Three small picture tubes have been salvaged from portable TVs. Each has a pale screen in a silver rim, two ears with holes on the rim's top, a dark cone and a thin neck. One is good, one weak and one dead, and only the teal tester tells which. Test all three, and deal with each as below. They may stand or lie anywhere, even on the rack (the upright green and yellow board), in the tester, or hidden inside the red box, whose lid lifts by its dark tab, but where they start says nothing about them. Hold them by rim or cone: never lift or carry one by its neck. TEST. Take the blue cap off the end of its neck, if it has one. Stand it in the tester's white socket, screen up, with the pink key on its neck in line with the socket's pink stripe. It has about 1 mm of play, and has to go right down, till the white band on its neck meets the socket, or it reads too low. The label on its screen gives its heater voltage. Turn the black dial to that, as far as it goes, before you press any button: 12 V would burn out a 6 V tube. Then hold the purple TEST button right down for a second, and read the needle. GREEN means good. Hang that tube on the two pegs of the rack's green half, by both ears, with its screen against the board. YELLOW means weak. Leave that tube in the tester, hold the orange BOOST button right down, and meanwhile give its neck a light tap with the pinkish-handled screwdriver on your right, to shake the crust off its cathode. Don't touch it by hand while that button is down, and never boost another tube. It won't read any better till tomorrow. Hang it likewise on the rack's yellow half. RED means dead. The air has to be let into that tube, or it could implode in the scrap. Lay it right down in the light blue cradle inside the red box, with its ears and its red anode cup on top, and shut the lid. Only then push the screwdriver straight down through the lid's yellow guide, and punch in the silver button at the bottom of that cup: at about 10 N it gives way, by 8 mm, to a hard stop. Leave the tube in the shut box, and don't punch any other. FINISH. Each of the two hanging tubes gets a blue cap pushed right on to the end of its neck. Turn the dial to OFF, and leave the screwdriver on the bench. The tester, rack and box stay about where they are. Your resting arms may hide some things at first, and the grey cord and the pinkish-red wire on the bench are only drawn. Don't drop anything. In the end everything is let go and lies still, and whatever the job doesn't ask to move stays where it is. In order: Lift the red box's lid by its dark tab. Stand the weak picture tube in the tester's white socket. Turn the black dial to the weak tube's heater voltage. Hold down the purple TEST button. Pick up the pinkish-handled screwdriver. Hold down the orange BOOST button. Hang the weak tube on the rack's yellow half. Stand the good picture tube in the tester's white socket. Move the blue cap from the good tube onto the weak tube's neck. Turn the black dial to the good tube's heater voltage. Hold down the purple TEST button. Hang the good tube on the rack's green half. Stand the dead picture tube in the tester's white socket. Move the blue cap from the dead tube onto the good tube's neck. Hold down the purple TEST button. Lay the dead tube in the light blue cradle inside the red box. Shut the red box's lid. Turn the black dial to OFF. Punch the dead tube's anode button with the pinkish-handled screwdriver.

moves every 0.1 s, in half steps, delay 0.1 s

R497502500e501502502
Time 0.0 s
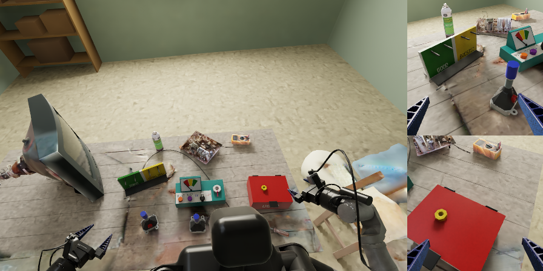C549 R607733370460557572586497550104e636704257 L381736319537529588592501461104e404684226

R486512498495500503500e500504507
R471524493487500506500e503510515
R459534490481498508500e506512525
R449540487479498508500e506514533
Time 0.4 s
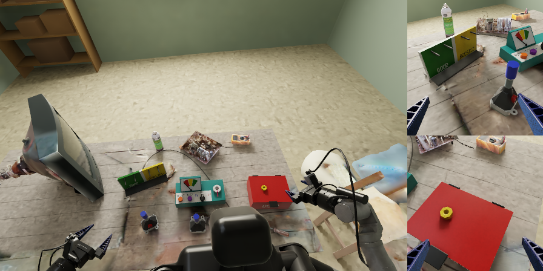C549 R603737369458560568587503550104e636706259 L381736319537529588592501461104e404684226

R443546481473500507500e505518538
R438548477470500506500e504518544
R441548475471502503500e504516548
R446548472468504500500e503514549
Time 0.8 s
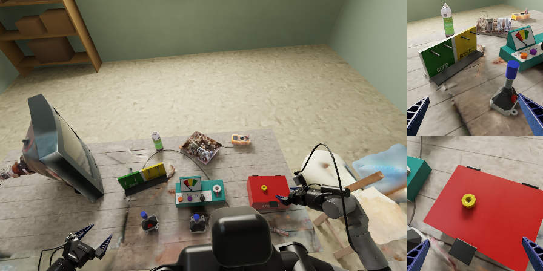C549 R592747365456571556587518546104e637709267 L381736319537529588592501461104e404684226

R451546471468506496500e502512555
R459540473472508491500e500510556
R469536473474510487500e497506556
R478530476477514484500e496502554
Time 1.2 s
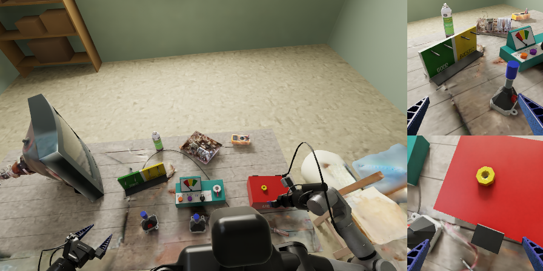C549 R584756359463583541591524535104e637711278 L381736319537529588592501461104e404684226

R488524479483518483500e495500552
R496518483486518480500e494498548
R504512488489518481500e494494548
R510506493495518482500e494492541
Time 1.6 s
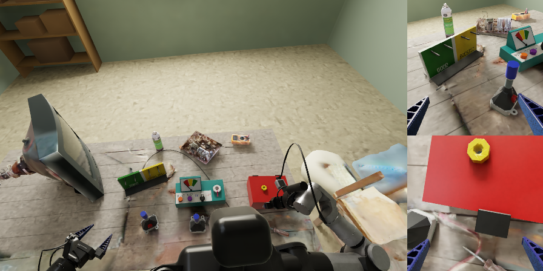C549 R582761355480592534597515518104e636711288 L381736319537529588592501461104e404684226

R512502496497518482500e494492536
R512498499499516484500e494490533
R511496502501514487500e496490525
R511496502503510491500e497494517
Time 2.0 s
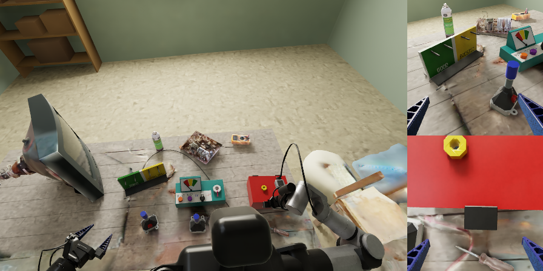C549 R585761354495594533600504504104e635710295 L381736319537529588592501461104e404684226

R507498500501504494500e499496508
Re499498506
hold
hold
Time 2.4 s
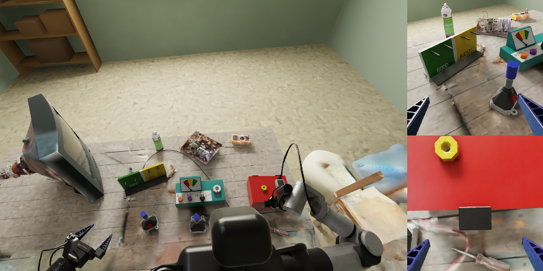C549 R586761355499594534600500501104e635709297 L381736319537529588592501461104e404684226

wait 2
R500510503500502500493
R500522507502502499493
R497528509500500500486e506478501
R496524505500500500486e507466500
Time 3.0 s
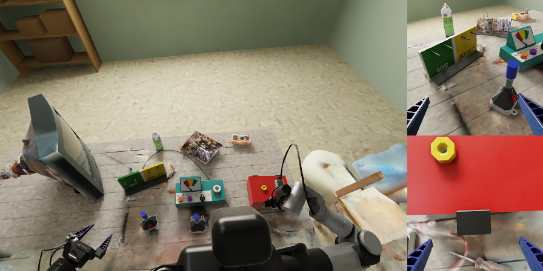C549 R586764356500594535600500500095e635709297 L381736319537529588592501461104e404684226

R502524506499500498486
R500526507500500500486
R499524508500500500488
R497524507500500500493e500500503
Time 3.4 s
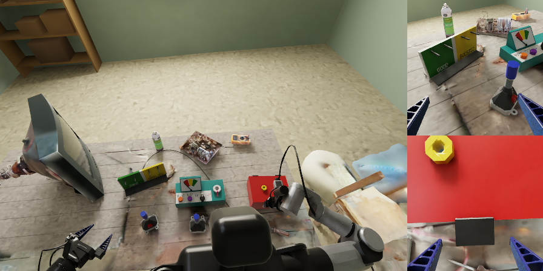C549 R586769357501594535600499500074e635707297 L381736319537529588592501461104e404684226

R497526509e500500503
R502516506
R500506503500500500493
R498500501500498500493
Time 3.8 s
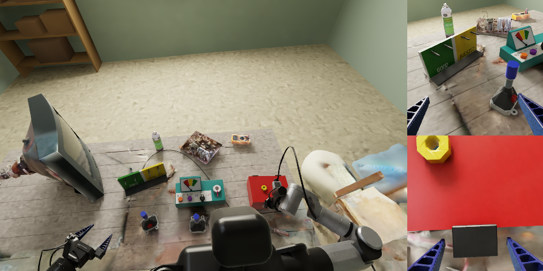C549 R586773358501594534600499500068e635707298 L381736319537529588592501461104e404684226

R498500501500500500486
R498500501500500500486
R498500501500500500486
R500500500500500500486
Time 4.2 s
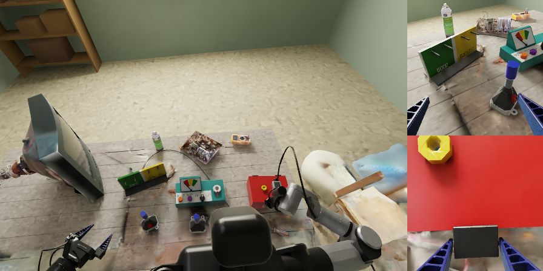C549 R586773358501594534600499500050e635708298 L381736319537529588592501461104e404684226

R500500500500500500486
R500500500500500500486
R500500500500500500493
R500500500500500500493
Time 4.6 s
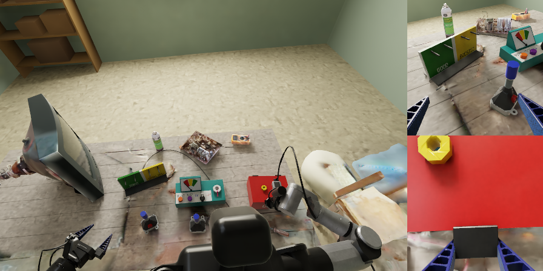C549 R586773358501594534600499500044e635708298 L381736319537529588592501461104e404684226

R500500500500500500493
hold
R500488503
R500476503503500500490
R501468504
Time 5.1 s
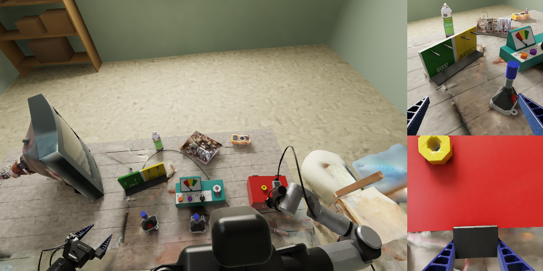C549 R586771358501594534600499500044e635707298 L381736319537529588592501461104e404684226

R500468507506500501490
R500468507
R501468509506500501490
R501466509e504470499
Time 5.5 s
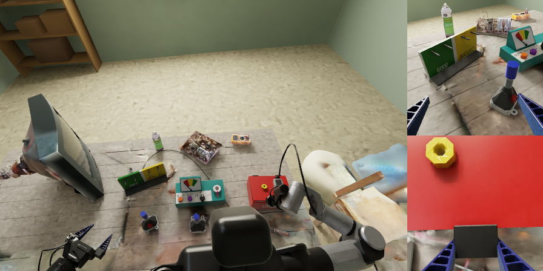C549 R586766359500593536600500500044e635704298 L381736319537529588592501461104e404684226

R500476507e503474500
R500478510504500499490
R499474513
R500466517506500501490
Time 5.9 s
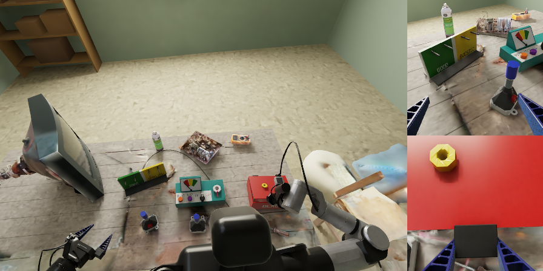C549 R586762360500593538600500501044e636700298 L381736319537529588592501461104e404684226

R500464517507500500490
R501466519507500500490
R501466519507500500490
R501470516e500474503
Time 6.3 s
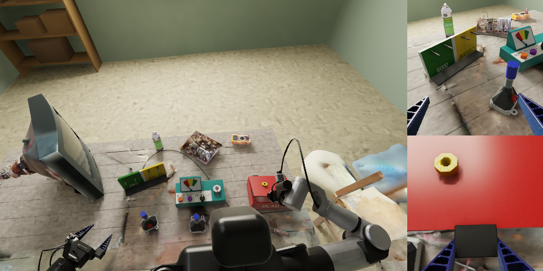C549 R586756362500592540600500501044e636697299 L381736319537529588592501461104e404684226

R501472519e499472506
R499472520506500498490
R499470523507500500490
R500468524507500500490
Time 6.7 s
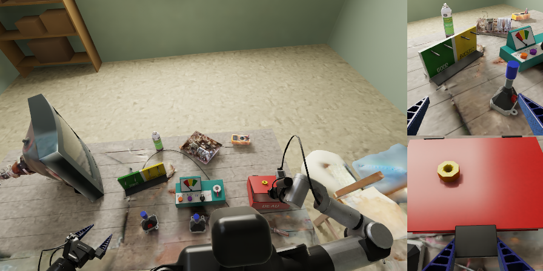C549 R586751364500591541600500501044e636694300 L381736319537529588592501461104e404684226

R501466526507500500490
R500468524507500500490
R501474519
R500476522e496478505
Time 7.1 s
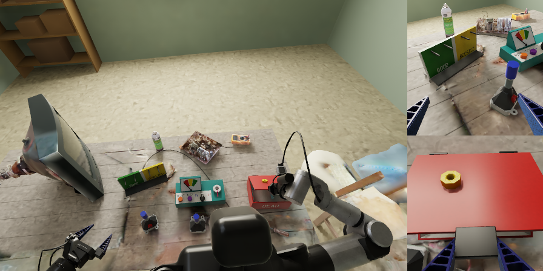C549 R586746368500590544600500501044e635692302 L381736319537529588592501461104e404684226

R500474524504500499490e496478508
R501470529507500500490
R501472529507500500490
R501474529507500500490
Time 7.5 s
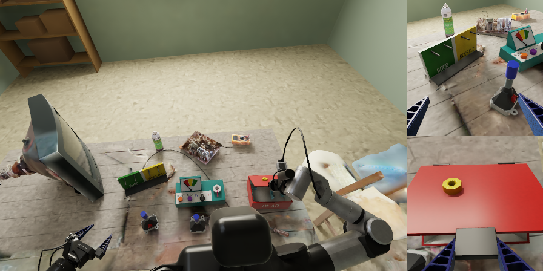C549 R586742371500589546600500501044e634689304 L381736319537529588592501461104e404684226

R501474529506500501490
R502478523
R500480524506502501490e496486508
R499480527507502500490e494486509
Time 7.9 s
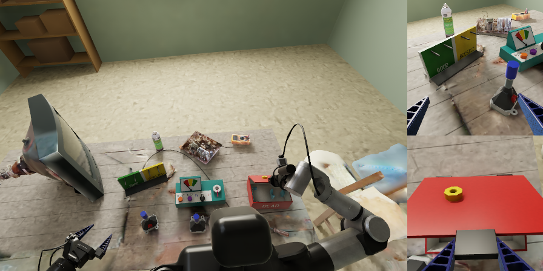C549 R586739376499588547600500501044e633689306 L381736319537529588592501461104e404684226

R500476532507500500490
R501476533506500501490
R500478532506500501490
R500478532507500500490
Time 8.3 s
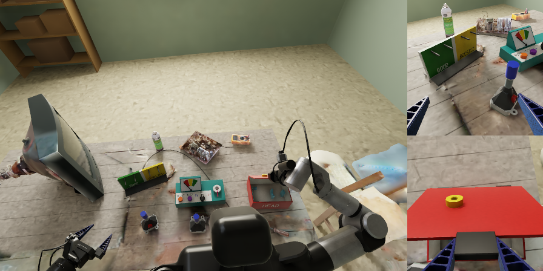C549 R586735380499587550600500501044e632688308 L381736319537529588592501461104e404684226

R501482526
R501484526e494488509
R500484532506502501490e492488510
R501484533507502500490
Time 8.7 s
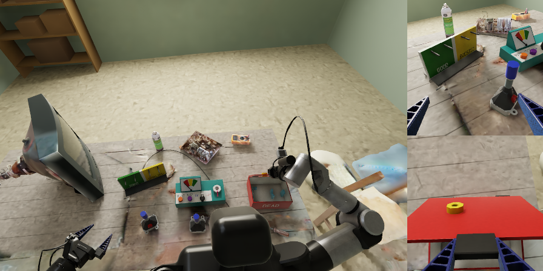C549 R586733385499586551600500501044e630688311 L381736319537529588592501461104e404684226

R501484533507500500490
R500486532
R501486533504502499490
R501488526
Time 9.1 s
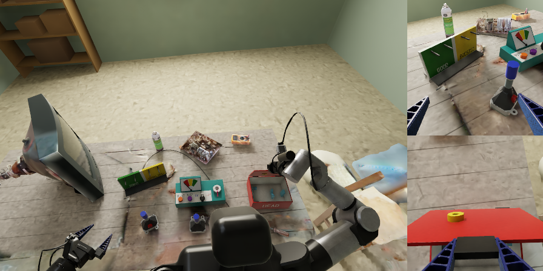C549 R585731391499584554600500501044e629689314 L381736319537529588592501461104e404684226

R501490526504500499490e495490506
R500490532e495490506
R501490533506502501490
R501492533506502501490
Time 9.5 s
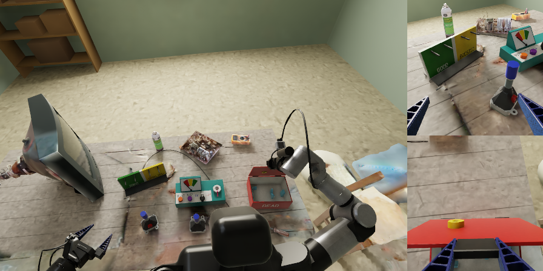C549 R585729396500583555600500501044e627688317 L381736319537529588592501461104e404684226

R501492533506500501490
R501492533
R501494526504500499490
R501496526
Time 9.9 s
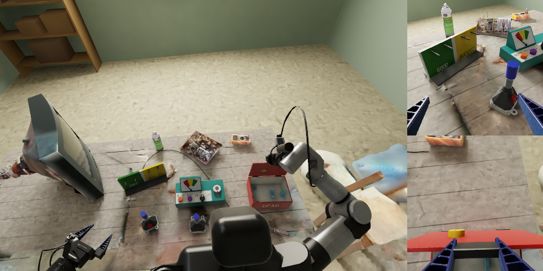C549 R585728402499582557600500501044e625689319 L381736319537529588592501461104e404684226

R502498530504500499490
R501498533506502501490
R502500530
R502500530504500499490
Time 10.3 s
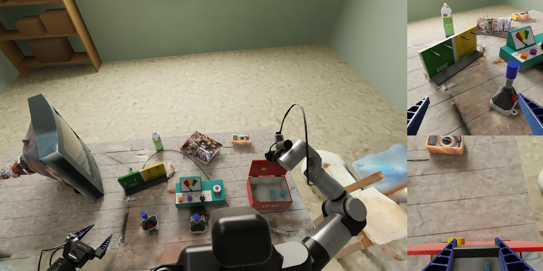C549 R585728408499580559600500501044e623690322 L381736319537529588592501461104e404684226

R503500532
R502500520
R502502520504502499490
R502504528
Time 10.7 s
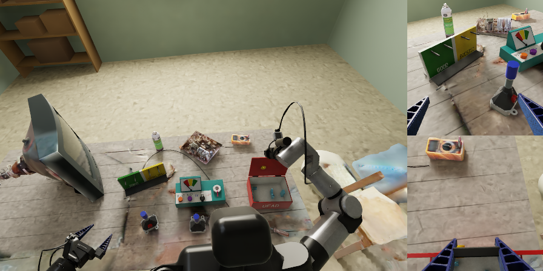C549 R585729413499579561600500501044e621692324 L381736319537529588592501461104e404684226

R502506530504502499490
R503504525
R502506523503500500490
R502508528
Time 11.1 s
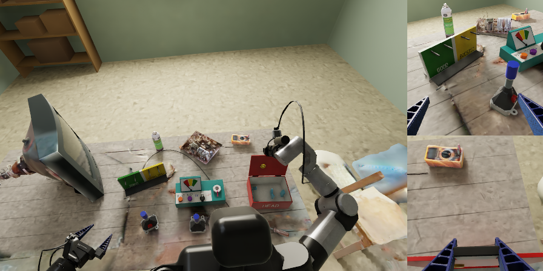C549 R585730418500578563600499501044e619693326 L381736319537529588592501461104e404684226

R502508528503500500490
R501504516
R502500506
hold
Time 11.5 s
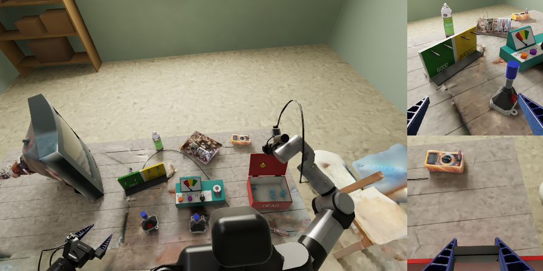C549 R585731422499577564600500501044e617694328 L381736319537529588592501461104e404684226

R501500502502502499527
R501500502502502499526
R500500500500500500518
hold
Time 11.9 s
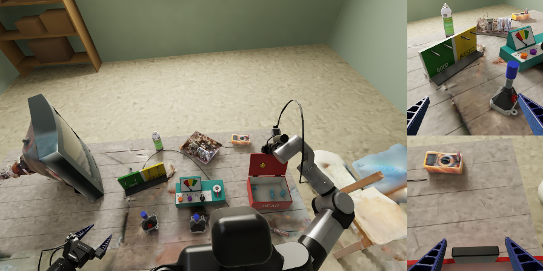C549 R585731422500577564600500500068e617694328 L381736319537529588592501461104e404684226

hold
hold
hold
R500490493500500500534
R500482486500500500534
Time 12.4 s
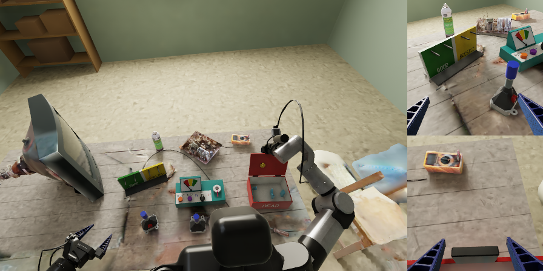C549 R585731422500577564600500500076e617694328 L381736319537529588592501461104e404684226

R501474480500500500520
R501474480
R502482489
R499484488
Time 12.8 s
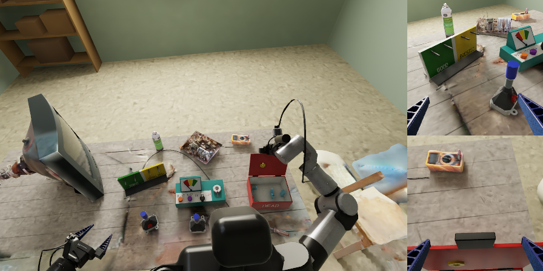C549 R585727418500577564600500501102e619692326 L381736319537529588592501461104e404684226

R500480483
R502474482
R502474482
R501482487
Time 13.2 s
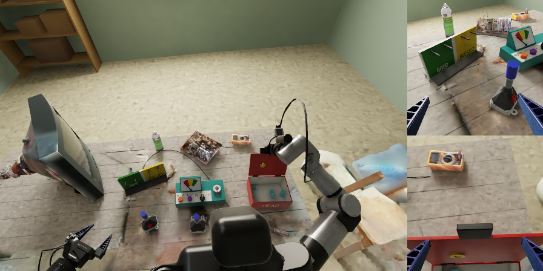C549 R585723415500577564600500501102e620690325 L381736319537529588592501461104e404684226

R499492496
hold
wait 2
L501500504502498499500e500502500
L500496517504494492500e499508498
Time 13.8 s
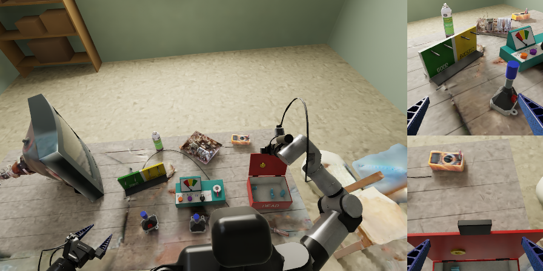C549 R585722414500577564600500501102e620689325 L381736319537528588592501461104e404684226

L498492536509488484500e497518500
L499486554510484476500e497528500
L502484567513480466500e496536501
L503480578515476458500e495544503
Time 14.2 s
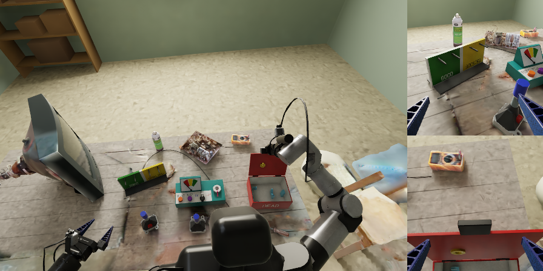C549 R585722414500577564600500500102e620689325 L380734328531518593595490471104e404688226

L508482585515476448500e495552506
L515478592515478441500e494558512
L525484595512480433500e493562517
L536486597509484425500e493564525
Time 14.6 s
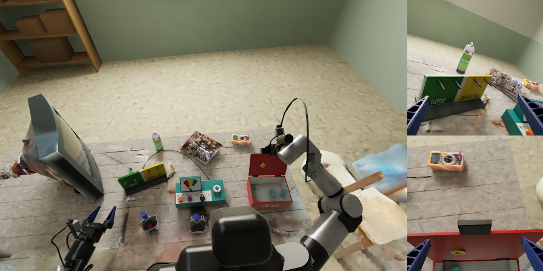C549 R585721414500577564600500500102e620689325 L381730346516500599588455486104e403699228

L554492599504490419500e493568532
L575496601499496415500e493568539
L600500598495504413500e494566548
L627500592492512415500e496562554
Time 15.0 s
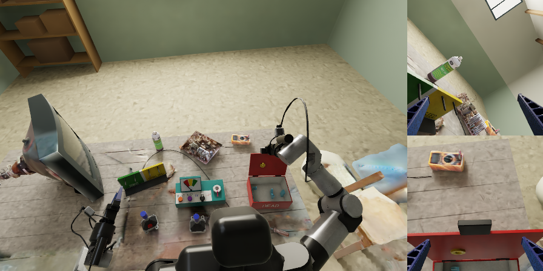C549 R585721414500577564600500500102e620689325 L392730366505493600547412492104e401712235

L652498582484520418500e498558560
L673494567481528423500e500554563
L685486549478532430500e501548565
L693484529475536439500e502538567
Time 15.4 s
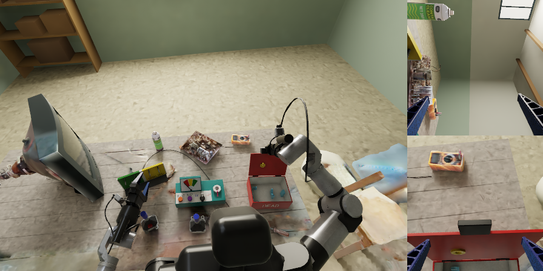C549 R585721414500577564600500500102e620689325 L423731382517501599488401503104e401724247

L695478508475540449500e504532565
L686476487473540458500e506528561
L668476471474538467500e507520556
L643478464478534476500e507514549
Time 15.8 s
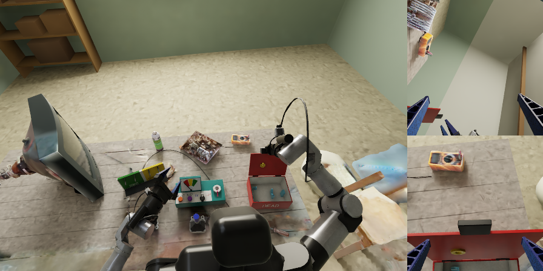C549 R585721414500577564600500500102e620689325 L461728382545510589458414530104e402731260

L613484463483528483500e506510540
L582486467488522489500e505508528
L548492478492512496500e503504518
L519494492e501502509
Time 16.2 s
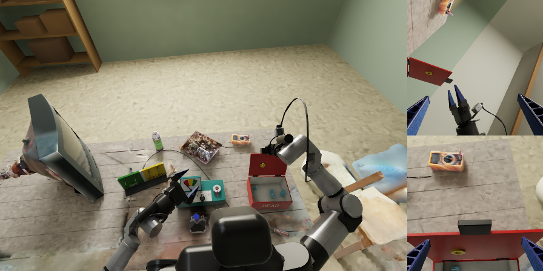C549 R585721414500577564600500500102e620689325 L482725376561514578456424548104e403733267

L506498498
hold
hold
hold
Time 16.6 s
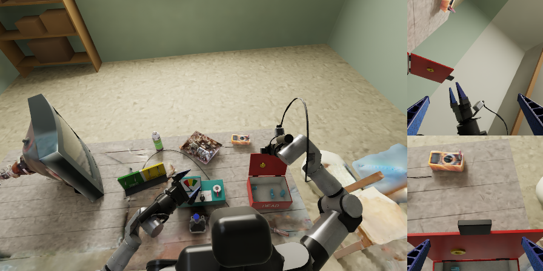C549 R585721414500577564600500500102e620689325 L484724375562514577456424549104e403733268

hold
L506506501497502500500e501500504
L521524505488506496500e504506519
L542548507475510493500e513514540
L566566508465516492500e521520558
L589580499458522495500e529518577
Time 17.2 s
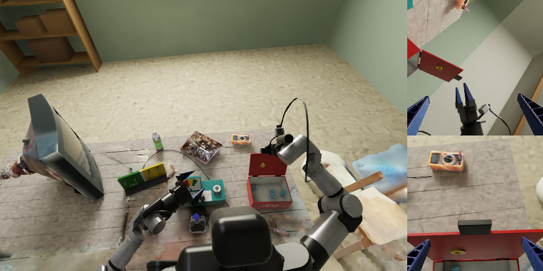C549 R585721414500577564600500500102e620689325 L490732376567522571458433561104e405735274

L609588485451526500500e538514590
L623594463449532507500e547508599
L625594445449538514500e553496604
L612594429450538523500e558486604
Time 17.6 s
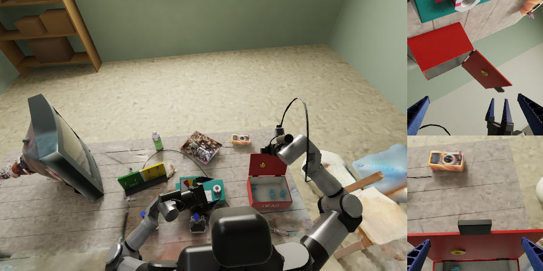C549 R585721414500577564600500500102e620689325 L514751370578545543475459588104e414737292

L590590420456536531500e560476597
L565582418462534536500e561470587
L539570427467530537500e557466575
L518556441475524534500e548466559
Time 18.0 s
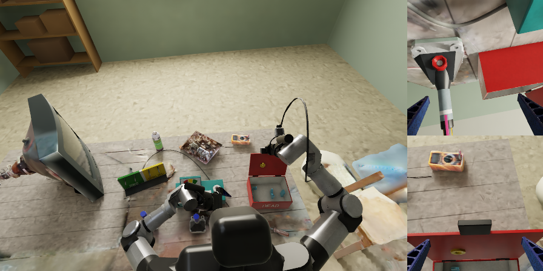C549 R585721414500577564600500500102e620689325 L531769353571570505505488599104e426733311

L503540459485516527500e536472541
L498524477493508517500e520484522
L499510491497502507500e508494509
hold
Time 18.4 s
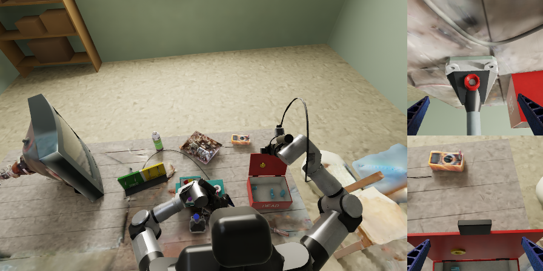C549 R585721414500577564600500500102e620689325 L532776345558581491517499599104e432728319

hold
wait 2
L507510500
L513518498
L517524496
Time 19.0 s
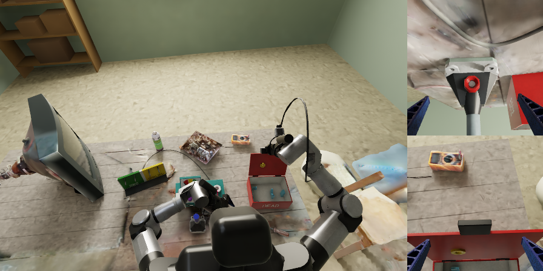C549 R585721414500577564600500500102e620689325 L533777345558581491517499599104e433728319

L517526496497500500500
L512520496
L512520496
L515522497
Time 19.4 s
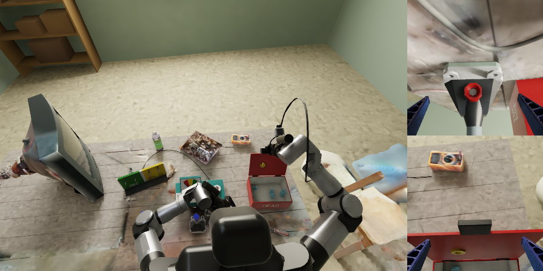C549 R585721414500577564600500500102e620689325 L536782345558581490517500599104e436731319

L515526494
L513524498
L515524497
L517524496
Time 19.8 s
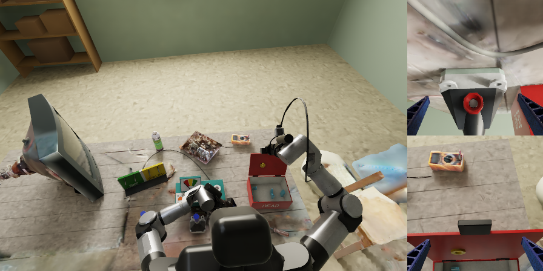C549 R585721414500577564600500500102e620689325 L539786344558581490517500599104e439733319

L515526494
L510518498
L510518498
L515522497
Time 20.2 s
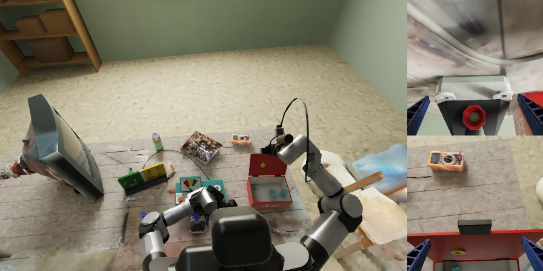C549 R585721414500577564600500500102e620689325 L542790344558581490517500599104e441734319

L512520496
L504510499
hold
L500502500498498501460
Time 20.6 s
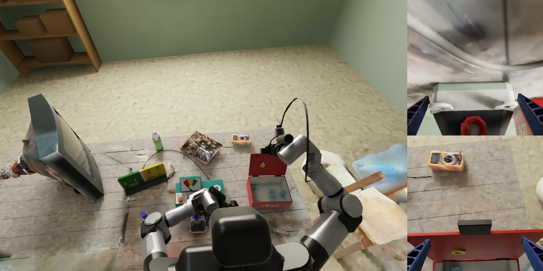C549 R585721414500577564600500500102e620689325 L544793343558581490517500599104e443736318

L500502500498498501460
L499500498500500500460
L499500498500500500460
L499500498500500500460
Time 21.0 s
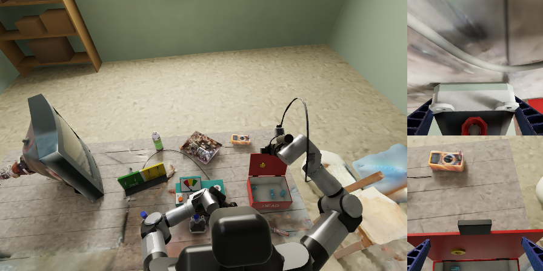C549 R585721414500577564600500500102e620689325 L544793343558581490516501599084e443736318

L500500500500500500460
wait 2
L500488500
L500476500
L504468502
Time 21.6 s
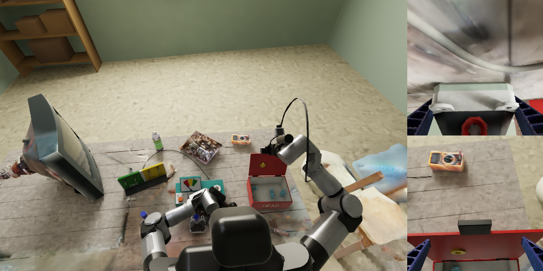C549 R585721414500577564600500500102e620689325 L543792343557581490516501599084e443735319

L504466502
L504466502
L504464502
L506464501
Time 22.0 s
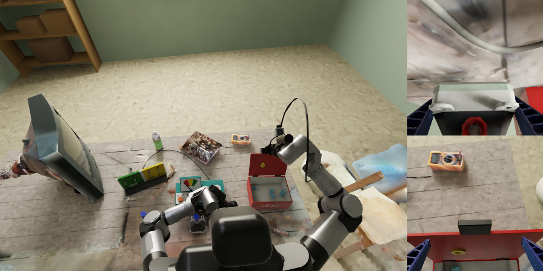C549 R585721414500577564600500500102e620689325 L543787343557581490516501599084e442733320

L504464502
L504472502
L504472502
L504468502
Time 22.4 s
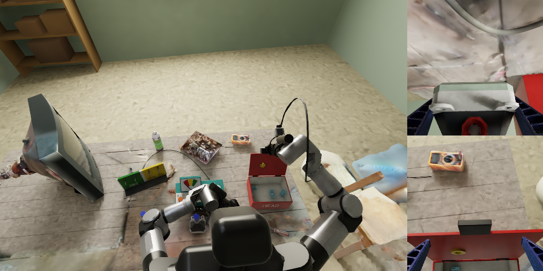C549 R585721414500577564600500500102e620689325 L543782343557581490516501599084e442731321

L505462504
L504464502
L503464500
L504472502
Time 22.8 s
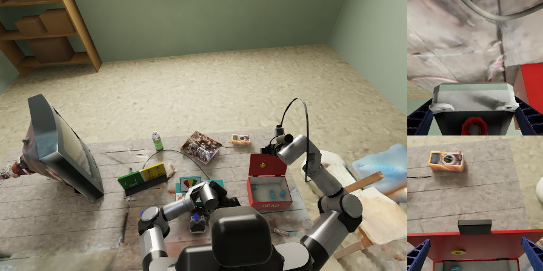C549 R585721414500577564600500500102e620689325 L543776343557581490516501599084e442729323

L504484502
L503492500
L504494499
L504494499
L503494500
L503494500
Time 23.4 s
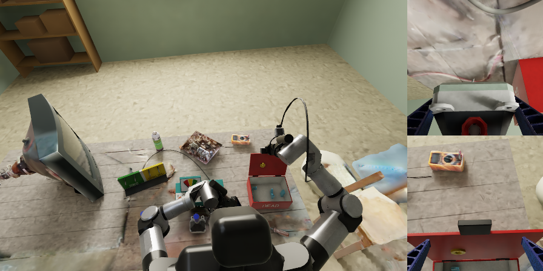C549 R585721414500577564600500500102e620689325 L543774343558581490516501599084e442728323

L503496500
hold
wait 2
L501498502e501498502
L501498504504502499490e500500500
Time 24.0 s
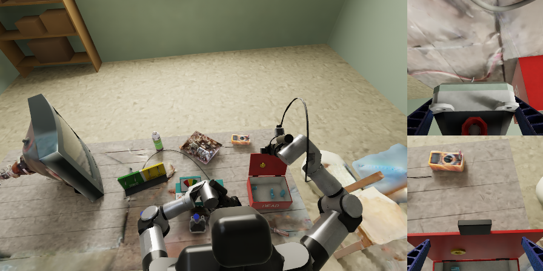C549 R585721414500577564600500500102e620689325 L544773343558581490516501599084e442728323

L501498512510506498490e499500498
L500496514517510496490e496502498
L499494520519510496490e492502496
L500492524523512494490e492504496
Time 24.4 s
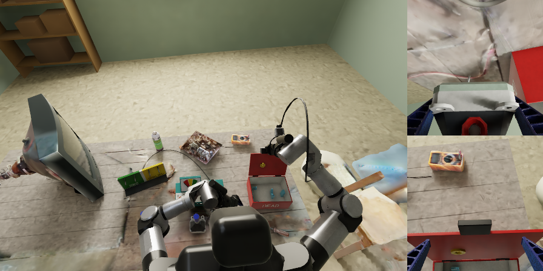C549 R585721414500577564600500500102e620689325 L544772345559580494521491597084e441727323

L501488529529514492490e488504494
L497488531533516494490e488504494
L498484533537518494490e488504494
L498482536540520494490e487504492
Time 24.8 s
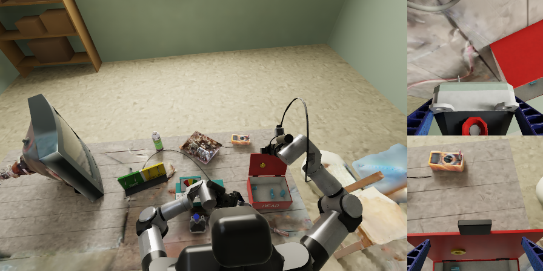C549 R585721414500577564600500500102e620689325 L544769352563577505531469590084e439728322

L496478537543522495490e487504492
L497474541545522495490e486504490
L494472543549522497490e483504490
L491468543553522499490e483506490
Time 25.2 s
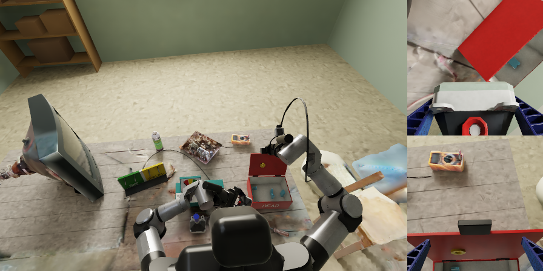C549 R585721414500577564600500500102e620689325 L544764360568571519543441568084e437729321

L491464543556522500490e482506488
L490462541557522502490e482504488
L487460541559522505490e482504488
L486456539562522508490e485504489
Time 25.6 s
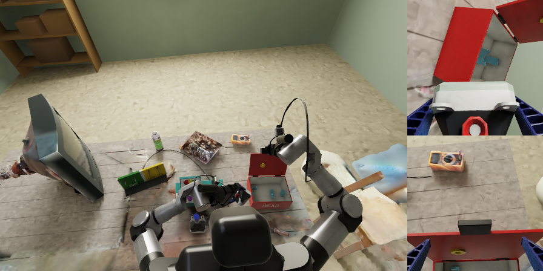C549 R585721414500577564600500500102e620689325 L542756369572560535553420529084e433730319

L485452537563520510490e485504489
L484450536561520511490e484504487
L483450531562518513490e484504487
L480448531565516516490e484504487
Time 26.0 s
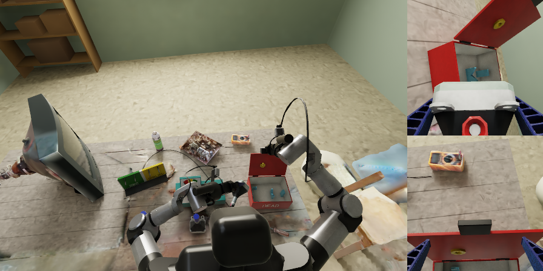C549 R585721414500577564600500500102e620689325 L539745377574546548560422482084e430730316

L481448525564516519490e484502487
L480446524561514518490e485502489
L480446521560512519490e484502487
L478446518561510521490e485502489
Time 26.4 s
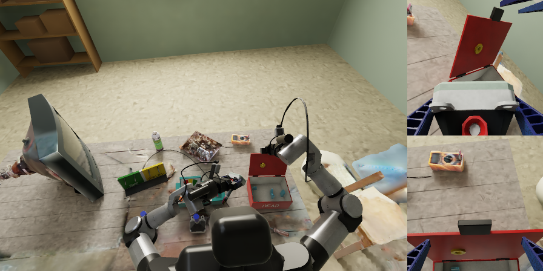C549 R585721414500577564600500500102e620689325 L535734382575531558565449443084e427731314

L479446515559508522490e485502486
L481450511556506522490e486502488
L481450508554506521490e486502488
L481456504549504522490e486502488
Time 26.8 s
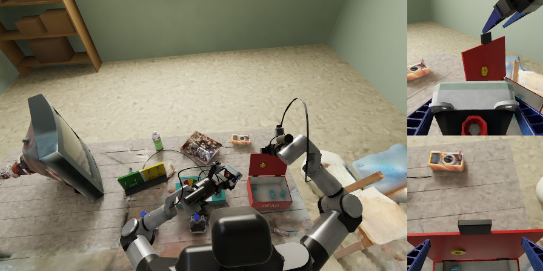C549 R585721414500577564600500500102e620689325 L532722385575516563565490425084e424731311

L481456504548502520490e488500489
L486460500543502519490e489500491
L486464500539502517490e492500491
L486466498536500516490e492502491
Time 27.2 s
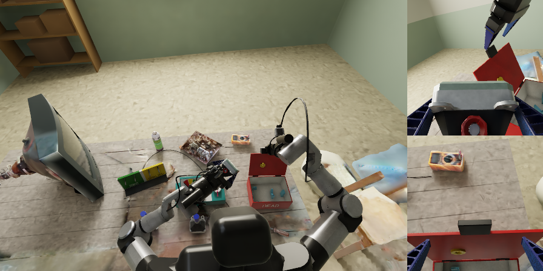C549 R585721414500577564600500500102e620689325 L528713385575506565562525426084e422731310

L487474499530498515490e493502493
L491478497526500513490e494500495
L492482499521500510490e494500495
L493488500515500507490e495500496
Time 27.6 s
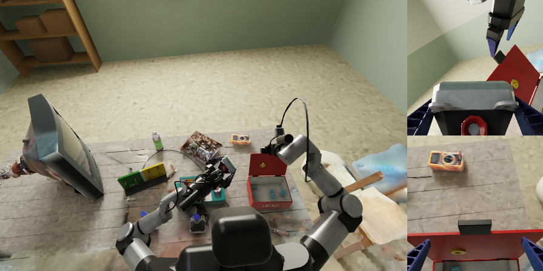C549 R585721414500577564600500500102e620689325 L526708385575499566559546433084e420731308

L494494499508500504490e498500497
Le499500498
hold
hold
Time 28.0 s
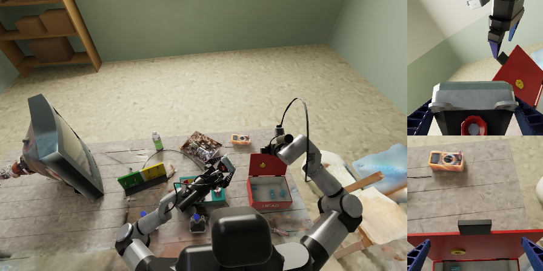C549 R585721414500577564600500500102e620689325 L526707385575498566558551436084e420731308

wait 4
R493500497499502506500e500500500
R477498492493508517500e495498506
R454494483486516532500e486494515
R432488476478522545500e478490520
R411478467471526552500e471486525
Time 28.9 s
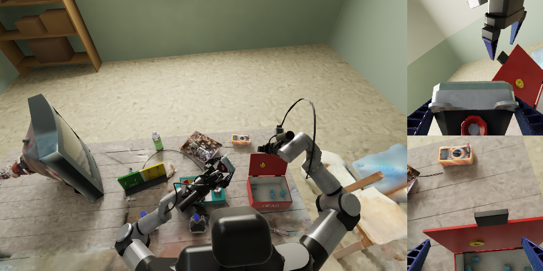C549 R578721411491581558598517491102e618688327 L525707385575498566557551436084e420731308

R400466458464528557500e466482528
R391452449458526556500e463478528
R391440442454524554500e461476527
R396432438454520549500e462474522
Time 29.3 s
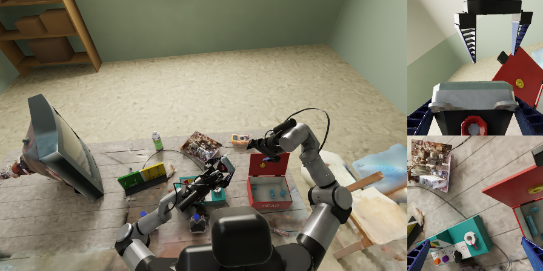C549 R556713401466586537580548463102e611685332 L525707385575498566557551436084e420731308

R409430439455516541500e465476520
R426436447461510532500e467478516
R446448457472506522500e475482510
R472468473482504513500e486488505
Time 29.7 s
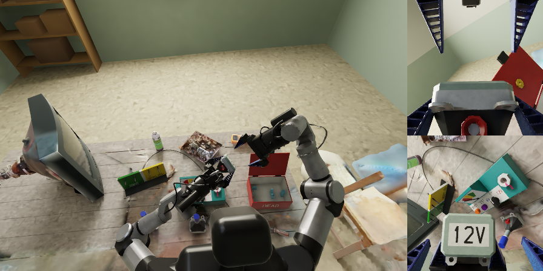C549 R538700388444582516560553440102e604680336 L525707385575498566557551436084e420731308

R490488490492500503500e494494502
hold
hold
hold
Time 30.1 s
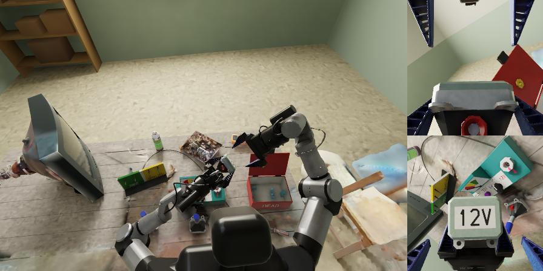C549 R535697386442581512558551436102e603679337 L525707385575498566557551436084e420731308

hold
R493510500500502500500
R484520501
R482526503
R485524503501502502500e513502494
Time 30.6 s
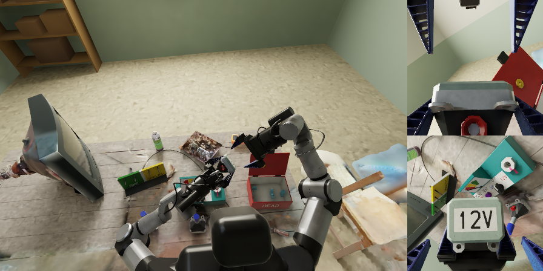C549 R533699386442580512557551436102e603680337 L525707385575498566557551436084e420731308

R485522503e513498494
R488524504
R485522503
R488522504
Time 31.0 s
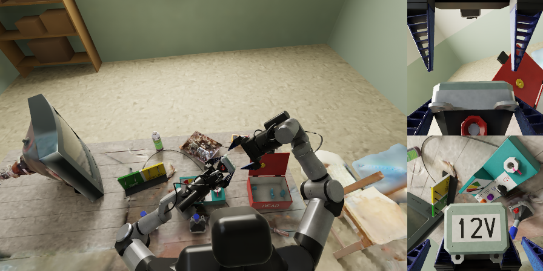C549 R530703387441580513557552436102e604681336 L525707385575498566557551436084e420731308

R490520502
R491514501
R491512501
R491512504e502496499
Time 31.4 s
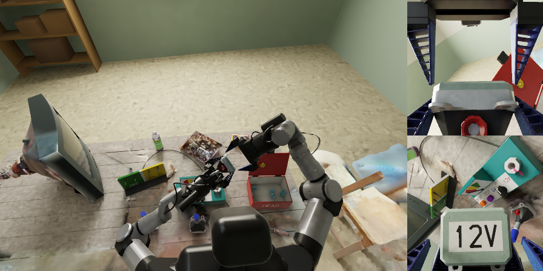C549 R528707387441580513557552436102e604683336 L525707385575498566557551436084e420731308

R492514503e502496499
R495510503
R494508502
R494510502
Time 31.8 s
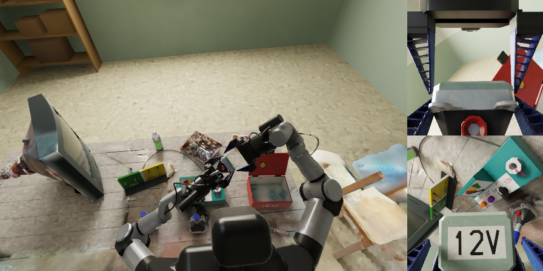C549 R526709387441580513557552436102e604682336 L525707385575498566557551436084e420731308

R494510502
R494510502
R494510502
R497508502
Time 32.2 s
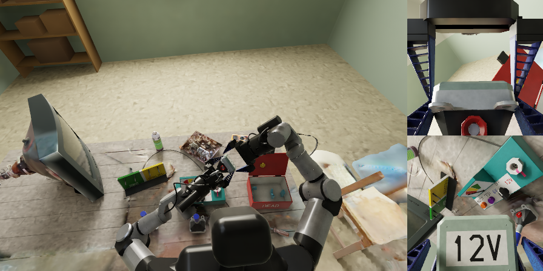C549 R525710388441580513557552436102e604683337 L525707385575498566557551436084e420731308

R497508502
R494510502
R494510502
R494510502
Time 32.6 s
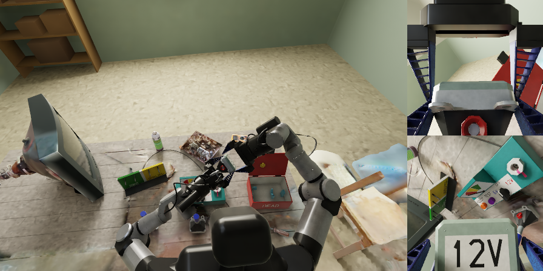C549 R524712388441580513557552436102e604684337 L525707385575498566557551436084e420731308

R494510502
R496510501
R498506501
hold
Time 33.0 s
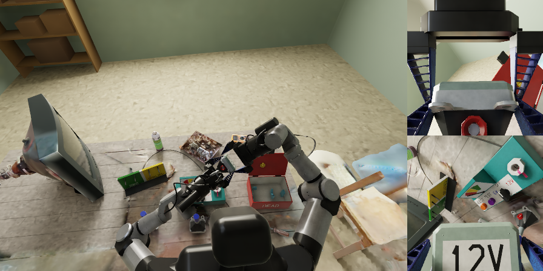C549 R523713388441580513557552436102e603684337 L525707385575498566557551436084e420731308

R498502501500500500493
R498502501500500500493
R501502502500502500486
R501500502500502500486
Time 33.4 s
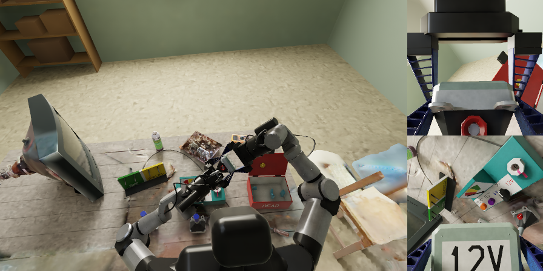C549 R523713388441580513557552436094e603685337 L525707385575498566557551436084e420731308

R500500500502500499486
R500500500502500499486
R500500500500500500486
R500500500500500500493
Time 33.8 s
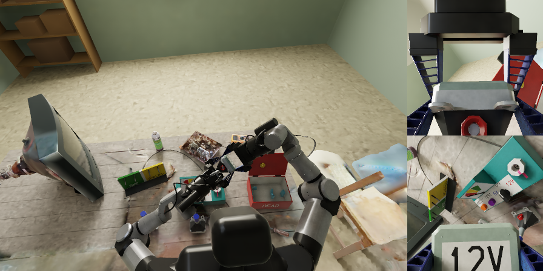C549 R523713388442580514556552436084e603685337 L525707385575498566557551436084e420731308

R500500500500500500493
R500500500500500500493
hold
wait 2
L500500500500500500520
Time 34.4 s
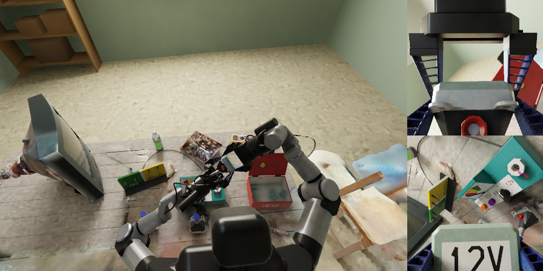C549 R523713388441580514556552436084e603685337 L525707385575498566557551436084e420731308

L500500500500500500520
L501500502500500500516
hold
hold
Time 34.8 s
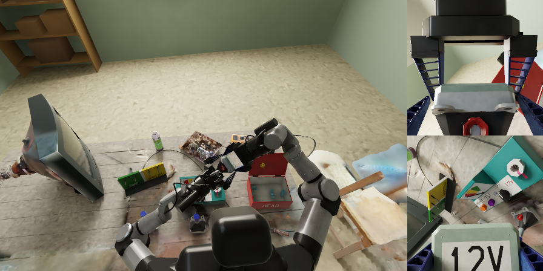C549 R523714388442580513557552436084e603685337 L526706385575497566558551436102e420731307

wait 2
L492502491
L481502484
L477502482
L479500480
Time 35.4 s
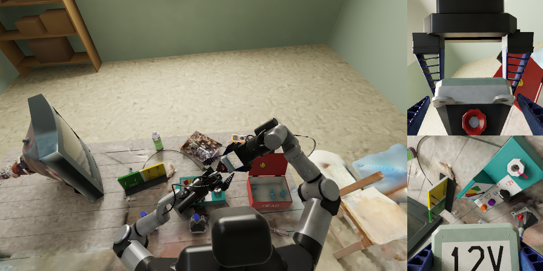C549 R523714388442580514556552436084e603685337 L523707383575498566557551436102e418731306

L482500481
L484500484
L486500488
L486500488
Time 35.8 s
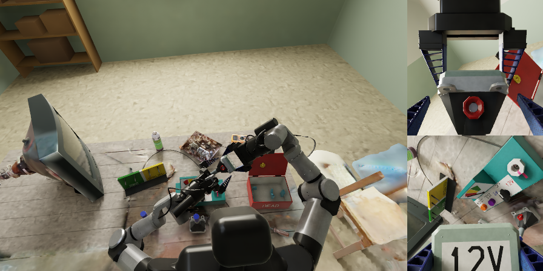C549 R523714388442580513556552436084e603685337 L520707380575498566557551436102e414730302

L486500488
L488500489
L490500490
L490500490
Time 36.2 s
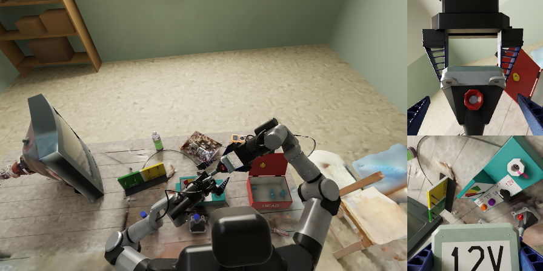C549 R523713388442580513556552436084e603685337 L517707378575498566557551436102e411730299

L492498491
L493500493
L493500493
L492500491
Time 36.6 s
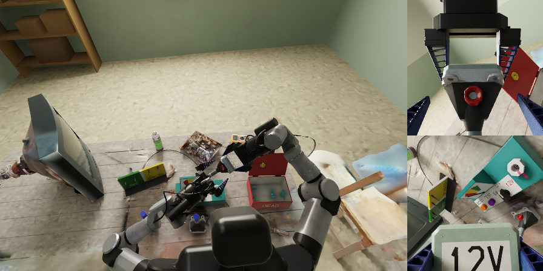C549 R523713388442580513556552436084e603685337 L516707376575498566557551436102e410729297

L492500491
L493500493
L493500493
L493500493
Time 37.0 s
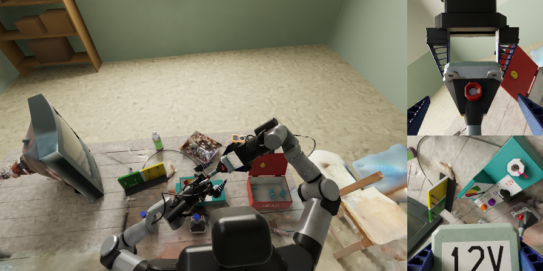C549 R523713388442580513556552436084e603685337 L514707375575498566557551436102e408729295

L493500493
L493500493
L493500493
L497500495
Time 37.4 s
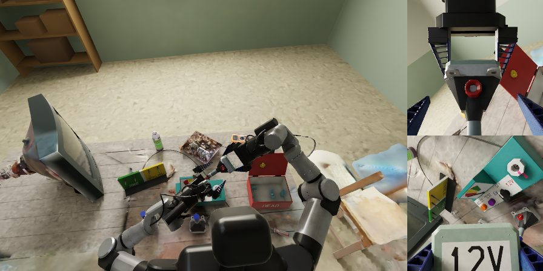C549 R523713388442580513556552436084e603685337 L513707374575498566557551436102e407728294

hold
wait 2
L495508503496498501500e499500498
L483532514488494504500e497498495
L465562527477492506500e490494490
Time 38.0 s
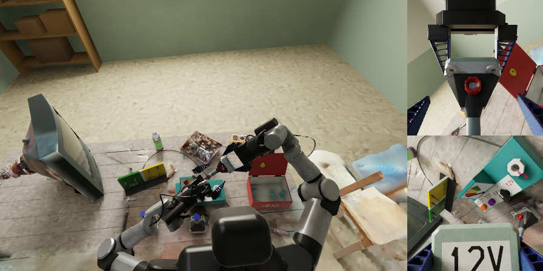C549 R523713388442580513556552436084e603685337 L512708374575500567558550435102e406728293

L447594537465488510500e487490485
L432612535458486513500e486488483
L423620527454486510500e484486480
L417622517452484509500e482484478
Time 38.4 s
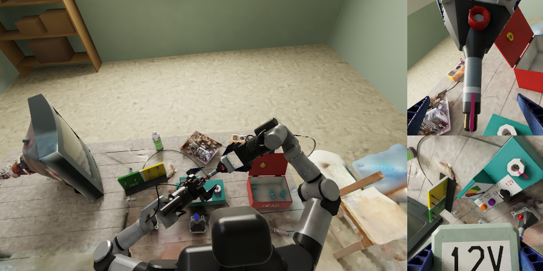C549 R523713388442580513556552436084e603685337 L501728380569523569560535428102e404726290

L418618501451486510500e484482480
L423606488453490506500e485482481
L430586483459490504500e486484483
L440570481465492502500e490486485
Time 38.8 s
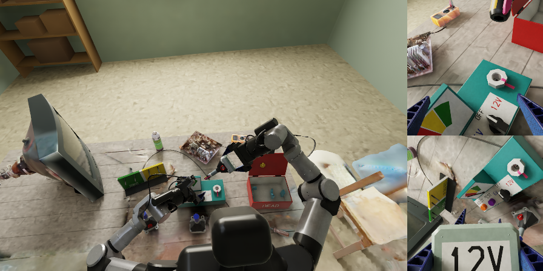C549 R523713388442580513556552436084e603685337 L486751378562549561565512425102e401722286

L459546483476494500500e492490489
L473528489486496500500e494494492
L488510496494498499500e498498497
L494502502
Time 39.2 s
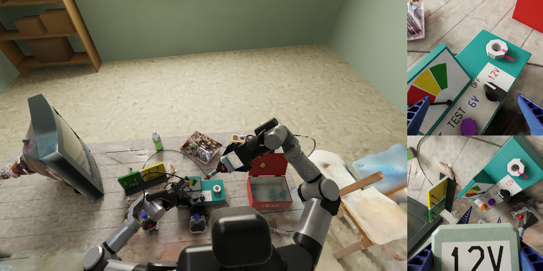C549 R523713388442580513556552436084e603685337 L479760375560558555567500426102e399720284

hold
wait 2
R497510500503496493490e492498503
R486538498512488479490e478494510
R473572492523476460490e458492520
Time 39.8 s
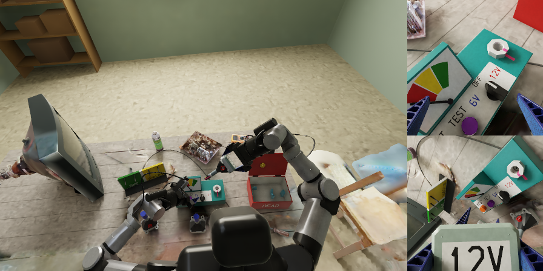C549 R522715389444582515560551438084e601684338 L478760375560558555568500426102e399720284

R464590491533464446490e439486525
R464590494541454437490e427480524
R471578501548450435490e422478520
R475560506549450437490e424476514
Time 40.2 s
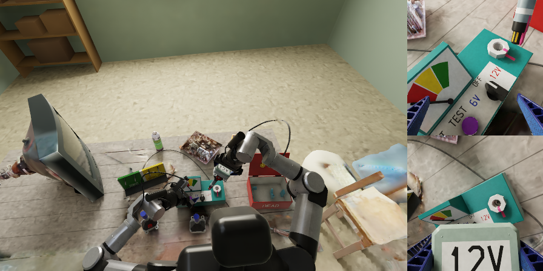C549 R516732389474592528589534470084e590681342 L478760375560558555568500426102e399720284

R478540510546454444490e431476509
R481522508537462455490e445480504
R489510505522476472490e467488501
R498504504509490489490e487494499
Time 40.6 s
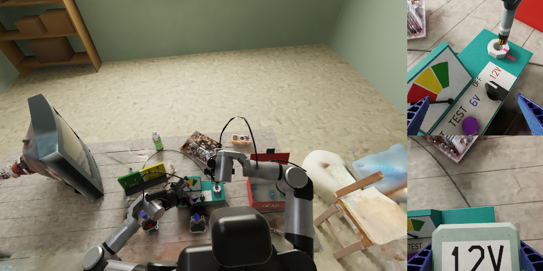C549 R511739391494586550600504505084e577677344 L478760375560558555568500426102e399720284

R502500503
hold
hold
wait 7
R499510498 L500500500500500500460
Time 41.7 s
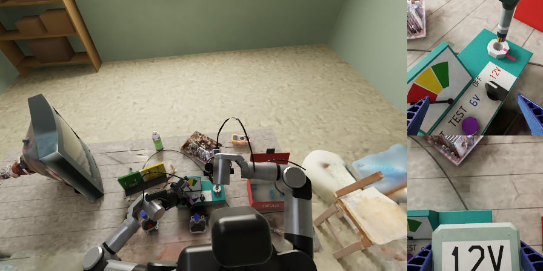C549 R511739391496585552600500508084e576677344 L478760375560558555568500426102e399720284

R499518498502500499490 L500500500500500500460
R498524497 L500500500500500500460
R497524495 L500500500500500500460
R498516497 L500500500500500500460
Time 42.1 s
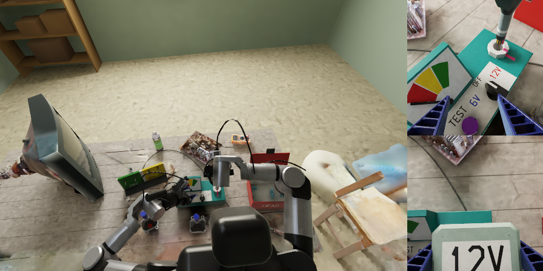C549 R511742391496585553600500508084e576678344 L478760375560558555568500426049e399720284

R498516497 L500500500500500500460
R499518498 L500500500500500500475
R498514497 L500500500500500500493
R499512498
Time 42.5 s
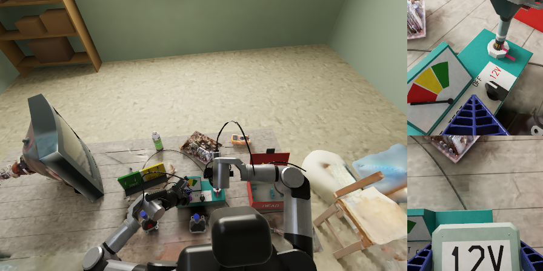C549 R511745391496585553600499508084e576679345 L478760375560558555568500426000e399720284

R497514500
R499516498
R498514497
R499514498
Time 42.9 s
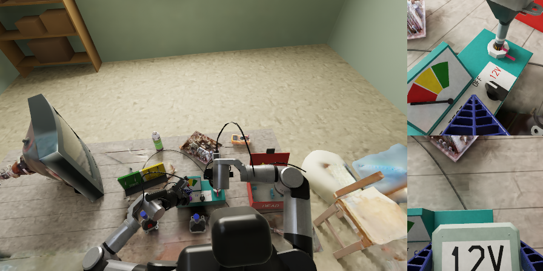C549 R511747391496585553600500508084e576680345 L478760375560558555568500426000e399720284

R499514498
R499512498
R500514497
R500514497
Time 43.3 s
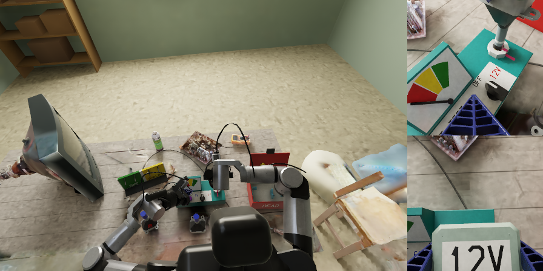C549 R511748391496585553600500508084e576681345 L478760375560558555568500426000e399720284

R502514499
R502514499
R502514499
R502514499
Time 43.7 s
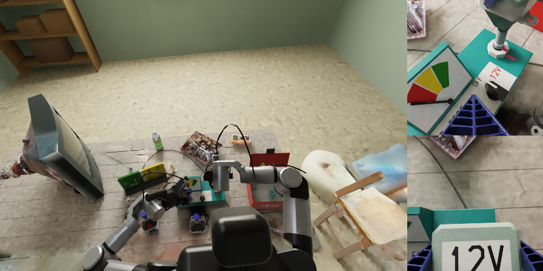C549 R511750391496585553600500508084e576682345 L478760375560558555568500426000e399720284

R502514499
R502512499
R502508499
R502506499
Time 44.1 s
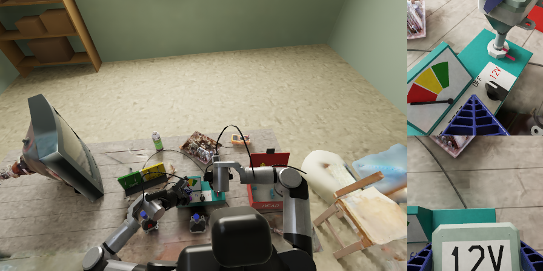C549 R511752391496585553600500508084e576683345 L478760375560558555568500426000e399720284

R502506499
R502506499
hold
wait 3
R500500500500500500520
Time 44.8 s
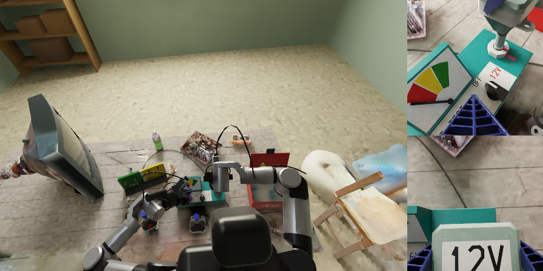C549 R511752391496585553600500508084e576683345 L478760375560558555568500426000e399720284

R500500500500500500520
R499500498501500502513
hold
hold
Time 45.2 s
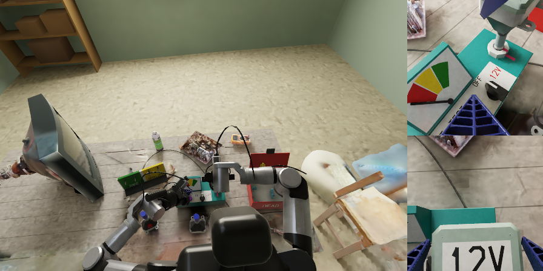C549 R511753390496585553600500508102e576683345 L478760375560558555568500426000e399720284

hold
hold
R500490493503500500500
R501482484504500499500
R501476480506498498500
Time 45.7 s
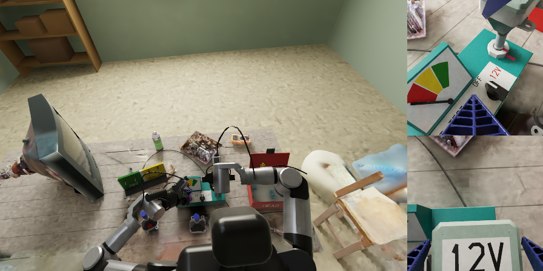C549 R511752389496584554600500507102e576682345 L478760375560558555568500426000e399720284

R501476480506498501500
R500480486
R500480486506500501500
R499478481506500501500
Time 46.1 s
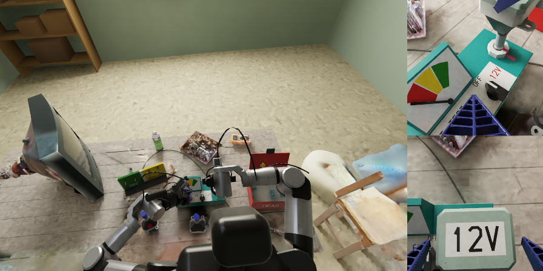C549 R511748386496583556600500508102e578680345 L478760375560558555568500426000e399720284

R500476478506498501500
R501476480506500501500
R500482483
R500480483504498499500
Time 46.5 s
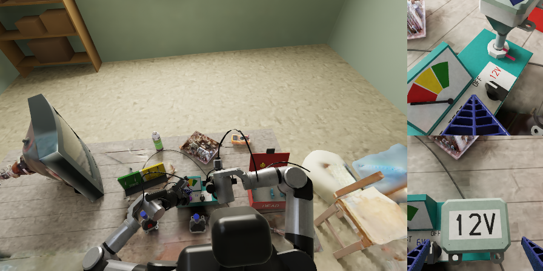C549 R512744382495581559600500508102e578678344 L478760375560558555568500426000e399720284

R502478482506500501500
R501476480506500501500
R501476480504498499500
R500482486e497472492
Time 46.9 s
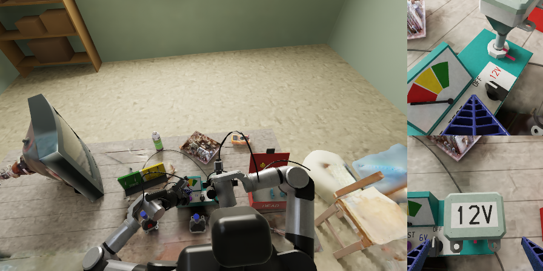C549 R512740378495579562600500508102e579675343 L478760375560558555568500426000e399720284

R509484489503500500500e506472491
R519484489
R522486487504500499500
R519484489
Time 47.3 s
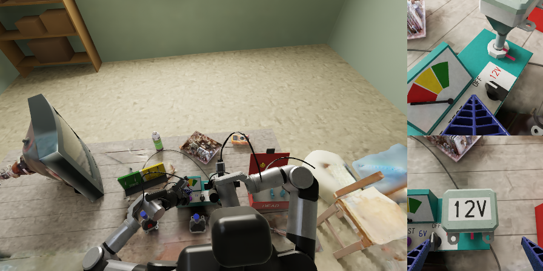C549 R515737376495578563600500508102e580671342 L478760375560558555568500426000e399720284

R510488493
R512490496
R517492496
R517492496
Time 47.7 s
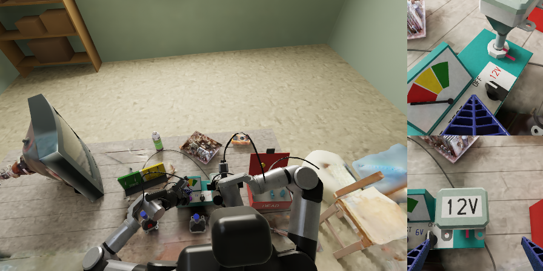C549 R518735374495577564600500508102e583670341 L478760375560558555568500426000e399720284

R517494496
R515496497
R514496495
R512496496e513488491
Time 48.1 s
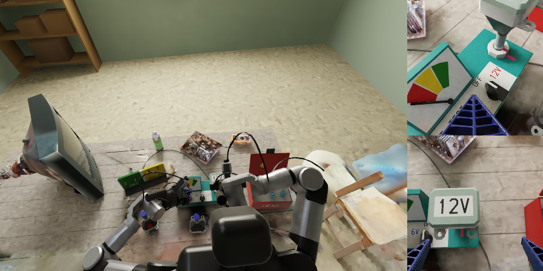C549 R521734374495577564600500508102e587669340 L478760375560558555568500426000e399720284

R510496498e511488492
R509496499
R508498497
R509496496
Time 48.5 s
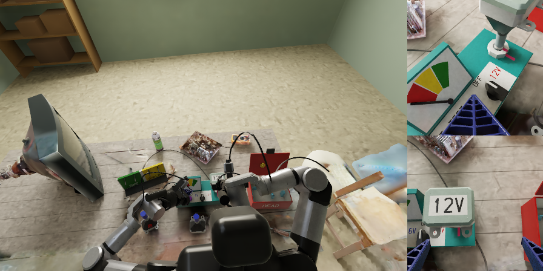C549 R523734374495577564600500508102e589668339 L478760375560558555568500426000e399720284

R509496496
R508496497
R506496498
R508496497
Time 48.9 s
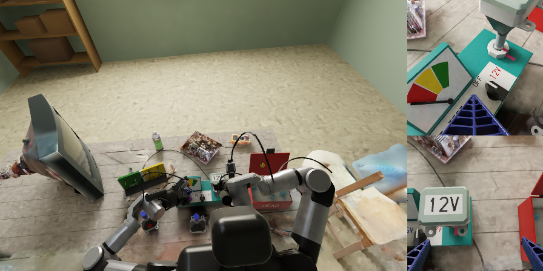C549 R525733373495577564600499508102e591667338 L478760375560558555568500426000e399720284

R508498497
R508498497
R508498497
R503498498
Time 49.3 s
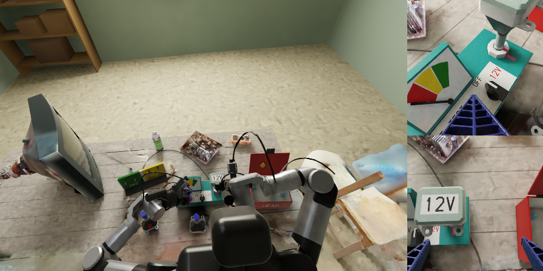C549 R527733373495577564600500508102e593667337 L478760375560558555568500426000e399720284

hold
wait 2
L510506498497506502500
L521512495493510505500
L528510495493512505500
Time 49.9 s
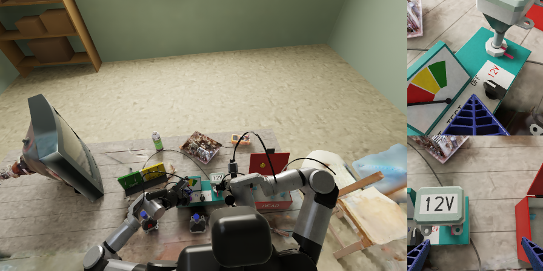C549 R527732373495577564600500508102e593667337 L479761375560560552566499425000e400721286

L528510495493514505500
L527512496492514503500
L527512496494512502500
L527512496495512503500
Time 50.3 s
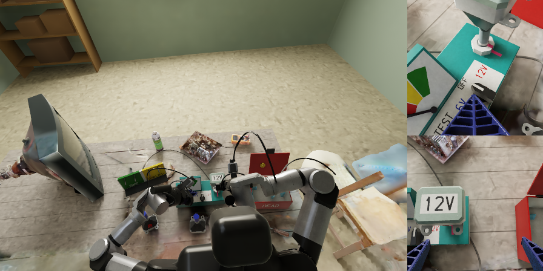C549 R527732373495577564600500508102e593667337 L485764374563564543558497419000e403721292

L528512495493512505500
L528512498492512503500
L527512496492512503500
L525512497492512503500
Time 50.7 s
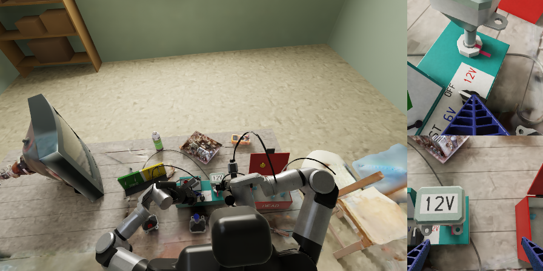C549 R527732373495577564600500508102e593667337 L490766372565568534551494414000e406723298

L527512496493514505500
L527512496493512505500
L528510495492512503500
L525510494494512502500
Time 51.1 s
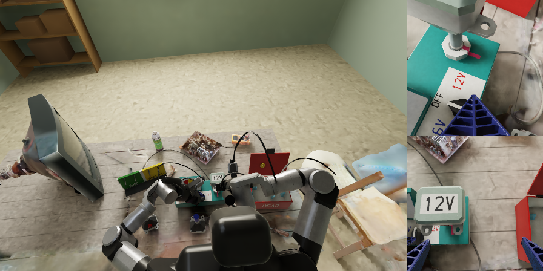C549 R527732373495577564600500508102e593667337 L496769371566571525543491410000e411724304

L520516498495510503500
L516524499495508503500
L510518498
L503520498
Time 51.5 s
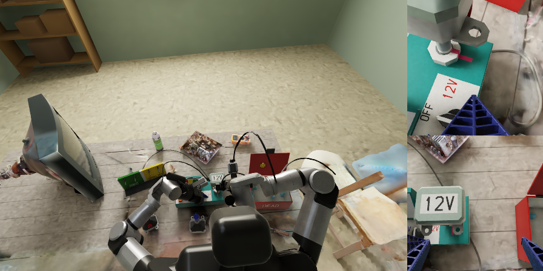C549 R527732373495577564600500508102e593667337 L499773371566573518538488408000e415725308

L502526499
L502526499
L499514498
L498508497
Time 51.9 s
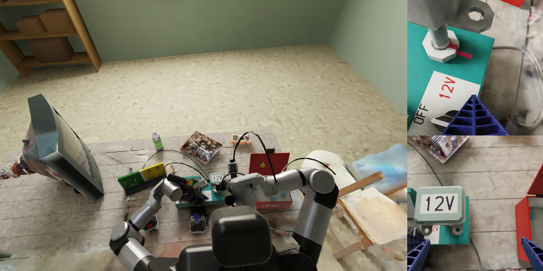C549 R527732373495577564600500508102e593667337 L500777371566573517538488408000e415726307

L492504491
L488502486
L485500486
L483502483
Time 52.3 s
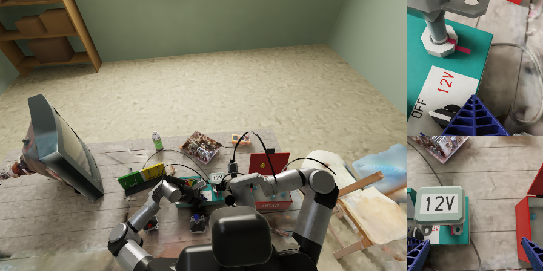C549 R527732373495577564600500508102e593667337 L498777369566573518538488408000e414726305

L478504486
L476506490
L479508498
L483508500
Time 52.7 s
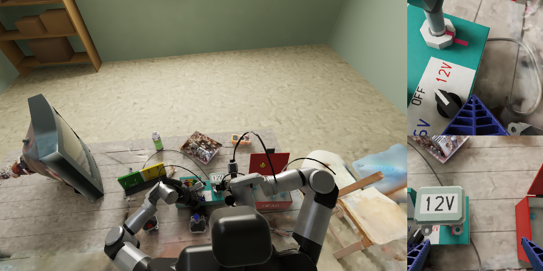C549 R527732373495577564600500508102e593667337 L495776367567572518537489408000e412726303

L488508501
L490508500
L497508495
L499508491
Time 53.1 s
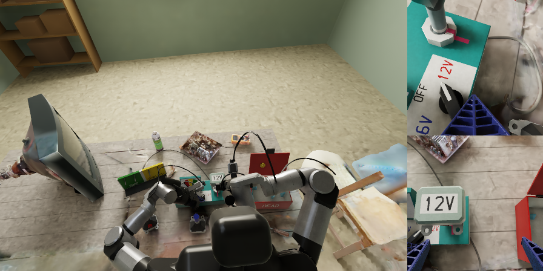C549 R527732373495577564600500508102e593667337 L494776367567572518537488408000e411725303

L499496491
L498482494
L502470499
L504474499
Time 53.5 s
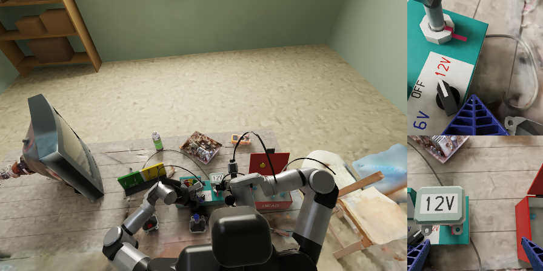C549 R527732373495577564600500508102e593667337 L494775366566573517538488408000e410725302

L496482501
L490486502
L480490507
L474496508
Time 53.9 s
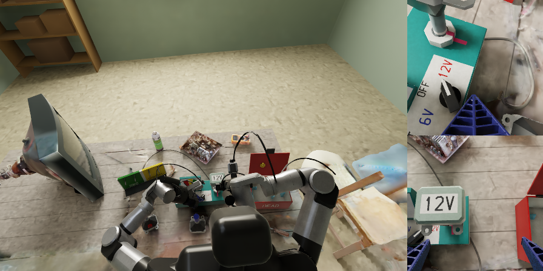C549 R527732373495577564600500508102e593667337 L492771366566573517537488408000e409723302

L471500508
L471502508
L471502508
L473500507
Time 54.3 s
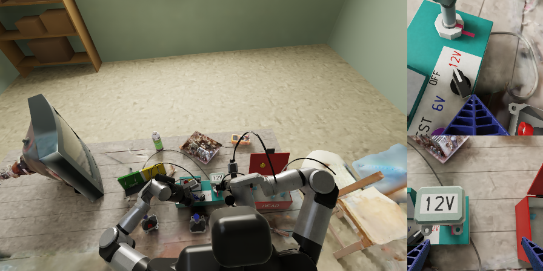C549 R527732373495577564600500508102e593667337 L487771368566573517537488408000e408722301

L477500506
L480500507
L482502505
L482502505
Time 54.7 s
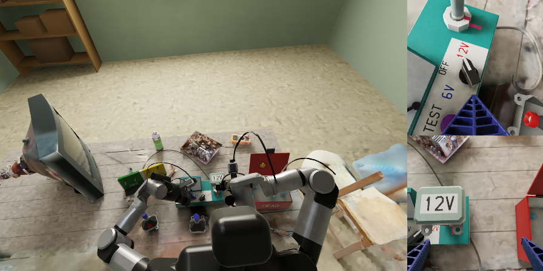C549 R527732373495577564600500508102e593667337 L482771369566573518537488408000e407721300

L483502504
L483500504
L485500503
L487500502
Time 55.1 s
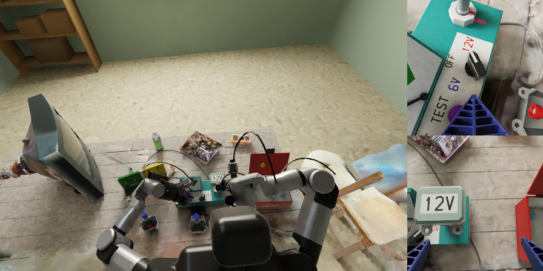C549 R527732373495577564600500508102e593667337 L479771370566573518537488408000e407721300

L490500502
L490500502
L490500502
L490500502
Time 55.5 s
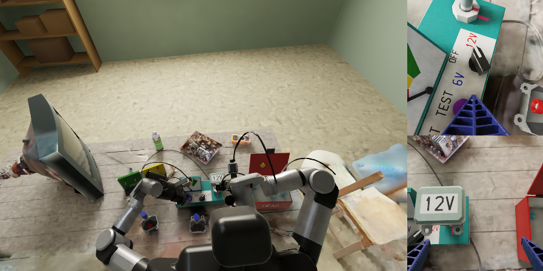C549 R527732373495577564600500508102e593667337 L477771371566573518537488408000e406720300

L491502501
L491500501
L491500501
L491500504
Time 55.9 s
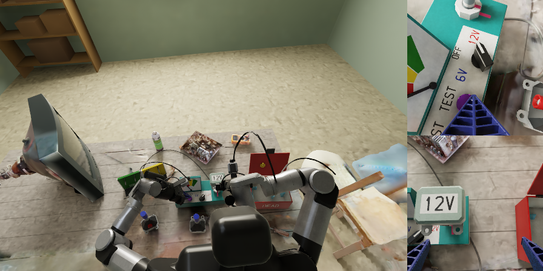C549 R527732373495577564600500508102e593667337 L475771371566573518537488408000e406720299

L490500502
L491500501
L492500503
L494500502
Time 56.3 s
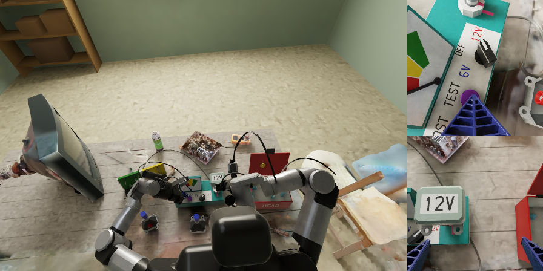C549 R527732373495577564600500508102e593667337 L473772372566573518538488408000e406720299

hold
hold
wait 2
L512498496
L524498493
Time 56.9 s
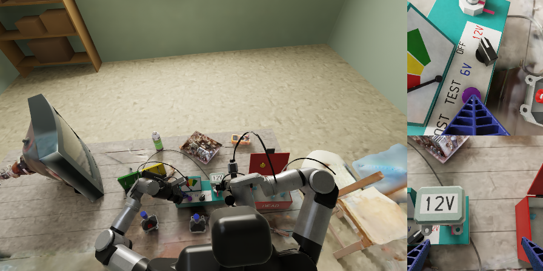C549 R527732373495577564600500508102e593667337 L473772372566573518538488408000e406720299

L530500491
L530500491
L531500493
L531500493
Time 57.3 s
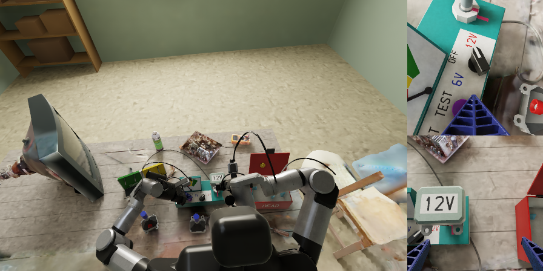C549 R527732373495577564600500508102e593667337 L478771371566573518538488408000e406720300

L530500491
L520500493
L521500492
L527500493
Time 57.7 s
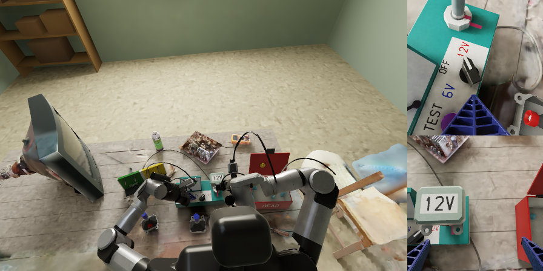C549 R527732373495577564600500508102e593667337 L483771369566573518538488408000e407721301

L533500492
L530500491
L530498491
L530498491
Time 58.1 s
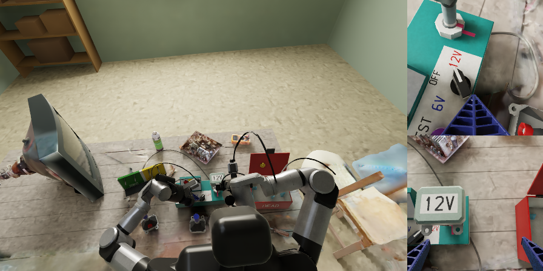C549 R527732373495577564600500508102e593667337 L488771368566573518538488408000e408722302

L530498491
L520500493
L521504495
L523510494
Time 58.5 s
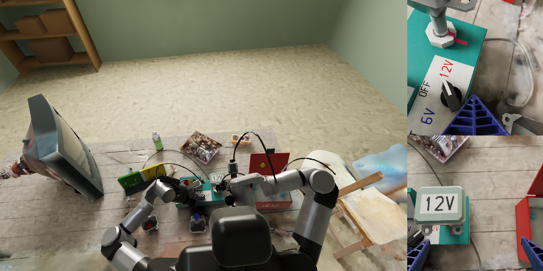C549 R527732373495577564600500508102e593667337 L493771366566573518538488408000e410723303

L518518495
L508526497
L503528498
L500522497
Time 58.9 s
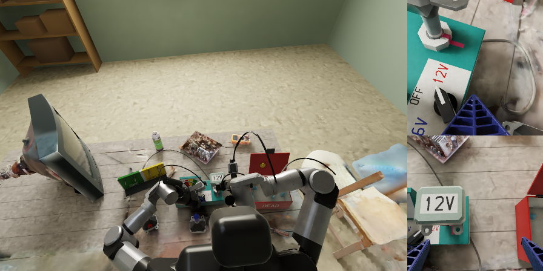C549 R527732373495577564600500508102e593667337 L496775366566573518537488408000e411725303

L500516500
L494510502
L491506504
L487502506
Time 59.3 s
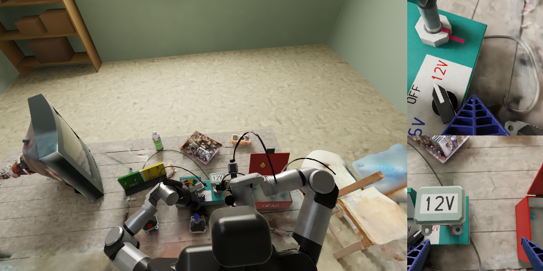C549 R527732373495577564600500508102e593667337 L495777366566573517537489408000e411726303

L486502508
L489504505
L494504502
L499504498
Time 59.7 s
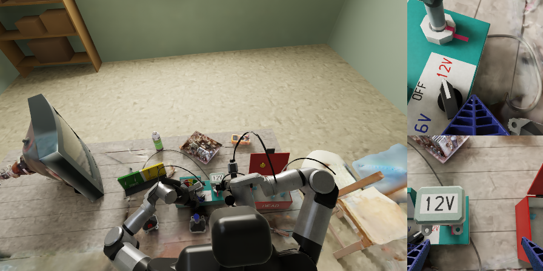C549 R527732373495577564600500508102e593667337 L494777367566573517537488408000e411726302

L501504494
L501492494
L501480494
L503470498
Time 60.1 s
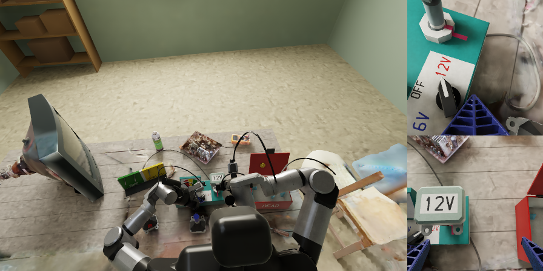C549 R527732373495577564600500508102e593667337 L494776366566573517538488408000e411725302

L503476498
L496484501
L490486502
L480492507
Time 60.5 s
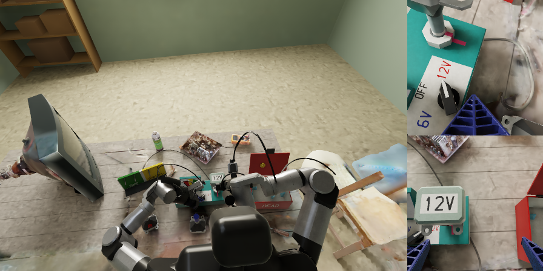C549 R527732373495577564600500508102e593667337 L493772366566573517537488408000e410723303

L474498508
L470502509
L470502506
L470502506
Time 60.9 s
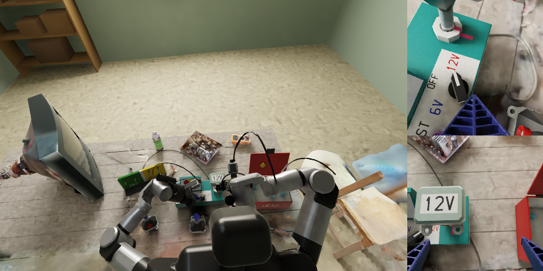C549 R527732373495577564600500508102e593667337 L488771368566573517537489408000e408722302

L473504507
L477504506
L481502504
L481502504
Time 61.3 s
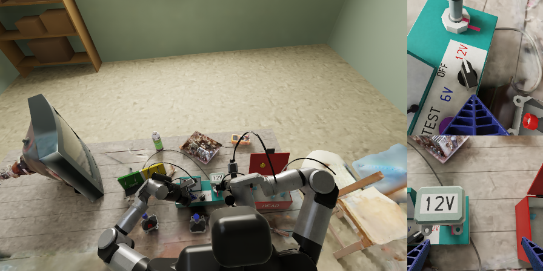C549 R527732373495577564600500508102e593667337 L483771369566573518537489408000e407721301

L482502505
L482504505
L483502504
L485502503
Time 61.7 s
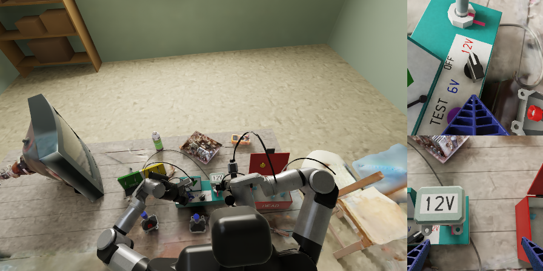C549 R527732373495577564600500508102e593667337 L480771370566573518537489408000e407721300

L487502502
L488502501
L488502501
L490502502
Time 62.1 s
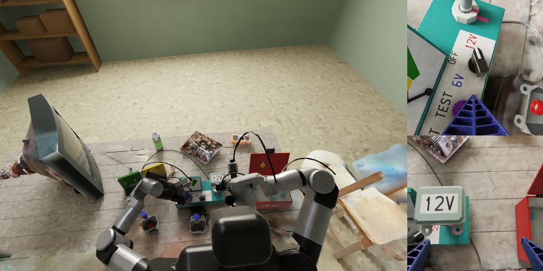C549 R527732373495577564600500508102e593667337 L477771371566573518537489408000e406720300

L490502502
L491502501
L491502501
L491502501
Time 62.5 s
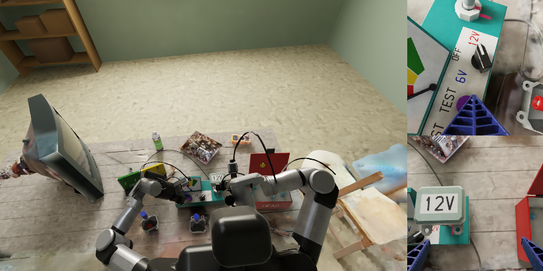C549 R527732373495577564600500508102e593667337 L475771371566573518537489408000e406720300

L490502502
L490502502
L491502501
L491502501
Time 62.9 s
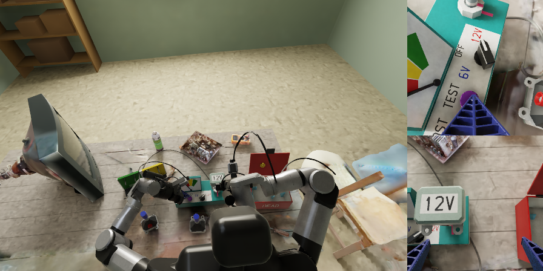C549 R527732373495577564600500508102e593667337 L473771372566573518537488408000e406720300

L493502500
L496502498
hold
hold
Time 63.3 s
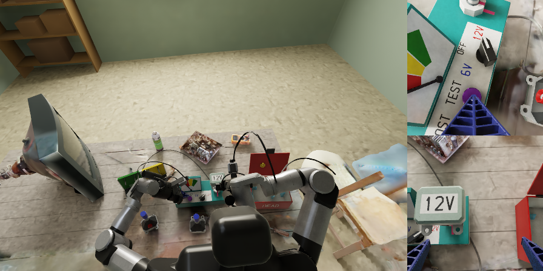C549 R527732373495577564600500508102e593667337 L472771372566573518538488408000e406720299

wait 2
L500508500
L500514500
L500516500
L500516500
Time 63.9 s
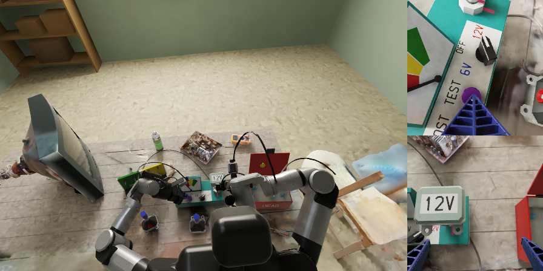C549 R527732373495577564600500508102e593667337 L472773372566573517537488408000e406720299

L498516501
L498516501
L498514501
L500512500
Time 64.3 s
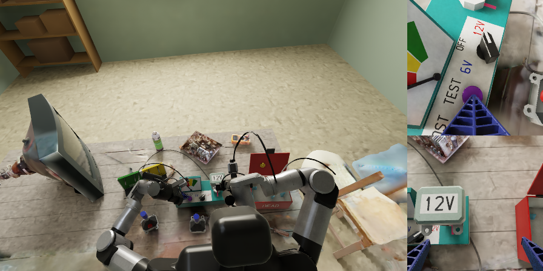C549 R527732373495577564600500508102e593667337 L472775372566573517537488408000e407722299

L500512500
L500512500
L498512501
L498514501
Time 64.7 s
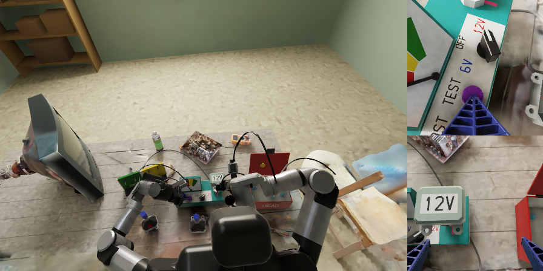C549 R527732373495577564600500508102e593667337 L473777372566573517537488408000e407722299

L497514500
L497514500
L497516500
L499516498
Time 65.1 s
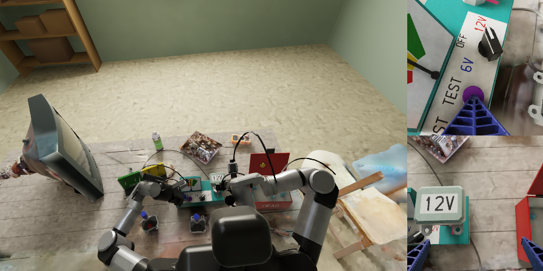C549 R527732373495577564600500508102e593667337 L473779372566573518537488408000e407723299

L499512498
L497508500
L497506500
L499506498
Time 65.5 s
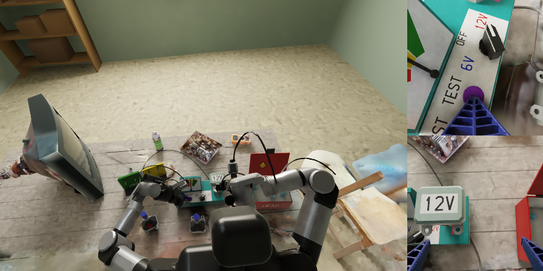C549 R527732373495577564600500508102e593667337 L473780372566573518537488408000e407724299

L499506498
L499506498
L499504498
L499504498
L499504498
L499504498
L499504498
L499504498
L499504498
L499504498
L499504498
L499504498
L499504498
L499504498
L499504498
L499504498
L499504498
L499492498
L499480498
L499470498
L501474502
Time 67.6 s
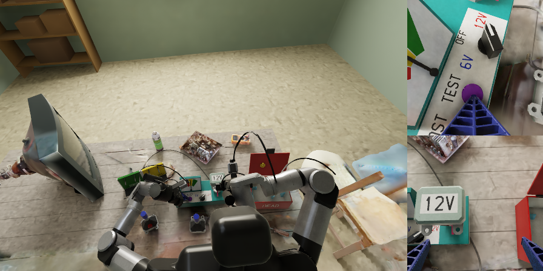C549 R527732373495577564600500508102e593667337 L472778372565574517538488408000e407723299

L500474503
L500470503
L491472504
L484482501
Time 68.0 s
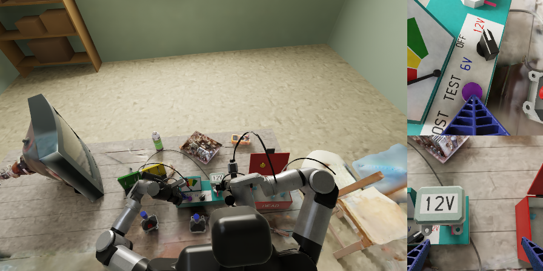C549 R527732373495577564600500508102e593667337 L471774372565574517538488408000e406721299

L480486502
L488492501
L488492501
L486492500
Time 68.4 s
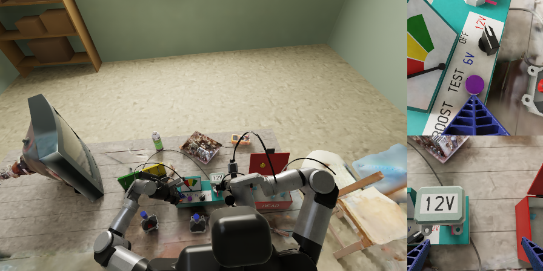C549 R527732373495577564600500508102e593667337 L468773371565574517537488408000e405720298

L484492501
L487494502
L488494501
L488492501
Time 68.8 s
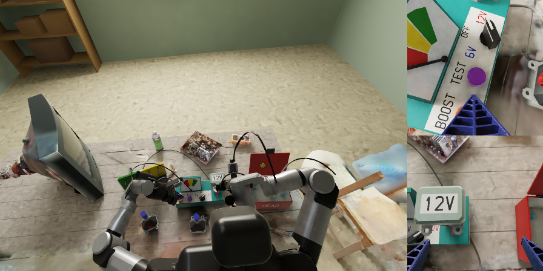C549 R527732373495577564600500508102e593667337 L465773371565574517537488408000e404719297

L490492502e502508496
L491492501e503510498
L494494502
L492494503
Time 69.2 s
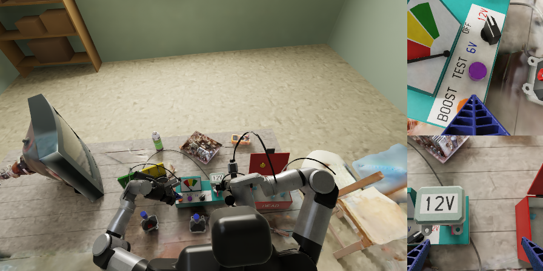C549 R527732373495577564600500508102e593667337 L463772371566574517537488408000e404720296

L490494502
L491492501
L491494501
L491494501
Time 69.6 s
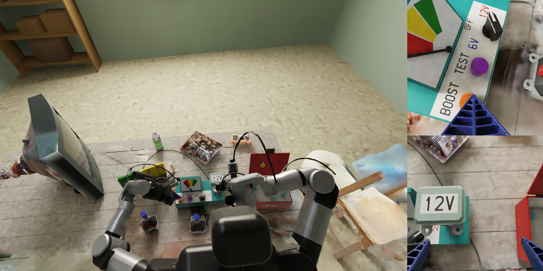C549 R527732373495577564600500508102e593667337 L461772371565574517537488408000e404720296

L491492501
L491492501
L494494502e503508498
L497494502e504510499
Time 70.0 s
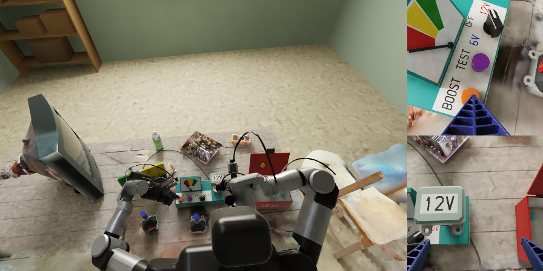C549 R527732373495577564600500508102e593667337 L459772371565574517537488408000e404720296

L502494503
L500494503
L501494502
L501494502
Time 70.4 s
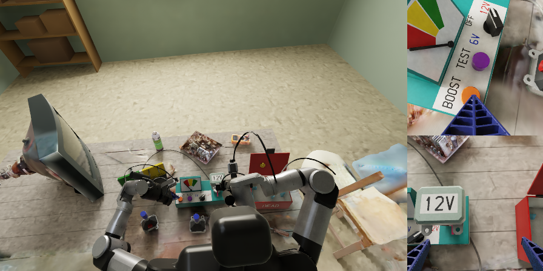C549 R527732373495577564600500508102e593667337 L459772371566574517537488408000e404721295

L501494502
L501496502
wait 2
R499502498e503502500
R498506494497496500500e504508502
R495512489494492499500e508516504
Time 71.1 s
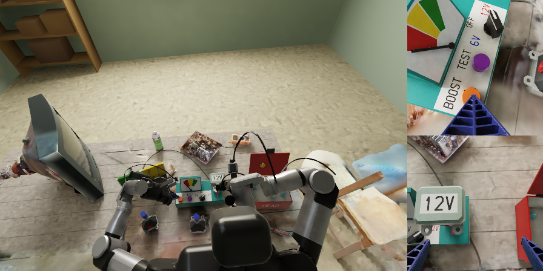C549 R527733372495577564600500509102e594668337 L459772371566573517538488408000e404721295

R494518485490488500500e511524505
R492522481487484499500e513530505
R490526478487482502500e516538506
R489528474487480502500e519546506
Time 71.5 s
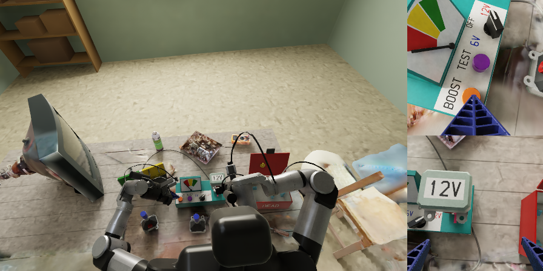C549 R526737369489581557598500519102e596673338 L459772371566573517538488408000e404721296

R491530470484478501500e521552505
R491530470484476501500e523556501
R491528470483474504500e527560496
R494528467485472506500e533566492
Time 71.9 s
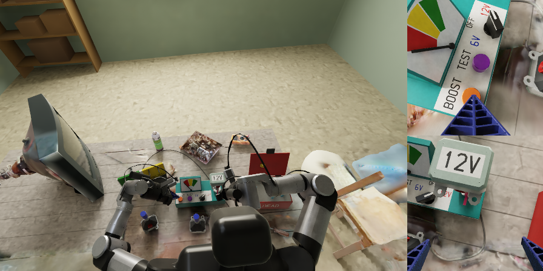C549 R524743363479587545593503536102e601684338 L459772371566573517538488408000e404721296

R499526471487472509500e536570485
R503524473488474511500e540570477
R508522477489474512500e538568471
R513520481492474513500e541568464
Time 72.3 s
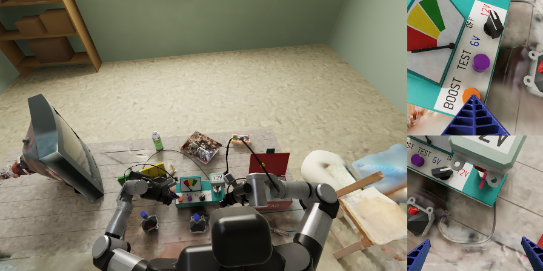C549 R524748358466589531583512555102e608698335 L459772371566573517538488408000e404721296

R521518485494478512500e541566457
R527518486498480511500e539562451
R536518489501480512500e540560443
R542520490502482510500e542554434
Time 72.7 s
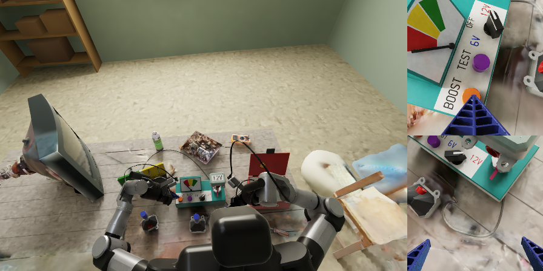C549 R528752354454586522569520569102e616711325 L459772371566573517538488408000e404721296

R550520495504486509500e539546429
R556520493506486505500e538540425
R563522493509488503500e536532422
R568522492510488500500e533524418
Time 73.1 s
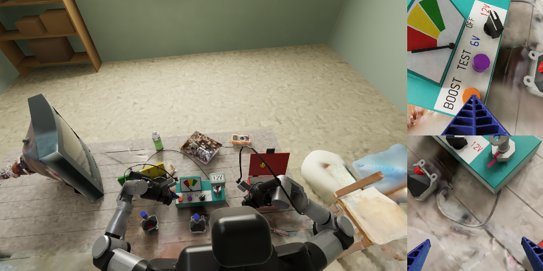C549 R539756353447582519559520579102e624720311 L459772371566573517538488408000e404721296

R571522490510490500500e531516418
R574520487510490498500e528510417
R576520483510490493500e523502421
R576520483510492490500e521496425
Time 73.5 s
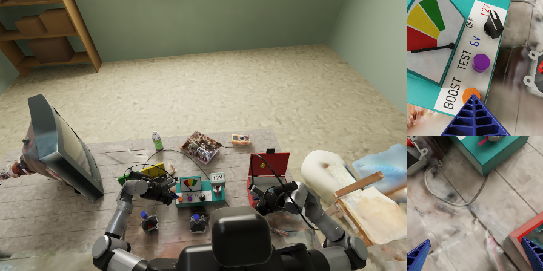C549 R553760351446581521551512585102e630723294 L459772371566573517538488408000e404721296

R574518480510492490500e517490427
R570516478509490489500e515486431
R566512479508492487500e511482439
R560510478506492488500e508482445
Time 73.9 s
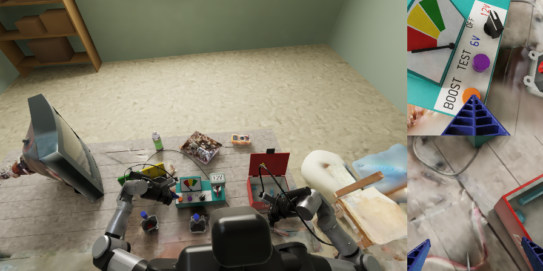C549 R568764347451584523545501590102e633722280 L459772371566573517538488408000e404721296

R553508478505492489500e506482449
R548506481505492489500e505482458
R540504484506492491500e504482463
R531502485503496493500e501484470
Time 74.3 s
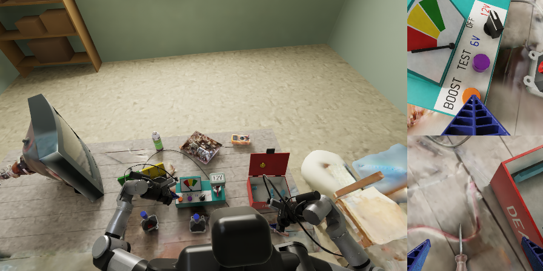C549 R579765343456586524538494592102e635718271 L459772371566573517538488408000e404721296

R521502488501498494500e501488480
R513500494e500494490
R506500498e499498496
hold
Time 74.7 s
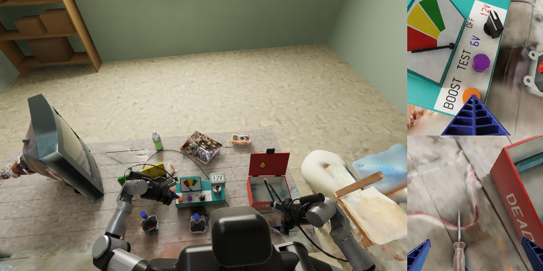C549 R583766341458588524536492593102e635716267 L459772371566573517538488408000e404721296

hold
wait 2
R522516487497500500500e496500481
R571552455488504496500e489498442
R609576422481508494500e481490413
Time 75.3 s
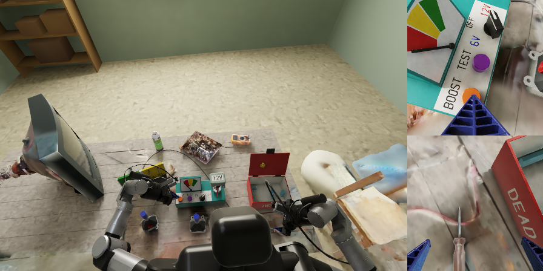C549 R587769338459588522536493593102e634716264 L459772371566573517538488408000e404721296

R597564423484510494500e482486425
R546528461492508499500e489492464
R510506493
hold
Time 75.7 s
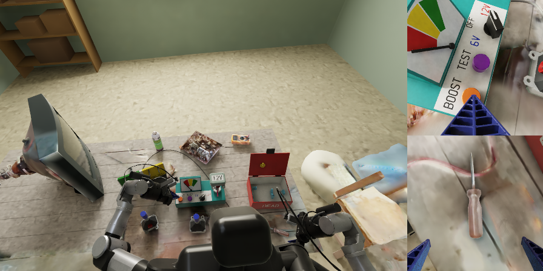C549 R601778327462591516540500592102e631714252 L459772371566573517538488408000e404721296

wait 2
R497510502500498500493
R492522503500498500493
R490528502500498500486
R491522504500498500486
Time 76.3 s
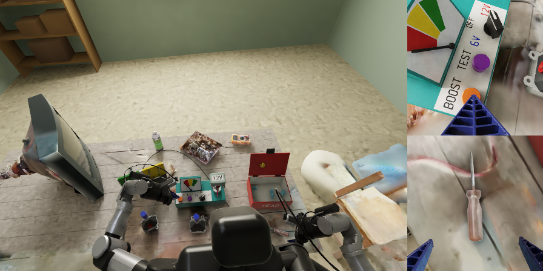C549 R600781328462591516539500592094e631715253 L459772371566573517538488408000e404721296

R491522504500498500486
R491524504500498500486
R488526504500498500486
R491518501500500500486
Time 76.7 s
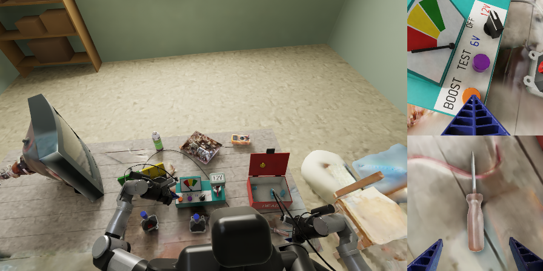C549 R598786328462591516538500593073e631717254 L459772371566573517538488408000e404721296

R491518501500500500486
R489524505500500500486e503496505
R491520504501500502490e505492507
R492522503
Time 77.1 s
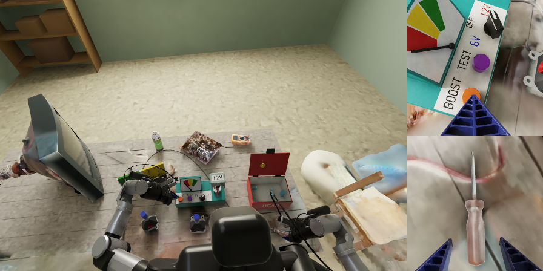C549 R596790329461591516538500593053e631718255 L459772371566573517538488408000e404721296

R491526501
R490518502
R496508501
Re505492504
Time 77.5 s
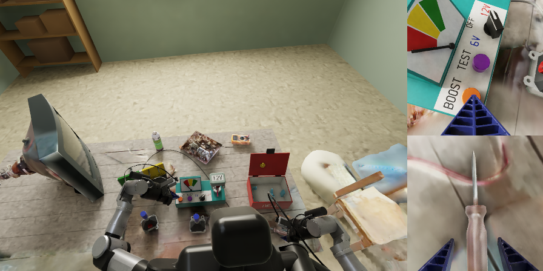C549 R595794330461591516537500593050e631719255 L459772371566573517538488408000e404721296

R500502500500500500493e505492504
R500502497499500498493
R499500498499500498486
R499500498500500500486
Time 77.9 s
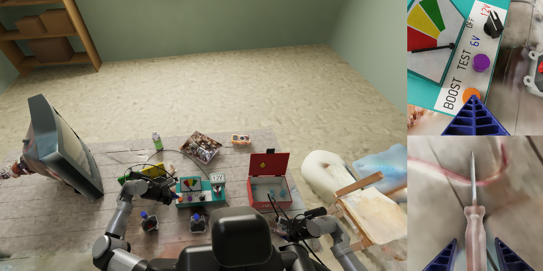C549 R595794330462591516538499593041e631718256 L459772371566573517538488408000e404721296

R500500500500500500486
R500500500500500500486
R500500500500500500486
R500500500500500500486
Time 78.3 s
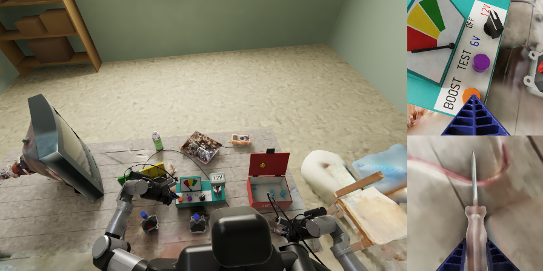C549 R595794330462591516537499593021e631718256 L459772371566573517538488408000e404721296

R500500500500500500488
R500500500500500500493
R500500500500500500493
R500500500500500500493
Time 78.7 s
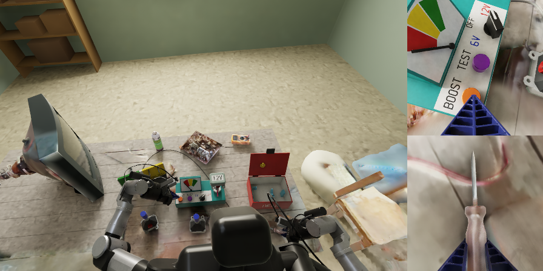C549 R595794330462591516537499593020e631718256 L459772371566573517538488408000e404721296

hold
R500488500
R500476500
R501470502
R502478499
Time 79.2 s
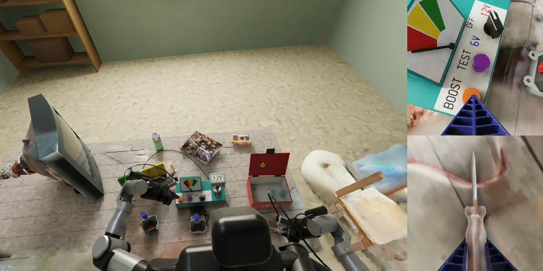C549 R595791330461591516538500593020e632716256 L459772371566573517538488408000e404721296

R502478499
R500474500
R501470502e509478503
R503470500e509476503
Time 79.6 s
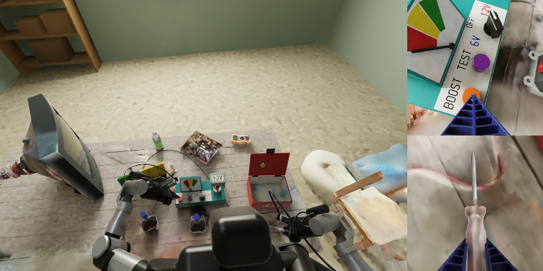C549 R595786330461591516538500593020e633714256 L459772371566573517538488408000e404721296

R503470500
R500474500
R500474500
R503470500
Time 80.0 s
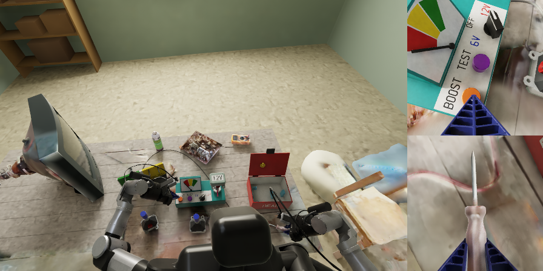C549 R595780330461591516538500593020e634711256 L459772371566573517538488408000e404721296

R503470500
R503470500
R500470500
R501472502
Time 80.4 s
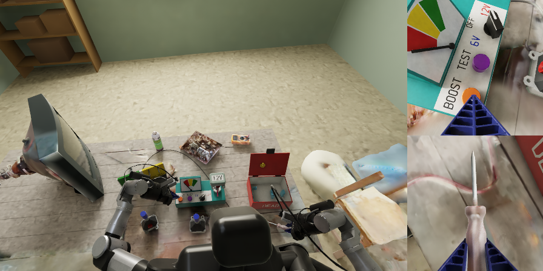C549 R595774330461591516538500593020e634709256 L459772371566573517538488408000e404721296

R502484499
R502494499
hold
hold
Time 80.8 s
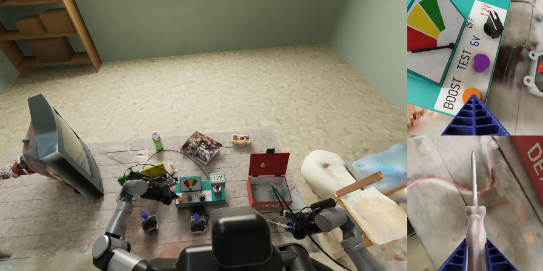C549 R595772330462591516537499593020e635709257 L459772371566573517538488408000e404721296

hold
R493498505500502503490e500506507
R473496521500510510490e501522519
R448492544498516518490e499542537
R425486557498518526490e497556558
R408478564496518529490e490562570
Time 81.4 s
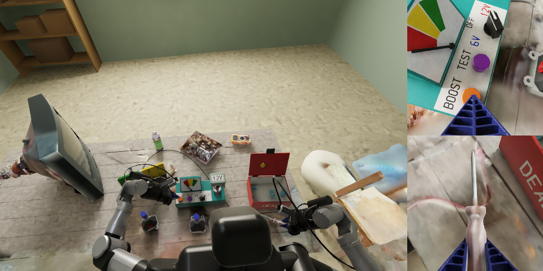C549 R587770335455587519546505589020e634714262 L459772371566573517538488408000e404721296

R398472564493516529490e487558582
R397466559492512527490e483550587
R408466547492508523490e480538580
R426470534494506516490e482526566
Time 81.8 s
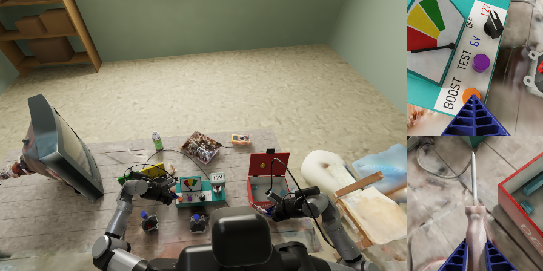C549 R567764347441578520554520582020e632724277 L459772371566573517538488408000e404721296

R452480519497502509490e488514542
R481492508e494506519
R497498502
hold
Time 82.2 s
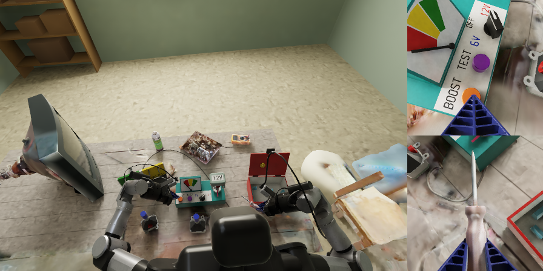C549 R559761351436575520554525581020e630727285 L459772371566573517538488408000e404721296

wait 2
R493502507497504502490e497504509
R478508528492510506490e486514529
R457518550485518510490e473526553
R435524565478524513490e461530573
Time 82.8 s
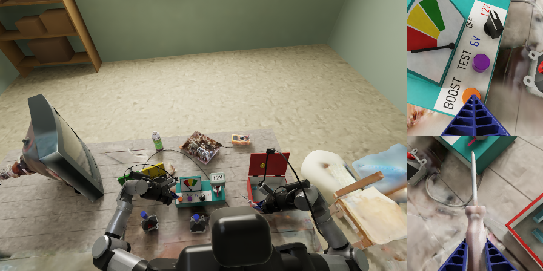C549 R556762355435574520558530576020e627729290 L459772371566573517538488408000e404721296

R417530570472524512490e448526590
R405534566473522507490e441518597
R402534559474520501490e437508595
R411530547478514496490e437498585
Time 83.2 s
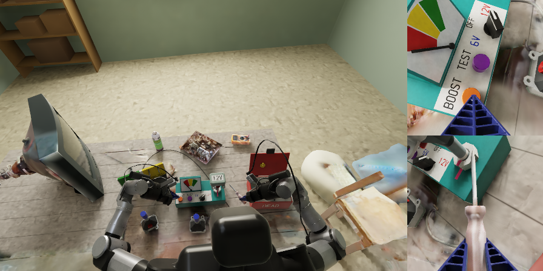C549 R539769368434573517568548556020e618734306 L459772371566573517538488408000e404721296

R432524535485510493490e449494567
R459514521494506495490e469494539
R482506510e487496516
R495502503
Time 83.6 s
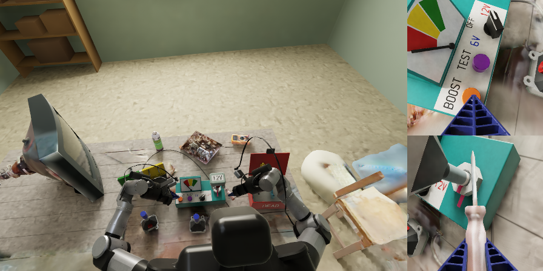C549 R527773374438577514573550547020e609733318 L459772371566573517538488408000e404721296

hold
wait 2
L499512498
L496524498
L495534496
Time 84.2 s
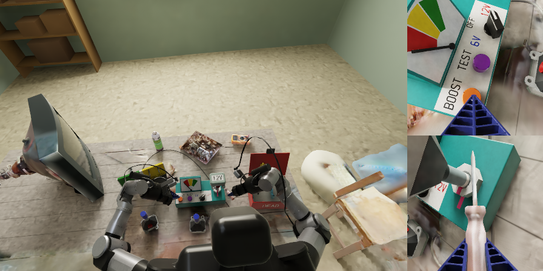C549 R527773374438577515573550547020e608733319 L459773371566573518537489408000e404721295

L496526498
L499520498
L499520498
L499524498
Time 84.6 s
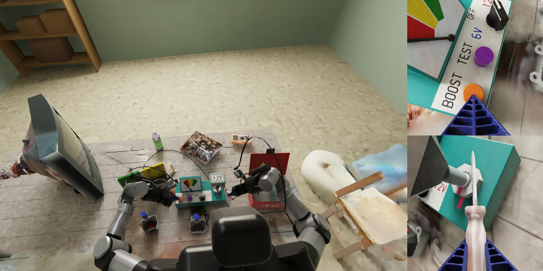C549 R527773374438577515573550547020e608733319 L459777371566573518537489408000e405723295

L498524497
L498516497
L498510497e507512500
R494500495 L498508497e507512500
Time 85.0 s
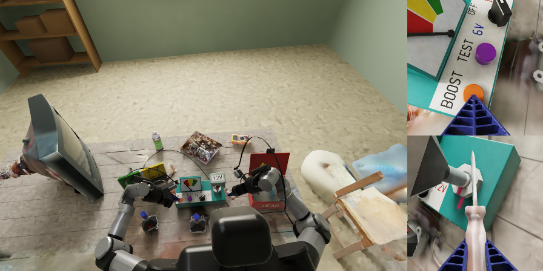C549 R527773374438577515573550547020e608733319 L459780371566573518537489408000e406725295

R486500490 L498506497
R485500489 L498506497
R486500490 L498506497
R486500490 L498506497
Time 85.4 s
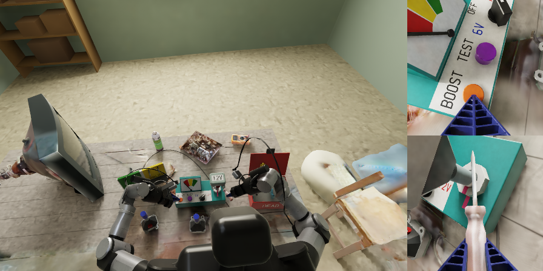C549 R525773373438577515573550547020e608734319 L459780371566573518537489408000e406726295

R488500489 L498506497
R490500492 L498504497
R495500496 L498504497
L498504497
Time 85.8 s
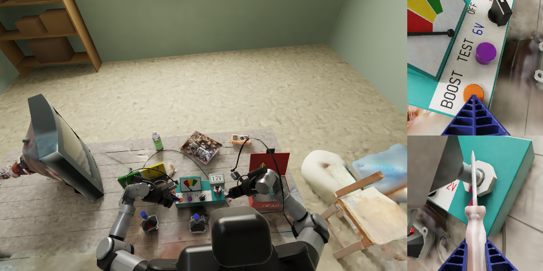C549 R523773372438577515573550547020e607734319 L459780371566573518537489408000e406726295

L498504497
L498504497
R503500500 L498504497
R507500503 L498504497
R508500504 L498504497e507512500
R510500508 L498504497e507512500
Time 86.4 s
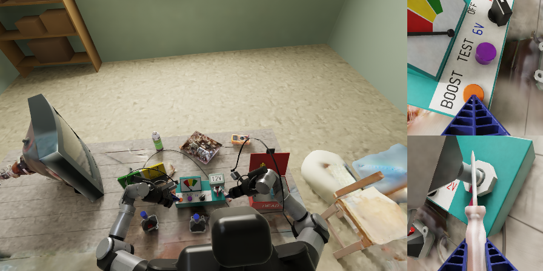C549 R523773372438577515573550547020e607734319 L459780371566573518537489408000e406726295

R513500508 L499504498
R512500506 L499504498
R512500506 L499504498
R512502506 L499504498
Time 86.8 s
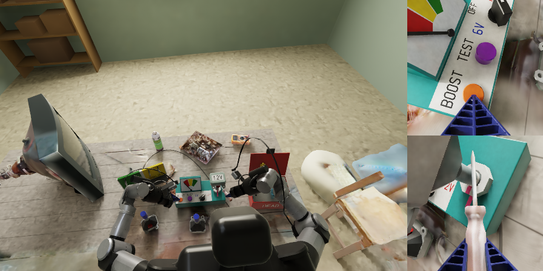C549 R524773373437577515572550547020e608734319 L459780371566573518538489408000e407727295

R513502508 L499504498
R513500508 L499504498
R513500508 L499504498
R512500506 L499504498
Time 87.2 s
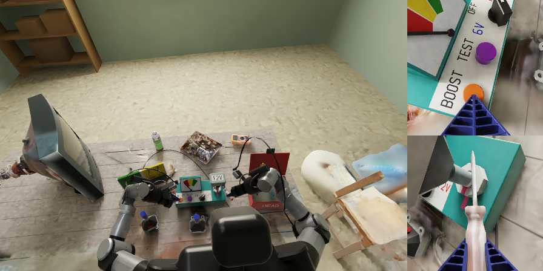C549 R526773374437577515573550547020e608734319 L459780371566573518538489408000e407727295

R509500506 L499504498
R507500503 L499504498
R506500501 L499504498
R504500502 L499504498
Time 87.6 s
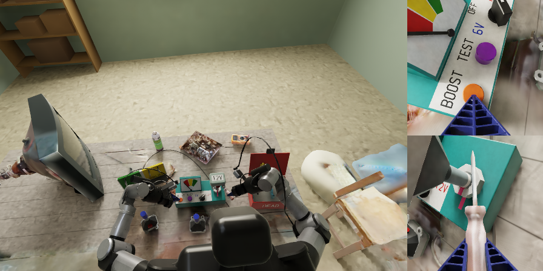C549 R527773374438577515573550547020e608733319 L459780371566573518538489408000e407727295

R504500502 L499504498
R504500502 L499504498
L499504498
L499504498
L499504498
L499504498
L499504498
L499504498
L499504498
L498492497
L495482496
L494470499
L498466501
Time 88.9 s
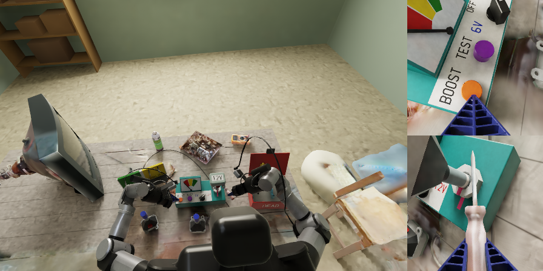C549 R527773375438577515573550547020e608733319 L457778370565574517538488408000e406726294

L501464504
L501464504
L501462504
L500464503
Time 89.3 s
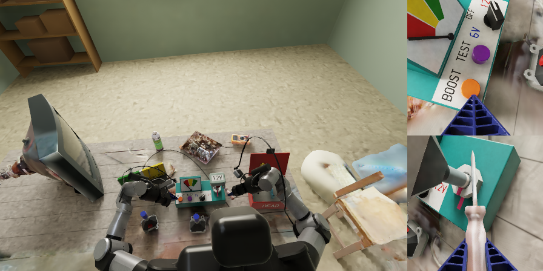C549 R527773375438577515573550547020e608733319 L457773370565574517538487408000e405724294

L501474504
L503486505
L505490504
L505492504
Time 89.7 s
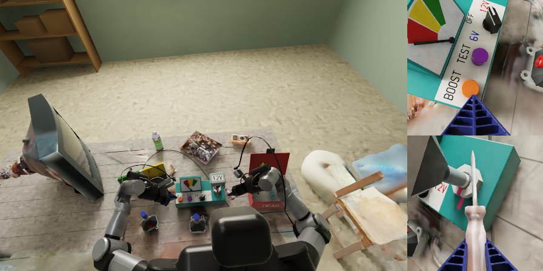C549 R527773375438577515573550547020e608733319 L456770370565574517538488408000e404722295

L503492505
L503492505
L502494503
hold
hold
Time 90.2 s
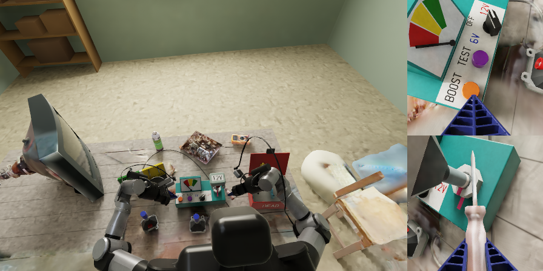C549 R527773375438577515573550547020e609733319 L457769370566573517538488408000e405723295

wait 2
R510494493499496498490
R519490489500494497490
R522488490502494496490
R521488485500492497490
R523488484500490497490
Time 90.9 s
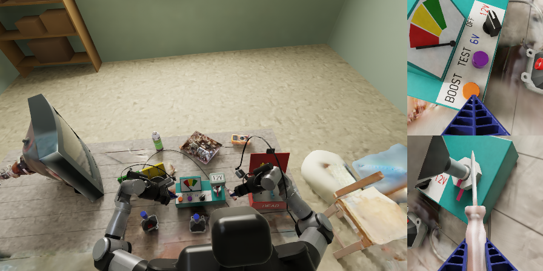C549 R531771373439578512572548550020e611731318 L457769370566573517538488408000e405723295

R524490486502492496490
R522490487502492496490
R518490487500494497490
R518492487500492497490
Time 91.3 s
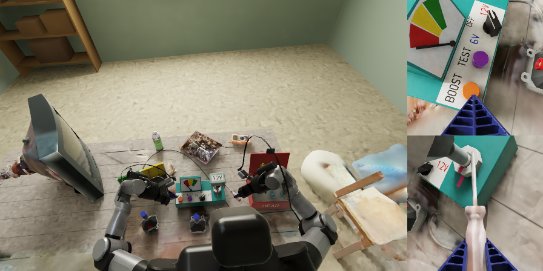C549 R535768370440579509569546555020e613729318 L457769370566573517538488408000e405723295

R520492484502490496490
R522492482504490495490
R521492481504488495490
R521492481501490494490
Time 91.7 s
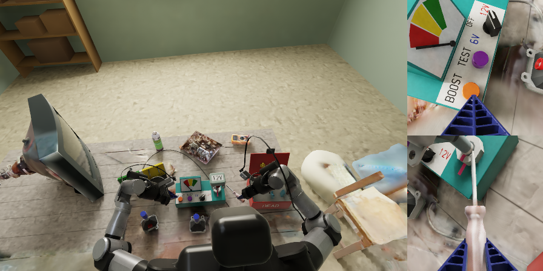C549 R540766367442581507566543561020e616727317 L457769370566573517538488408000e405723295

R520494484501490494490
R512502479507486493490
R504510475510484490490e516486491
R499514471510484490490e516486491
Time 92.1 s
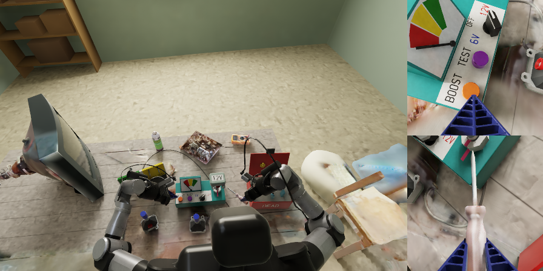C549 R543766363445584504563537568020e618724316 L457769370566573517538488408000e405723295

R498512477507488493490
R493514480508490494490
R489520484510490493490
R484522480508490494490
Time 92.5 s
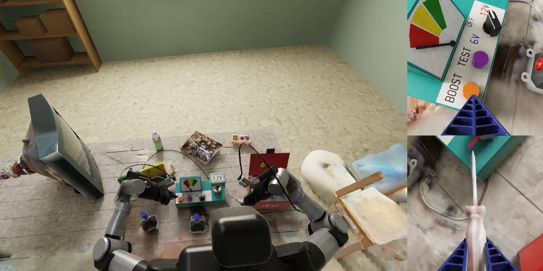C549 R542768359450586506558529576020e620723315 L457769370566573517538488408000e405723295

R482522478508490494490
R484520480508490494490
R482520481507490495490
R481522484507490495490
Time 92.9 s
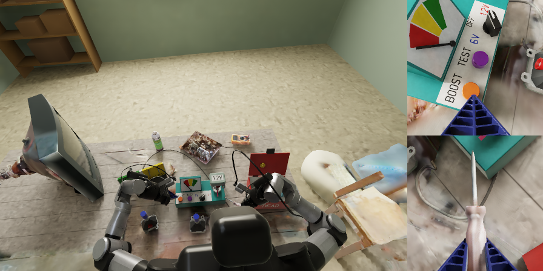C549 R540772356453588508554521582020e619725315 L457769370566573517538488408000e405723295

R481522484508492494490
R480518485508492494490
R480516485507492495490
R484514487505492497490
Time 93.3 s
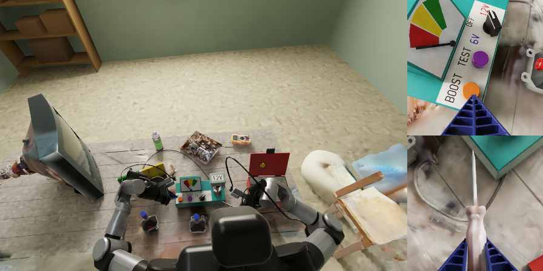C549 R537776353457590511550514585020e617727315 L457769370566573517538488408000e405723295

R488512486503494498490
R488512489505496497490
R488512489505496497490
R488510489503494498490
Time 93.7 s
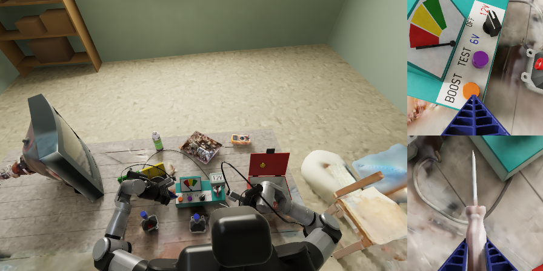C549 R534778352459590513547509588020e616728316 L457769370566573517538488408000e405723295

R490510490504496499490
R492510491504496499490
R490510490
R490508492502496499490
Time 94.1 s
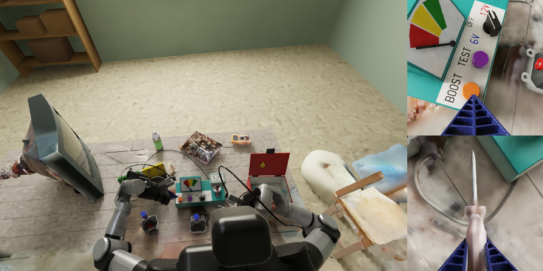C549 R533780350460590514545506589020e615729316 L457769370566573517538488408000e405723295

R490508492
R490506492503496498490
R492506491
R492508491502496499490
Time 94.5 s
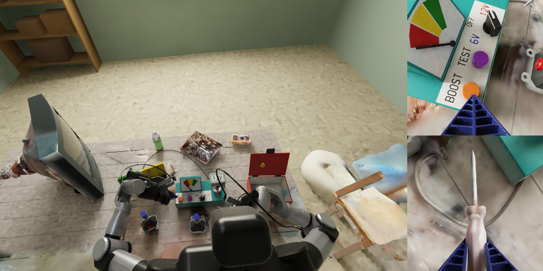C549 R532782350461591515543504590020e614730316 L457769370566573517538488408000e405723295

R493508493503496498490
R493508493
R490506492502496499490
R490508492503496498490
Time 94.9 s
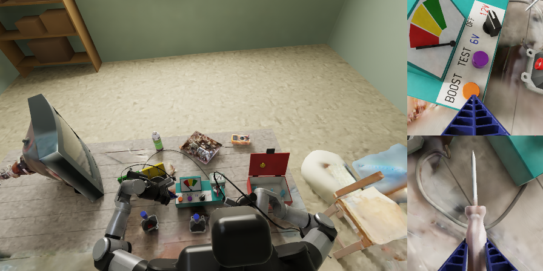C549 R531783349462591516541501591020e613731316 L457769370566573517538488408000e405723295

R493506493
R495502493e502494503
Re504492502
hold
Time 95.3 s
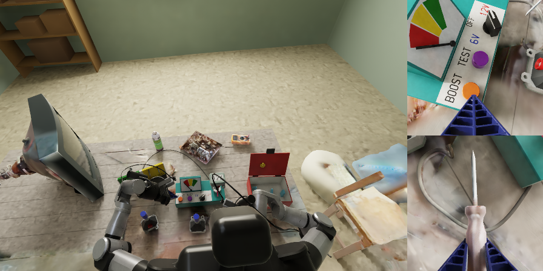C549 R530784348462591517540500592020e612731317 L457769370566573517538488408000e405723295

hold
hold
R499512498
R499524498
R502532499
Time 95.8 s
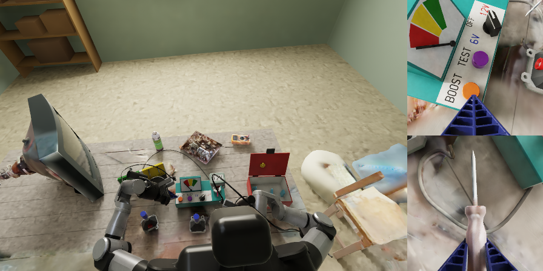C549 R530785348462591517540499592020e613731316 L457769370566573517538488408000e405723295

R499532498498500501490
R499520498
R500520497
R500526500
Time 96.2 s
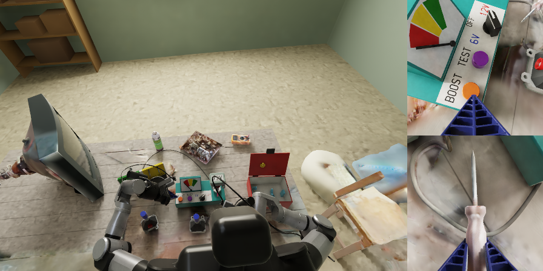C549 R530790348462591517540500592020e613733314 L457769370566573517538488408000e405723295

R500524497
R500512497498500501526
R500504500500500500526
R501502502500502500517
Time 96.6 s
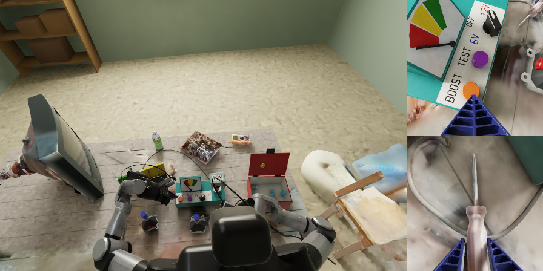C549 R529793348461591516540500592034e613734313 L457769370566573517538488408000e405723295

hold
hold
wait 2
R505490497
R509478496
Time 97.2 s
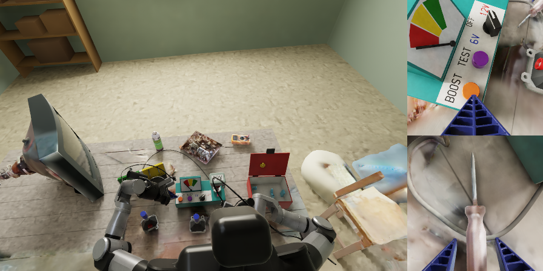C549 R530793348461591517540500591044e613734313 L457769370566573517538488408000e405723295

R514474495
R514474495
R512472496
R510474498
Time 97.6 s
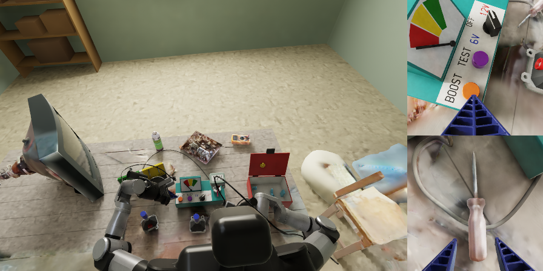C549 R532788346461591516541501591044e615732313 L457769370566573517538488408000e405723295

R512474499502498499540
R512474496502498499540
R512472496500500500540
R514472495500500500526
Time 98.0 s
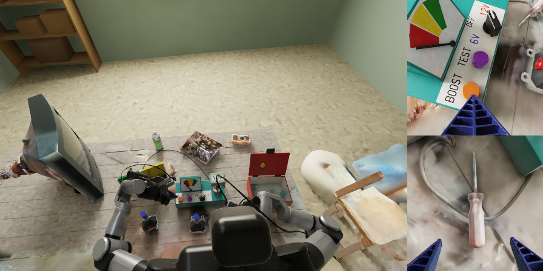C549 R534783345461591516540501592083e617729313 L457769370566573517538488408000e405723295

R514470500502500499513
R510474498
R507486500
R503496500
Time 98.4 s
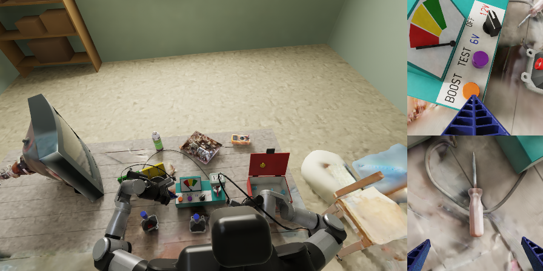C549 R536778345461591516540501591102e619726314 L457769370566573517538488408000e405723295

hold
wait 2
R498496504500502500500e497496507
R490486517497510500500e487490524
R478472532497520500500e473482548
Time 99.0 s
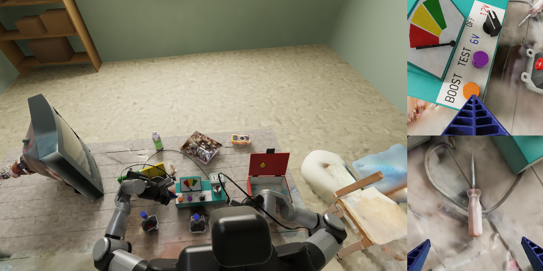C549 R536777346462591517542501591102e618725315 L457769370566573517538488408000e405723295

R467458547499528498500e460470565
R463448552499532498500e451458573
R462440553500534497500e445448572
R464438550503534498500e444442566
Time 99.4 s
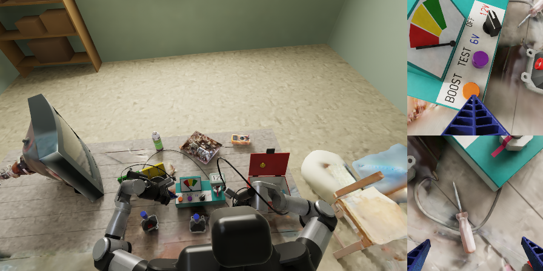C549 R529768355467591523562502579102e610718327 L457769370566573517538488408000e405723295

R466440543505530497500e449442553
R476450532505522497500e459450539
R485468520504514499500e476468522
R496488508e491488508
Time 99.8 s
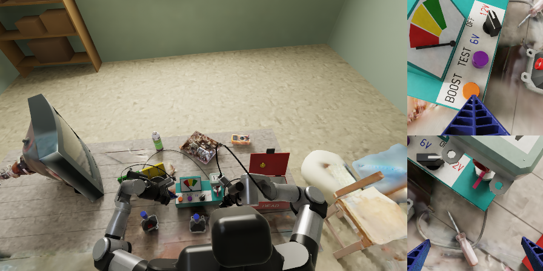C549 R523757363473591532576500565102e601708337 L457769370566573517538488408000e405723295

hold
hold
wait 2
R497498502499502498500e493496505
R489488515500512500500e480482514
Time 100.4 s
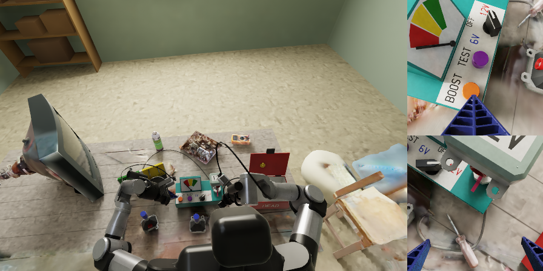C549 R523756363474591533577499563102e599706339 L457769370566573517538488408000e405723295

R479474529501526502500e466464521
R471460539503536500500e451448527
R467450547506542501500e438436526
R467442550511546502500e436430520
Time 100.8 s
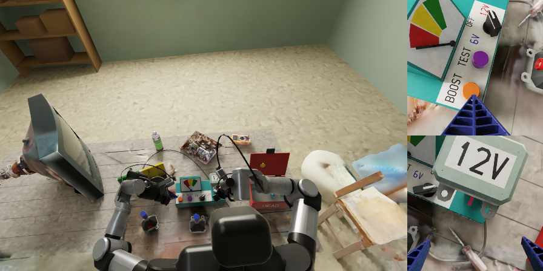C549 R518750369481591538589500545102e592698342 L457769370566573517538488408000e405723295

R471438549514546502500e437428515
R475440542514542502500e444432507
R484450533512534504500e457446501
R489468520508520501500e474466498
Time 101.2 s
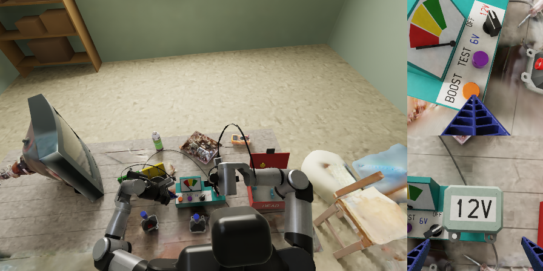C549 R513738378493586550599500514102e580685345 L457769370566573517538488408000e405723295

R496488508504506499500e490486500
hold
hold
hold
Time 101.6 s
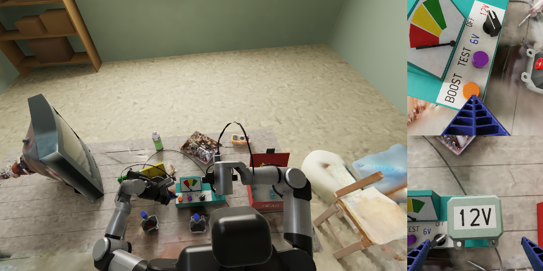C549 R512736380496585553600500508102e577682345 L457769370566573517538488408000e405723295

hold
R500510507
R499520513
R500526514498498501500
R499526516e508488497
R501520512e507480495
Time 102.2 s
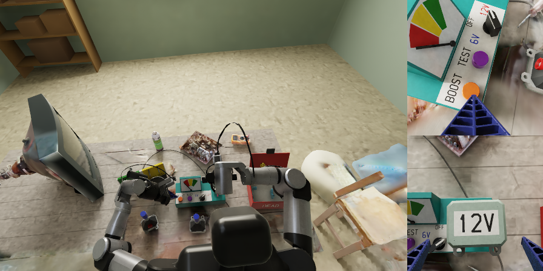C549 R511739382494585553600500510102e577683345 L457769370566573517538488408000e405723295

R502516513
R500520514
R499526516
R498522511
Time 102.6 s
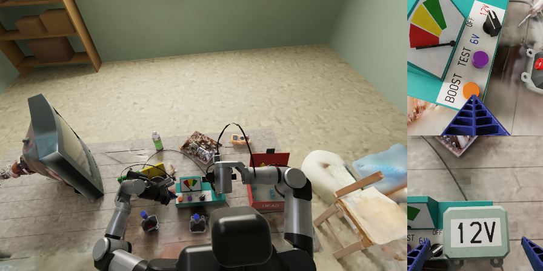C549 R511743385495585553600500510102e578682345 L457769370566573517538488408000e405723295

R500522510
R499524513
R499528516
R500520510500498500500
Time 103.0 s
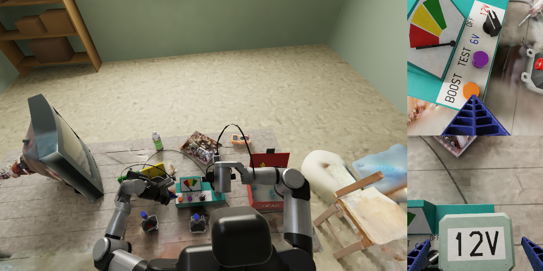C549 R511748388495585553600500510102e577684345 L457769370566573517538488408000e405723295

R500520510
R499524513
R500520510
R500508503
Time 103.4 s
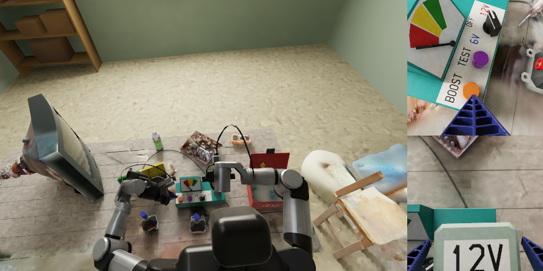C549 R511752390494584553599500510102e577686346 L457769370566573517538488408000e405723295

hold
R499502498500500500493
R499502498500500500493
R499502498500500500486
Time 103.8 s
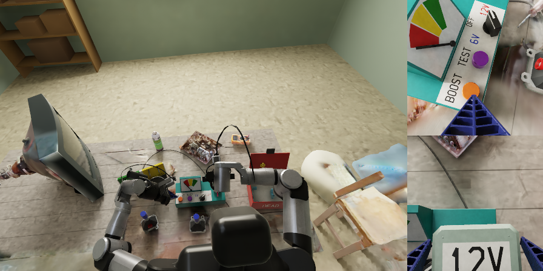C549 R511752391494585553599500510098e577687346 L457769370566573517538488408000e405723295

R500502500500500500486
R502502499500500500486
R500500500500500500486
R500500500500500500486
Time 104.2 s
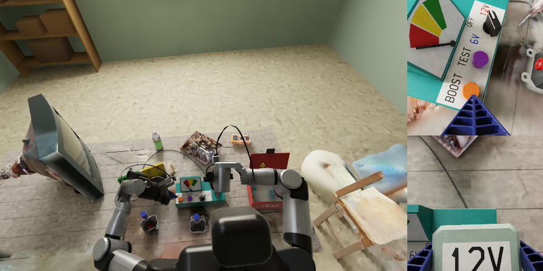C549 R511752391494584553599500511084e577687346 L457769370566573517538488408000e405723295

R502500499500502500493
R500500500500502500493
R500500500500500500493
hold
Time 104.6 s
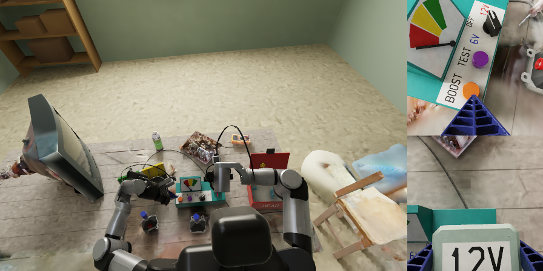C549 R511752391494584553600500510084e577687346 L457769370566573517538488408000e405723295

R500488500
R500476500
R501474502
R501472504
R500468503
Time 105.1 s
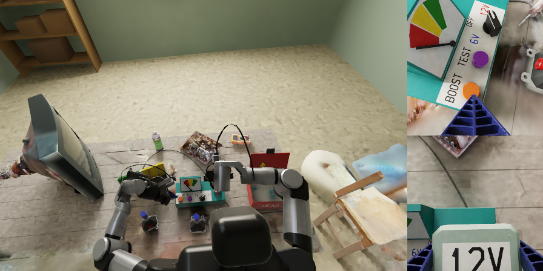C549 R511750390494585553599500510084e577685346 L457769370566573517538488408000e405723295

R498470504
R499470506
R501468504
R499466506
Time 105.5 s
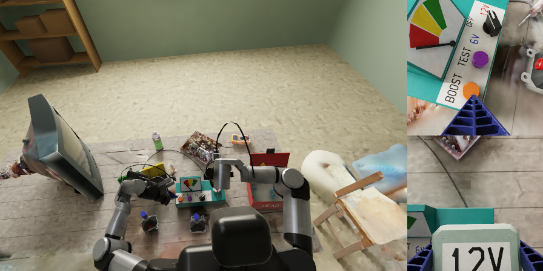C549 R511745390495585553599500510084e577683345 L457769370566573517538488408000e405723295

R499466506
R501464504
R501462504e501470494
R499462506e500470493
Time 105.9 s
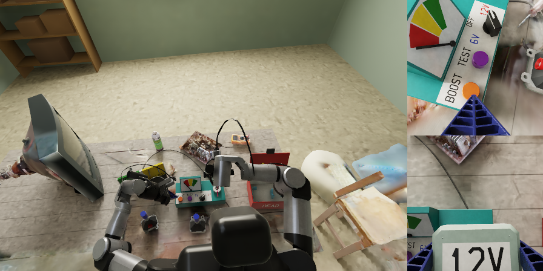C549 R511739390495585552599500510084e577680345 L457769370566573517538488408000e405723295

R500470507
R501484504
R500490503
R500492503
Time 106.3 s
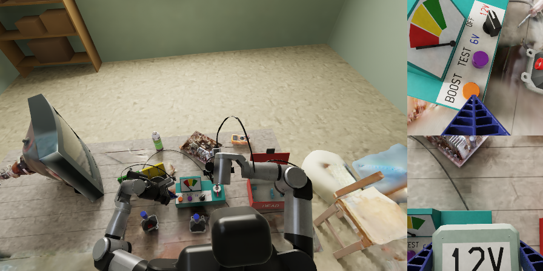C549 R511736390495585553599500510084e576677344 L457769370566573517538488408000e405723295

R500492503
R500492503
R500494503
hold
hold
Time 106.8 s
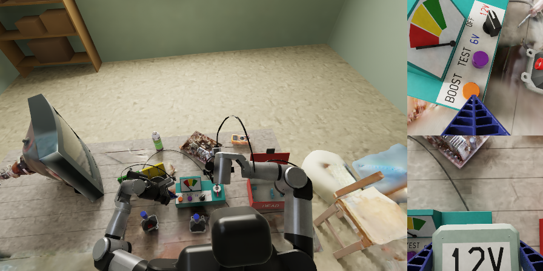C549 R511735391494585553600500510084e576677344 L457769370566573517538488408000e405722295

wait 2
L512472511504502499500e501494509
L543404534517502500500e503480525
L579322547532502500500e508460543
L600270538542504500500e511446554
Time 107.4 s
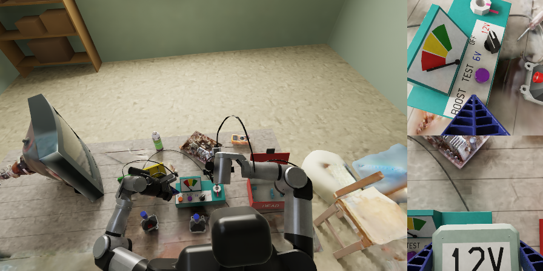C549 R511735391494584553600500510084e576677344 L463756374566572523538495408000e405720298

L598266512544504501500e512440552
L582304489540502501500e511446541
L552376483528502502500e507464524
L520452491513502501500e503484508
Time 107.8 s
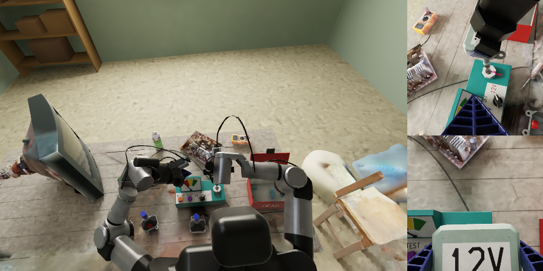C549 R511735391494584553600500510084e576677344 L481714376566563540537520409000e407710307

L502492499
hold
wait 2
R496502498496504505490e501504502
R483506490485514517490e502516503
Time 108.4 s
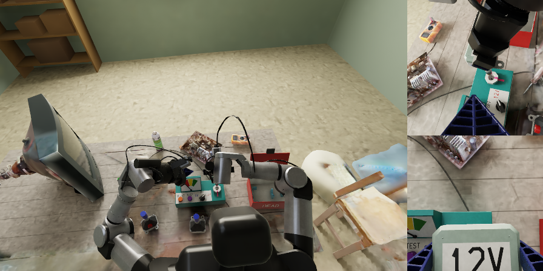C549 R510735391494585553600501509084e576677344 L482710376566562542536523410000e408708308

R469514480470528533490e502534506
R455514473454538546490e501550509
R448510471442548557490e503560508
R446500474431556562490e506568505
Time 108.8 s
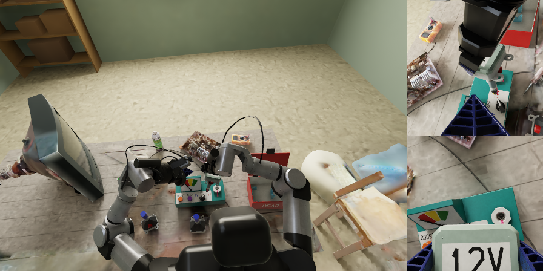C549 R503736386480592533595527483084e577684345 L482710376566562542536523410000e408708308

R450490481425558564490e507572503
R460480489421558562490e509572499
R473476499424552555490e509566496
R484474509434544548490e508556494
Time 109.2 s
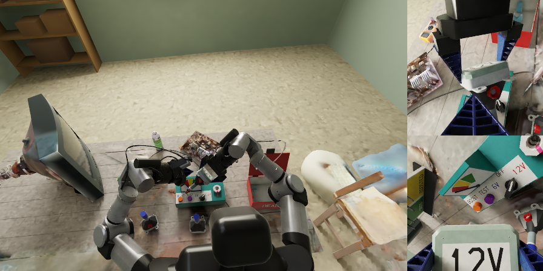C549 R494733383446584500561538430084e578698346 L482711376566562542536523410000e408708308

R495478513447534539490e507546493
R499488508467520523490e504528495
R497496502487508509490e499510498
R493498497
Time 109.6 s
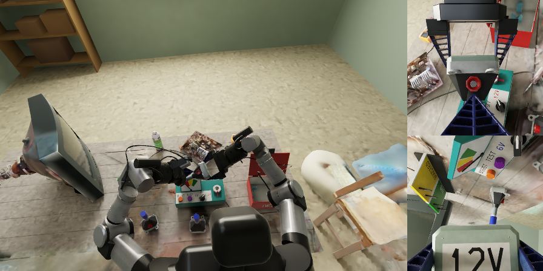C549 R494730385428569489537524410084e580705344 L482711376566562542536523410000e408708308

R495498496
R495498496
R496498498
hold
hold
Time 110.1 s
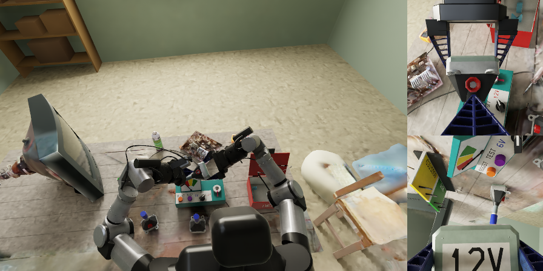C549 R493729385427568488536523410084e580706344 L482711376566562542536523410000e408708308

hold
L500500500500500500540
L500500500500500500540
L500500500500500500540
L500500500500500500540
L500500500500500500540
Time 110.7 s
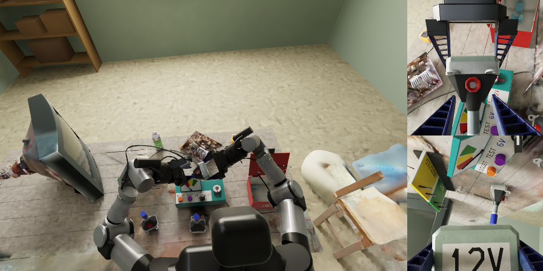C549 R493729385427567488536523410084e580706344 L482711376566562542536523410051e408708308

L500500500500500500540
L500500500500500500527
L500500500500500500513
hold
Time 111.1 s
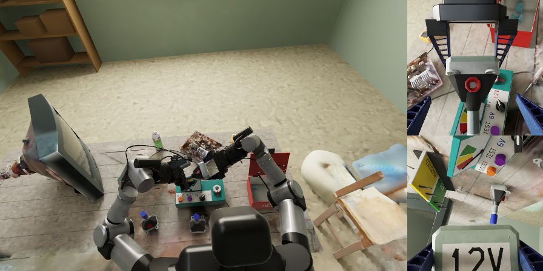C549 R493729385427567488536523410084e580706344 L482711376566562542536523410101e408708308

hold
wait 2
L508506504
L517512510
L524514513501500502500
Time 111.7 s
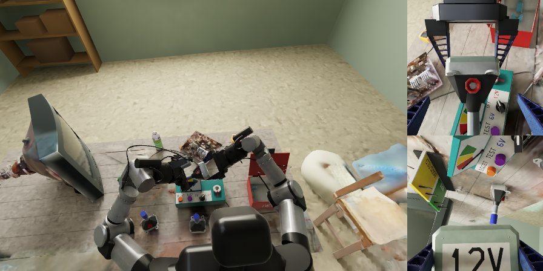C549 R493729385427567488536523410084e580706344 L483712376566562542536523410102e408708309

L521512512
L520512511
L520512511
L517512510
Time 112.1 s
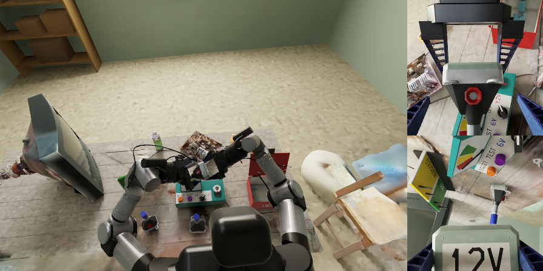C549 R493729385427567488536523410084e580706344 L487715379566562542536523410102e410710311

L514512510
L514510510501500502500
L512506506
L512504506
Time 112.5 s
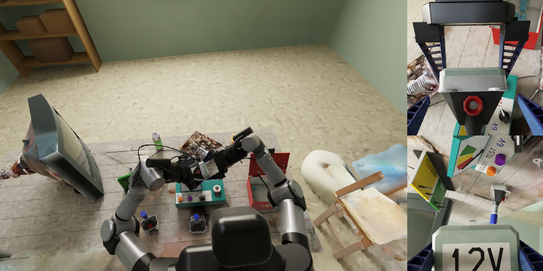C549 R493729385427567488536523410084e580706344 L490717380566562542536524410102e412711312

L510506508
L510506508
L509506506
L508504504
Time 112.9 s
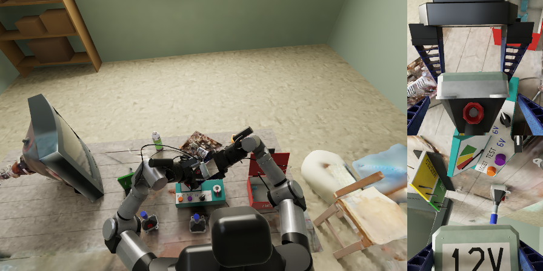C549 R493729385427567488536523410084e580706344 L492719382566562542536524410102e413711313

L506504505
L506504505
L508504504
L509504506
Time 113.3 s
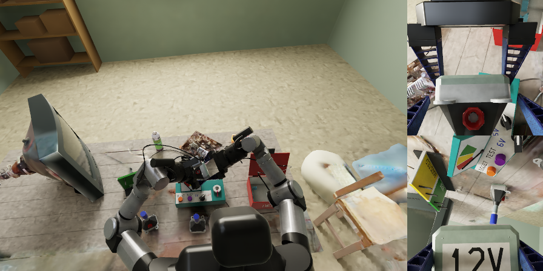C549 R493729385427567488536523410084e580706344 L493720382566562542536524410102e414712314

L505502504
L505500504
L506502505
L508504504
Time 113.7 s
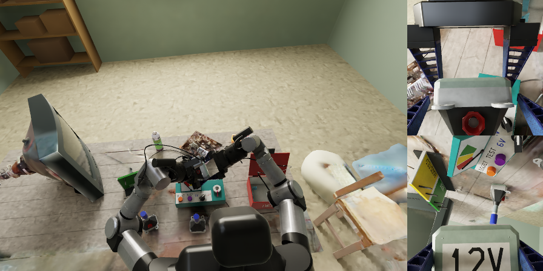C549 R493729385427567488536523410084e580706344 L494721383566562542536524410102e415713314

L506504505
L506504505
L506504505
L505500504
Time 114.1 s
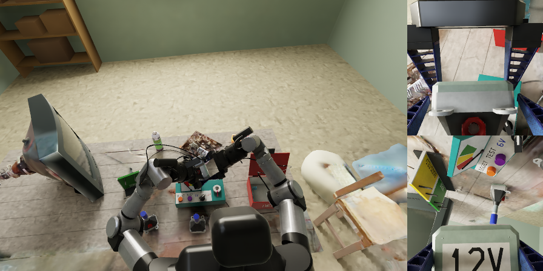C549 R493729385427567488536523410084e580706344 L495722384566562542536523410102e415713315

hold
L501496502500500500460
L501498502500500500460
L502498499500500500460
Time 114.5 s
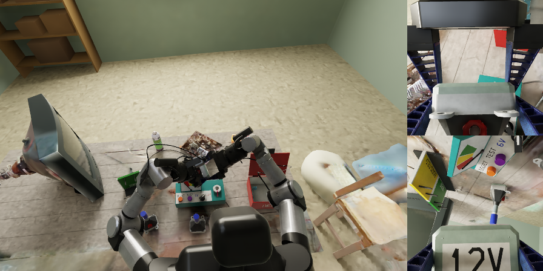C549 R493729385427567488536523410084e580706344 L495722384566562542536523410086e416713315

L502498499500500500460
L502498499500500500460
L502498499500500500460
L502500499
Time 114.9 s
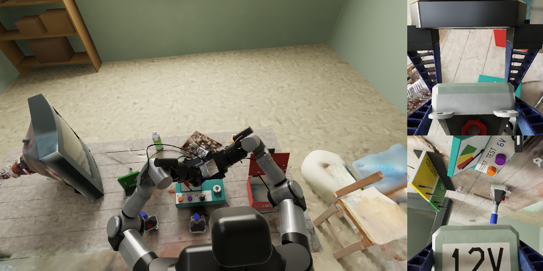C549 R493729385427567488536523410084e580706344 L495722384565563542536523410084e416713315

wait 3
R500502500500500500520
R500502500500500500520
R500502500500500500513
hold
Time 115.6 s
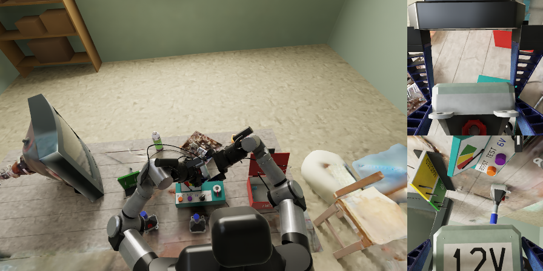C549 R493729385427567488536524410102e580706344 L496722384566563542536523410084e416713315

hold
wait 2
R508492501
R518484502
R525478504
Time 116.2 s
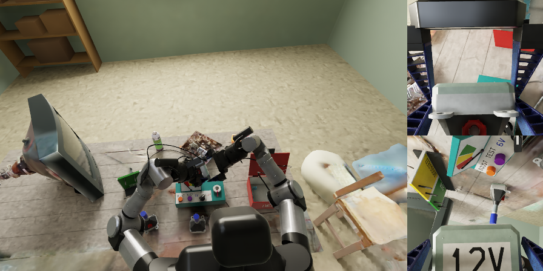C549 R494729385427567488536523410102e580706344 L496722384565563542536523410084e416713315

R522478504
R522478504
R522478504
R522478507
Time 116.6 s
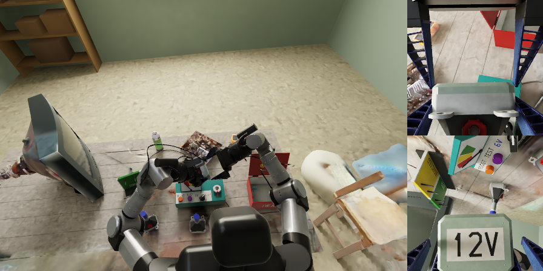C549 R498725385427567488536523410102e582703344 L496722384566563542536523410084e416713315

R523478506
R523478506
R523478506e514472500
R523478506e514470500
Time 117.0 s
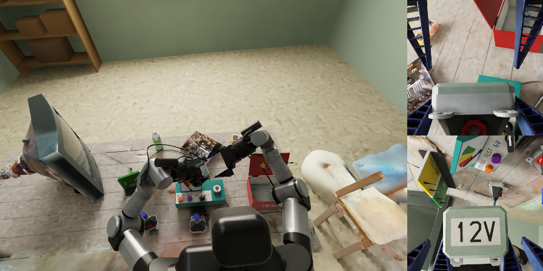C549 R502720386427567488536523410102e584701345 L496722384566563542536523410084e416713315

R525484507
R514490502
R506496501
hold
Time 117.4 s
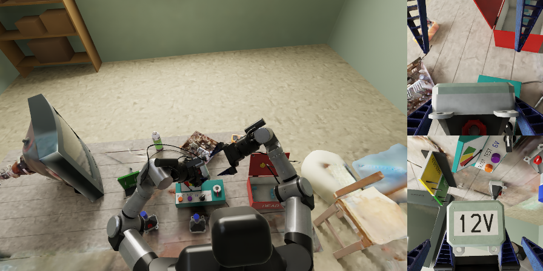C549 R506718387427567488536523410102e586697344 L496722384566563542536523410084e416713315

hold
L481514501494494502490e495504493
L434552497476476504490e482510478
L379596487456454506490e467518460
L345618469445440509490e460520445
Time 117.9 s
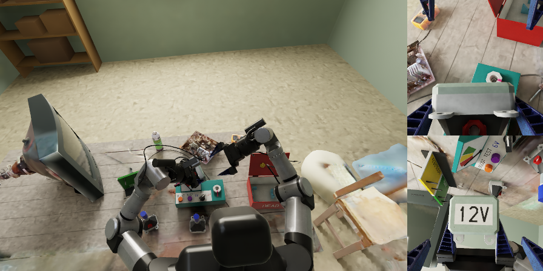C549 R506718387427567488536523410102e586697344 L486730383559569542547513413084e413714312

L340616453445436512490e461518444
L363594447452444512490e468512451
L411558460469464507490e480506468
L464522484490486502490e492504486
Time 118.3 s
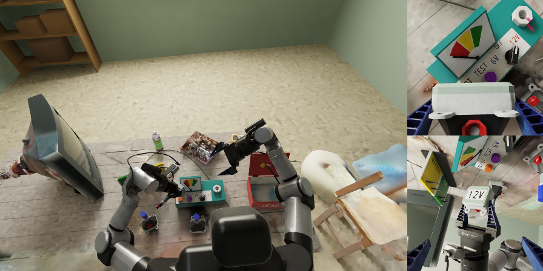C549 R506718387427567488536524410102e586697344 L457750374538586534578489439084e407717302

L492506496
hold
hold
hold
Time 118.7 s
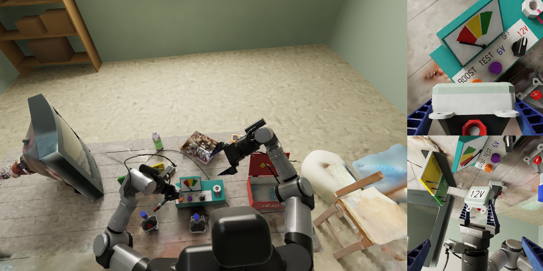C549 R506718387427567488536524410102e586697344 L454752373536587533581488442084e406718300

hold
L496504505500496503490e502500503
L485514520500484503490e506506505
L472528537500468503490e509514506
L455542548499454506490e513520505
L443554554500444507490e517526507
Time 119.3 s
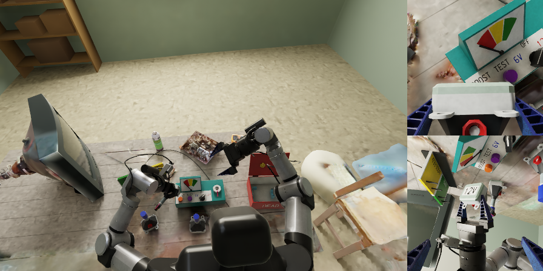C549 R506718387427567488536524410102e586697344 L449756379527588539590491457084e407720301

L435556557505438507490e519528506
L432556552506438505490e521530505
L430552546507440507490e523530506
L433546540510442508490e523528506
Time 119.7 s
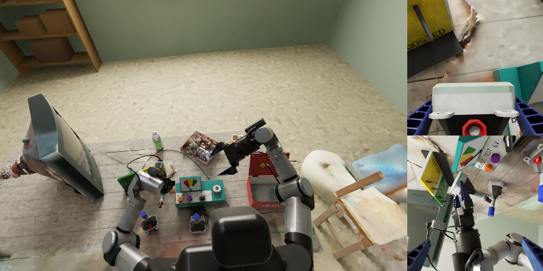C549 R506718387427567488536524410102e586697344 L435766391502587550600497502084e411726302

L441538531513450508490e519524503
L451530524512460506490e518522502
L465520517511472505490e514516502
L480512509507484503490e508510501
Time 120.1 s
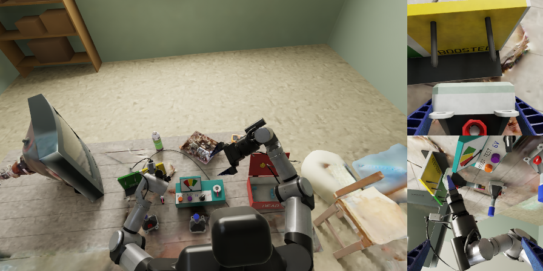C549 R506718387427567488536524410102e586697344 L423773398480581555594499535084e415731303

L491506501501494502490e504504502
hold
hold
hold
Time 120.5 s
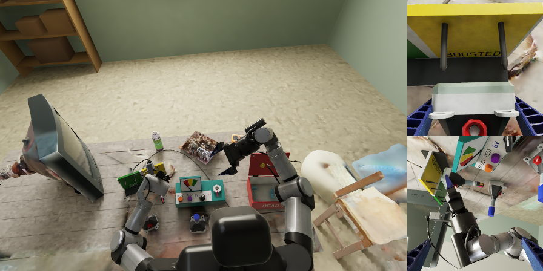C549 R506718387427567488536524410102e586697344 L421774399476580555592500540084e416732303

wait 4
L497498509
L494498519
L496498515
L498498514497500500490
L495498518
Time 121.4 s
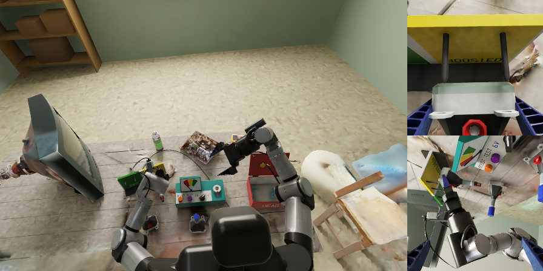C549 R506718387427567488536524410102e586697344 L420774401476580555592500540084e417731305

L496496515
L496500512
L498500514
L498500514
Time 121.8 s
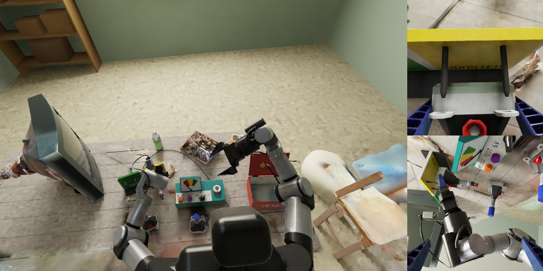C549 R506718387427567488536524410102e586697344 L419773404476581554591500540084e418729308

L496500512
L498500511
L498500511
L498500511
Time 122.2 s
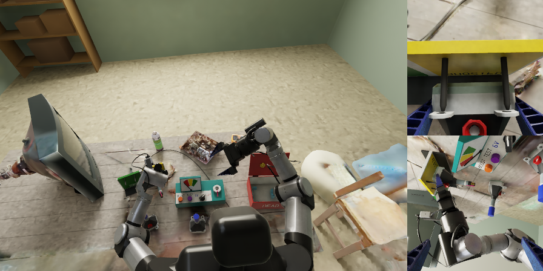C549 R506718387427567488536524410102e586697344 L418773407476581554591500541084e419728309

L497500509
L499500508
L499500508
L499500508
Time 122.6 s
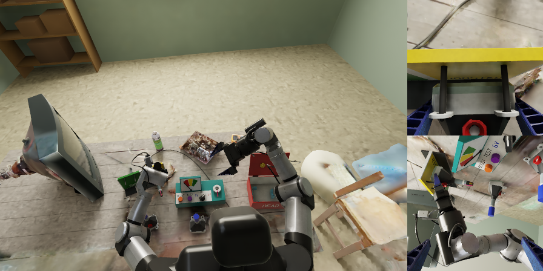C549 R506718387427567488536524410102e586697344 L417773408476581554591500540084e420727311

L499500508
L499500508
L499500508
L497500509
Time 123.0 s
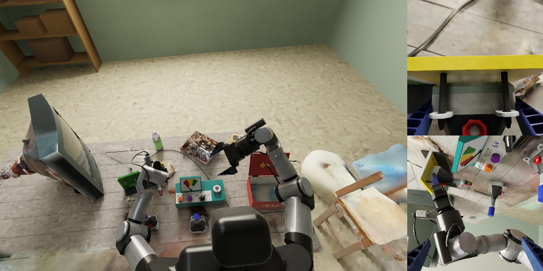C549 R506718387427567488536524410102e586697344 L417773410476581554591500540084e421727312

L497500509
L499500508
L501500504
hold
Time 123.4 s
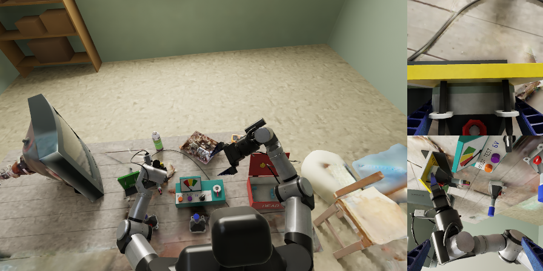C549 R506718387427567488536524410102e586697344 L416774412476581554591500541084e421726313

hold
hold
L501498502500500500520
L501500502500500500520
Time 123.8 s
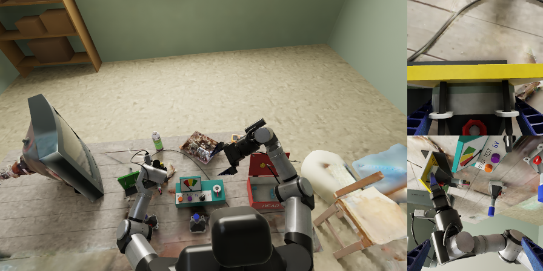C549 R506718387427567488536524410102e586697344 L416773412476581554591500540085e421726313

L500500500500500500516
L499504496
L499504496
L499502498
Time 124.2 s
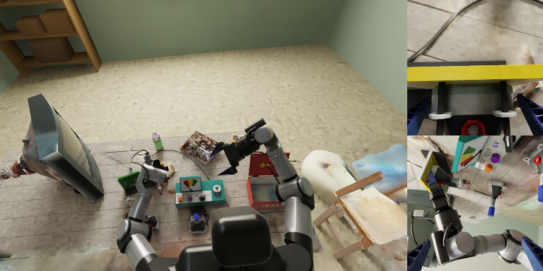C549 R506718387427567488536524410102e586697344 L416773412476580554592500540102e421726313

hold
L503490493
L505480487
L507474485
L509476484
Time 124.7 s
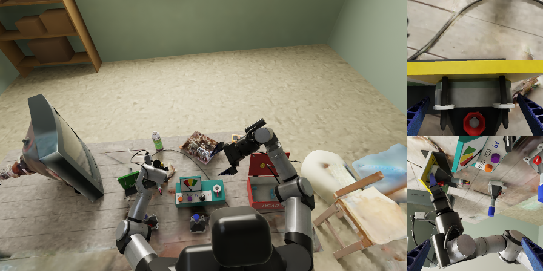C549 R506718387427567488536524410102e586697344 L417771410476581554591501541102e420726312

L510476486
L508478487
L507478485
L507478485
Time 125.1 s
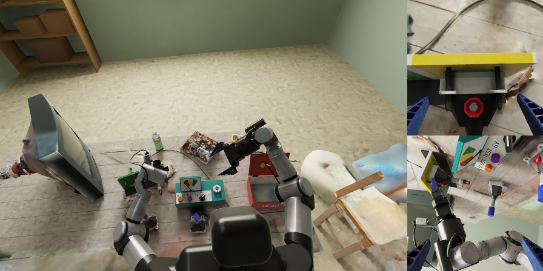C549 R506718387427567488536524410102e586697344 L418766407476581554591501541102e419725311

L509476484
L509476484
L507476485
L507478485
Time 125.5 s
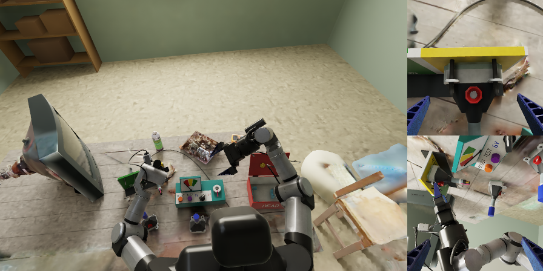C549 R506718387427567488536524410102e586697344 L420761404476581554591501541102e417724310

L504486492
L503496498e493488500
Le493490500
hold
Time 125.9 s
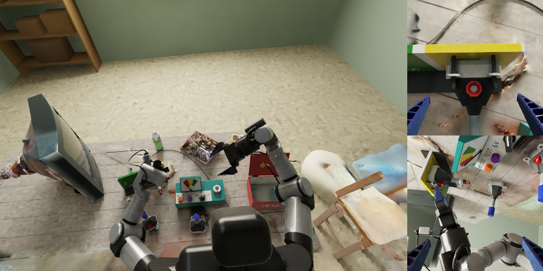C549 R506718387427567488536524410102e586697344 L420760402476581554591500541102e416723310

L502498503
L502498503
hold
hold
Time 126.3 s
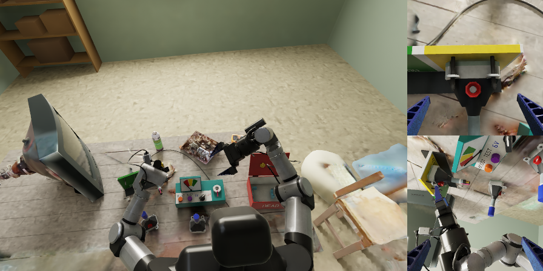C549 R506718387427567488536524410102e586697344 L420759402476581554591500541102e415722310

hold
L502504496496502501500e501492504
L502512486483506504500e496474512
L494520470469512507500e493452517
L478520454460512509500e489436520
L455512439455506509500e487424516
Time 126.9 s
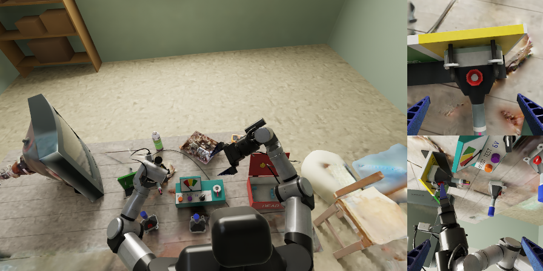C549 R506718387427567488536524410102e586697344 L421763398477588542594509533102e414716312

L438498429456500506500e486418512
L427480427459494504500e486422505
L429470430467488501500e490430500
L444470444477488499500e491446494
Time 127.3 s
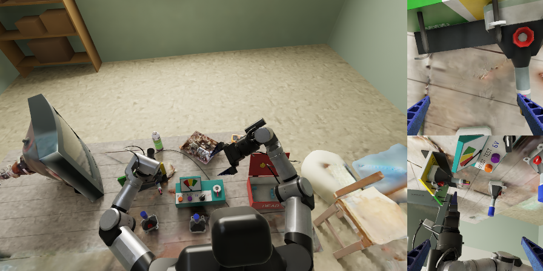C549 R506718387427567488536524410102e586697344 L409762383475596513594521528102e412701314

L463480465487492499500e494468495
L485492486494496499500e499488498
L496498498
hold
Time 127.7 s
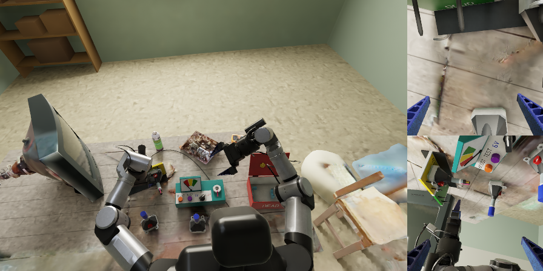C549 R506718387427567488536524410102e586697344 L403758377475597504592522531102e411694314

hold
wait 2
L504512485495498496500e498502497
L512540450481492484500e498508497
L520564413467484470500e497516495
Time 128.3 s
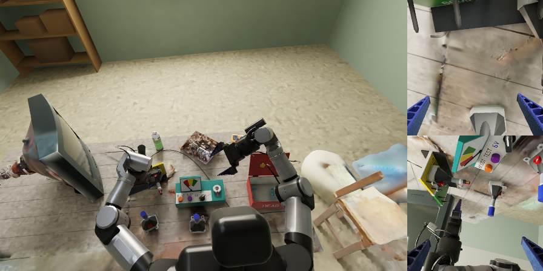C549 R506718387427567488536524410102e586697344 L405760374479598500593520531102e411694314

L526570394459478463500e497520495
L531558401463476460500e497520495
L526540421472478466500e497518495
L515522451484484480500e497512495
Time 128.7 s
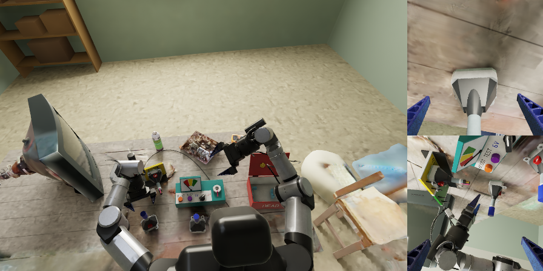C549 R506718387427567488536524410102e586697344 L412772355508596474591503541102e410698313

L503508481493492493500e498504497
L499502496
hold
hold
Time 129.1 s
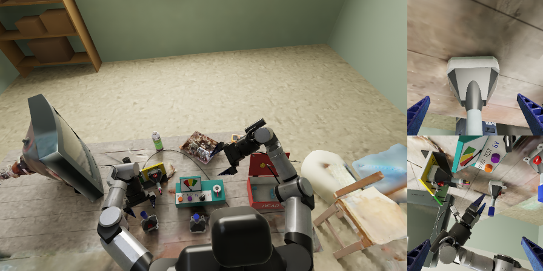C549 R506718387427567488536524410102e586697344 L413774351516594469589500546102e410699313

hold
L502512496
L504522492
L504528488
L504528488
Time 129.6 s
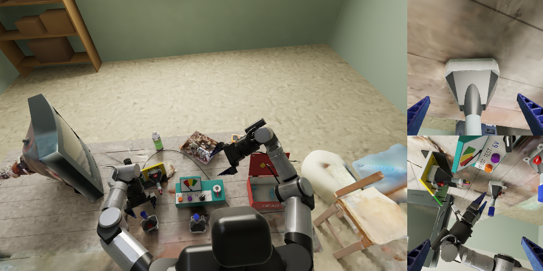C549 R506718387427567488536524410102e586697344 L413777350516594470589500546102e410700312

L503522491
L501522492e495492496
L503526491e495492496
L498526487
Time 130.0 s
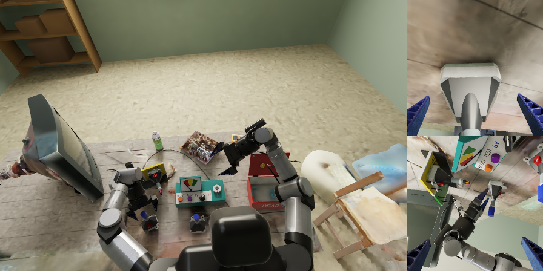C549 R506718387427567488536524410102e586697344 L414782349516594470589499546102e409701311

L502522489
L502524489
L503526491
L504530488
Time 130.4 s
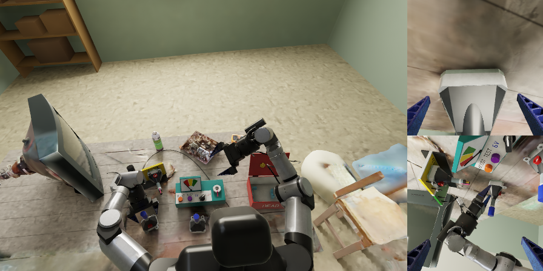C549 R506718387427567488536524410102e586697344 L415786347516594470589500546102e408701310

L503522491
L503520491
L503526491
L501522492
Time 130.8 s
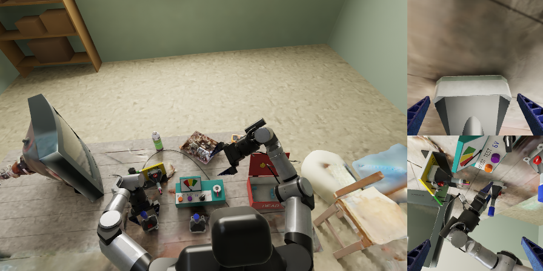C549 R506718387427567488536524410102e586697344 L416791345516594470589500546102e408703309

L499510496
hold
L497502500501500502460
L497502500501500502460
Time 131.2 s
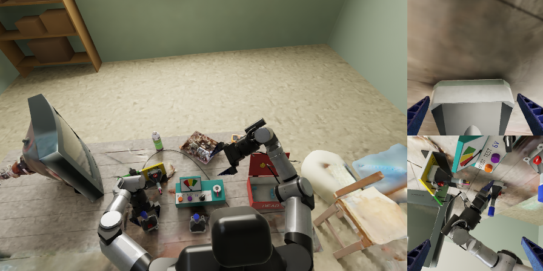C549 R506718387427567488536524410102e586697344 L416793345516594470589500546095e408704309

L499500498500500500460
L499500498500500500460
L499500498500500500460
L499500498500500500460
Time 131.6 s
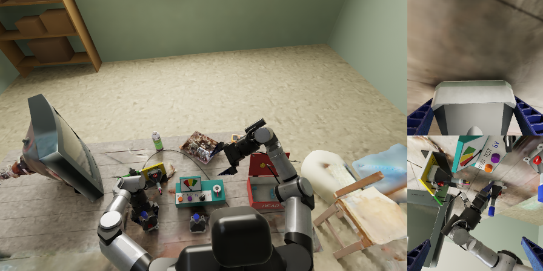C549 R506718387427567488536524410102e586697344 L416793345516594470589500546084e407704309

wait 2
L500488500
L500476500
L502472503
L503470505
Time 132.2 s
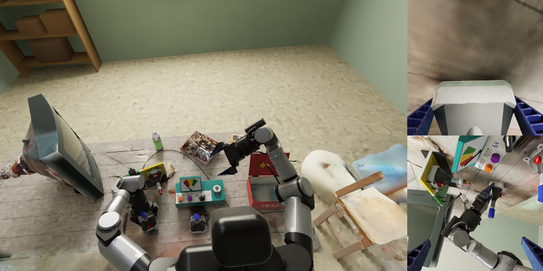C549 R506718387427567488536524410102e586697344 L415791344515594469589501546084e407702308

L504468502
L503466505e497472500
L503466505e498472501
L500468503
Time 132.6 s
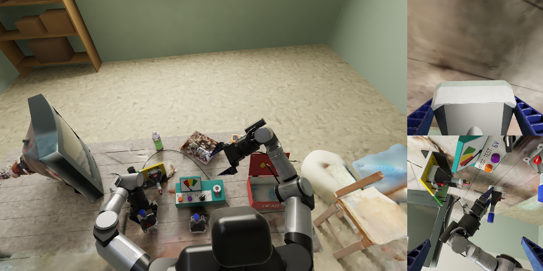C549 R506718387427567488536524410102e586697344 L416785344516594470589500546084e406699308

L501476502
L502476503
L502470503
L503466505
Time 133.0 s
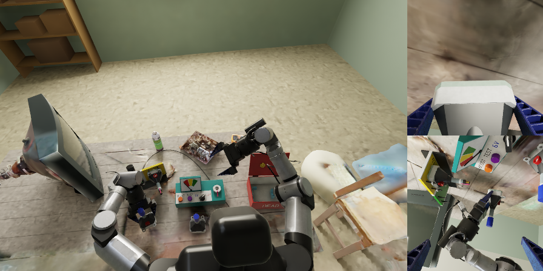C549 R506718387427567488536524410102e586697344 L415780344515594469589501546084e405696307

L505468504
L505468504
L502474503
L502486503e502482503
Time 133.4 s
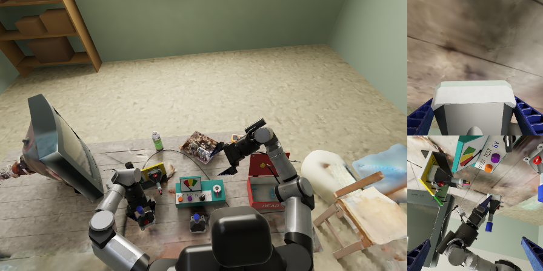C549 R506718387427567488536524410102e586697344 L416774344515594469589501546084e405693306

L502494503e502486503
L500496503
L501496502
L501496502
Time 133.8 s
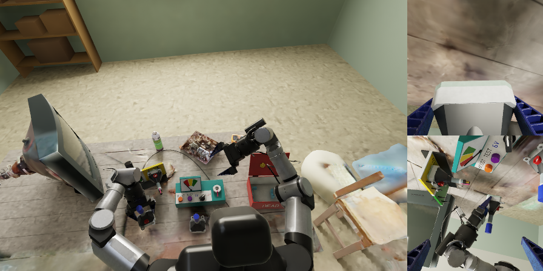C549 R506718387427567488536524410102e587697344 L416773344515594470589500546084e405691307

L501498502
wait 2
R506488501503498508500e504502499
R526456506511492526500e523512494
R560420512522490546500e543524485
R591400519533492558500e557532477
R610396518541496559500e561534472
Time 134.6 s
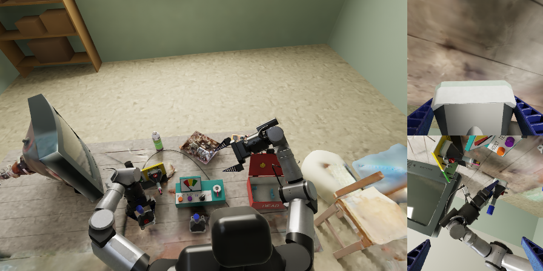C549 R514706388414550491534544417102e592700342 L416773344516594470589500546084e405691307

R607414513539502549500e554528472
R575446506526504531500e535520480
R531480503508502511500e513510491
R506496498
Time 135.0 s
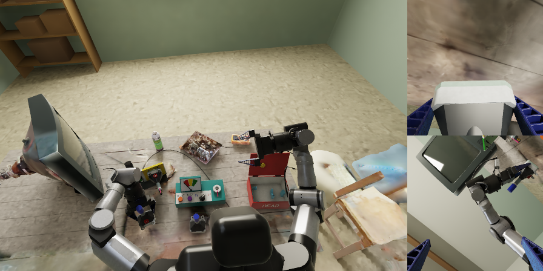C549 R531691391403524499518569430102e601705338 L416773344516594470589500546084e405691307

hold
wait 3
L510500508502500499490e502502503
L538500527507498493490e507508510
L581500553513498484490e513516518
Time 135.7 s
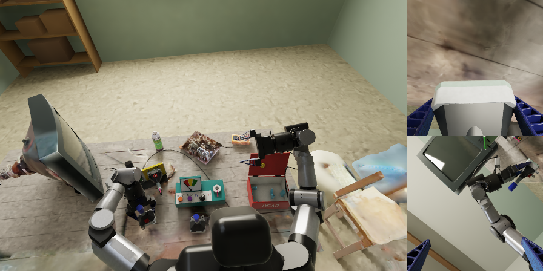C549 R532690390403524499517569430102e601705338 L418773346517594471589498546084e405692307

L620498570516496474490e521524527
L653486583519492467490e526532531
L679468590520488459490e530538533
L701446589521488449490e534542532
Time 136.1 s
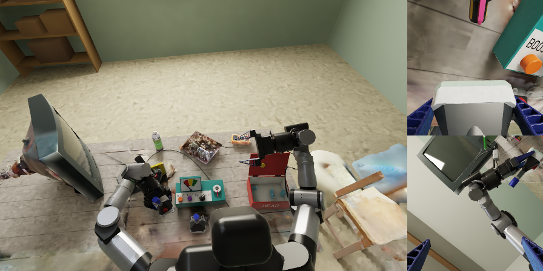C549 R532690390403524499517569430102e601705338 L445771362536592484584475549084e410697312

L708422582516484443490e539546531
L705394574511480436490e542550529
L689368566506480432490e543552524
L663350555500478430490e544552521
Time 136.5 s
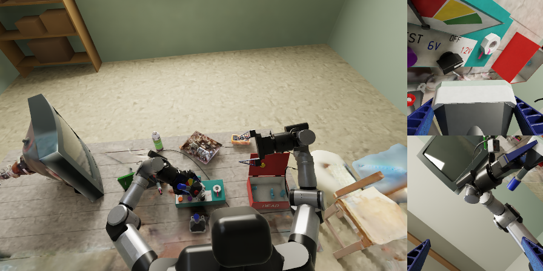C549 R532690390403524499517569430102e601705338 L488752378573569500558439554084e418706318

L630340551494478429490e542550515
L593340543489480432490e541548510
L559350539487482436490e539544507
L530368535486484441490e531540503
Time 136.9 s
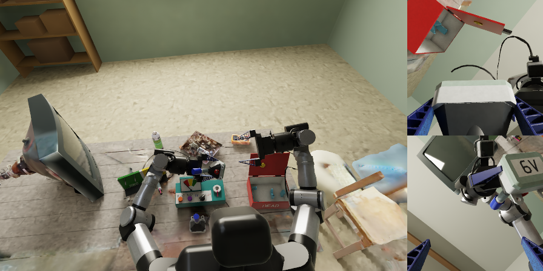C549 R532690390403524499517569430102e601705338 L513719388596526511513424564084e426716322

L511394529486486451490e527532501
L499422523489490464490e519524499
L496454512495496479490e513514501
L497484507497498492490e506506501
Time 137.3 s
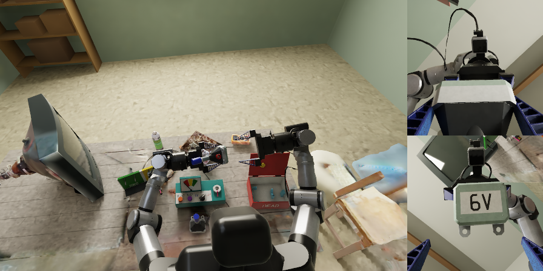C549 R532690390403524499517569430102e601705338 L515699393598497518485430569084e431722322

L498498504
hold
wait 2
R488502501502502499500
R477506499
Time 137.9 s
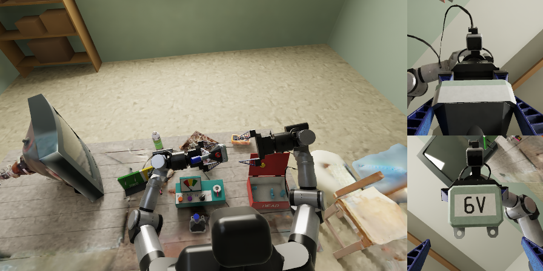C549 R532690390403524500517569430102e601705338 L515698394598495519483431570084e432722322

R470510499
R473510499
R473510499e503506498
R473510499e505504497
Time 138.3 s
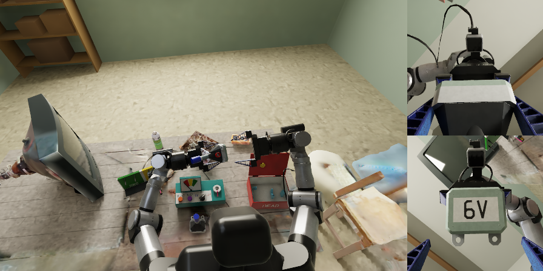C549 R527691390403523500517570430102e600708338 L515698394598495519483431570084e432722322

R476512500500502497500
R477508499
R480508499
R483508500
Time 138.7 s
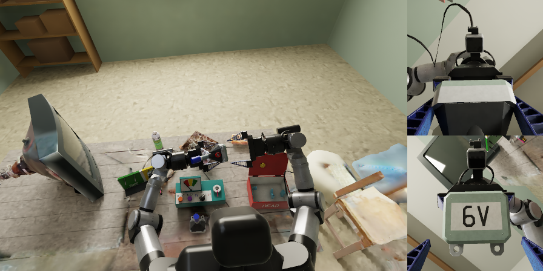C549 R522692390403524501516570430102e601708337 L515698394598495519483431570084e432722322

R484506501
R484506501
R483506500
R484504499
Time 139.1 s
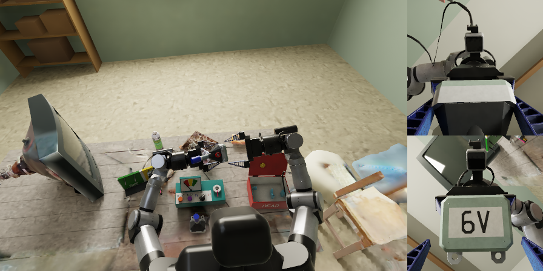C549 R519693390403524501516570430102e600709338 L515698394598495519483431570084e432722322

R487506499
R488506501
R487506502
R486506500
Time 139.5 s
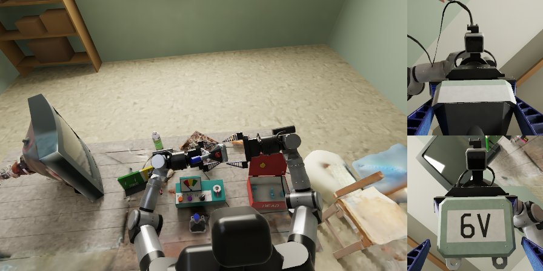C549 R517694390403524501516570430102e599710338 L515698394598495519483431570084e432722322

R487504499
R487504499
R488506501
R488506501
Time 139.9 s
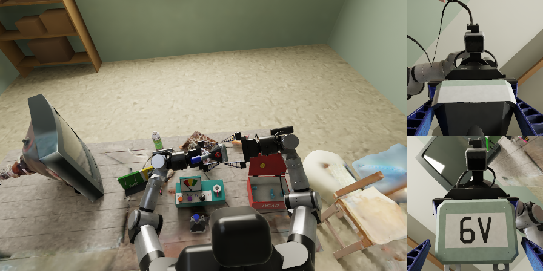C549 R515694390403524501516570430102e598710338 L515698394598495519483431570084e432722322

R488504501
R486504500
R487504499
R492502499
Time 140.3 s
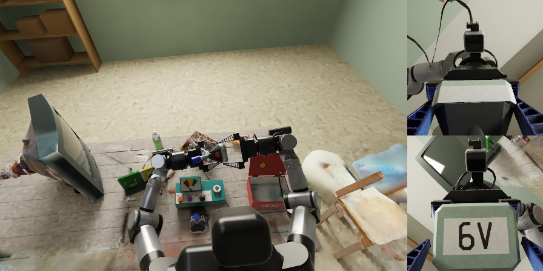C549 R514695390403524501516570430102e598711338 L515698394598495519483431570084e432722322

R496502501
R496502501500500500493
R496502501500500500493
R498502501502500499486
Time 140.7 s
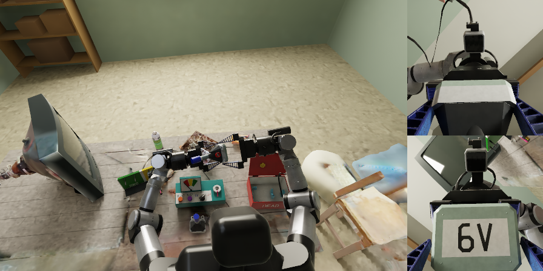C549 R513695390403524501516570430098e597711338 L515698394598495519483431570084e432722322

R500502500502500499486
R500500500500500500486
R500500500500500500486
R500500500500500500486
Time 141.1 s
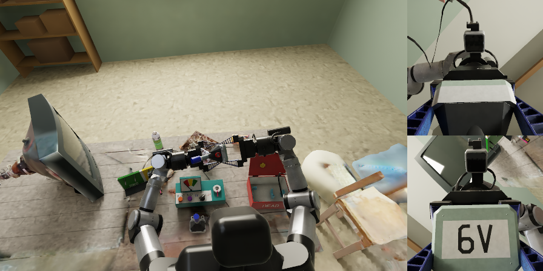C549 R513695390403524501517570430084e597711338 L515698394598495519483431570084e432722322

R500500500500500500493
R500500500500500500493
R500500500500500500493
hold
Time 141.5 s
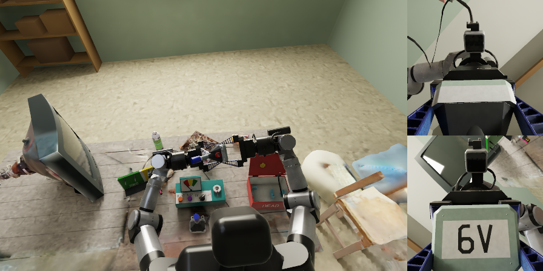C549 R513695390403524501517570430084e597711338 L515698394598495519483431570084e432722322

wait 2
L500500500500500500520
L500500500500500500520
L500500500500500500516
hold
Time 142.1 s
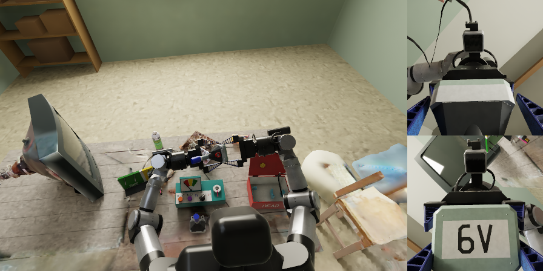C549 R513696390403525501517570430084e597711338 L515698394598495519483431570101e432722322

hold
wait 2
L488502496
L477502494
L468504496
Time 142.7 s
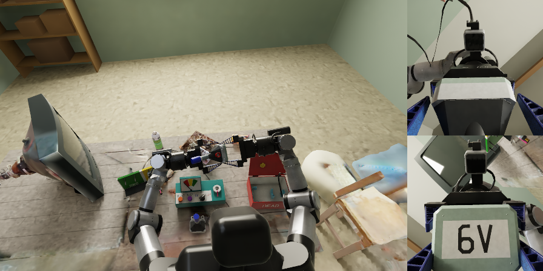C549 R513696390403525501517570430084e597711338 L514698393598495519483431570102e431722322

L469502495
L471502496
L482502498
L479502498
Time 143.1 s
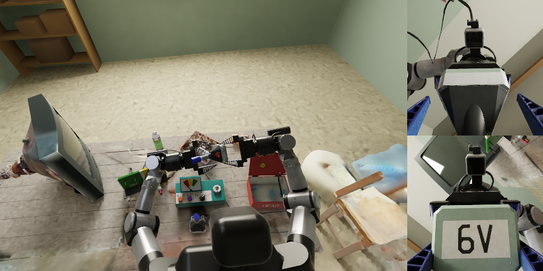C549 R513695390403525501517570430084e597711338 L508698392598495518483431570102e428723320

L472500495
L468498493
L472498491
L471500493
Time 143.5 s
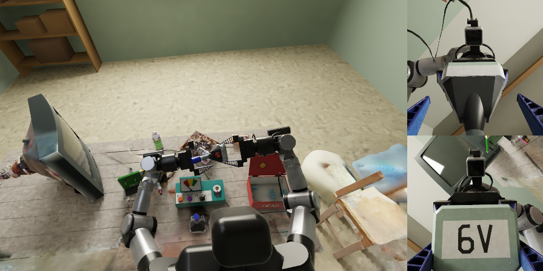C549 R513695390403525501517570430084e597711338 L503698391598495519483431570102e426722319

L474500494
L473498492500500500460
L473494489500500500460
L475492488500498500471
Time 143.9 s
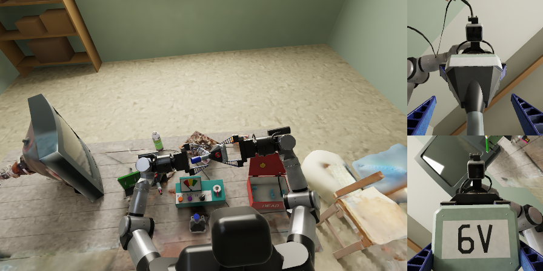C549 R513695390403525501517570430084e597711338 L498697389598495518483431570079e423722317

L474494487500500500491
L474494487
L473494489
L476494490
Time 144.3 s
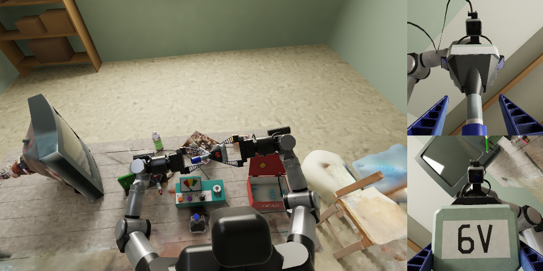C549 R513695390403525501517570430084e597711338 L493696386598495518483431570060e420722314

L476494487
L475492486
L474492487
L474492487
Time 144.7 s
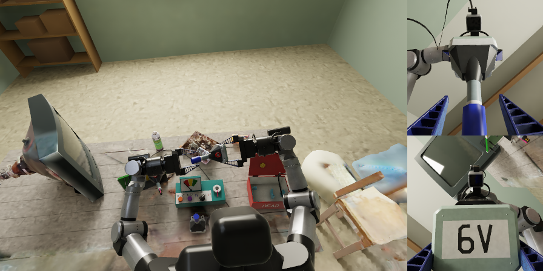C549 R513695390403525501517570430084e597711338 L488694384598495518483431570060e417722312

L476494487
L476494487
L479494488
L485496493
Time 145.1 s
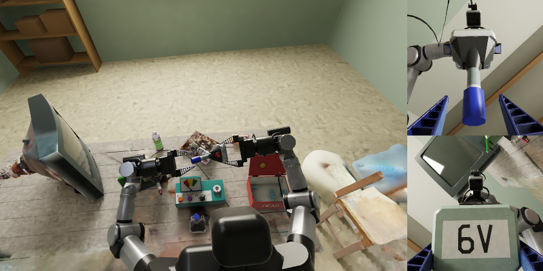C549 R513695390403525501517570430084e597711338 L484693381598495518483431570060e415721310

L485496493
L484494491
L484494491
L485496493
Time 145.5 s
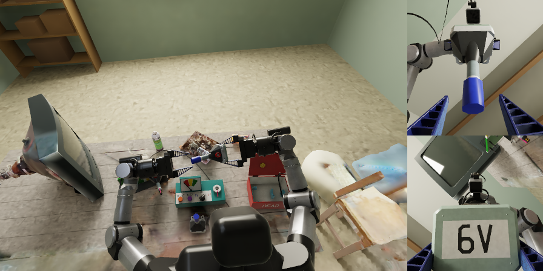C549 R513695390403525501517570430084e597711338 L481692379598495518483431570060e413720308

L485498493
L487498495
L489498495
L491496494
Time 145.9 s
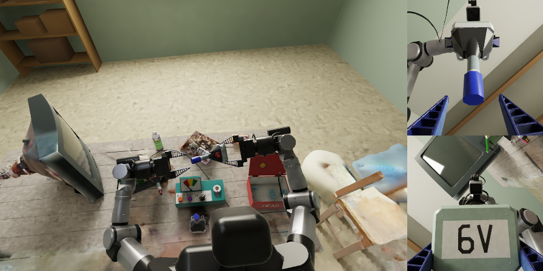C549 R513695390403525501517570430084e597711338 L479691378598495518483431570060e412720307

L491498494
L489498495
L489498495
L491496497
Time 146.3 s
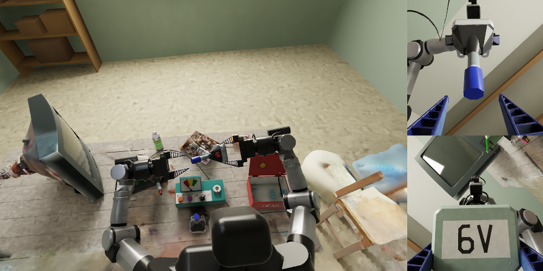C549 R513695390403525501517570430084e597711338 L477690377598495518483431570060e411720306

L491498497
L489498495
L489498495
L489498495
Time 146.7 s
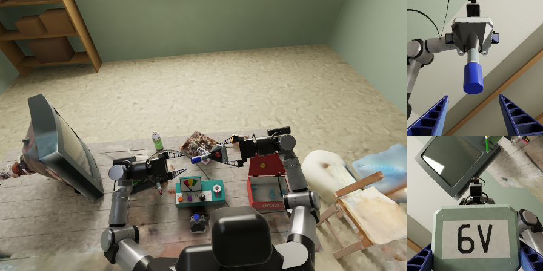C549 R513695390403525501517570430084e597711338 L476690376598495518483431570060e410719306

L492498496
L493498497
L496500498
hold
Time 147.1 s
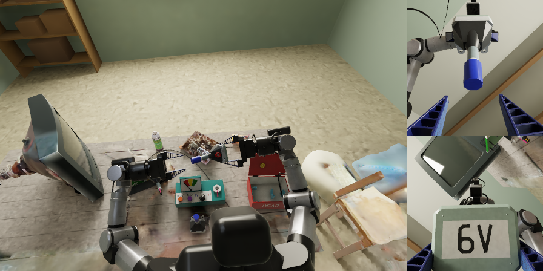C549 R513695390403525501517570430084e597711338 L474689375598495518483431570060e410719305

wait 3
L511498502500498500494
L522498504500498500494
L529500504
L528502505
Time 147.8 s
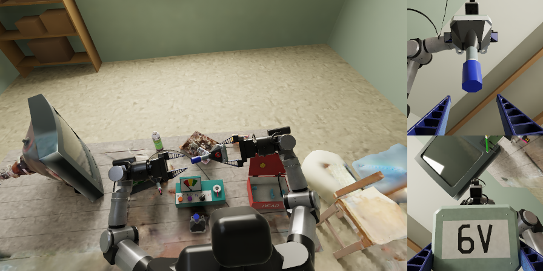C549 R513695390403525501517570430084e597711338 L477689376598495519482431570055e410720305

L528500505
L531500505
L528500505
L526500506
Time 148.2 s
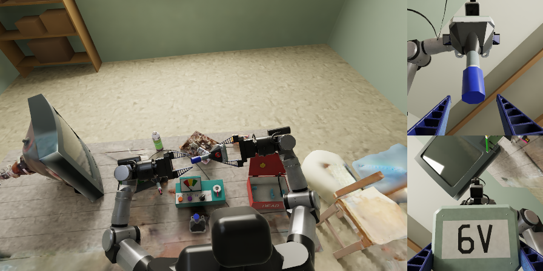C549 R513695390403525501517570430084e597711338 L482689377598495519482431570055e411721306

L528498505
L522498504
L511500502503500500460
L504500502503500500460
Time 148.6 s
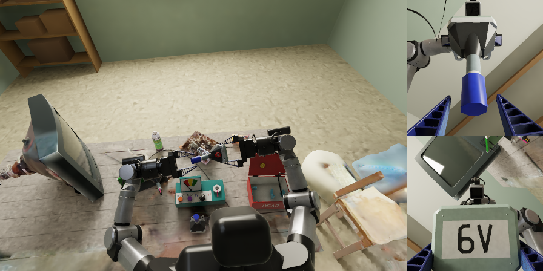C549 R513695390403525501517570430084e597711338 L487688377598495519483431570048e412721307

L501500502501500502460
L501500502500500500474
L500502503500498500473
L500502503500498500473
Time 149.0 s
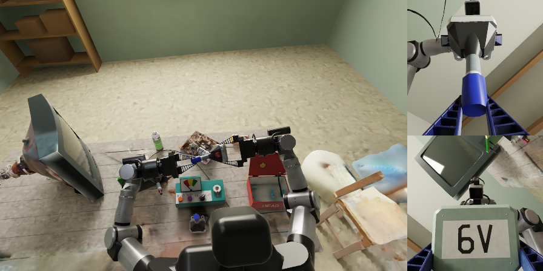C549 R513695390403524501517570430084e597711338 L487688377598495519483430570027e413721308

hold
hold
L492500496
L483498493
L478496489
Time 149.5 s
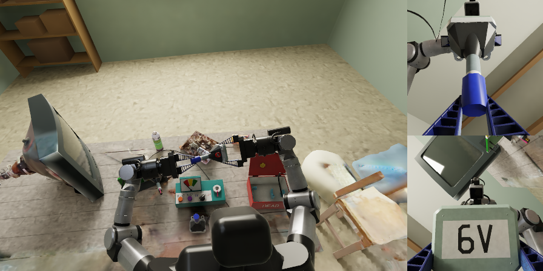C549 R513695390403524501517570430084e597711338 L486688377598495520482430569027e412721307

L479496490
L485496493
L488496494
L485496493
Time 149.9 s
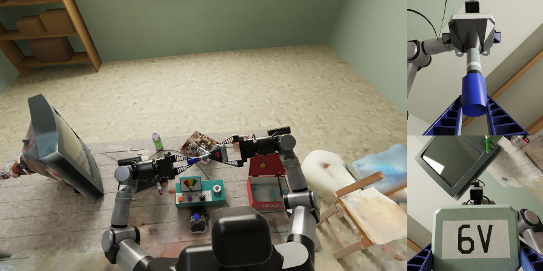C549 R513695390403525501517570430084e597711338 L483688376598495520483430569027e411721305

L485496493
L487494495
L489496495
L489496495
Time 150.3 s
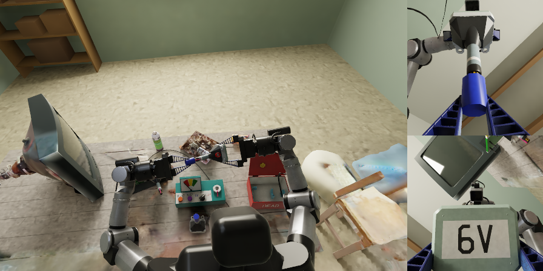C549 R513695390403525501517570430084e597711338 L480687374598495520483430569027e410720304

L489496495
L489496495
L489496495
L489496495
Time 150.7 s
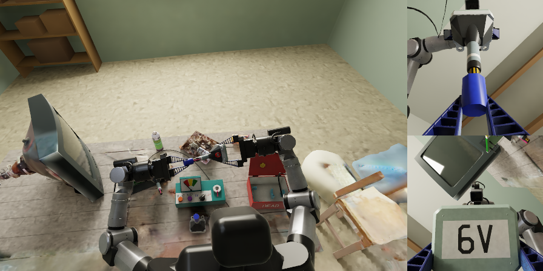C549 R513695390403525501517570430084e597711338 L479687374598495520483430569027e409720304

L489496495
L491496497
L491496497
L489496495
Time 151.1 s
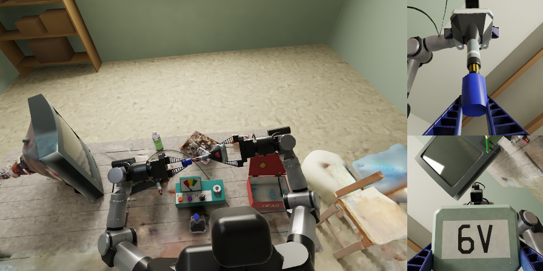C549 R513695390403525501517570430084e597711338 L477687373598495520483430569027e408720303

L489496495
L489496495
L491496497
L493496497
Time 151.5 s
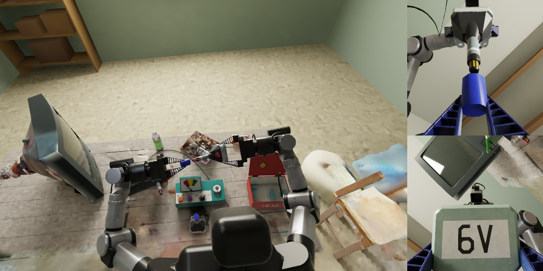C549 R513695390403525501517570430084e597711338 L475686372598495520483430569027e408720302

L497498500
hold
hold
L498506497503500498490e501508494
L495528489513496494490e503534476
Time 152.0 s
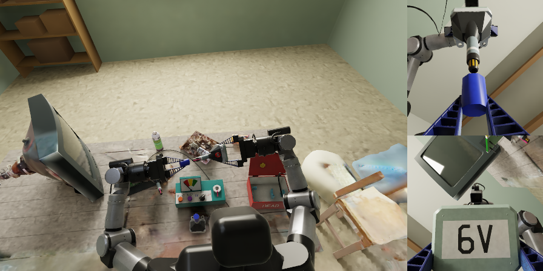C549 R513695390403525501517570430084e597711338 L475686372598495520482430569027e408721301

L488552479525490490490e503562449
L479566470531484485490e506576428
L474564467532480487490e509574418
L476554468526478492490e511558422
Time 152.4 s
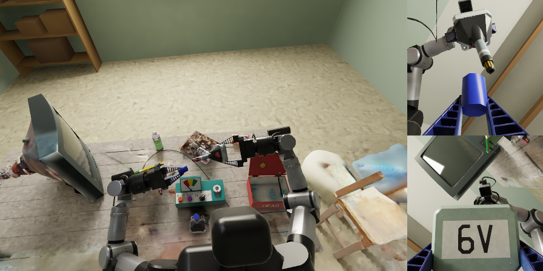C549 R513695390403525501517570430084e597711338 L472697368595483526471419552027e408731292

L482530478515484494490e508534445
L493510490506494498490e503514476
hold
hold
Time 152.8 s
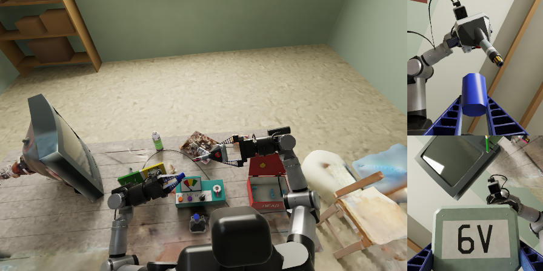C549 R513695390403525501517570430084e597711338 L469703364592477533464416541027e410738282

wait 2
L501506504500496500490e502504496
L501524516503488500490e508512487
L499552530502478503490e514524475
L500578542502470506490e521532464
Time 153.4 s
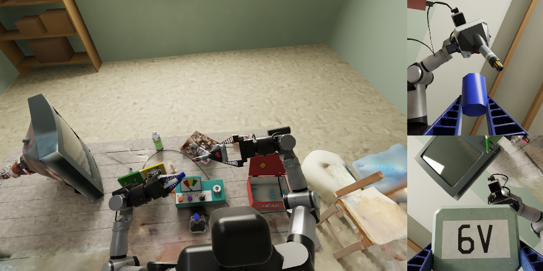C549 R513695390403525501517570430084e597711338 L469706367590477538463415537027e411740280

L496596547503460508490e527538452
L490614546504454512490e535542439
L483628539505448518490e541542430
L472632529506444525490e548538422
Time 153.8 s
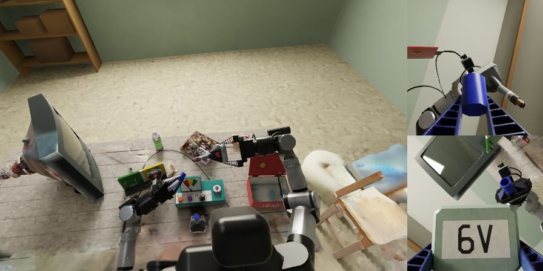C549 R513695390403525501517570430084e597711338 L467726377575482564461410521027e418748270

L463634516503442529490e554532416
L452626502502442535490e558526416
L446620486500444539490e561518416
L438602475497446541490e560510419
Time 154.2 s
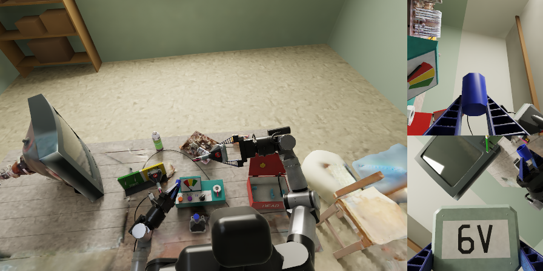C549 R513695390403525501517570430084e597711338 L457753381544494590480402503027e429754253

L435590462494448541490e561502423
L436570454494454541490e558496433
L442558452492460537490e552494442
L449538458495468531490e542492456
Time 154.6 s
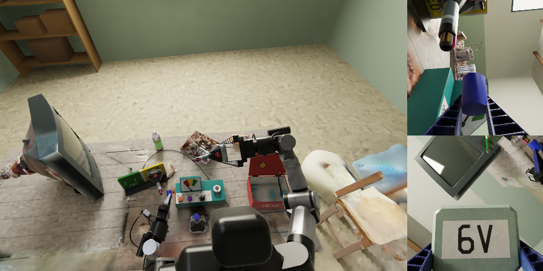C549 R513695390403525501517570430084e597711338 L443771373509505599511401504027e441755239

L462528463495476521490e532492468
L477516477495486511490e520494479
L493508490497496502490e507498493
hold
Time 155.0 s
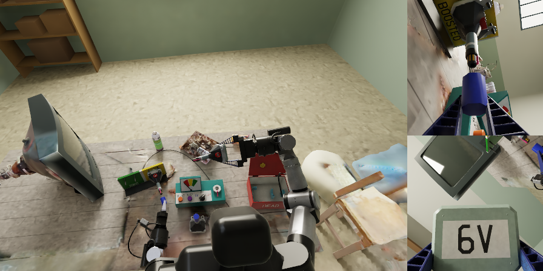C549 R513695390403525501517570430084e597711338 L437775368493509599523403510027e447754233

hold
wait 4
L495500511
L490500521
L492500520499500498490
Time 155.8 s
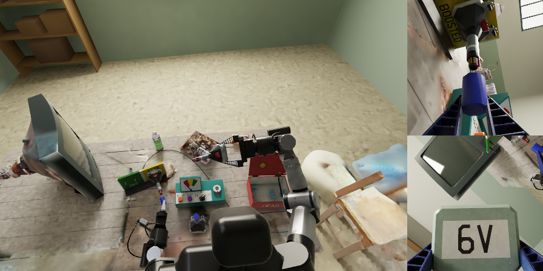C549 R513695390403525501517570430084e597711338 L436775369493509599523403510027e444753234

L494502519e451492517
L495502521
L496500515
L496502512
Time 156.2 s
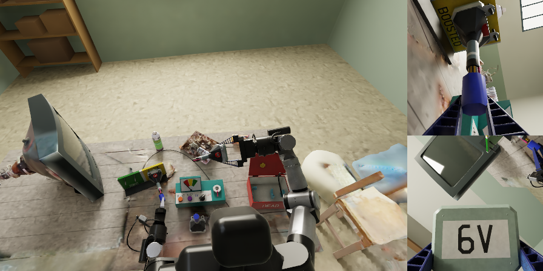C549 R513695390403525501517570430084e597711338 L434775372493509599523403511027e436752237

L496502515
L495500513
L496502512
L495502513
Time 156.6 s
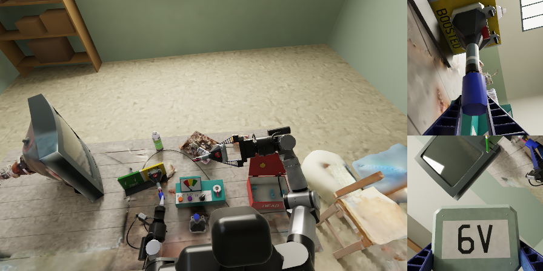C549 R513695390403525501517570430084e597711338 L433775375493509599523403511027e433752240

L495500513
L497500509
L499502508
L497502509
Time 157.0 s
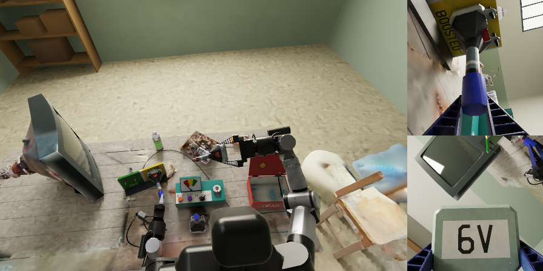C549 R513695390403525501517570430084e597711338 L432775377493509599522403511027e431752242

L497502509
L497502509
L494502509
L494500509
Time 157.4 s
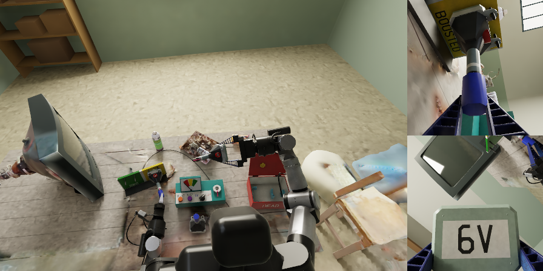C549 R513695390403525501517570430084e597711338 L432776378493509599523403511027e430752244

L495500511
L497502509
L496502508
L496502508
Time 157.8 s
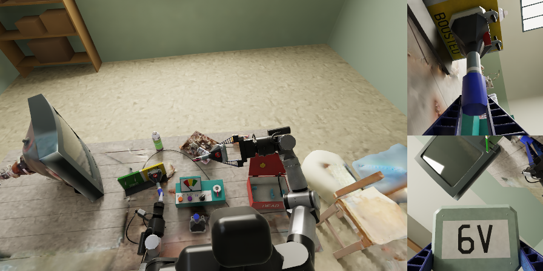C549 R513695390403525501517570430084e597711338 L431776380493509599522403511027e429752245

L495502511
L496500508
L498500504
hold
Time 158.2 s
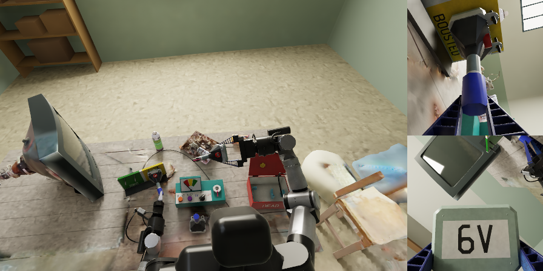C549 R513695390403525501517570430084e597711338 L430776382493510599523403511027e428752247

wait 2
L498502501500500500528
L498500501500500500529
L498500501500500500523
L501500502500500500505
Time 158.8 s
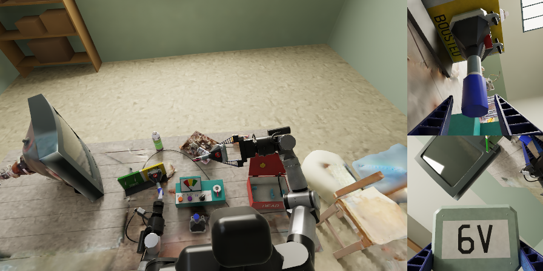C549 R513695390403525501517570430084e597711338 L430776382493510599522403511052e428752247

hold
hold
hold
L502500489
L501498480
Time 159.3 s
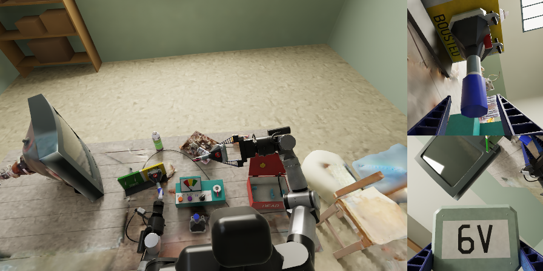C549 R513695390403525501517570430084e597711338 L430776382493510599522403511054e428752247

L501498477
L501496480
L502498482
L499498484
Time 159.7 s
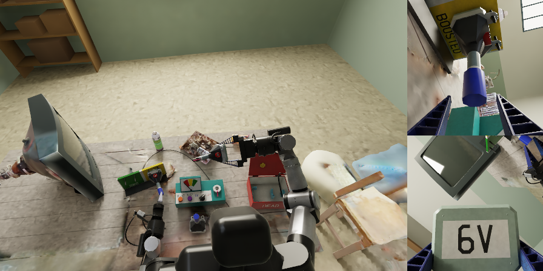C549 R513695390403525501517570430084e597711338 L430775378493510599522403511054e430752243

L499498488
L499496488
L501496487
L501498487
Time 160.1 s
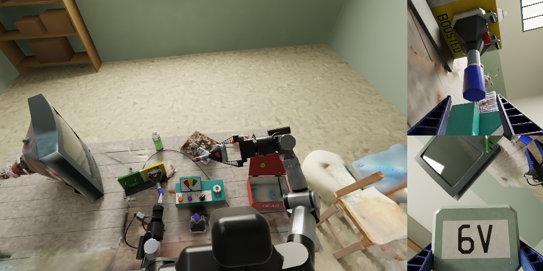C549 R513695390403525501517570430084e597711338 L431775375493510599522403511054e432752240

L500498490
L500498490
L500498490
L499498488
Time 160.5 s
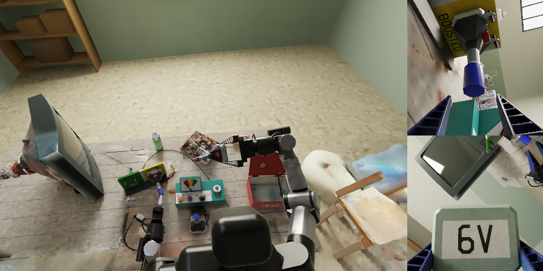C549 R513695390403525501517570430084e597711338 L431775373493510599522403511054e434752238

L499498488
L500498490
L499498491
L499498491
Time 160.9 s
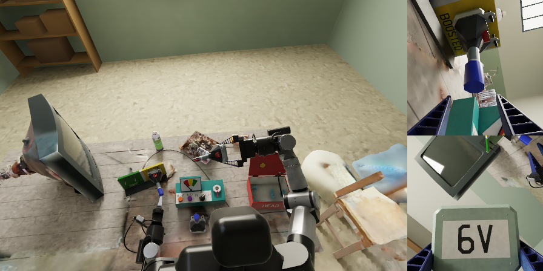C549 R513695390403525501517570430084e597711338 L431775371493510599522403511054e436752236

L499498488
L500498490
L499498496
hold
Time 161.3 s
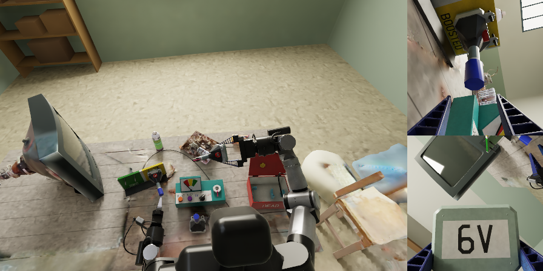C549 R513695390403525501517570430084e597711338 L431775370493510599522403511054e438752235

hold
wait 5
R491508494503498493490e497496502
R471532479511492478490e489486508
R451564458522484458490e481474515
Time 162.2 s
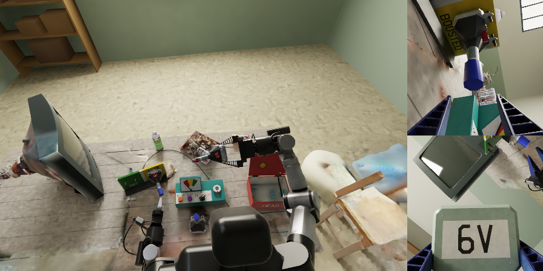C549 R511697389404529501520570432084e596710339 L431774369493510599522403511054e438752235

R445590448531478439490e474462518
R456606450541476425490e468452520
R476610463553476419490e465446520
R501602480559478417490e465444517
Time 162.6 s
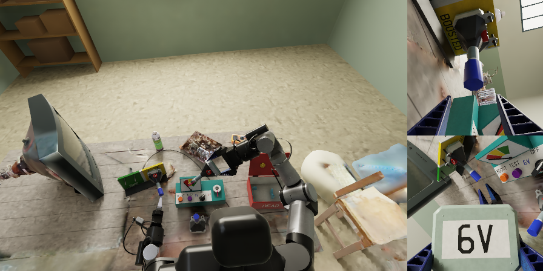C549 R503717381427569502561566455084e591702342 L431774369493510599522403511054e438752234

R522582500562480421490e465442512
R535554519563480427490e467442508
R539528529560482436490e470448506
R535506529552486449490e475456503
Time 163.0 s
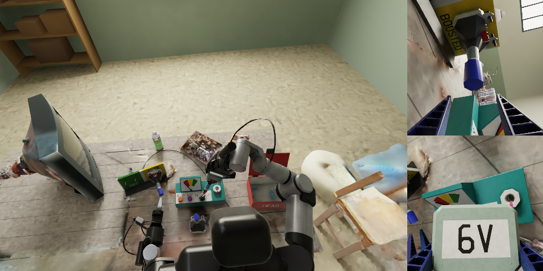C549 R508732383471590532594533490084e584691345 L431774369493510599522403511054e438752234

R526496523540490463490e483466500
R516494516526494477490e490478500
R507496507510498490490e496492501
R502498503
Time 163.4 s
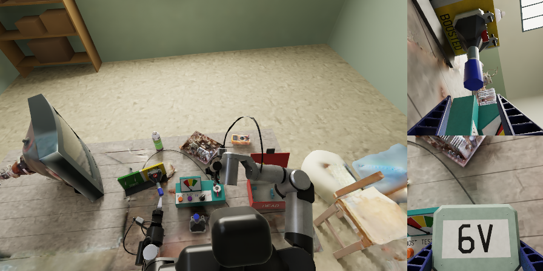C549 R512732387489584552599512502084e581685345 L431774369493510599522403511054e438752234

hold
R502498503
R502498503
R502498503
hold
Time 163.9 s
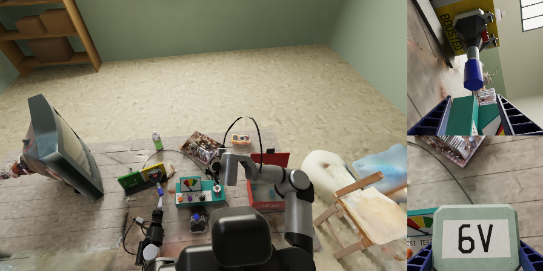C549 R512732387489584553599512502084e580685345 L431774369493510599522403511054e438752234

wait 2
R500516500505496494490e496502501
R498546497512488479490e482508503
R493556490511486478490e476510504
R496532491505492489490e488506501
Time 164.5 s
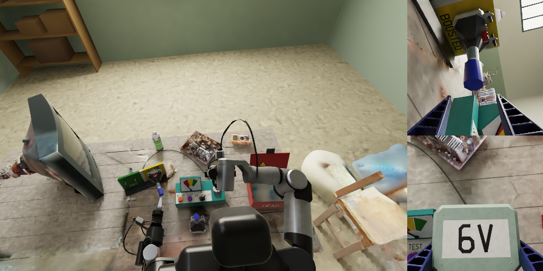C549 R512737387494582557600503506084e579685345 L431774369493510599522403511054e438752234

R499508498
hold
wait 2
L516490509502508503500e487498506
L563462531508526514500e467498526
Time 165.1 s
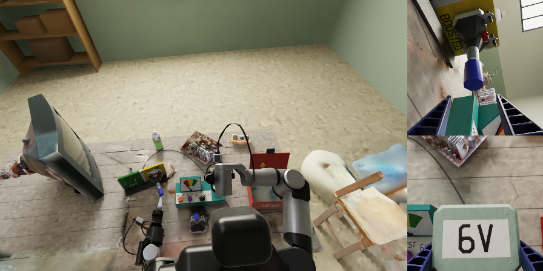C549 R511739386495581558600500509084e578686346 L432774370494510599523403511054e436752236

L621428555515550529500e440498554
L674408554519574545500e425494581
L696410529523584562500e413480599
L693428500526588572500e408462613
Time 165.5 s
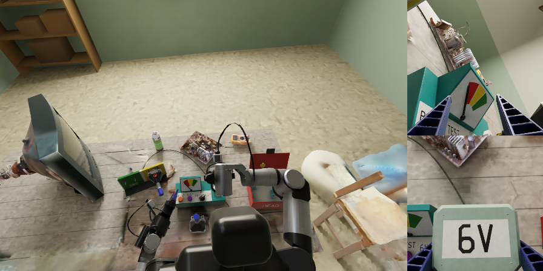C549 R511739386495581558600500509084e578686346 L459761378533503594548413486054e425749247

L665460471526588582500e411442621
L616490456524580591500e420424616
L558514454522568592500e433414603
L508524465521556586500e447410585
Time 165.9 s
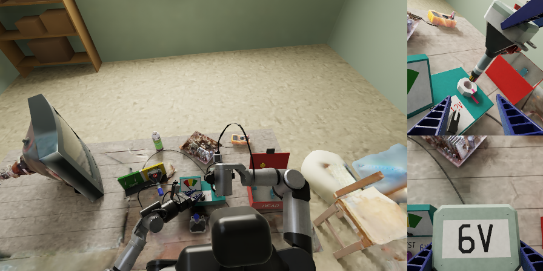C549 R511739386495581558600500509084e578686346 L488756371574527561566458438054e407737270

L473522482518542575500e462416565
L461514493514526559500e475432544
L472504498510514535500e487458524
L490500500504506512500e495484511
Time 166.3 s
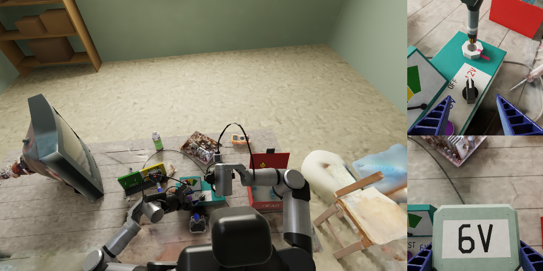C549 R511739386495581558600500509084e578686346 L484760368568557547558498419054e399722282

hold
hold
hold
hold
R499508498 L500500500500500500460
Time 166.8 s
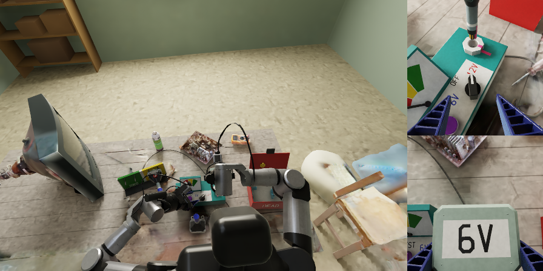C549 R511739386495581558600500509084e578686346 L483760367567558546557500418054e399720283

R499516498499500498490 L500500500500500500460
R498522497 L500500500500500500460
R496522498e499484498 L500500500500500500479
R498514497e500476497 L500500500500500500495
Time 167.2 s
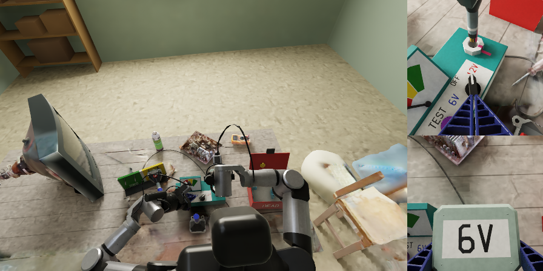C549 R511743386495581558600500509084e577687346 L483760368567558546557500418002e399720283

R503506500
R500510500
R500510500
R499510498
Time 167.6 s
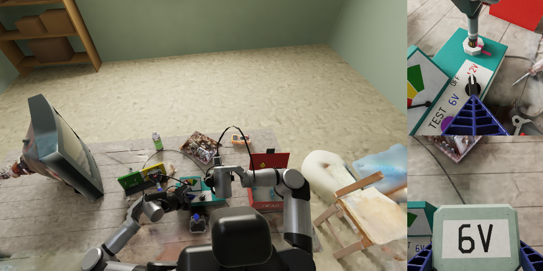C549 R511745386495581558600500509084e578685345 L483760368567558546557500418000e399720283

R497512500e499488498
R498512497e499488498
R503506500
R500508500
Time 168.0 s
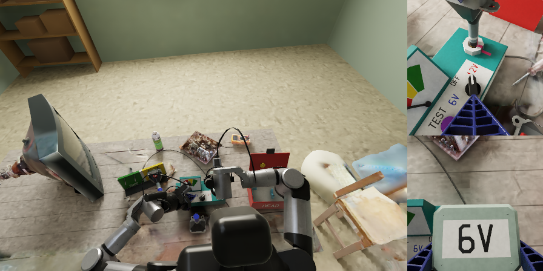C549 R511747386495581558600500509084e578684345 L483760368567558546557500418000e399720283

R500510500
R499508498
R500508500
R500510500
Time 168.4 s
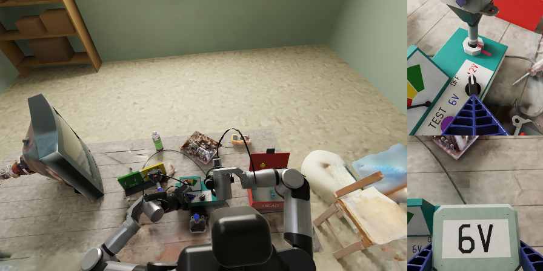C549 R511749386495581558600500509084e578685345 L483760368567558546557500418000e399720283

R500512500
R500510500
R500510500
R500510500e497494500
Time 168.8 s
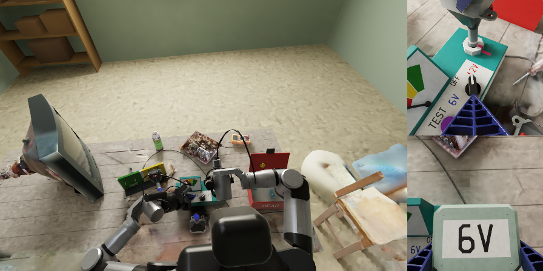C549 R511751386495581558600500509084e578686345 L483760368567558546557500418000e399720283

R500510500e497494500
R500506500
hold
hold
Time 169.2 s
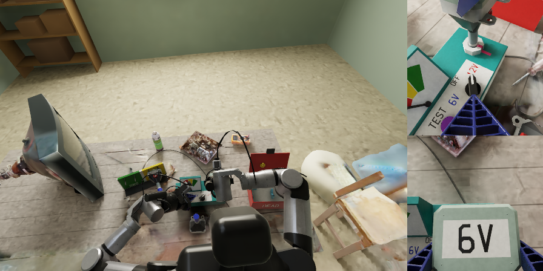C549 R511752386495581558600500509084e577685345 L483760368567558546557500418000e399720283

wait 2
R502502499499498498520
R502502499499498498520
R499500498500500500513
hold
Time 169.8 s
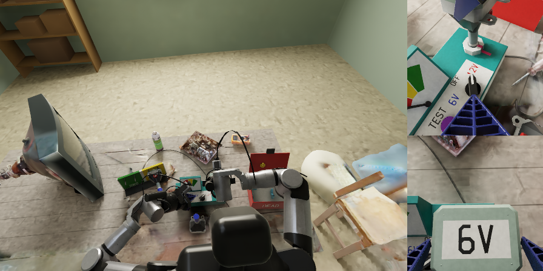C549 R511753386495581558600499509102e577685345 L483760368567558546557500418000e399720283

hold
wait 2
R501490492
R502480486503500500500
R500474486
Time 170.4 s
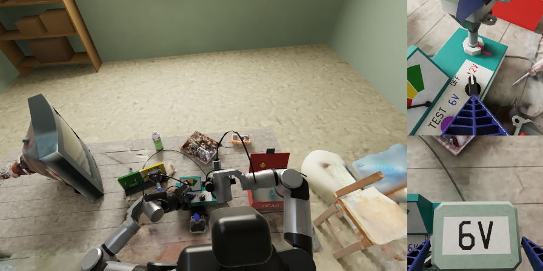C549 R511752385495581558600499509102e577685345 L483760368567558546557500418000e399720283

R501474484504500502500
R501478487
R501478487503502500500
R501476487503502500500
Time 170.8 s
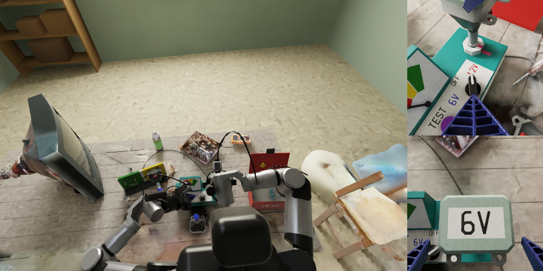C549 R512747382495580560600499509102e578682345 L483760368567558546557500418000e399720283

R500474486504500502500
R501474484e501466492
R501478487503500500500e500464493
R505478489
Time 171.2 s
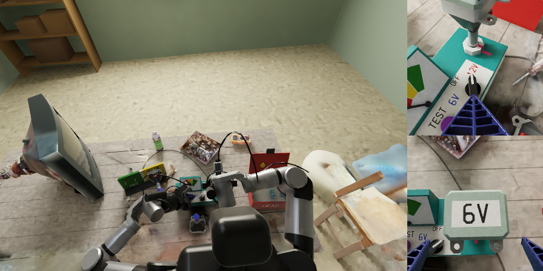C549 R512742379495579561600500509102e578678344 L483760368567558546557500418000e399720283

R510478486504500499500
R510474486
R507476485504500502500
R511482492e512472489
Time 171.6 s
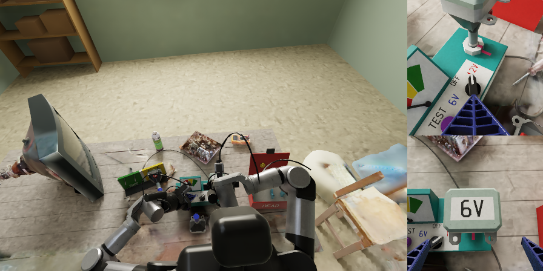C549 R513738376495577563600499509102e579674343 L483760368567558546557500418000e399720283

R515490494e514472488
R516492499
R513496498
R512496499
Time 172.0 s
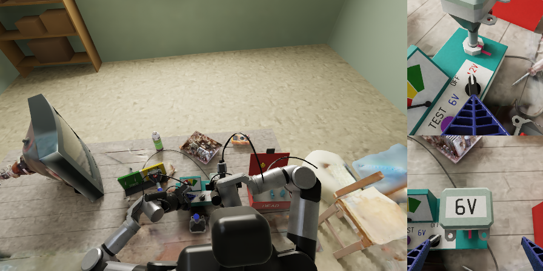C549 R516736375495577564600500509102e582670341 L483760368567558546557500418000e399720283

R510496498
R509496496
R508496497
R509496499
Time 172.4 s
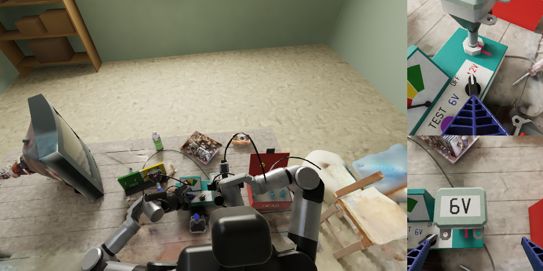C549 R518735374495577564600500509102e584670341 L483760368567558546557500418000e399720283

R509496499
R508498497
R508498497
R510498498
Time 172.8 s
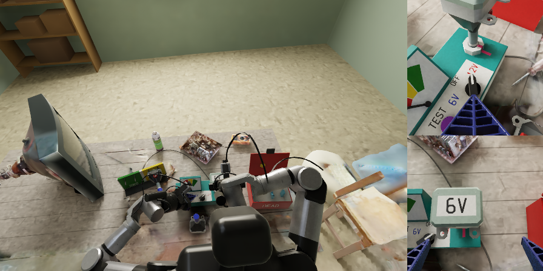C549 R520735374495577564600500509102e586669340 L483760368567558546557500418000e399720283

R510496498
R509496499
R509496499
R506498498
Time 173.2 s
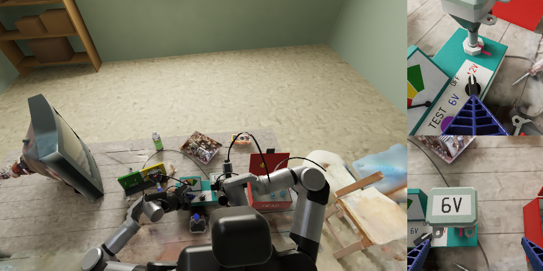C549 R522734374495577564600500509102e588669339 L483760368567558546557500418000e399720283

hold
hold
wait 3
L502510506495506503500
L506518513490510507500
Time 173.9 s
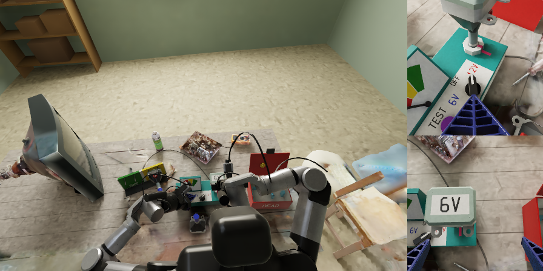C549 R522734373494577564600500509102e589669339 L483761368567559545556500417000e399720284

L508520519487512506500
L508520519487514506500
L503512515493506505500
L504512512493506505500
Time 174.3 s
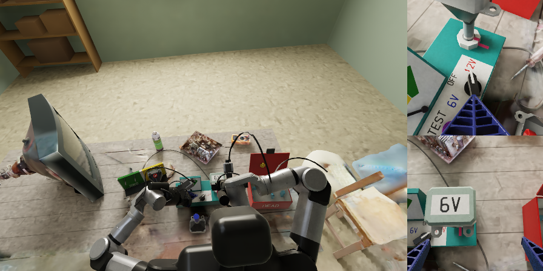C549 R522734373494577564600500509102e589669339 L484765371567565534549496413000e403721293

L505520514489512505500
L508520519489512505500
L507522520490512507500
L505512511493508505500
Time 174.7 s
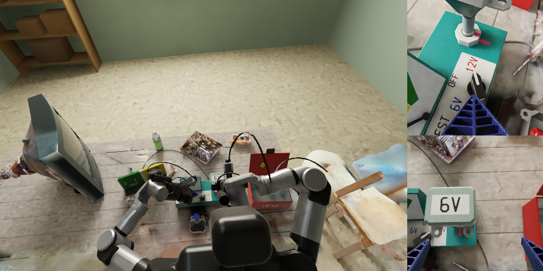C549 R522734373494577564600500509102e589669339 L485769373567570524542492409000e407722300

L501514509494504502500
L502524506494504502500
L505530507495504503500
L502528503
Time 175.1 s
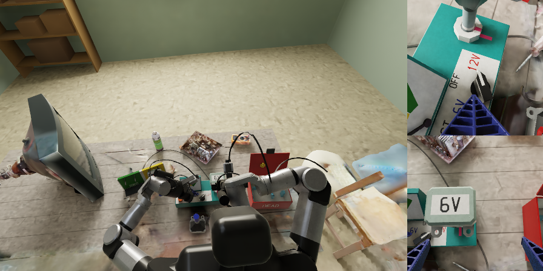C549 R522734373494577564600500509102e589669339 L486772375566573519538489408000e411723305

L500528500
L500522500
L502514496
L501508494
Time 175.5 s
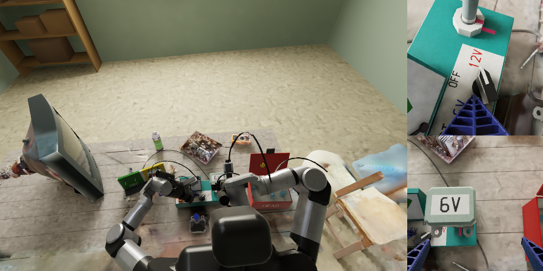C549 R522734373494577564600500509102e589669339 L486777375566573518538489408000e413724305

L504506485
L505502479
L507502475
L509502474
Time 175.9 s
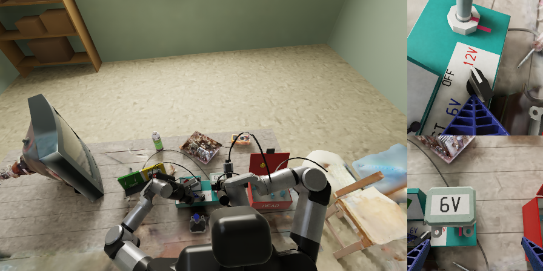C549 R522734373494577564600500509102e589669339 L487777373566573518538489408000e412725304

L516502477
L520500484
L524500488
L526500492
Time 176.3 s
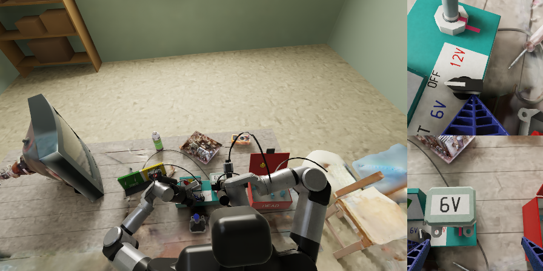C549 R522734373494577564600500509102e589669339 L489778369565574518538489408000e411725302

L522500497
L517498503
L508498504
L503498505
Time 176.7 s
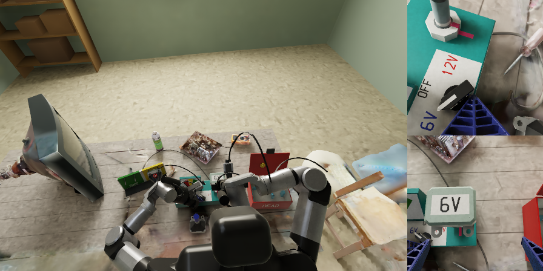C549 R522734373494577564600500509102e589669339 L493778368565574517537488408000e412726303

L500496500
L497496495
L497486495
L499476496
L500470497
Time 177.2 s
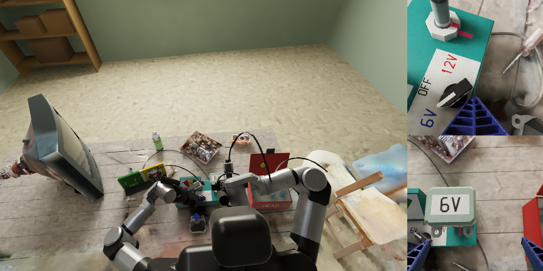C549 R522734373494577564600500509102e589669339 L492776368566573518538488408000e411725303

L502476499
L494484499
L488486501
L479490505
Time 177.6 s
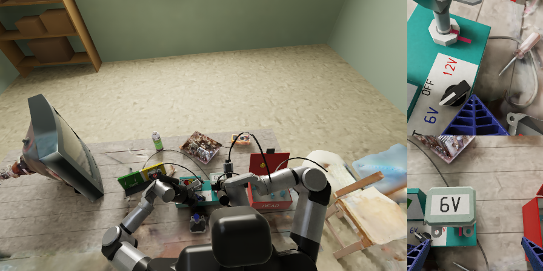C549 R522734373494577564600500509102e589669339 L491772368566573518538488408000e410723303

L475496506
L471502508
L472504505
L472502505
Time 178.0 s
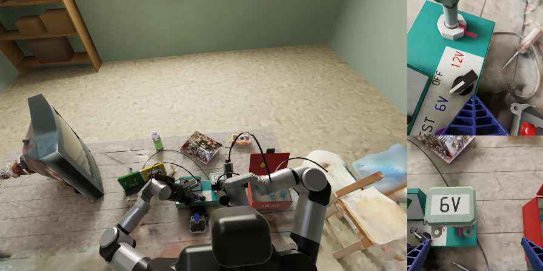C549 R522734373494577564600500509102e589669339 L486771369566573518537489408000e408722302

L475502506
L479502505
L481502504
L481502504
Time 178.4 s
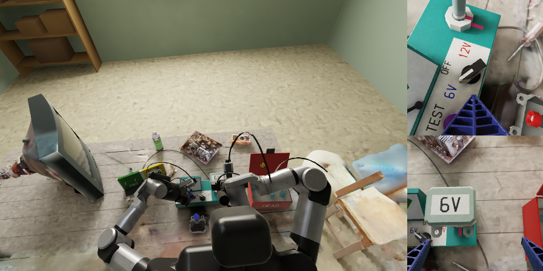C549 R522734373494577564600500509102e589669339 L482771370566573518537489408000e407721301

L482502503
L484502501
L487502502
L487500502
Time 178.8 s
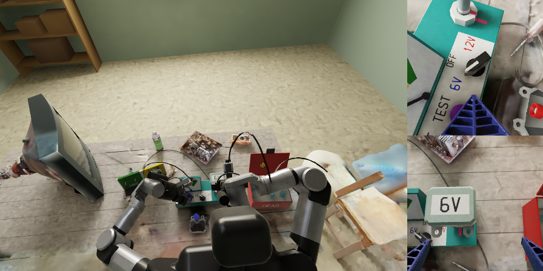C549 R522734373494577564600500509102e589669339 L478771371566573518537489408000e407721300

L488500501
L490502502
L491502501
L491502501
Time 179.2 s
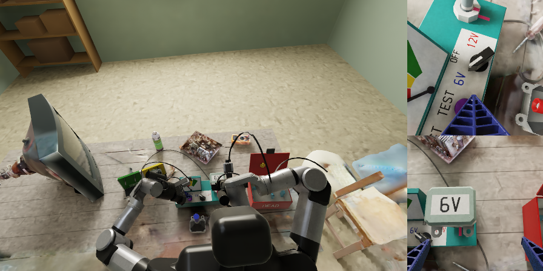C549 R522734373494577564600500509102e589669339 L476771371566573518537489408000e406720300

L490502500
L488502501
L490500502
L490500502
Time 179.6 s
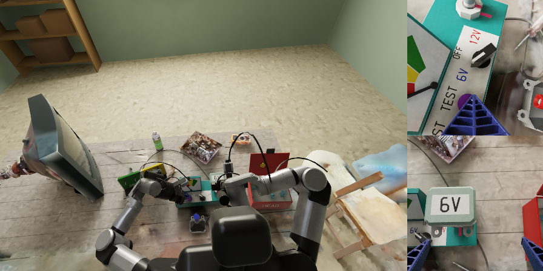C549 R522734373494577564600500509102e589669339 L475772372566573518537489408000e406720300

L491500501
L491500501
L493500500
L494502499
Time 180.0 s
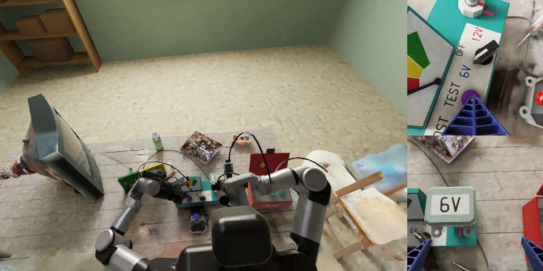C549 R522734373494577564600500509102e589669339 L473771372566573518537489408000e406720299

hold
hold
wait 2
L500508500
L500514500
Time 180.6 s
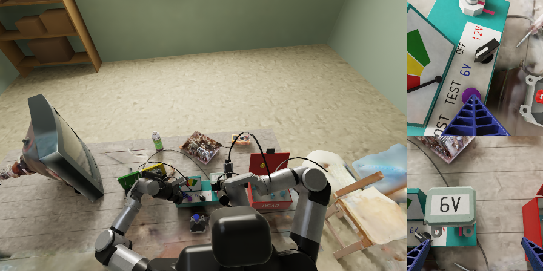C549 R522734373494577564600500509102e589669339 L472772372566573518538489408000e406720299

L500516500
L500516500
L500514500
L500514500
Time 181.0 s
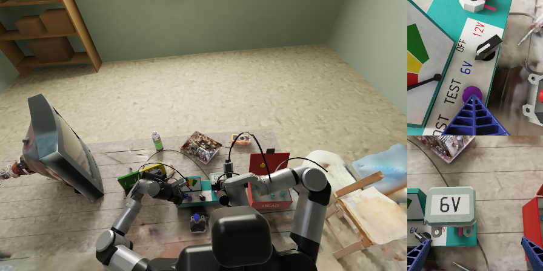C549 R522734373494577564600500509102e589669339 L472774372566573518538488408000e406721299

L500512500
L500512500
L500512500
L500512500
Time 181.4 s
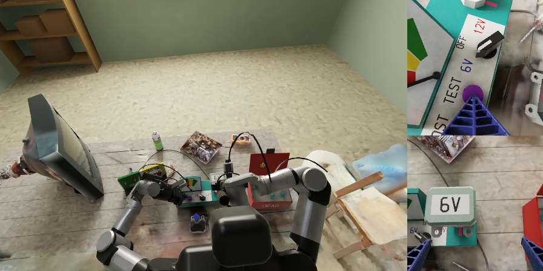C549 R522734373494577564600500509102e589669339 L472776372566573518538488408000e407722299

L500512500
L500512500
L500514500
L500514500
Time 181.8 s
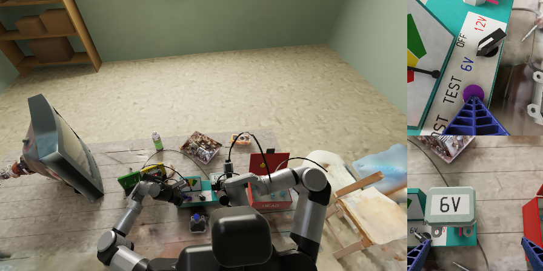C549 R522734373494577564600500509102e589669339 L472778372566573518538489408000e407723299

L500514500
L502514499
L500510497
L499506498
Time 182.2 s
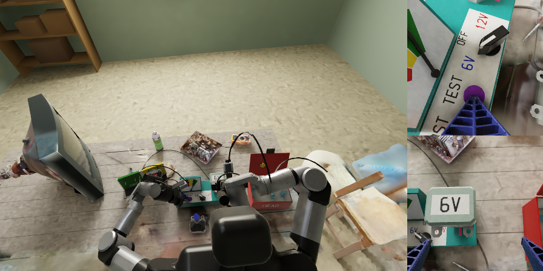C549 R522734373494577564600500509102e589669339 L472780372566573518538489408000e407724299

L499506498
L499504498
L499504498
L499504498
L499504498
L499504498
L499504498
L499504498
L499504498
L499504498
L499504498
L499504498
L499504498
L499504498
L499504498
L499504498
L499504498
L499504498
L499504498
L499492498
L499480498
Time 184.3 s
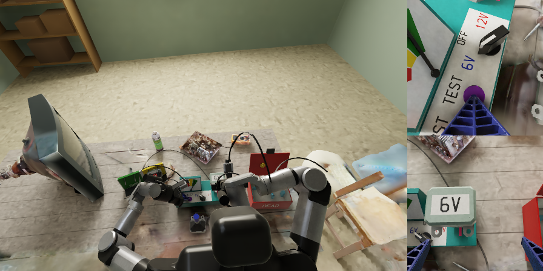C549 R522734373494577564600500509102e589669339 L472780372566573518538489408000e407723299

L500470500
L504470502
L500470500
L494470499
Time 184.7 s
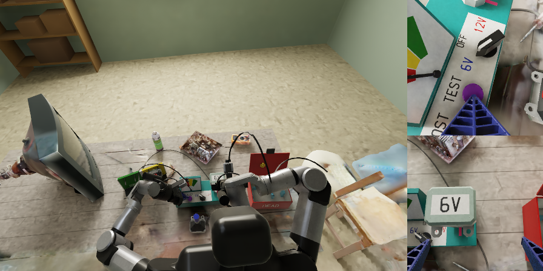C549 R522734373494577564600500509102e589669339 L472776372565574517538488408000e406721299

L492468499
L493466500
L493466500
L493470500
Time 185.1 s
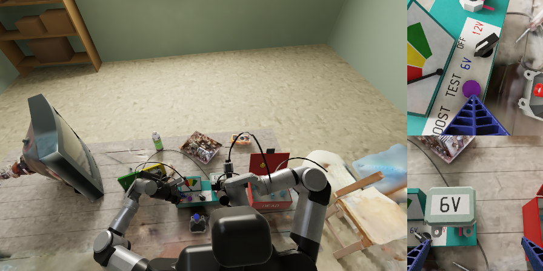C549 R522734373494577564600500509102e589669339 L470770371565574517538488408000e405719298

L497482500
L501490502
L504494502
L504494502
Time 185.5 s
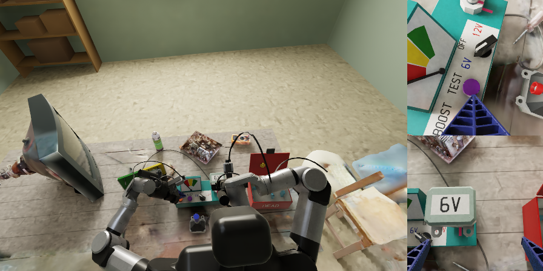C549 R522734373494577564600500509102e588669339 L469768371565574518538488408000e404718298

L503496500
L503496500
L503496500
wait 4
R492500506e489506505
R473496521494500499500e474524516
R457498532489500498500e457546525
R452504533483502500500e451558527
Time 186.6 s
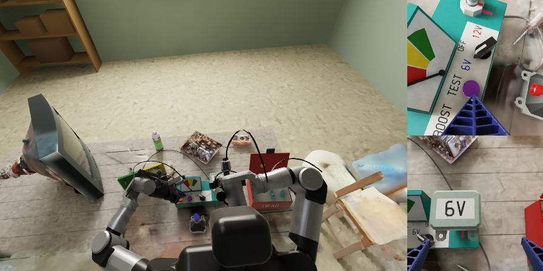C549 R519733376495578562600499510102e585672341 L469767371566573518538489408000e404717298

R461512525481504501500e454556522
R477512516484504501500e470540513
R492508506493502500500e489518505
hold
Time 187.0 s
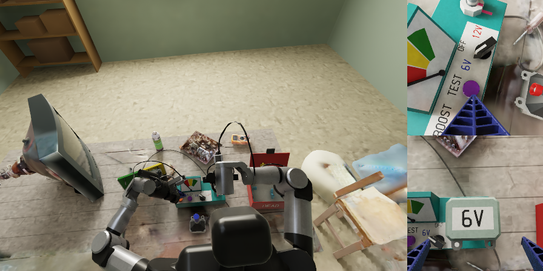C549 R513735381496585553600500508102e578681345 L469767371566573518538489408000e404717298

hold
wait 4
R499510506
R496520512
R495526513
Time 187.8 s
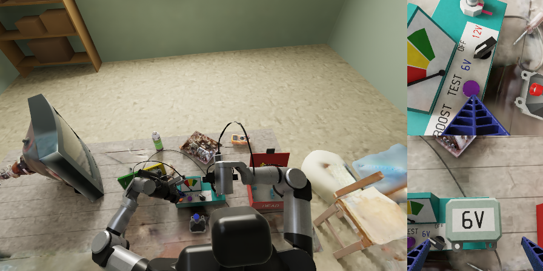C549 R512736381496585553600500508102e577682345 L469767371566573518538489408000e404717298

R496526512e503486498
R499520508e505478497
R503514515
R500520517
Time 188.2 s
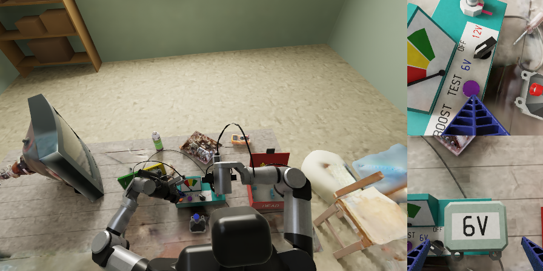C549 R511741383496585553600500508102e577681345 L469767371566573518538489408000e404717298

R500524517
R499522513
R499522513
R498524514e500502500
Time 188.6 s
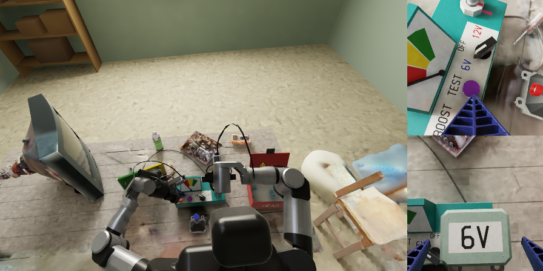C549 R511745387496585553600500508102e577683345 L469767371566573518538489408000e404717298

R499526516e500504500
R500514510
R500516510
R499522516501500502500
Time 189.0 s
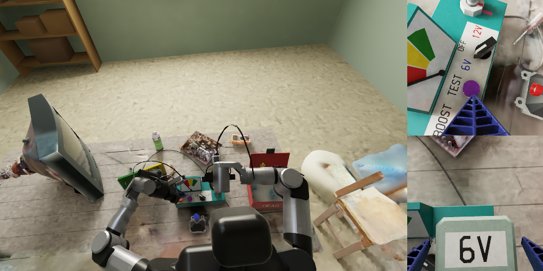C549 R511750389496585553600500508102e576684345 L469767371566573518538489408000e404717298

R501520512
R501508504
hold
R498500501500500500493
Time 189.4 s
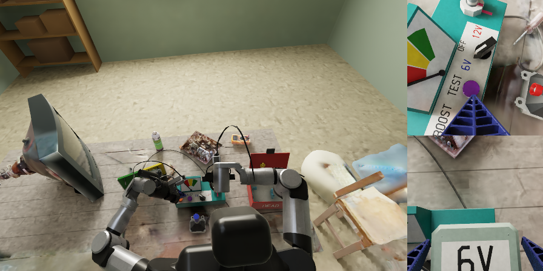C549 R511752391496584553600500508102e576686346 L469767371566573518538489408000e404717298

R498500501500498500493
R498500501500498500486
R500500500500500500486
R501500502500500500486
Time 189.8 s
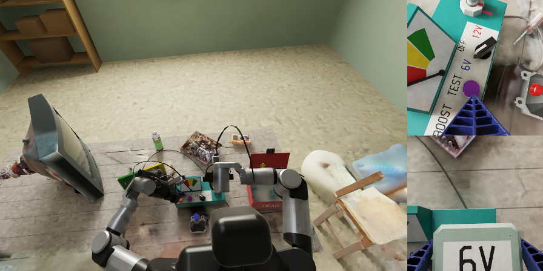C549 R511752391495584553600500509088e576686346 L469767371566573518538489408000e404717298

R501500502500500500486
R501500502500500500486
R500500500500500500493
R500500500500500500493
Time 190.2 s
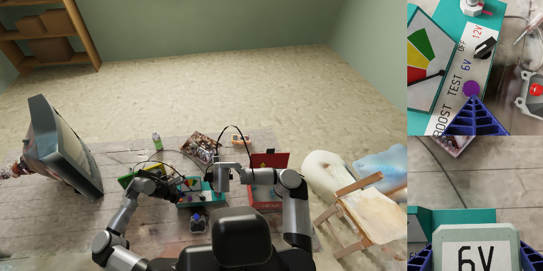C549 R511752391495584553600500508084e576686346 L469767371566573518538489408000e404717298

R500500500500500500493
hold
R500488500
R500476500
R501474502
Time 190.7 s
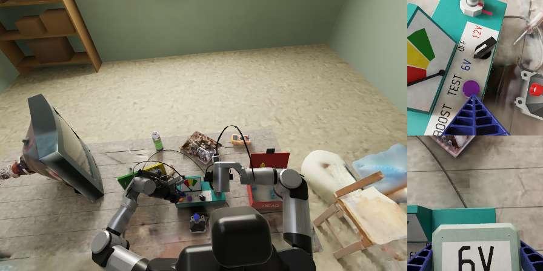C549 R511751390495585553600500509084e576685346 L469767371566573518538489408000e404717298

R501474502
R500470500
R500474503
R497474502
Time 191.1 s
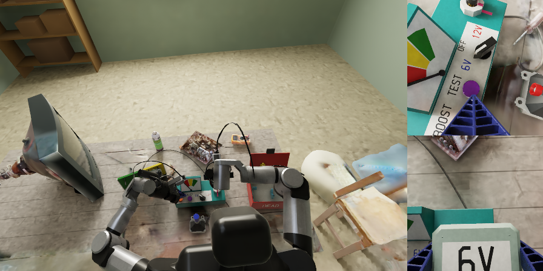C549 R511747391496585553600500509084e577683345 L469767371566573518538489408000e404717298

R498470501
R498468501
R498468501
R497466500
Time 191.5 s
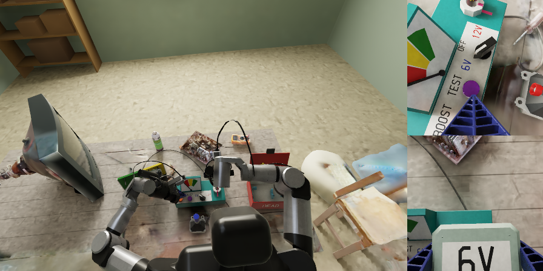C549 R511742391496585553600500508084e576680345 L469767371566573518538489408000e404717298

R496464501
R497466500
R498472501
R498484501
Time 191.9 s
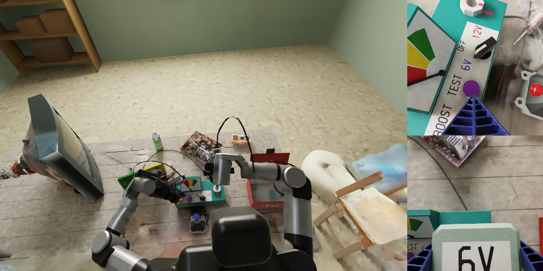C549 R511736391496585553600500508084e576678344 L469767371566573518538489408000e404717298

R497492500e498486497
R497494500e498488497
R498496501
hold
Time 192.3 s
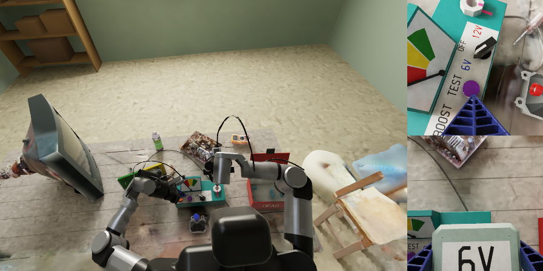C549 R511735391496585553600500509084e576676344 L469767371566573518538489408000e404717298

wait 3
L509462513506500498500e500490507
L533366533520500493500e498464518
L559264539535502490500e496436529
L571220514545504491500e496420529
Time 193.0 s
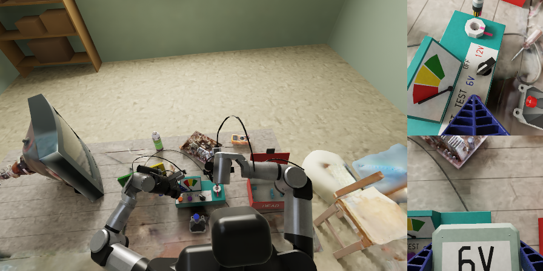C549 R511735391495585553600500508084e576676344 L473749375568569524538495408000e404713300

L567250480544504494500e497426519
L544338469529504497500e500450510
L517436483513504501500e501478504
L502490496
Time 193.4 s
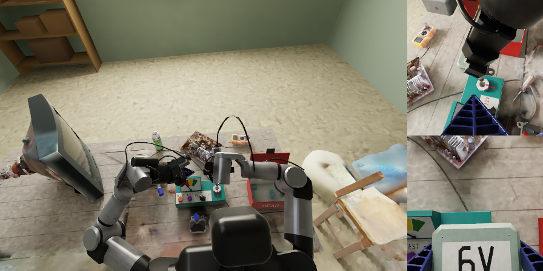C549 R511735391495585553600500508084e576676344 L484707373571559539537516408000e403700304

hold
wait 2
R495502496495506506490e500504500
R487508485480524524490e503518505
R472516471458544544490e510536508
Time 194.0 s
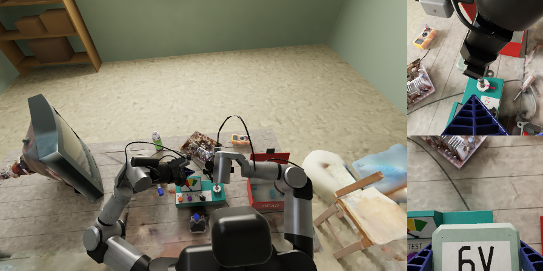C549 R510735390494586551600505504084e576677344 L484706373571559539536517408000e403700304

R460514460438560558490e513550508
R453498460423570568490e516560506
R453478467414574569490e521566505
R460460481412572566490e520564501
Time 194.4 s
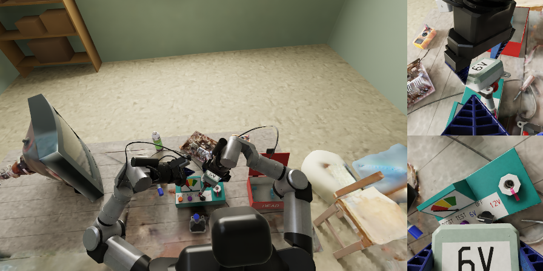C549 R502735381469594515580534450084e579686345 L484706373571559539536517408000e403700304

R472450495417562560490e520558498
R486452508434546548490e517546496
R494470509459526529490e509530496
R497490502484510511490e502514499
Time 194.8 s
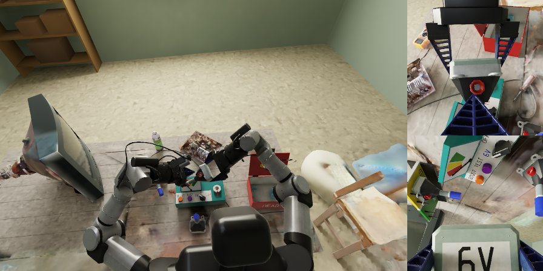C549 R497726381436576488540520410084e583697345 L484707373571559539536517408000e403700304

R498498497
R498500497
hold
hold
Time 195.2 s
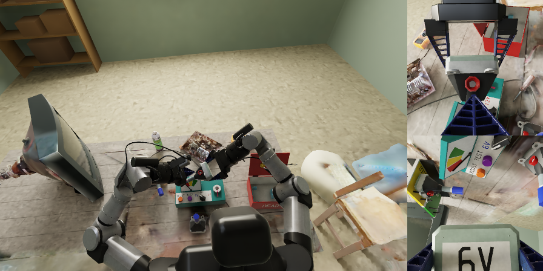C549 R497725381433573487536517408084e583698345 L484707373571559539536517408000e403700304

R498500497
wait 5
L500500500500500500540
L500500500500500500540
L500500500500500500540
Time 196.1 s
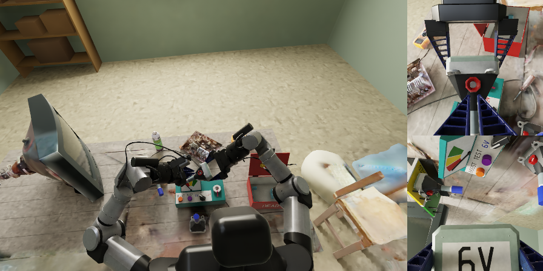C549 R497725381433573486537517408084e583698345 L484707373571559539536517408021e403700304

L500500500500500500540
L500500500500500500540
L500500500500500500540
L500500500500500500527
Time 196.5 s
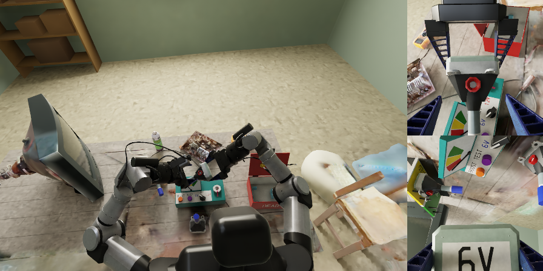C549 R497725381433573486537517408084e583698345 L484707373571559539536517408083e403700304

L500500500499500498513
hold
hold
hold
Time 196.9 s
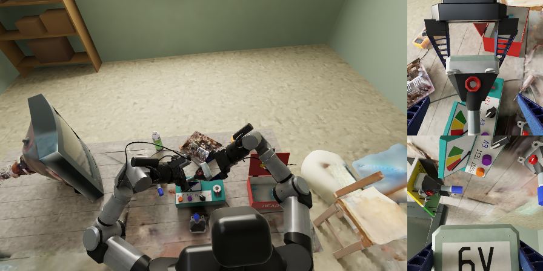C549 R497725381433573486537517408084e583698345 L484707373571559539536516408102e403700304

hold
L511506505
L520512511501498502500
L522514511
L523510508
L521512510
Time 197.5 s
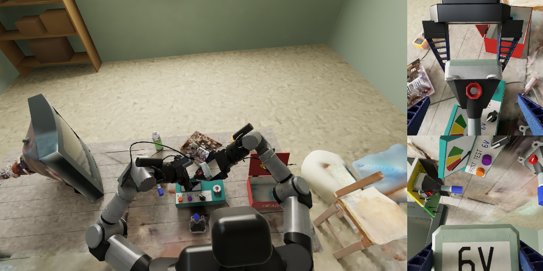C549 R497725381433573486537517408084e583698345 L488709375570559539537517409102e405701306

L520514511
L518514509
L516512509
L515510507
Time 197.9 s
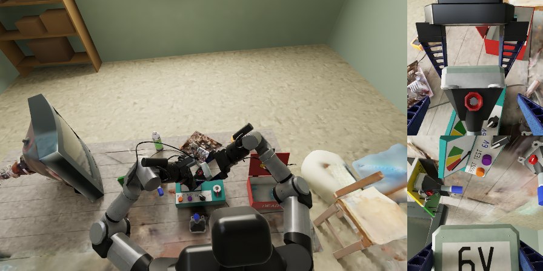C549 R497725381433573486537517408084e583698345 L491712377571559539537517409102e407702308

L512506506
L511506505
L510506508
L510508508
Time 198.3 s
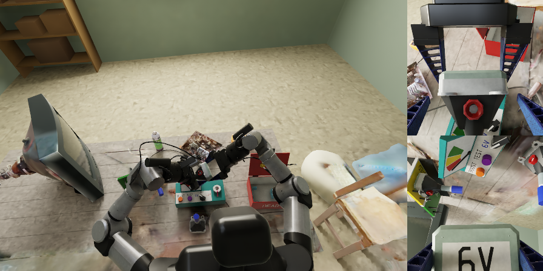C549 R497725381433573486537517408084e583698345 L494714378571559539537517409102e408703310

L509506506
L508506504
L508504504
L508504504
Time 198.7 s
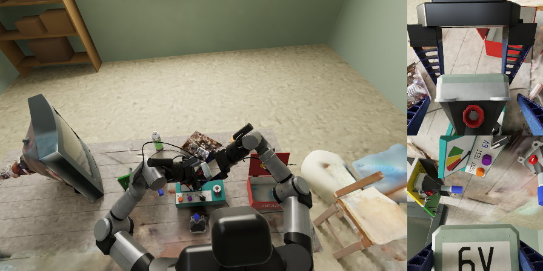C549 R497725381433573486537517408084e583698345 L495715379571559539537517409102e409704311

L506504505
L506504505
L505502504
L505502504
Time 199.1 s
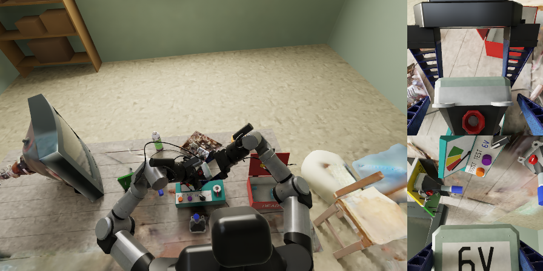C549 R497725381433573486537517408084e583698345 L497716379571559539537517409102e410704311

L506504505
L506504505
L506504505
L508504504
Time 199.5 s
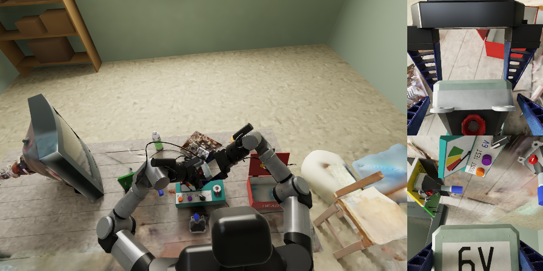C549 R497725381433573486537517408084e583698345 L498717380571559539537517409102e410705312

L508504504
L505502504
hold
L500500503498500501460
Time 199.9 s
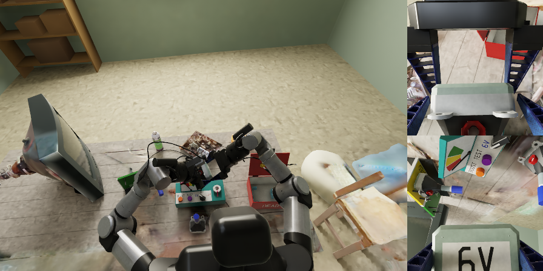C549 R497725381433573486537517408084e583698345 L499718380571559539537517408102e411705313

L501498502498500501460
L500498500500500500460
L500498500500500500460
L500500500500500500460
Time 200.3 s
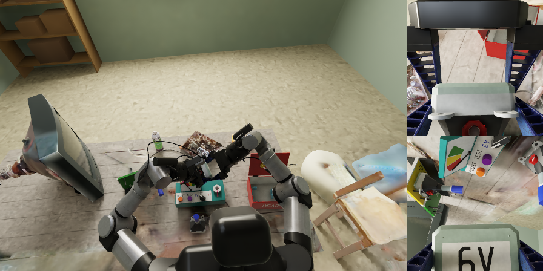C549 R497725381433573487537517408084e583698345 L499718381570560539537516408084e411705313

L500500500500500500460
hold
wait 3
R500502500500500500520
R500502500500500500520
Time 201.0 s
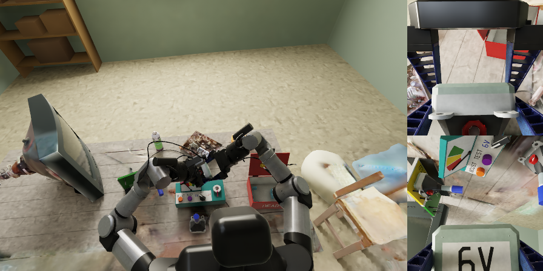C549 R496725381433573487537517408087e583698345 L499718381570560539537516408084e411705313

R500502500500500500513
hold
hold
hold
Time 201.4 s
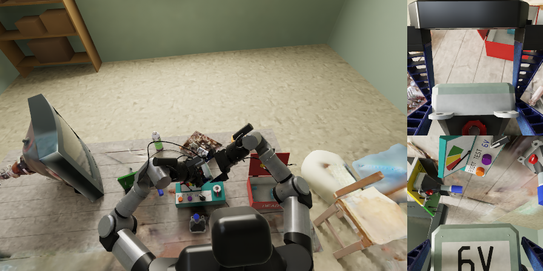C549 R496725381433573486537517408102e584698345 L499718381570560539537516408084e411705313

hold
R508492501
R517482503
R522474507
R522474507
R522476507
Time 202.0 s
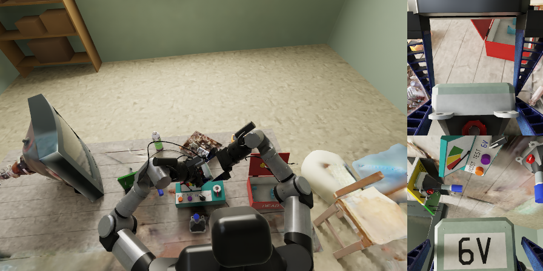C549 R499722381433573486537517409102e584696345 L499718381570560539537516408084e411705313

R521476505
R521476505
R521476505
R522474507
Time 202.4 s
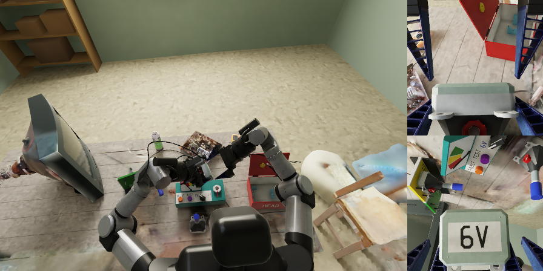C549 R503718382433573486537517409102e586694345 L499718381570560539537516408084e411705313

R522474507e510470498
R522474507e512470496
R520480508
R512488504
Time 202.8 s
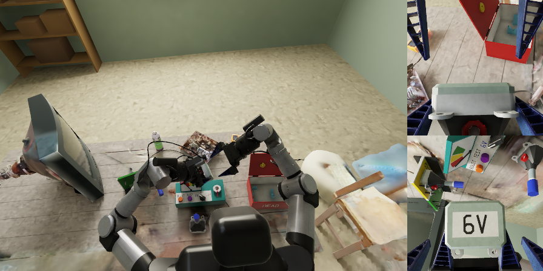C549 R507713383433573486537517409102e587690344 L499718381570560539537516408084e411705313

R506494501
hold
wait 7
L492504503498496501490e499500498
L468520510492486503490e492502491
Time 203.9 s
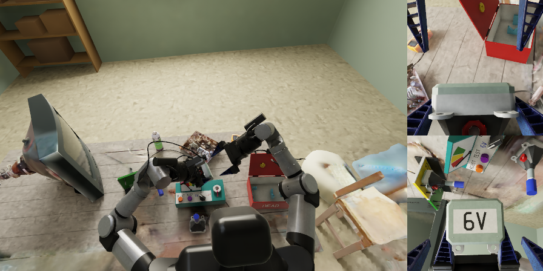C549 R508712383433573486537517409102e587688344 L499718381570560539537516409084e411705313

L434542517482472505490e485508481
L400562521473460507490e479512473
L374574522470448506490e473512465
L351584514467438508490e470510457
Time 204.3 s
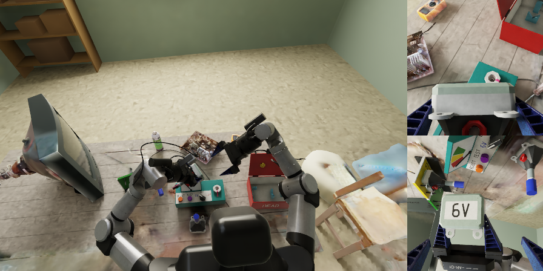C549 R508712383433573486537517409102e587688344 L483727384558568545557505418084e408706309

L336588499464432511490e471508455
L326586487465428512490e471506452
L322580473468428513490e473502451
L325570459472428512490e473500451
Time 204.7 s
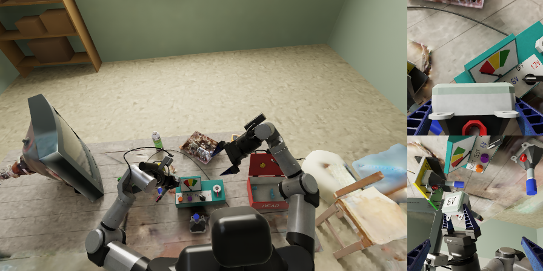C549 R508712383433573486537517409102e587688344 L449744384528583548590495457084e402707300

L336558451475430513490e478498454
L357546446479438512490e483496461
L384534449484450511490e485494469
L411524457488462511490e491494477
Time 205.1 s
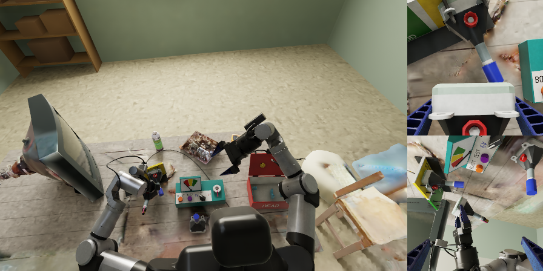C549 R508712383433573486537517409102e587688344 L417754375499591541600499505084e397707291

L447514473493476507490e495498486
L479506488497492502490e498500494
L492504496
L495504496
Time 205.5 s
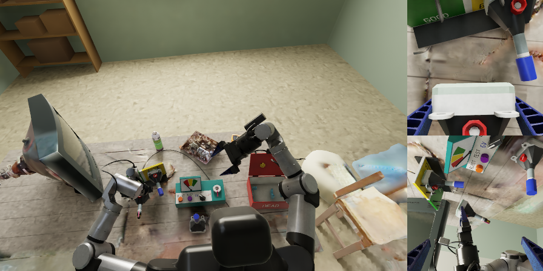C549 R508712383433573486537517409102e587688344 L408756370490593536598503519084e396706288

L498504497
L498502497
L498502497
L498502497
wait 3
L494508509503496500490e502506499
L475528534513488501490e505524497
L452552558524480500490e508546490
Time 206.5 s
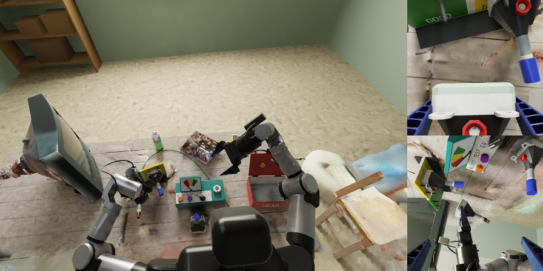C549 R508712383433573486537517409102e587688344 L406758372489592538598503521084e397708288

L433570558528476502490e510560483
L425572547527476503490e513560481
L434564531521480505490e513550481
L454542515512486504490e510532486
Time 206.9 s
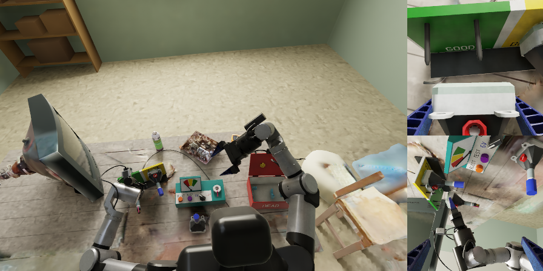C549 R508712383433573486537517409102e587688344 L393770383479582553593500536084e399718285

L483518504506494501490e504514495
L497502502
hold
L502498503
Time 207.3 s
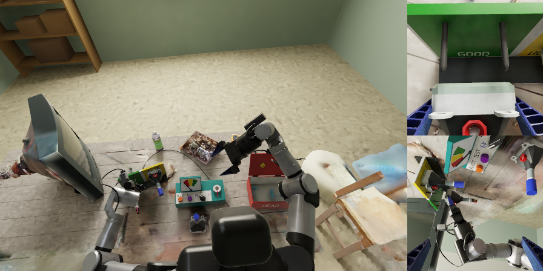C549 R508712383433573486537517409102e587688344 L389774384476580555591500541084e400722284

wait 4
L497498509
L493498517
L493498515497500500490
L494500512
L493498515
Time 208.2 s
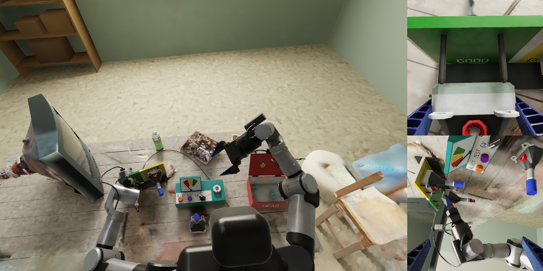C549 R508712383433573486537517409102e587688344 L388774387476580555591500540084e400721286

L495500513
L495500513
L495502513
L495500513
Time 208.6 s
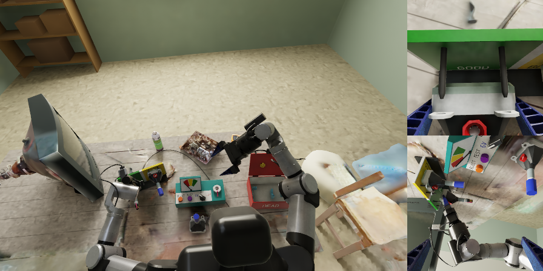C549 R508712383433573486537517409102e587688344 L386773390476580554591500541084e401721289

L495500511
L495500511
L497502509
L499502506
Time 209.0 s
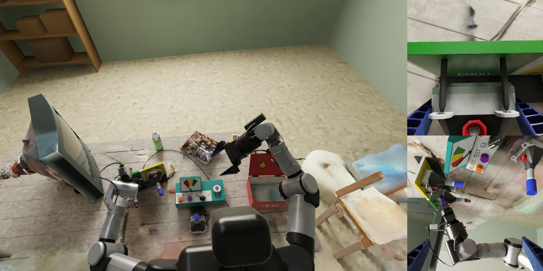C549 R508712383433573486537517409102e587688344 L385773393476580554591500541084e402721292

L499502506
L497502507
L496500508
L497500509
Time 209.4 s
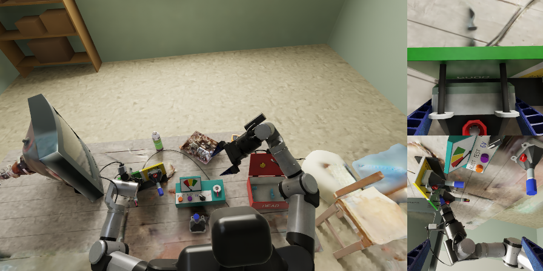C549 R508712383433573486537517409102e587688344 L385773394476580554591500541084e403721293

L499500508
L497500507
L496500508
L497500509
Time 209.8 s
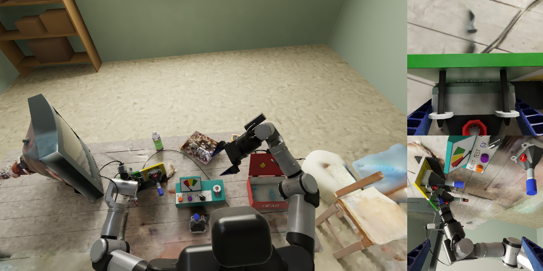C549 R508712383433573486537517409102e587688344 L384774395476580554591500541084e404721294

L497500509
L497500509
L496500508
L498500504
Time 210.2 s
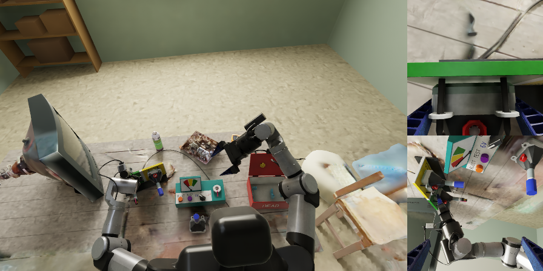C549 R508712383433573486537517409102e587688344 L383774397476580554591500541084e404721296

hold
hold
hold
L500500500500500500520
L500500500500500500520
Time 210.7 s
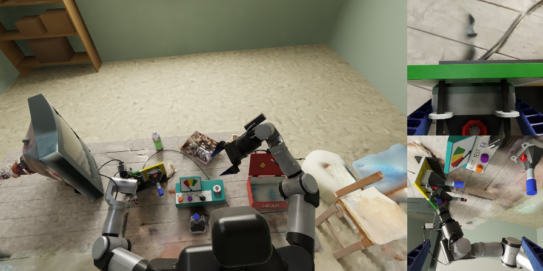C549 R508712383433573486537517409102e587688344 L383774397476580554591500541085e404720296

L500500500500500500516
hold
hold
hold
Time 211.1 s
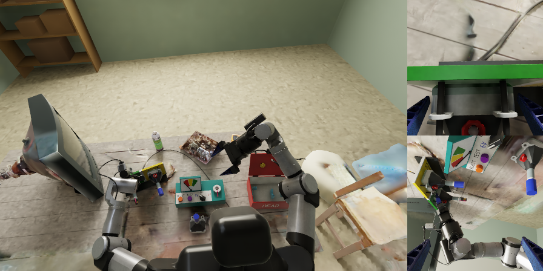C549 R508712383433573486537517409102e587688344 L383773398476580555591500541102e404720296

hold
L501492492
L505482487
L507476485
L509478484
L509478484
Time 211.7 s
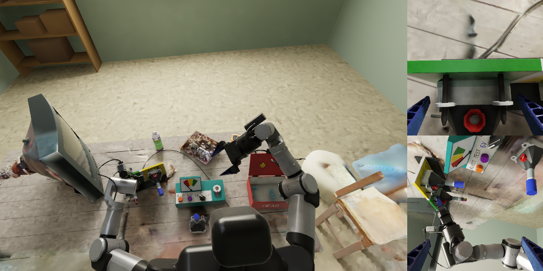C549 R508712383433573486537517409102e587688344 L384770395476580554591500541102e403719294

L509480484
L509478484
L509478484
L509478484
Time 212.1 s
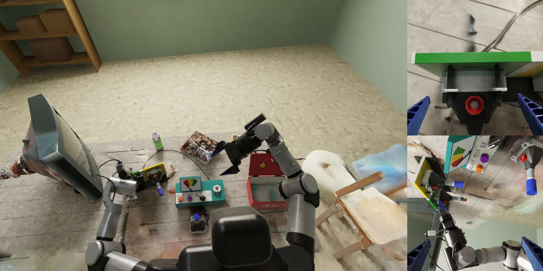C549 R508712383433573486537517409102e587688344 L385765392476580554591500541102e401717292

L509478484
L509478484
L509480484
L505490489
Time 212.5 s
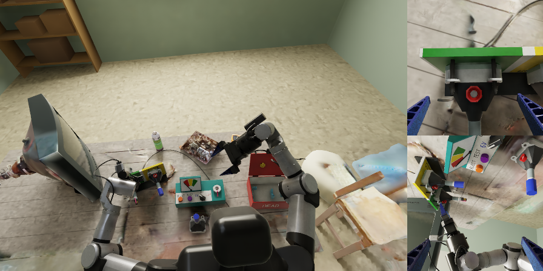C549 R508712383433573486537517409102e587688344 L387760389476580554591500541102e399715290

L502498496
hold
hold
L509502496499500496500e500500500
L528504491499494488500e500500500
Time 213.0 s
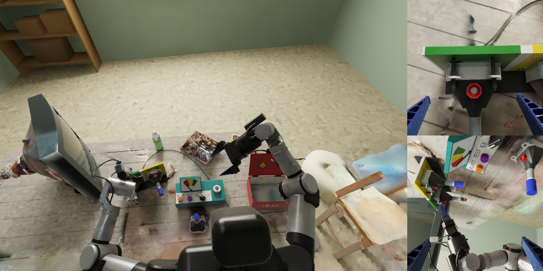C549 R508712383433573486537517409102e587688344 L387759388476580555591500540102e399715289

L547508484498488480500e499502498
L569510474496486473500e500502497
L584510463494482467500e498504494
L594510456490478465500e500504493
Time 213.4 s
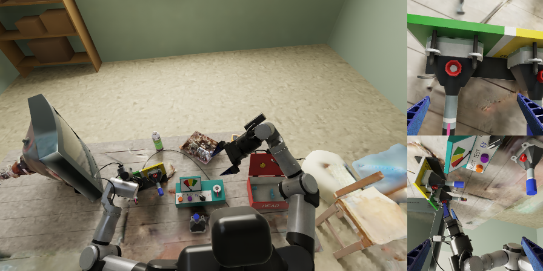C549 R508712383433573486537517409102e587688344 L399761384485585551586486550102e399715288

L595510448488478465500e501506494
L594510442487478468500e499506491
L586508438485478471500e499506491
L574506439484482477500e498504494
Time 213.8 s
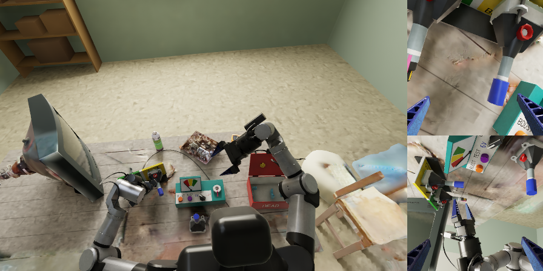C549 R508712383433573486537517409102e587688344 L418763372499591541569471566102e398716286

L560504446485484481500e499504496
L545502456488488486500e500502497
L528500473493494493500e500502497
L510502490e500502500
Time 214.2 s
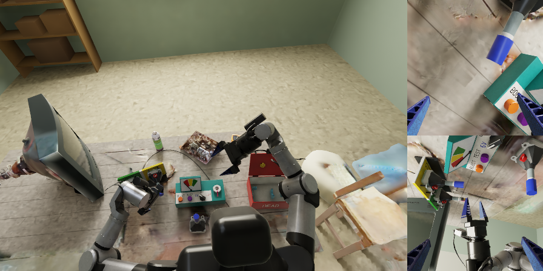C549 R508712383433573486537517409102e587688344 L429763362506594532558470576102e398717285

L503500498
hold
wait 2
L508504497498498497500e502504499
L525512490496492491500e504512499
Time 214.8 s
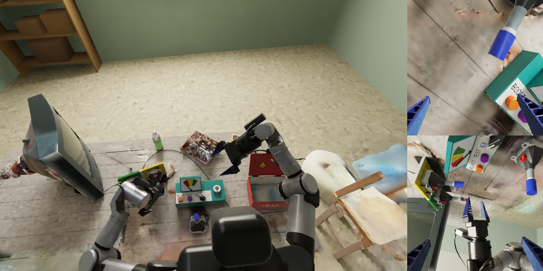C549 R508712383433573486537517409102e587688344 L430764361507595531557471577102e398717285

L548524481490484482500e509522499
L569532469484478474500e513530501
L582534460479474470500e516536499
L592534453476472468500e520542498
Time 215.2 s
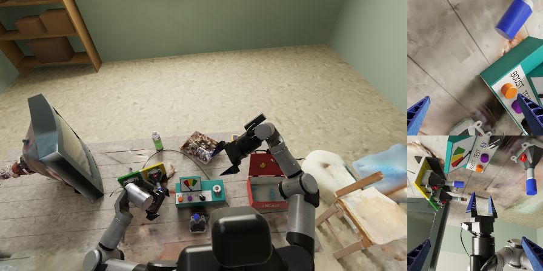C549 R508712383433573486537517409102e587688344 L441768357517595525541470586102e400722286

L598532449473470468500e522544497
L598526444471470469500e523542494
L593518445469472470500e523540494
L584512449470474475500e524536496
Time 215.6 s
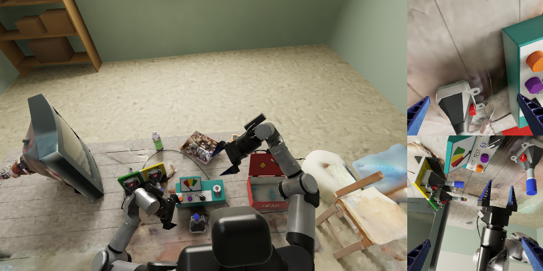C549 R508712383433573486537517409102e587688344 L461774346535593512513483598102e405730285

L570506456474478479500e521530495
L552502466480486485500e517522496
L531502478489492491500e509514496
L512502489e505506497
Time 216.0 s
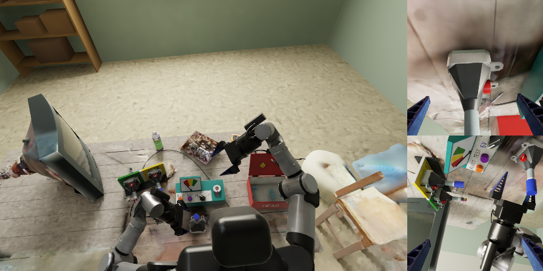C549 R508712383433573486537517409102e587688344 L474775338546589502498499600102e409736285

L505500497
hold
hold
hold
L507510500500500500489
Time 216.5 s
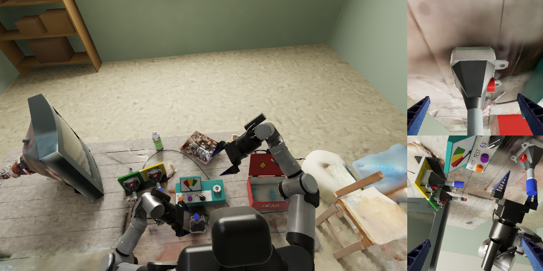C549 R508712383433573486537517409102e587688344 L475775337547588501497500600102e409737284

L513520501500500500489
L516526501500500500494e491490501
L513528501e488486501
L507520500
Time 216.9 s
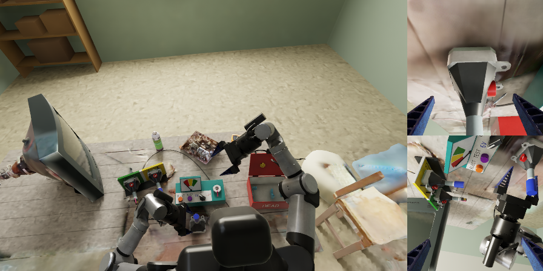C549 R508712383433573486537517409102e587688344 L478779338547588502497500600092e409737284

L508520501
L511524502
L513528501
L510524500e501502502
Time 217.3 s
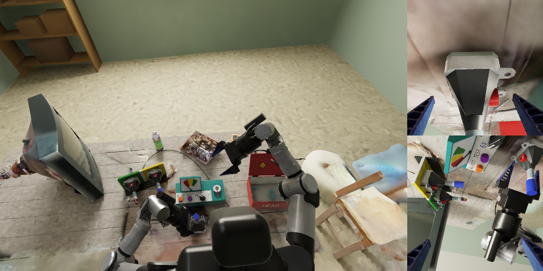C549 R508712383433573486537517409102e587688344 L480783338547588502497500600092e410737284

L512524499e502502503
L510526500
L513528501
L507520500
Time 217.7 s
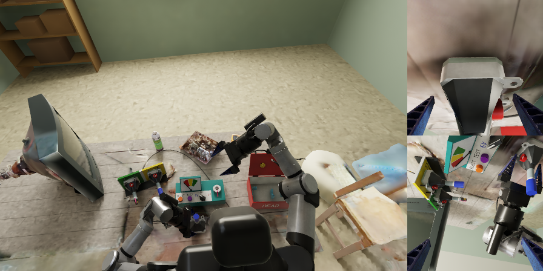C549 R508712383433573486537517409102e587688344 L482788338547588502497500600092e411738284

L509520499
L510526500
L509520499
L502510499
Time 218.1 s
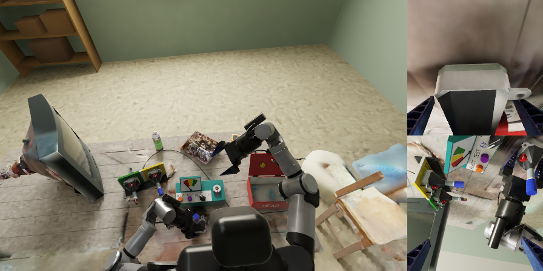C549 R508712383433573486537517409102e587688344 L485792338547588502497500600092e412740284

hold
L498502501498500501460
L498502501498500501460
L500502500500500500460
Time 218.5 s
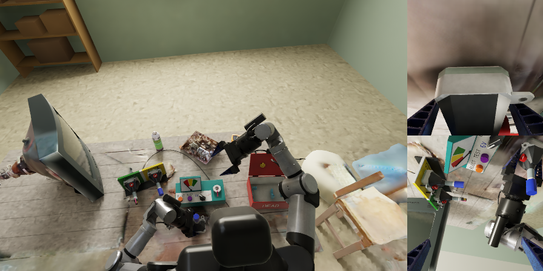C549 R508712383433573486537517409102e587688344 L485792338547588501497500600072e413741284

L500502500500500500460
L500502500500500500460
L499502498500500500460
hold
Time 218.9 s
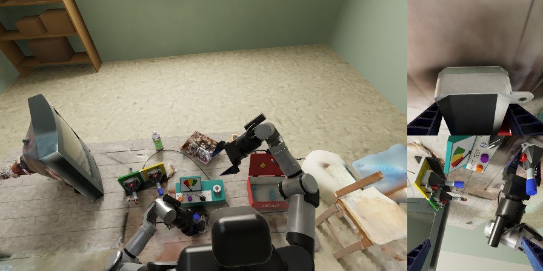C549 R508712383433573486537517409102e587688344 L485792338547588501497500600066e413741284

hold
L500490500
L500478500
L501470502
L501468504
L500468503
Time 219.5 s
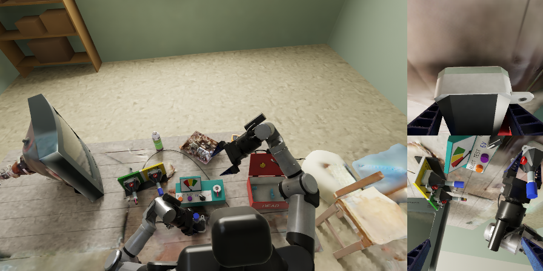C549 R508712383433573486537517409102e587688344 L485789338547588501497501600066e412740285

L501466504
L502466503
L502464503
L501474502
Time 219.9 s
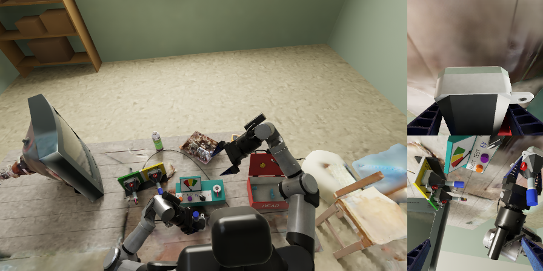C549 R508712383433573486537517409102e587688344 L485783338547588501497501600066e411738287

L501474504
L501470502
L501466504e486474515
L501466502e484470516
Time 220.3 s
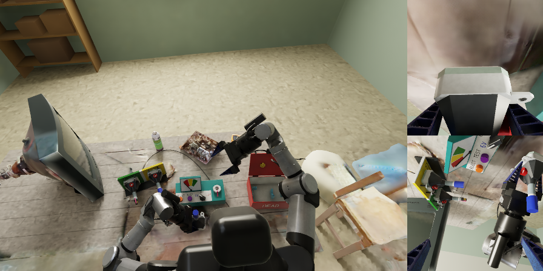C549 R508712383433573486537517409102e587688344 L485778338547588501497501600066e410736289

L501466502
L504474502
L501486504
L501494502
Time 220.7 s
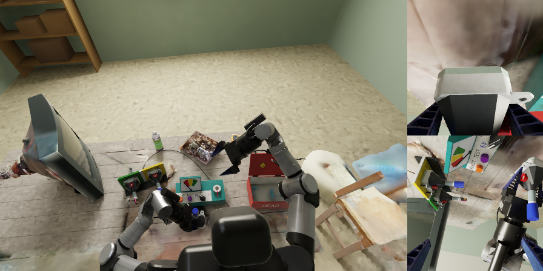C549 R508712383433573486537517409102e587688344 L485773338547588501497501600066e408732291

L501496502
L501496502
L501496502
L501496502
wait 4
R504488492505494504500e506498498
R518454473521478512500e523496494
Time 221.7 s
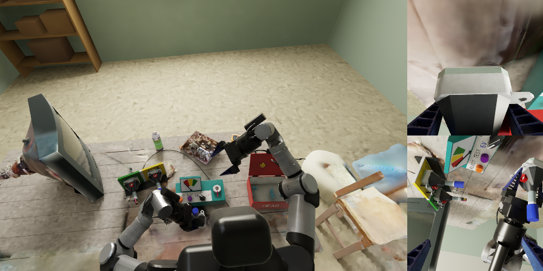C549 R508711383433573486537518409102e588688344 L485773338547588501497500600066e408732291

R536418450536462521500e542494487
R551398433550452526500e554492479
R559404427558450523500e557492477
R555426432550458516500e548492478
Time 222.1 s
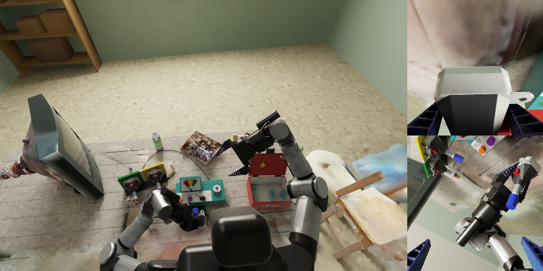C549 R517695372426566486556549433102e596687341 L485773338547588501497500600066e408732291

R537456455533474509500e531496485
R516484481514492502500e513502494
R504498495
hold
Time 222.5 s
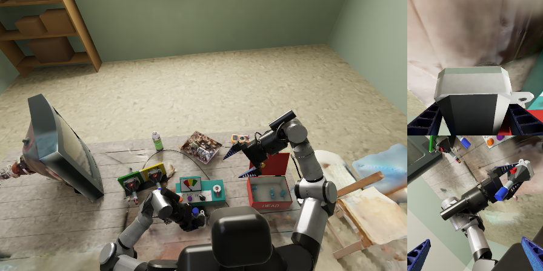C549 R523686364424564488561564454102e602686338 L485773338547588501497500600066e408732291

hold
hold
L501498502503502500490e500500500
L506492505506506498490e501500502
L511486512512510496490e502500503
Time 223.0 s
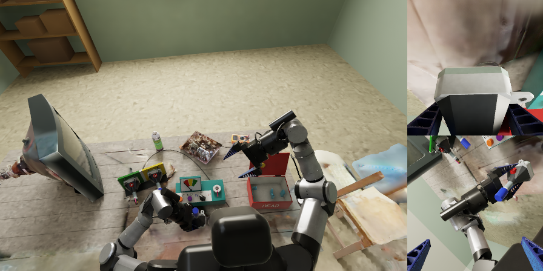C549 R523687364424564488561564453102e602686338 L485772338547588502498499600066e408732291

L518478519517514493490e503500505
L522470524523520491490e503500508
L527462528528524488490e503500508
L530456533532526487490e504500509
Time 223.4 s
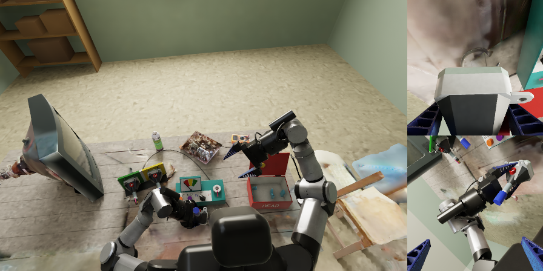C549 R523687364424564488562564453102e602686338 L488767342552585508510485598066e409732292

L533450533536528489490e506500513
L534442535541530489490e506500513
L537436535545532488490e506500513
L535432536548532488490e506500513
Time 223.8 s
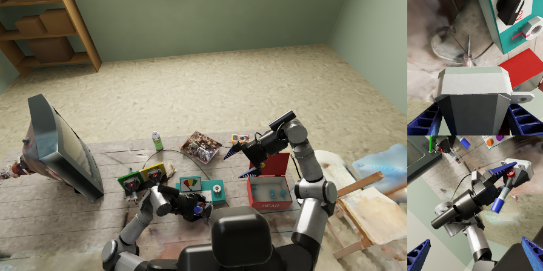C549 R523687364424564488562564453102e602686338 L495756349562577518529457586066e410731295

L536426534551532489490e508500511
L533422533554532489490e508500511
L532418529556530490490e508500511
L529418528558528492490e508500511
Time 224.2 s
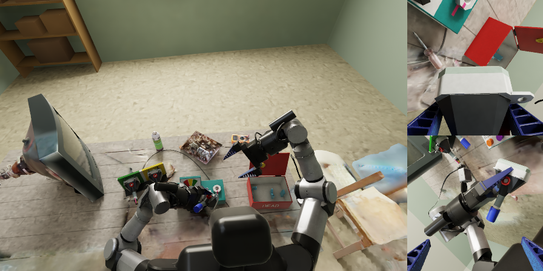C549 R523687364424564488562564453102e602686338 L502741356573563529542427554066e412731298

L528416522557528494490e508498514
L525416522557524494490e508498514
L523416518557522494490e508498511
L519420513553520495490e508498511
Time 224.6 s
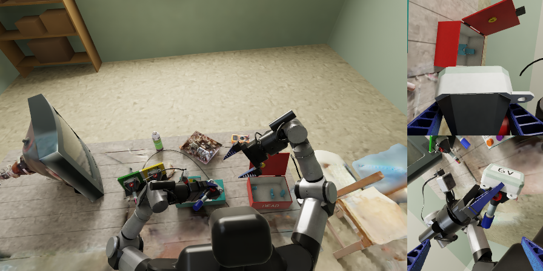C549 R523687364424564488562564453102e602686338 L507724361581545537545411509066e413731300

L515422511551516496490e508498511
L512430511548514496490e507500510
L512436506544512496490e506500508
L508442504538508498490e506498508
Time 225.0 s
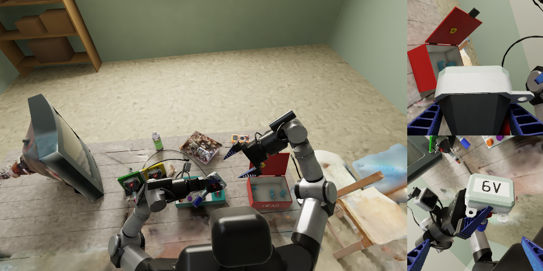C549 R523687364424564488562564453102e602686338 L510709363587529540542414471066e414730302

L507450503533506499490e505498507
L506458501528506498490e503500505
L503470500520504498490e502500503
L501482502510502498490e502500503
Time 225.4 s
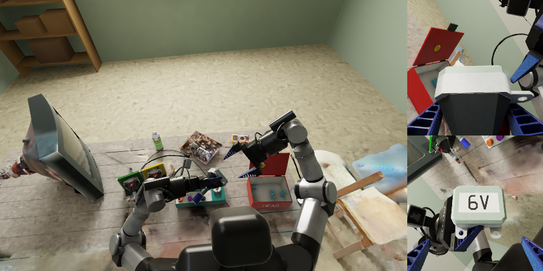C549 R523687364424564488562564453102e602686338 L512700363589520541540423451066e415730304

L501492502e501500502
L501496502
hold
hold
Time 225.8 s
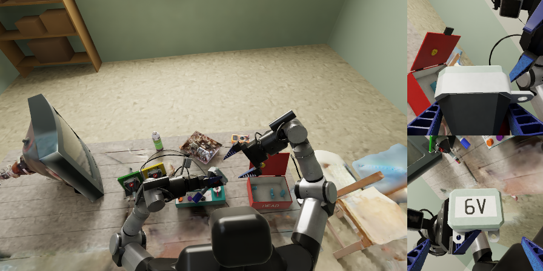C549 R523687364424564488562564453102e602686338 L512698363589518541539424448066e415730304

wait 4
R492508499
R482516498
R477520499
R479518498e514496492
R481518497e516492491
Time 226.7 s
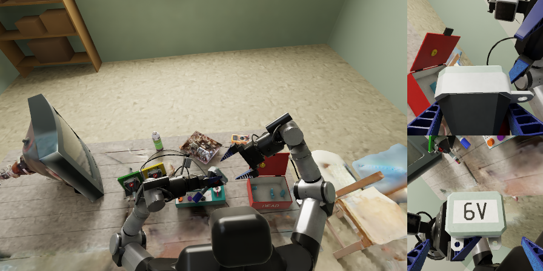C549 R519689364424564488561564454102e602688339 L512698363589518541539424448066e415730304

R484518499
R483516497
R483516497
R484514499
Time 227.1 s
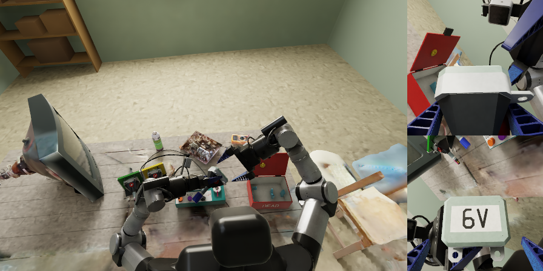C549 R516693363424564488561564454102e603688338 L512698363589518541539424448066e415730304

R489510498
R490510500e508494494
R488510501e508494494
R490508500
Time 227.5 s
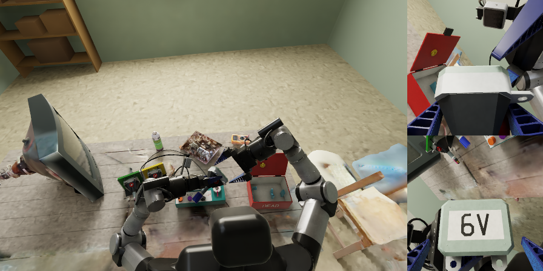C549 R513695363424564488561564453102e603688338 L512698363589518541539424448066e415730304

R491506497
R492508499
R493508500
R491508501
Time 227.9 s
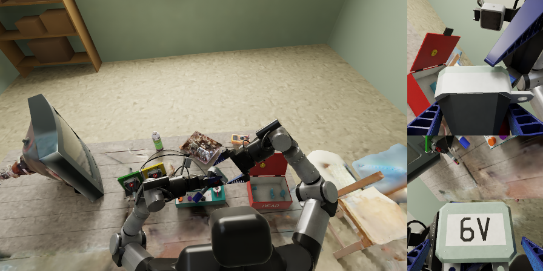C549 R512696363424564488562564454102e603688338 L512698363589518541539424448066e415730304

R490508500
R492508499
R496504501
R496504501
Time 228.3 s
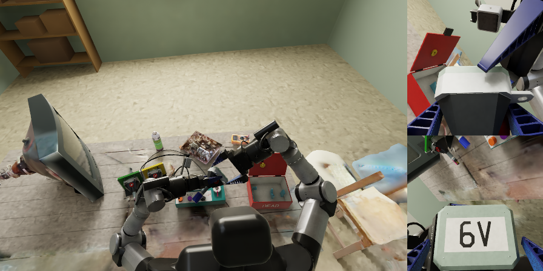C549 R510698362424564488562564454102e603689338 L512698363589518541539424448066e415730304

R493506500
R492508499
R492508499
R493508500
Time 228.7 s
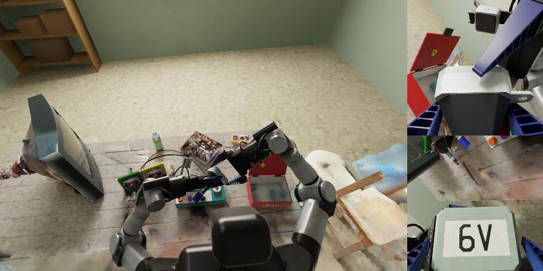C549 R509699362424564488562564454102e602689338 L512698363589518541539424448066e415730304

R493506500
R496504501
hold
R498502501500502500493
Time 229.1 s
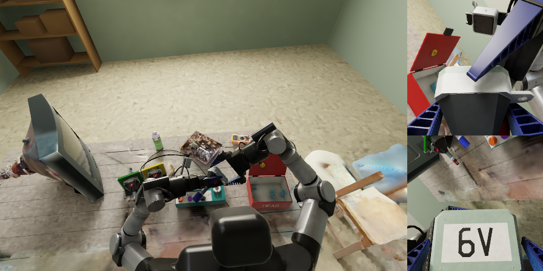C549 R508699362424564488562564454102e602690338 L512698363589518541539424448066e415730304

R498502501500502500493
R501500502500500500486
R501500502500500500486
R500500500500500500486
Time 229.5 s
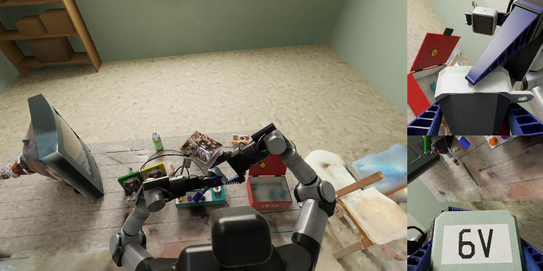C549 R508700362424564488561564453088e602690338 L512698363589518541539424448066e415730304

R500500500500500500486
R500498500500500500486
R500498500500500500493
R500498500500500500493
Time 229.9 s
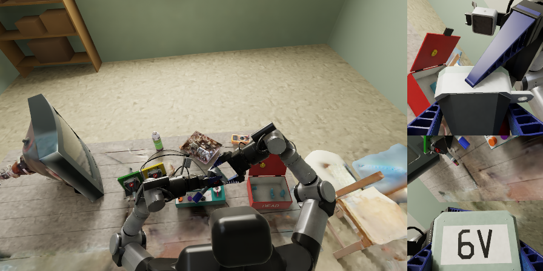C549 R508700362424564488561564453084e602690338 L512698363589518541539424448066e415730304

R500498500500500500493
hold
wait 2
L500502500500500500524
L500502500500500500524
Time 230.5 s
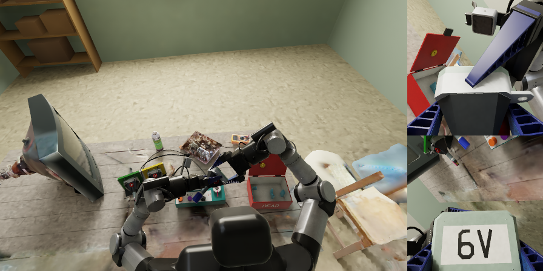C549 R508700362425565488561563453084e602690338 L512698363589517541539424448068e415730304

L500502500500500500520
hold
hold
hold
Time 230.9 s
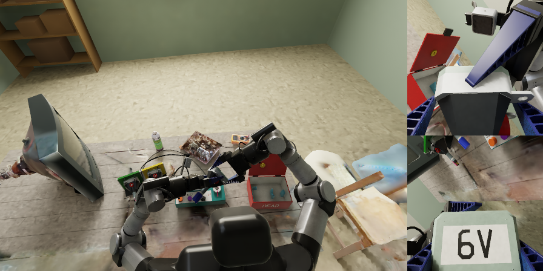C549 R508700362425565488561563453084e602690338 L512698363589517541539424448089e415730304

hold
L489498495
L479496490
L472494488
L474496487
L474496487
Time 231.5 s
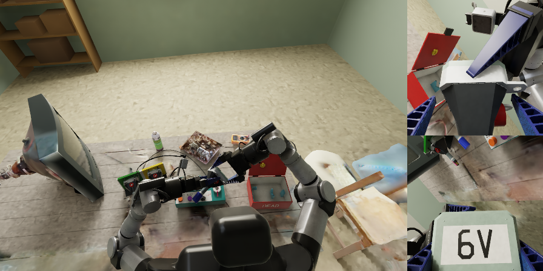C549 R508700362425565488561563453084e602690338 L508697362589517541539424448089e413730301

L483498493
L484498491
L478498486
L474498484
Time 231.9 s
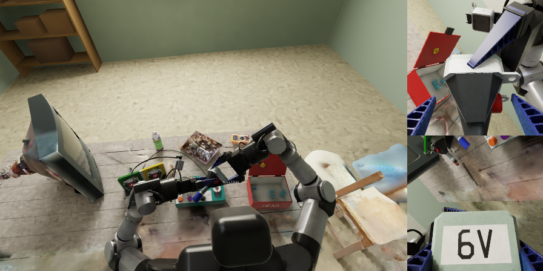C549 R508700362425565488561563453084e602690338 L504697359589517541539424448089e411730298

L474498484
L474498484
L478498486
L481500484501500502471
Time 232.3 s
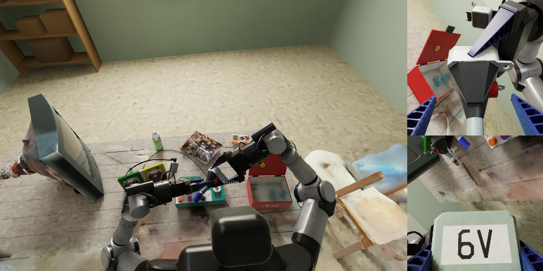C549 R508700362425565488561563453084e602690338 L498696356589517541539424448089e409731294

L481504479501500502471
L480504478498500501483
L478504479
L479504480
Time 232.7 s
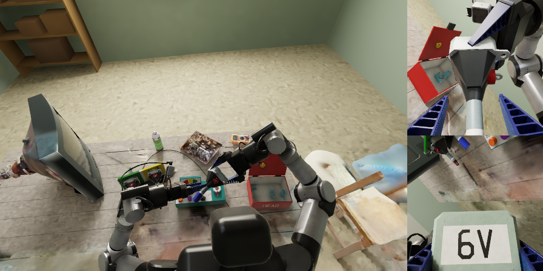C549 R508700362425565488561563453084e602690338 L494697352589518541539424448060e408732290

L481504479
L484504480
L482504481
L481504479
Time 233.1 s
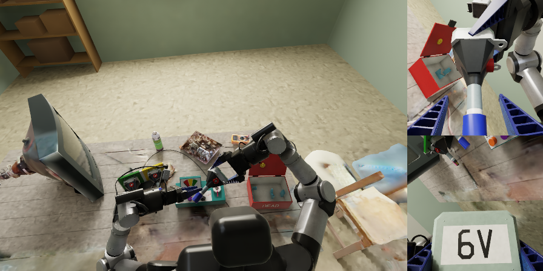C549 R508700362425565488561563453084e602690338 L490697349589518541539424448060e407733286

L482504478
L482504478
L482506478
L482506478
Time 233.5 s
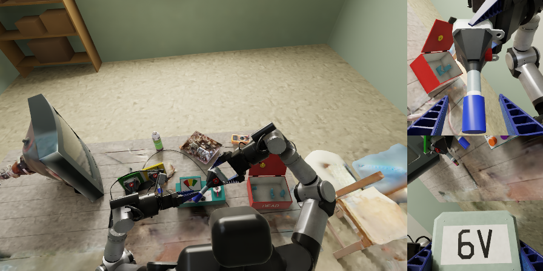C549 R508700362425565488561563453084e602690338 L487698344589518541539424448060e407735281

L484504480
L489502488
L490502490
L490502485
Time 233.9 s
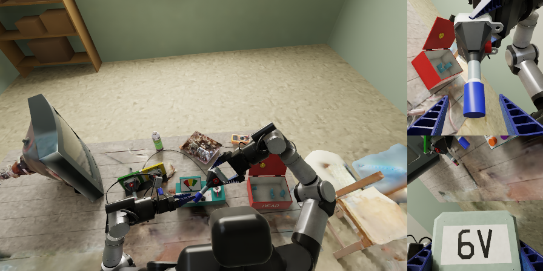C549 R508700362424565488561563453084e602690338 L484699341589518541539424448060e407736278

L490502485
L491502487
L492502489
L492502489
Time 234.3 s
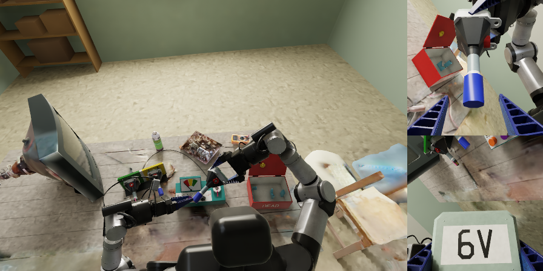C549 R508700362424565488561563453084e602690338 L482700339589518541539424448060e407737275

L492502489
L493502490
L494502492
L494502492
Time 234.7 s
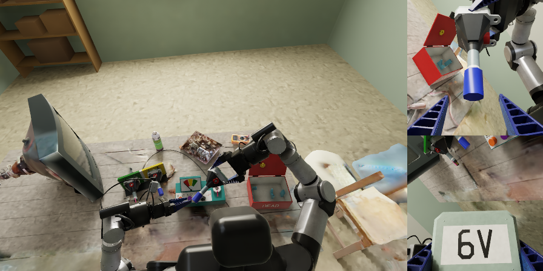C549 R508700362424565488561563453084e602690338 L480700337589518541539424448060e407738274

L494502492
L494502492
L494502492
L494502492
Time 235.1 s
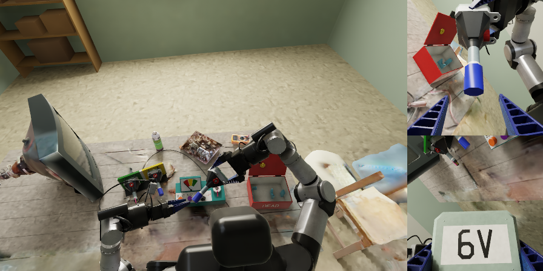C549 R508700362424565488561563453084e602690338 L479700336589518541539424448060e408738272

L494502492
L494502492
L494500492
L497500492
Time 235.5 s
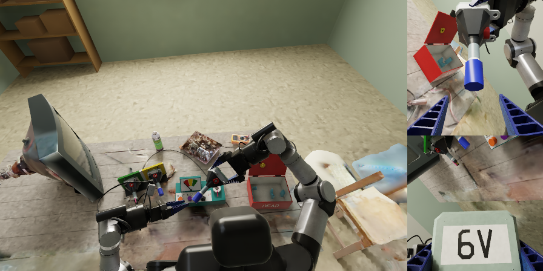C549 R508700362424565488561563453084e602690338 L478701334589518541539424448060e408739271

L499500496
hold
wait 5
L511502505502500499494
L520504511502500499494
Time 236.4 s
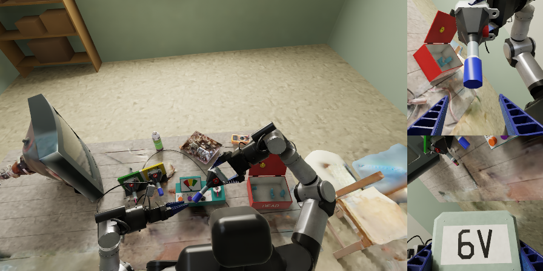C549 R508700362424565488561563453084e602690338 L478701334589518541539424448059e408739271

L526504513
L525504512
L525504512
L525504512502502499500
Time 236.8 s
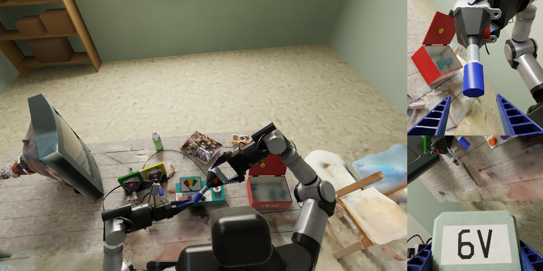C549 R508700362424565488561563453084e602690338 L482702336589517541539424448055e409740273

L521502510
L522502511
L525504512
L520504508
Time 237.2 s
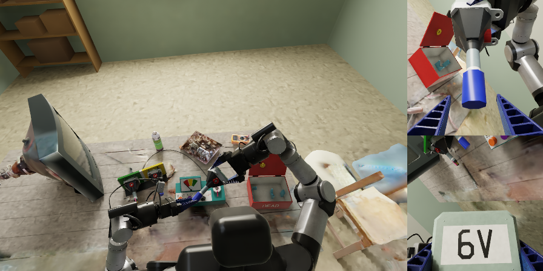C549 R508700362424565488561563453084e602690338 L487703339590517541538425447055e410740275

L508500504500500500460
L501498502500500500460
L501498502500500500460
L501500502500500500474
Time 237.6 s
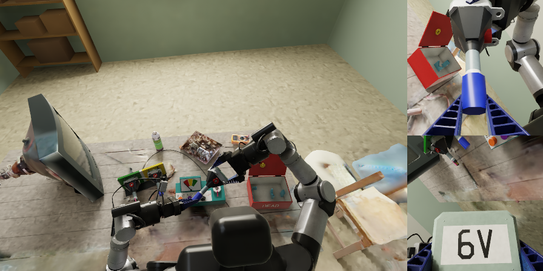C549 R508700362424565488561563453084e602690338 L489703339590517541538425447027e410740276

L500500503500500500473
L500500503500498500473
hold
hold
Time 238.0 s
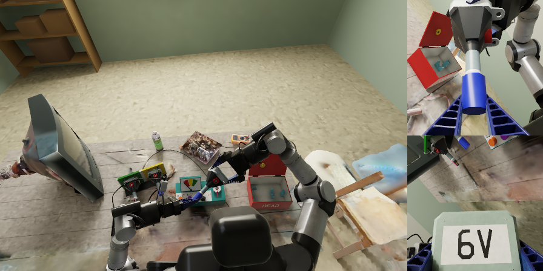C549 R508700362425565488561563453084e602690338 L489703339590517541539425447027e410740276

L493500493
L485502486
L485504481
L486504483
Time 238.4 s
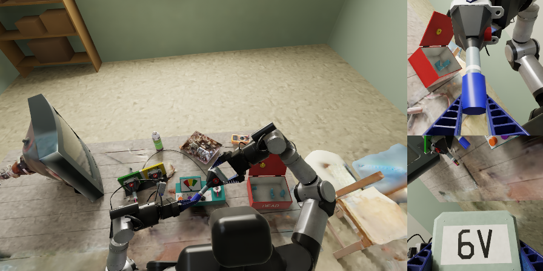C549 R508699362424564488561564453084e602690338 L487703338590517541539425447027e410741274

L490504490
L492504491
L491504487
L489504488
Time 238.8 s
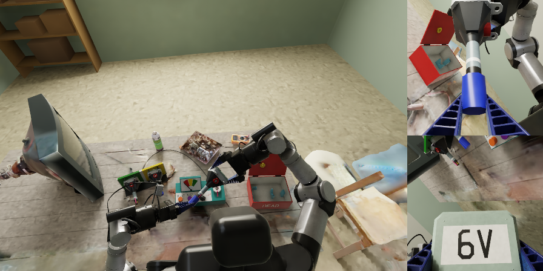C549 R508699362424564488561564453084e602690338 L485704335589517541539425447027e410742271

L490502490
L494502492
L494502492
L493504490
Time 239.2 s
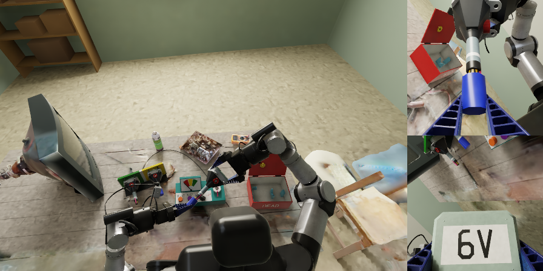C549 R508699362424564488561564453084e602690338 L483704334589517541539425447027e411742270

L493504490
L494502492
L494502492
L494504492
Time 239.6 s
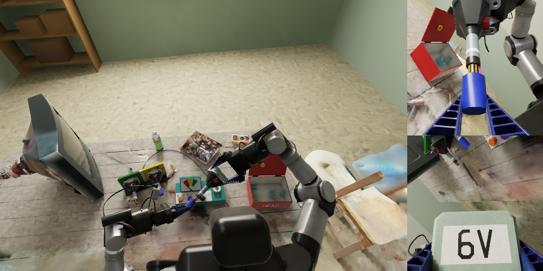C549 R508700362424564488561564453084e602690338 L482704332589517541539425447027e411743268

L493504493
L493502493
L493502493
L493502490
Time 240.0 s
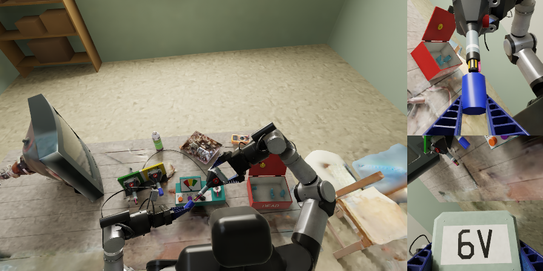C549 R508700362424564488561564453084e602690338 L481705331589517541539425447027e411743267

L492502491
L494502495
L498502497
hold
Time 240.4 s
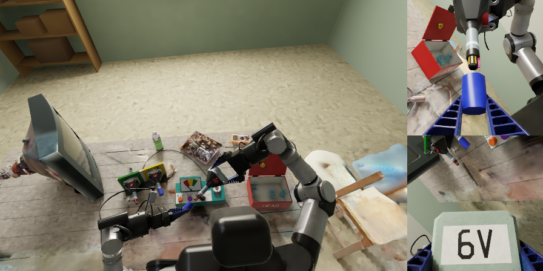C549 R508700362424564488561564453084e602690338 L479705330589517541539425447027e412743265

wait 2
L494502509500498497490e504504495
L475506542499484491490e513512484
L443518583497466482490e524520468
L408542610496450481490e536528450
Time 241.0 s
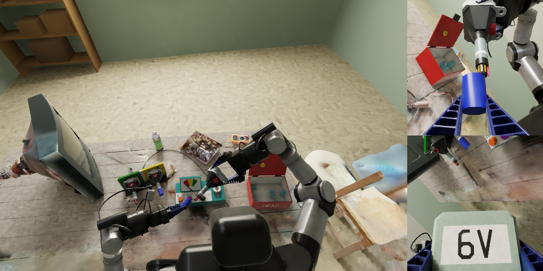C549 R508700362424564488561564453084e602690338 L475706336586513549540423450027e414745263

L372576621493438483490e545528439
L344614611489430488490e554526431
L323656585485426496490e561522426
L318686544480426507490e564516424
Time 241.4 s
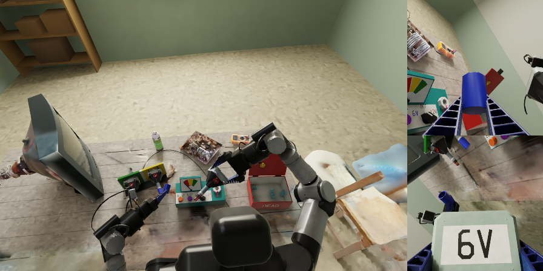C549 R508700362424564488561564453084e602690338 L447724360555508583551418474027e423750251

L326700502475432513490e565510428
L350692466473442517490e561502438
L379668445474454518490e554498448
L417628441479468515490e540496460
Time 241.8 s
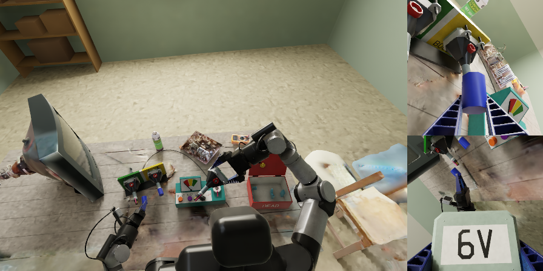C549 R508700362424564488561564453084e602690338 L412762359510527596563424515027e436752238

L453578457487482509490e524496476
L483532483493494505490e510498490
L496508498
hold
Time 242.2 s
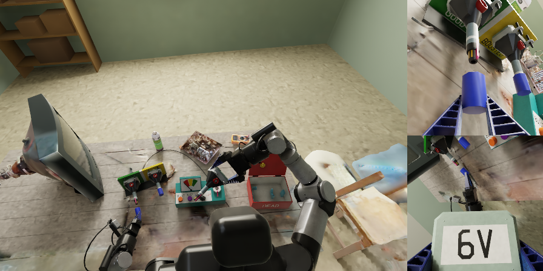C549 R508700362424564488561564453084e602690338 L403776352497535594565430528027e441752233

hold
hold
L496500512
L490500521500498497490
L492500520
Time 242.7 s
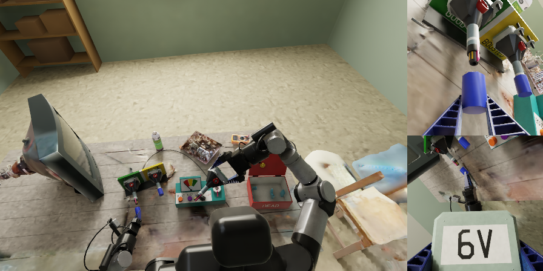C549 R508700362424564488561564453084e602690338 L403776354497535594565429529027e440752234

L493500517e475494506
L492500520e470492506
L495502513
L495502513
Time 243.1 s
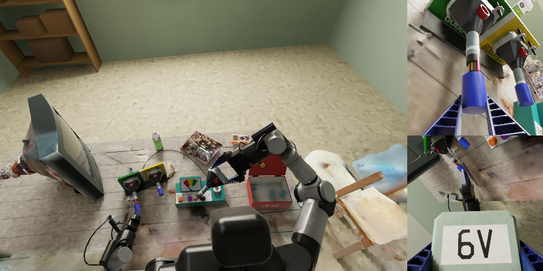C549 R508700362424564488561564453084e602690338 L401776358497535594564429529027e436752236

L491500516
L494500512
L495500511
L495500513
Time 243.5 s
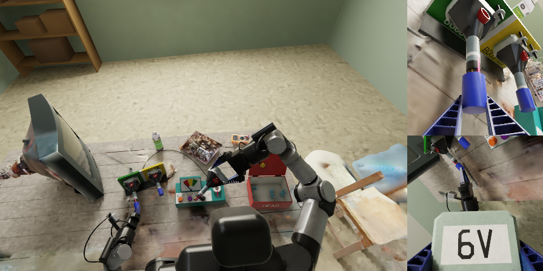C549 R508700362424564488561564453084e602690338 L400776360497535594564429529027e434752238

L495500513
L497502507
L497502507
L497500509
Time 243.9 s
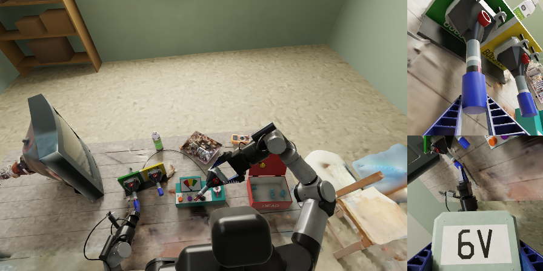C549 R508700362424564488561564453084e602690338 L399776362497535594564429529027e433752240

L495500511
L496500508
L496500508
L497500509
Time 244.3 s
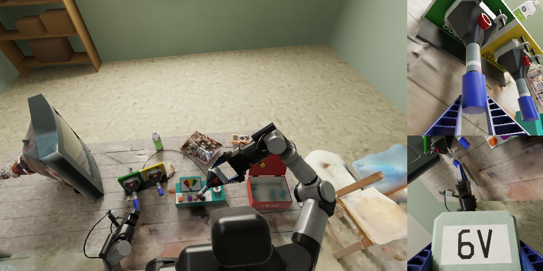C549 R508700362424564488561564453084e602690338 L398776364497535594564429529027e432753242

L497500509
L497502507
L496502508
L497500509
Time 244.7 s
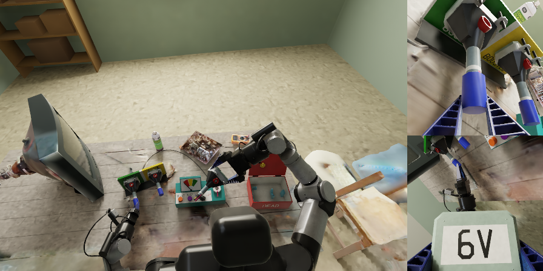C549 R508700362424564488561564453084e602690338 L398776366497535594564429529027e431753243

L497500509
L497502507
L498500504
hold
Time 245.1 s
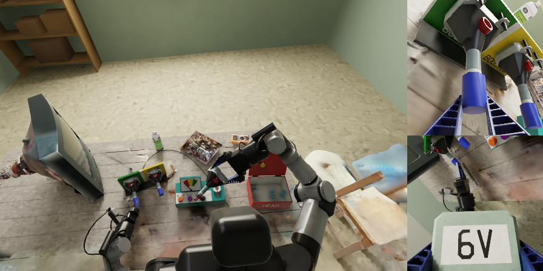C549 R508700362424564488561564453084e602690338 L397776367497535594564429529027e430753245

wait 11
L497498502500500500528
L497498502500500500528
L498498501500500500523
L500500500500500500505
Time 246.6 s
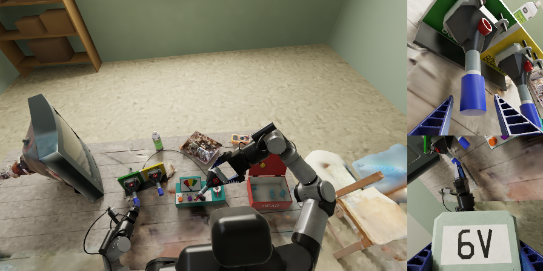C549 R508700362424565488561564453084e602690338 L397776367497535594564429529051e430753245

hold
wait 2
L500498490
L500494483
L501492477
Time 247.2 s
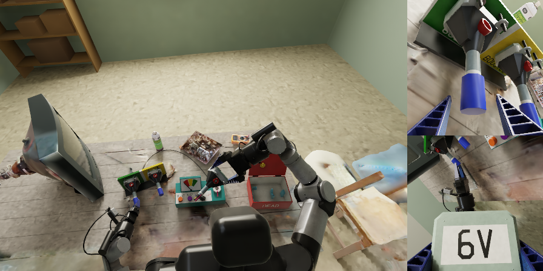C549 R508700362424565488561564453084e602690338 L397776366497535594564429529054e430753244

L503492481
L502494482
L501496484
L502498489
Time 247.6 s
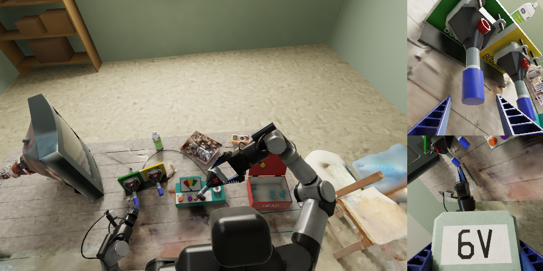C549 R508700362424565488561564453084e602690338 L397774363497535594564429529054e431752241

L502496489
L502496489
L502496489
L503496491
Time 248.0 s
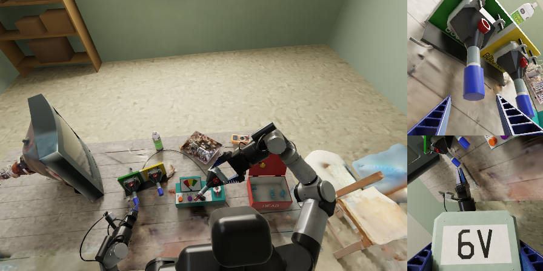C549 R508700362424565488561564453084e602690338 L397774360497535594564429529054e431751239

L503496491
L502498489
L502498489
L502498489
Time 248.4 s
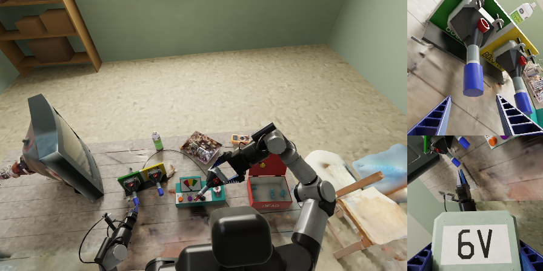C549 R508700362424565488561564453084e602690338 L397773359497535594564429529054e432750237

L503496491
L503496491
L503496491
L503498491
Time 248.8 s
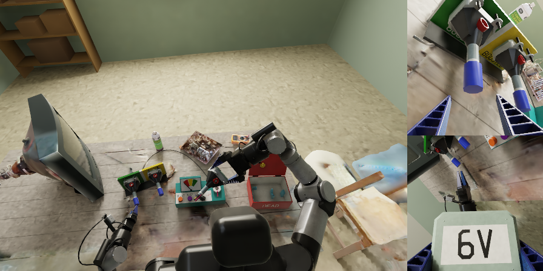C549 R508700362424565488561564453084e602690338 L397772357497535594564429529054e432750236

L501498492
L501498494
hold
hold
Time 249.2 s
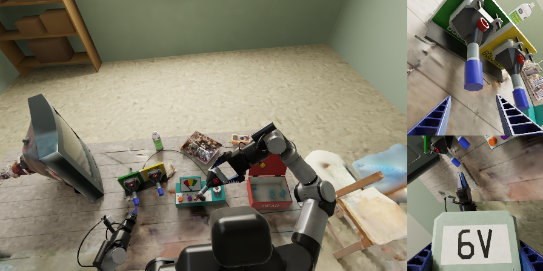C549 R508700362424565488561564453084e602689339 L397772356497535594564429529054e432750235

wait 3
R499508498507500495490e498496501
R497524502519498482490e491484504
R498534511536496468490e479466508
R500532517546496461490e471456508
R502520520544498465490e475458506
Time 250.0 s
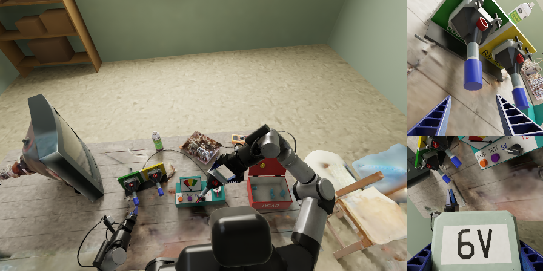C549 R508705365436577501572560465084e600686339 L397772355497535594564429529054e432749235

R501508516530500477490e482472503
R500502507510500490490e491488501
hold
hold
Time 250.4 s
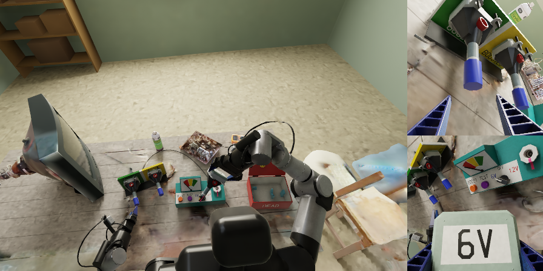C549 R508707367447584515580555475084e596681340 L397772355497535594564429529054e433750235

hold
hold
R501510502503500498490e500500500
R504532512509500489490e492502503
R508562526517502476490e483502507
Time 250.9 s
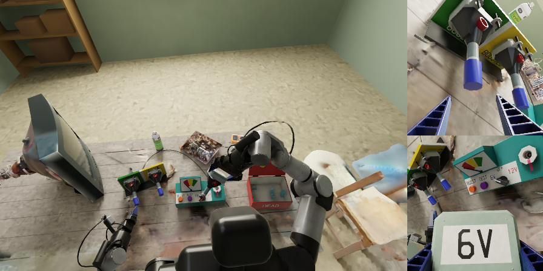C549 R508708368449585516581553476084e596681340 L397772355497535594564429529054e433750235

R510584535524502464490e472502512
R514590541530500459490e466504511
R516588545536496458490e465506512
R516578545541492457490e464504511
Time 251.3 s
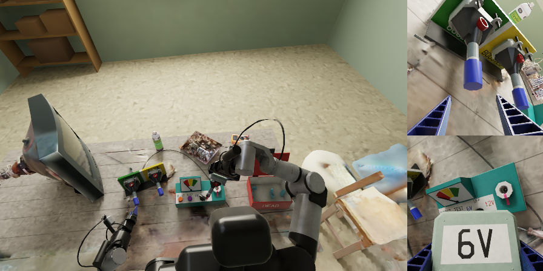C549 R511725377472590534592535484084e590681342 L397772355497535594564429529054e433750235

R511564541543488460490e462504509
R506548537544486465490e464504508
R498534528540486470490e466504507
R494522519534484476490e470502506
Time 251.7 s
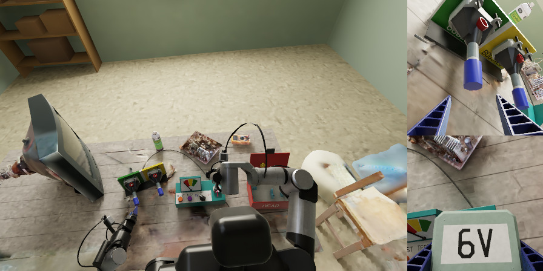C549 R513737386491579560599511499084e583682344 L397772355497535594564429529054e433750235

R492512513525486483490e481502504
R495506506515492490490e487502502
R498500504508498497490e496500501
hold
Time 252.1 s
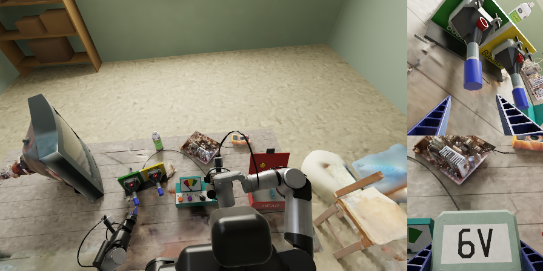C549 R511739388494570571600500508084e579683345 L397772355497535594564429529054e433750235

hold
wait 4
L558502520498518511500e499504508
L682502548494558533500e490508524
L771494553495586549500e483510539
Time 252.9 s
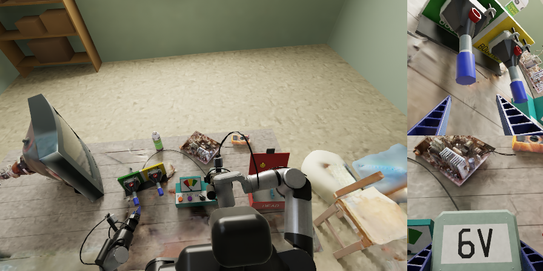C549 R511739389494569572600500508084e578683345 L407773358505537593572435523054e432750236

L724486527500572542500e485508535
L602490507503532518500e494504516
L521496502502506503500
hold
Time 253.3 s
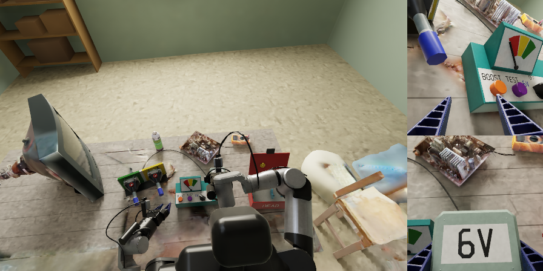C549 R511739389494569572600500508084e579683345 L441771363531542586588453492054e430751241

hold
hold
L517496510503506505500e492500510
L564484533513524518500e480502534
L623468554526544533500e463502562
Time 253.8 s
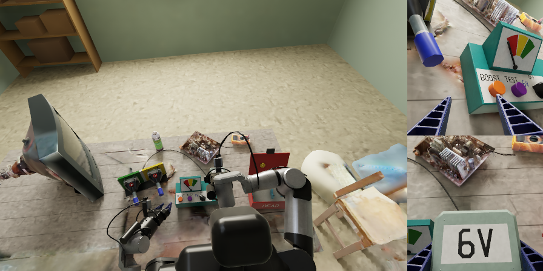C549 R511739389494569572600500508084e579683345 L445771365532541585589456487054e429751243

L659458553536556541500e457498579
L663462535537558543500e458492580
L636472517532548536500e465488568
L588484504523532523500e478490545
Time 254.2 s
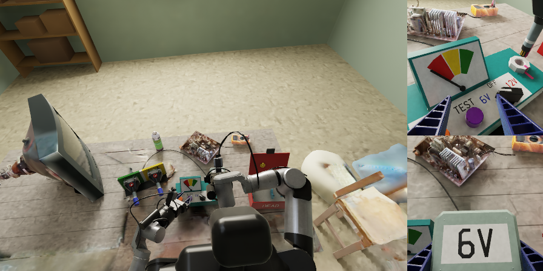C549 R511739389494569572600500508084e579683345 L474764373552534578585490448054e421750256

L536494499508514509500e491496518
L506500501
hold
hold
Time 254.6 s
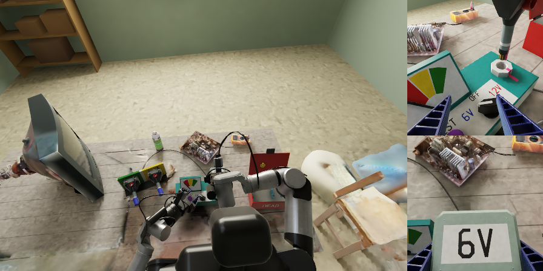C549 R511739389494569572600500508084e579683345 L482762374558533575579500439054e419749261

hold
R499510498 L498500501500500500460
R498518497 L498500501500500500460
R498526494497498500490 L500500500500500500460
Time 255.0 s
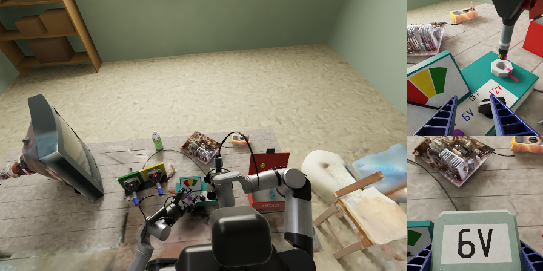C549 R511739389494569573600500507084e579683345 L482763374558533575579500439030e419749261

R497526495e499494498 L500498500500500500479
R498516497e497488500
R499510498
R499514498
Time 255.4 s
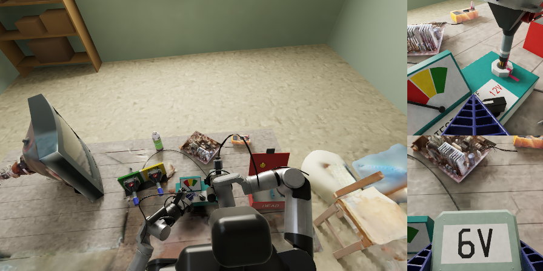C549 R511743388494569572600500508084e578683345 L481762374558533575579500439000e419749261

R496514498
R498514497
R498516497
R498516497
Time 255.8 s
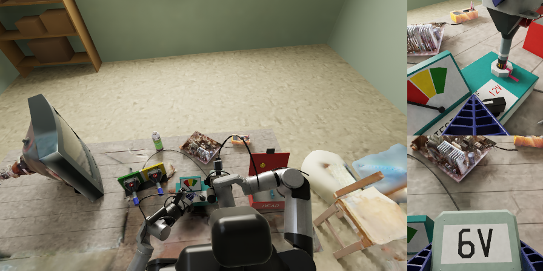C549 R511745388494569572600500508084e578683345 L482762374558533575579500439000e419749261

R495514496e496492501
R496514498e497492500
R500512500
R500510500
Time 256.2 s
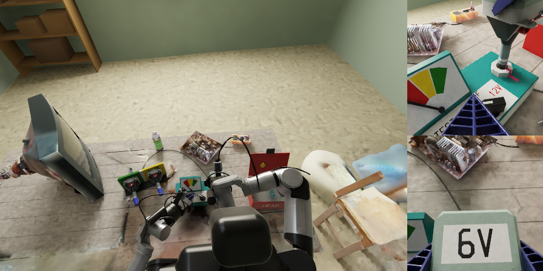C549 R511748388494569572600500508084e578683345 L482762374558533575579500439000e419749261

R499512498
R499514498
R499514498
R499512498
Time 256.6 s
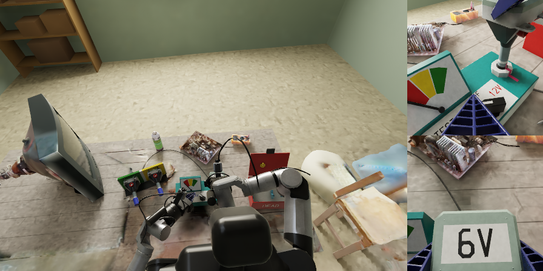C549 R511749388494569572600500508084e577684345 L482762374558533575579500439000e419749261

R499512498
R499514498
R499514498
R499514498
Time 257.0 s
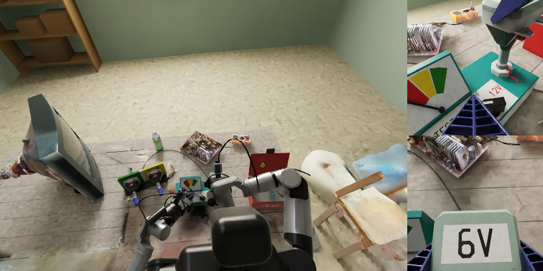C549 R511751388494569572600500508084e577685345 L482762374558533575579500439000e419749261

R499510498
R499506498
R499504498
R499504498
R499504498
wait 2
R499502498499498498520
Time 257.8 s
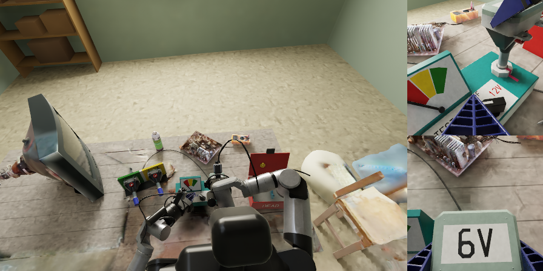C549 R511752388494569572600500508084e577686346 L482762374558533575579500439000e419749261

R500502497499498498520
R502500499500500500513
hold
hold
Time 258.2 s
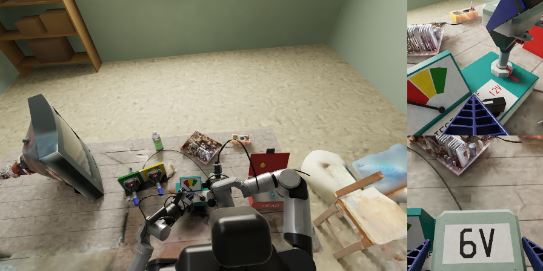C549 R511752388493570572600500509102e577685346 L482762374558533575579500439000e419749261

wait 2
R503492493497500500500
R501482484
R497472482498500501500
R497472482496500501500
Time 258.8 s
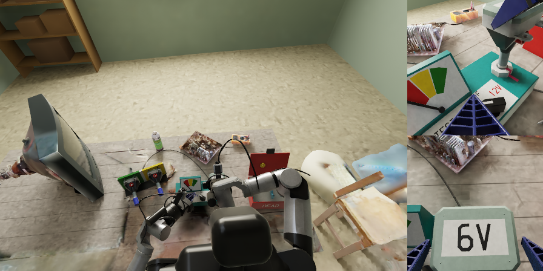C549 R511751386494571570600500509102e578684345 L482762374558533575579500439000e419749261

R499478488
R498478487
R500476483496500501500
R499472481e500466493
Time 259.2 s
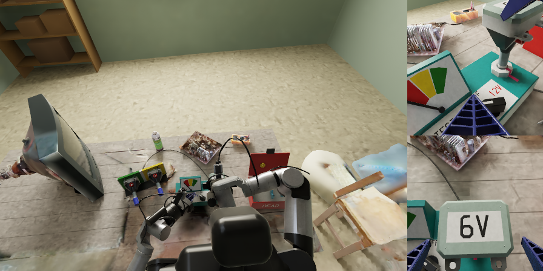C549 R512747382494573568600500509102e578681345 L482762374558533575579500439000e419749261

R499472484498500501500e500464493
R498480487
R500480486497500500500
R500476483496502501500
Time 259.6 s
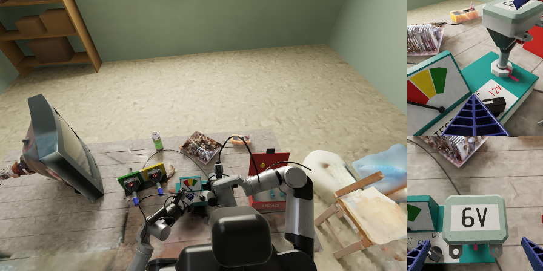C549 R512743379494574566600500509102e578676344 L482762374558533575579500439000e419749261

R499472484496500501500
R497472482
R498476487e499470491
R498488494e500476493
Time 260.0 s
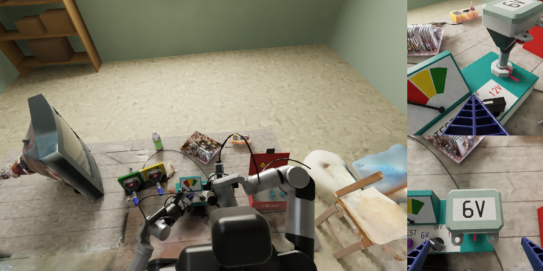C549 R512738375495576564600500508102e578673343 L482762374558533575579500439000e419749261

R500496500
hold
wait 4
L492510499489498508500
L481520497475496517500
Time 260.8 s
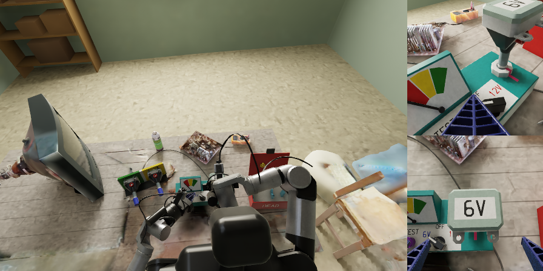C549 R512737375495576565600500508102e578671342 L481763374557535574579499439000e419749262

L487506499485496513500
L488506501485498513500
L483518497475496517500
L487508502483498514500
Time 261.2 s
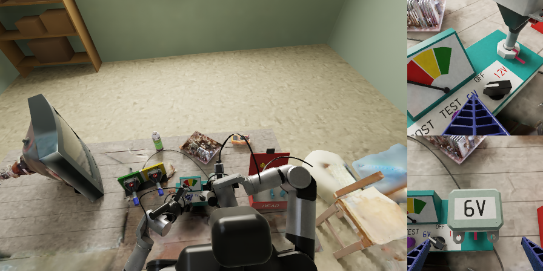C549 R512737375495576565600500508102e578671342 L477767373550553569582499442000e417748269

L492510499485500513500
L485518496477496516500
L487512499482496513500
L490510500486498512500
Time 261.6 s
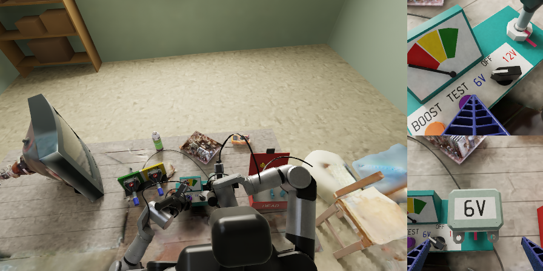C549 R512737375495576565600500508102e578671342 L474769372542567562583500444000e415745279

L488518496484498511500
L493512500489500508500
L497514500495500503500
L499516498
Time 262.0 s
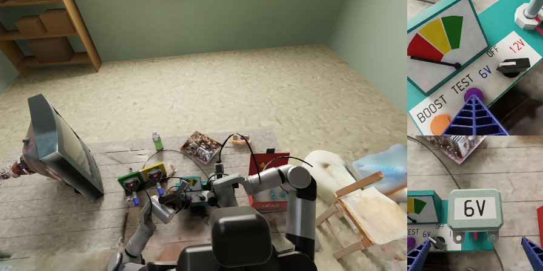C549 R512737375495576565600500508102e578671342 L472772372536574556583501445000e415743285

L500518497
L502518499497500500500
L500516497
L499514498
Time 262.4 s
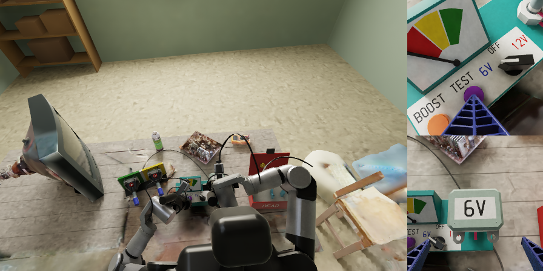C549 R512737375495576565600500508102e578671342 L472774372536575556584500445000e415743284

L500514497
L502512499
L502512499
L500512500
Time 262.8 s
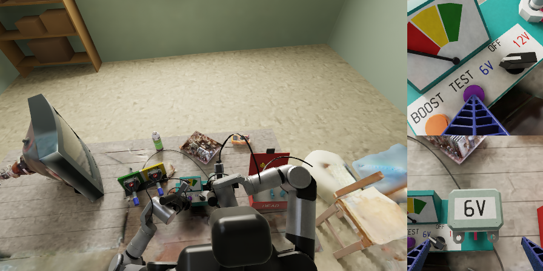C549 R512737375495576565600500508102e578671342 L472776372536575556584500445000e416744283

L500514497
L500514497
L500514497
L500516497
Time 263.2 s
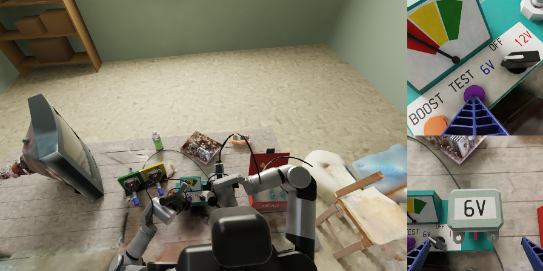C549 R512737375495576565600500508102e578671342 L472778372536575556584500445000e416744283

L500516497
L499516496
L499512496
L499510496
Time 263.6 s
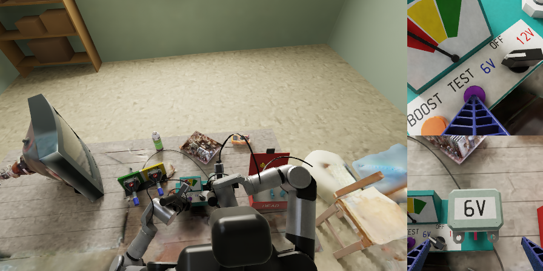C549 R512737375495576565600500508102e578671342 L472779372536575556584500445000e416745282

L500508497
L500508497
L500504497
L500504497
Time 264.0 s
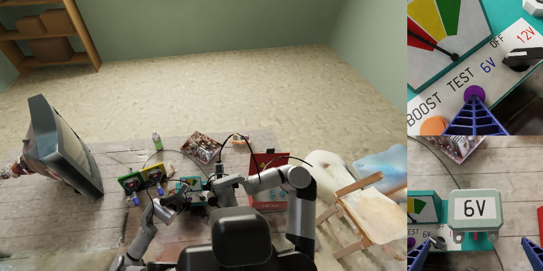C549 R512737375495576565600500508102e578671342 L472780372536575556584500445000e416745282

L500504497
L500504497
L500504497
L500504497
L500504497
L500504497
L500504497
L500504497
L500504497
L500504497
L500504497
L500504497
L500504497
L500504497
L500504497
L500492497
L500480497
L500468500
L502470503
L500470500
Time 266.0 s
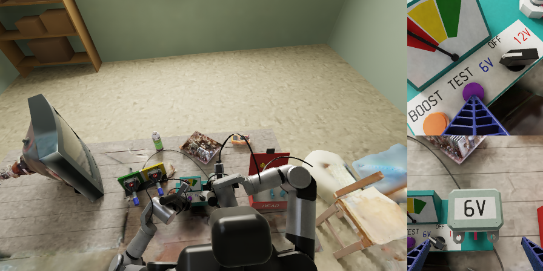C549 R512737375495576565600500508102e578671342 L472777372536576555584500445000e415744283

L497468495
L494466495
L497466495
L497466495
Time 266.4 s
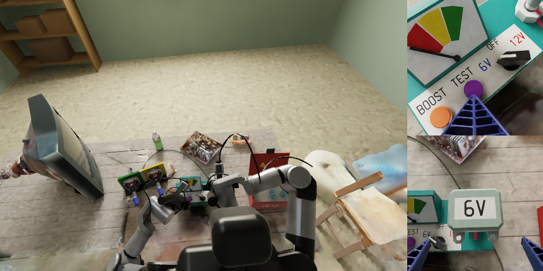C549 R512737375495576565600500508102e578671342 L471772370536576554584500445000e414742284

L497468495
L499480498
L501490502
L502494503
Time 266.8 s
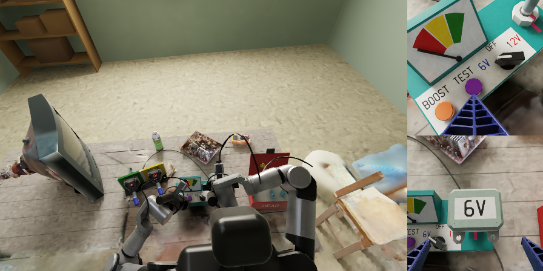C549 R512737375495576565600500508102e578671342 L470768369536576555584500445000e413740284

L502494503
L501496502
hold
hold
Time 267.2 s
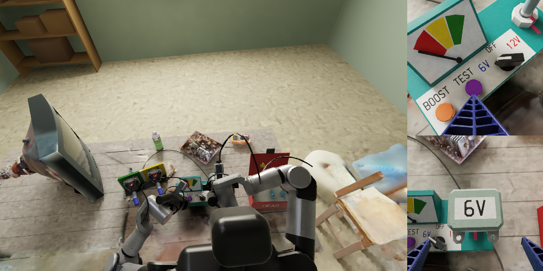C549 R512737375495576565600500508102e578671342 L470767369536575555584500445000e413740285

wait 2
R500512500506500501500
R500522503511500502500
R502534499512498499500
R503534500513500498500
R502524499509500499500
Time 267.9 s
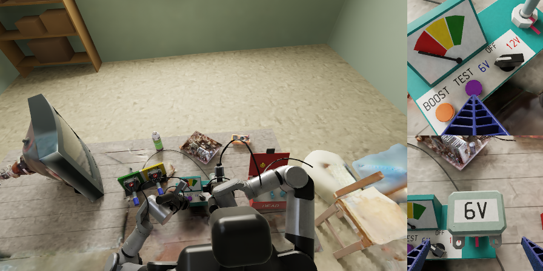C549 R512741376493570571600501508102e577673343 L470767369536575555584500445000e413740285

R501520504510498498500e486498500
R500522514517500500500e481500501
R499524516517500500500
R502520510512500499500
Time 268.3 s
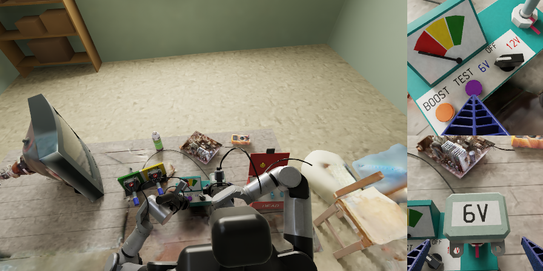C549 R512745378493562578600501508102e573674344 L470767369536575555584500445000e413740285

R501520512513500498500
R499522516517500500500
R500526517517500500500e472510502
R505518511509500499500e480496499
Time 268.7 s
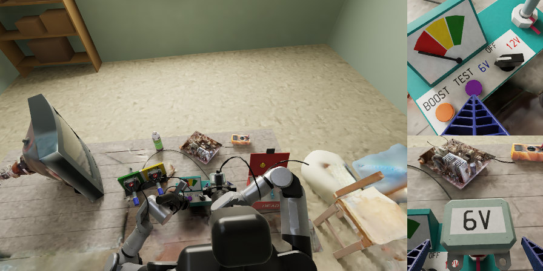C549 R511748381493553585600501508102e569678345 L470767369536575555584500445000e413740285

R500510514512498499500
R497510524517500500500
R502514513509500499500
R503508505
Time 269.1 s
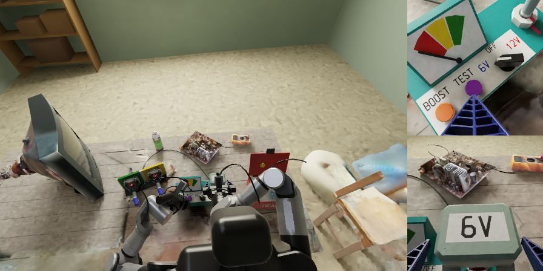C549 R511751385492545589600500509102e565679345 L470767369536575555584500445000e413740285

hold
R500502500500500500493
R500502500500500500493
R500502500500500500486
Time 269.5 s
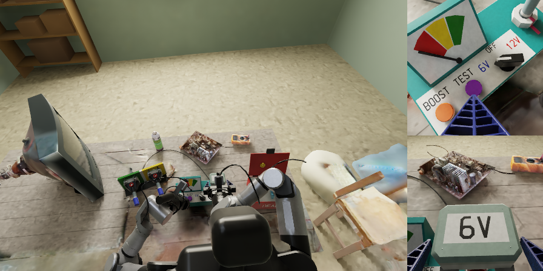C549 R511751385492545589600500509098e565680345 L470767369536575555584500445000e413740285

R500502500500500500486
R500500500500500500486
R500500500500500500486
R500500500500500500486
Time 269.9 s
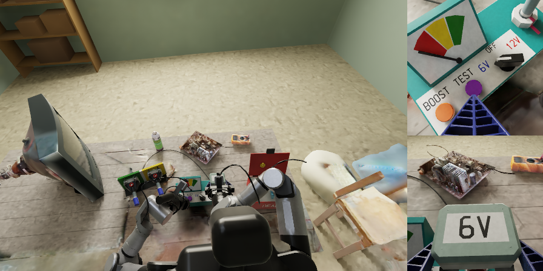C549 R511751385492545589600500509084e565680345 L470767369536575555584500445000e413740285

R500500500500500500493
R500500500500500500493
R500500500500500500493
hold
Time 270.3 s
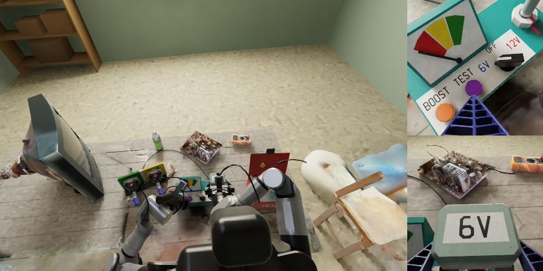C549 R511751385492545589600500509084e565680345 L470767369536575555584500445000e413740285

R500488500
R500476500
R500476500
R498474501
R498468501
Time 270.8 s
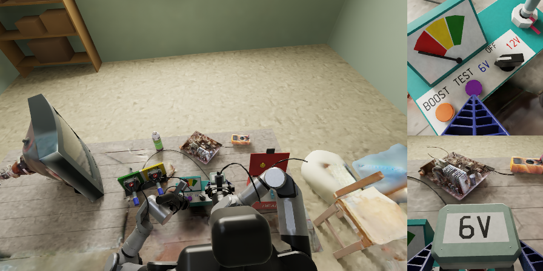C549 R511748385492545589600500509084e566678345 L470767369536575555584500445000e413740285

R500472503
R498472501
R498470501
R497468502
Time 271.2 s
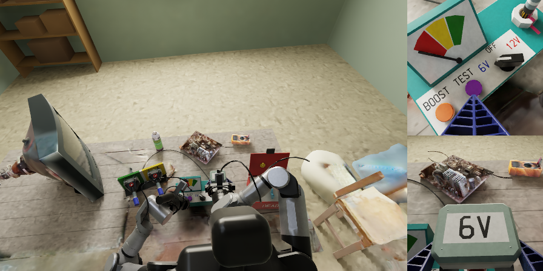C549 R512744385493545589600500508084e568675344 L470767369536575555584500445000e413740285

R498468501
R497466500
R496464501
R496464501
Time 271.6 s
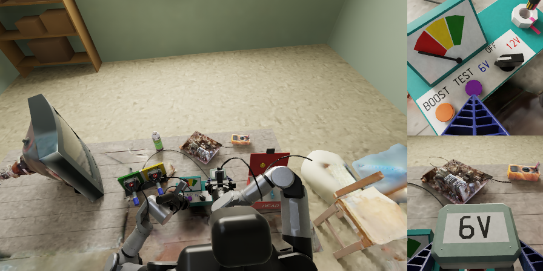C549 R512738385493545589600500508084e569671343 L470767369536575555584500445000e413740285

R496470501
R496482501
R498490501
R498492501
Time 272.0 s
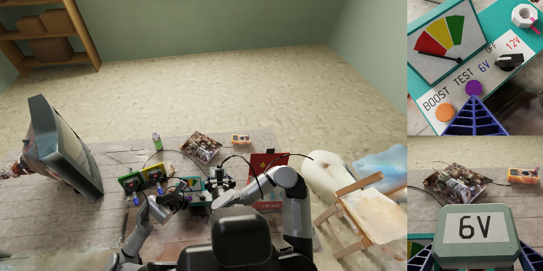C549 R511735385493545589600500508084e570669342 L470767369536575555584500445000e413740285

R498494501
R498494501
R498494501
R498494501
hold
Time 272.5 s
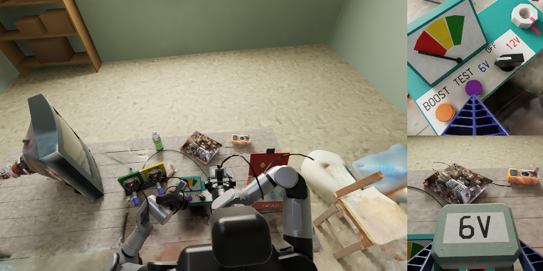C549 R511734385492545589600500509084e570669342 L470767369536575555584500445000e413740285

hold
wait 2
R500500500500500497490e497500500
R506502501500500493490e497502500
R515504504498500487490e498502501
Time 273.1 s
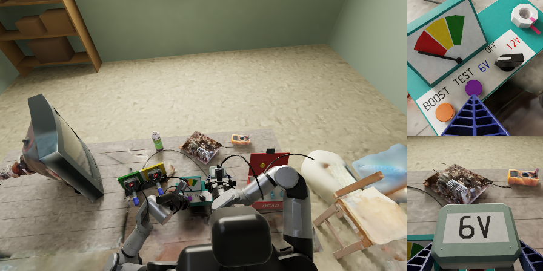C549 R512734385493545589600499509084e570669342 L470767369536575555584500445000e413740285

R522506507497500478490e500502500
R529508507495500472490e501504502
R532510504493498469490e501506502
R537512504489498464490e501506502
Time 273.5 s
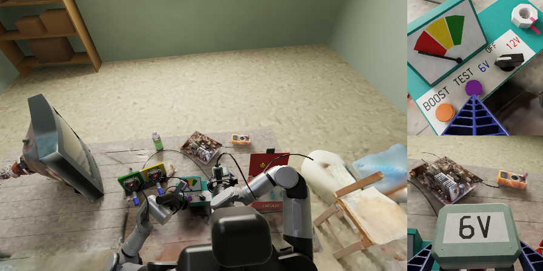C549 R516735386499548588598481511084e570669342 L470767369536575555584500445000e413740285

R541512506487498460490e501506502
R541514503484496460490e504506502
R540514499481494459490e504506502
R544512496480494460490e504504502
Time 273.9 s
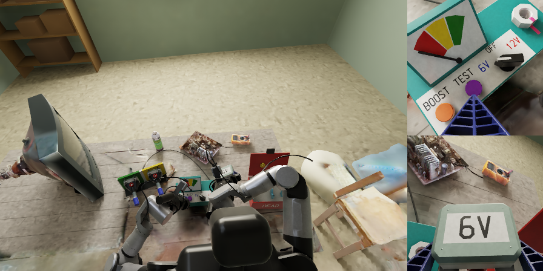C549 R524737387511555583587455518084e571670342 L470767369536575555584500445000e413740285

R543512495478494462490e504504502
R540514491475492461490e504506502
R536512489475490464490e504506502
R532512487476490468490e504506502
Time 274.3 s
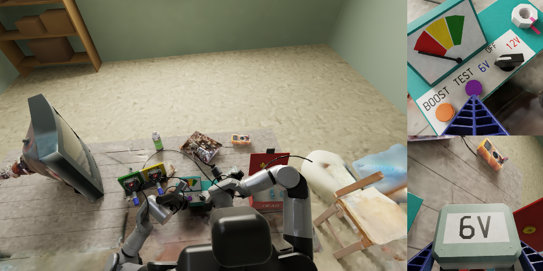C549 R532740385523563574569436534084e571671343 L470767369536575555584500445000e413740285

R530510487475490471490e504504502
R527510486476492476490e503504500
R524508488479492480490e503504500
R519506489483494483490e501504502
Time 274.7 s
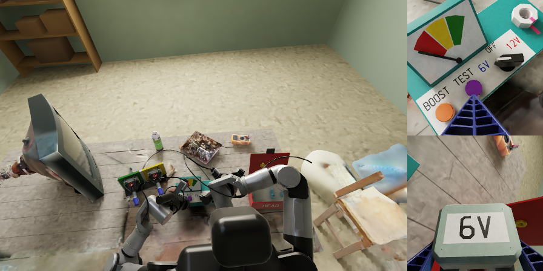C549 R537741382531570565552431551084e572671343 L470767369536575555584500445000e413740285

R515504490486496488490e498504501
R507504493493498493490e500504500
R505504497e500502500
R503504498
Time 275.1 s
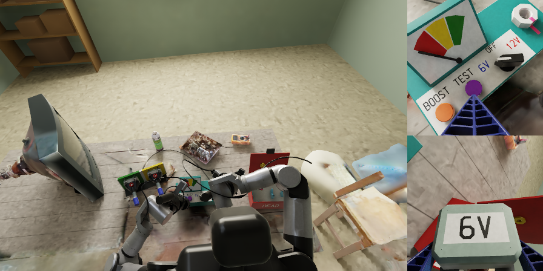C549 R540742381534572560545431557084e572672343 L470767369536575555584500445000e413740285

R502504499
R502504499
R502504499
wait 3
R502502499497498500490e503500500
R507504500495498496490e504502499
R515504504490498492490e506504501
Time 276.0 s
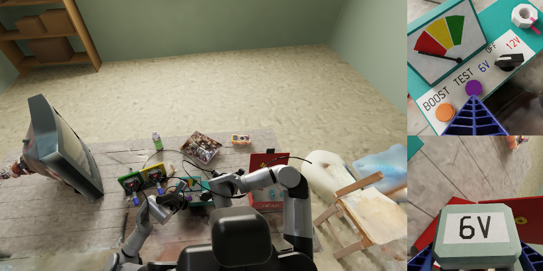C549 R540742381534573559544432559084e572672343 L470767369536575555584500445000e413740285

R522506507485496489490e508506501
R530508508482496488490e513506501
R535510508478494486490e516508501
R536514506475494486490e516510501
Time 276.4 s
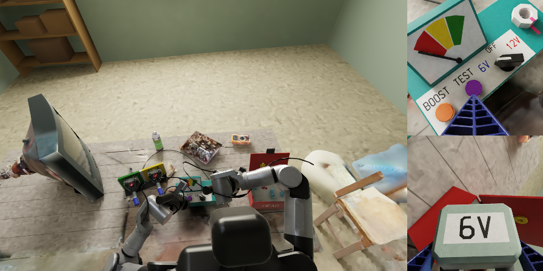C549 R545744382538576552535436568084e574673343 L470767369536575555584500445000e413740285

R539516507471492486490e516512501
R543516506468490486490e518512502
R545516505468492488490e520512501
R544516504466490490490e520512501
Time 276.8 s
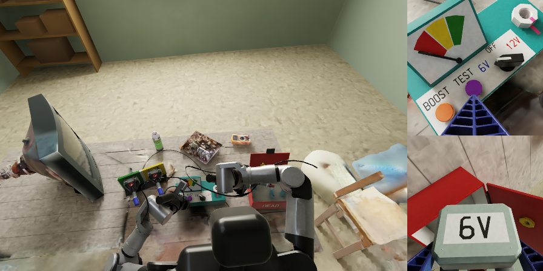C549 R553748383544582537523450584084e578675344 L470767369536575555584500445000e413740285

R544516501467488491490e520512501
R543516499467488494490e520512501
R540516499466490497490e519512499
R538514498470490499490e517510500
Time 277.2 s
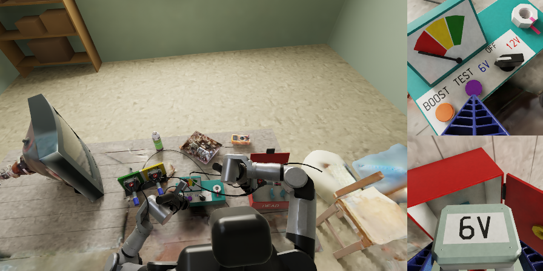C549 R561752383546586520511472595084e581678344 L470767369536575555584500445000e413740285

R535514498473490499490e518508497
R532512497474490501490e516508499
R529512497478492503490e514508500
R522508497482494503490e513506498
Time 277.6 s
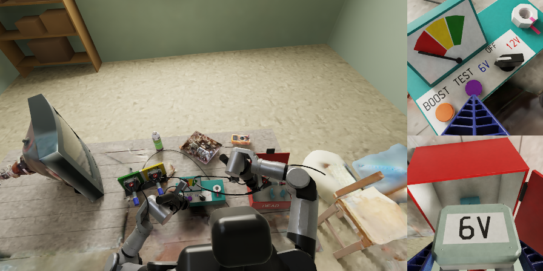C549 R568754382545589506502492600084e584680344 L470767369536575555584500445000e413740285

R513506498490496502490e507504500
R509502499494498502490e506502498
R504500499e504500499
hold
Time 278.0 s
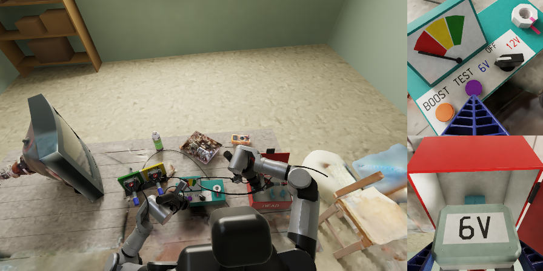C549 R571756382544590501499500600084e586681343 L470767369536575555584500445000e413740285

hold
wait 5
R498512501
R496524501
R496530501500500497490
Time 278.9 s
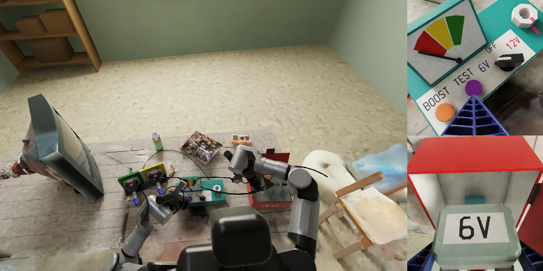C549 R571757382544590500500500600084e586681343 L470767369536575555584500445000e413740285

R497530500e478490503
R498522501e478480500
R503516505
R498524501500500497490
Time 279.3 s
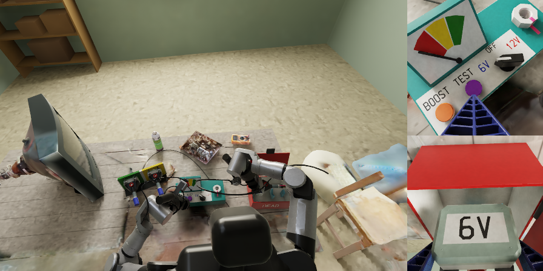C549 R570762382544590500500500600084e583681344 L470767369536575555584500445000e413740285

R497530500
R498530501
R500530500e483504504
R500530500e485504503
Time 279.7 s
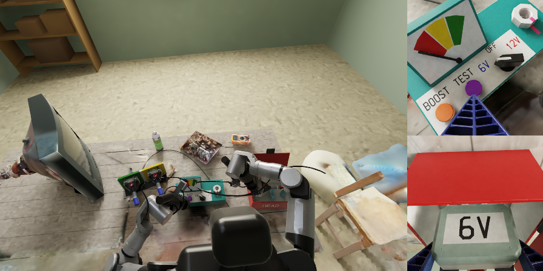C549 R570768382545589500500500600084e581683345 L470767369536575555584500445000e413740285

R502524503
R501524502
R502516499
R502514499
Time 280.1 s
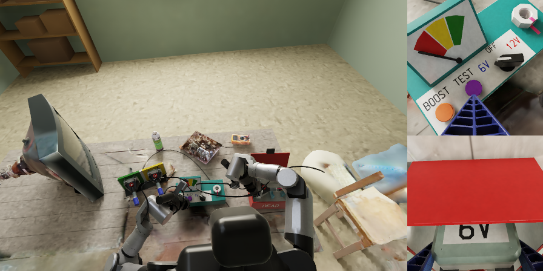C549 R570773382545589500500500600084e580684345 L470767369536575555584500445000e413740285

R501518502
R500520500
R500518500
R500516500
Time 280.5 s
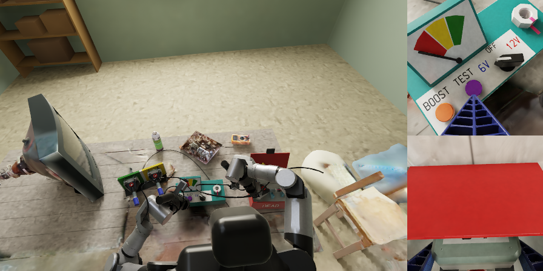C549 R570776382545589500500500600084e579686345 L470767369536575555584500445000e413740285

R503514500
R503512500
R500512500
R500512500
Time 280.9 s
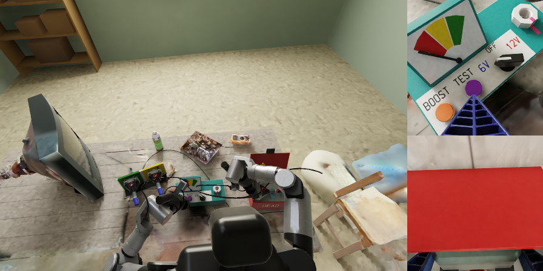C549 R570778382545589500500500600084e579687346 L470767369536575555584500445000e413740285

R500512500
R501512502e498518501
R500508500e498518501
R499508498
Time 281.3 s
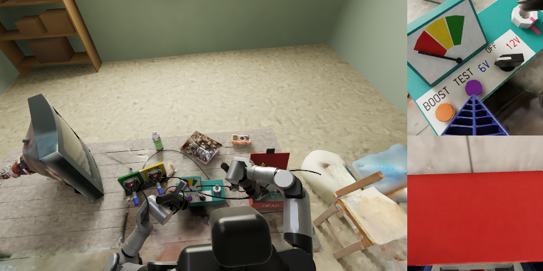C549 R570780382545589500500500600084e579689346 L470767369536575555584500445000e413740285

R500510500
R500512500
R500510500
R500512500
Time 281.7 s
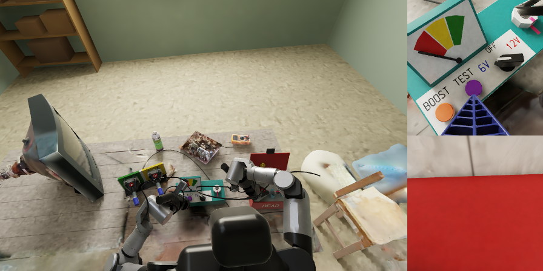C549 R570782382545589500500500600084e579691346 L470767369536575555584500445000e413740285

R498510501
R497506500
hold
hold
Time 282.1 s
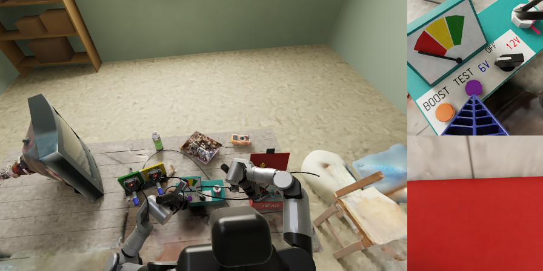C549 R570783382545589500500500600084e578692346 L470767369536575555584500445000e413740285

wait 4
R497502500499500498514
R498502501499500498509
R502500499
R504500499
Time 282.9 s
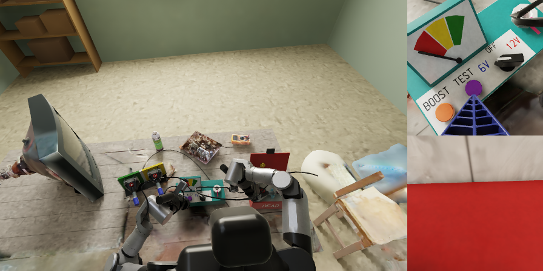C549 R569783382546589500499500600093e578692346 L470767369536575555584500445000e413740285

R504500499
hold
R502488499
R502476499
R500468503
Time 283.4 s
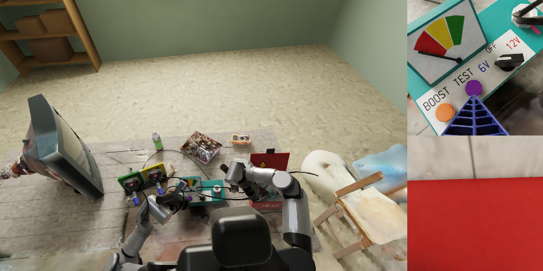C549 R570782382546589499500501600093e578691346 L470767369536575555584500445000e413740285

R497468502
R497470502
R497470502
R497468502
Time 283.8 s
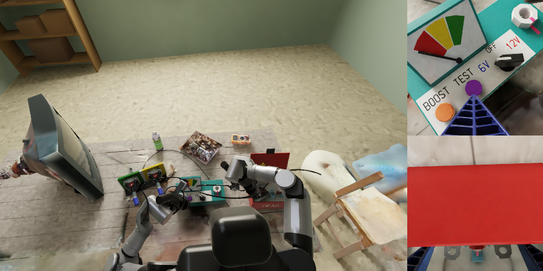C549 R570776382546589499500501600093e579688346 L470767369536575555584500445000e413740285

R495468503
R495480503
R497480502
R498472501
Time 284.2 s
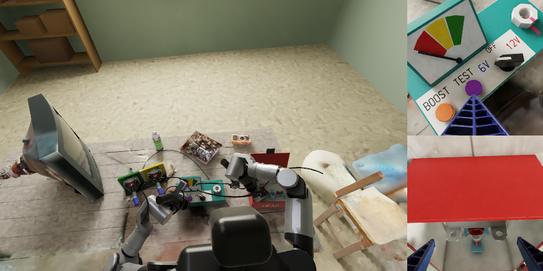C549 R570771382546589499500501600093e580685345 L470767369536575555584500445000e413740285

R497468502
R497468502
R497468502e498468494
R497468502e497466495
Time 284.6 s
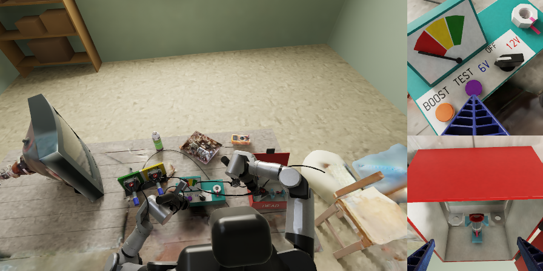C549 R570765381546589499500501600093e581682345 L470767369536575555584500445000e413740285

R501468504
R500482503
R498494501
hold
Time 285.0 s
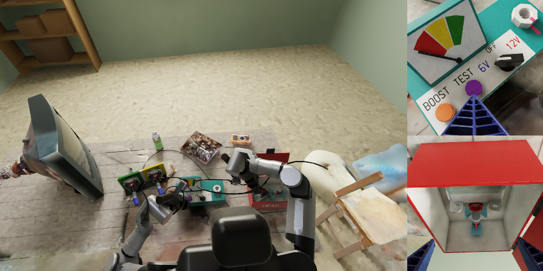C549 R570761382546589499500501600093e580677344 L470767369536575555584500445000e413740285

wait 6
R498486511508508504500e506496498
R502452535524532513500e520488493
R515410563539560521500e535478488
R529382573547578528500e543474482
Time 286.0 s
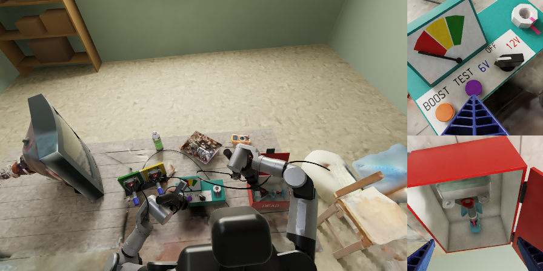C549 R570754386541591503517490598093e583676343 L470767369536575555584500445000e413740285

R539378563546582531500e547474480
R542394544537572528500e542478480
R532432524521546520500e527486486
R514472510508518509500e513494494
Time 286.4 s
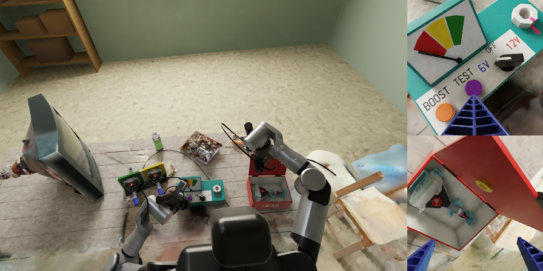C549 R578732397526596512567473569093e591671339 L470767369536575555584500445000e413740285

R504494502
hold
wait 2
R502494513507510507500e504502499
R503480542522538524500e513506498
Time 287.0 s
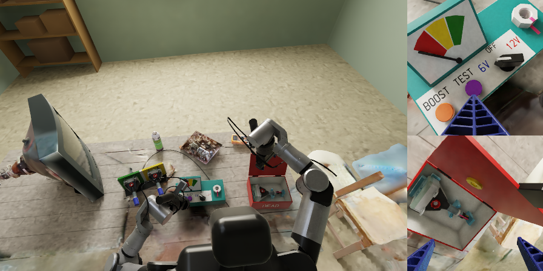C549 R579729398524596514572473565093e593671339 L470767369536575555584500445000e413740285

R513464571535568544500e518512497
R530456582537582553500e524514496
R540460572530578550500e521512495
R534476545518554536500e515510497
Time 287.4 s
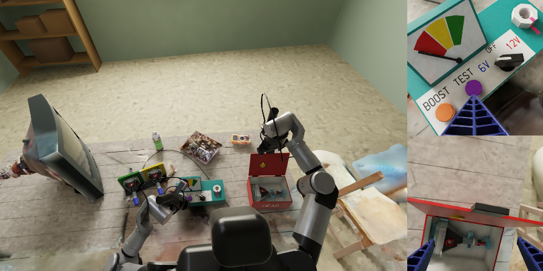C549 R582722412505595530598489517093e596672338 L470767369536575555584500445000e413740285

R516492516506522515500e509506499
R502500503
hold
hold
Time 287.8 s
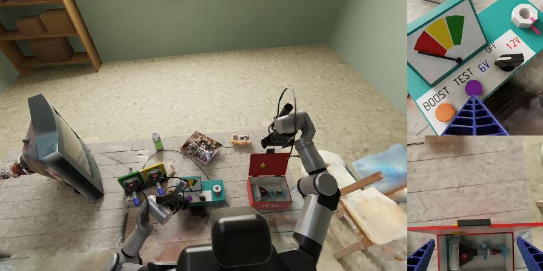C549 R586720416500594534600500500093e598674338 L470767369536575555584500445000e413740285

hold
R498512504500498500493
R499524506500498500493
R499532506500498500486
R501524504500500500486
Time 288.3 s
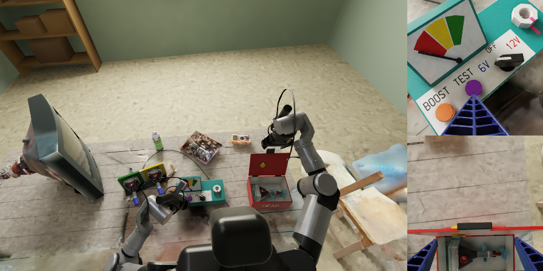C549 R585722417500594534600500501084e598675338 L470767369536575555584500445000e413740285

R501524504500500500488
R500526507500500500495
R502524506
R500526507
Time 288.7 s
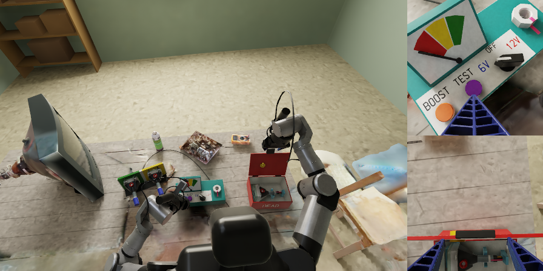C549 R585727418500594534600500501070e599677338 L470767369536575555584500445000e413740285

R501530509
R502520506500500500493e500498500
R501508502500500500493e500492497
R506498501500500497486
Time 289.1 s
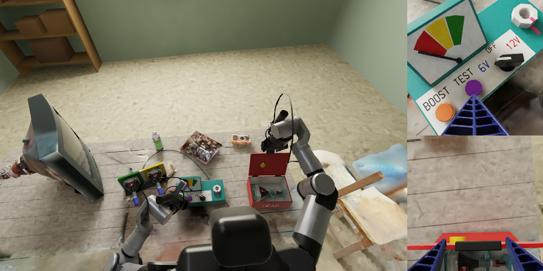C549 R585731419499594534600500502066e599678338 L470767369536575555584500445000e413740285

R501500502500500500486
R500500500500500500486
R500502500500500500486
R500502500500500500486
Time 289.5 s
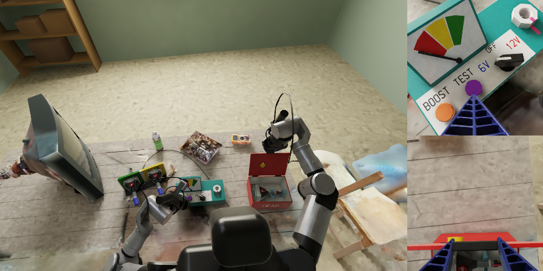C549 R585731419500594534600500501046e599677338 L470767369536575555584500445000e413740285

R502500499500500500486
R502500499500500500493
R502502499500500500493
R500502500500500500493
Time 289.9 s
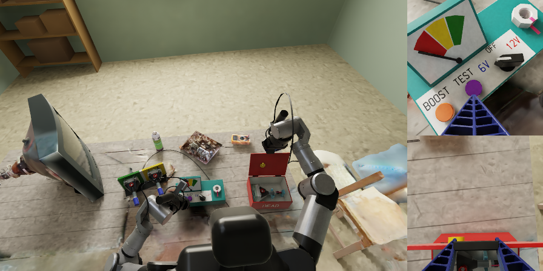C549 R585731419500594534600500502044e599677338 L470767369536575555584500445000e413740285

R500500500
R502498489
R501494477498502501490
R502494472
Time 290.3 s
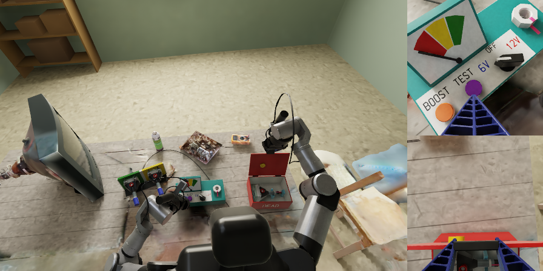C549 R585730418500594535600500501044e600677337 L470767369536575555584500445000e413740285

R500494468497500500490
R499496467
R499496467496500501490
R500496466
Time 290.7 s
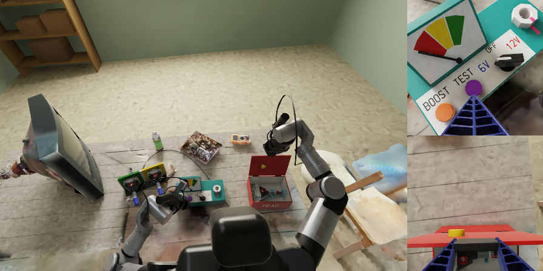C549 R585729413500594534600500501044e606676334 L470767369536575555584500445000e413740285

R501498477
R498500477
R499502471496502501490
R500502466e517486483
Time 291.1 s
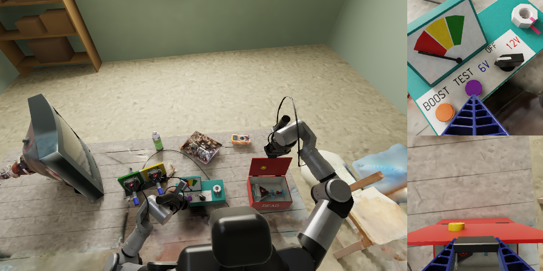C549 R586728408500594533600500501044e609676332 L470767369536575555584500445000e413740285

R499502464e518484480
R500502466496500498490
R500502466
R499502474
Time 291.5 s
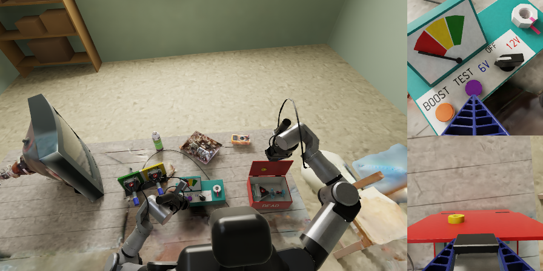C549 R586728402500595532600500501044e613674328 L470767369536575555584500445000e413740285

R499504474
R501506470496500501490
R499508467
R500510466
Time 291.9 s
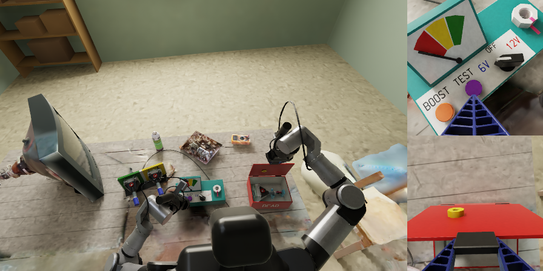C549 R586729397500595531600500501044e616673325 L470767369536575555584500445000e413740285

R500510466
R499510467496500501490
R499508474
R499510474
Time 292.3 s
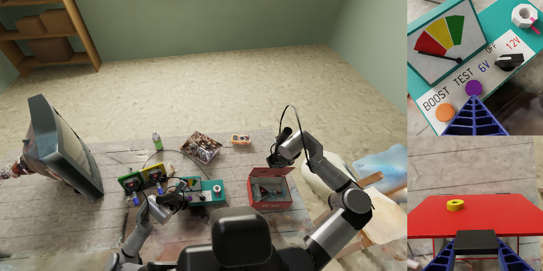C549 R586730392500595530600500501044e619673321 L470767369536575555584500445000e413740285

R499512471497500500490e510490483
R500514468e510490483
R500516468494500499490
R500516466
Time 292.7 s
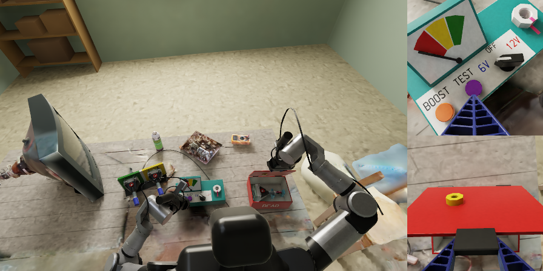C549 R586731387500596529600500501044e621671318 L470767369536575555584500445000e413740285

R500518466
R499514474
R500514476
R501518473496500501490
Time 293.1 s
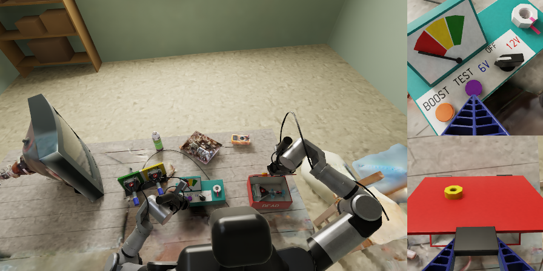C549 R586734382500596528600500501044e624671315 L470767369536575555584500445000e413740285

R501522470
R501522470
R500524468494502499490
R501524470494502499490
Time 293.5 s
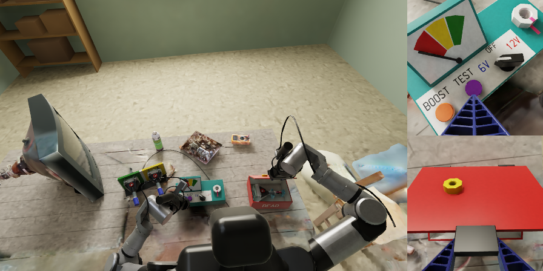C549 R586737377500596527600500501044e626671312 L470767369536575555584500445000e413740285

R501518477
R500518478
R501522477496500501490
R500526476
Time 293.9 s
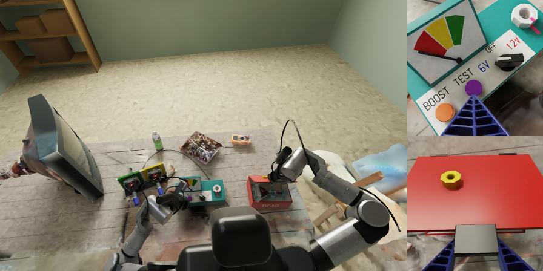C549 R586740373500597526600500501044e627671310 L470767369536575555584500445000e413740285

R500528476
R501526477
R500526478497500500490
R500520483
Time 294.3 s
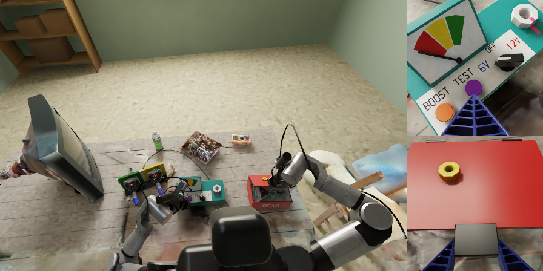C549 R586745369500597524600500501044e628672308 L470767369536575555584500445000e413740285

R501520484
R501524484497500500490
R500528483
R500528483
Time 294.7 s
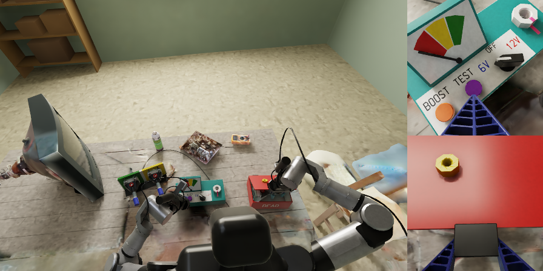C549 R586749366500597523600500501044e629672307 L470767369536575555584500445000e413740285

R501528484498500501490
R500528486
R499520488
R500520490497502500490
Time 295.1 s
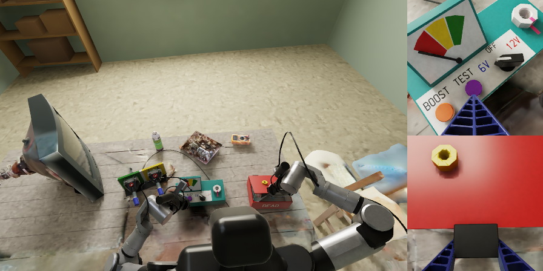C549 R586754363500598522600500501044e630673306 L470767369536575555584500445000e413740285

R500526490
R500530490
R500530490
R500530490497500500490
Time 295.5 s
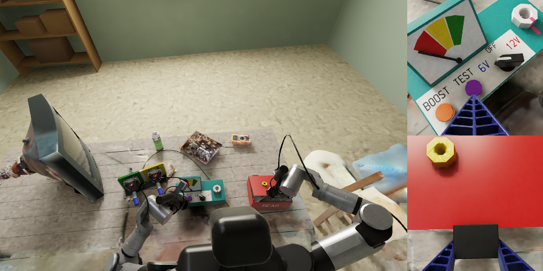C549 R586759360500598520600500500044e630674306 L470767369536575555584500445000e413740285

R501528492
R499518496
R500518497
R499526496
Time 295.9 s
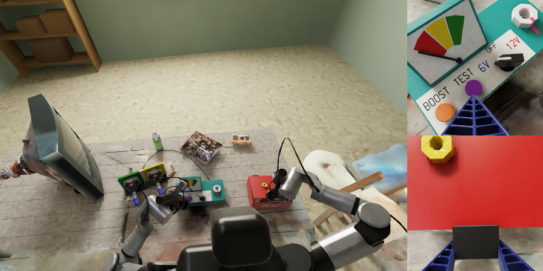C549 R586764359500598519600500501044e630675307 L470767369536575555584500445000e413740285

R499530496497500500490
R500522497
R500522497
R500528497
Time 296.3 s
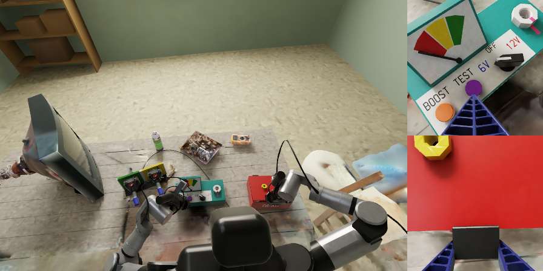C549 R586769358500598518600500500044e630676308 L470767369536575555584500445000e413740285

R500528497
R500516500
R500506500
R500502500500500500526
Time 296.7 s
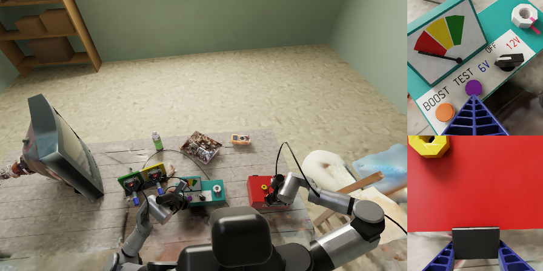C549 R586773358500598518600500500044e630678309 L470767369536575555584500445000e413740285

R500500500500500500526
R498500501500500500518
hold
hold
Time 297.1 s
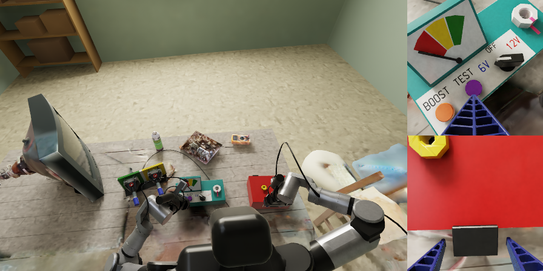C549 R586773358500598518600500500069e630678309 L470767369536575555584500445000e413740285

hold
hold
R500488497500500500534
R500476497500500500534
R499468498500498500520
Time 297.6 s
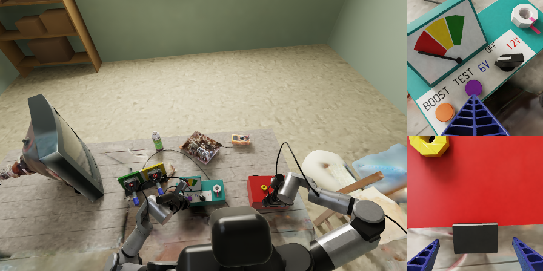C549 R586772357500598517600500500091e630677308 L470767369536575555584500445000e413740285

R498468497
R499478498
R499480498
R499474496
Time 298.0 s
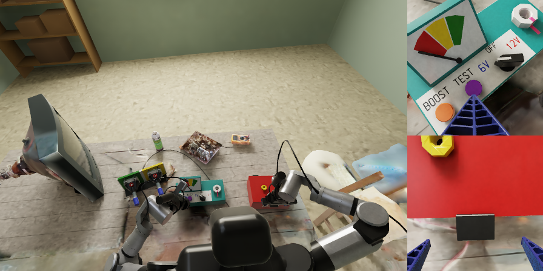C549 R586767357500599517600500501102e630675307 L470767369536575555584500445000e413740285

R500468497
R500468497
R499480498
R498492501
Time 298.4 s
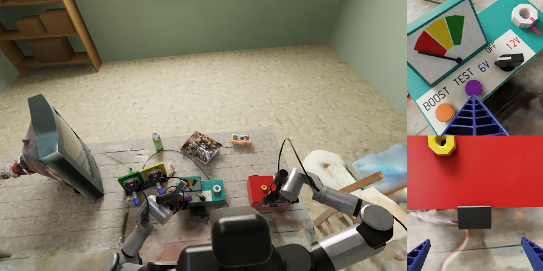C549 R586761356500599517600500501102e631674305 L470767369536575555584500445000e413740285

hold
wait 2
L503500500497500500500e502498506
L508502501495498496500e504498512
L517504503491494494500e505496518
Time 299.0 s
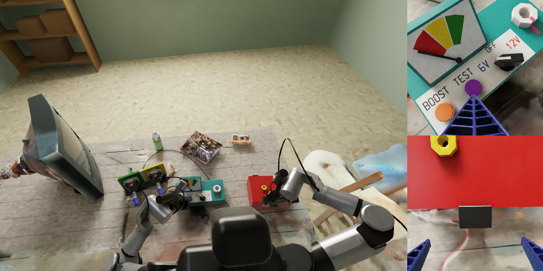C549 R586761356500598517600500501102e631673305 L471767369536576554584499445000e413740286

L526508502486490490500e507494527
L530510501481488487500e510494532
L534512500478486486500e512492538
L538512503474484487500e514488544
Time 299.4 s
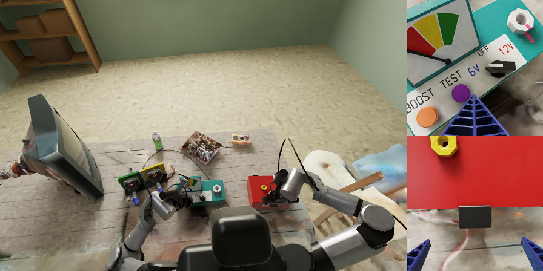C549 R586761356500598517600500501102e631673305 L476769370538578549587486453000e414739291

L543514502471480486500e517484549
L541512503469476487500e518480551
L540512499466476490500e521476554
L539510500465474492500e524472556
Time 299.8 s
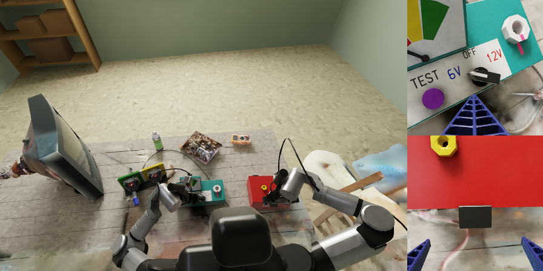C549 R586761356500598517600500501102e631673305 L484772370540584537591469474000e418735301

L536510499465470495500e524470556
L532508497464468498500e527464557
L526504499465466502500e529460555
L520500501466462507500e532458553
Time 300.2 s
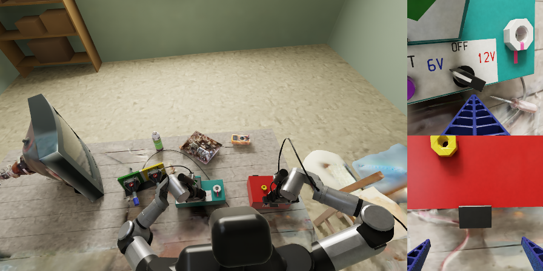C549 R586761356500598517600500501102e631673305 L491774369536590523592462505000e423729312

L516498501470460509500e532454549
L509496503474460511500e531452544
L502492503475460513500e531452542
L497488507477458516500e533452538
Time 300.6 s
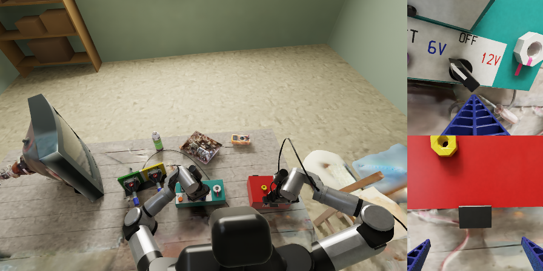C549 R586761356500598517600500501102e631673305 L494773369525596511587473541000e429720321

L494486509481458515500e533452533
L492484510484460516500e529452528
L489482512487462516500e529454524
L489480512491464516500e526458521
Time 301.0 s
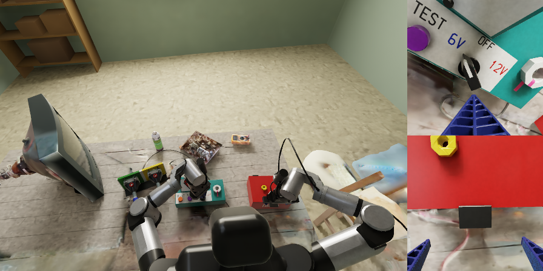C549 R586761356500598517600500501102e631673305 L493771370512599503572489568000e435710328

L488480511495468513500e520464515
L491482508495472511500e518470512
L493484507497476509500e517474510
L495488506499484508500e512480506
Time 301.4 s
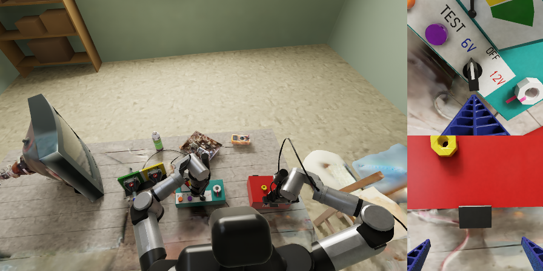C549 R586761356500598517600500501102e631673305 L491767372503600501555498584000e439704331

L495492503498492504500e508488504
L497496500e503496500
hold
hold
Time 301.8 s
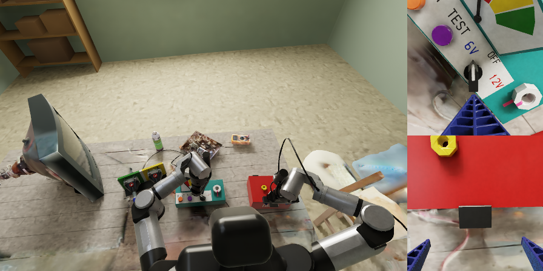C549 R586761356500598517600500501102e631673305 L490766373500600500550500586000e440701332

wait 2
L500498500500500500540
L501498502500500500540
L501500502500500500534
L500500500500500500514
hold
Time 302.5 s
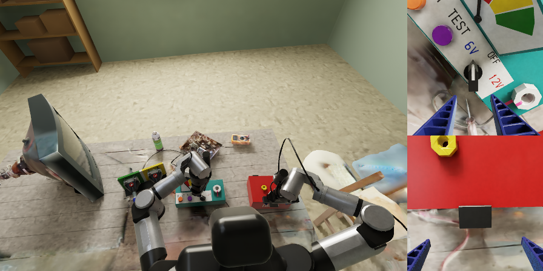C549 R586761356500598517600500501102e631673305 L490766373500600500550500587043e440701332

hold
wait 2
L500512500
L500524500
L499532498
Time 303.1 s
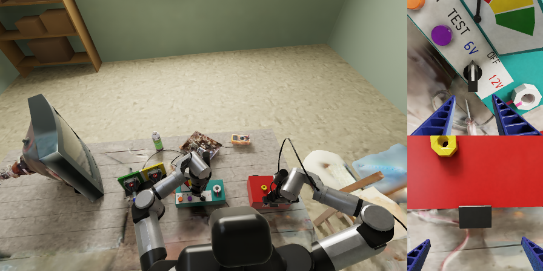C549 R586761356500598517600500501102e631673305 L490767373500600500550500587044e440702331

L500526500e497492500
L500524500e498488501
L495524503
L498526501
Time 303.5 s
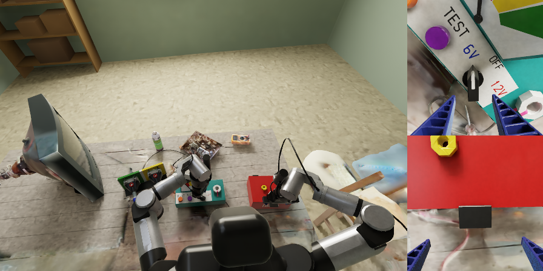C549 R586761356500598517600500501102e631673305 L491772373500600500550500586044e440702331

L498530501
L498532501
L497522500
L497510500501498502460
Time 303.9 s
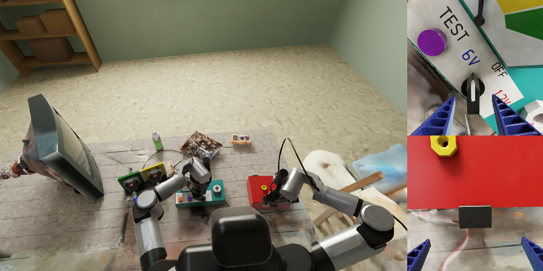C549 R586761356500598517600500501102e631673305 L490777373500600500550500587044e440704331

L498502501501500502460
L500502500500500500470e501492502
L500502500500500500486
L498502501500500500486
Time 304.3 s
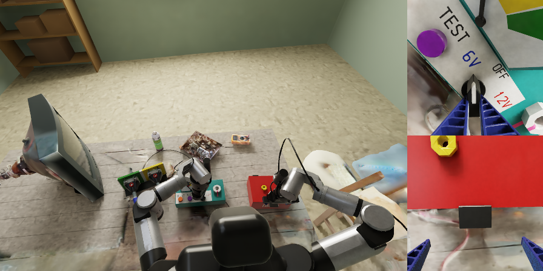C549 R586761356500598517600500501102e631673305 L490778373500600500550500587014e440704331

L498502501500500500486
L500502500500516500490
L500502500500530500490
L498502501500536500490
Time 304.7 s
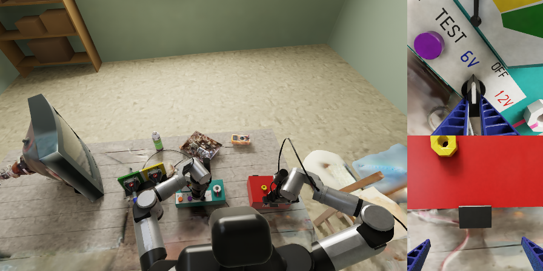C549 R586761356500598517600500501102e631673305 L490778373500600500557500582014e440704331

L498502501500536500490
L500502500501536502490
L500502500501536502490
L498502501500536500490
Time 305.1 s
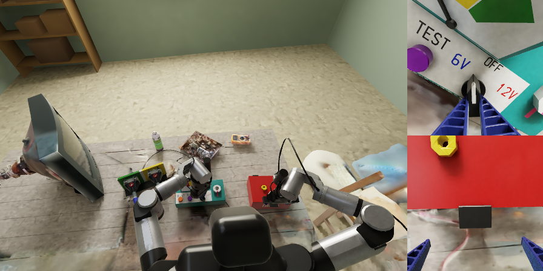C549 R586761356500598517600500501102e631673305 L490778373500600500577500564014e441703332

L500502500500536500490
L500502500500536500490
L500502500498536501490
L500502500498536501490e508486504
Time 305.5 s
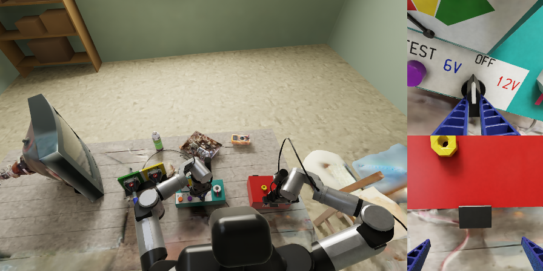C549 R586761356500598517600500501102e631673305 L490778373500600500592500540014e442703332

L500502500500536500490e504486502
L498502501501536502490
L500502500500536500490
L500502500500520500490
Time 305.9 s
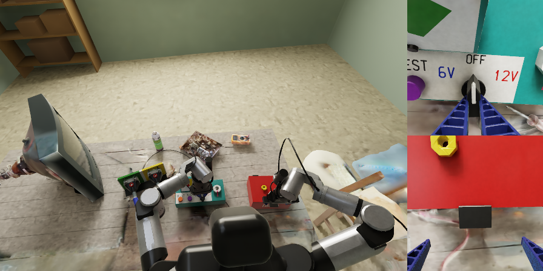C549 R586761356500598517600500501102e631673305 L490778373500600500599500514014e443701332

hold
L500502500500500500531
L500502500500500500531
L500500500500500500524
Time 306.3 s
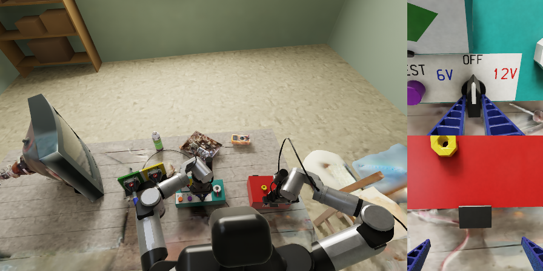C549 R586761356500598517600500501102e631673305 L490778373500600500600500508030e443701332

L501498502500500500505
hold
hold
hold
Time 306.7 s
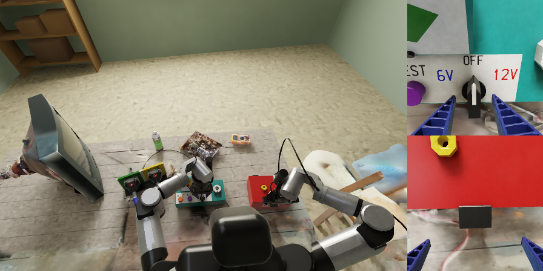C549 R586761356500598517600500501102e631673305 L490778373500600500600500509044e444701332

L500488500
L500476500
L500468500
L501468502
L501470502
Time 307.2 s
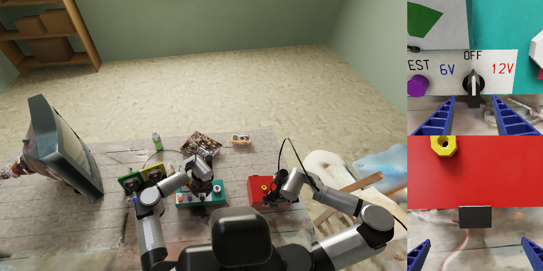C549 R586761356500598517600500501102e631673305 L490774373500600500600500508044e443699333

L500472500
L498472501
L500470500e497470500
L501468502e497468500
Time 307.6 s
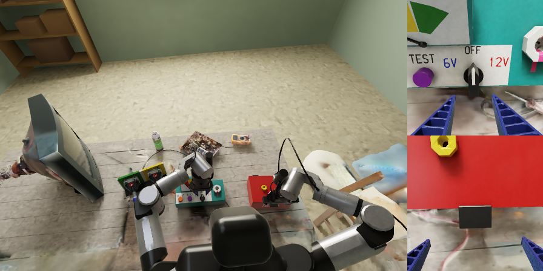C549 R586761356500598517600500501102e631673305 L490768373500600499600500508044e443695333

L498470504
L498472501
L498472501
L498482501
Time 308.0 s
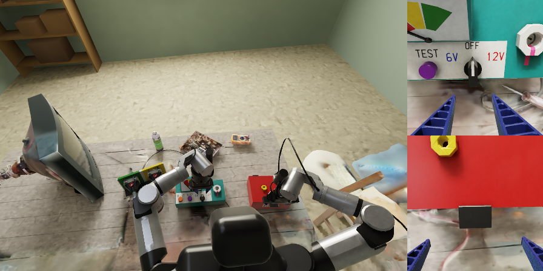C549 R586761356500598517600500501102e631673305 L490762373500600500600500508044e443691333

L498494501
hold
hold
L479488512504494502500e488494496
L425462540512476504500e459480487
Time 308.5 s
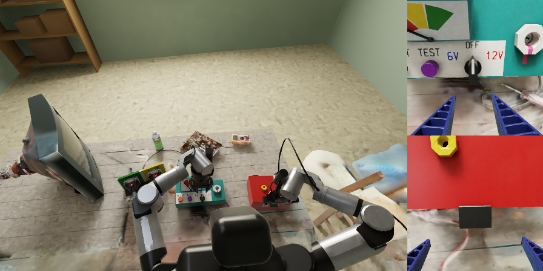C549 R586761356500598517600500501102e631673305 L490761373500600500600500509044e442689332

L362430564522456507500e429464471
L320406567527446511500e414454457
L312400553527444511500e416454449
L336410531525452507500e430462449
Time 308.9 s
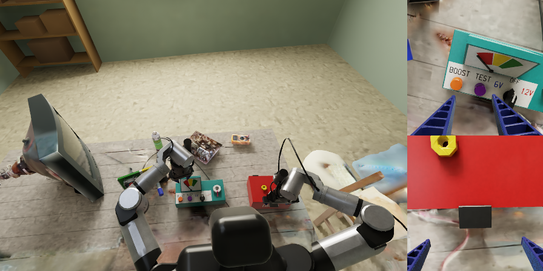C549 R586761356500598517600500501102e631673305 L460746385491599514591502540044e429683326

L392440512516468506500e455476463
L460476501507488503500e483490485
L496496501
hold
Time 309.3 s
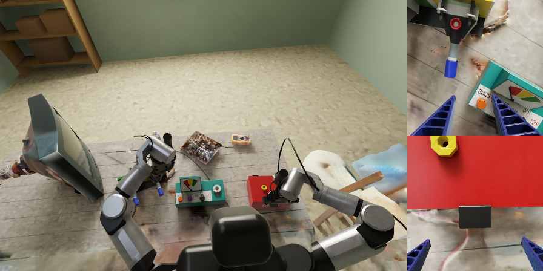C549 R586761356500598517600500501102e630674305 L441735388485597521582500557044e420678320

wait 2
R463508457488480504500e495504511
R406520375467440508500e485510535
R400520353464430508500e481510543
R454508420481464504500e489506522
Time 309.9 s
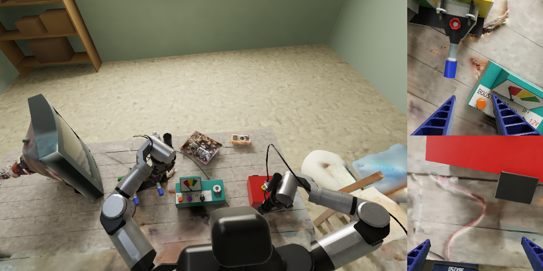C549 R574763341494600502596505526102e629674308 L441735388485597521582500557044e420678320

R492502481496492501500
hold
hold
hold
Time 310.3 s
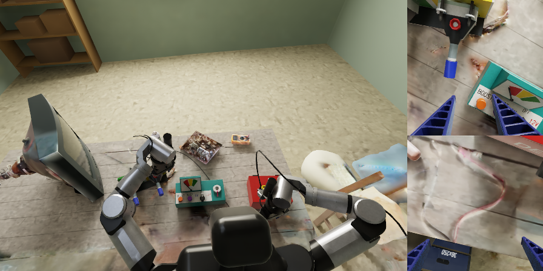C549 R571763334493600497593508535102e628675310 L441735388485597521582500557044e420678320

R497504500e500502503
R492510503502494503500e501508504
R483520507503488508500e502514503
R476528507505484511500e503520505
R470534509508480514500e505526504
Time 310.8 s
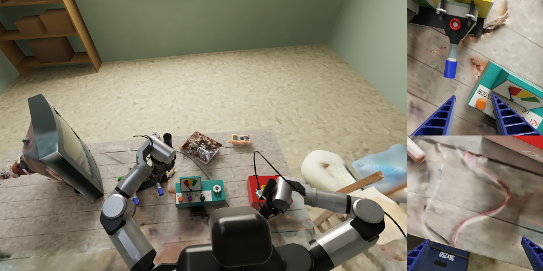C549 R569766336489599499591510540102e629677311 L441735388485597521582500557044e420678320

R462538509510476518500e507532500
R457542508512474521500e509538499
R453542506513472522500e511542495
R450538505516470523500e510546490
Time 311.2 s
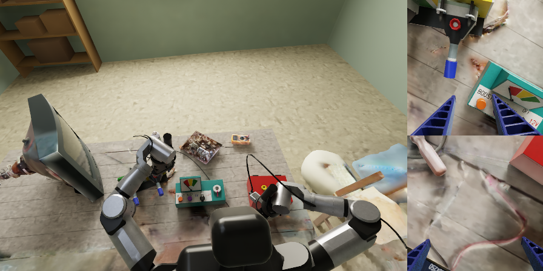C549 R561774339476597505580517557102e630684310 L441735388485597521582500557044e420678320

R447534505520472525500e513546484
R448530502520474525500e514546478
R451524500522474524500e513546474
R455516502524478524500e513542466
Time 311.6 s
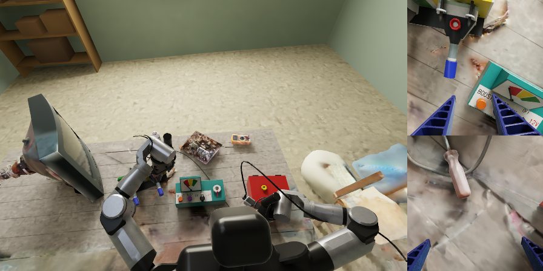C549 R550781341458590513562519576102e633693307 L441735388485597521582500557044e420678320

R461512500525480522500e513538462
R468506500524482520500e513534462
R474502501523486516500e511530460
R483498504524490513500e510524462
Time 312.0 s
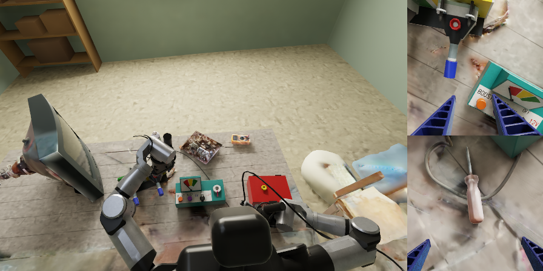C549 R543782342442579521548511587102e635700299 L441735388485597521582500557044e420678320

R486496500520490511500e509518464
R493496500516492509500e505514469
R494496499512494506500e504508478
R497498500507498503500e502504486
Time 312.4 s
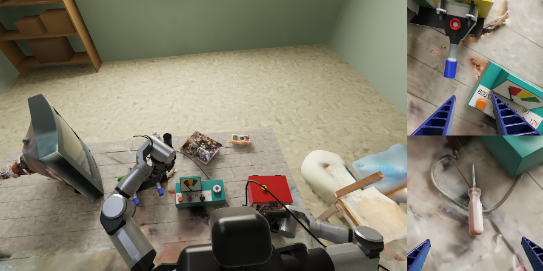C549 R541782343436571528541501591102e637704293 L441735388485597521582500557044e420678320

Re501504494
hold
hold
hold
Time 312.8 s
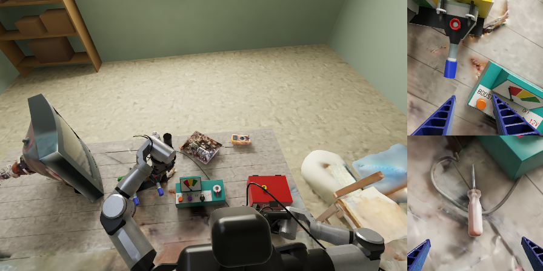C549 R540781343435570529541500591102e637705292 L441735388485597521582500557044e420678320

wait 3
R492510503500500500493
R486518508500500500493
R482520510500500500486
R487516509500500500486
R486518508500500500486
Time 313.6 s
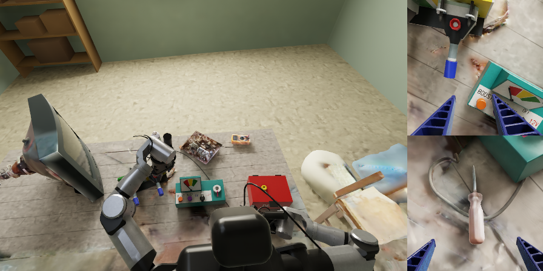C549 R537784344435570529540500591088e635711292 L441735388485597521582500557044e420678320

R484520509500500500486
R481520508500500500486
R489516508500500500486
R489516508500500500486
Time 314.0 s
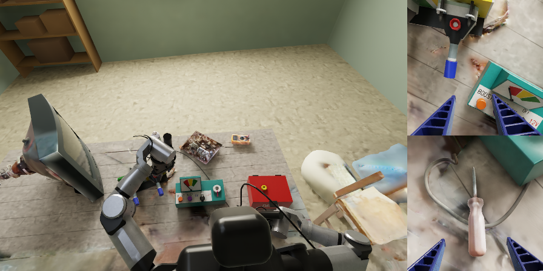C549 R534788346434570529540500591067e633718293 L441735388485597521582500557044e420678320

R484518509500500500486
R486516508500500500491
R486518508
R484520509
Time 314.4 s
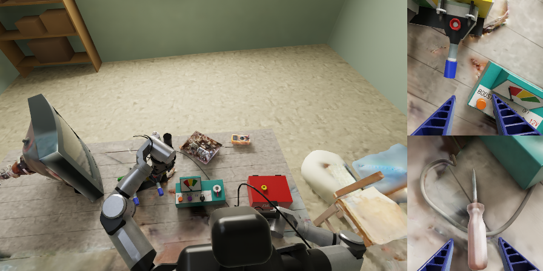C549 R531791347434570529541500591051e630723295 L441735388485597521582500557044e420678320

R487516506
R495508503
hold
R501502502502500499493
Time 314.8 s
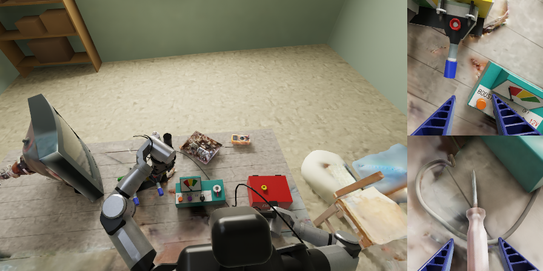C549 R529793348434570529541500591051e628726295 L441735388485597521582500557044e420678320

R501502502500500500493
R502502499499500498486
R501500502499500498486
R500498500500500500486
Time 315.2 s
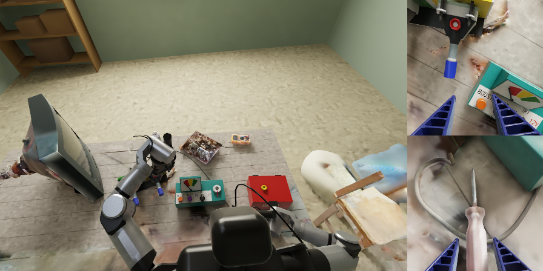C549 R529794348435570529541500591036e628726295 L441735388485597521582500557044e420678320

R500500500500500500486
R502500499500500500486
R502500499500500500486
R500500500500500500488
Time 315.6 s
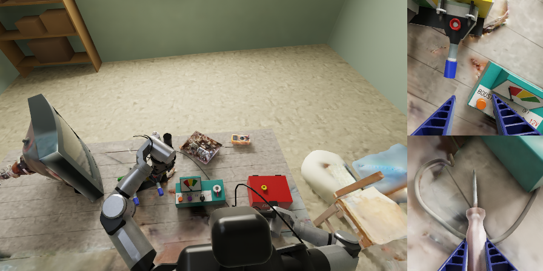C549 R529793348435570529541500591020e628726296 L441735388485597521582500557044e420678320

R500500500500500500493
R500500500500500500493
R500500500500500500493
hold
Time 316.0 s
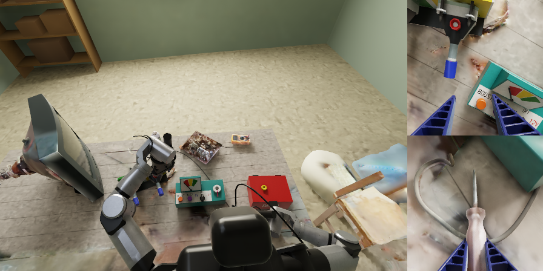C549 R529793348435570529541500591020e628726296 L441735388485597521582500557044e420678320

R500488500
R500476500
R500468503
R498476504
R498476504
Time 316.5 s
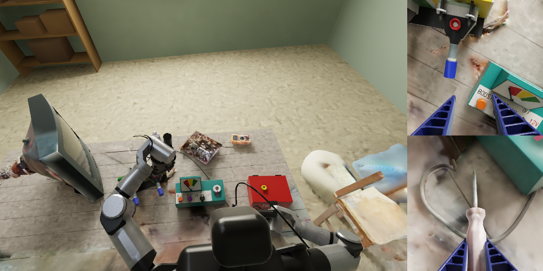C549 R529790348435570529541501591020e629724296 L441735388485597521582500557044e420678320

R500470503
R500466503
R500468503
R500468503
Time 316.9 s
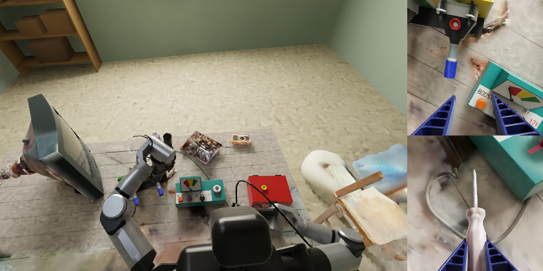C549 R529784348435570529541501591020e630721297 L441735388485597521582500557044e420678320

R499470506
R498470504
R500470503
R500468503
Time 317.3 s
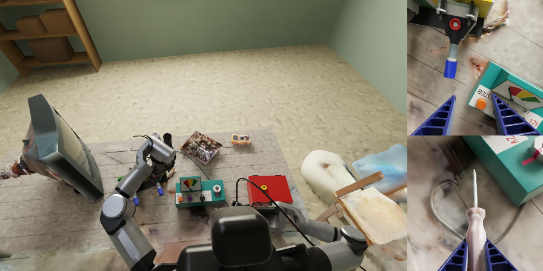C549 R529779348435570529541501591020e631718299 L441735388485597521582500557044e420678320

R501468504
R500466503
R500468503
R498480504
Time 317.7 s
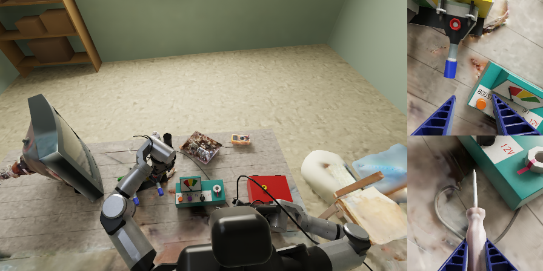C549 R529773348435570529541501591020e632715300 L441735388485597521582500557044e420678320

R500492503
hold
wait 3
R507500510499504498490e500496503
R527500532491516494490e500488510
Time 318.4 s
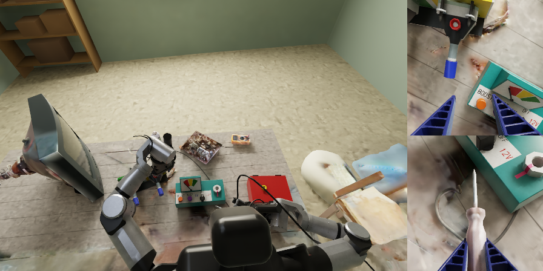C549 R529771348435570529541500591020e632713301 L441735388485597521582500557044e420678320

R557496560483532490490e499478520
R579482586479548488490e499468523
R595462597476560490490e499460527
R597436598475566496490e498452526
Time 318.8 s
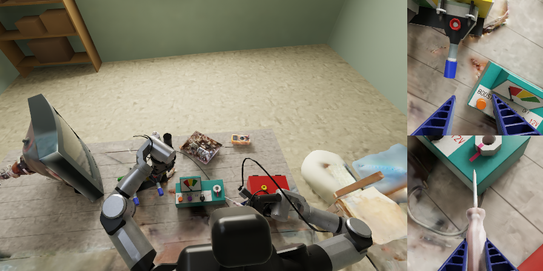C549 R542769360449579534565510575020e632708305 L441735388485597521582500557044e420678320

R596414589476572500490e497448524
R585396573476572504490e496446522
R571386553478568510490e495448518
R556384534480560514490e495452511
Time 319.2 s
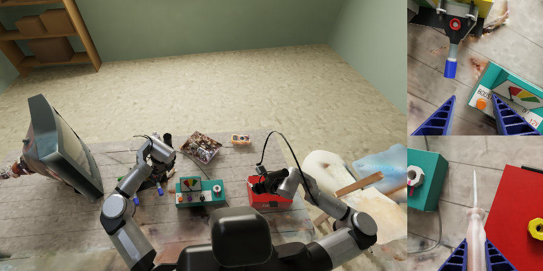C549 R561752375467586538593523529020e631698309 L441735388485597521582500557044e420678320

R540396519484548516490e497460507
R526416509489534512490e498470504
R515450504493520507490e498482501
R505478504500508503490e500492500
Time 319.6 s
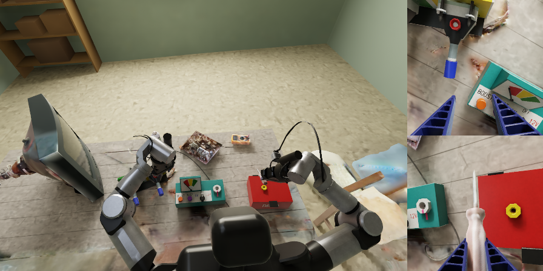C549 R568734378471588538594533496020e631690311 L441735388485597521582500557044e420678320

R501494502
hold
hold
hold
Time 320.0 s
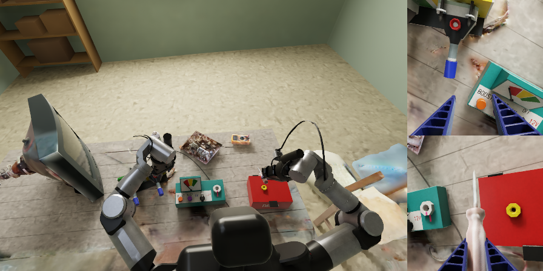C549 R568732378471588538594534494020e631690311 L441735388485597521582500557044e420678320

R504502502497504502490e500502500
R509502506490514510490e498506504
R512506511480528516490e494512509
R515510514470540523490e493516515
R517512515462550529490e490520517
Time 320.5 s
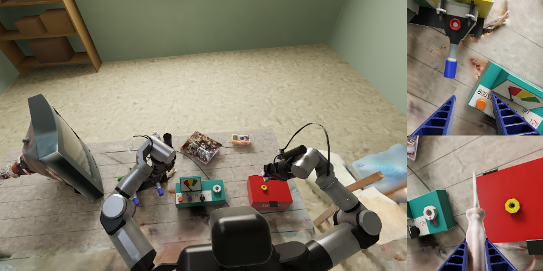C549 R570733379469589533589540476020e630691312 L441735388485597521582500557044e420678320

R520514515457558532490e488522518
R517516515452560536490e486524522
R515518511447560537490e483524524
R511518509444558534490e481524525
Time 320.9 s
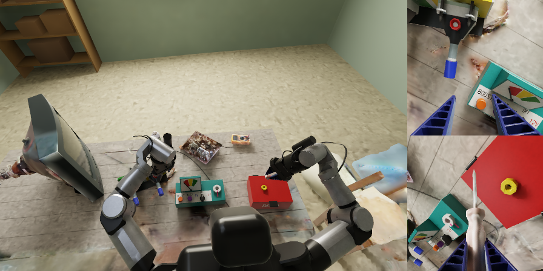C549 R574736382458589519558542430020e627696316 L441735388485597521582500557044e420678320

R507516507442556533490e480522524
R505514504446550531490e482520520
R503512500452542526490e484518516
R500510500460534523490e486516515
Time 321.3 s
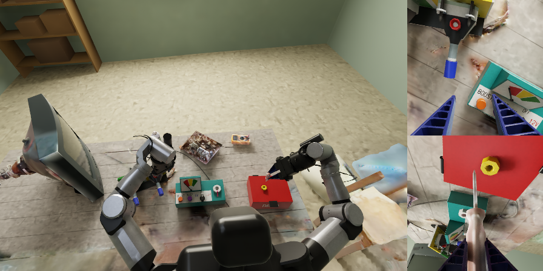C549 R576739382443582503517516403020e624700320 L441735388485597521582500557044e420678320

R498506501470526516490e488512511
R498504501482514510490e493506507
R497500502493504505490e496502505
hold
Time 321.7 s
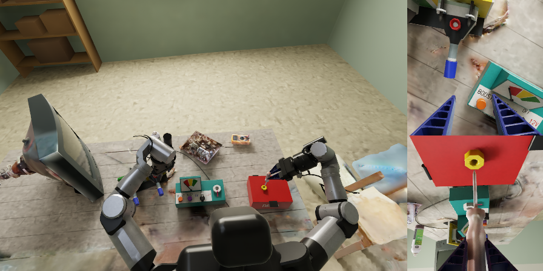C549 R576740383435576499500498400020e622702322 L441735388485597521582500557044e420678320

hold
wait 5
R502504499
R502508499
R502510499
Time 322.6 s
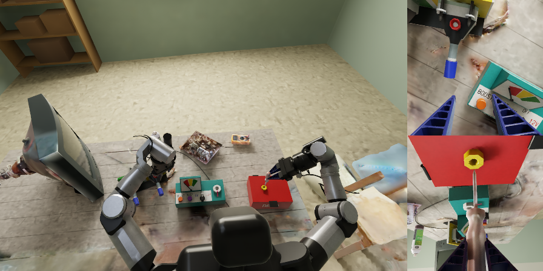C549 R576740383435576498500497400020e622702322 L441735388485597521582500557044e420678320

R502510499501498502490
R502512499e508488494
R502512499e510484493
R506510501
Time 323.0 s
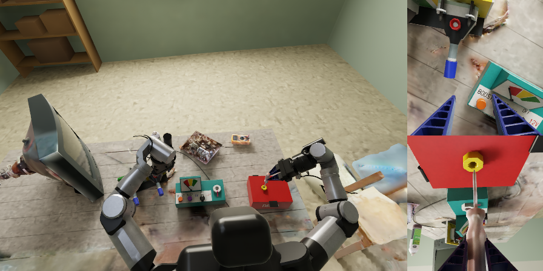C549 R576742382434575497501498400020e622702322 L441735388485597521582500557044e420678320

R501506502
R500506503
R498510501
R500512500
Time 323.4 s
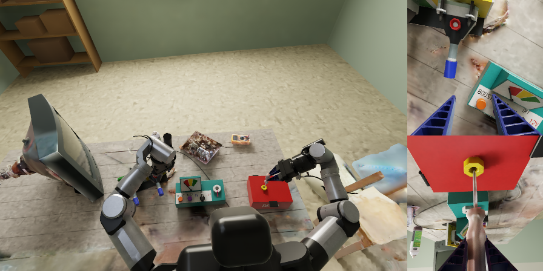C549 R576744382434575498501498400020e623701322 L441735388485597521582500557044e420678320

R500506500e505492497
Re505490497
hold
hold
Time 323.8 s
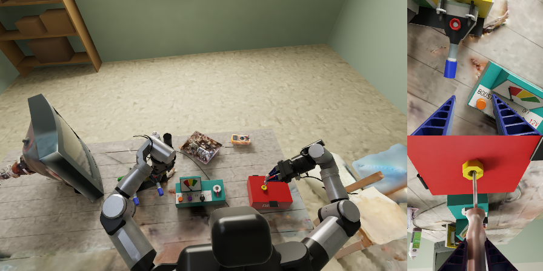C549 R576745382434575497501497400020e623700321 L441735388485597521582500557044e420678320

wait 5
R500510500
R500520500
R500524497
R500516497
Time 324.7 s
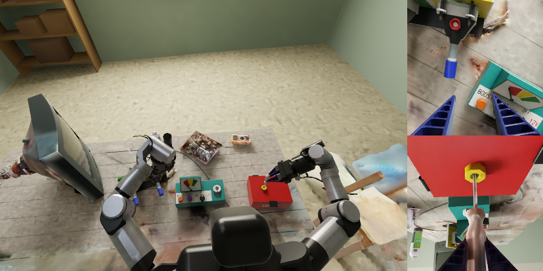C549 R576747383434575498501498400020e623701321 L441735388485597521582500557044e420678320

R499516498
R497518500
R499520498
R499518498e503494498
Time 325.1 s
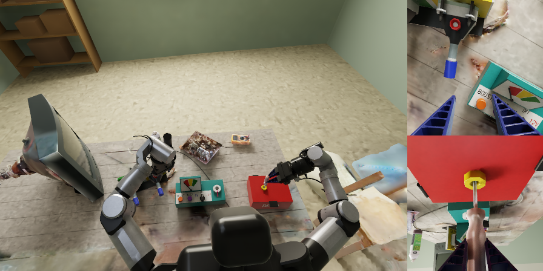C549 R576750383434575498501498400020e623702321 L441735388485597521582500557044e420678320

R499514498e503492498
R503512498
R500508500
R500510500
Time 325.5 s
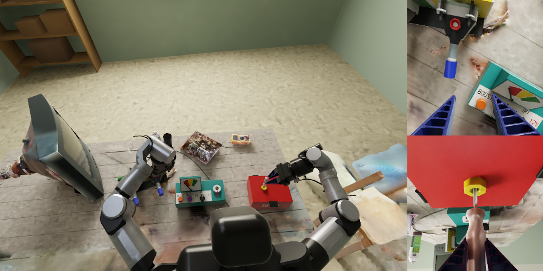C549 R576752382434575498501498400020e623701321 L441735388485597521582500557044e420678320

R499512498
R499514498
R499514498
R499514498
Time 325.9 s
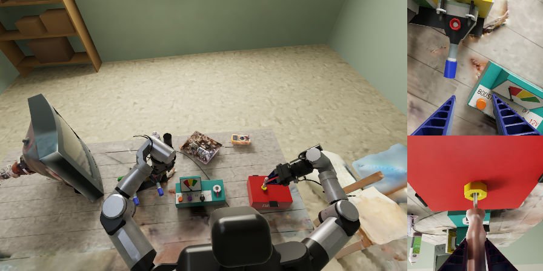C549 R576754383434575498501498400020e623702321 L441735388485597521582500557044e420678320

R499514498
R499510498
R499512498
R499516498
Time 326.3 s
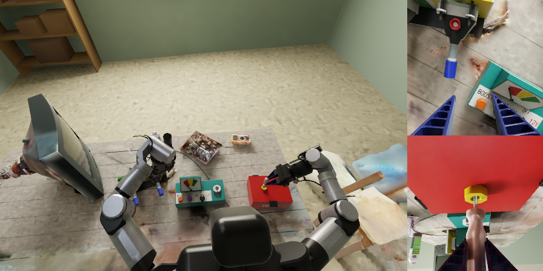C549 R576755383434575498501498400020e623703321 L441735388485597521582500557044e420678320

R499518498
R499514498
R499510498
R499508498
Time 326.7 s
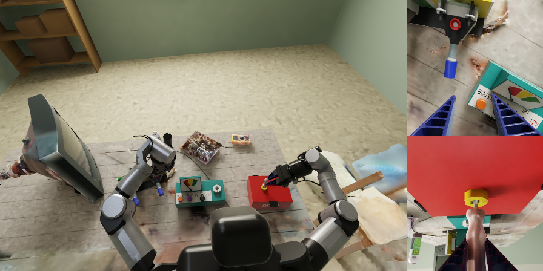C549 R576756383434575498501498400020e623703321 L441735388485597521582500557044e420678320

R499508498
R500506497
R500504497
R500504497
R500504497
R500504497
R500504497
R500504497
R500504497
R500504497
R500504497
R502504499
R502504499
R500492497
R500480497
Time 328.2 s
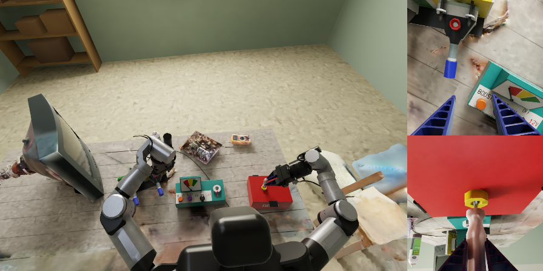C549 R576757383434575498501498400020e623703321 L441735388485597521582500557044e420678320

R502470499
R500464500
R498470501
R498470501
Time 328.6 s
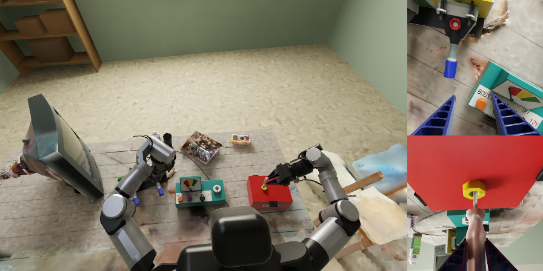C549 R576753382435576498501497400020e623701321 L441735388485597521582500557044e420678320

R498466501
R498462501
R498462501
R500468500
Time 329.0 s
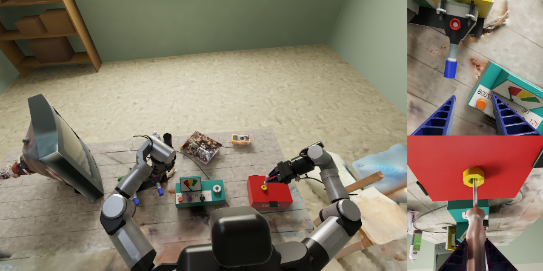C549 R576747382435576497501497400020e623699321 L441735388485597521582500557044e420678320

R500468500e503476498
R500466500e503474498
R501466502
R500466500
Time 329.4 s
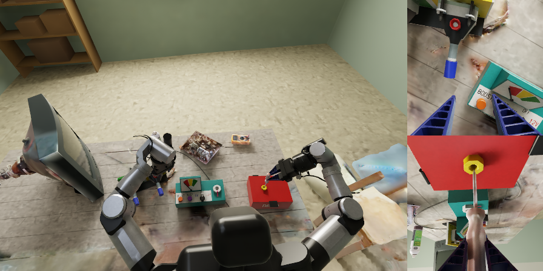C549 R576742382434575498501498400020e624695321 L441735388485597521582500557044e420678320

R500472500
R500484500
R499490498
R499492498
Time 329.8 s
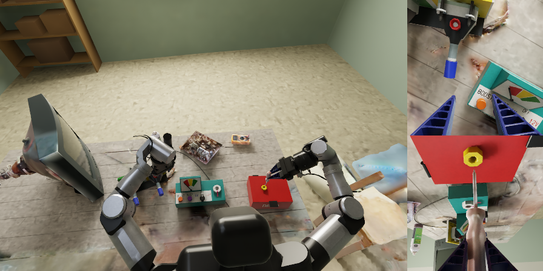C549 R576738382435576498501498400020e623694321 L441735388485597521582500557044e420678320

R500492500
R500494500
R500494500
R499494498
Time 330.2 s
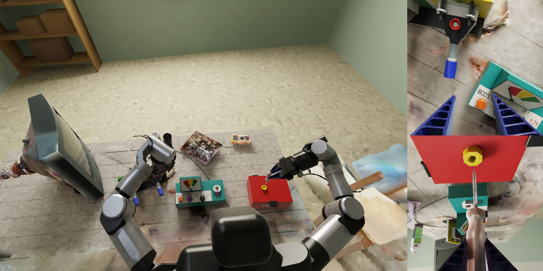C549 R576738382434576498501498400020e623694321 L441735388485597521582500557044e420678320

R500496500
hold
hold
hold
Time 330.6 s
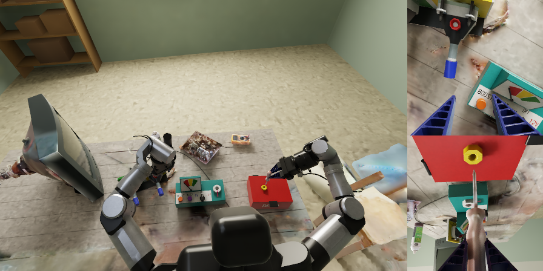C549 R576737382434575498501498400020e623693321 L441735388485597521582500557044e420678320

hold
R492502499500496497490e497500502
R474508494505484489490e491500511
R450514488512470479490e480500524
R432514486518456470490e468498534
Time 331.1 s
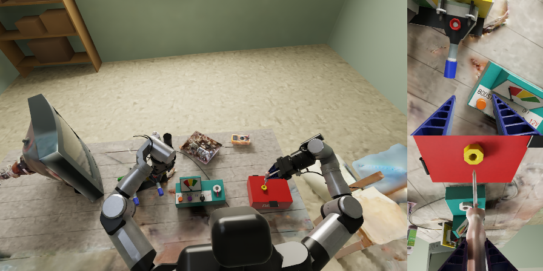C549 R573739382439579495509500400020e621693323 L441735388485597521582500557044e420678320

R421504492526448465490e455492544
R416494502536444458490e447486547
R414482513547444455490e442480546
R414464523552444456490e438474543
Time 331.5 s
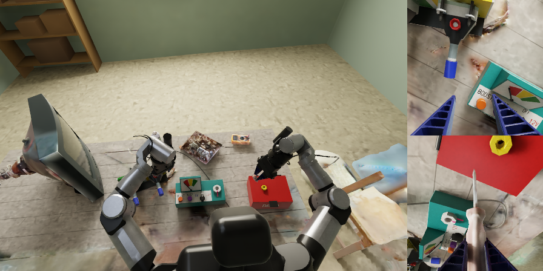C549 R558740382467594497546514412020e612692332 L441735388485597521582500557044e420678320

R416448529557450460490e436470537
R416438529558456467490e443470530
R423436522551464475490e450472523
R440446515541474481490e460476516
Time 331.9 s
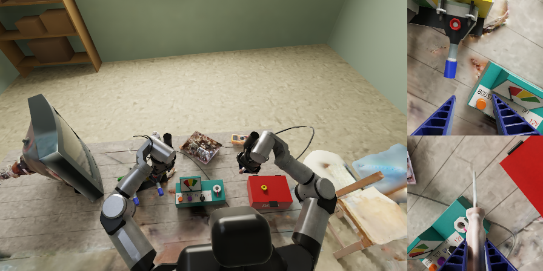C549 R541729388489595530577527442020e600686339 L441735388485597521582500557044e420678320

R464464508525484490490e477486509
R486488500509494496490e491494504
hold
hold
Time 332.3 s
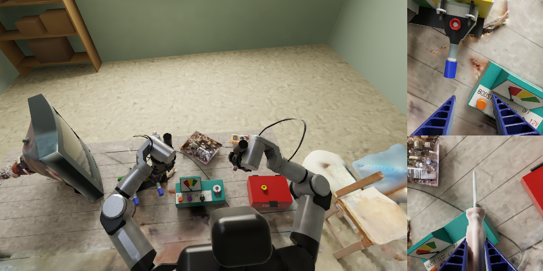C549 R534723390492590543584530454020e596684341 L441735388485597521582500557044e420678320

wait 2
R502510506500502497490e497504502
R506540523501506492490e492514506
R512582538504510485490e484530509
R523618547507512478490e481546511
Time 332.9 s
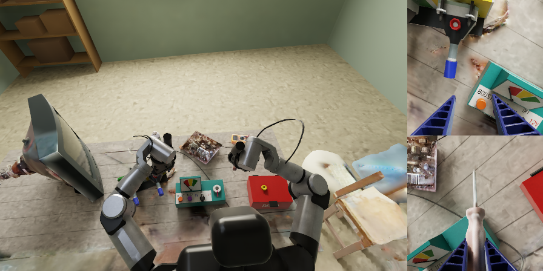C549 R535728394497589545583527452020e594686342 L441735388485597521582500557044e420678320

R529640548508510473490e476556512
R534652545510504469490e472562509
R534654535513498466490e472564505
R532644524515494465490e472564502
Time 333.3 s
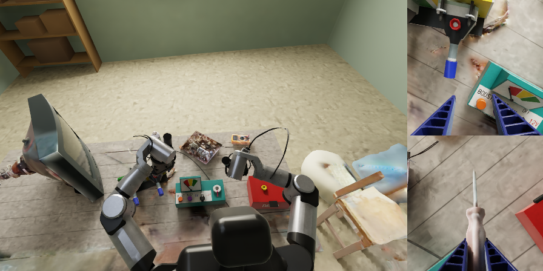C549 R541755405517583553585515450020e589696344 L441735388485597521582500557044e420678320

R522628514514488468490e474560498
R515606504512486475490e481552497
R509580499509486482490e488540494
R505548497505490489490e494524495
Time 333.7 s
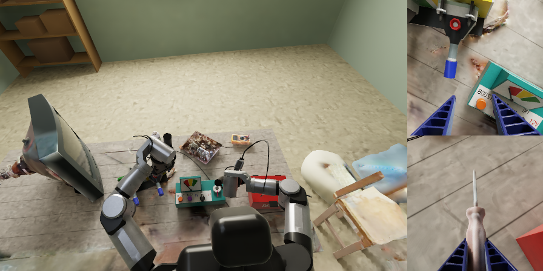C549 R544779408528572564591502458020e584707343 L441735388485597521582500557044e420678320

R502522496e499510498
R502506499
hold
hold
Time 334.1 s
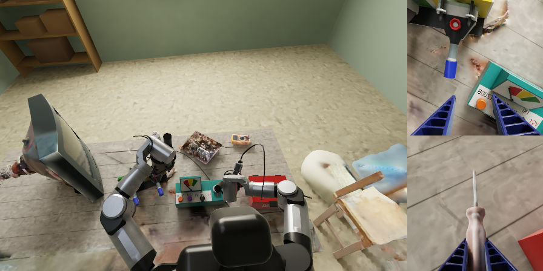C549 R545783408528570566592500461020e583710343 L441735388485597521582500557044e420678320

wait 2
R502514499
R500526500
R502532499
R502530499
R502518499
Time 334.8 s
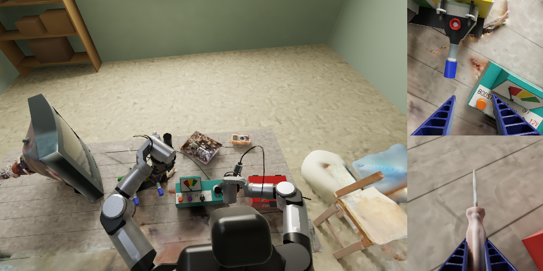C549 R545788408528570566592500461020e582712342 L441735388485597521582500557044e420678320

R499520498
R500524500
R500524497
R502510499500502500526
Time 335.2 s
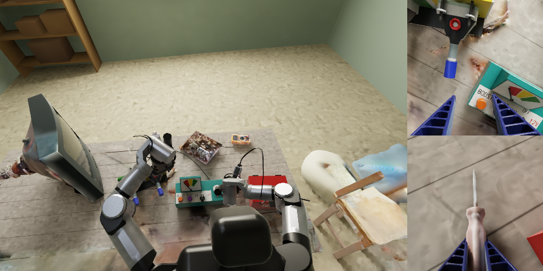C549 R545792408528570566592500461020e581714342 L441735388485597521582500557044e420678320

R500502500500502500526
R500500500500500500517
hold
hold
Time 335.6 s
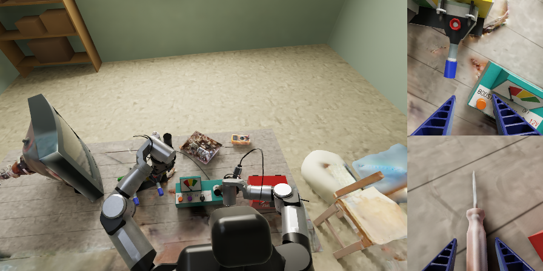C549 R545793408528570566592500461044e581715342 L441735388485597521582500557044e420678320

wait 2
R499492491
R494484485
R489480481
R489478481
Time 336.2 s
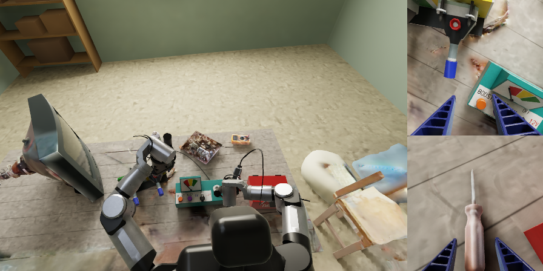C549 R544791405528570566592500461044e581714342 L441735388485597521582500557044e420678320

R489478481
R490480485
R490478485
R493478483
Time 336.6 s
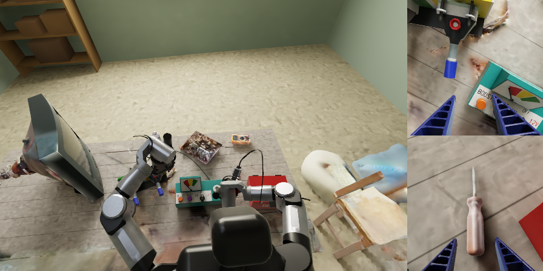C549 R542787402528570566592500461044e582713342 L441735388485597521582500557044e420678320

R490476482
R490476482
R489476484
R491480484e493474507
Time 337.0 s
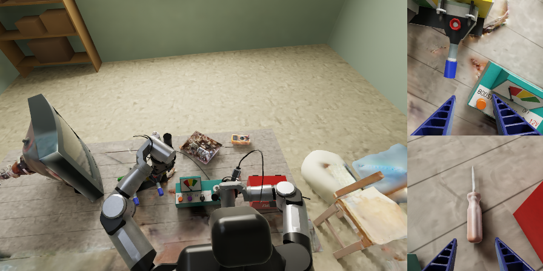C549 R541783398528570566592500461044e582711343 L441735388485597521582500557044e420678320

R494488492e495476506
R497494500
hold
hold
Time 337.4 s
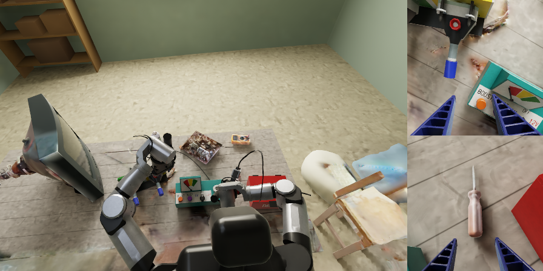C549 R540781396528570566592500461044e582707344 L441735388485597521582500557044e420678320

R509480506e508486501
R535426522505502497500e533456502
R562362537512502496500e559424498
R576320532517500496500e579404487
R580312517520498493500e579402474
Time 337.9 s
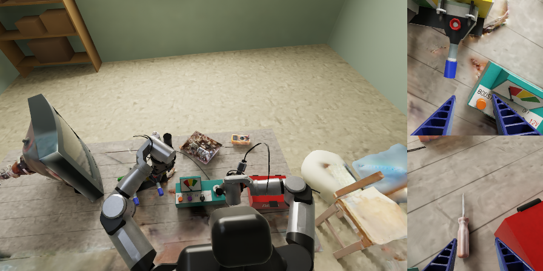C549 R550762401531566568592499460044e589698343 L441735388485597521582500557044e420678320

R566338503518498495500e566418469
R541396496512498496500e542448476
R515456497506498498500e516480489
R502492496
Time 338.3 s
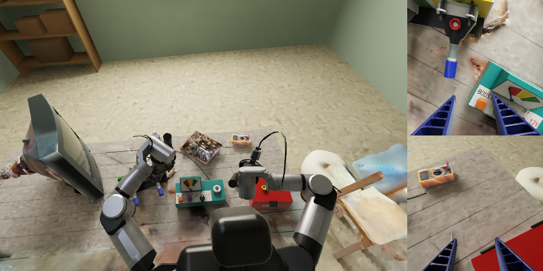C549 R562735402532558575592500461044e601684338 L441735388485597521582500557044e420678320

R499498498
hold
hold
hold
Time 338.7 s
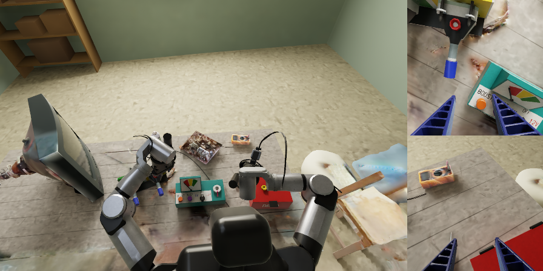C549 R562735401532557575592500461044e602683338 L441735388485597521582500557044e420678320

hold
hold
hold
hold
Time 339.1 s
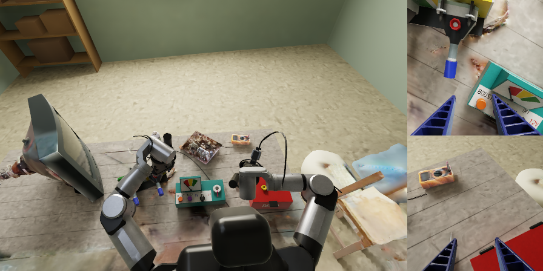C549 R562734401532557575592500461044e602683338 L441735388485597521582500557044e420678320

hold
hold
hold
hold
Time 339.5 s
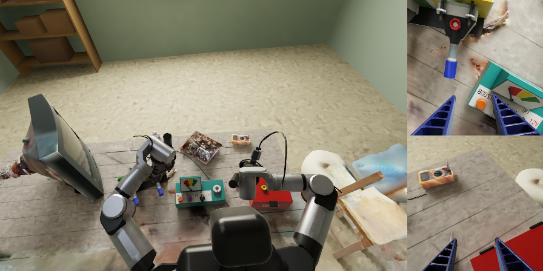C549 R562734401532557575592500461044e602683338 L441735388485597521582500557044e420678320

hold
hold
hold
hold
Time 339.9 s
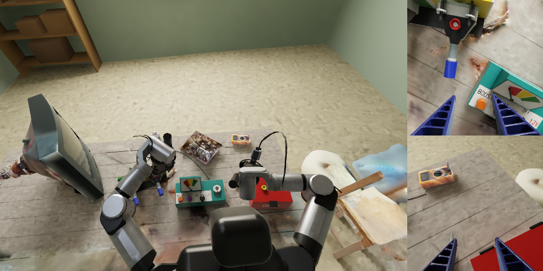C549 R562734401532557575592500461044e602683338 L441735388485597521582500557044e420678320

done
